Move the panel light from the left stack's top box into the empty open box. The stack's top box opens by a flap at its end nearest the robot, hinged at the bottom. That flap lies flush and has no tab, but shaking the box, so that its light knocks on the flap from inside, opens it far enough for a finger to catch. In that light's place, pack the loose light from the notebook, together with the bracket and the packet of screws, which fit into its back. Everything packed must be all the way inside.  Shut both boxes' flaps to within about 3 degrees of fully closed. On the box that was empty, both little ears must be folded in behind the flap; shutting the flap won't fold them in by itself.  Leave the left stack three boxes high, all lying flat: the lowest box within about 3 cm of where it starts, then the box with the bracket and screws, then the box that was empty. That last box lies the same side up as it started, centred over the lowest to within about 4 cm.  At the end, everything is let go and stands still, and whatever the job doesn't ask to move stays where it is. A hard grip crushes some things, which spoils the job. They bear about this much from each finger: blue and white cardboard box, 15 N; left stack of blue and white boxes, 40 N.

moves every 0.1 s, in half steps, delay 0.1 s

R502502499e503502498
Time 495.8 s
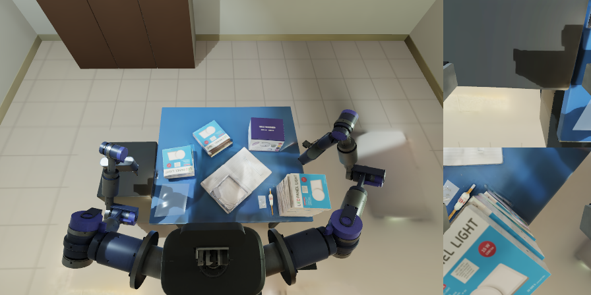C561 R606759383495598520577491563090e658753359 L378812380499600503600501503090e373800323

R499510498500498503500e510508490 L506502501
R502518496498496507500e522514476 L506502501
R506524491494494509500e532518463
R509530488494494512500e544520452
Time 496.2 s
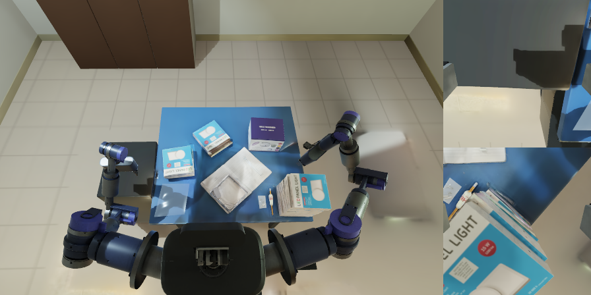C561 R607762381490598517576496565090e663755353 L378812380499600503600501503090e373800323

R513532488494496515500e553520438
R518532484494496515500e560514427
R521528482496494515500e567506417
R526522481499494516500e571494409
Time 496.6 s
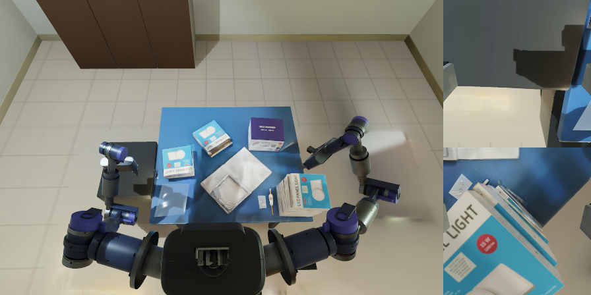C561 R611768378478597513573507568090e676757338 L378812380499600503600501503090e373800323

R528514484501496514500e571480404
R526506488502494513500e571462404
R527498490504494512500e569446406
R522486493507494510500e562430413
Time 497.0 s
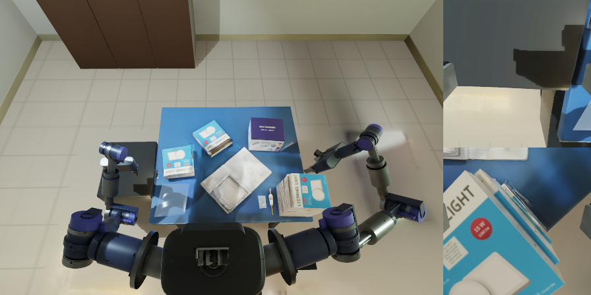C561 R617768375467593514568513572090e690749319 L378812380499600503600501503090e373800323

R516476501510490507500e553412425
R505468506511488504500e544398439
R490466513511486504500e535388456
R477462520512484503500e522384473
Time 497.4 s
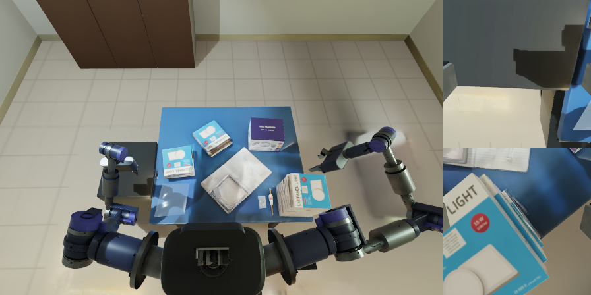C561 R617760377460590519561510579090e700728306 L378812380499600503600501503090e373800323

R462464523511482502500e511382492
R446466528512480503500e498384511
R433474528511478504500e489392526
R422476529511476504500e478402541
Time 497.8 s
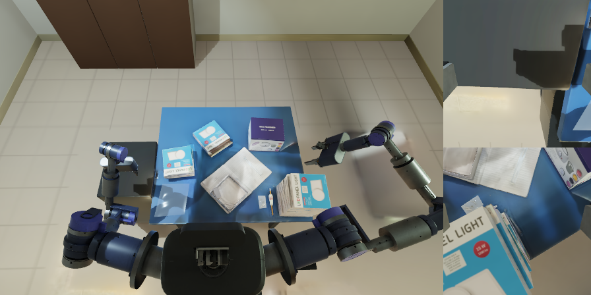C561 R606752383454586522547503588090e701704307 L378812380499600503600501503090e373800323

R411486525506476505500e471416554
R404494519505478506500e466430561
R405500517505480506500e464442562
R408506511503480508500e464456559
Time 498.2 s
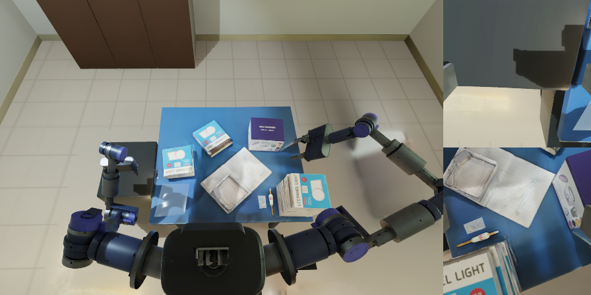C561 R585749388447583518531500595090e694688318 L378812380499600503600501503090e373800323

R415508507502482509500e466470555
R427510503502488509500e470480547
R441512502500490507500e476488538
R460508500501492504500e482494529
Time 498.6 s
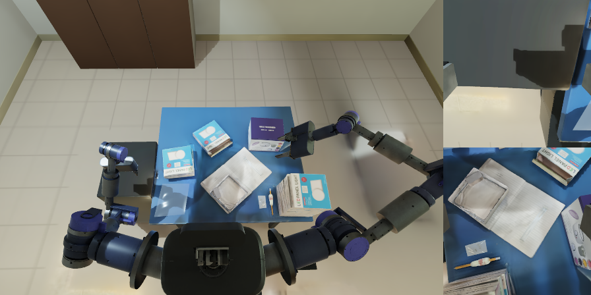C561 R569750389440579512520500598090e688682328 L378812380499600503600501503090e373800323

R479506498e491498514
R494502502e498500504
hold
R503502500
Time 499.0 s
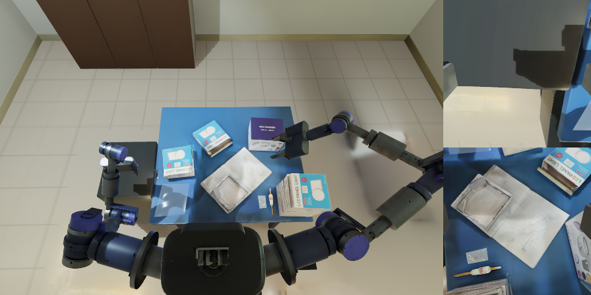C561 R565750389439578511519500598090e686681332 L378812380499600503600501503090e373800323

R504502499
R506502501
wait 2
R502504506502498499500e496500505
R502514523507492490500e485498524
R502528546514484479500e468494547
R500540567520476473500e450496567
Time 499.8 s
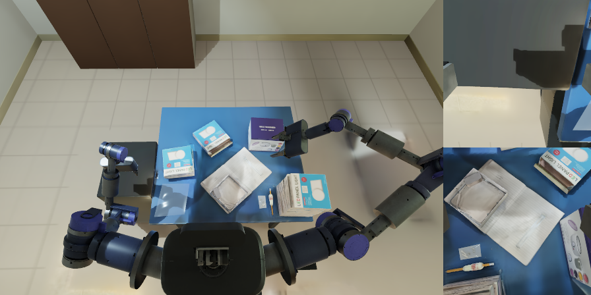C561 R566753395444582513512493599090e681682337 L378812380499600503600501503090e373800323

R495552584523470468500e435506584
R484564595525466464500e419520599
R471578597521462462500e407540605
R458592597518460464500e395566609
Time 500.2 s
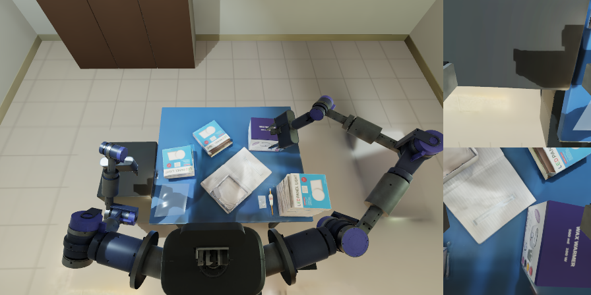C561 R563766415464592517482475595090e666687356 L378812380499600503600501503090e373800323

R446608588515462466500e389592601
R443624573509466468500e383612588
R441638552503468470500e383630571
R449650528495474474500e389640549
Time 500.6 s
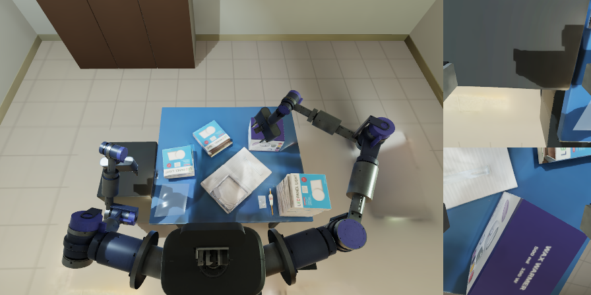C561 R552791432482597518451476584090e642708373 L378812380499600503600501503090e373800323

R456656501489480478500e398644527
R466654478486482481500e408638507
R477640462482486483500e422622493
R486618455483492488500e438600484
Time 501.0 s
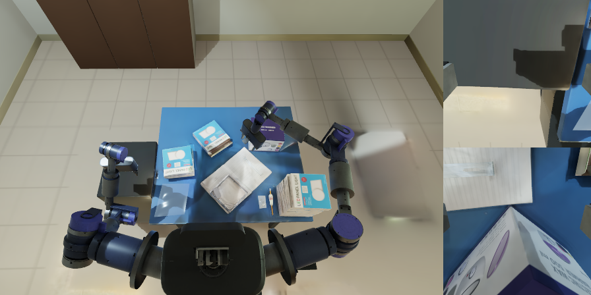C561 R545822430495600506437492577090e623735378 L378812380499600503600501503090e373800323

R493590458486494491500e457574482
R497554472491496494500e473542488
R499520488e489516496
R502504499
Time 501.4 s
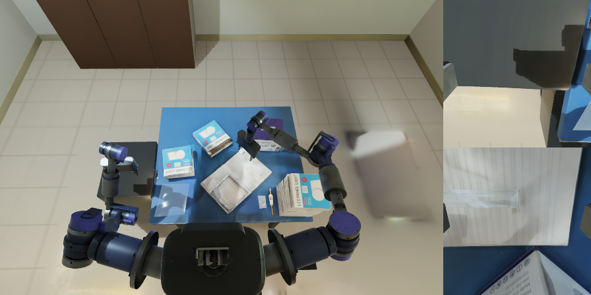C561 R544835423499600499435500576090e616747375 L378812380499600503600501503090e373800323

hold
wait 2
R498524501e493500500
R497566502e483502500
R499570506e480502500
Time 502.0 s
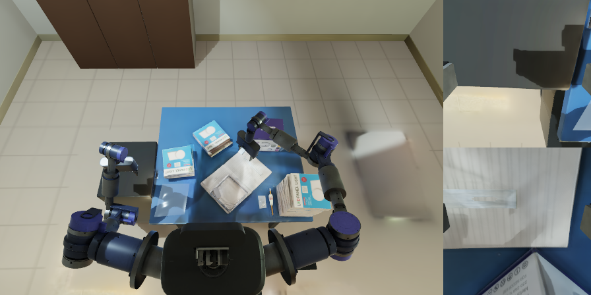C561 R544841425499600499435500576090e615747375 L378812380499600503600501503090e373800323

R502534503e488500501
R502508499
hold
hold
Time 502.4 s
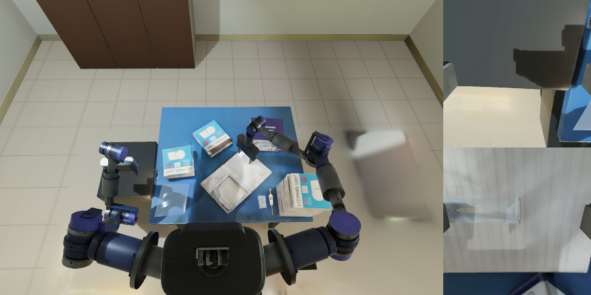C561 R545846424500600499435501576090e613748375 L378812380499600503600501503090e373800323

hold
R500500500500500500460
R500500500500500500460
R500500500500500500460
R500500500500500500460
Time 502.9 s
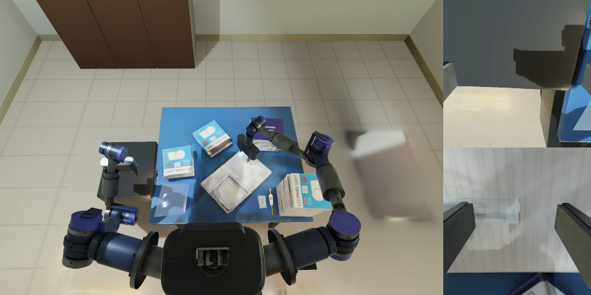C561 R545846424500600499435501576040e613748375 L378812380499600503600501503090e373800323

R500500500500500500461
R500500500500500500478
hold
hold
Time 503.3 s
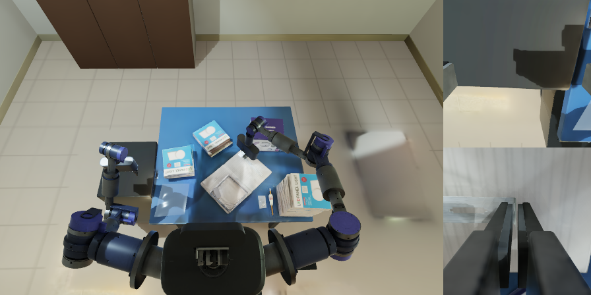C561 R545846424500600499435501576003e613746376 L378812380499600503600501503090e373800323

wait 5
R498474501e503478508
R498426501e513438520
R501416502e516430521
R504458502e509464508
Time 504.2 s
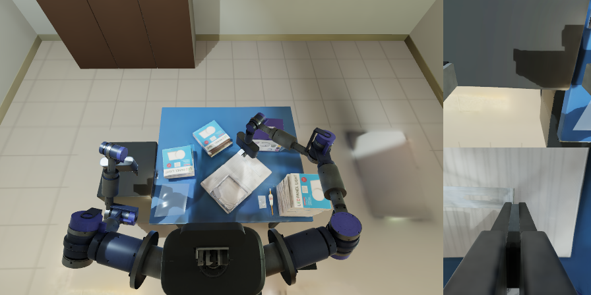C561 R543834425499600500435499576000e614740378 L378812380499600503600501503090e373800323

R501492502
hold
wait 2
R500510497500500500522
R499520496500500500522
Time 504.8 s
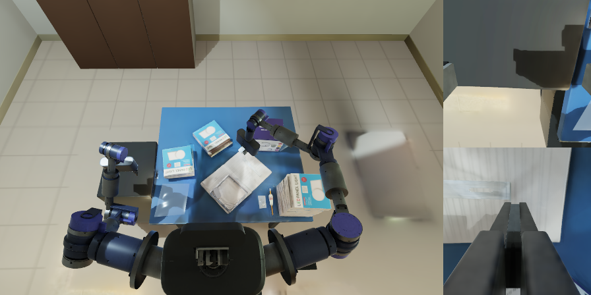C561 R543834425499600499435500576013e615737378 L378812380499600503600501503090e373800323

R499522496500502500509
R500520497
R499514496
R500512497500500500514
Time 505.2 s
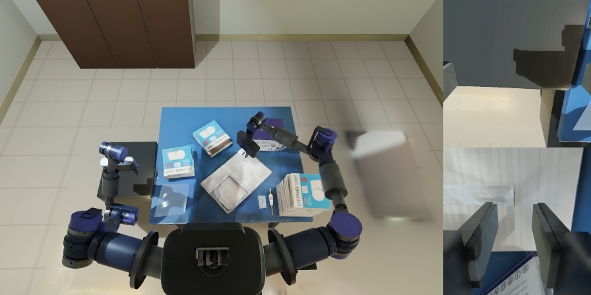C561 R543838424499600499435500576023e615739378 L378812380499600503600501503090e373800323

R499514498500500500514
R499514498
R500512497
R500512497
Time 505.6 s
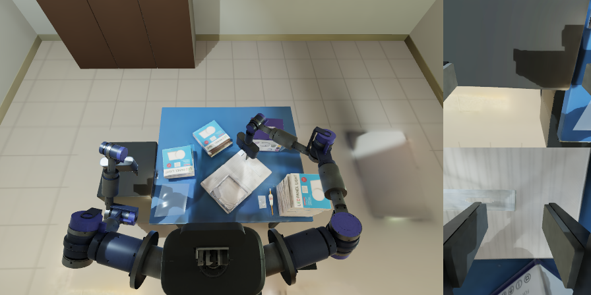C561 R543840423499600499435500576037e615740378 L378812380499600503600501503090e373800323

R499512498
R499510498500502500500
R500506500
R500504500
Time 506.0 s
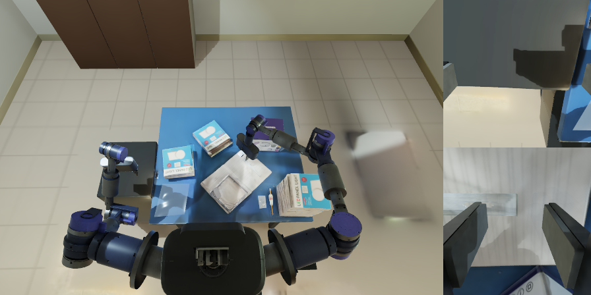C561 R543842423499600499436500577037e614741377 L378812380499600503600501503090e373800323

R500506500
R500508500
R500506500
R500506500
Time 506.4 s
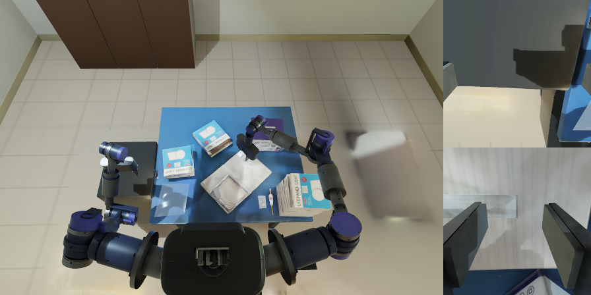C561 R543844423499600499436500577037e614742377 L378812380499600503600501503090e373800323

R500506500
R500504500
R500504500
R500506500
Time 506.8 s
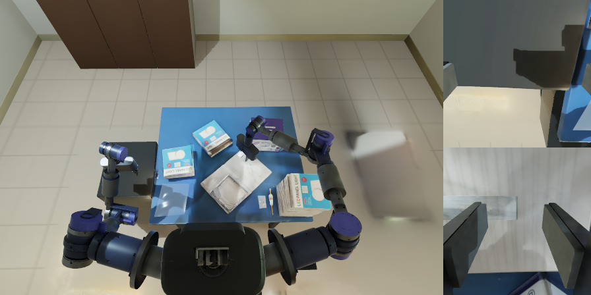C561 R543844423499600499436500577037e614743377 L378812380499600503600501503090e373800323

R500506500
R500506500
R500504500
R500504500
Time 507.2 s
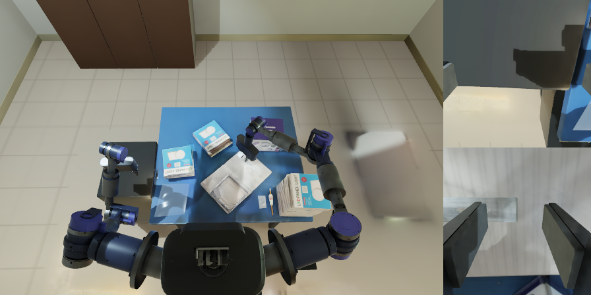C561 R543846423499600499436500577037e614743377 L378812380499600503600501503090e373800323

R500506500
R500504500
hold
hold
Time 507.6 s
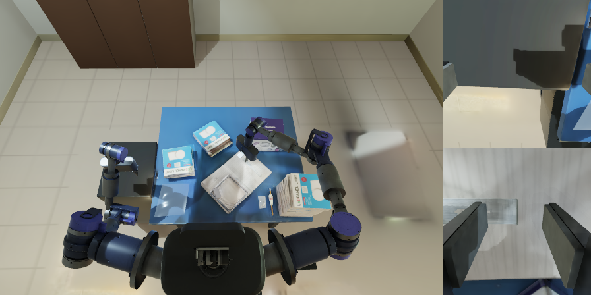C561 R543846423499600499436500577037e613743377 L378812380499600503600501503090e373800323

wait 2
R500502500
R497504500
R497504500
R500502500500500500463
R500502500500500500463
R500500500500500500482
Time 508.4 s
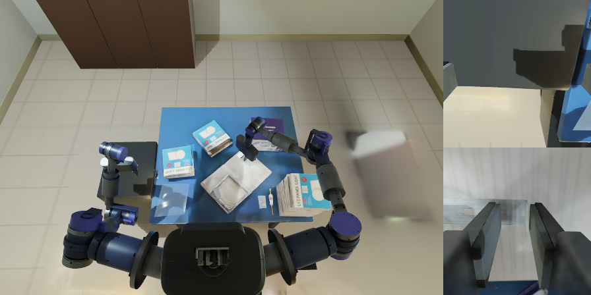C561 R542847423498600500436499577003e613744377 L378812380499600503600501503090e373800323

hold
hold
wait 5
R498472501e504486505
R497420500e516460511
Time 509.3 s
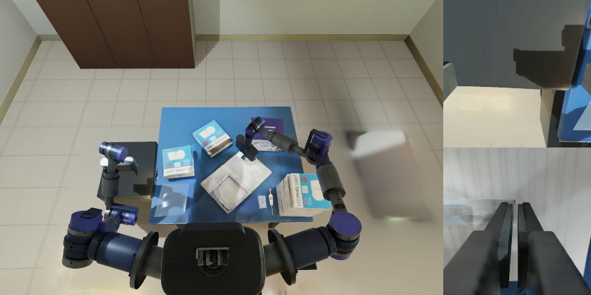C561 R543846422500600499436501576003e613742377 L378812380499600503600501503090e373800323

R499410498e518456511
R501452504e509476506
R501490502
hold
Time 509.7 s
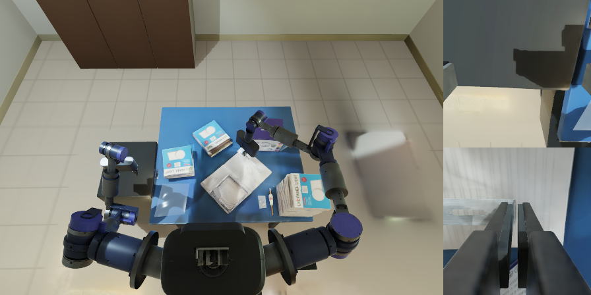C561 R542833423499600500436500577003e615737378 L378812380499600503600501503090e373800323

hold
hold
R496500498500502500498e497500500
R490500490500506500498e496500501
R481498482502510499498e493498500
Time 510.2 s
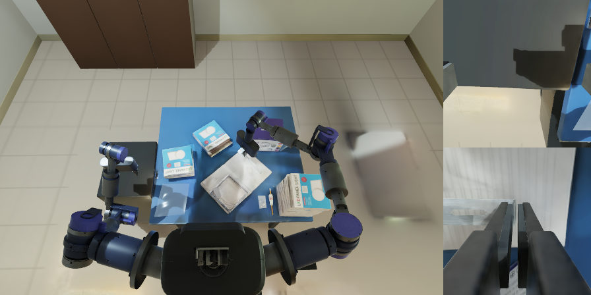C561 R542834422499600499438500578003e615737378 L378812380499600503600501503090e373800323

R472498473502514499498e488498501
R466498465500518500498e487498502
R462496459500522500498e487496502
R460496453501524502498e486496501
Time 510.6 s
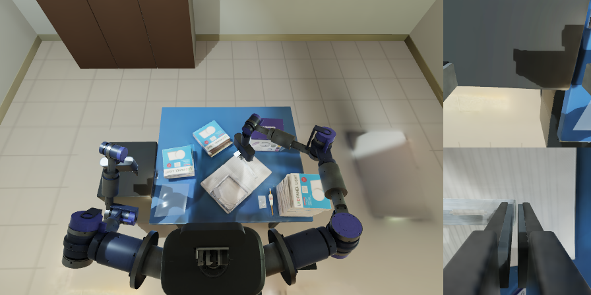C561 R536833415500600500450500587003e613737379 L378812380499600503600501503090e373800323

R459496446501526502498e486496501
R460498443500528500498e481496502
R461496442500528500498e480496503
R464496439500528500498e481496502
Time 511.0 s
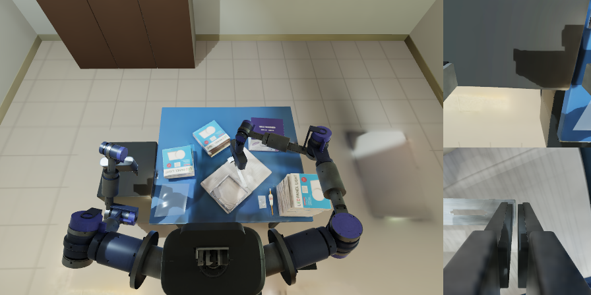C561 R527833402500600500471500596003e609736379 L378812380499600503600501503090e373800323

R467498440498526501498e483496500
R472498443498524501498e484496502
R479498448500522500498e486496501
R481498454500518500498e486498501
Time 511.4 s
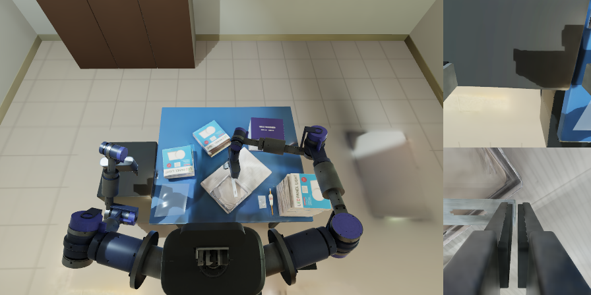C561 R521832390500600499491501600003e606735379 L378812380499600503600501503090e373800323

R485498464500516500498e487498500
R491498472500512500498e490498500
R495500484e494500499
R496500495e496500501
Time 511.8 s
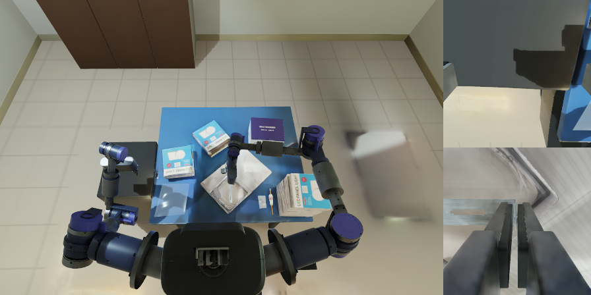C561 R519832384500600499500501600003e604735379 L378812380499600503600501503090e373800323

hold
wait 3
R500524500e494506499
R501566502e486518495
R503572500e485520494
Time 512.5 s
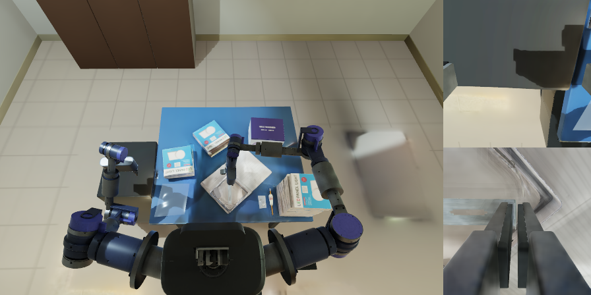C561 R519838384499600500500500600003e603735379 L378812380499600503600501503090e373800323

R503538498e490512497
R500508500
hold
hold
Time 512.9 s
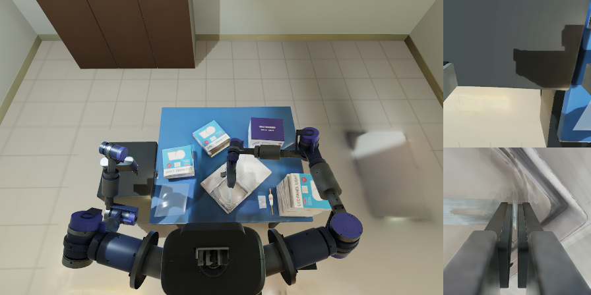C561 R519843384500600499499501600003e602737379 L378812380499600503600501503090e373800323

hold
R499500498500502500518
R499500498500502500518
R500500500500500500506
hold
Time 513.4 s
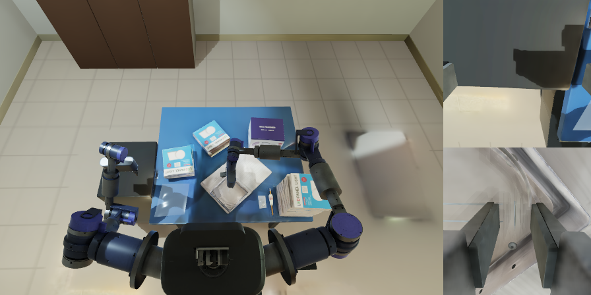C561 R519843383500600499500501600021e602737379 L378812380499600503600501503090e373800323

hold
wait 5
R500488500500500500508
R500476500500500500508
R500472500
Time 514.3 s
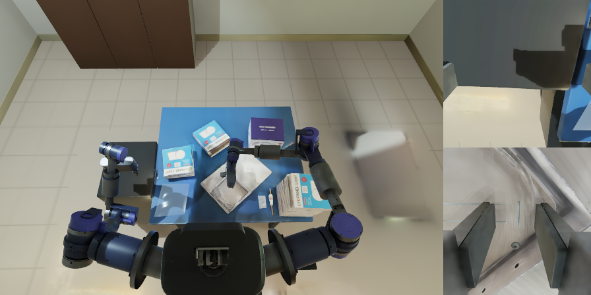C561 R519841383500600500499500600029e602736379 L378812380499600503600501503090e373800323

R500472500
R500482500
R501482502500500500540
R500474500500500500540
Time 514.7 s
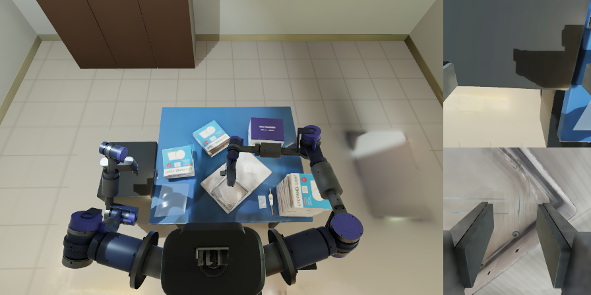C561 R519837383500600500499500600047e603733380 L378812380499600503600501503090e373800323

R500472500500500500540
R500472500500500500522
R500482500500500500508
R498494501
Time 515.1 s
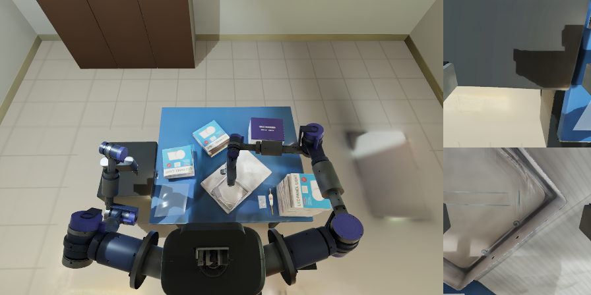C561 R519831384500600500499500600090e603731380 L378812380499600503600501503090e373800323

hold
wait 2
R515502486500500497500e504492502
R558510454502498489500e516470505
R613518417503494480500e530448507
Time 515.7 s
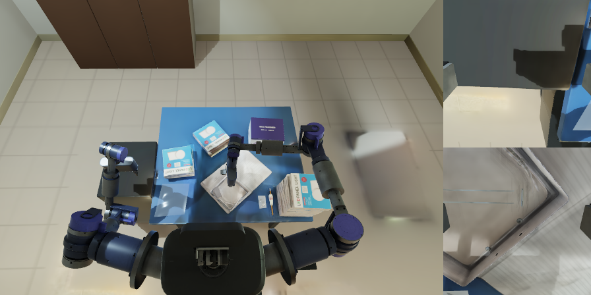C561 R524832379503600500499500600090e605727381 L378812380499600503600501503090e373800323

R663520395502496473500e543432508
R690514390501498472500e544428505
R679504403498500474500e538436501
R620496437497502482500e524460499
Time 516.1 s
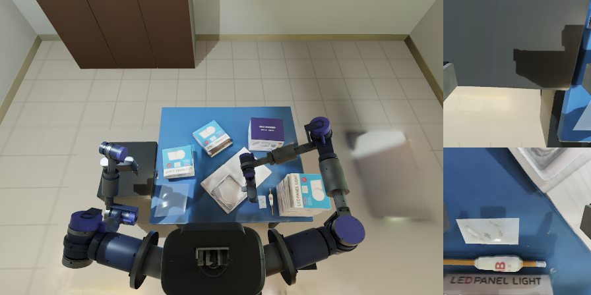C561 R562835356524597500498500600090e612716382 L378812380499600503600501503090e373800323

R546496478500500493500e510484500
R508500497
hold
hold
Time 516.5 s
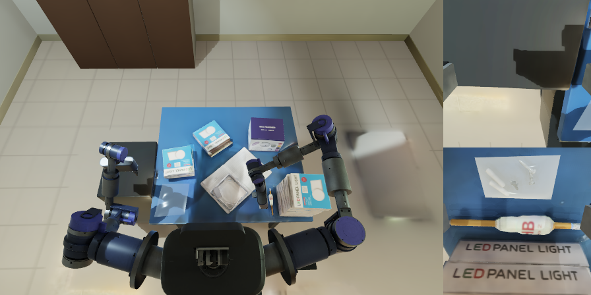C561 R568835353527596500498501600090e613714382 L378812380499600503600501503090e373800323

hold
R497530502e490514500
R496586501e467542502
R497594500e463546500
R500548497e482524499
R505508496
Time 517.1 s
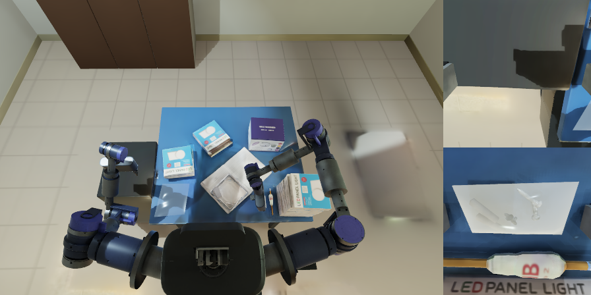C561 R567846352527596499500501600090e609719382 L378812380499600503600501503090e373800323

R499522508
R498508501
R505518506
R500504500
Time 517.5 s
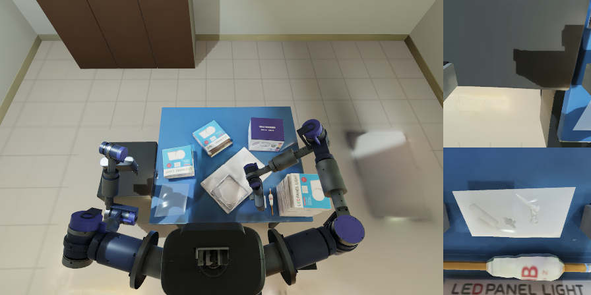C561 R566847352527596499500501600090e609719382 L378812380499600503600501503090e373800323

R506520508
R501504502
R509520508
Re496494501
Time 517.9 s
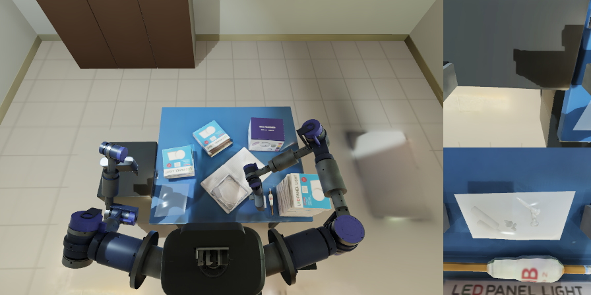C561 R566847352527596500499501600090e609719382 L378812380499600503600501503090e373800323

R512518509
R513520508
R500504500e496492501
R514518509
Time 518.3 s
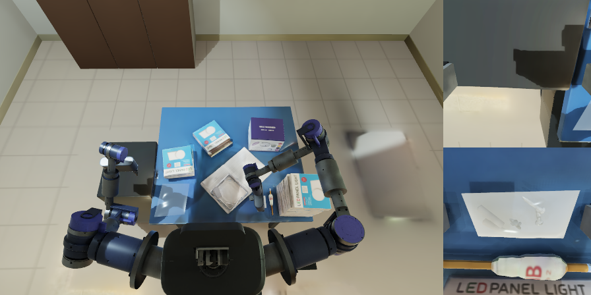C561 R565847352526597499498501600090e609719382 L378812380499600503600501503090e373800323

R511510512
R502504503e498492501
R523520518
R512512513
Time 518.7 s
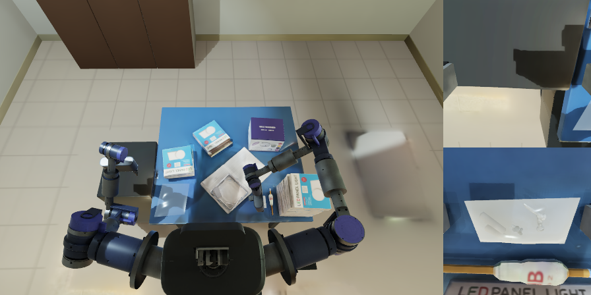C561 R564847352525597500498501600090e608719382 L378812380499600503600501503090e373800323

R512508509
R517504510
R505502504
R504502502
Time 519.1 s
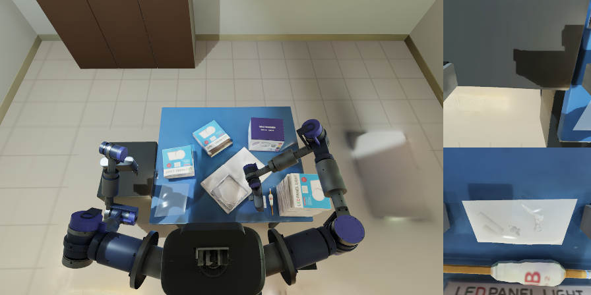C561 R564847352525597499497501600090e609719382 L378812380499600503600501503090e373800323

R504502505
R505502504500500500492
R504502502500500500492
R512504503502502499484
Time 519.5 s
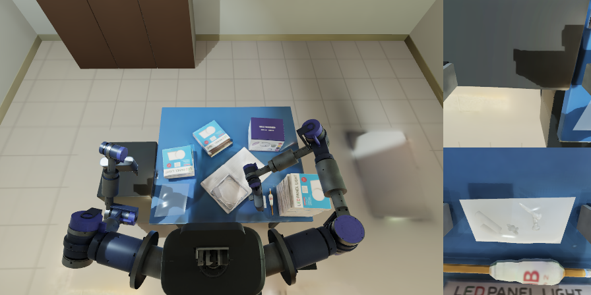C561 R565847353525597500497501600083e609719382 L378812380499600503600501503090e373800323

R510500503502502499484
R504498502500500500488
R502500499500500500492
R500500500500500500494
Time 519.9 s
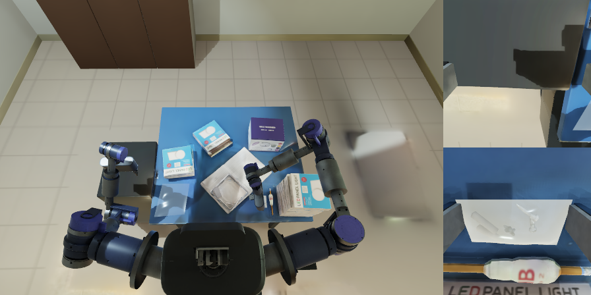C561 R565847354525597501498500600069e609719382 L378812380499600503600501503090e373800323

R500500500500500500494
R500500500500500500494
R502500499500500500504
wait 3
R498472501e510486500
R501418502e532460499
R502408503e536456498
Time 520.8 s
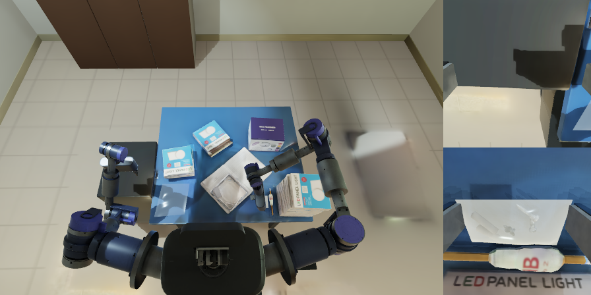C561 R567840353526597500498500600069e611717382 L378812380499600503600501503090e373800323

R501456504e519478498
R500492503
hold
hold
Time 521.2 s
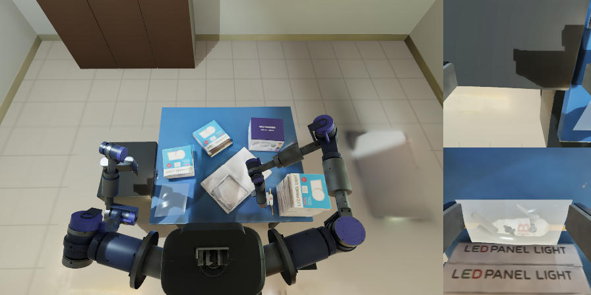C561 R566834354526597501498500600069e613713382 L378812380499600503600501503090e373800323

hold
R489502508e490504500
R453504528502500499500e466516501
R411504545504498499500e436530501
R380502547506498501500e414540499
R364500539e402544493
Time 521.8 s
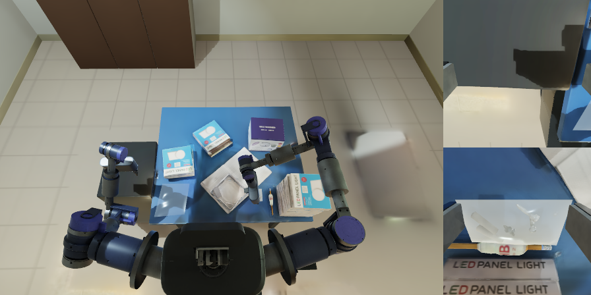C561 R550834362526596503497497600069e603718381 L378812380499600503600501503090e373800323

R364498525498502501500e399544486
R380496510496504501500e410540483
R406494498494504499500e428534481
R442496493e455522486
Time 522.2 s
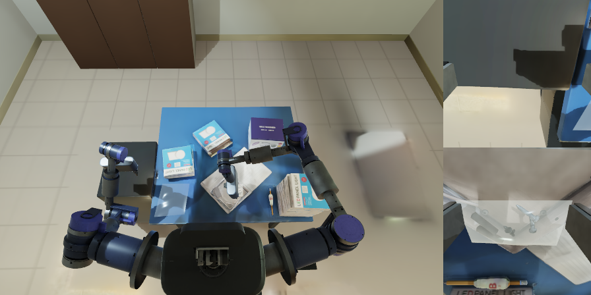C561 R525834366526596501499499600069e586725379 L378812380499600503600501503090e373800323

R479498496e484508495
R496500498
hold
hold
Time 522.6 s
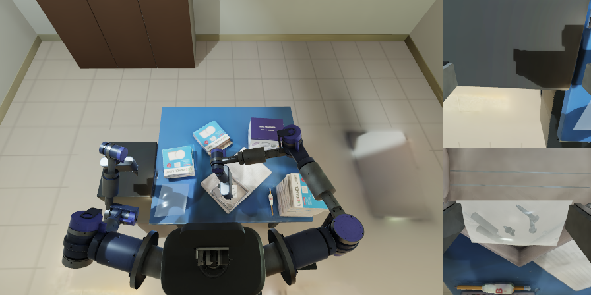C561 R521833365526597500499500600069e582729377 L378812380499600503600501503090e373800323

hold
R498520501e500512497
R498556501e495534494
R502562499e496538491
R502530496e499518496
R500506497
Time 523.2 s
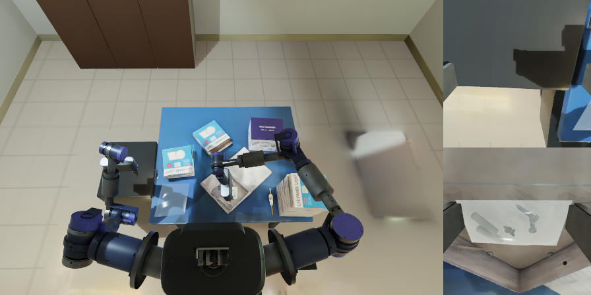C561 R523843365527596500500500600069e581733376 L378812380499600503600501503090e373800323

hold
hold
hold
R500500500498500501516
R500500500498500501516
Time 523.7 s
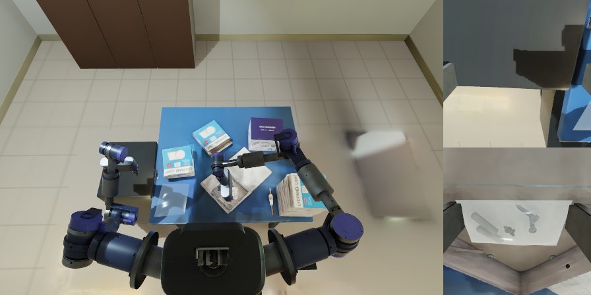C561 R522843364526597500500501600080e581733376 L378812380499600503600501503090e373800323

R500500500500500500505
hold
hold
hold
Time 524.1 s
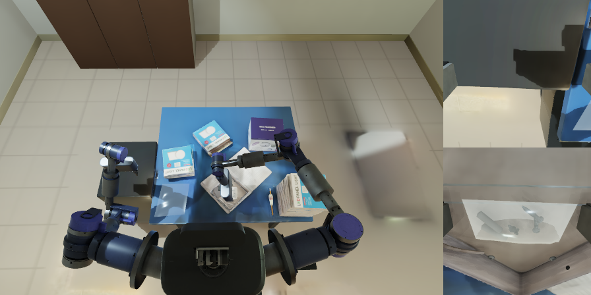C561 R522843364526597499500501600085e581733376 L378812380499600503600501503090e373800323

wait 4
R500488500
R500476500
R498472501
R501472502
R501472502
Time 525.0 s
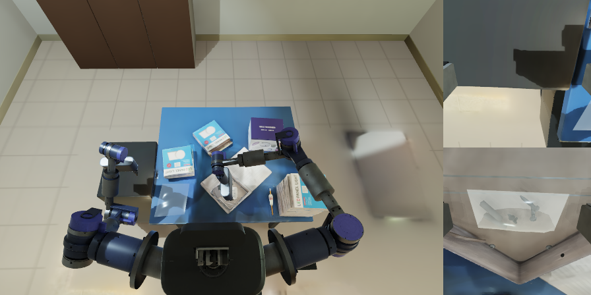C561 R522838365526597500499501600085e582730377 L378812380499600503600501503090e373800323

R500484500
R500484500500500500505
R500476500500500500505
R500472503
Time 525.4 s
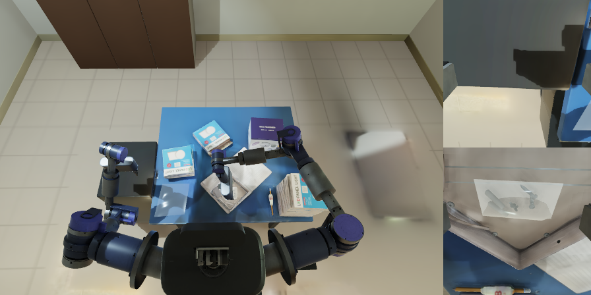C561 R522833365526597500499501600090e582728378 L378812380499600503600501503090e373800323

R498472501
R500472500
R501484502
hold
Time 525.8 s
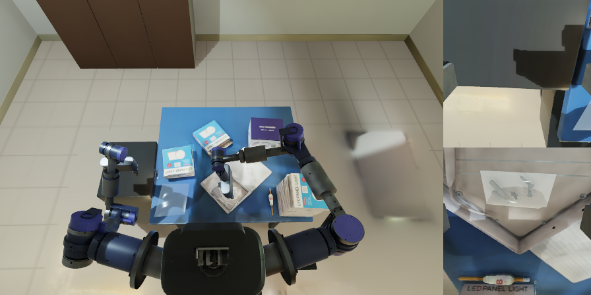C561 R522828365526597500499500600090e583725378 L378812380499600503600501503090e373800323

hold
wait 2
R494504502502502503500e503502500
R478514511504506512500e511508502
R456522525508510524500e522516503
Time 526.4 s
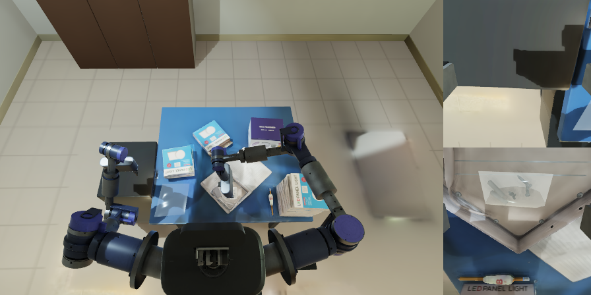C561 R520829366522597501501499600090e585725379 L378812380499600503600501503090e373800323

R437526540511514534500e534522505
R420524550512516543500e544526505
R412516559514518549500e550530503
R406502565514518555500e557532502
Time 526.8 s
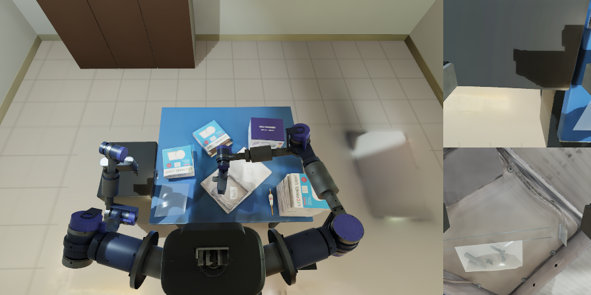C561 R503834377491599510516492598090e593730379 L378812380499600503600501503090e373800323

R406482568513516558500e562534499
R412464569514516559500e565534496
R420450563512514559500e562532493
R435438556509510556500e561528492
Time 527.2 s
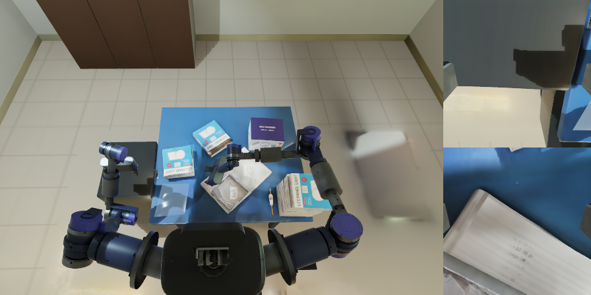C561 R483827391451584522531493595090e606737379 L378812380499600503600501503090e373800323

R449430546508506551500e556524491
R462432533508502544500e548520491
R476442525506502535500e538516491
R485454516504500525500e530512493
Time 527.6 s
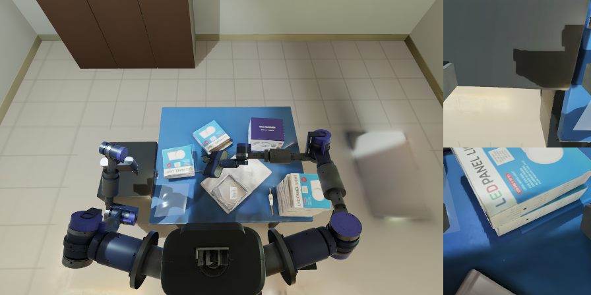C561 R473812399426561529536499593090e616741377 L378812380499600503600501503090e373800323

R493472508502498513500e516508495
R500490503e506502498
hold
hold
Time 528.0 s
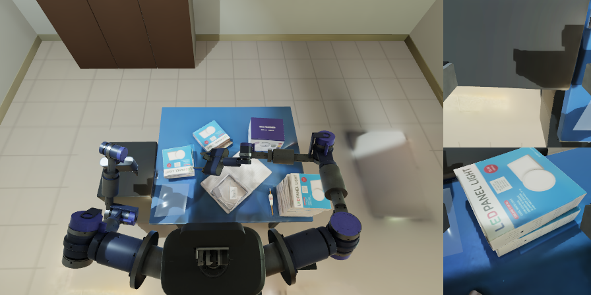C561 R472809400423557529535501594090e619743376 L378812380499600503600501503090e373800323

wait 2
L501502502e497500500
L505504506502506499500e492498499
L510506513502512496500e484498499
L516510521501514494500e478494501
L522514526502518493500e471492502
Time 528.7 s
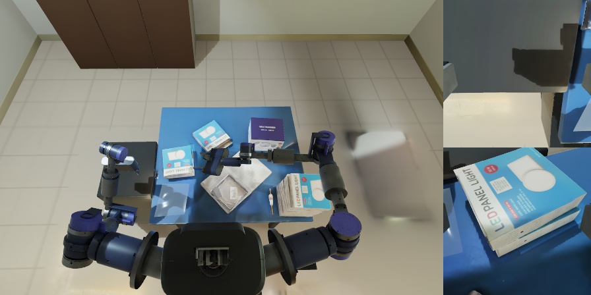C561 R472809400423557529535501594090e619743376 L380814383502600504600498496090e370799323

L529516526503524490500e464492499
L534518525500526487500e459488498
L538522521501526484500e453486498
L546524515500526483500e449486496
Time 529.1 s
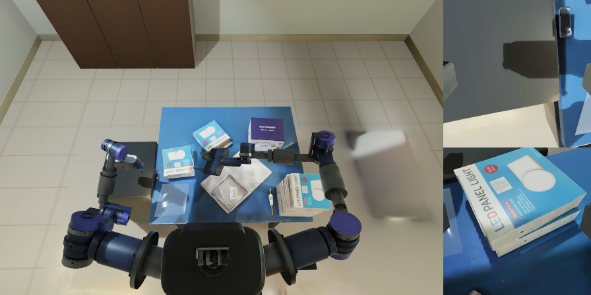C561 R472809400423557529535501594090e619743376 L388818389513599505597488477090e362797323

L552526509497526480500e448482497
L554524502496524475500e444478495
L555522494494522472500e440476493
L554520485490518470500e441472494
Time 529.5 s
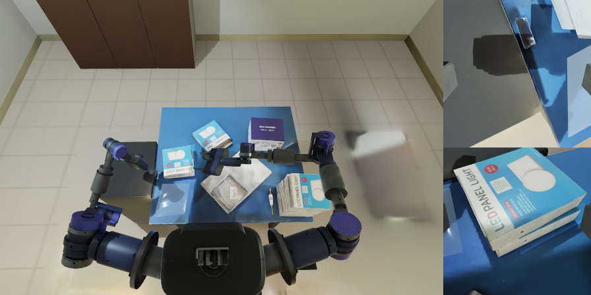C561 R472809400423557529535501594090e619743376 L400823389531595498587471460090e350792322

L553514480489514468500e441470492
L550508480488508467500e440468490
L544502479486502465500e440466490
L538494484486498465500e442462489
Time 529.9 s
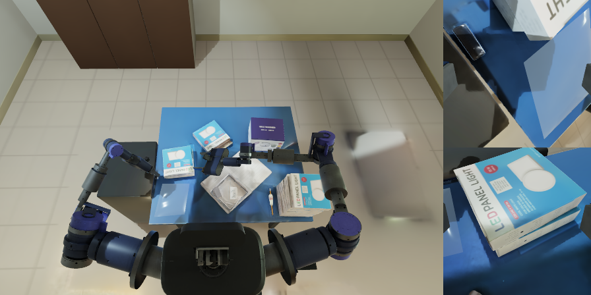C561 R472809400423557529535501594090e619743376 L412824385554583487573446457090e338786320

L530488490485492466500e444462489
L523482498485486466500e447460490
L514480509484482469500e449460488
L504478519485478474500e454460489
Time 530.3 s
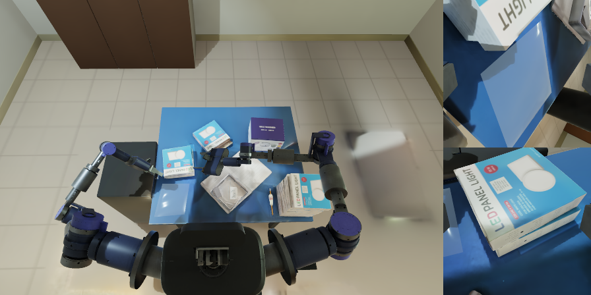C561 R472809400423557529535501594090e619743376 L418821385574565484559425470090e326777317

L498476527486474475500e458460487
L486476538488472477500e458460487
L480480543489472478500e464462489
L473484548490470483500e469464488
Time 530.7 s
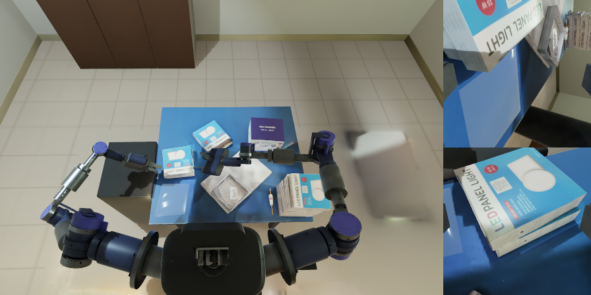C561 R472809400423557529535501594090e619743376 L416815392587549495548413488090e318769315

L468486547490472487500e472468489
L466490545492474489500e476472491
L468492541494478492500e481476492
L471496532495482494500e485480494
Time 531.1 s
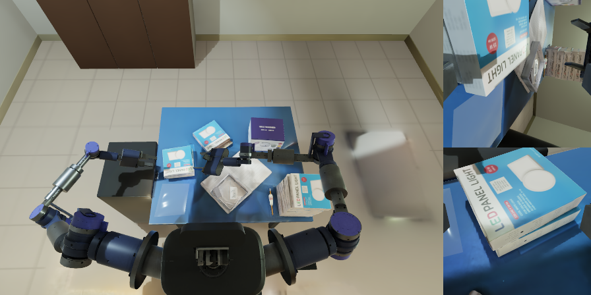C561 R472809400423557529535501594090e619743376 L410813402591541510541409502090e313763313

L478498524496486495500e488486494
L485498514499492498500e493492498
L494500505e496496498
hold
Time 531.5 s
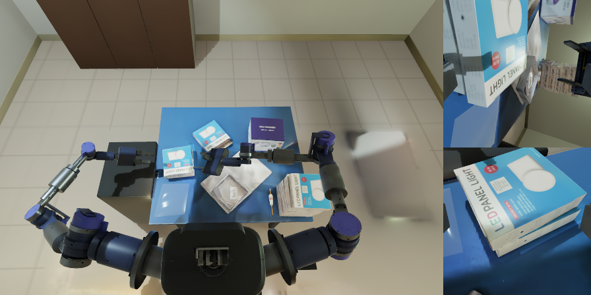C561 R472809400423557529535501594090e619743376 L407812405591539515539408506090e311761312

hold
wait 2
L515538504e514514512
L544612509e542540533
L552624506e550544537
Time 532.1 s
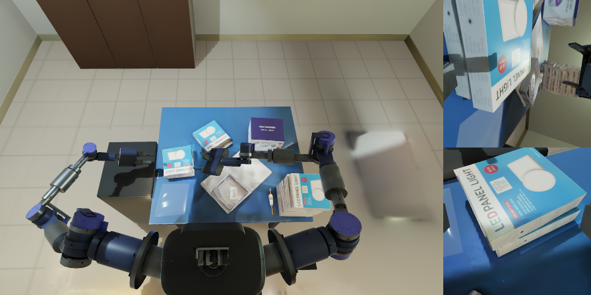C561 R472809400423557529535501594090e619743376 L410824407590540516540408505090e314763314

L530560500e527522520
L507510500
hold
hold
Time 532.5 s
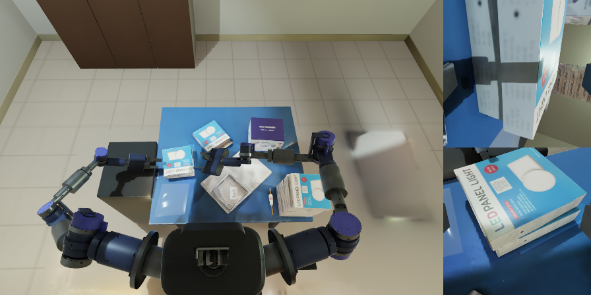C561 R472809400423557529535501594090e619743376 L414833406590540515539408507090e319768318

hold
L512504503e508506507
L536514508e521514514
L540514507e522516516
L522506503e512508509
L506502501
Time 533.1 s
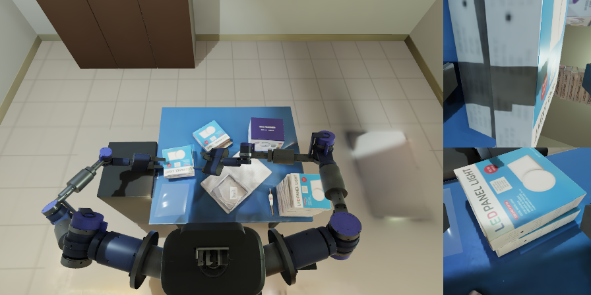C561 R472809400423557529535501594090e619743376 L420834407591539515539408506090e321770319

hold
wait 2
R499508508500502497500e494506499
R497530532498504494500e482512499
R495556556497506490500e468518497
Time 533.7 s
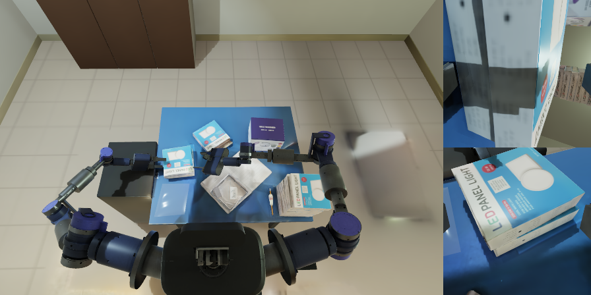C561 R473811403425558530536500593090e617744376 L420834407591539515539408506090e321770319

R498574574495510486500e455522496
R499580576492510486500e449524496
R501578572492508486500e447524492
R505570564493508488500e451520492
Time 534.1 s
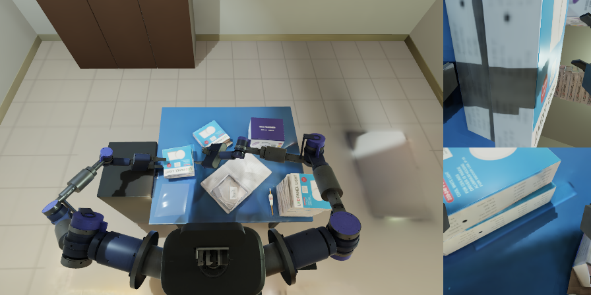C561 R473828420433567532542499591090e608748375 L420834407591539515539408506090e321770319

R505556546494508492500e461516492
R501534524495504496500e476510495
R500512507e490504497
hold
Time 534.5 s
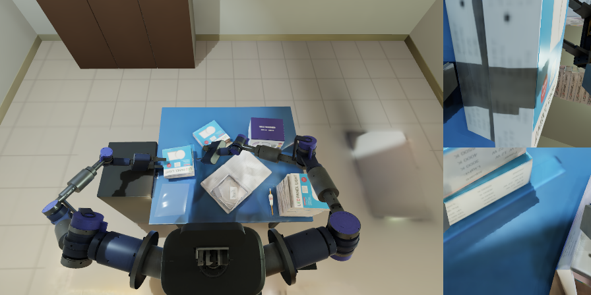C561 R474836427437571532545500589090e601751374 L420834407591539515539408506090e321770319

hold
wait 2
R472502496e469498498
R409506486e404492492
R364500475e358484481
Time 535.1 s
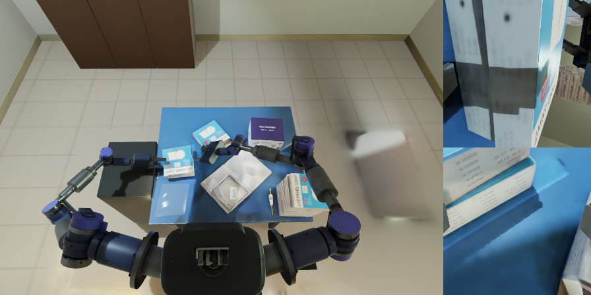C561 R466837426438571532546500589090e594750373 L420834407591539515539408506090e321770319

R381490472e382484479
R448492487e449492488
R490498497
hold
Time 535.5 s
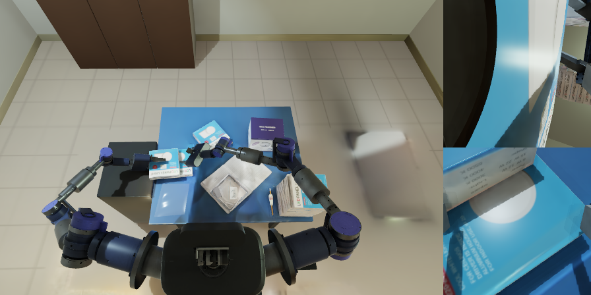C561 R450836422437571531545501589090e578748371 L419835407590540516540408506090e321770319

hold
hold
L499484498501500494500e499502496
L495458496501500484500e495504486
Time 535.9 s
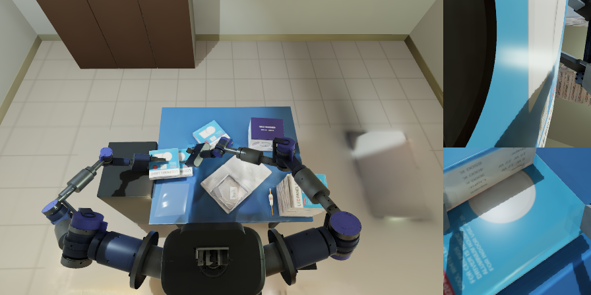C561 R451836422437571531545501589090e578748371 L419834407591539516538408506090e321770319

L494454495502500483500e495504486
L496478498502500493500e497502492
hold
hold
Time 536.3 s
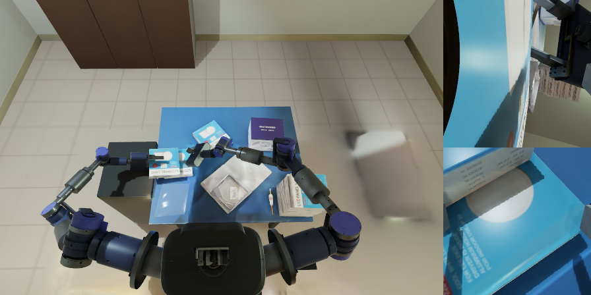C561 R451836422437571531545501589090e578748371 L419827407593532516531405505090e320770317

hold
hold
L500500500500500500494
L500500500500500500494
L500500500500500500488
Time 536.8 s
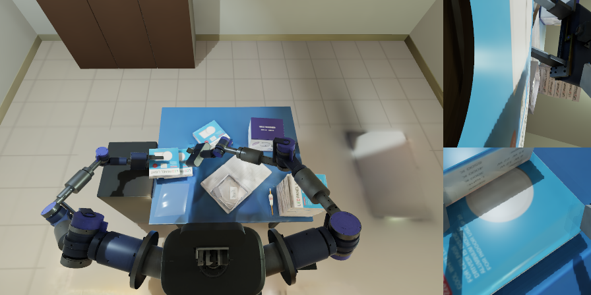C561 R451836422437571531545501589090e578748371 L419827407593532516532405505085e320770317

L500500500500500500488
L500500500499500498488
L500500500499500498488
L500500500500500500488
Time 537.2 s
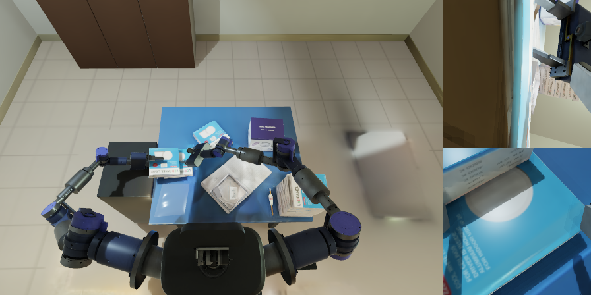C561 R451836422437571531545501589090e578748371 L418827407594532516531405505069e321770317

L500500500500500500488
L500500500500500500488
L500500500500500500488
L500500500500500500488
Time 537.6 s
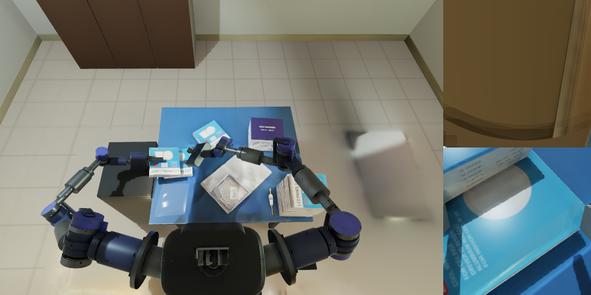C561 R451836422437571531545501589090e578748371 L419827407594532516531405505051e321771317

L500500500500500500488
L500500500500500500488
L500500500500500500489
L500500500500500500493
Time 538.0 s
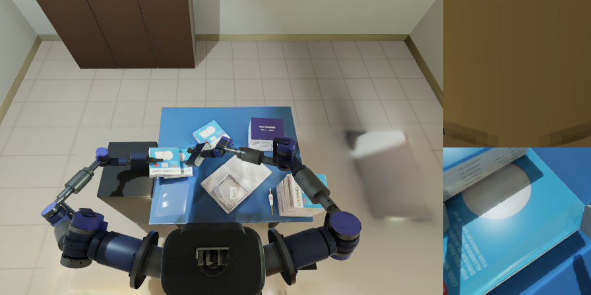C561 R452836422437571531545501589090e578748371 L418828407593532516531405505038e320771317

L500500500500500500494
L500500500500500500494
L500500500500500500504
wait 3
R504496499e508498504
R518482494501496502500e532492513
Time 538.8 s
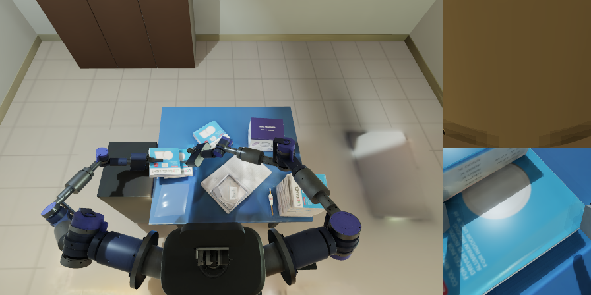C561 R452836422437571531545501589090e582748372 L419828406594532515531405505038e320771317

R538464487502490506500e568484524
R559450478503486508500e597476529
R576442468502486506500e613468527
R584436455500486507500e621464521
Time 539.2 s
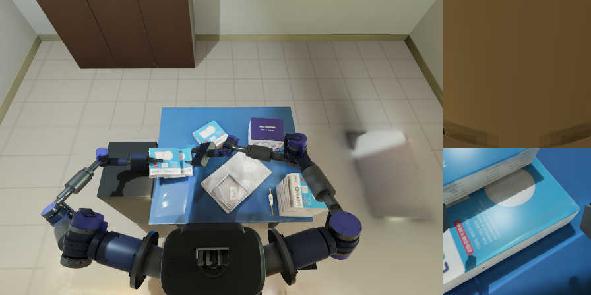C561 R462825416430567526536501593090e597743376 L419828406594532515531405505038e320771317

R586440448500486507500e620464513
R578444444500488507500e606466505
R562456453501490504500e582472499
R539474468500494503500e550484497
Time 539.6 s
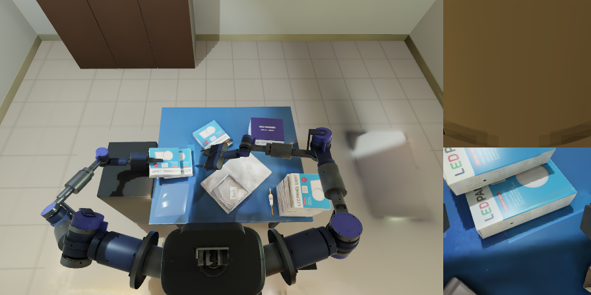C561 R477813404425563519526503596090e617737378 L419828406594532515531405505038e320771317

R517492490e519494498
R504500502
hold
hold
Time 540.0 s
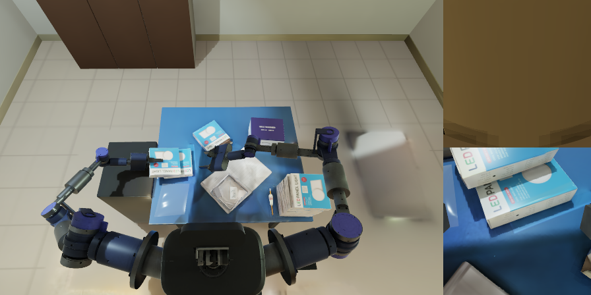C561 R479812403424563518526503597090e624735378 L419828406594532515531405505038e320771317

hold
R509496496e512498499
R532482483500494503500e540496493
R557462470501488504500e576492485
R578448457500488507500e599486475
R586436448502486509500e612482466
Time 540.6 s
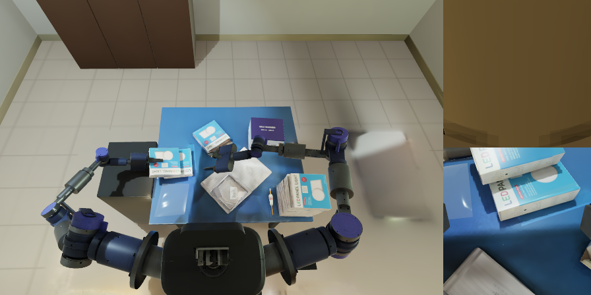C561 R489804396421560512518503598090e636733374 L419828406594532515531405505038e320771317

R589428445503486510500e613478457
R579432448503488510500e601478454
R562444456503490508500e577482459
R538466474502494506500e548488474
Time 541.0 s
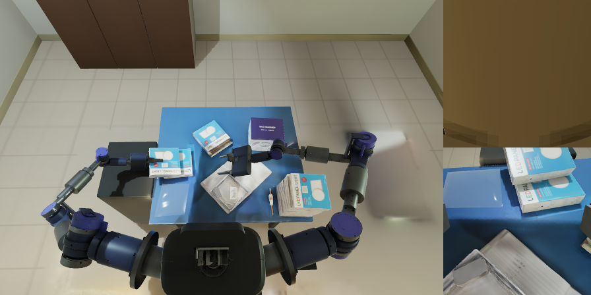C561 R506790384416554505507501600090e655730367 L419828406594532515531405505038e320771317

R516488491e519494488
R503498498
hold
hold
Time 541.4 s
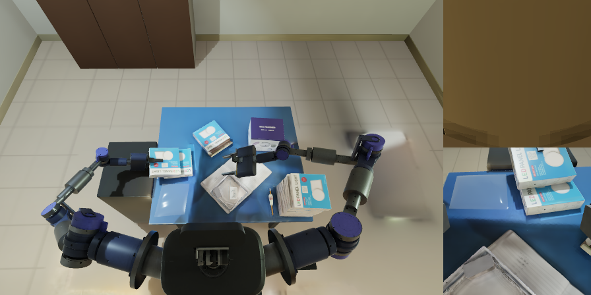C561 R508788383415553505506500600090e659728365 L419828406594532515531405505038e320770316

hold
L501490504503496498500e495498494
L500462520511488494500e484496479
L494428535520478490500e474492462
L484400542525468486500e465486446
L473384540525464486500e462480439
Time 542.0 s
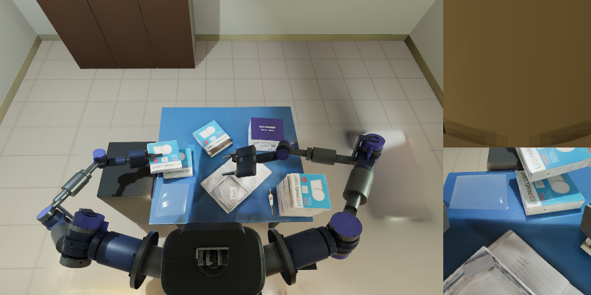C561 R508788383415553505506500600090e659728365 L418812414592521534524403496038e316769310

L464384535524464489500e463476440
L461398524518468491500e466474448
L465420514511476494500e474478459
L478454507506484498500e484486475
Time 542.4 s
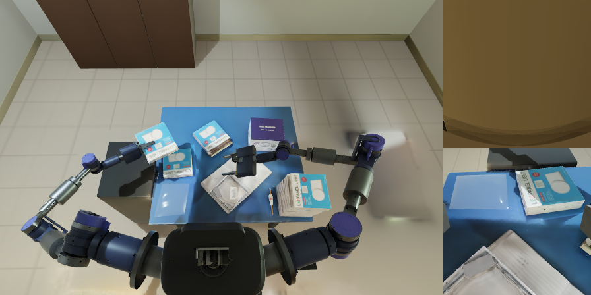C561 R508788383415553505506500600090e659728365 L411790420582508557519403487038e309765300

L491484502503494500500e493494490
hold
hold
hold
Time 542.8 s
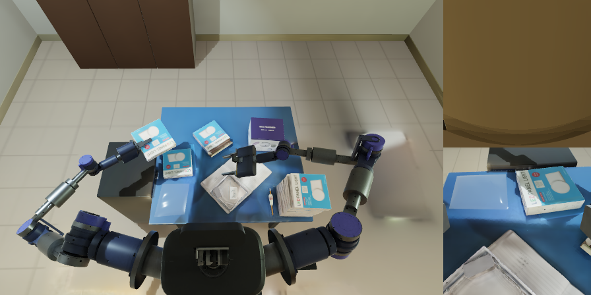C561 R508788383415553505506500600090e659728365 L410788420580508559520403486038e308764296

hold
L552556426496518505500e503506488
L648656244488558511500e504518459
L611620294490544507500e503512468
L602598243487550500500e504512459
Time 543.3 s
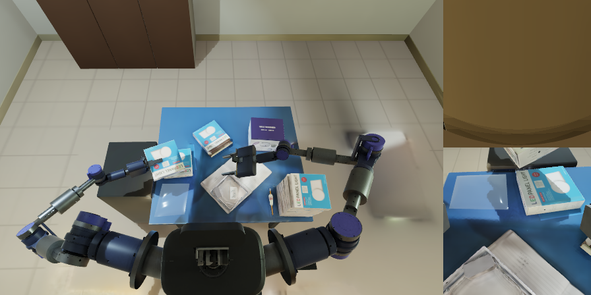C561 R508788383415553505506500600090e659728365 L429808386592514536520403486038e308765292

L575564306493538500500e503508470
L551540342492528496500e504508475
L527516412498516497500e501504484
L509506468497506500500
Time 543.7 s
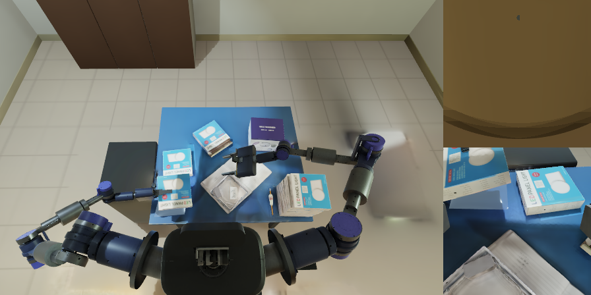C561 R508788383415553505506500600090e659728365 L442818350598514512515402486038e309766287

hold
hold
hold
L471482594504482502500e500498513
L393416793510444503500e496488545
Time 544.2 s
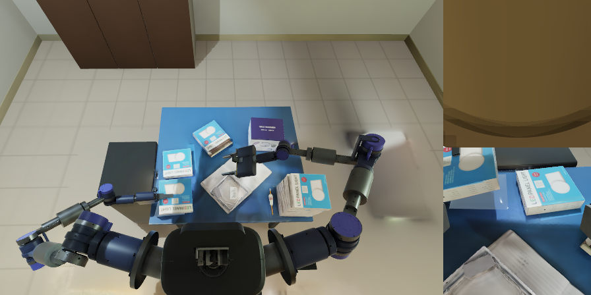C561 R508788383415553505506500600090e659728365 L439816358597514517517402486038e309766289

L414426728508456501500e496490535
L380370743514450495500e497486540
L408402677508462494500e497490530
L417404633510470493500e497490522
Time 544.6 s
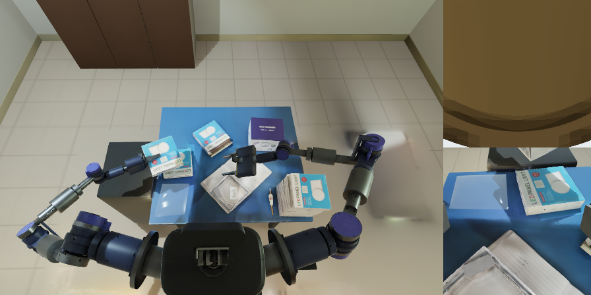C561 R508788383415553505506500600090e659728365 L415793413584510554521403485038e308764295

L454448569504484495500e498494511
L482478526504494499500
hold
hold
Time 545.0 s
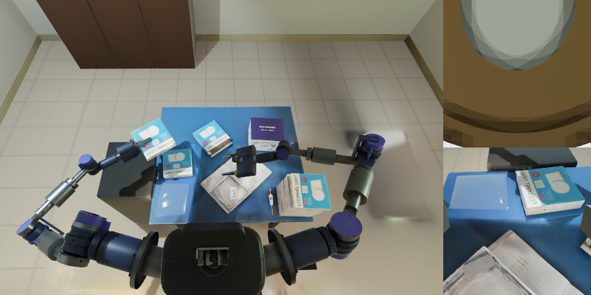C561 R508788383415553505506500600090e659728365 L409788420580508559520403486038e308763297

hold
L551554424496518505500e500504487
L646654242488558511500e503514458
L611620294489544508500e503512468
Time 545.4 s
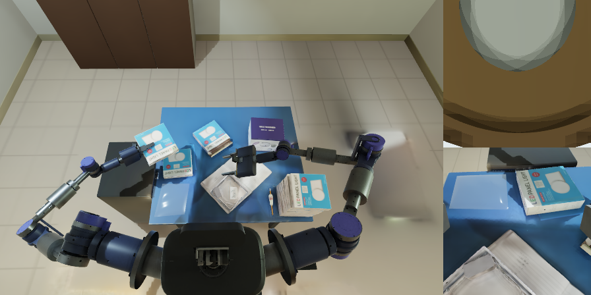C561 R508788383415553505506500600090e659728365 L424802396590513542521404484038e308764295

L604600242488550501500e504512459
L575564306494538499500e503510470
L551540339489528496500e502508473
L527516412496516498500e501504484
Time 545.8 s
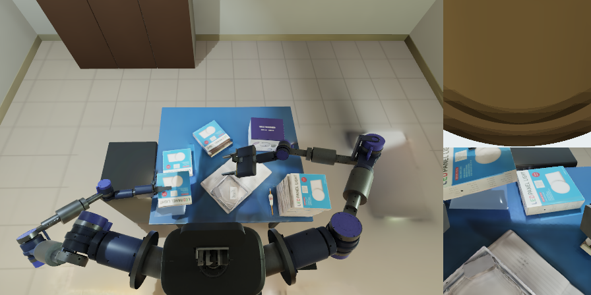C561 R508788383415553505506500600090e659728365 L440816357598514516517403484039e309767288

L509508468497506500500
hold
hold
hold
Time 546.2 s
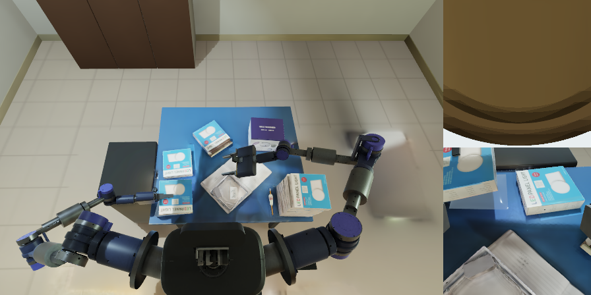C561 R508788383415553505506500600090e659728365 L441818351598515512516402486038e309766288

L471482594504482502500e500498513
L394414795510442503500e496488545
L413426731508456501500e496490538
L380372740512450493500e496486541
L405402677508462494500e497488530
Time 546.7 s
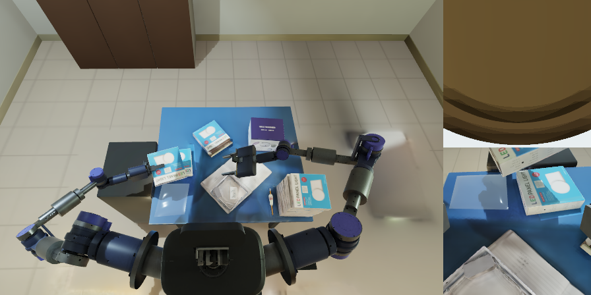C561 R508788383415553505506500600090e659728365 L421800402587512547520403488038e308764294

L417406630510470493500e497488522
L454448569504484495500e500494513
L484478525502494499500
hold
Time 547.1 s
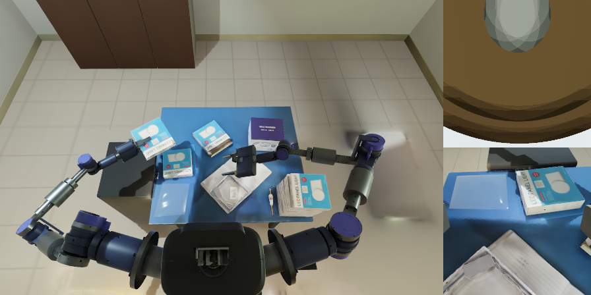C561 R508788383415553505506500600090e659728365 L410787421580507559520403485038e307763298

hold
hold
L549554426496518505500e502506489
L648656244490558513500e504518459
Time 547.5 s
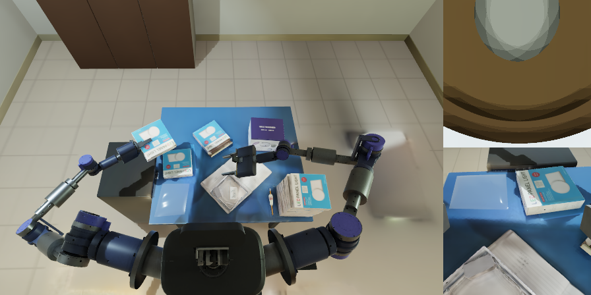C561 R508788383415553505506500600090e659728365 L413791415583509556520403485038e308764296

L612622293490546507500e505514466
L602602240487550500500e503512458
L575564306493538500500e502508469
L550542337490528497500e502506473
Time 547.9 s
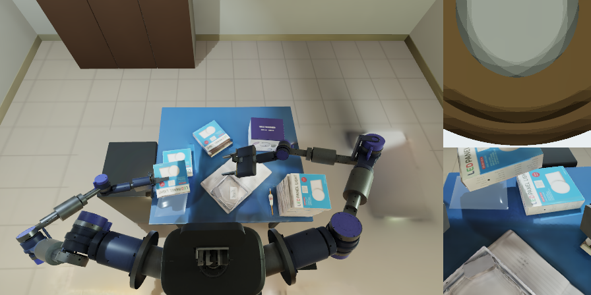C561 R508788383415553505506500600090e659728365 L439816361597515518517403486038e308766289

L525516414498516497500e501502484
L509508468496506498500
hold
hold
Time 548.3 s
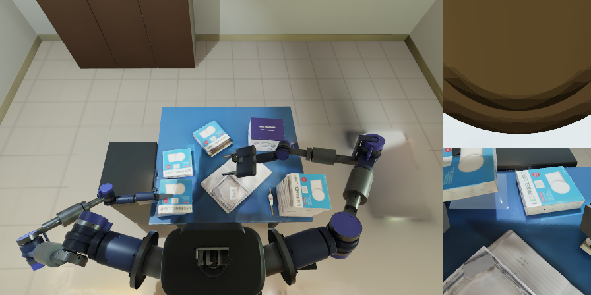C561 R508788383415553505506500600090e659728365 L441818351598514512516402486038e309767288

hold
L471482594504482502500e498496514
L393416793511442504500e495486544
L412426729510456503500e495488534
L380370743512450493500e496486541
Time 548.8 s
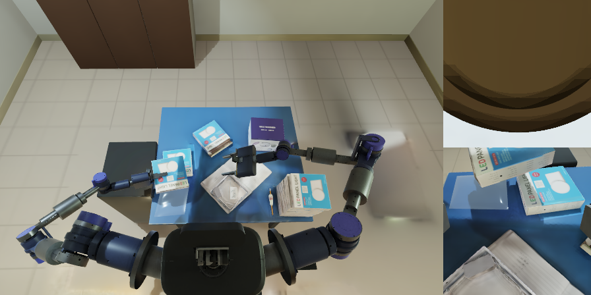C561 R508788383415553505506500600090e659728365 L427806390591514538521403485038e308765292

L408402677508462494500e497490530
L417404633510470493500e497490522
L454448569504484495500e498494511
L484478525502494499500
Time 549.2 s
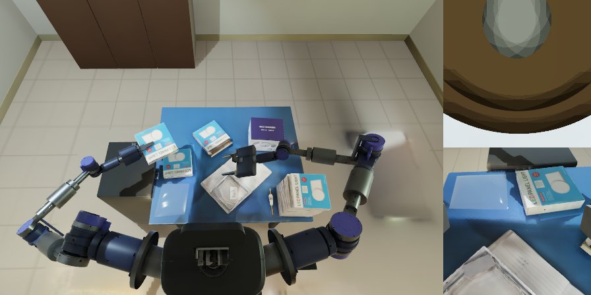C561 R508788383415553505506500600090e659728365 L409786421580507560520403485039e308763297

hold
hold
hold
L549556426496518505500e502508486
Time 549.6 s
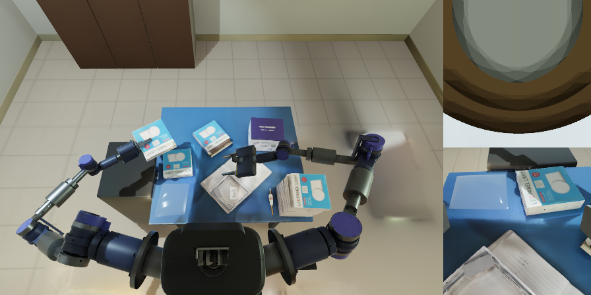C561 R508788383415553505506500600090e659728365 L410788420580508559519403486038e308763296

L646656242490558513500e505518456
L612622293492544509500e504514465
L602600243487550500500e503512458
L573562307492538499500e503508470
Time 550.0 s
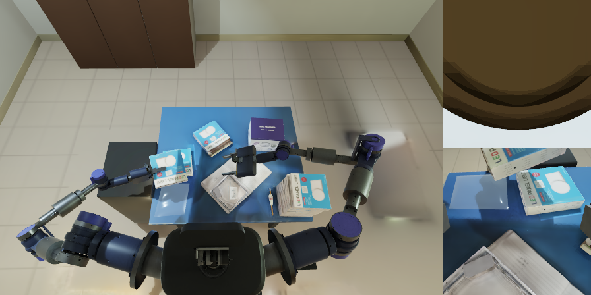C561 R508788383415553505506500600090e659728365 L434812373595515526519403484038e308766291

L553540338490528497500e502506473
L527516412498516497500e501504484
L508508467499506498500
hold
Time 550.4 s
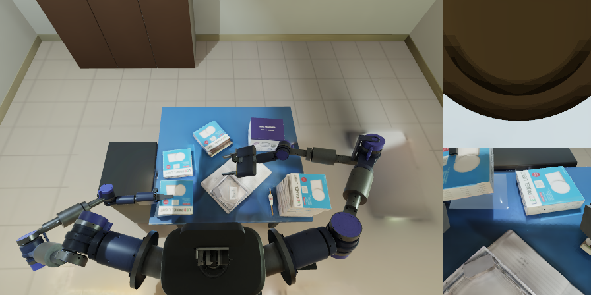C561 R508788383415553505506500600090e659728365 L441818351598514513516402485038e309767287

hold
hold
L471482594502482503500e499496516
L394416795510442503500e495486546
L413426731508456501500e498490537
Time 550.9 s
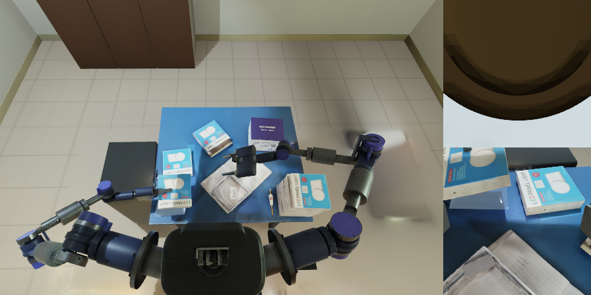C561 R508788383415553505506500600090e659728365 L432811380594515532520403487038e308766290

L379372739512450493500e497486540
L407402675508462494500e497490530
L419404631508470494500e497490522
L454448569504484495500e500496513
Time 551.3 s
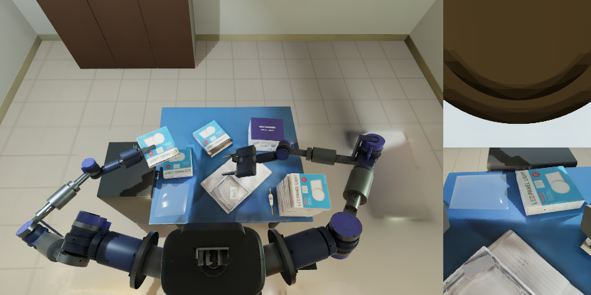C561 R508788383415553505506500600090e659728365 L413791416582509556520403487039e308763296

L484478525503494498500
hold
hold
hold
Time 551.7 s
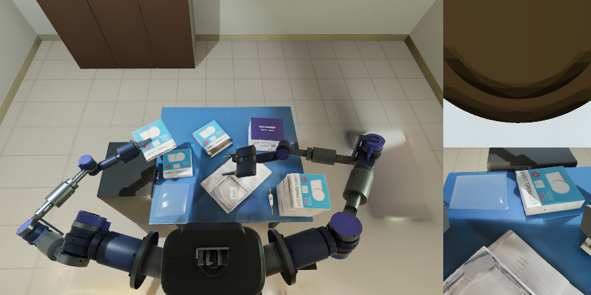C561 R508788383415553505506500600090e659728365 L410788420580508559520403486038e308763296

L549556426498518507500e502504489
L646656242490558513500e504514459
L614622292489546508500e503512468
L604598242487550500500e504514459
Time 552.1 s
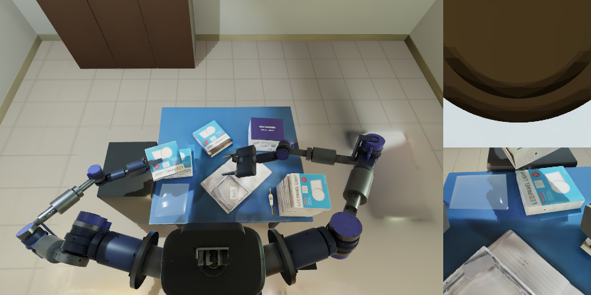C561 R508788383415553505506500600090e659728365 L429808386592514536521403486038e308765292

L575564306493538498500e503508468
L551542339489530496500e504508475
L527516412498516497500e501502484
L507506470
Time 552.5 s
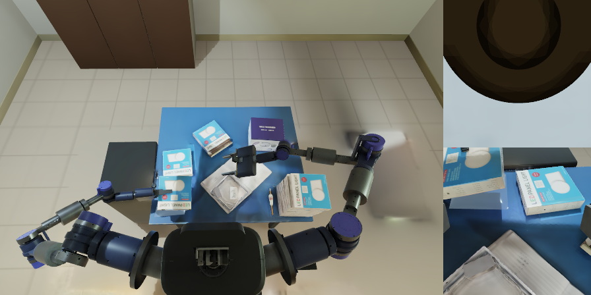C561 R508788383415553505506500600090e659728365 L442818350598513511515402486038e309767288

hold
hold
hold
L473482593502482503500e496494515
L396416794509442506500e494486545
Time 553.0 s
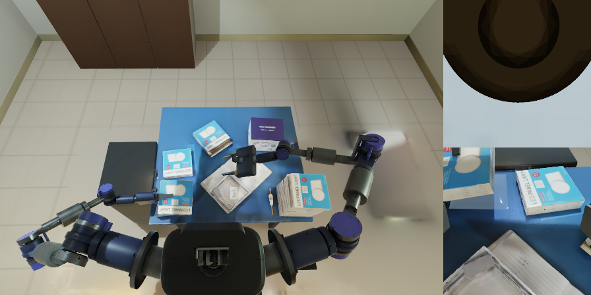C561 R508788383415553505506500600090e659728365 L439816358598514517516402486038e309766289

L415424729510456503500e496490535
L380370743514450495500e497488540
L405404677507462492500e498490527
L417402633510470493500e497490522
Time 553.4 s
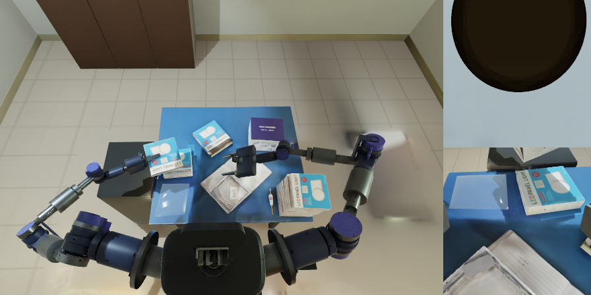C561 R508788383415553505506500600090e659728365 L415793412584510554520403485038e308764295

L454448569504484495500e498494511
L484478525504494499500
hold
hold
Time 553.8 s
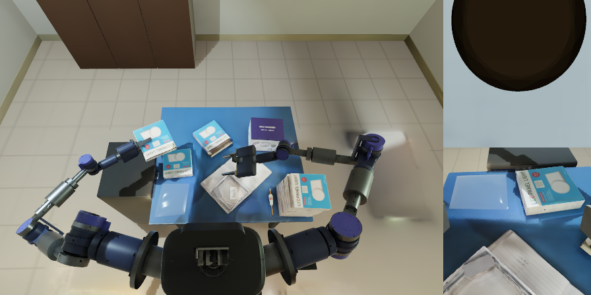C561 R508788383415553505506500600090e659728365 L410788420580508559520403486038e308763297

hold
L549556426496518505500e500506487
L645656243488558511500e504516459
L612620293489544508500e503512468
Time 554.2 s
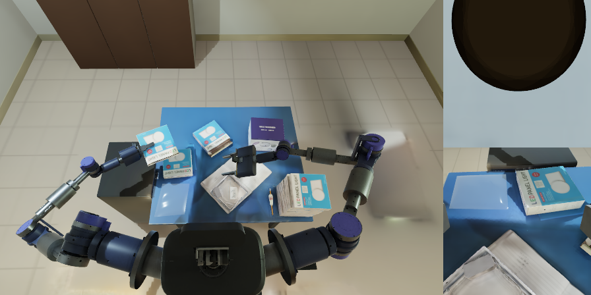C561 R508788383415553505506500600090e659728365 L424802396590513542521404484038e308764295

L605598241487550500500e505514456
L575564306494538499500e504510469
L550540340492528496500e502508473
L527516412498516497500e501504484
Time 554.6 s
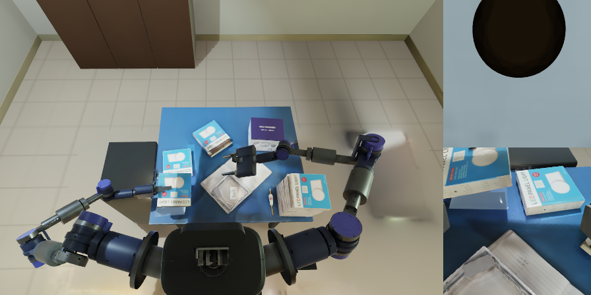C561 R508788383415553505506500600090e659728365 L440816357598514516517403484039e309767288

L509508468497506500500
hold
hold
hold
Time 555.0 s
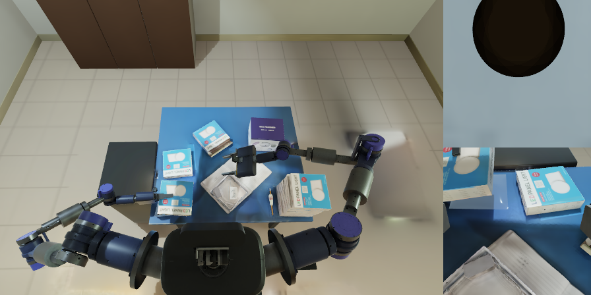C561 R508788383415553505506500600090e659728365 L441818351598514513516402485038e309766288

L473482593502482503500e498498514
L394416792510444503500e496488545
L413424731511456502500e498490537
L380370743512450493500e497486540
L407402675507462492500e497490530
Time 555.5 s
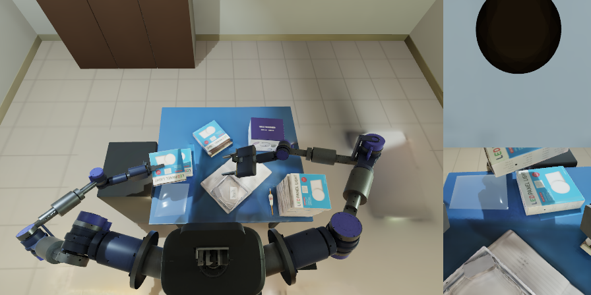C561 R508788383415553505506500600090e659728365 L421801402588512547520403487038e308764294

L415404634510468493500e496490521
L454448569504484495500e498496511
L484478525
hold
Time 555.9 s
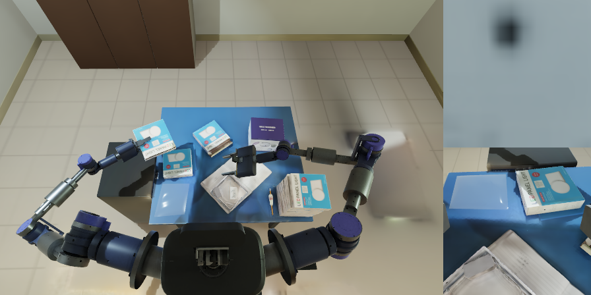C561 R508788383415553505506500600090e659728365 L409788420580507559520403485038e308763298

hold
hold
L551554424495518506500e500502487
L646656242490556513500e503514458
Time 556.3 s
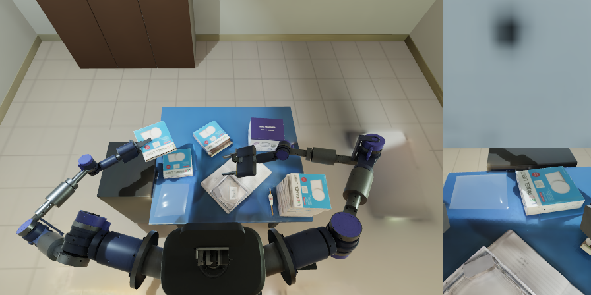C561 R508788383415553505506500600090e659728365 L413791415583509555520403485038e308764296

L612622293490544507500e503512468
L605600241486550501500e504514459
L575562306494538499500e504510469
L550540337491530494500e504508475
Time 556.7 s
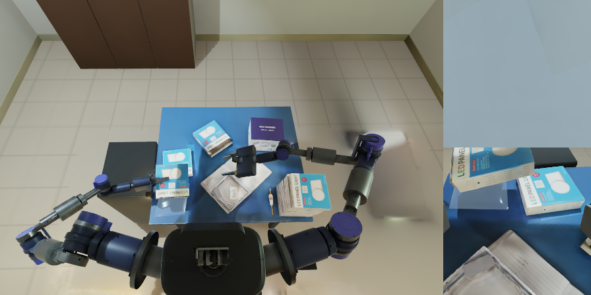C561 R508788383415553505506500600090e659728365 L439815361597514519517403486038e308766289

L525518414496516498500e502504486
L509508468
hold
hold
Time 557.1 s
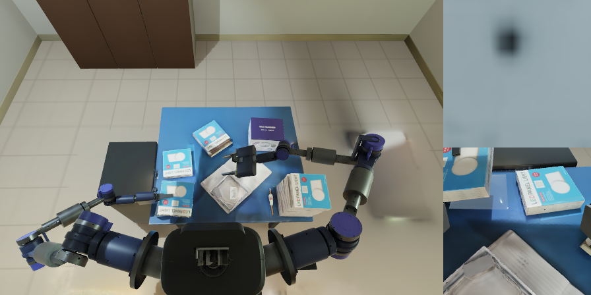C561 R508788383415553505506500600090e659728365 L441818351598514513516402486038e309767288

hold
L471482594504482502500e499498516
L394414795510444503500e496488545
L413426731510456503500e498490537
L380372740514450495500e494486539
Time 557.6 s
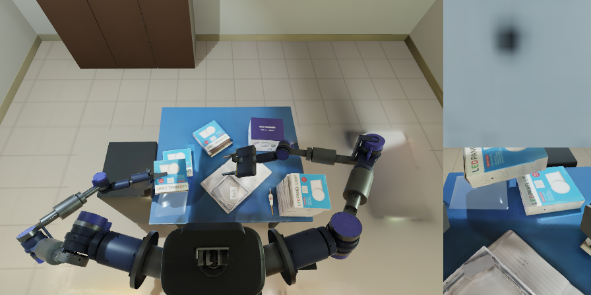C561 R508788383415553505506500600090e659728365 L427806390591514538521403485038e308765292

L407402675507462492500e497490530
L419402629510472493500e497490522
L454448569504484495500e500494513
L485478524503494498500
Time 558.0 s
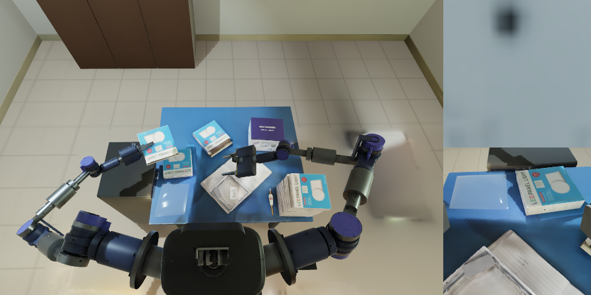C561 R508788383415553505506500600090e659728365 L409786421580507560520403485039e308763297

hold
hold
hold
hold
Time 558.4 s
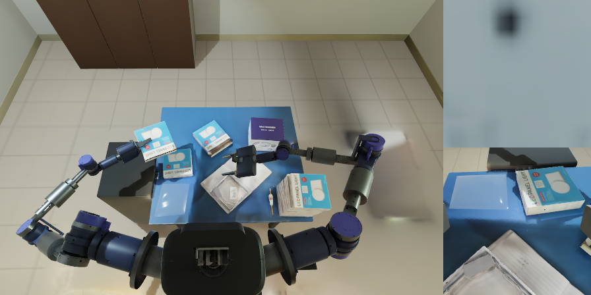C561 R508788383415553505506500600090e659728365 L410788420580508559520403486038e308764296

L549556426496518505500e502504489
L648656244490558513500e503514460
L612620293489546508500e503512468
L602598243487550500500e503512458
L575564306494536499500e503508468
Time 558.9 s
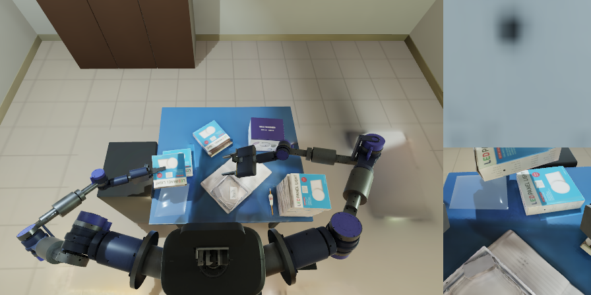C561 R508788383415553505506500600090e659728365 L434812373595514526519403483038e308766291

L552546333490530497500e504506472
L527516412498516497500e501504484
L507506470
hold
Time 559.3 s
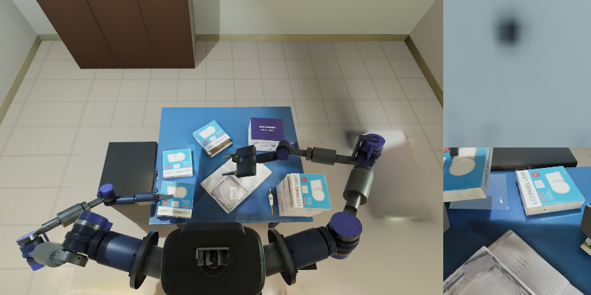C561 R508788383415553505506500600090e659728365 L441818351598514513516402485038e309767287

hold
hold
L510502527498494501500e509510508
L533500598496478498500e532540526
L557488672492462493500e560570547
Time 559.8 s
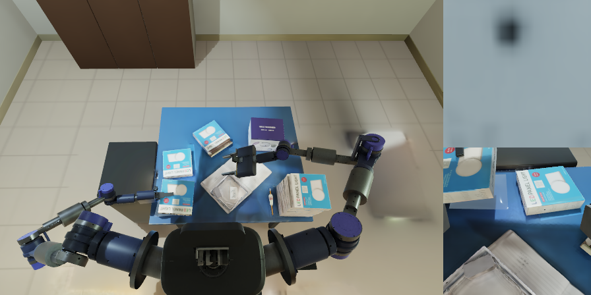C561 R508788383415553505506500600090e659728365 L444819360597514520517402488038e313771290

L571468717489452486500e583584567
L570450716490452483500e592576576
L562440679491460482500e587558572
L540452610495476486500e557532550
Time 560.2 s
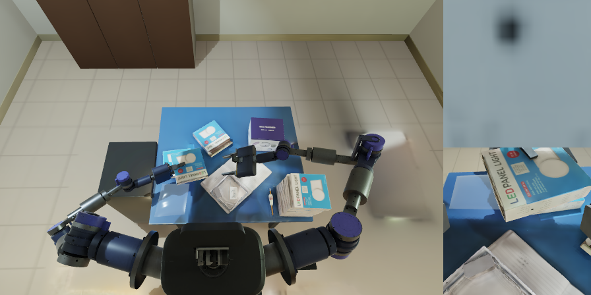C561 R508788383415553505506500600090e659728365 L457810404585507551508400501038e327784301

L517478542498492494500e523512520
L505496506
hold
hold
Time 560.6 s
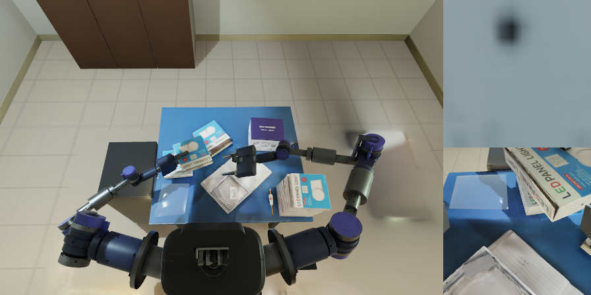C561 R508788383415553505506500600090e659728365 L459808410584505554505400502038e332787306

hold
hold
R494502499502498496500e492496506
R481508494504490489500e472496519
R466512491510482483500e445498534
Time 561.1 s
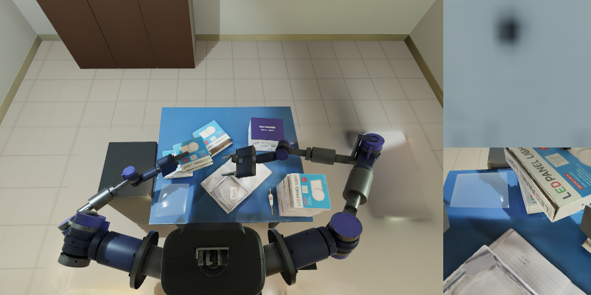C561 R506790382417556503503500600090e655728367 L459808410584505554505400502038e332787306

R456516491514478475500e424496542
R454512495516474468500e406492545
R456508501518476467500e397488543
R460502507518480467500e398484537
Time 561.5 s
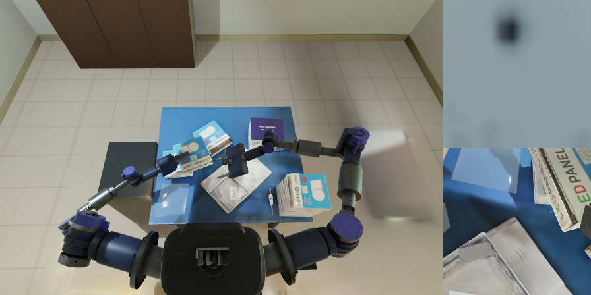C561 R498793381432573497484490598090e638727375 L459808410584505554505400502038e332787306

R469496508517484470500e406482528
R478490507513490478500e426484518
R486492505508494487500e456490511
R494496502504498495500e481496504
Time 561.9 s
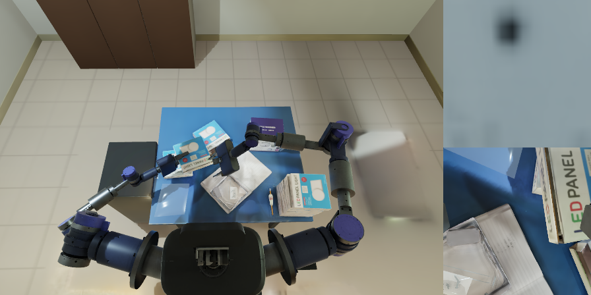C561 R493792383446584499473484595090e624724380 L459808410584505554505400502038e332787306

hold
hold
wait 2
R496504501502498496500e487500502
R484516502506496485500e449502506
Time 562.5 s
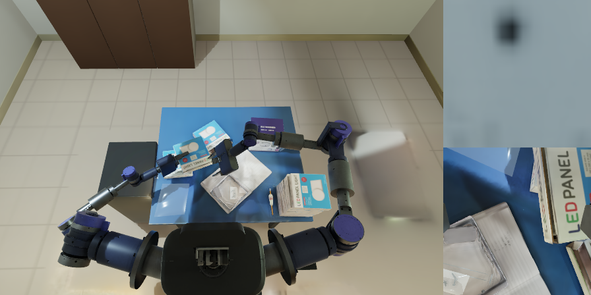C561 R492792383448585500473484595090e617724380 L459808410584505554505400502038e332787306

R466524505515496474500e406502508
R454524505522494466500e371500505
R450514503525496464500e355498494
R450502500526500465500e354496482
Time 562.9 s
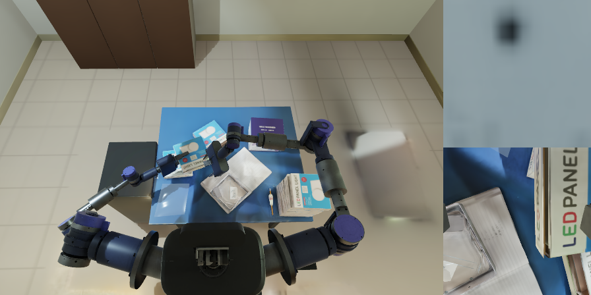C561 R485797385470595512465477591090e597723380 L459808410584505554505400502038e332787306

R455490494526502468500e365494474
R464484489522502476500e391494472
R476488488513502488500e434496479
R489496496504502495500e474498492
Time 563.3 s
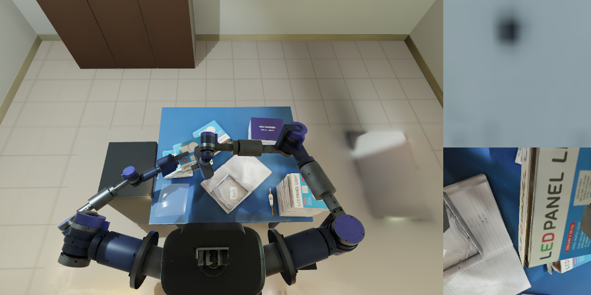C561 R477795383487595527462470588090e575723376 L459808410584505554505400502038e332787306

hold
hold
hold
hold
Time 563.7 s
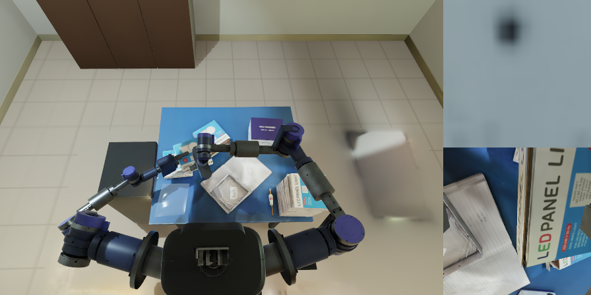C561 R477795384488595527463470588090e573724375 L459808410584505554505400502038e332787306

R502526493e503514500
R506576478500500503500e509544498
R507584472e510550497
R505542484e503526498
R499510496
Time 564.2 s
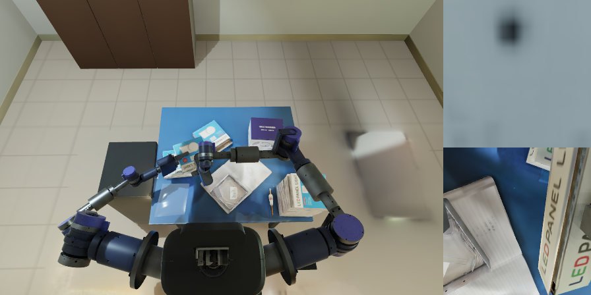C561 R478806381487595528464469588090e574729375 L459809410584506555506400502038e332787306

hold
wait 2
R504502495
R506502491
R505502486
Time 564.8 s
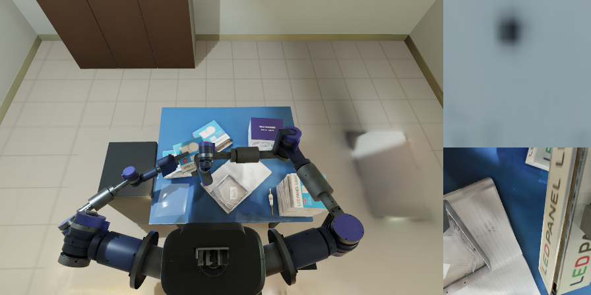C561 R478806380486595528464469588090e574729375 L460808409584506554506400501038e332787306

R505502486
R505504486
R505506486
R506510485
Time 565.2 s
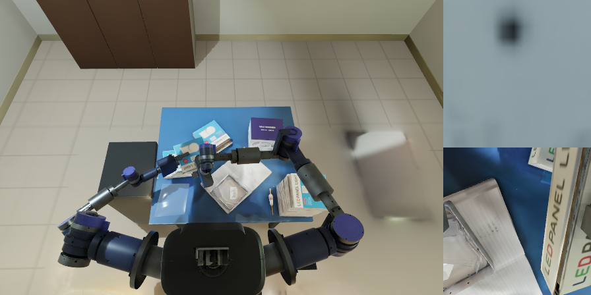C561 R479807378486595528464469588091e575730375 L460808409584506554506400501038e332787306

R506512485
R506514485
R506516485
R506520488
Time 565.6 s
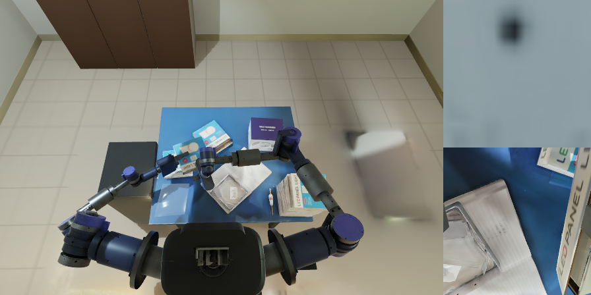C561 R480809374486595528464469588091e575731375 L459809410584506555506400501039e332787306

R504524492
R502516496
R500514500
R500518503
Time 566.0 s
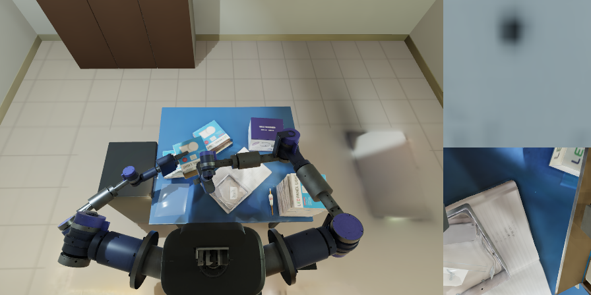C561 R481813373486595527463470588091e575734374 L459808410584505554504400503039e332787306

R500518500
R500510500
hold
hold
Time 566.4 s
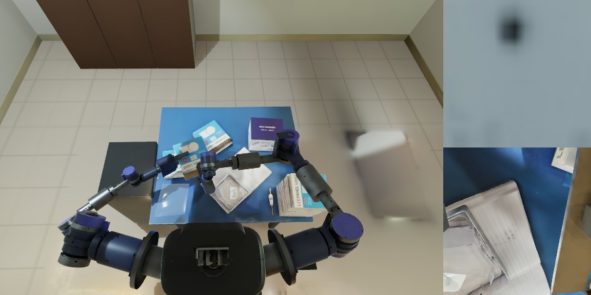C561 R481815373486595527463470588091e575735374 L459808410584505554505400502039e333787306

hold
hold
R502490493
R506480488
R504478489
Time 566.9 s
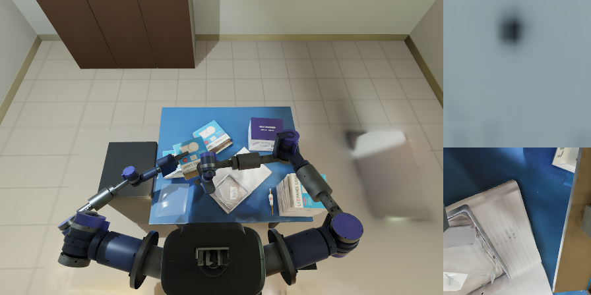C561 R481815371487595527463470588091e575734374 L459808410584505554505400502039e333787306

R504478489
R506476488
R504478489
R502490496
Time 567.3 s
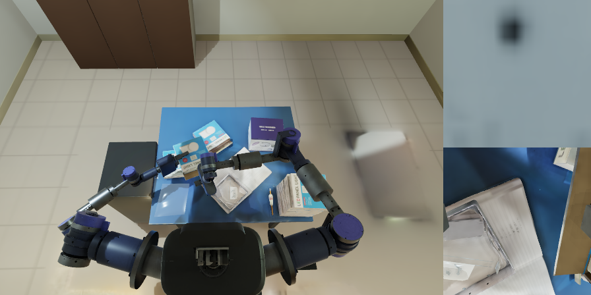C561 R483810369487595527463470588091e576732375 L459808410584505554505400502039e333787306

hold
hold
hold
R509504478488500494500e498512497
R526508438465500484500e496536491
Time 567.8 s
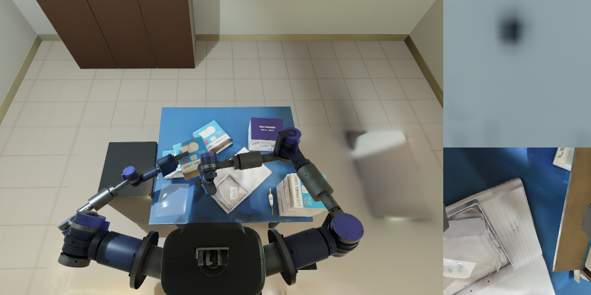C561 R483809368488596524462473589091e575733375 L459808410584505554505400502039e333787306

R528506431461500484500e497540490
R514504465481500494500e501522494
R501502494
hold
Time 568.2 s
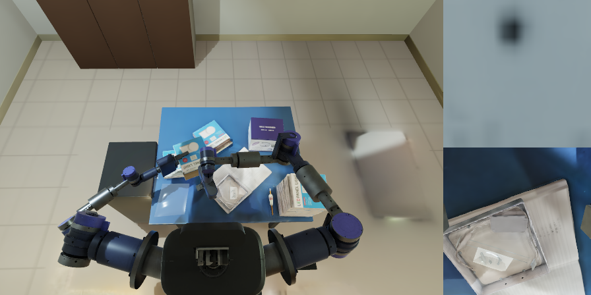C561 R487810359495600507461491592091e575737373 L459808410584505554505400502039e332787307

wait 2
L502488499506500505500e492490509
L509458496523500518500e476470528
L514428492537500530500e462446546
L510414483545498534500e453432550
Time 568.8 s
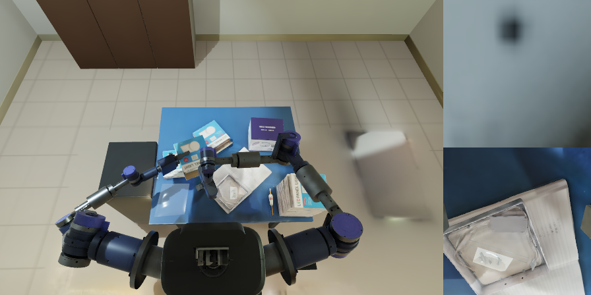C561 R487810359495600507461491592091e575738373 L462799408583507555517402487038e328782311

L502422479544498529500e460438537
L498452484525498516500e474456525
L498482494510498507500e490482510
hold
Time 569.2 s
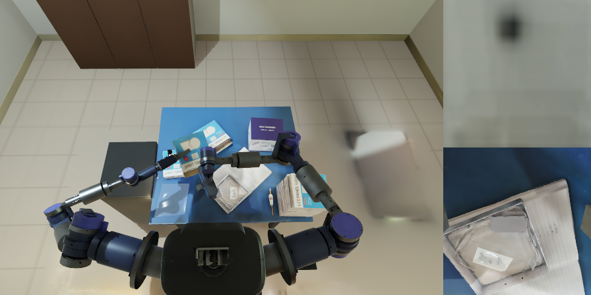C561 R487810359495600507461491592091e575738373 L462788405582506558531411467038e322772317

hold
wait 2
L501510504495502496500e505510494
L502538513479502486500e521534482
L498570521461502474500e536558465
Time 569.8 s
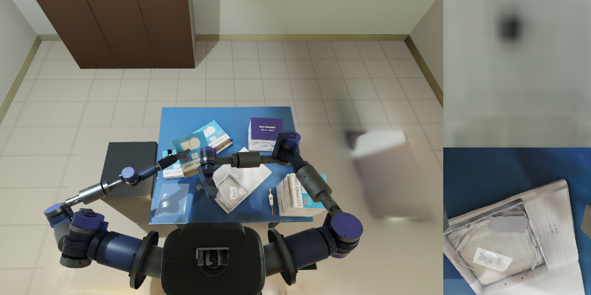C561 R487810359495600507461491592091e575738373 L462791407582506557526408472038e325776315

L492586519453502468500e544566452
L486578511458500467500e543562448
L488554501473500478500e531540462
L494522499488500491500e511516484
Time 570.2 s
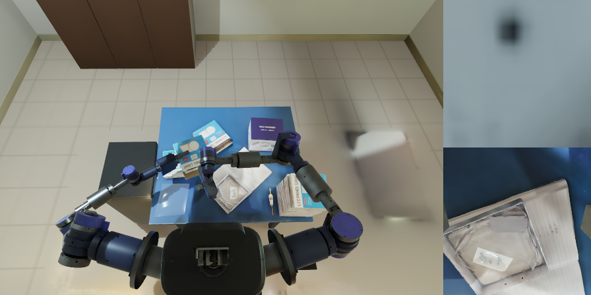C561 R487810359495600507461491592091e575738373 L459807409584505555506400501038e331786308

hold
hold
hold
hold
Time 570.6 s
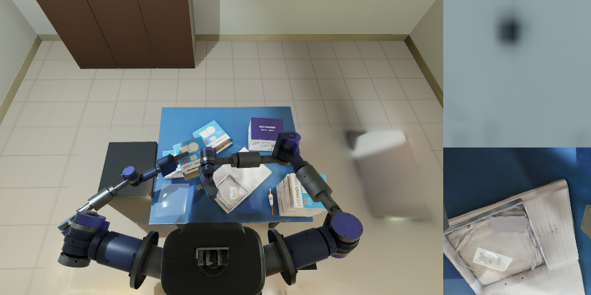C561 R487810359495600507461491592091e575738373 L459808409584505554505400502038e331786307

L504484499509500506500e493492508
L515448494531500522500e478470527
L520410483551500534500e460446543
L516394471562498539500e452434546
L506402465555496534500e458436537
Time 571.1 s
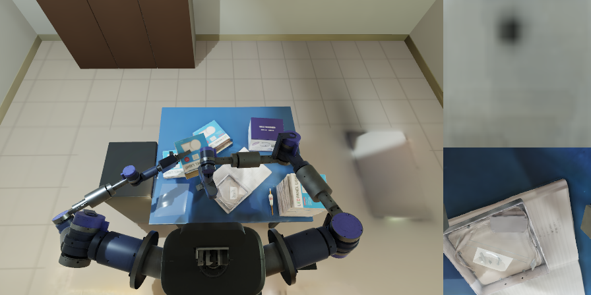C561 R487810359495600507461491592091e575738373 L463791406582504556526409469038e326779313

L496438478537496522500e471454524
L498476491513498508500e487480510
L500496500
hold
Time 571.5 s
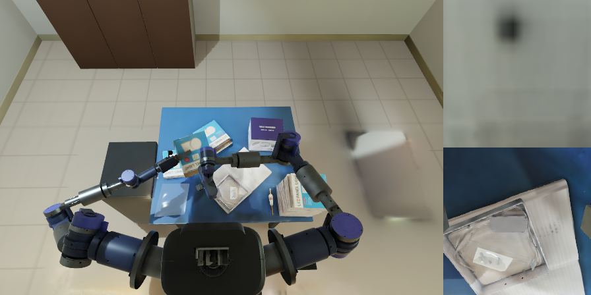C561 R487810359495600507461491592091e575738373 L464783402581503558535417456038e322772316

hold
hold
L506484488512504503500e503508490
L515460466536508508500e511532464
L514460465539506508500e515540456
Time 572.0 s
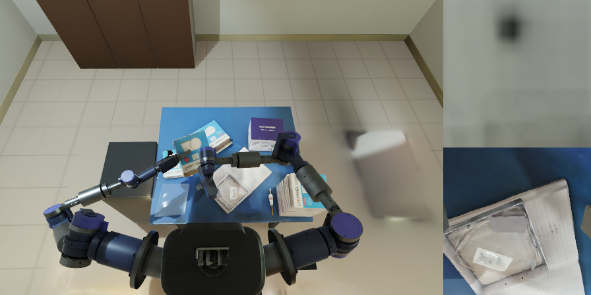C561 R487810359495600507461491592091e575738373 L465778400583498556536426444038e322774315

L505484484518502504500e508520477
hold
hold
hold
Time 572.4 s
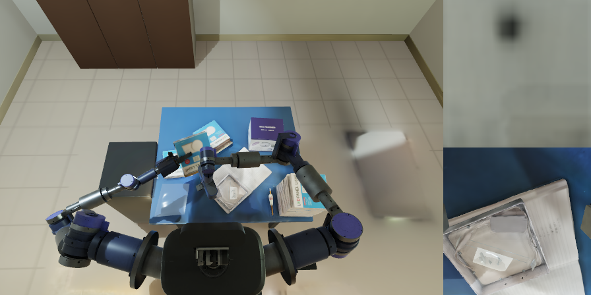C561 R487810359495600507461491592091e575738373 L466777397584495555536431438038e324777311

hold
L500506503494500499500e498494507
L500522507478502494500e497490512
L498540514459504486500e498490517
L496552521443504478500e497486520
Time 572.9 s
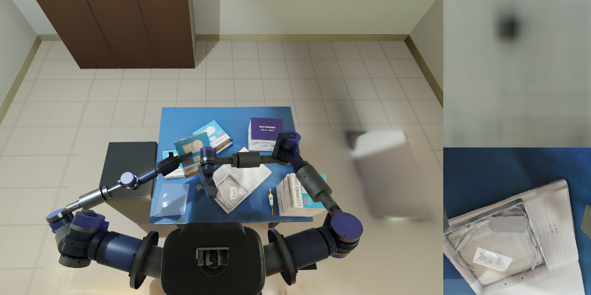C561 R487810359495600507461491592091e575738373 L466781398584499554531419451038e323776313

L492558526434502475500e498484524
L487556530427500470500e498482527
L484548535424498465500e498482524
L480542537428496467500e498480527
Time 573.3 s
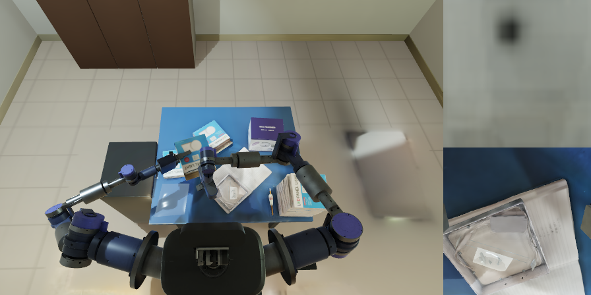C561 R487810359495600507461491592091e575738373 L463794405585509552509400502038e323772318

L479530538434494469500e496480525
L481518534444492472500e497484520
L483510528459494478500e498488514
L489504516478496487500e498494507
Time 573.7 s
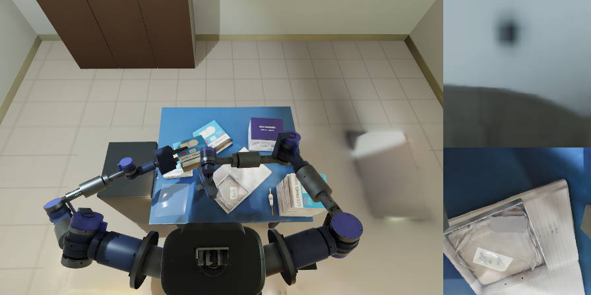C561 R487810359495600507461491592091e575738373 L459799412585513551487411544038e322769322

L496500505494498495500e500498503
hold
hold
hold
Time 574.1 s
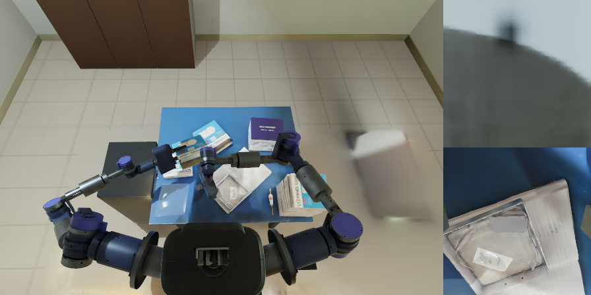C561 R487810359495600507461491592091e575738373 L458799413585513551485413547038e322769322

hold
L502500499505502504500e498498501
L507496490522504513500e499504496
L513490478542504523500e502512486
L515482474558504531500e503518480
L516474471568504534500e502520476
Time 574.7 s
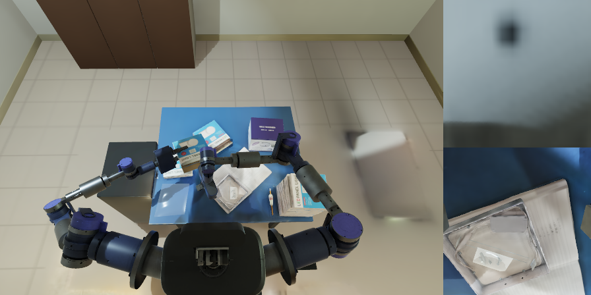C561 R487810359495600507461491592091e575738373 L460796409585511552501402519038e323771320

L512464473572504536500e502520473
L509458476571500534500e502516476
L505454484563496528500e504520475
L502460486548496521500e503514480
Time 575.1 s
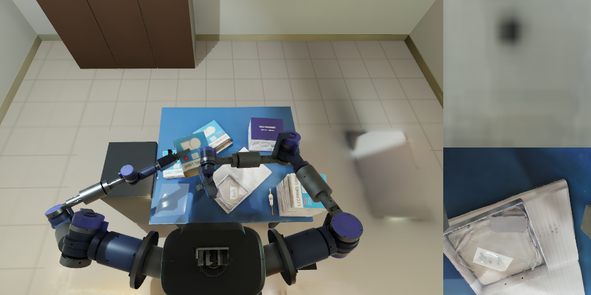C561 R487810359495600507461491592091e575738373 L463787404583504555526410466038e323774315

L500476490530498513500e500508487
L500492497510500503500e501504494
hold
hold
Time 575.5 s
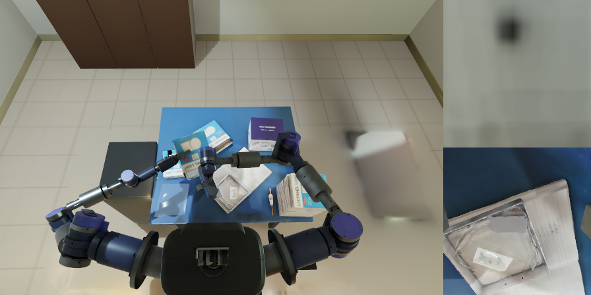C561 R487810359495600507460492591091e575738373 L463784403583501556532417454038e323776313

hold
hold
L499516506490500497500e504504499
L496556518469502486500e517522490
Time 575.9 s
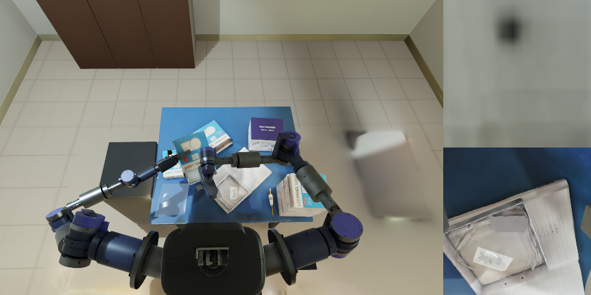C561 R487810359495600507460492591091e575738373 L463785403582502557531416457038e325778312

L492590529447502472500e532542476
L484602532436500465500e537546472
L484590522446500468500e537546470
L488558511465498476500e526530478
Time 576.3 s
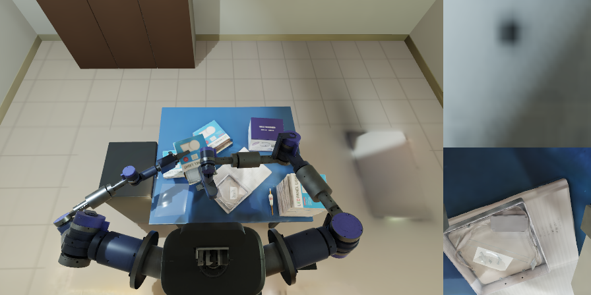C561 R487810359495600507461492592091e575738373 L460805409584506554509401496038e330784308

L497522502487498490500e511512492
hold
hold
hold
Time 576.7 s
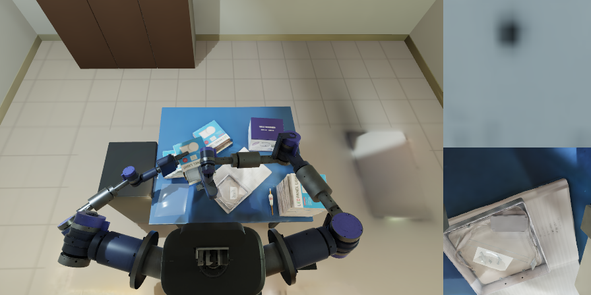C561 R487810359495600507461492592091e575738373 L459808409583505555505400502038e332787306

hold
R503502500502500499500e497500500
R510510503510502497500e494496499
R515518504524502495500e488494497
R521520504535502496500e481492494
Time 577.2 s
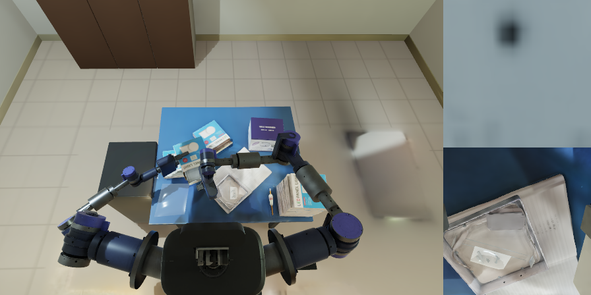C561 R489813360497599516462485591091e574737373 L459808409583505555505400502038e332787306

R521518504540500500500e479490496
R518512507545498504500e475486494
R512502506548498511500e471484492
R506494501549494518500e471484492
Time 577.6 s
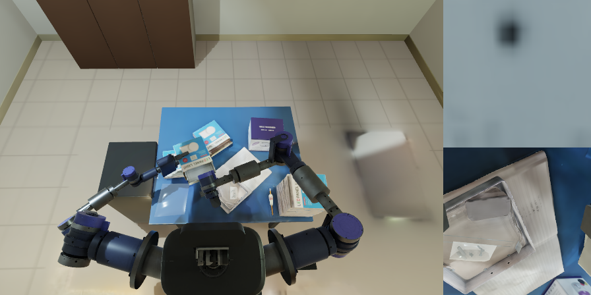C561 R493815361494588547465454581091e569734372 L459808409583505555505400502038e332787306

R498486491544490525500e471482492
R494478485536486528500e473482490
R492476479530484530500e474482492
R492476473523484528500e476484491
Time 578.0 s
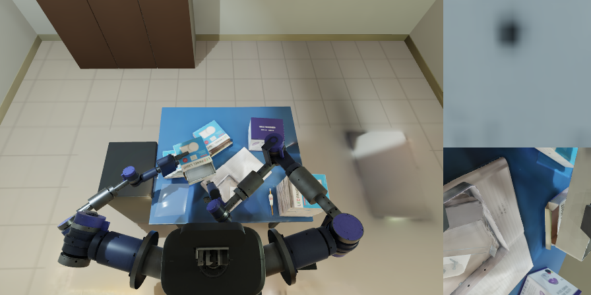C561 R492811359472567569473426561091e563731370 L459808409583505555505400502038e332787306

R491476472515486524500e478488491
R494482475510490520500e485490494
R498490487506492511500e490494497
R498496494e497496500
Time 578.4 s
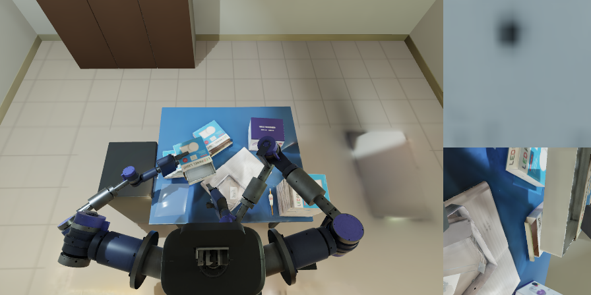C561 R491807354458556571479418553091e560729369 L459808409583505555505400502038e332787306

hold
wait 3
R503502508504500502500e500502500
R508506527509500506500e504504502
R510508550517500510500e508506504
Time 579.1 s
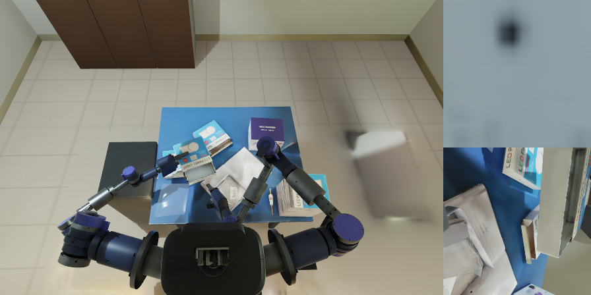C561 R491807356456553573481415550091e560729369 L459808409583505555505400502038e332787306

R515508566528496514500e511508504
R519506571533490518500e512510506
R518502567534484519500e515508506
R516496555534478519500e516508508
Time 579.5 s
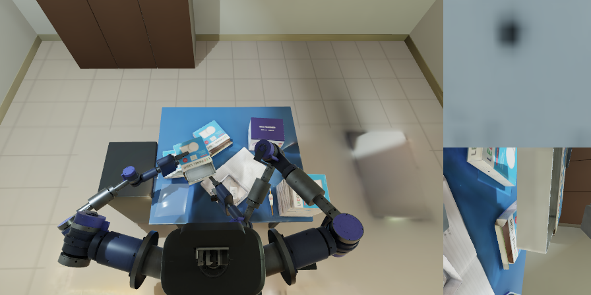C561 R494808370445528579490404528091e562730370 L459808409583505555505400502038e332787306

R517496540532472516500e516506508
R516494521526466515500e513504508
R515496506522466513500e510502507
R512500496517468510500e508504504
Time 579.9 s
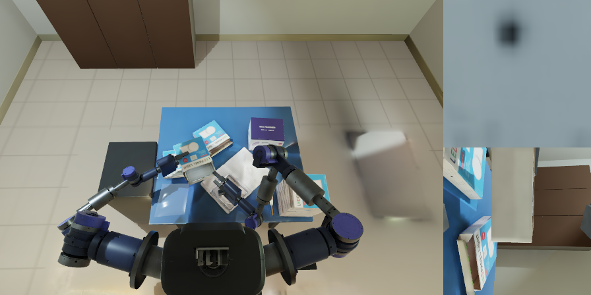C561 R497807376426505567499400506091e565731372 L459808409583505555505400502038e332787306

R510502490509474506500e506502505
R507502492504486502500e504500502
R505500496503494500500e501500502
hold
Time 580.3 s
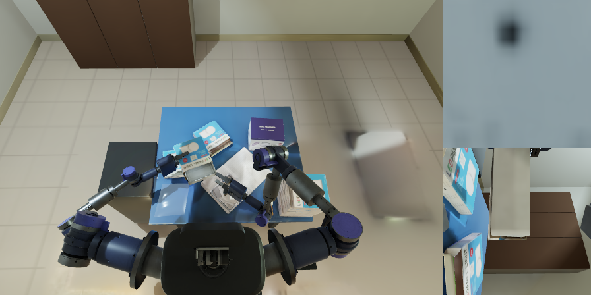C561 R498807375418499557501400501091e566732372 L459808409583505555505400502038e332787306

hold
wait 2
R476504515e493496498
R432508543e482486493
R427506550e481484494
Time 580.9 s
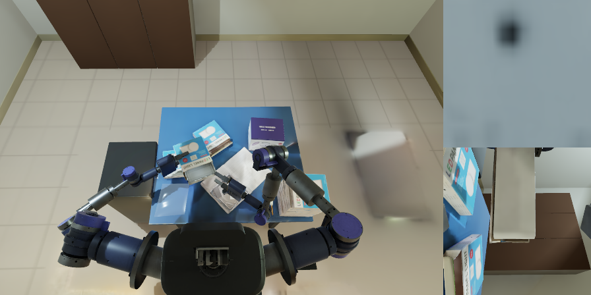C561 R493808379418500557501400501091e565731372 L459808409583505555505400502038e332787306

R461498524e490490497
R494498505
hold
hold
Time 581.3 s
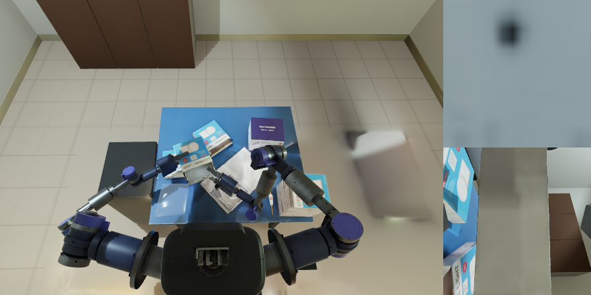C561 R487808383418499557502400501091e564729371 L459808409583505555505400502038e332787306

hold
R500500500500500500491
R500500500500500500491
R500500500500500500483
R500500500500500500483
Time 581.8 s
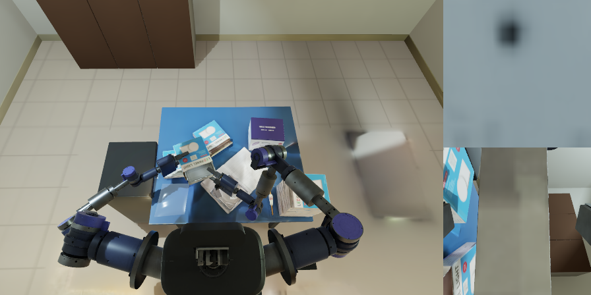C561 R487808383418499557502400501074e564729371 L459808409583505555505400502038e332787306

R499500498500500500483
R500500500500500500483
R500500500500500500483
R500500500500500500483
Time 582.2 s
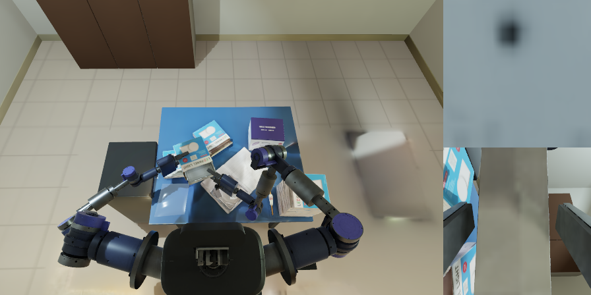C561 R487808383418499557502400501048e564729371 L459808409583505555505400502038e332787306

R500500500500500500483
R500500500500500500483
R500500500500500500488
R500500500500500500491
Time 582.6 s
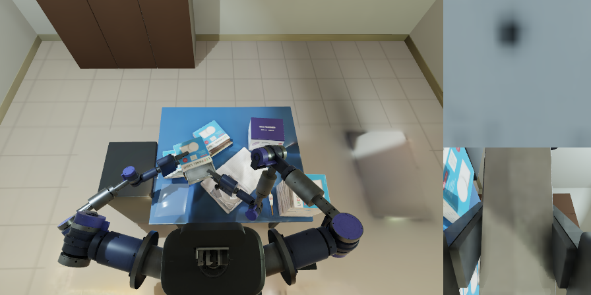C561 R487807383418498558502400501032e564729371 L459808409583505555505400502038e332787306

R500502500500500500491
R500500500500500500491
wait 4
R502500493 L496500511
R505500486 L491500522
R507500482e537518512 L489498526
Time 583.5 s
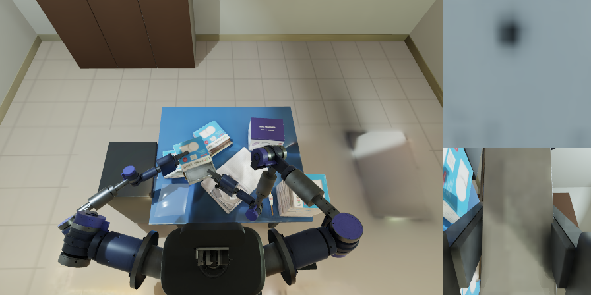C561 R488807382418498558502400501032e565730372 L459808411584505555505400502038e333787307

R507500482e548522517 L488498527
R510502487 L490498527
R509502486 L489500526
R505502486e528516507 L490498520
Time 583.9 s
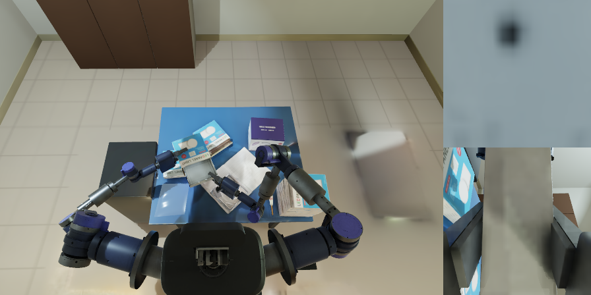C561 R489807378418498558503400501032e570734373 L457808417584505555505400502038e333786310

R505500486e536518508 L491498522
R509500486 L489498526
R508500484 L488500527e509504508
R505502484 L489500526e510504507
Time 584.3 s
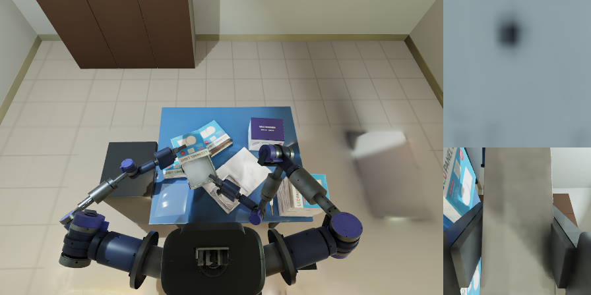C561 R490807375418498557502400501032e574736374 L454808422583505555505400502038e334786313

R506502485e525516504 L492500523
R508500487e529518506 L493498520
R507500490 L492498519
R504500492 L494500515
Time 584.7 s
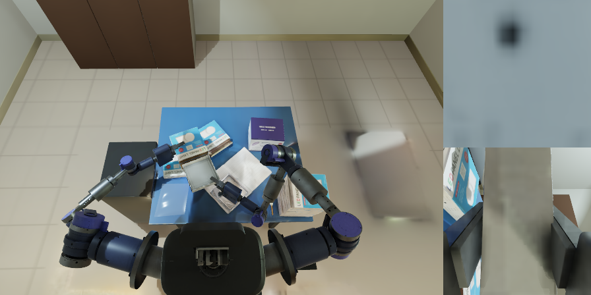C561 R492808372418500557501400501032e577739374 L452808426584505555505400502038e335786315

R502500496 L494496512
L496492511
Re520508503 L496492511
Re522508503 L497492510
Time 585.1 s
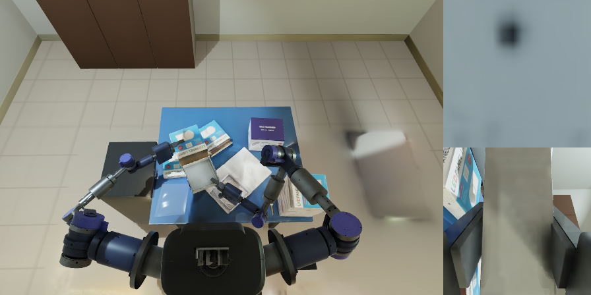C561 R492808371418500557501400501032e578740374 L451805429584504555504400502038e335785316

L496494508
L496496508
L498494507
L499494506
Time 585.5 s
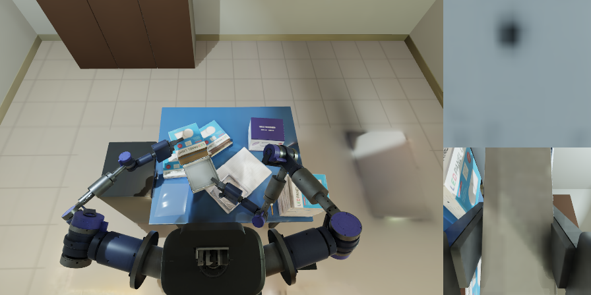C561 R493809371418500557501400501032e579740375 L451804431584504555504400502038e335784318

L498496504
L496498505
Re514506502 L496498505
Re517506502 L498498504
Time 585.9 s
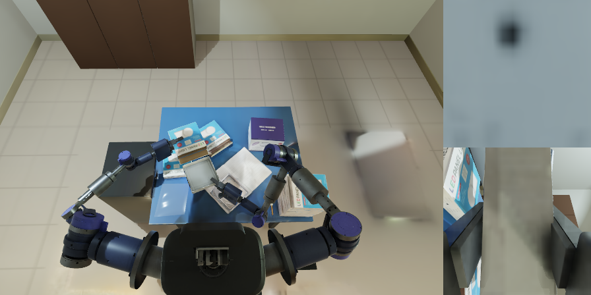C561 R492808371418499557501400501032e580741375 L450803432584504555504400502038e335783319

L498498504
L500496503
L500496503
L498498504
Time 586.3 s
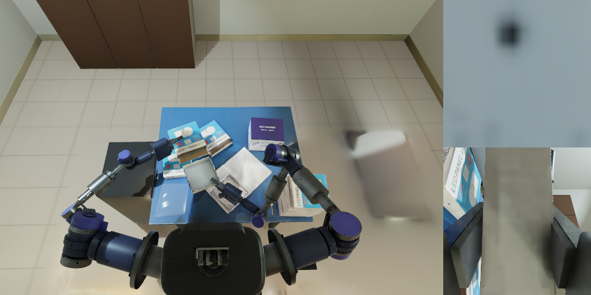C561 R492809371418500557501400501032e581741375 L450803432584504555504400502038e334783319

L498498504
L498498504
L498498504
L500498503
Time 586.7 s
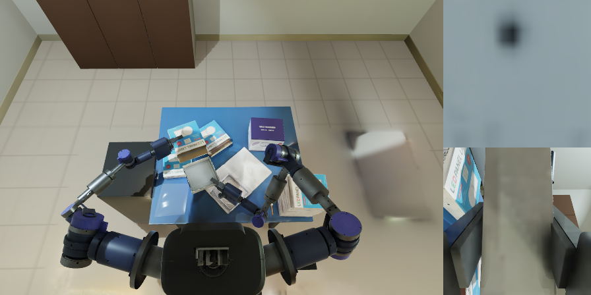C561 R492809371418500557501400501032e581741375 L450802433584504555504400502038e334783320

L498498504
hold
hold
hold
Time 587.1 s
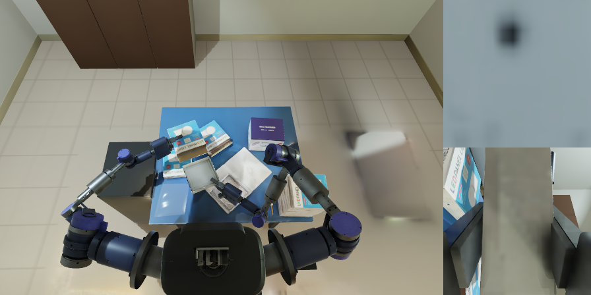C561 R492809371418500557501400501032e582742375 L449802434584504555504400502038e334782320

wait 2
R510500510500506500490e500500500
R542500536496522501490e502502499
R582500563494540502490e504504499
R621500577494554502490e504508499
R652498576496562501490e506510498
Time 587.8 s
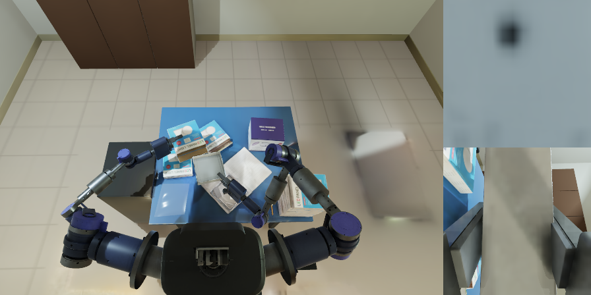C561 R509809382436502577503400505032e582742375 L449802434583505555504400502039e334782320

R672490563502564499490e506510498
R670480540506560495490e506510498
R650476517507552492490e503510498
R620474503507540492490e503506498
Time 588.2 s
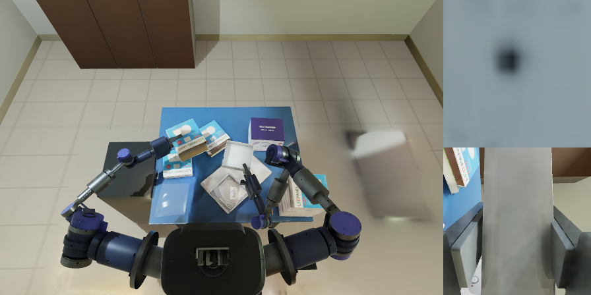C561 R545804393477499597501400499032e583745374 L449802434583505555504400502038e334782320

R570482497505524494490e502504499
R524494499503510498490e502502499
R506498501
R500500500
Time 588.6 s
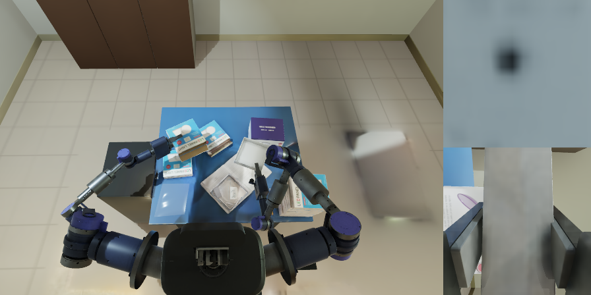C561 R554802392487497599498400497032e583746374 L449802434583505555504400502038e333781320

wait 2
L482520483499508508500e478480501
L438570444493522528500e436442498
L392606416487528540500e410414490
L399588429490522533500e429426489
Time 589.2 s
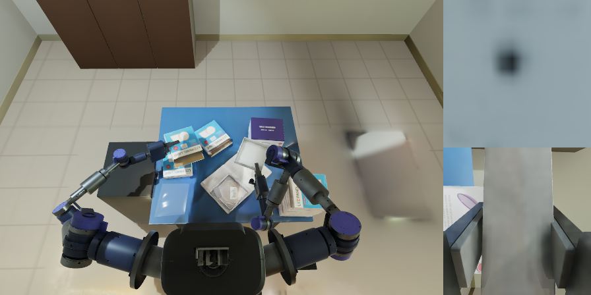C561 R554802392487497599498400497032e583746374 L437815423588522542521402506038e326774320

L450538470495508514500e469466496
L489506496
hold
hold
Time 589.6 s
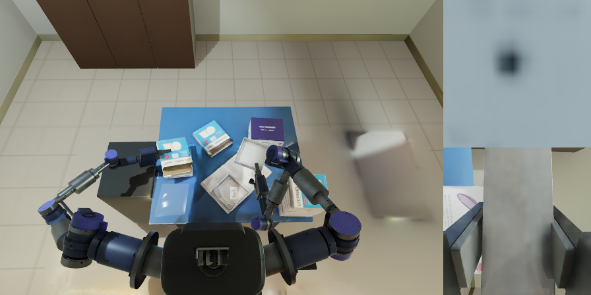C561 R554802392487497599498400497032e583746374 L430820419588528539528404507038e320767320

hold
L499514506498504501500e508502511
L498540514496514501500e531510534
L498550517494520499500e546516548
L501532512496514498500e537512540
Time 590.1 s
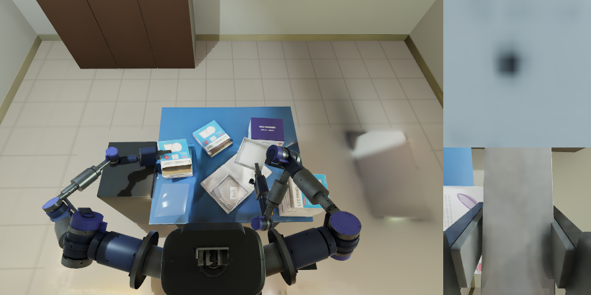C561 R554802392487497599498400497032e583746374 L430827421591529530528404508038e323769324

L502510506502506499500e515504516
L501502504
hold
hold
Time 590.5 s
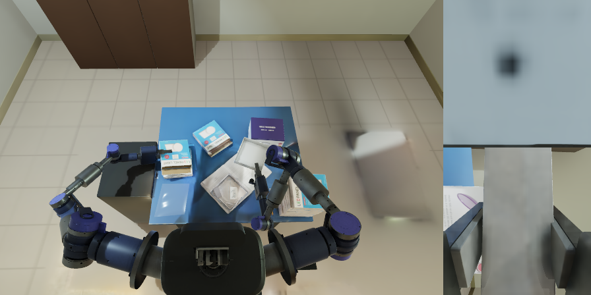C561 R554802392487497599498400497032e583746374 L430828422592528528528404507038e326770327

hold
L503500488e494498492
L510500463e480498477
L510502457e480498473
L502502479e489498486
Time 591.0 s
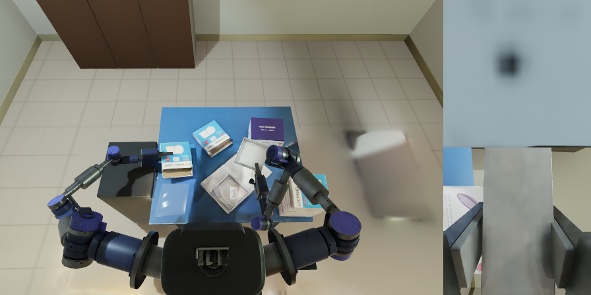C561 R554802392487497599498400497032e583746374 L433829416592528527528404506038e325770325

L501500494
hold
hold
hold
L502488503497500500540
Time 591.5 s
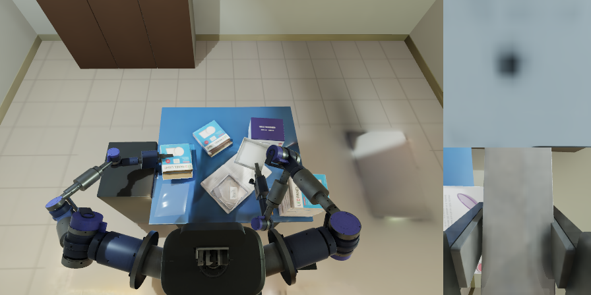C561 R554802392487497599498400497032e583746374 L433829415592528527528404506038e323769324

L505478504497500500540
L508474501500500500534
L507472502501500502513
L505478504
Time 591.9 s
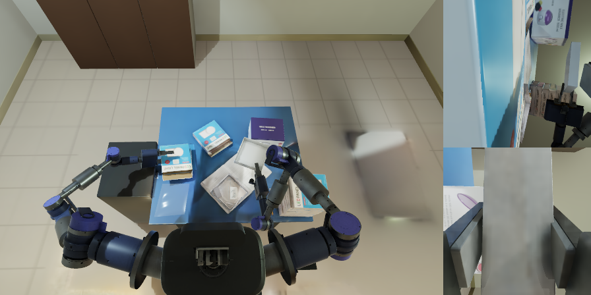C561 R554802392487497599498400497032e583746374 L434824415592529527528404507089e322767324

L501490502e501506494
Le502510493
hold
hold
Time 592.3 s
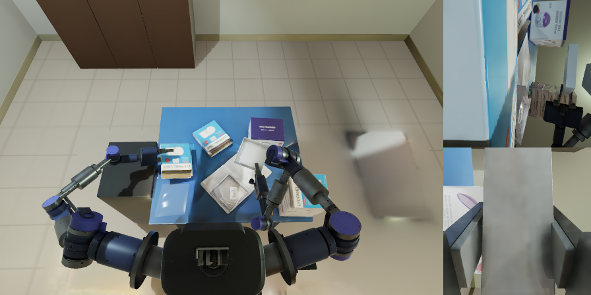C561 R554802392487497599498400497032e583746374 L433822417591530528529405506089e322767324

L503502498e501500502
L506506495496502508500e499490508
L508512494493504518500e494478519
L505516494494506522500e495468526
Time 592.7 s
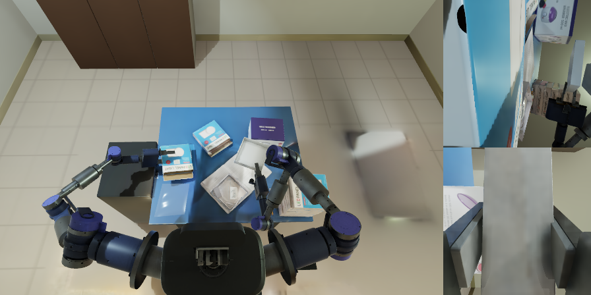C561 R554802392487497599498400497032e583746374 L435824414590536524535407510089e321764326

L500510500495502524500e492460529
L497510502496500525500e490458527
L492506506500500523500e491460524
L489500508502498519500e492462519
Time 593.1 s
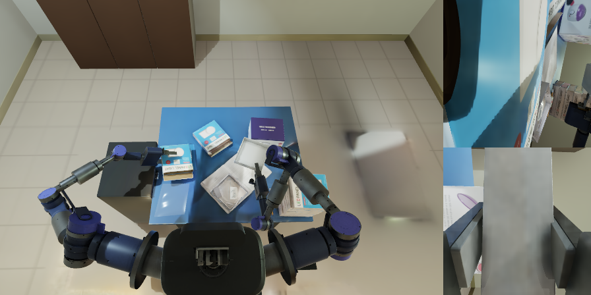C561 R554802392487497599498400497032e583746374 L434827414582552522551415513089e320757331

L490498507501496514500e492470513
L495496504502498509500e496482508
Le498494504
hold
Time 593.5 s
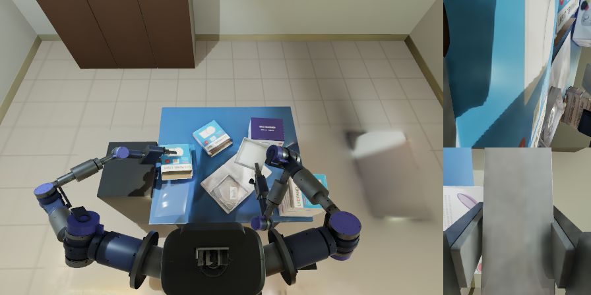C561 R554802392487497599498400497032e583746374 L433827415578558524556419514089e319752333

hold
hold
hold
L465506494e487504480
L402514479e460504440
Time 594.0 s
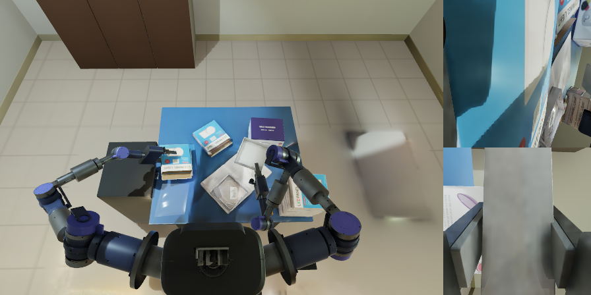C561 R554802392487497599498400497032e583746374 L431826415578557524556418513089e317752331

L391514475e458498434
L444508485e479496468
L489502496
hold
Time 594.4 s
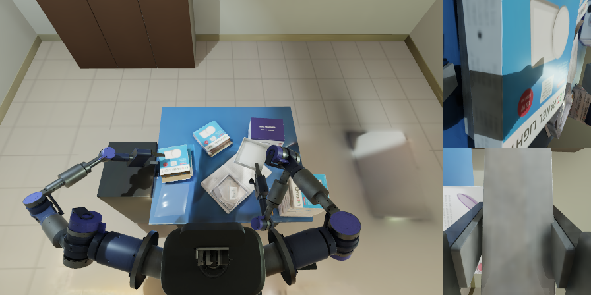C561 R554802392487497599498400497032e583746374 L416829412577558524557419513089e312752323

hold
hold
L485460496500500493500e485486484
L456382491502500483500e456458455
L450368487506500481500e454452449
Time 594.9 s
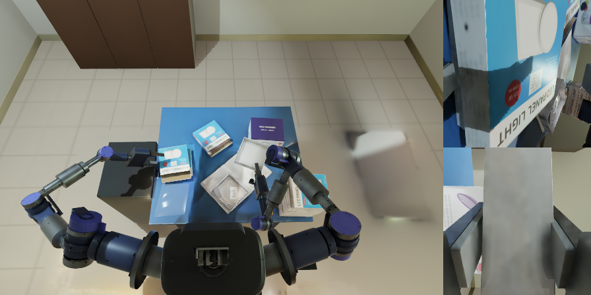C561 R554802392487497599498400497032e583746374 L413817411581553525551415513089e309750320

L472432496503498490500e477474472
L493490498
hold
hold
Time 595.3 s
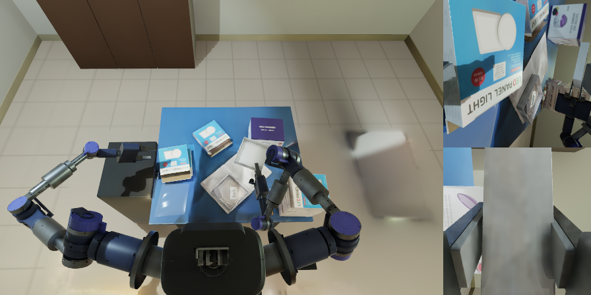C561 R554802392487497599498400497032e583746374 L409808410583549526548413512089e305745316

hold
L508502501500504500500e505504506
L530506500498510501500e518518524
L559508498497520502500e536530548
L584510499496530505500e557536575
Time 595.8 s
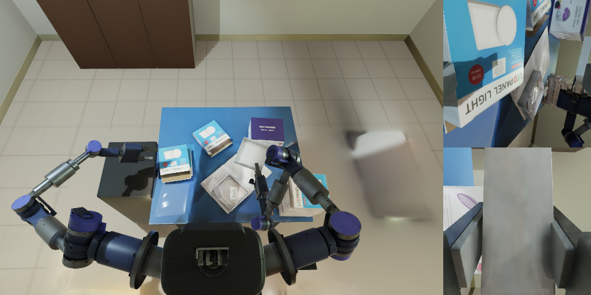C561 R554802392487497599498400497032e583746374 L415810409585550518549414510089e311748323

L603506500496538508500e579534598
L614500502496544515500e599520615
L615490503498548524500e620500630
L607476509501550532500e635476633
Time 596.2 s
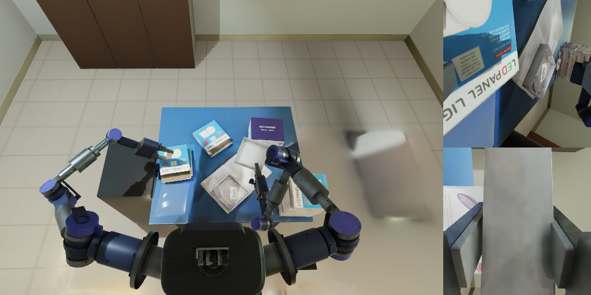C561 R554802392487497599498400497032e583746374 L438811409579561489561421495089e330751344

L589458515506550541500e646446628
L568442527510544547500e648422614
L546424535513536550500e645402593
L528410537517528552500e637394569
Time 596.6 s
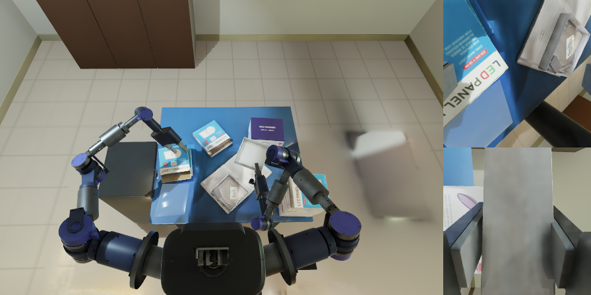C561 R554802392487497599498400497032e583746374 L452801414546584471579446469089e359738367

L512400539518522551500e623392550
L505404534517514542500e603404530
L500418527514508532500e575426516
L501448514509504518500e545456506
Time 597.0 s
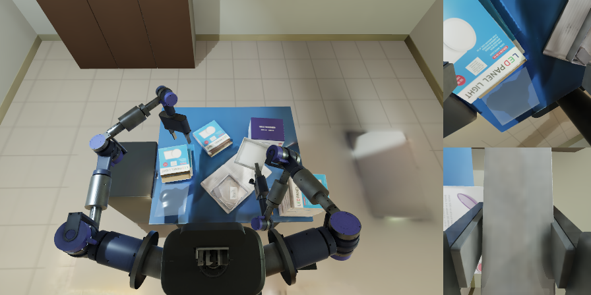C561 R554802392487497599498400497032e583746374 L453782421514597479587478455089e380721376

L501480504503500508500e517482502
hold
hold
hold
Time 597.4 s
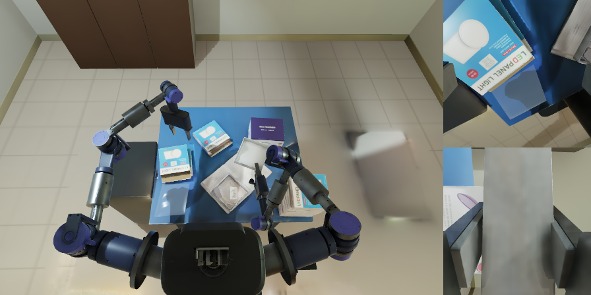C561 R554802392487497599498400497032e583746374 L453779422510597480587482455089e385716377

hold
L500506503e503502500
L494526509504500509500e510508500
L488552517510500520500e523514500
L482572523516500528500e534520499
L477584530521500534500e543528498
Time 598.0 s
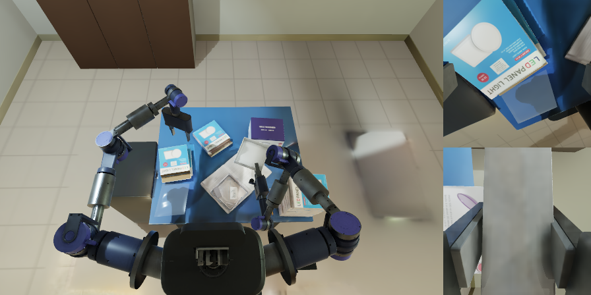C561 R554802392487497599498400497032e583746374 L450789425497599487589497455089e390719377

L474592535526502541500e554534495
L476592541531506544500e561538492
L484584545535512544500e566542488
L496572545540520543500e568546484
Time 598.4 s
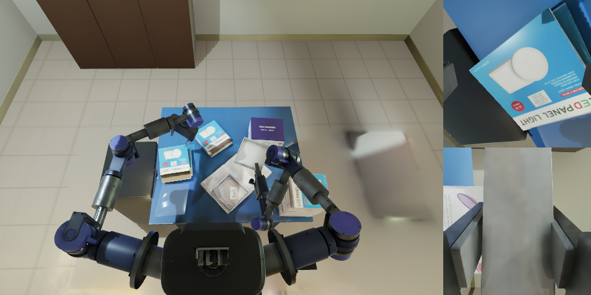C561 R554802392487497599498400497032e583746374 L445808434465593511582536455089e402727375

L512560546544526542500e572550479
L534546545544530539500e575552473
L559534538546536535500e576552468
L582524526544542529500e569550466
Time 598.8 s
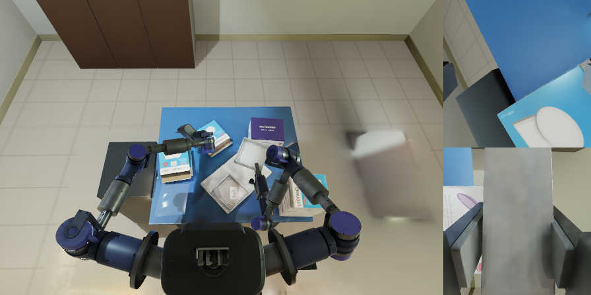C561 R554802392487497599498400497032e583746374 L451818445448569550557572460089e417737370

L601518511541546524500e564548462
L617512499540546520500e561544462
L624510485535546516500e557540460
L624510469527544512500e547534462
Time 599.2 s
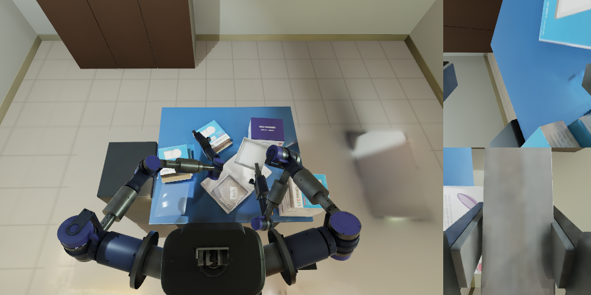C561 R554802392487497599498400497032e583746374 L475821445462542582531590469089e429746362

L614508462522540509500e539528466
L595506463518532504500e530522473
L572506469512524503500e523518478
L541504482507514502500e513510488
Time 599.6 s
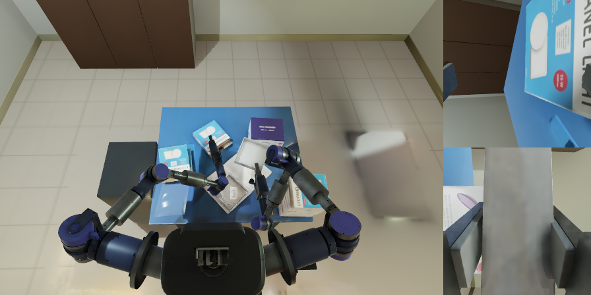C561 R554802392487497599498400497032e583746374 L496822438482529594520595475089e436752357

L515502494e506504495
hold
hold
hold
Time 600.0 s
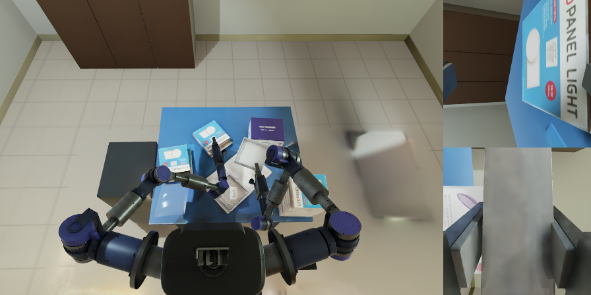C561 R554802392487497599498400497032e583746374 L497823437484527595519595476089e438754354

hold
L499520506e506512488
L498554517e516538468
L496558518e517544462
L499530506e510522480
L502508499
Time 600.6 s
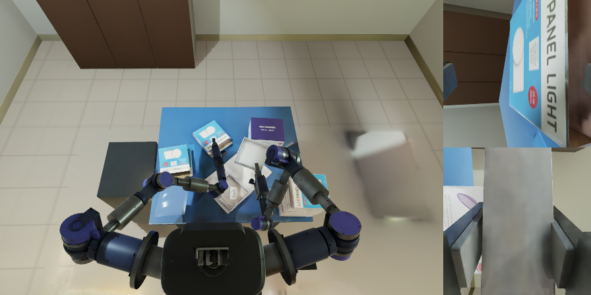C561 R554802392487497599498400497032e583746374 L497832440484528595519595476089e440759350

hold
hold
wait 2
L496504515e504504495
L492508549e509512486
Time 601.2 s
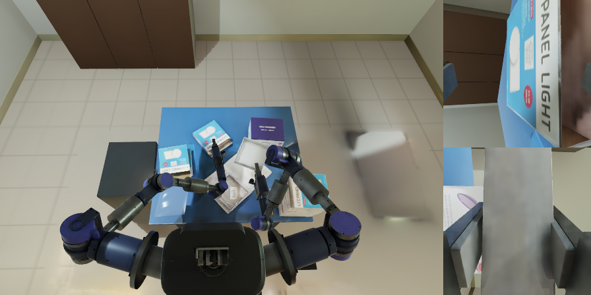C561 R554802392487497599498400497032e583746374 L497832441485527595519595476089e440760349

L487506572e513518478
L489500558e512516479
L497500522e509508488
hold
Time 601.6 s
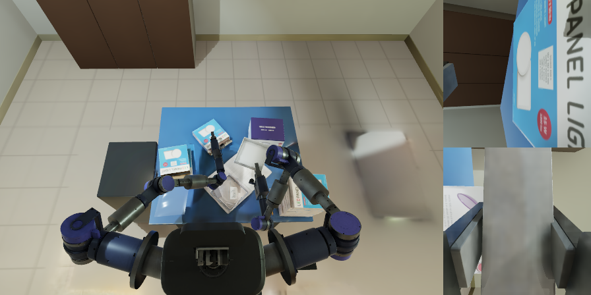C561 R554802392487497599498400497032e583746374 L495832453484527595519595476089e441762347

hold
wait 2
L496504505e508508487
L492512513500498500500e516522471
L494514512e521524464
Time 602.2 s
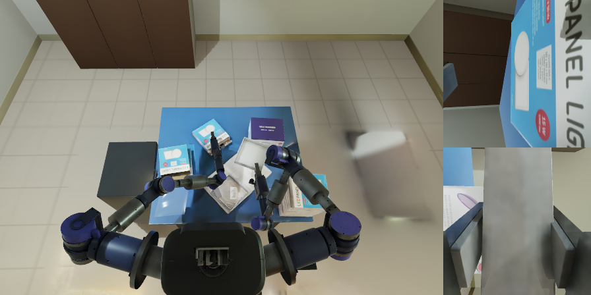C561 R554802392487497599498400497032e583746374 L494833455484527595519595477089e442763346

L498508504e514512479
hold
hold
hold
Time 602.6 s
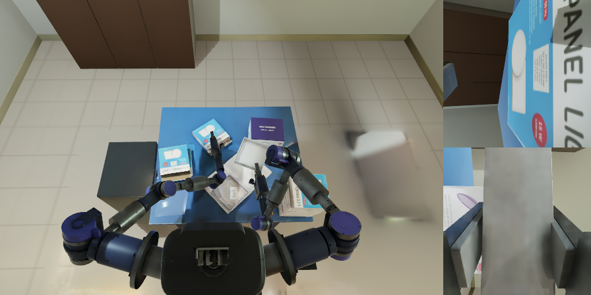C561 R554802392487497599498400497032e583746374 L494834455484527595519595476089e443765343

hold
L502488499502500503463e507502492
L503478500506500505463e508500494
L501476502506498505460e511496494
L501474502506498505460
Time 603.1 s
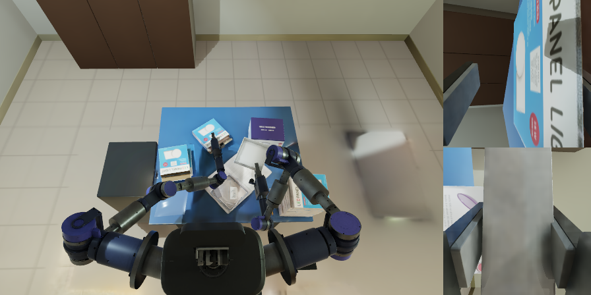C561 R554802392487497599498400497032e583746374 L494832454483524595516596479040e444765342

L502486499505500504475
L502496499501500502491
hold
hold
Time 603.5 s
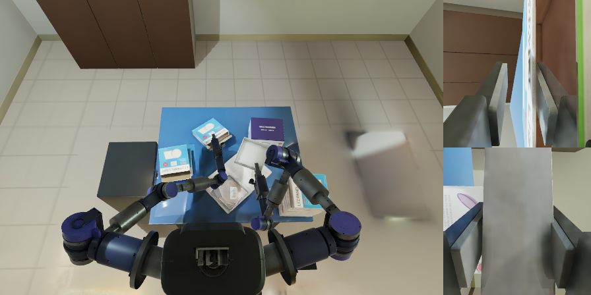C561 R554802392487497599498400497032e583746374 L494829455482522596515597481017e445765341

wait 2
L500500500500500500495
L498500501500500500495
L498500501500500500495
L500500500500500500495
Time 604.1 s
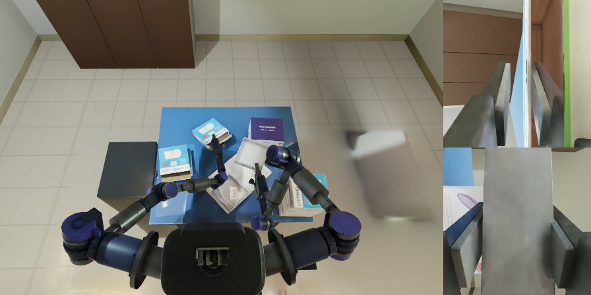C561 R554802392487497599498400497032e583746374 L494829455482522596515597481010e445765341

hold
hold
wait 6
L500496500
L500492500
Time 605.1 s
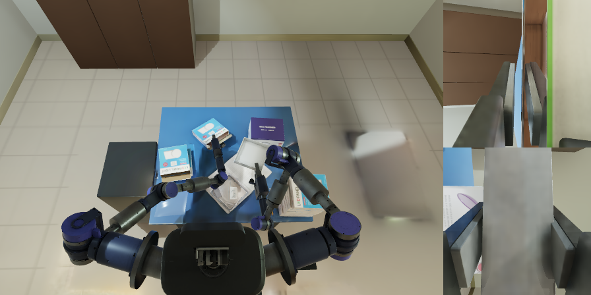C561 R554802392487497599498400497032e583746374 L495829454482522596515597480007e445765342

L500490500
L500490500
L496484498504502502500
L492476496507502502500
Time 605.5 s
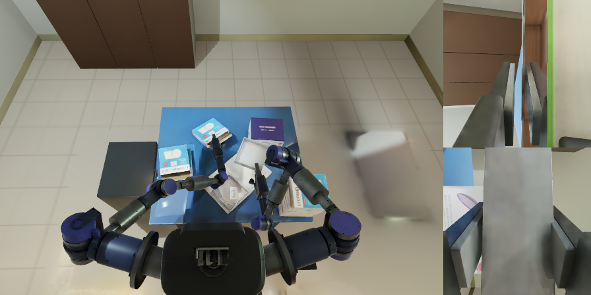C561 R554802392487497599498400497032e583746374 L495827454483521596514597481007e443762345

L490472497506500505500
L493480498505500504500
L494482495505502504500
L492476493506502505500
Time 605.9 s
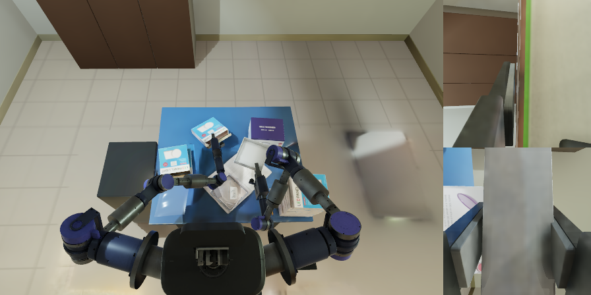C561 R554802392487497599498400497032e583746374 L493822452483516597511598486007e440759350

L492472493506500505500
L492472493506500505500
L495482496
L493484498504500502500
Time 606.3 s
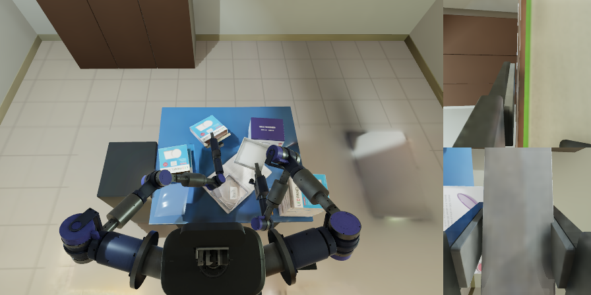C561 R554802392487497599498400497032e583746374 L492817451483512598508599490007e438756353

L492476493506502505500e483500510
L492474493506502505500e480500513
L492476493506502505500
L495484496
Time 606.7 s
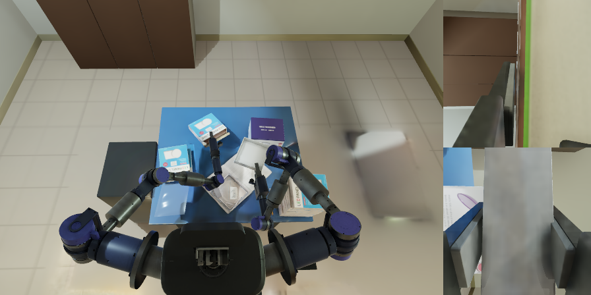C561 R554802392487497599498400497032e583746374 L490812449484506598504600494007e435755355

L495482496505500504500
L492476493508500504500
L491474492506500505500
L491474492506502505500
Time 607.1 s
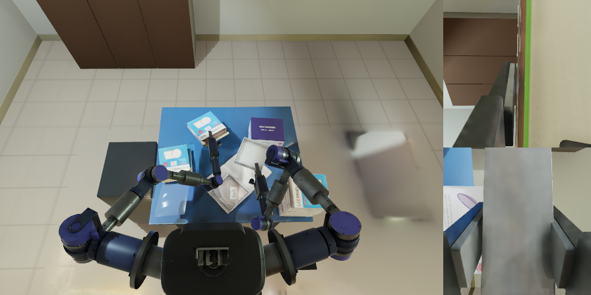C561 R554802392487497599498400497032e583746374 L489807448483502599501600498007e433754357

L495482496
L497494500
hold
hold
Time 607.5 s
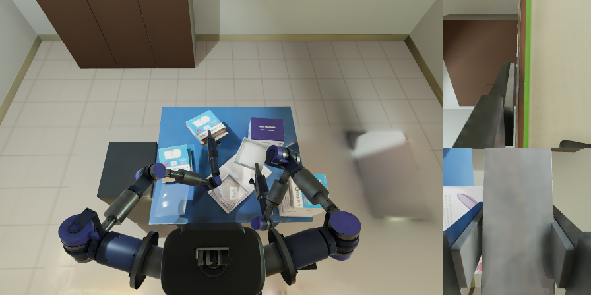C561 R554802392487497599498400497032e583746374 L488805448484500599500600500007e432752359

hold
L499500498501500502500e498500501
L488500491502504506500e484498509
L476500481504510509500e461494522
L463498470507512512500e447492530
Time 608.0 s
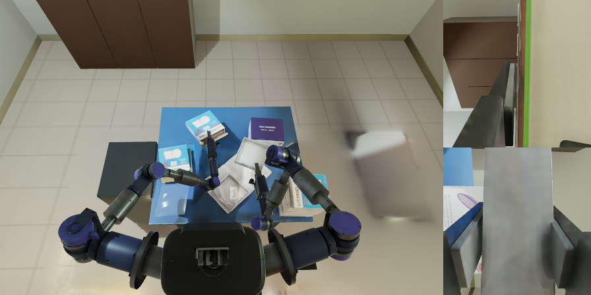C561 R554802392487497599498400497032e583746374 L486805445488497599496600502007e427752361

L453496460506514515500e438490531
L444492452505516514500e427486533
L439486446506516511500e423484531
L440484440503514508500e426484525
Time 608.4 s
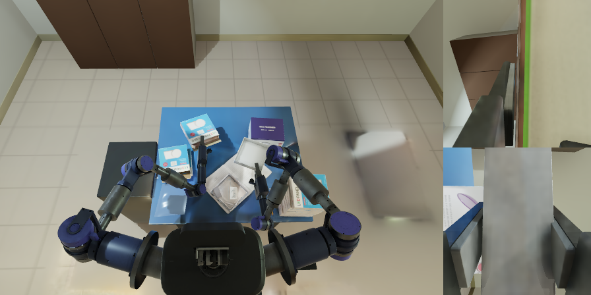C561 R554802392487497599498400497032e583746374 L475803435501492600488599508007e413749367

L440480443502512503500e428484521
L446478448501510502500e438486517
L458480461500506500500e453488510
L476486478e472492506
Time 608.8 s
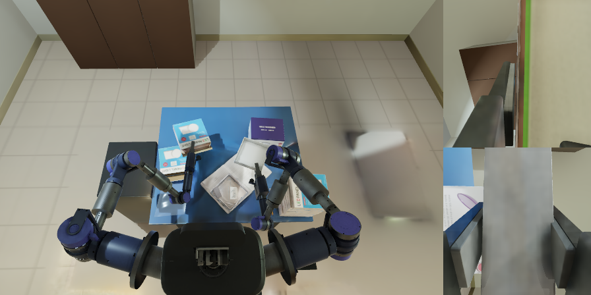C561 R554802392487497599498400497032e583746374 L464799423508491599487599510007e401746371

L491494492e490496503
hold
hold
hold
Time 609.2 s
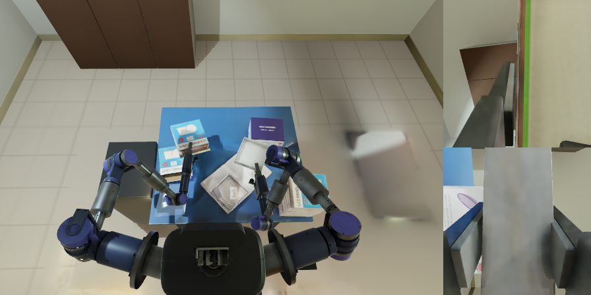C561 R554802392487497599498400497032e583746374 L463798422508491599487599510007e396747371

hold
L485512486500504500500e483506500
L448536454498512497500e446524495
L409556419493518490500e408538487
L385564394489520486500e389544479
L392554393488516487500e400540473
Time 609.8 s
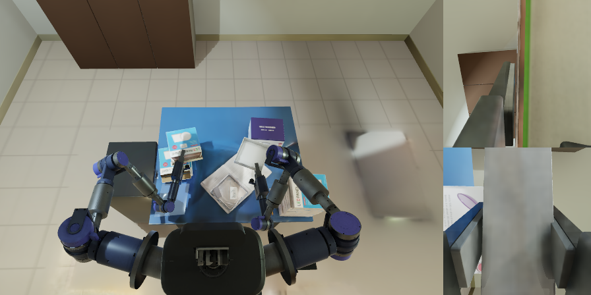C561 R554802392487497599498400497032e583746374 L447807407520494598495600507007e384751370

L427530427490508490500e432526479
L473512470495502496500e473510490
L495502494
hold
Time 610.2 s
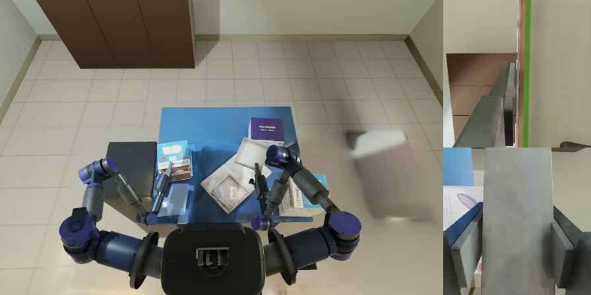C561 R554802392487497599498400497032e583746374 L437812397523498597499600502007e373756367

hold
hold
L500524500e512514496
L500566500503500500500e535536486
L502572499e541542484
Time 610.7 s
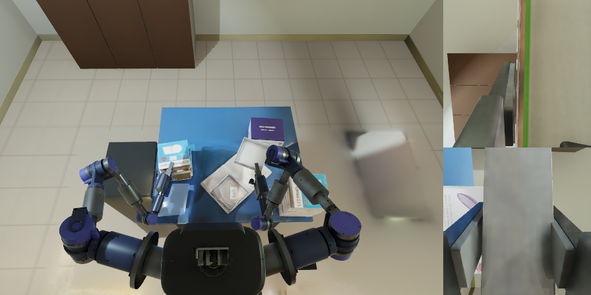C561 R554802392487497599498400497032e583746374 L437817398523496597500600504007e375757366

L502536496e521520492
L502506499
hold
hold
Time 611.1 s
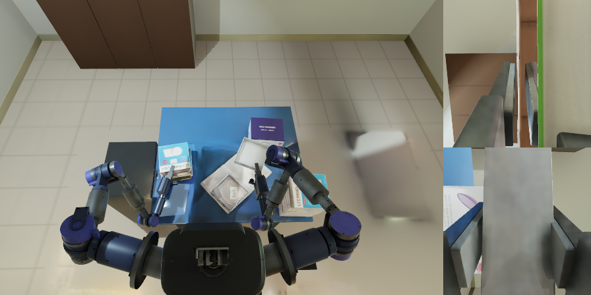C561 R554802392487497599498400497032e583746374 L437822397523497597499600504007e379761365

hold
L499492498502500499529
L500482500502500499529
L500488500500500500513
hold
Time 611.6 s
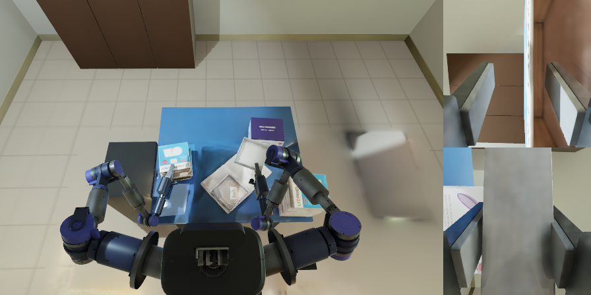C561 R554802392487497599498400497032e583746374 L437820397523496597500600504036e379761365

hold
hold
L508502471e504518489
L522502413e513552470
L522500403e515558464
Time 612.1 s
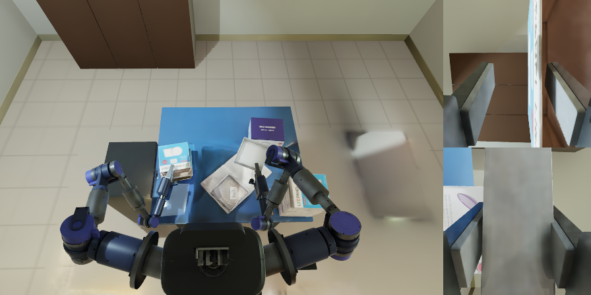C561 R554802392487497599498400497032e583746374 L439819389523495597499600505036e380763363

L510502453e507528482
L502502489
hold
hold
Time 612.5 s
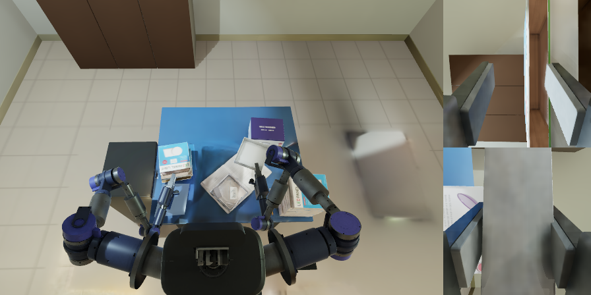C561 R554802392487497599498400497032e583746374 L441820382524496597499600504036e380769359

hold
L500506503494496499500e493500498
L499518508479486498500e474504492
L497530512462480496500e455506486
L497530512457478492500e445506484
L499522508461482492500e450508480
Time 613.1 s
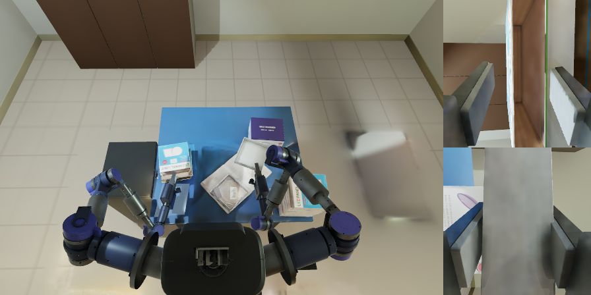C561 R554802392487497599498400497032e583746374 L441824385511518598503598482036e374770358

L501512502474490492500e465504486
L501502502491496494500e486502495
hold
hold
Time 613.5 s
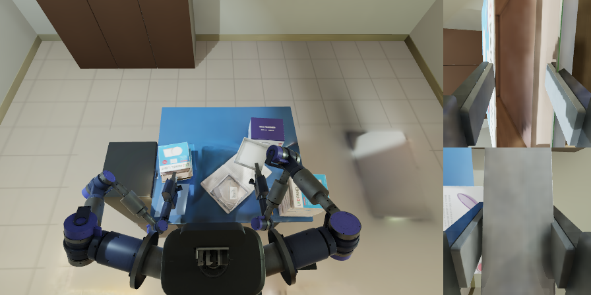C561 R554802392487497599498400497032e583746374 L441825386508529595508595471036e369770356

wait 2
L500494500504500502500e511498504
L500474500515500506500e538492517
L501450502527498510500e565484526
L503432500536500508500e579478528
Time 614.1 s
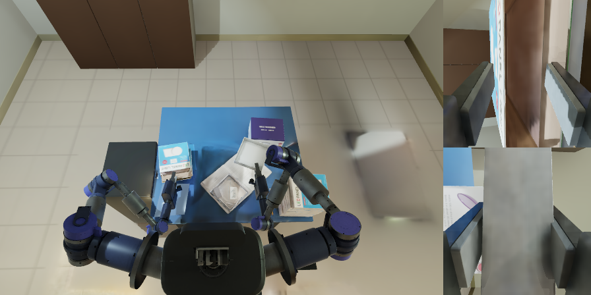C561 R554802392487497599498400497032e583746374 L440821385506519598504598481036e375769358

L503430500535502506500e572476526
L503450500524502505500e548482517
L503480500510502503500e519492506
L503496500
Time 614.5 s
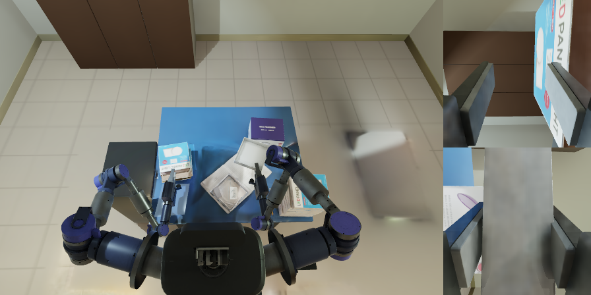C561 R554802392487497599498400497032e583746374 L440811385506502600501600498036e386766362

hold
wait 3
L499498506499498498500e500500500
L496496518496492495500e497496502
L494492535494482492500e495494504
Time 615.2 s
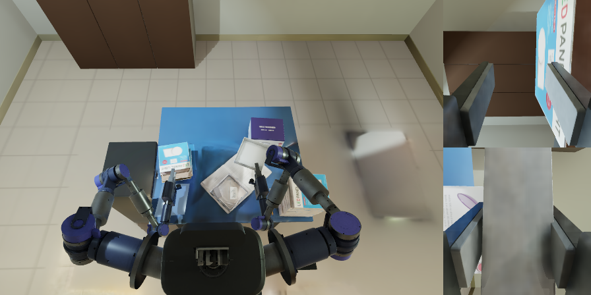C561 R554802392487497599498400497032e583746374 L440810387504503600502600497036e386765363

L493486548490476487500e494490505
L488484557486470481500e490486507
L483484560482466479500e488484507
L482484559478464474500e485482506
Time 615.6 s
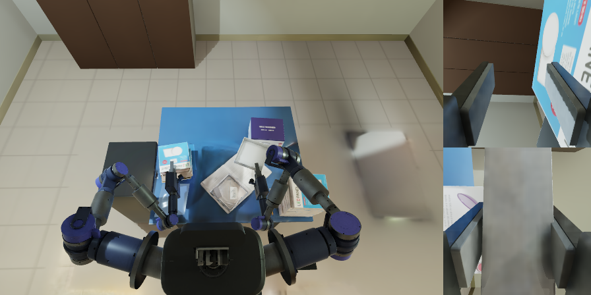C561 R554802392487497599498400497032e583746374 L438807398483514598516598488036e384762364

L481484554477464470500e483482508
L482484549475464466500e480482507
L484486539472466463500e479484506
L490488530472470463500e479484506
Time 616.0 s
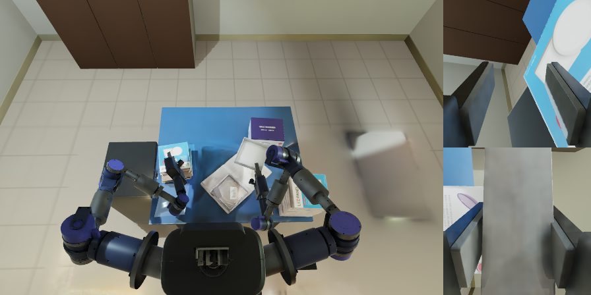C561 R554802392487497599498400497032e583746374 L434804409465539585544587478036e380758365

L497488522474474465500e482488503
L502486516476478468500e484490502
L504488509481484472500e487492502
L506490505487490480500e488494501
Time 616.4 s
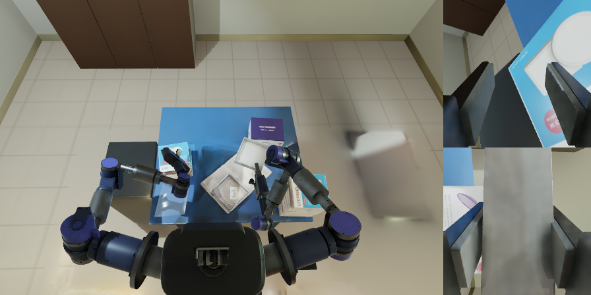C561 R554802392487497599498400497032e583746374 L434801413464561570567569474036e377756366

L504494502492494489500e496498501
L503498500496498495500e498500501
hold
hold
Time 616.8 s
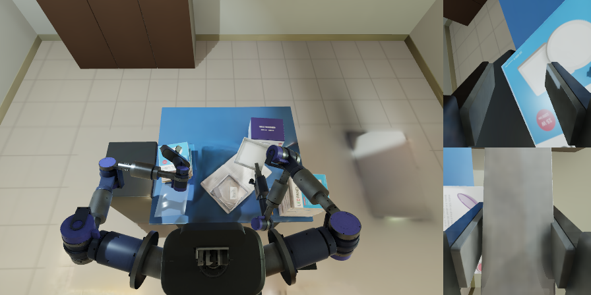C561 R554802392487497599498400497032e583746374 L435800413466566567571565473036e376755366

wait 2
L498502504499496498500e500500500
L492506519496490498500e501496502
L484510535491484494500e502492503
L480514547484478489500e502488506
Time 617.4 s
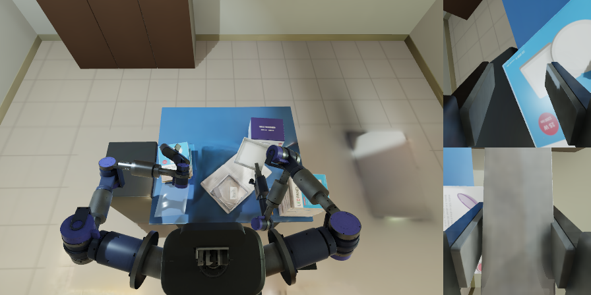C561 R554802392487497599498400497032e583746374 L432802417462569562574562476036e376755367

L475516556479470486500e506486508
L475518556477466480500e507484510
L480520553475464474500e507482510
L482520549472462469500e507482510
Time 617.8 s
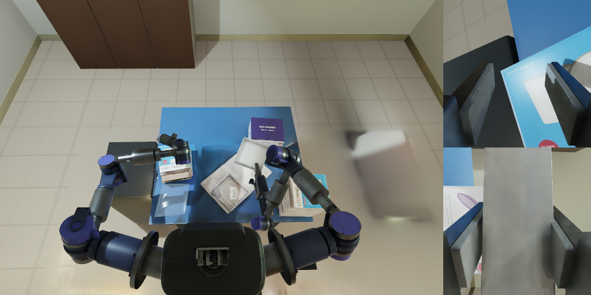C561 R554802392487497599498400497032e583746374 L427807429461583539587547487036e377751368

L490518543471462464500e507482510
L501514534473464460500e506482508
L512510529476466458500e505484506
L512506523480470463500e505486506
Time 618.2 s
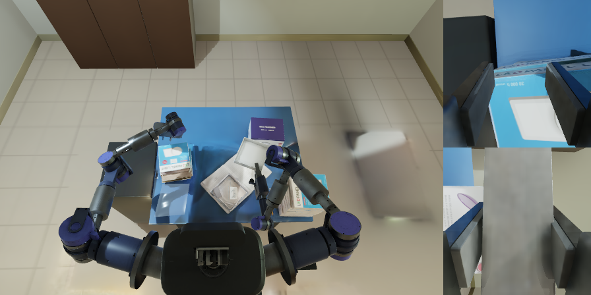C561 R554802392487497599498400497032e583746374 L426810437481598511598518506036e378748370

L516502518483476468500e506488505
L514500515486482475500e506490505
L512498509492490486500e505494504
L505500504498496494500e503498500
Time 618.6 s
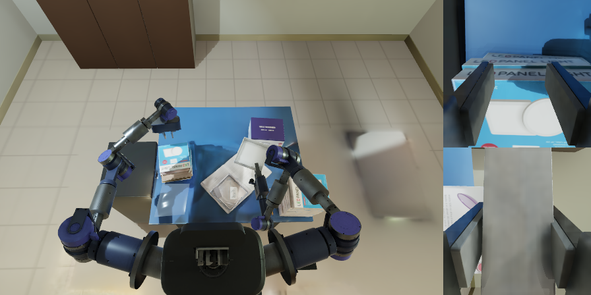C561 R554802392487497599498400497032e583746374 L428811440498600500598502519036e379746371

L502500499
hold
hold
hold
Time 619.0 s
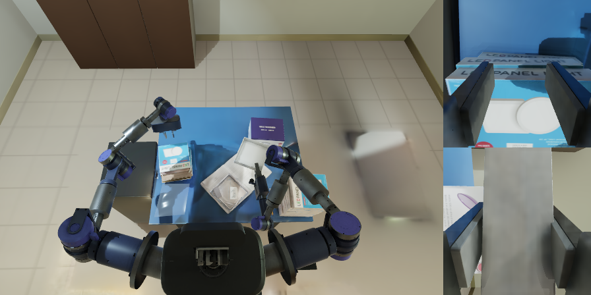C561 R554802392487497599498400497032e583746374 L430810440499600500598500519036e379746371

L500500500500500500540
L500500500500500500540
L500500500500500500536
L500500500500500500515
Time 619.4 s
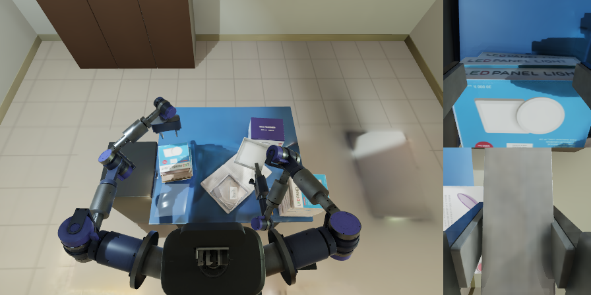C561 R554802392487497599498400497032e583746374 L430810440499600500598500519087e379746371

hold
hold
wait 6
L503550500e508520494
L503644498e516556478
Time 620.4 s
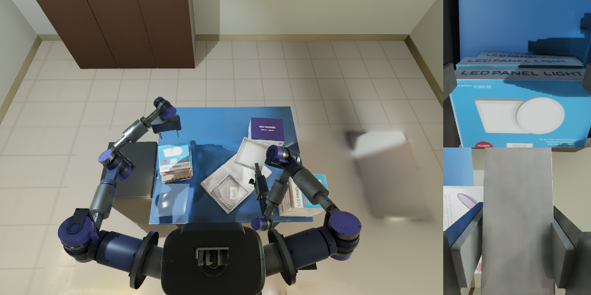C561 R554802392487497599498400497032e583746374 L430813441500600501598499520090e380748370

L498662491e518564474
L497580490e510532487
L509530496e511512494
L512540499e511516494
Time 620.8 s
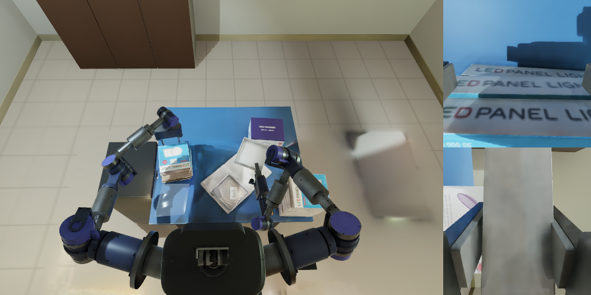C561 R554802392487497599498400497032e583746374 L429832440500600501598500520090e381754368

L502516496
hold
hold
hold
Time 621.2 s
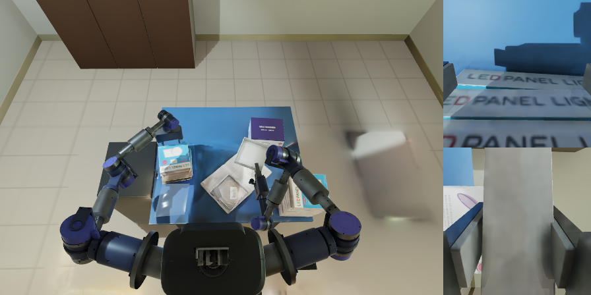C561 R554802392487497599498400497032e583746374 L429835439499600500598501520090e381756367

R487504500497496500490e500498500
R448516497494490502490e493502498
R396524491490482503490e484508492
R348526481490474503490e476512488
R316518471491466504490e468516484
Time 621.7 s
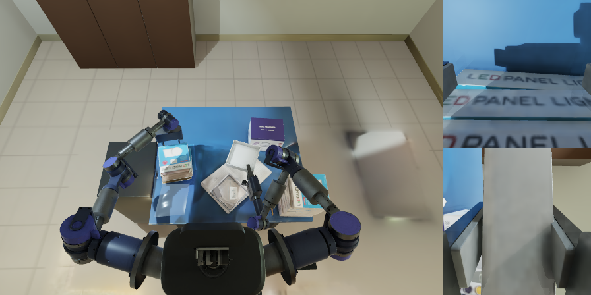C561 R533807390475503597499400503032e581747372 L429835439499600500598501520090e381756367

R296502461494462505490e467514482
R290482453500460503490e466516481
R298464447504460502490e467514480
R318454444507464502490e468514481
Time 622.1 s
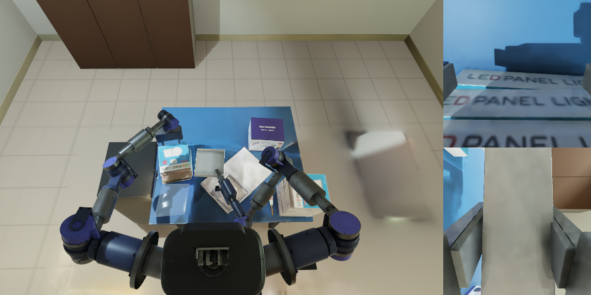C561 R488804380447504585499400504032e574750369 L429835439499600500598501520090e381756367

R352450449510470503490e471512482
R390458457511478502490e478508487
R436474475507488500490e487504492
R477490490e496500498
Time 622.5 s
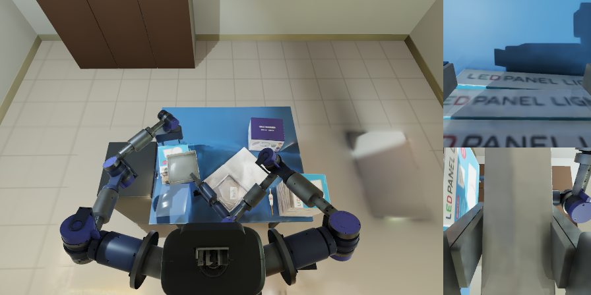C561 R464795372433498575500400497032e569752366 L429835439499600500598501519090e381756367

R496498498
hold
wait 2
R496496495492500499490e501492504
R488488477471500494490e501478512
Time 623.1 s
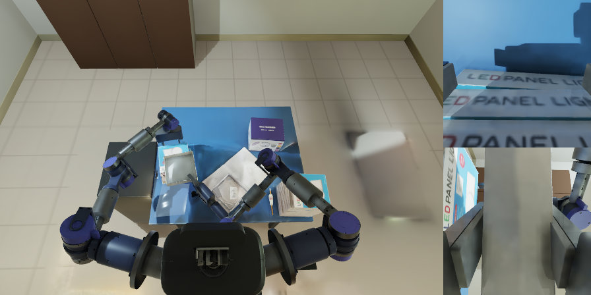C561 R463796371434501575499400500032e568751366 L429835439499600500598501519090e381756367

R481476454457498492490e501466514
R482474456468496497490e498472511
R492488479487498500490e499488506
R499496498
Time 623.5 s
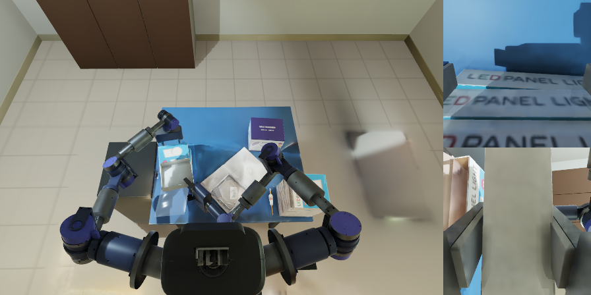C561 R460792363432519571496403522032e568747367 L429835439499600500598501519090e381756367

hold
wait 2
R494536485485498496490e502512496
R480598453458496491490e506538485
R480606443453496490490e507544482
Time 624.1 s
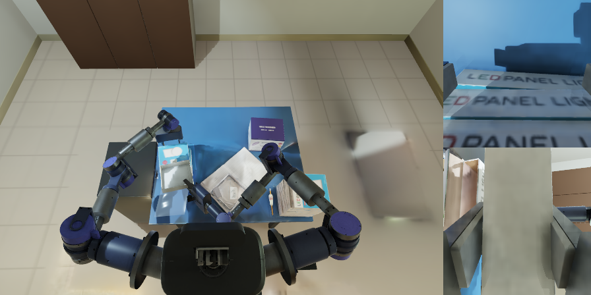C561 R458801359432531567492407535032e568749367 L429835439499600500598501519090e381756367

R492550469476498495490e504522492
R498510494
hold
hold
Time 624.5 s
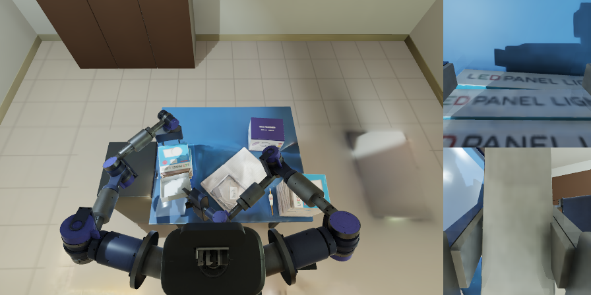C561 R457808355433540562490411545032e568752365 L429835439499600500598501519090e381756367

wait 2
R497508512503502500490e488488501
R490524543507506500490e470464503
R488524551508506497490e467458502
R494508525e484478502
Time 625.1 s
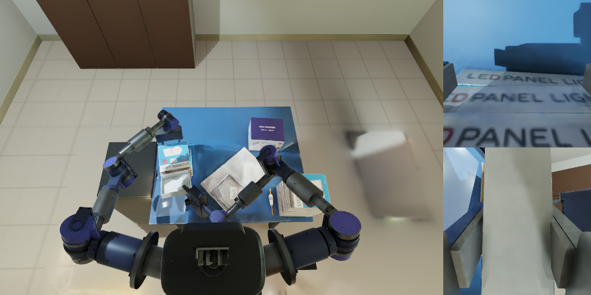C561 R456812362435538566491410543032e566749365 L429835439499600500598501519090e381756367

R499500506
hold
hold
hold
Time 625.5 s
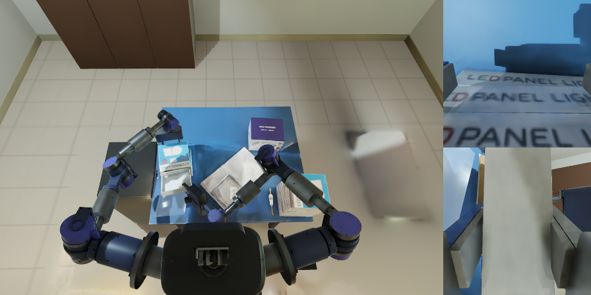C561 R455812363436538567490410542032e563748364 L429835439499600500598501519090e381756367

R501518502511500502490e488514487
R503538500532500506490e462536463
R498532491534498509490e456538455
R495512486516498505490e476520475
R498504494
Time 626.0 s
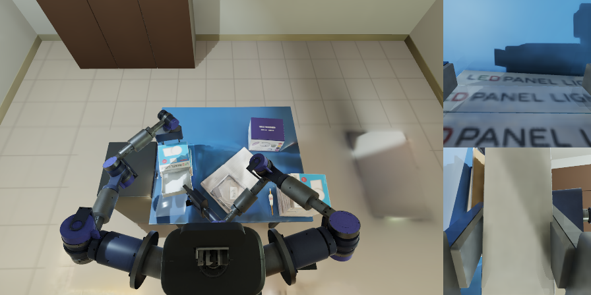C561 R456817363434522572495403524032e558752360 L429835439499600500598501519090e381756367

hold
hold
hold
R501512502506500501490e493508490
R504532505520502503490e477526470
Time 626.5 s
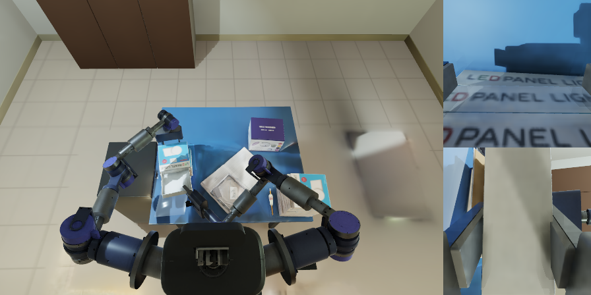C561 R455817363434520572495403523032e556754357 L429835439499600500598501519090e381756367

R501536502529500506490e465538454
R495520494522498506490e472528463
R495508494510498503490e488512484
R498502497
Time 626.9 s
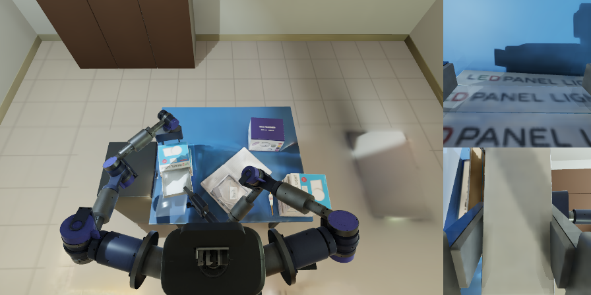C561 R455822363434507574498400508032e552759352 L429835439499600500598501519090e381756367

R500500500
hold
hold
R498504514503500500490e500506497
R492514539511500502490e504518492
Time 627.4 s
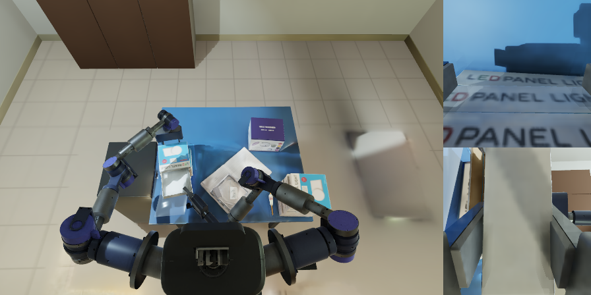C561 R454823364433506574499400507032e552759351 L429835439499600500598501519090e381756367

R491516544512500503490e504522489
R497506522507500502490e502510493
R500500503
hold
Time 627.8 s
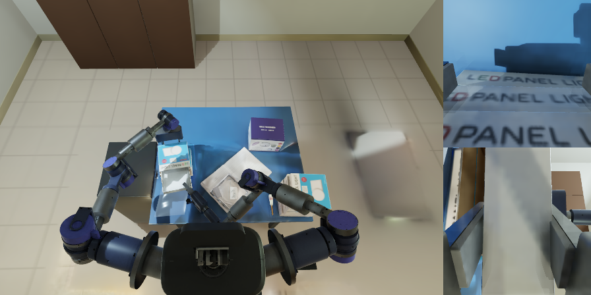C561 R454825370433500574500400500032e553761350 L429835439499600500598501519090e381756367

hold
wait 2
R493504528e500496503
R483506580504500499490e499488508
R483504590e499486508
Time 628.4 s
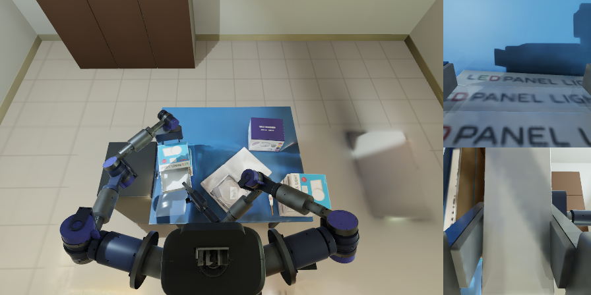C561 R451825377433499574500400500032e553761350 L429835440499600500598501519090e381756367

R494500545e498494504
R500500510
hold
hold
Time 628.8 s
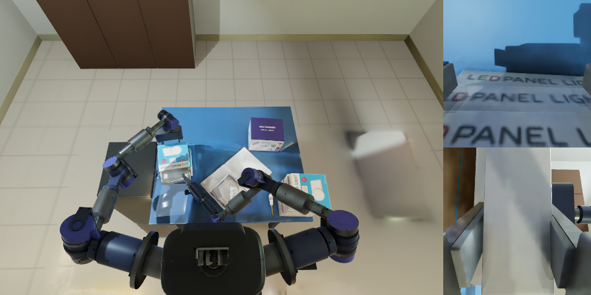C561 R451825384433499575500400499032e552759351 L429835440499600500598501519090e381756367

hold
R500500500500500500540
R500500500500500500540
R500500500500500500533
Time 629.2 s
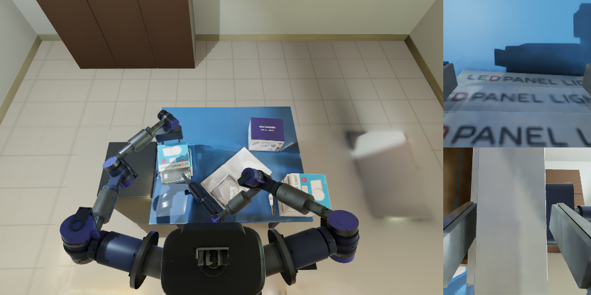C561 R451825384433499575500400499069e552759351 L429835440499600500598501519090e381756367

R500500500500500500511
R500500500
hold
hold
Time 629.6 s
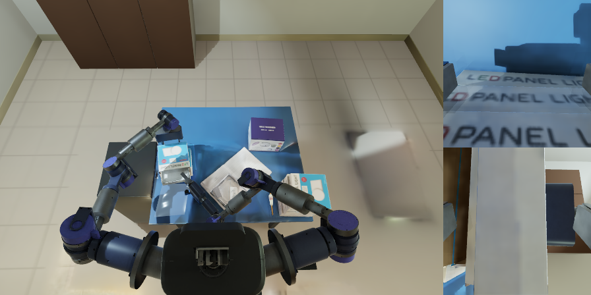C561 R451825384433499575500400499080e553760351 L429835440499600500598501519090e381756367

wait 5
R506502471e500512493
R517502422e502526483
R519502416e504528482
R509500458e502516489
R501500492
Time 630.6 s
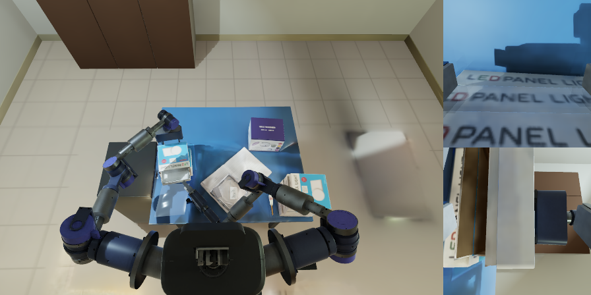C561 R454826370433499574500400499080e553763349 L429835440499600500598501519090e381756367

hold
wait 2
R495498504496502498500e501496504
R486490511484504495500e506478521
R468474511470502493500e512454539
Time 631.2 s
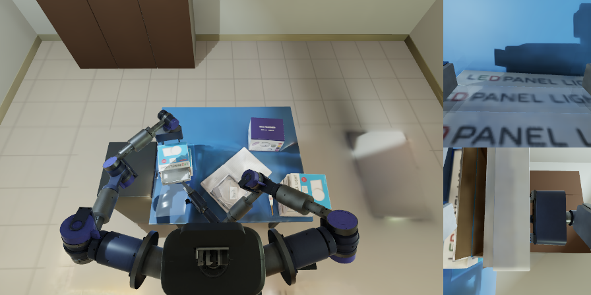C561 R452825371434504575498400504080e554760351 L429835440499600500598501519090e381756367

R452448503465496494500e515440546
R450432493470492497500e515442544
R464444492481494502500e510460527
R486474498492498503500e503484510
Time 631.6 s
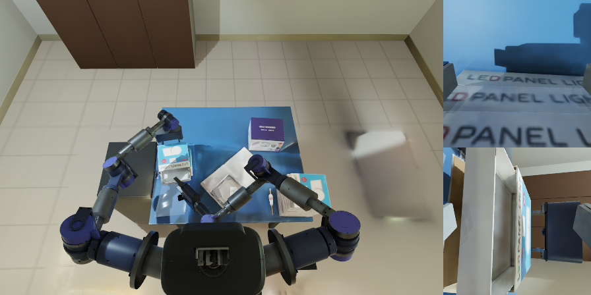C561 R442812370432521570496403525080e556752358 L429835440499600500598501519090e381756367

R497496500
hold
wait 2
R497504510
R494508522
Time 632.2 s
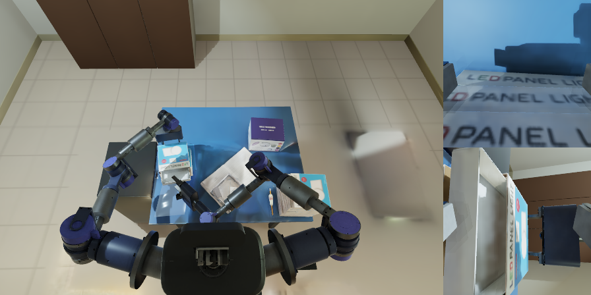C561 R442813370431522569496403526080e557751359 L429835440499600500598501519090e381756367

R494510525500502500500e520532497
R494508519e525542494
R496508521
R495502526
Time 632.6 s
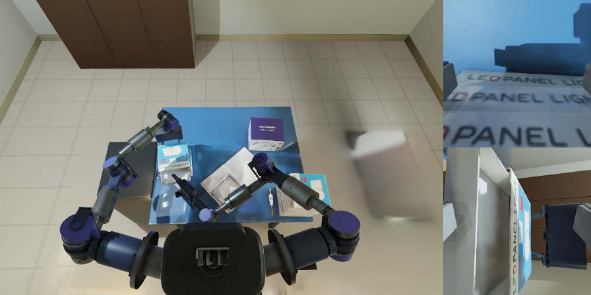C561 R441815375432522570495404526080e560755359 L429835440499600500598501519090e381756367

R496500528
R496500528e522522499
R497500520e525530496
R497502520
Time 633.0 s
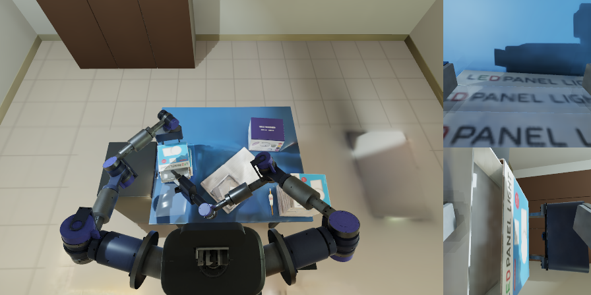C561 R439814381432522570496403526080e562756360 L429835440499600500598501519090e381756367

R497500522
R497500522
R497500520e515518496
R496500518e516524495
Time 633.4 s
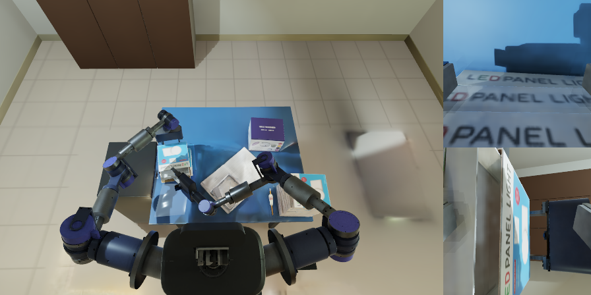C561 R438814385432522570496403526080e564758360 L429835440499600500598501519090e381756367

R498500517
R500502510
R499500508
R498500511
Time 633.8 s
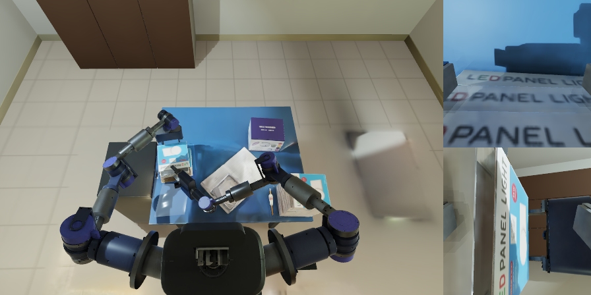C561 R438815387432522570495404526080e566760359 L429835440499600500598501519090e381756367

R497500512e511518494
R497500510e512522493
R500502510
R499502508
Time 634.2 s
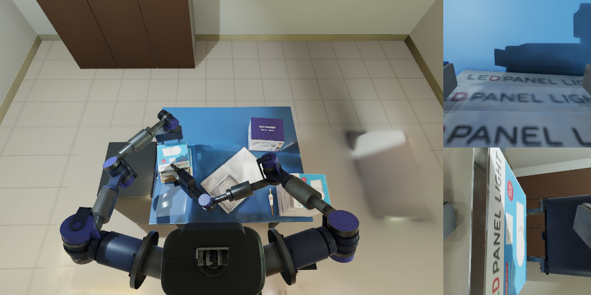C561 R437815390432522570496404526080e567762359 L429835440499600500598501519090e381756367

R498502507
R499500506
R499500506e508516494
R499500506e510518493
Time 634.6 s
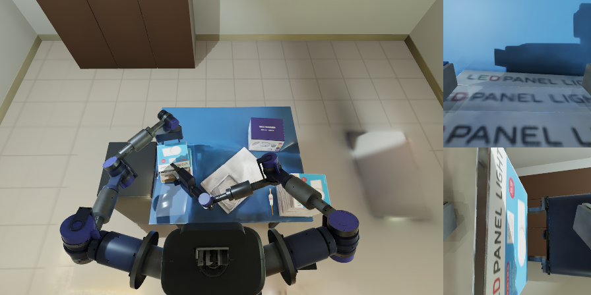C561 R437815391432522570496403526080e568763359 L429835440499600500598501519090e381756367

R501500504
R501500504
R499500506
R499500506
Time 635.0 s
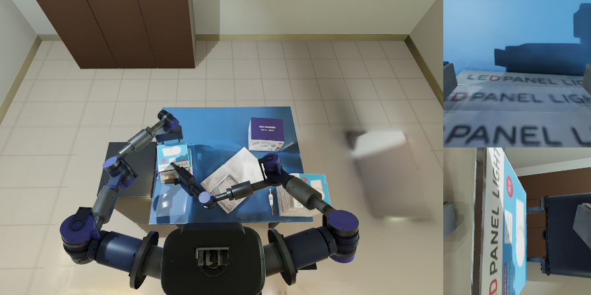C561 R437815392432522570496404526080e569764358 L429835440499600500598501519090e381756367

R499500506e507514492
R499500506e507516492
R500502503
R500502503
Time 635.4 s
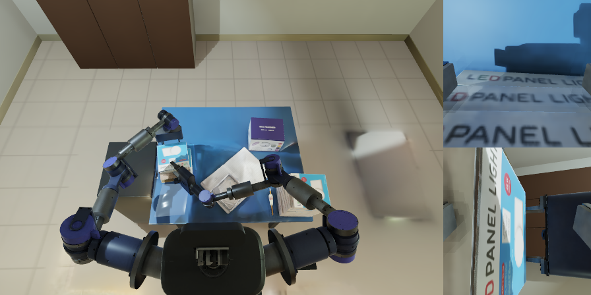C561 R437815393432522570496404526080e570766358 L429835440499600500598501519090e381756367

R499502506
R499500506
hold
Re504510495
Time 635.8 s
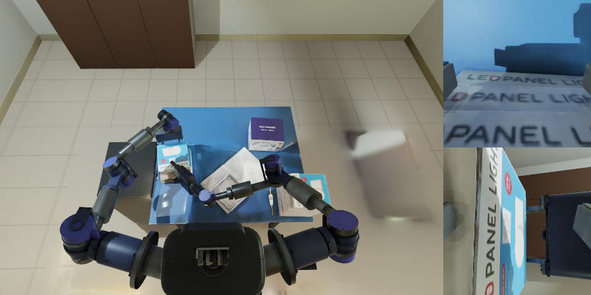C561 R437815394432522570495404526080e570766357 L429835440499600500598501519090e381756367

Re504510495
hold
hold
hold
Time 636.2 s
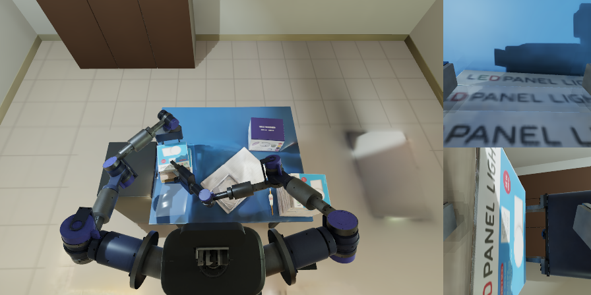C561 R437815394432522570496404526080e570766358 L429835440499600500598501519090e381756367

R503498478497500500500e497494502
R516496435494500499500e490474513
R533500408492500499500e484462519
R534504429495500496500e486468515
R516502471e492486506
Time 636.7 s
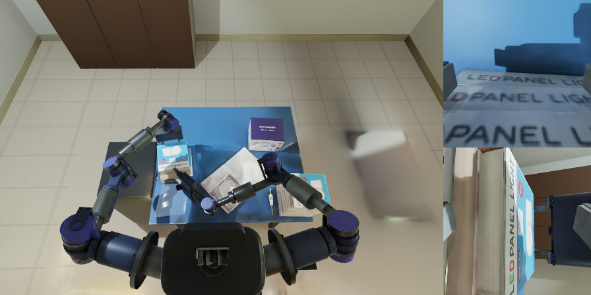C561 R443816379432526569494405531080e569762360 L429835440499600500598501519090e381756367

R501500494
hold
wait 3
R500512503
R498524504
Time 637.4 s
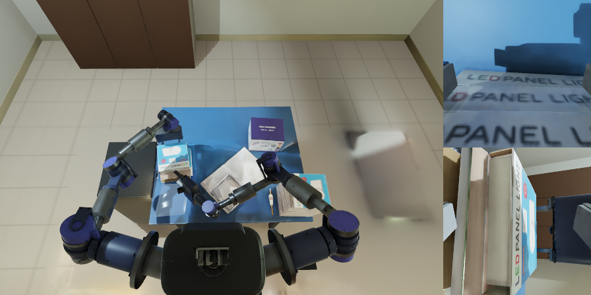C561 R443816380433526569494405530080e568761360 L429835440499600500598501519090e381756367

R498526504
R500526503e511530484
R500526503e512534483
R499528508
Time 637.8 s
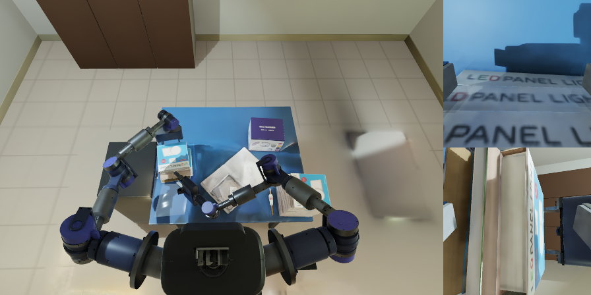C561 R443822380432526569494405531080e569765358 L429835440499600500598501519090e381756367

R496522515
R496518515
R496508521
R495502526e512510499
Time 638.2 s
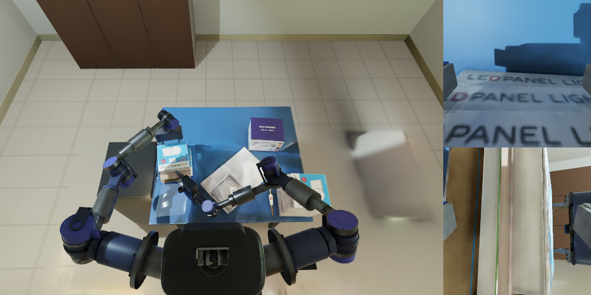C561 R442826384433527569494405530080e570767356 L429835440499600500598501519090e381756367

R495500524e512514496
R497492520
R498482517
R497488510
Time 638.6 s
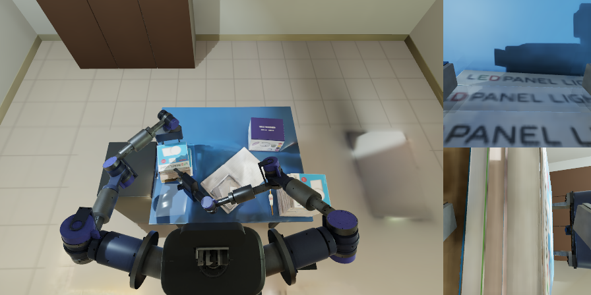C561 R441824388433527569494405531080e571768357 L429835440499600500598501519090e381756367

R500484503
R500474500e512500506
R498472501e512500506
R501482502
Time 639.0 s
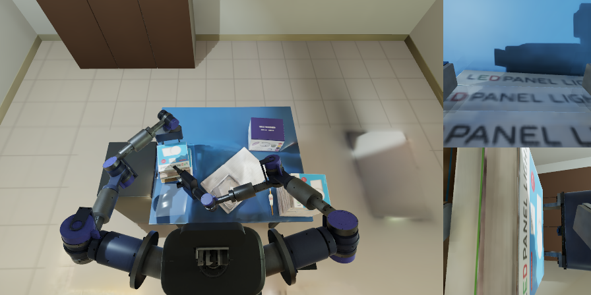C561 R440819389432526569494405531080e572766358 L429835440499600500598501519090e381756367

R499482506
R498478511
R497474512
R499482508
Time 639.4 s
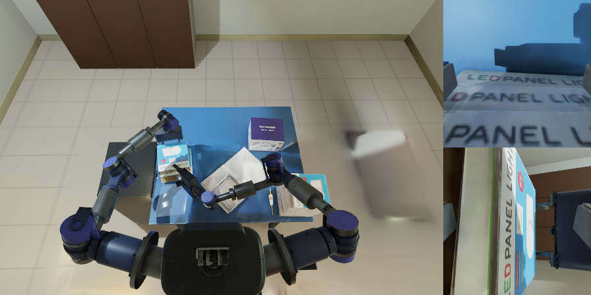C561 R440815390432527569494405531080e572765359 L429835440499600500598501519090e381756367

R500494503e509506498
Re508510497
hold
hold
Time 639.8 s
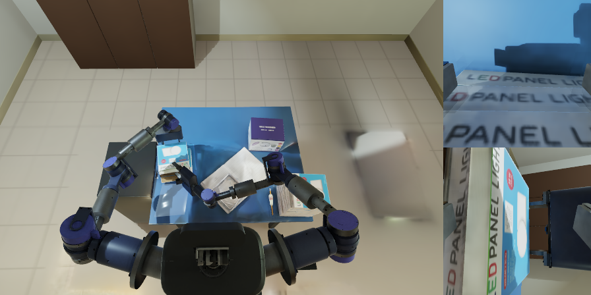C561 R440814391433526569494405531080e572763360 L429835440499600500598501519090e381756367

hold
R498502504e492480509
R496504518e471442524
R496500528e469432526
R498494517e485464514
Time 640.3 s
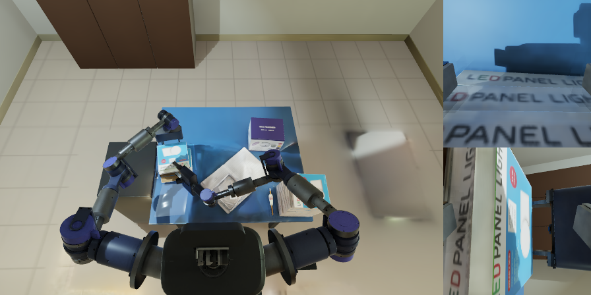C561 R440815394433527569495405532080e570758362 L429835440499600500598501519090e381756367

R500496503
hold
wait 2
R498500501e492488503
R496500505e479462508
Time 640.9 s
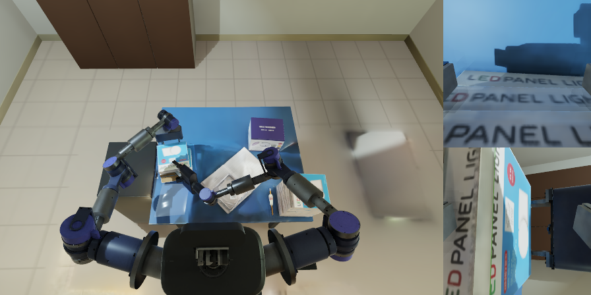C561 R440815394432527569494405532080e567753364 L429835440499600501598501519090e381756367

R497496510e476456508
R499496506e489474506
hold
hold
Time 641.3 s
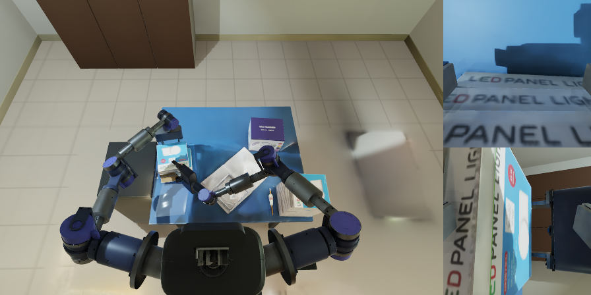C561 R439815394432527568494405531080e564749365 L429835440499600501598501519090e381756367

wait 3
R503488480e498496501
R510468440500502500500e496492501
R514466432e494492499
R508484467e497496500
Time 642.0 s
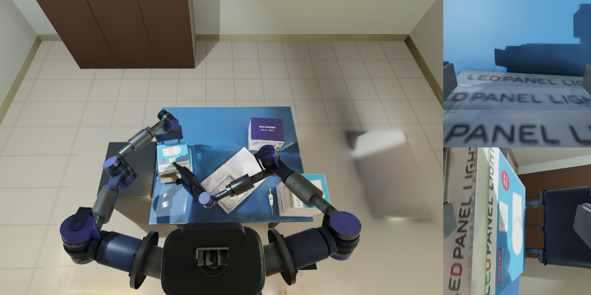C561 R442810386433527569494405531080e564748365 L429835440499600500598501520090e381756367

R501498494
hold
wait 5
R502502503497502500500e500502500
R507508510495506496500e501500502
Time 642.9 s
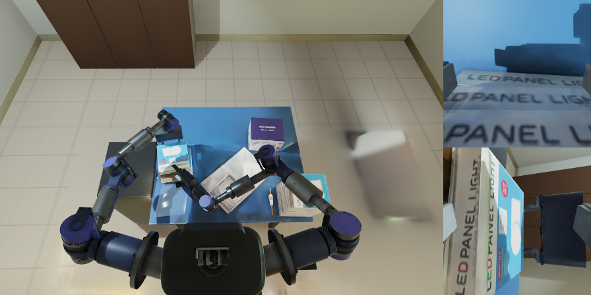C561 R442809385433527569494405532080e564747365 L429835440499600500598501520090e381756367

R513514518490508493500e502498503
R517520522484510489500e506494505
R521524524480514487500e506494505
R523524520474514485500e508492507
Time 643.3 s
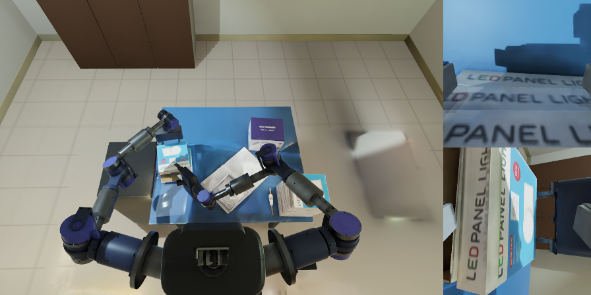C561 R445814389442540571489410542080e565747366 L429835440499600500598501520090e381756367

R522524513469512486500e512490509
R521520504466512488500e512490509
R515514494462510489500e512488509
R508504484461506492500e512488509
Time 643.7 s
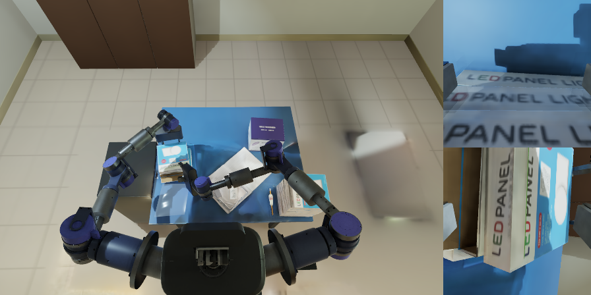C561 R450818390453563561485426565080e567745367 L429835440499600500598501520090e381756367

R501494474461502494500e513488510
R494484469463500498500e512488509
R489472466464498502500e509488508
R485466464467496502500e509488508
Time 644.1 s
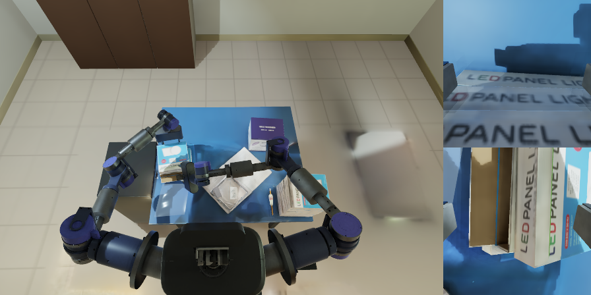C561 R449815383454579541482447583080e569742369 L429835440499600500598501520090e381756367

R483464468472496503500e506490505
R484464472476496505500e506492505
R488472481484496505500e506494505
R493482490492498503500e504496502
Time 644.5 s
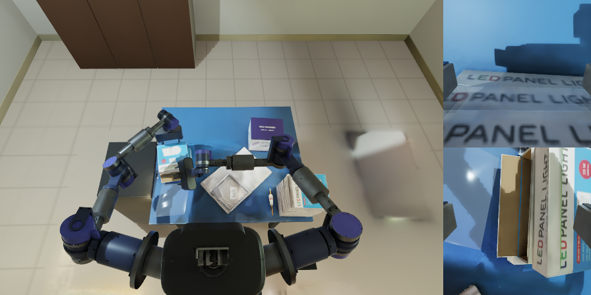C561 R445808377451584525481462591080e570740371 L429835440499600500598501520090e381756367

R498494497e501498502
hold
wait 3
R508504501499498498500e507500502
R531514502496494495500e523498510
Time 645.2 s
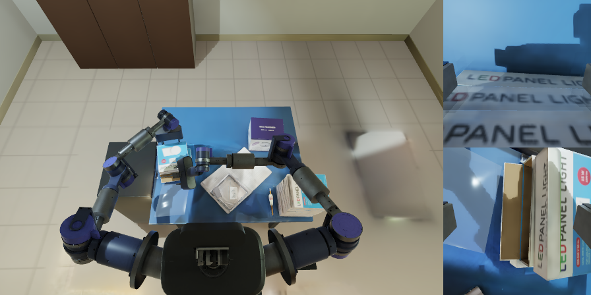C561 R446807377451584523480463591080e573740372 L429835440499600500598501520090e381756367

R560526503496488491500e546494518
R588534504495482486500e566492525
R613540500491476484500e588488527
R632542496486474485500e603486527
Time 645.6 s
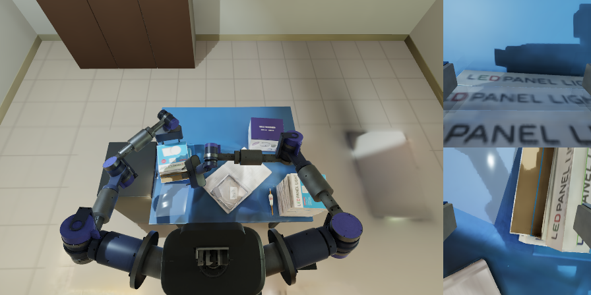C561 R463814376456589512464470589080e585738376 L429835440499600500598501520090e381756367

R648538487484474485500e614482522
R655530476480474487500e621478514
R654518465478474491500e626476508
R649508458476476495500e624474499
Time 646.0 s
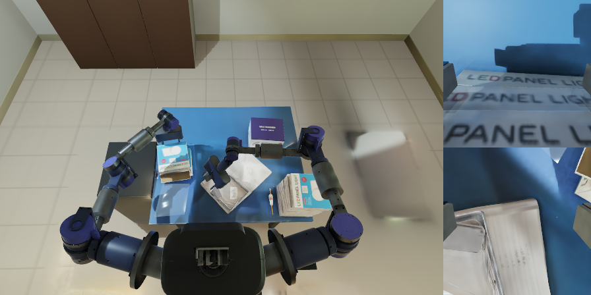C561 R495820370464593490443486581080e610734379 L429835440499600500598501520090e381756367

R637498452477478500500e618472491
R620490450477482502500e608474484
R600484453478486504500e593476480
R580482463482492506500e578478481
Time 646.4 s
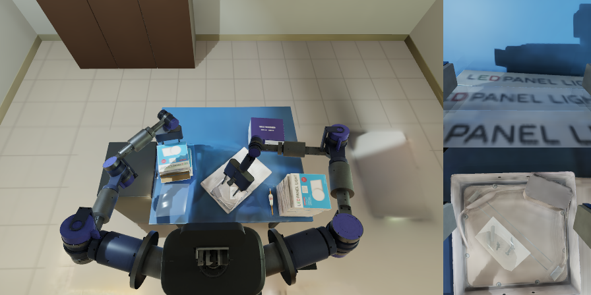C561 R521818359465589469431498572080e631729377 L429835440499600500598501520090e381756367

R556484471488494507500e558484484
R532490483494496502500e532492489
R514496495e512498496
hold
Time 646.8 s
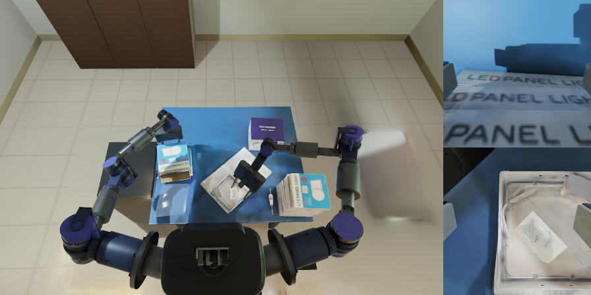C561 R529816355464586463429501571080e641726375 L429835440499600500598501520090e381756367

hold
hold
hold
R502512496498500501482
R506522495500500500482
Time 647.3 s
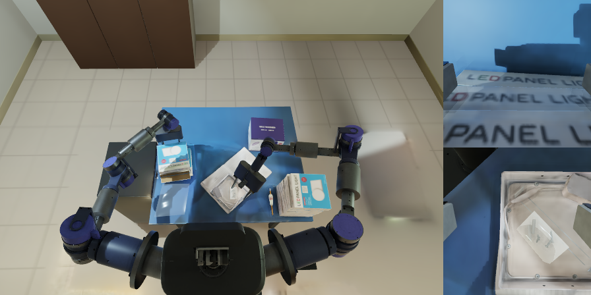C561 R529816355464586463429500570069e641727374 L429835440499600500598501520090e381756367

R508526494500500500494
R505518496
R506518495500500500480
R508524494500500500480
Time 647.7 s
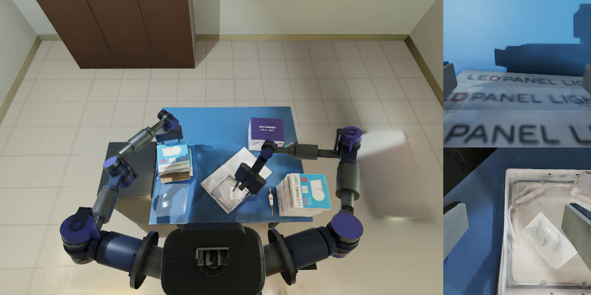C561 R530821354464585463429500570051e642729374 L429835440499600500598501520090e381756367

R508526494500500500494
R505518496
R506520498500500500481
R508524497500500500481
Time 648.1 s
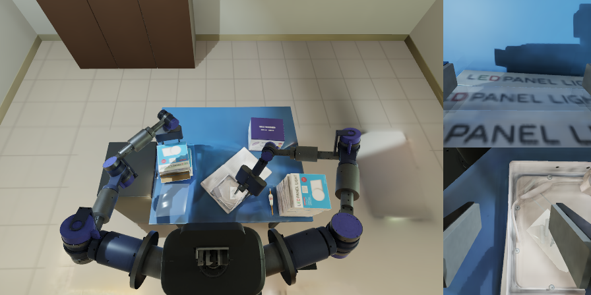C561 R531825353464585463429500570034e642731373 L429835440499600500598501520090e381756367

R508524494500500500494
R505520496
R502520499
R502520499
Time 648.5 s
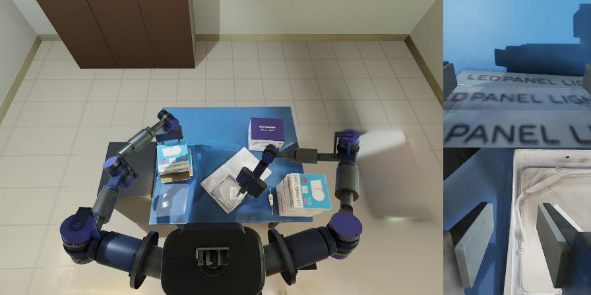C561 R533830352464585463429500570029e643733372 L429835440499600500598501520090e381756367

R502518499
R500516500
R500514500
R500514500
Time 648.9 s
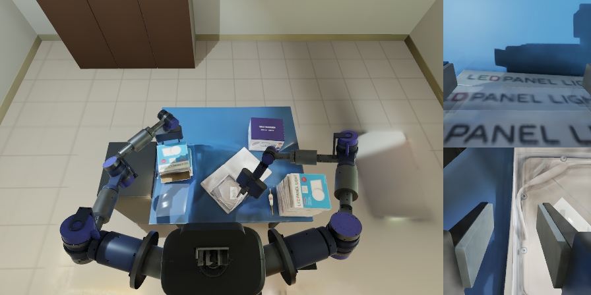C561 R533834352464585463429500570029e643735372 L429835440499600500598501520090e381756367

R500510500
R500508500
R500510500
R500510500
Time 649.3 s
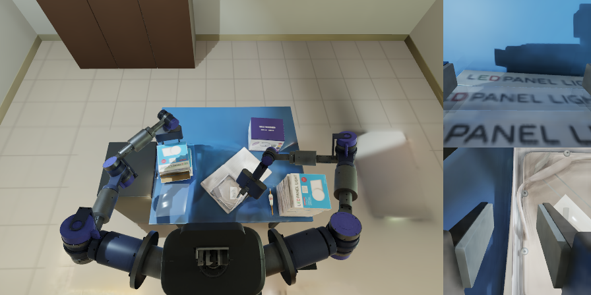C561 R533836352464585463429500570029e642736372 L429835440499600500598501520090e381756367

R500508500
R500508500
R500508500
R500506500
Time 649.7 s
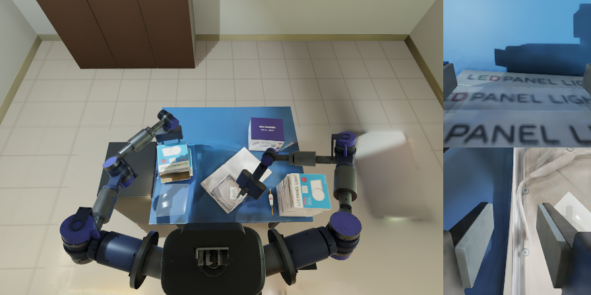C561 R533838352464585463429500570029e642737372 L429835440499600500598501520090e381756367

R500506500
R500506500
R500504500
R500504500
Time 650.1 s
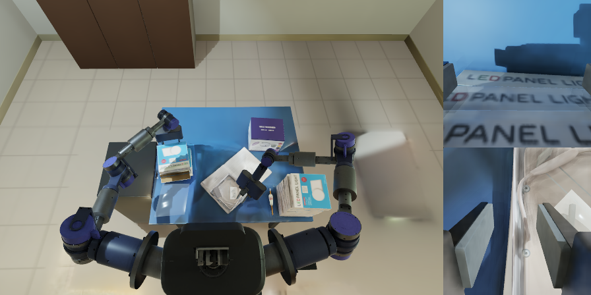C561 R533839352464585463429500570029e642738372 L429835440499600500598501520090e381756367

R500506500
R500506500
R498504501
R498504501
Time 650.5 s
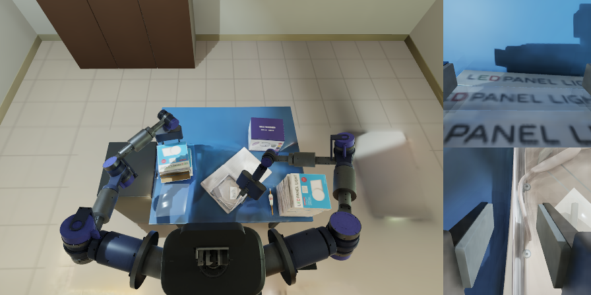C561 R533840352464585463429500570029e642739371 L429835440499600500598501520090e381756367

R500504500
R500506500
R500506500
hold
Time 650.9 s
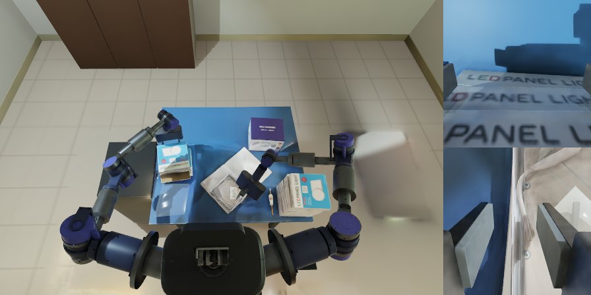C561 R533841352464585463429500570029e641739371 L429835440499600500598501520090e381756367

hold
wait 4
R500504500
R500506500
hold
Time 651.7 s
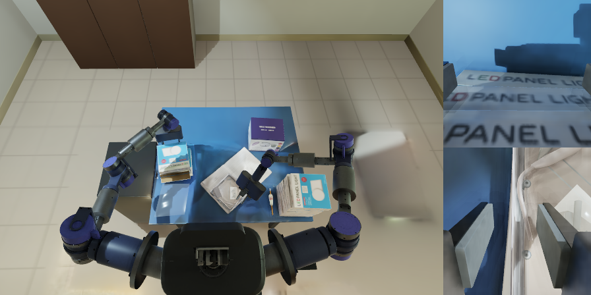C561 R533841352464585463429500570029e641740371 L429835440499600500598501520090e381756367

R500500500500500500472
R500500500500500500472
R500500500500500500490
hold
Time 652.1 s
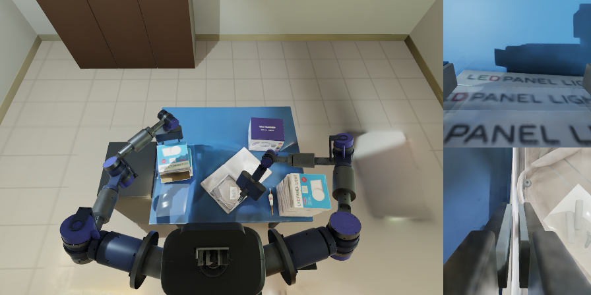C561 R533842352464585463429500570004e641740371 L429835440499600500598501520090e381756367

hold
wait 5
R500468500e505482504
R500410503e516448508
R500402500e518444507
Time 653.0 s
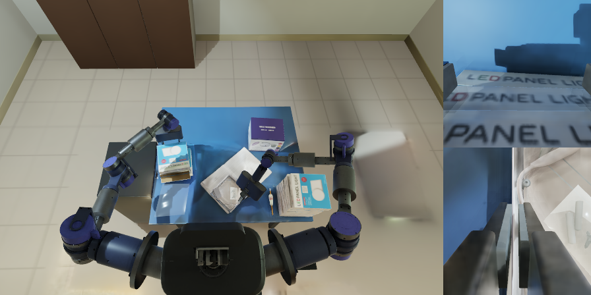C561 R534834351465586462429502570004e642737372 L429835440499600500598501520090e381756367

R500450503e510472503
R501490502
hold
hold
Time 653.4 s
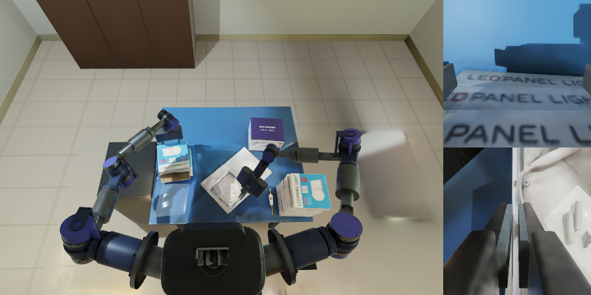C561 R534828352465586463429501570004e643731373 L429835440499600500598501520090e381756367

hold
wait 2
R481498502499504498497e485502506
R433494510494514495497e441508522
R377486513488524494497e394512532
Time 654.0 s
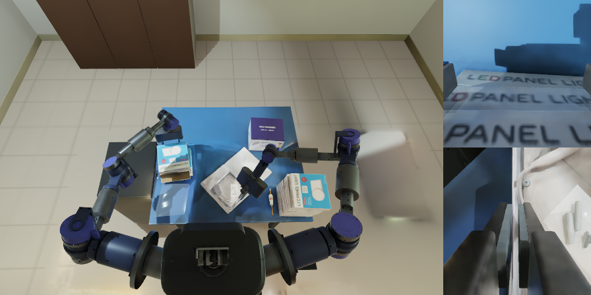C561 R528827353464586462433505574004e636732374 L429835440499600500598501520090e381756367

R338476504485530494497e362512533
R329468489484530492497e351510525
R353468481487526492497e371504512
R407478483491516494497e418502504
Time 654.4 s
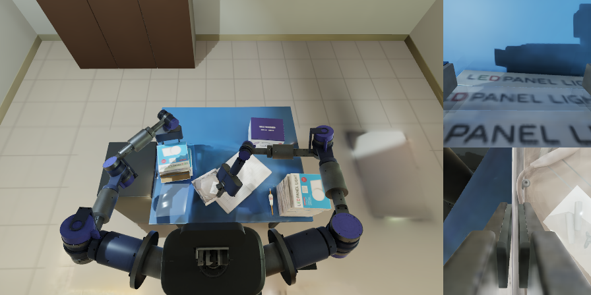C561 R494821352461584462453517586004e614734379 L429835440499600500598501520090e381756367

R463492488e466500501
R493500498
hold
hold
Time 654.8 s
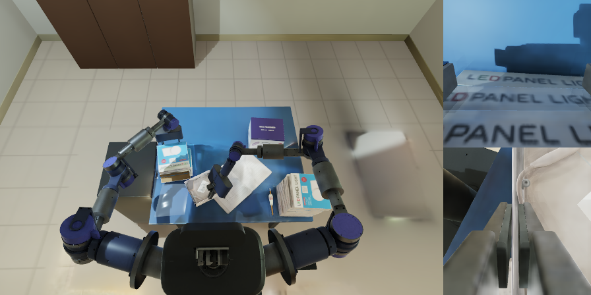C561 R490821350461583461454519587004e605734379 L429835440499600500598501520090e381756367

hold
R487498502499502498497e490502500
R453496510496510498497e458506497
R412492516489516496497e421510492
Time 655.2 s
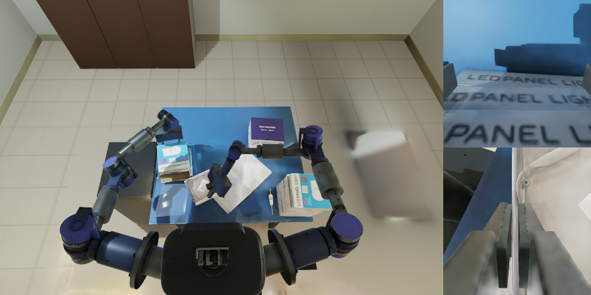C561 R486820352460583462458521588004e599735379 L429835440499600500598501520090e381756367

R381484512485520494497e391512485
R366478501482524493497e378510474
R366476485480524493497e376508465
R382476476480522493497e390506460
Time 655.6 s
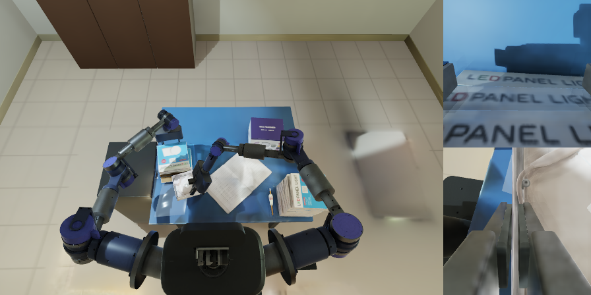C561 R458816354457580459476534591004e579737374 L429835440499600500598501520090e381756367

R405478474484516495497e412504463
R443486480490510497497e446502475
R480496490494504499497e481500492
hold
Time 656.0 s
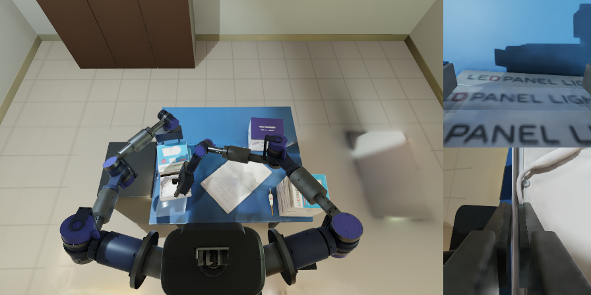C561 R445812350456577455484543589004e565737369 L429835440499600500598501520090e381756367

hold
hold
hold
hold
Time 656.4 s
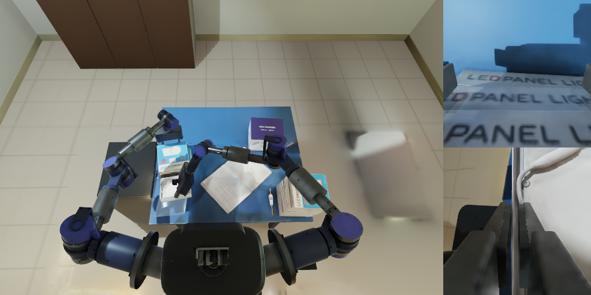C561 R446813350456578455484543589004e563738368 L429835440499600500598501520090e381756367

R496506515e491502494
R491516542e476506485
R492518543e472508483
R497510520e487504492
hold
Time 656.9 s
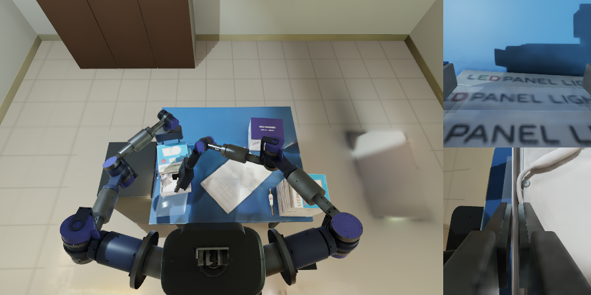C561 R444816358456578455485543589004e561738367 L429835440499600500598501520090e381756367

hold
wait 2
R502514496507500500497e508502504
R504536492523500500497e526512511
R503542488534500505497e538520514
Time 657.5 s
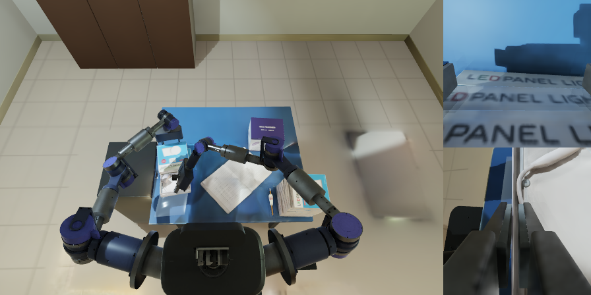C561 R443818356455580461484536592004e562739367 L429835440499600500598501520090e381756367

R500528487526500508497e533516510
R502510493510498503497e514506505
hold
hold
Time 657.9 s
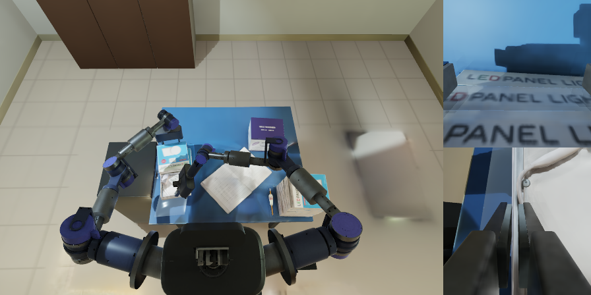C561 R444823355453583470483525595004e567741369 L429835440499600500598501520090e381756367

hold
hold
R500516503511502502497e504498502
R500542503529502506497e510492507
R500542497532498506497e508490507
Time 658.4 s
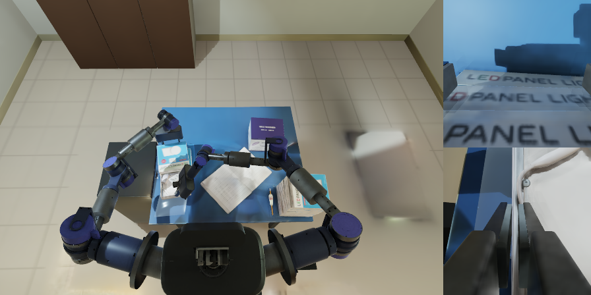C561 R444826354451585479484515598004e567741369 L429835440499600500598501520090e381756367

R500518497515498504497e502494503
hold
hold
hold
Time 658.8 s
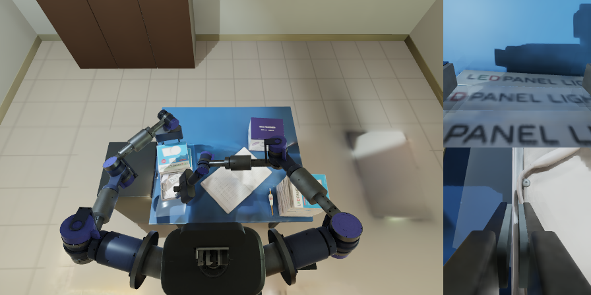C561 R444829354450585485483508598004e568740370 L429835440499600500598501520090e381756367

hold
R498506514503498500497e497500500
R494516539511500502497e495502496
R492518543514502502497e495502496
R497508520506500501497e496502498
R501502504
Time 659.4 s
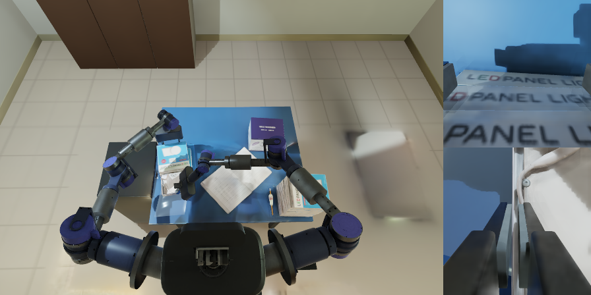C561 R443832362449586491483500599004e567740369 L429835440499600500598501520090e381756367

hold
hold
hold
R496500515e496500498
R487502550503500500497e484500492
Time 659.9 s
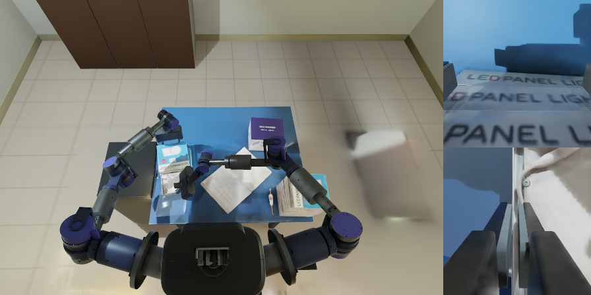C561 R443832363449586491482500598004e566740369 L429835440499600500598501520090e381756367

R481504582e472502486
R483504593502502499497e466504481
R486500581501502502497e468504481
R493500550e480502487
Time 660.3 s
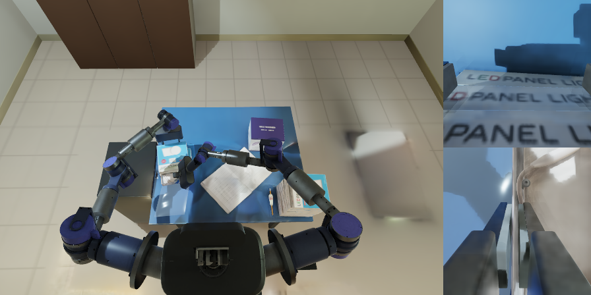C561 R440833382449586493483498598004e562741367 L429835440499600500598501520090e381756367

R497502520e491500494
hold
hold
hold
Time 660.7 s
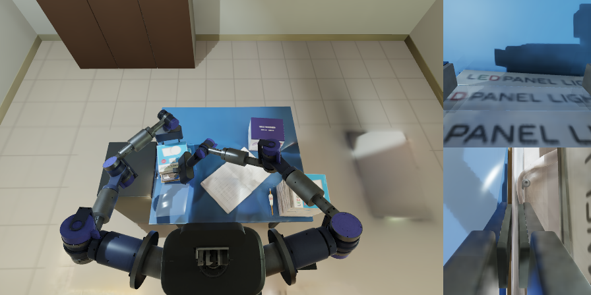C561 R439833385449585493484498599004e560741365 L429835440499600500598501520090e381756367

hold
R500500500500500500516
R500500500500500500516
R500500500500500500506
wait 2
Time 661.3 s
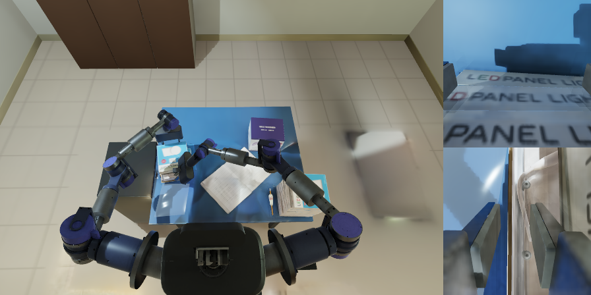C561 R439833384448585493484498599020e560740366 L429835440499600500598501520090e381756367

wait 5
R500488497500500500494
R501476494500500500494
R501472494
R502472496
R502474496
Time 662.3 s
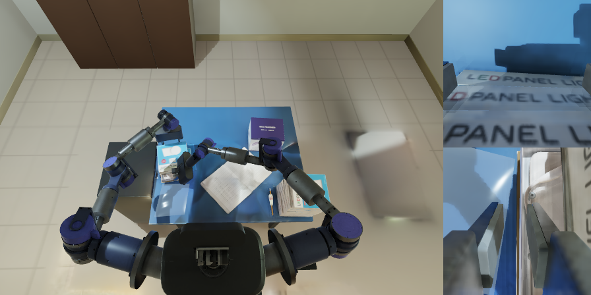C561 R439827382448585492483499599015e561738367 L429835440499600500598501520090e381756367

R502474496
R502472496
R502482496
R502494489515500496495
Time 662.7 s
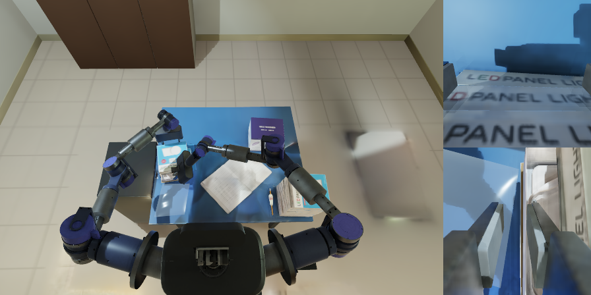C561 R439822381448585492483498599015e562733369 L429835440499600500598501520090e381756367

R501500482528502497495
R500504483535502496500e491464502
R496506485538502497500e477466492
R496508488538502497500
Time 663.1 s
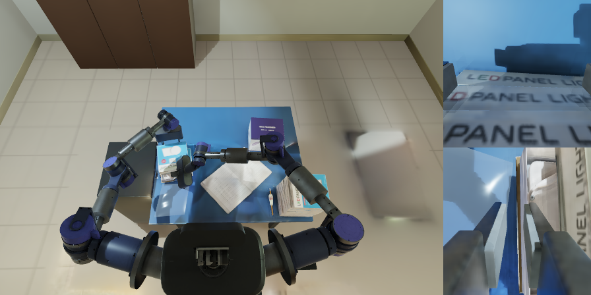C561 R440824378452586515487476596011e560726369 L429835440499600500598501520090e381756367

R498506487538502497500
R498506487538500497500
R498508487538500494500e458514471
R496508485538502494495e460538467
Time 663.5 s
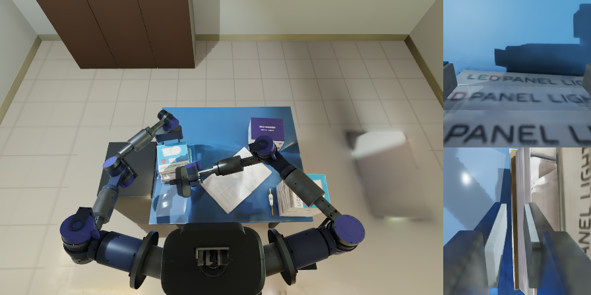C561 R440825377455580541488450585011e551723364 L429835440499600500598501520090e381756367

R495510484535504496495
R495516486530502497496
R498524491528502497500e501608472
R500524490516502498500e509590478
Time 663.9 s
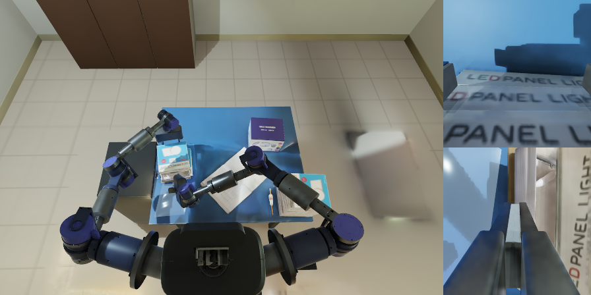C561 R439828373457568559487431571000e545732357 L429835440499600500598501520090e381756367

R501522502
R496520515
R496522518e516540495
R498522517e519548496
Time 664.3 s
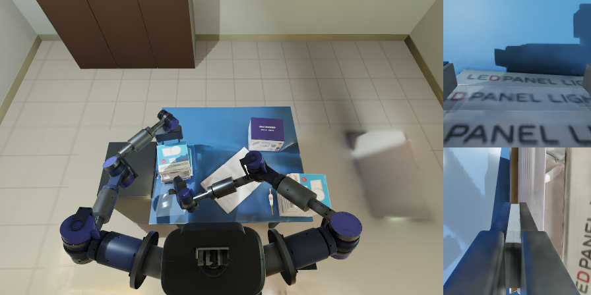C561 R438832375458567561487429569000e546743355 L429835440499600500598501520090e381756367

R501522514
R499512518
R494502525
R496502528e516526498
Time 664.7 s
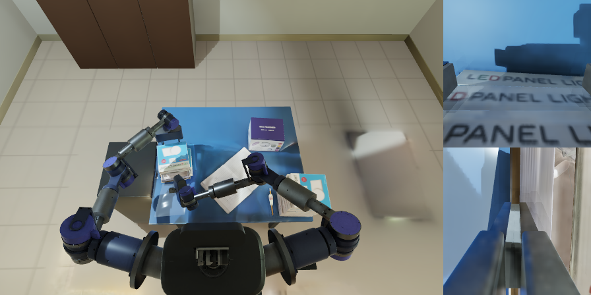C561 R438835379458567561488429570000e548749354 L429835440499600500598501520090e381756367

R496502528e518532497
R498504517
R499502518
R496502525
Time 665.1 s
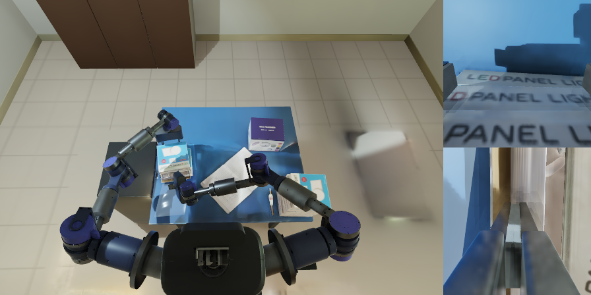C561 R437836384458567561488429570000e550752353 L429835440499600500598501520090e381756367

R496502528e509518496
R497500520e511524494
R497502520
R496500525
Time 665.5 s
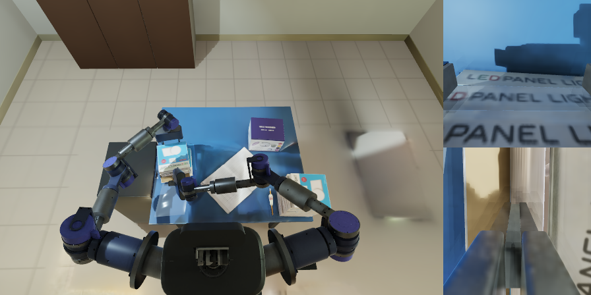C561 R436836389458568561488430570000e551754353 L429835440499600500598501520090e381756367

R497500520
R499500506
Re506512498
R499498488e505516494
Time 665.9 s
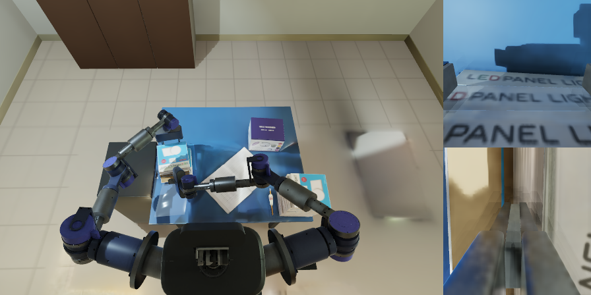C561 R435836391458568560488430570000e551755352 L429835440499600500598501520090e381756367

R498500477
R496498475
R498498477
R496498478
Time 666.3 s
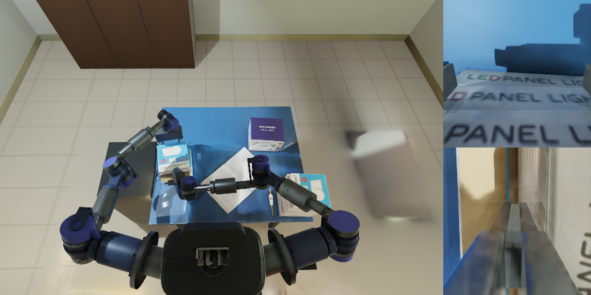C561 R435835388458568561488430570000e551757351 L429835440499600500598501520090e381756367

R497498480e503522488
R498498484e506526488
R499502486
R499500486
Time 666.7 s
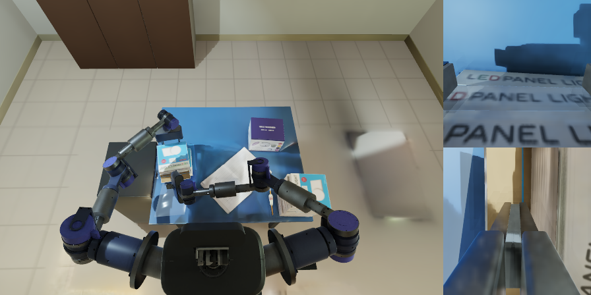C561 R434835383458567561488429570000e551760349 L429835440499600500598501520090e381756367

R499500486
R499498488
R497498490e504518489
R497500490e506522488
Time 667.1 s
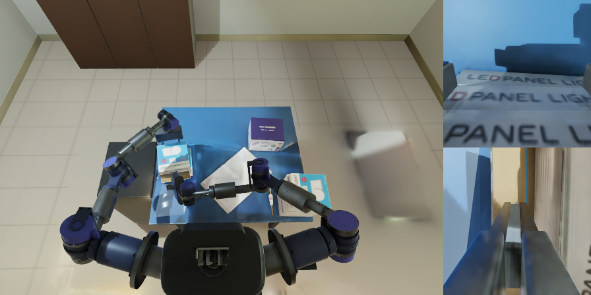C561 R434835381458567561488429570000e551761348 L429835440499600500598501520090e381756367

R500502490
R500498493
R500498493
R500500493
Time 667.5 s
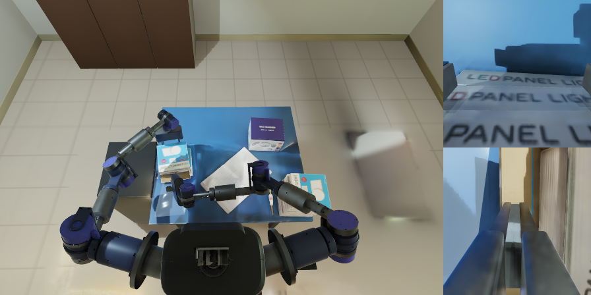C561 R434835380459568561488429570000e551763347 L429835440499600500598501520090e381756367

R498500494e504516489
R499500496e504518489
R501500494
R499500496
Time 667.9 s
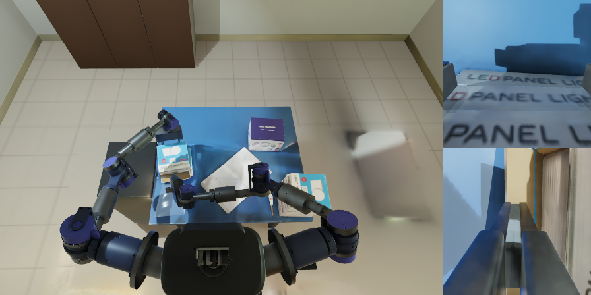C561 R434834378458568561488430570000e551765345 L429835440499600500598501520090e381756367

R499500496
R499500496
R499500496e504514492
R499500496e506516491
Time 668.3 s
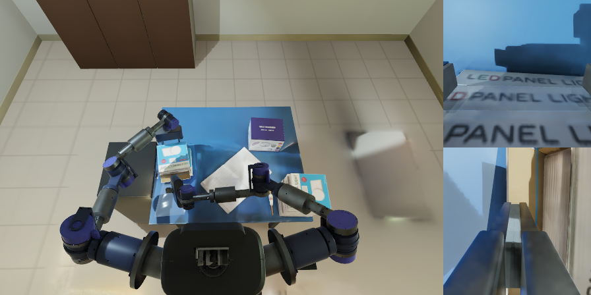C561 R434834377458567561488429570000e551766345 L429835440499600500598501520090e381756367

R501500494
R499500496
R499500496
hold
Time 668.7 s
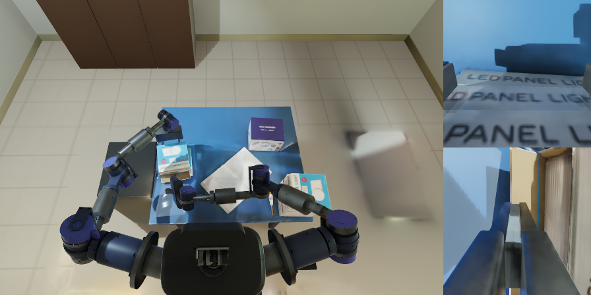C561 R434834376459568561488430570000e552768343 L429835440499600500598501520090e381756367

hold
Re504510495
Re504510495
hold
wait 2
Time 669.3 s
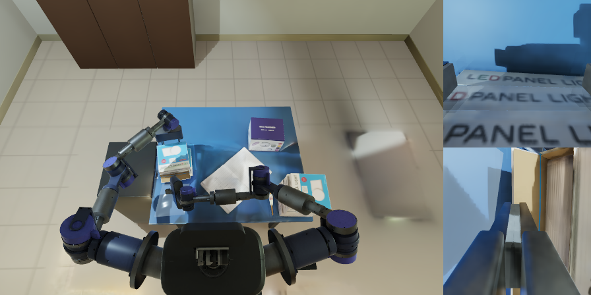C561 R434834376458568561488430570000e552769342 L429835440499600500598501520090e381756367

R502510499
R502524499
R502528499
R503528498
R502528496500498500500
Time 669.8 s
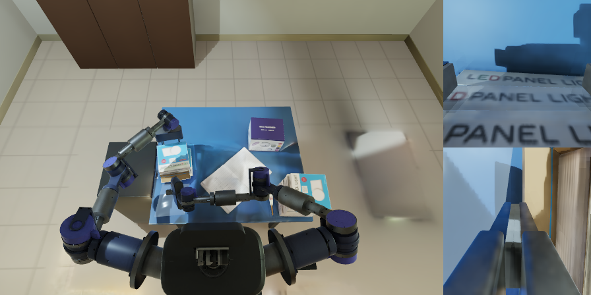C561 R434839376459568561488430570000e552770341 L429835440499600500598501520090e381756367

R500524507
R498520517e504514489
R498514514e504514489
R498508517
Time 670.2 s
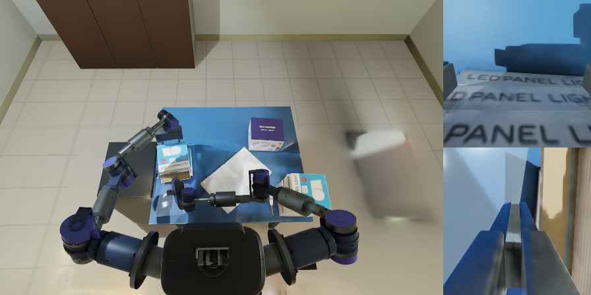C561 R434844378458568561487429570000e552772340 L429835440499600500598501520090e381756367

R495500524
R497500522
R498488514
R500476510
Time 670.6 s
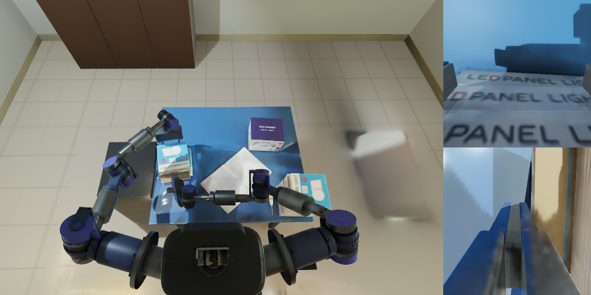C561 R433844381458568560487430570000e552771340 L429835440499600500598501520090e381756367

R499482506
R502484506e508508501
R503476508e511506504
R504478505
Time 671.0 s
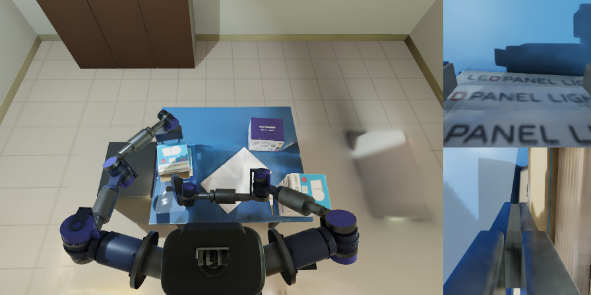C561 R433839382458568560487430570000e553771341 L429834440499600501598500519090e381756367

R506480511
R509480516
R509484516
R504492509
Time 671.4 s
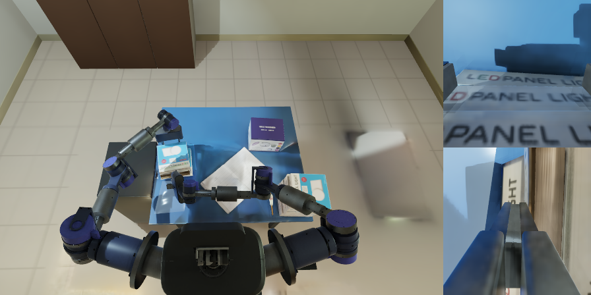C561 R434835384458568560487430570000e554770343 L429834440499600500598500520090e381756367

R501498504
hold
hold
R497498510e500492507
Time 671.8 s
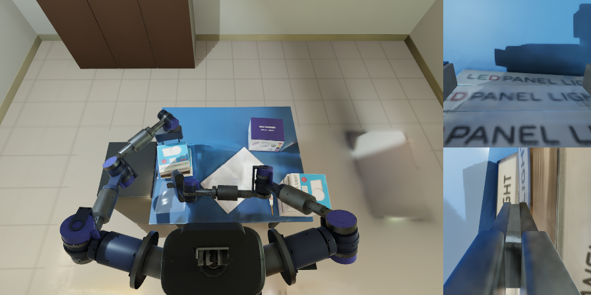C561 R435835385458568560487430570000e554769344 L429834440499600500598500520090e381756367

R494498529e495476516
R495498534e494474519
R496496518e498486511
R498498504
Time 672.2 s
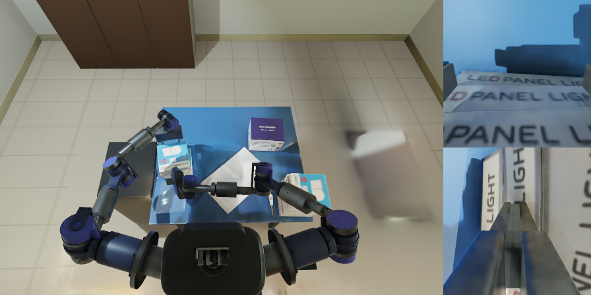C561 R433834389457568560487430570000e553766346 L429834440499600501598500519090e381756367

hold
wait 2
R500500503e502494506
R498500504e498484511
R499500506e500484513
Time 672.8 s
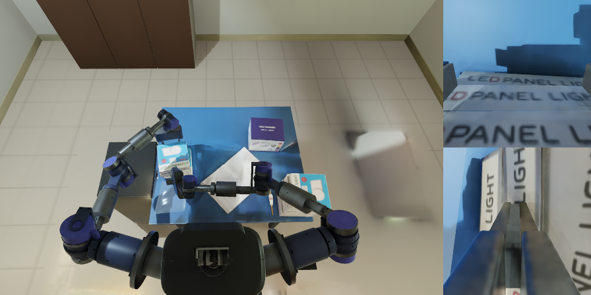C561 R433834389457568560488430571000e553765347 L429834440499600501598500519090e381755367

R501500504e502492509
hold
hold
hold
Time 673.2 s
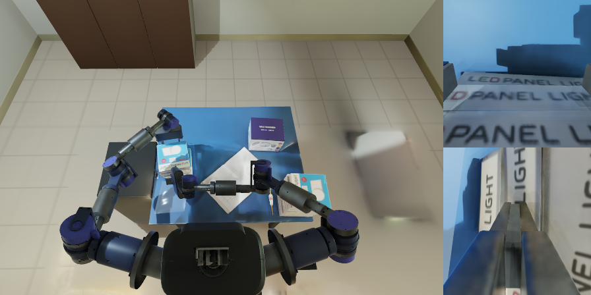C561 R433835389457568560487430570000e552763348 L429834441499600501598500519090e381755367

hold
R504498489500500500514
R506496478500500500506
R506496475
R504498479
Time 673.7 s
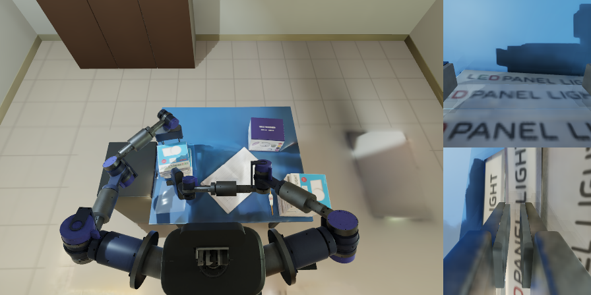C561 R434833387457567560488430570004e553764348 L429834440500600501598500519090e381755367

R508494481500498500535
R514490479500500500535e518518501
R516490481498500501517e517518500
R514492482
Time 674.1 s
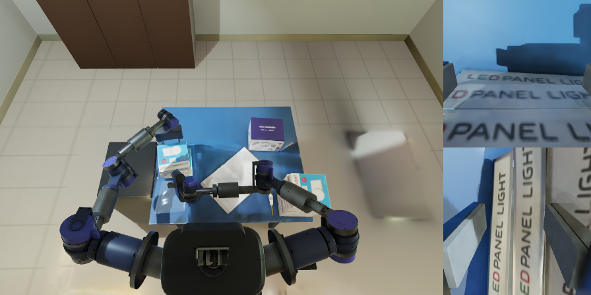C561 R437832383457567560487430570039e556766349 L429834440500600501598500519090e381755367

R514492485
R511492484
R507496490
R507496492500500500540
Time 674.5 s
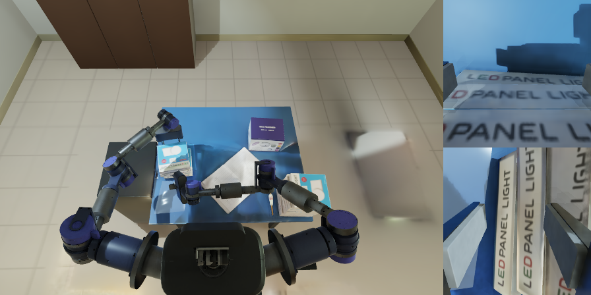C561 R439829381457567560487430570039e558767349 L429834440500600501598500519090e381755367

R507494490500500500540
R507494490500500500523e506512495
R508496491e508514494
R509498488
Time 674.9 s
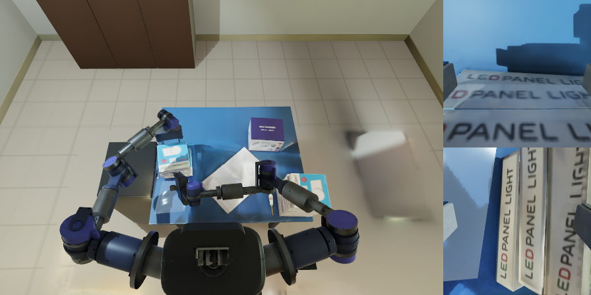C561 R441829378457567560487430570080e560768350 L429834440500600501598500519090e381755367

R506496491
R505498494
R505498494
R505496494
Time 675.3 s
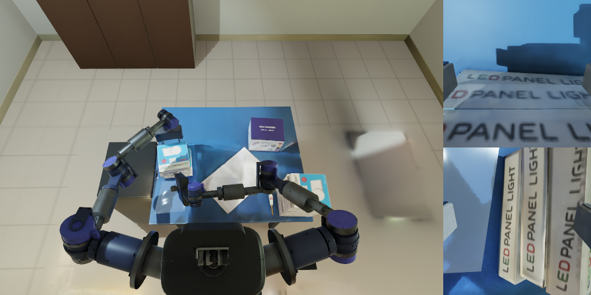C561 R442827377457567560487430570080e561769350 L429834440500600501598500519090e381755367

R504498495
R504498495
R504498495
R502498496
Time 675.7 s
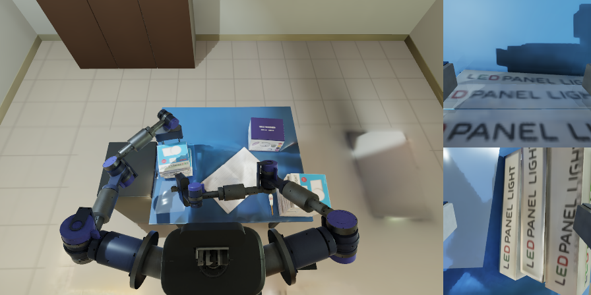C561 R442826377457567560487430570080e561769350 L429834440500600501598500519090e381755367

R502498496e502512493
R504498495e504512492
R504500495
R502500496
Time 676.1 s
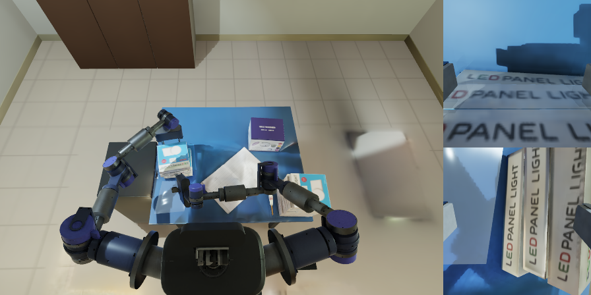C561 R443826375457567560487430570080e562770349 L429834440500600501598500519090e381755367

R502498496
R502498496
R503498498
R504498495
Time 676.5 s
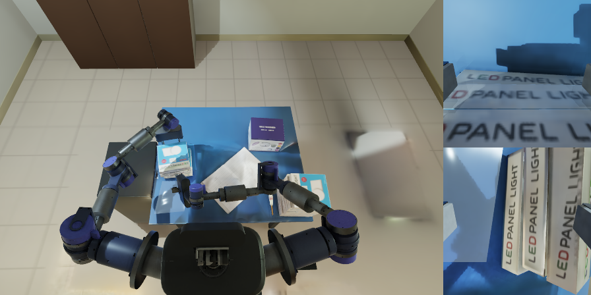C561 R444826375457567560487429570080e562770349 L429834440500600501598500519090e381755367

R504500495
hold
hold
hold
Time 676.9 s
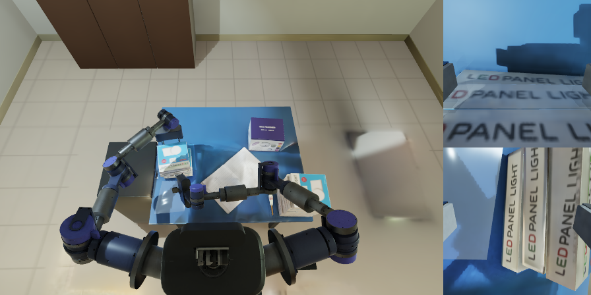C561 R444826375457567560487430570080e563770350 L429834440500600501598500519090e381755367

hold
Re500496503
R497502500499496498500e501486512
R496504498496490498500e506474525
R498504501493486498500e510458540
R505504506492486496500e513444548
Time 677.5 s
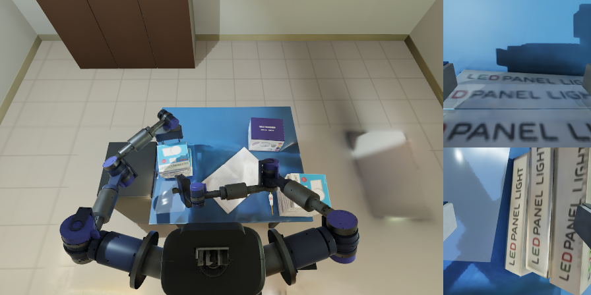C561 R444827374454570555482432571080e564764355 L429834440500600501598500519090e381755367

R508502511492486496500e514432552
R518500517491486494500e518420557
R528496527488488494500e522408556
R536490535486492495500e525402554
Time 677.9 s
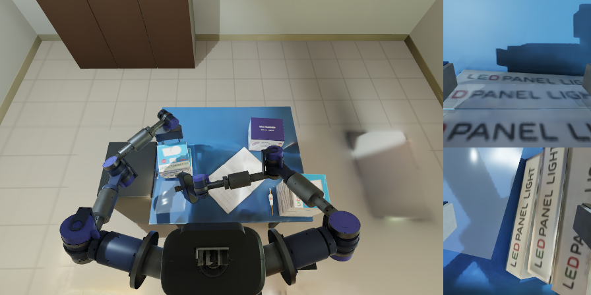C561 R447827376452576543472439574080e568749365 L429834440500600501598500519090e381755367

R544482545486496495500e529396548
R546472551486500498500e528390541
R546460555487506500500e530390533
R548452561487508500500e531394524
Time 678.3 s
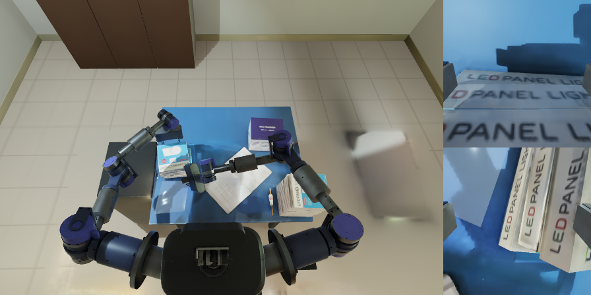C561 R457823385453581534470449580080e574727375 L429834440500600501598500519090e381755367

R544446562487510502500e532398519
R537442560489512506500e528408511
R531442554492512506500e526420505
R526452545494512505500e521436502
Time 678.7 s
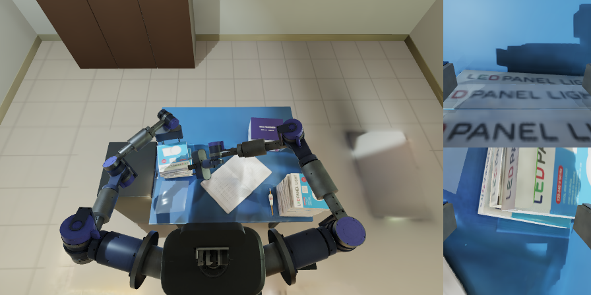C561 R465812397453583531478456587080e580709378 L429834440500600501598500519090e381755367

R519462536496510505500e514452499
R511476522498506504500e509472498
R504488509e503488500
R500496503
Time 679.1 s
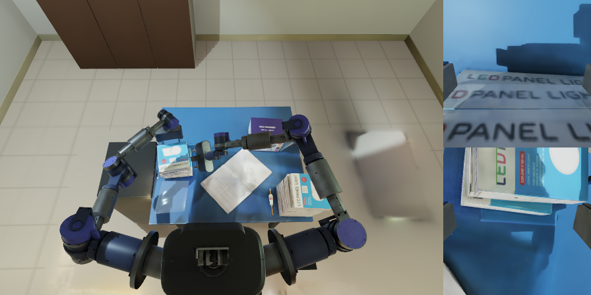C561 R467806402452582531483457589080e582701378 L429834440500600501598500519090e381755367

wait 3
L499490506
L498478511
L498476511
L498474511
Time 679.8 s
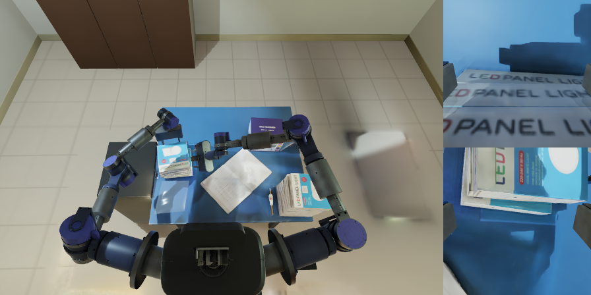C561 R467806402452582531483457589080e582700378 L429831441499600500598500519090e382754368

L498474511
L500474513
L499484508
L499482506
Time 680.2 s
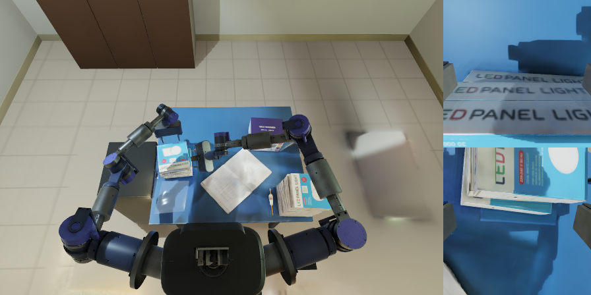C561 R467806402452582531483457589080e582700378 L429826444500600501598500519090e383751370

L499476506
L499472506
L499472506
L499472506
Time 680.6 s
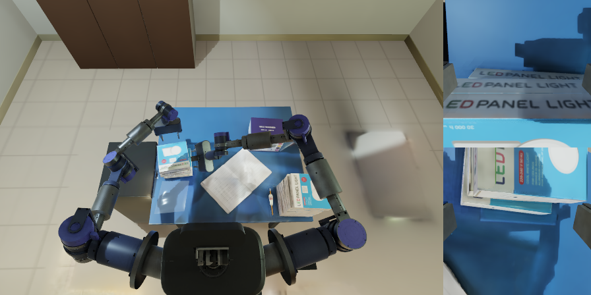C561 R467806402452582531483457589080e582700378 L429821444499600500598500519090e383748371

L499472506
L500478503
L500478503
L499474506
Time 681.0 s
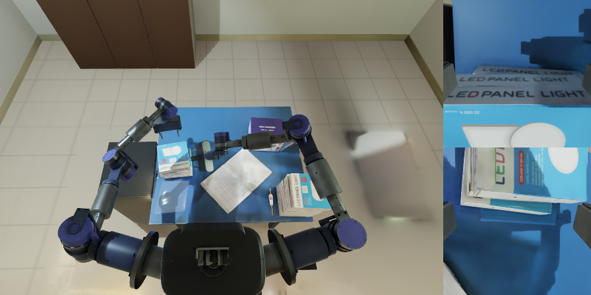C561 R467806402452582531483457589080e582700378 L429816445499600500598501519090e384745372

L499472506
L499472506
L499472506
L499472506
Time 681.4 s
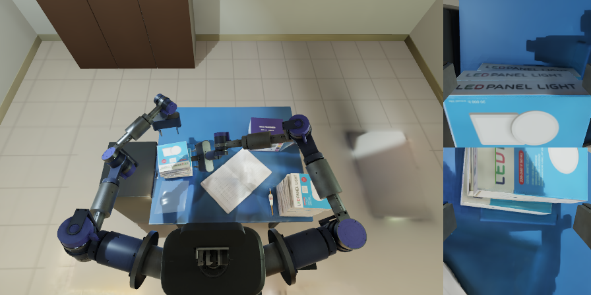C561 R467806402452582531483457589080e582700378 L429810446500600500598500519090e384743373

L498478504
L500490503
hold
hold
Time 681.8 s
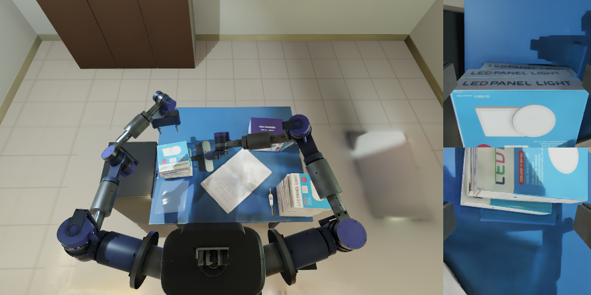C561 R467806402452582531483457589080e582700378 L428807447500600500598500519090e384741373

hold
hold
hold
hold
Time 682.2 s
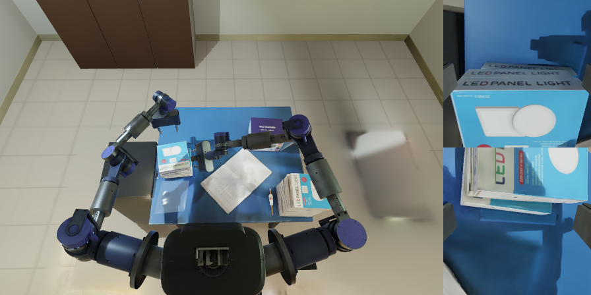C561 R467806402452582531483457589080e582700378 L428807447500600500598500519090e384741373

hold
hold
hold
hold
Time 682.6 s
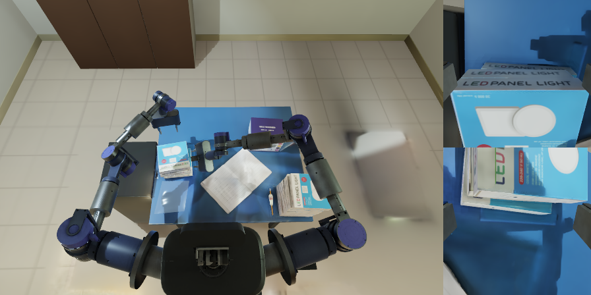C561 R467806402452582531483457589080e582700378 L428807447500600500598500519090e384741373

hold
hold
hold
hold
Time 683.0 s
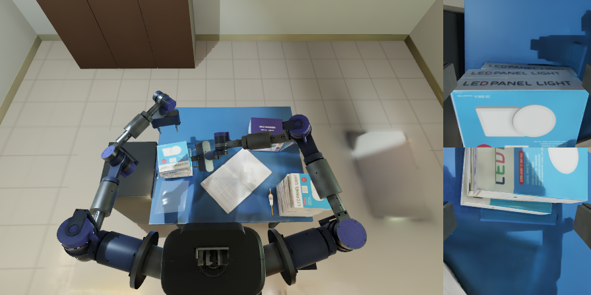C561 R467806402452582531483457589080e582700378 L428807447500600500598500519090e384741373

done
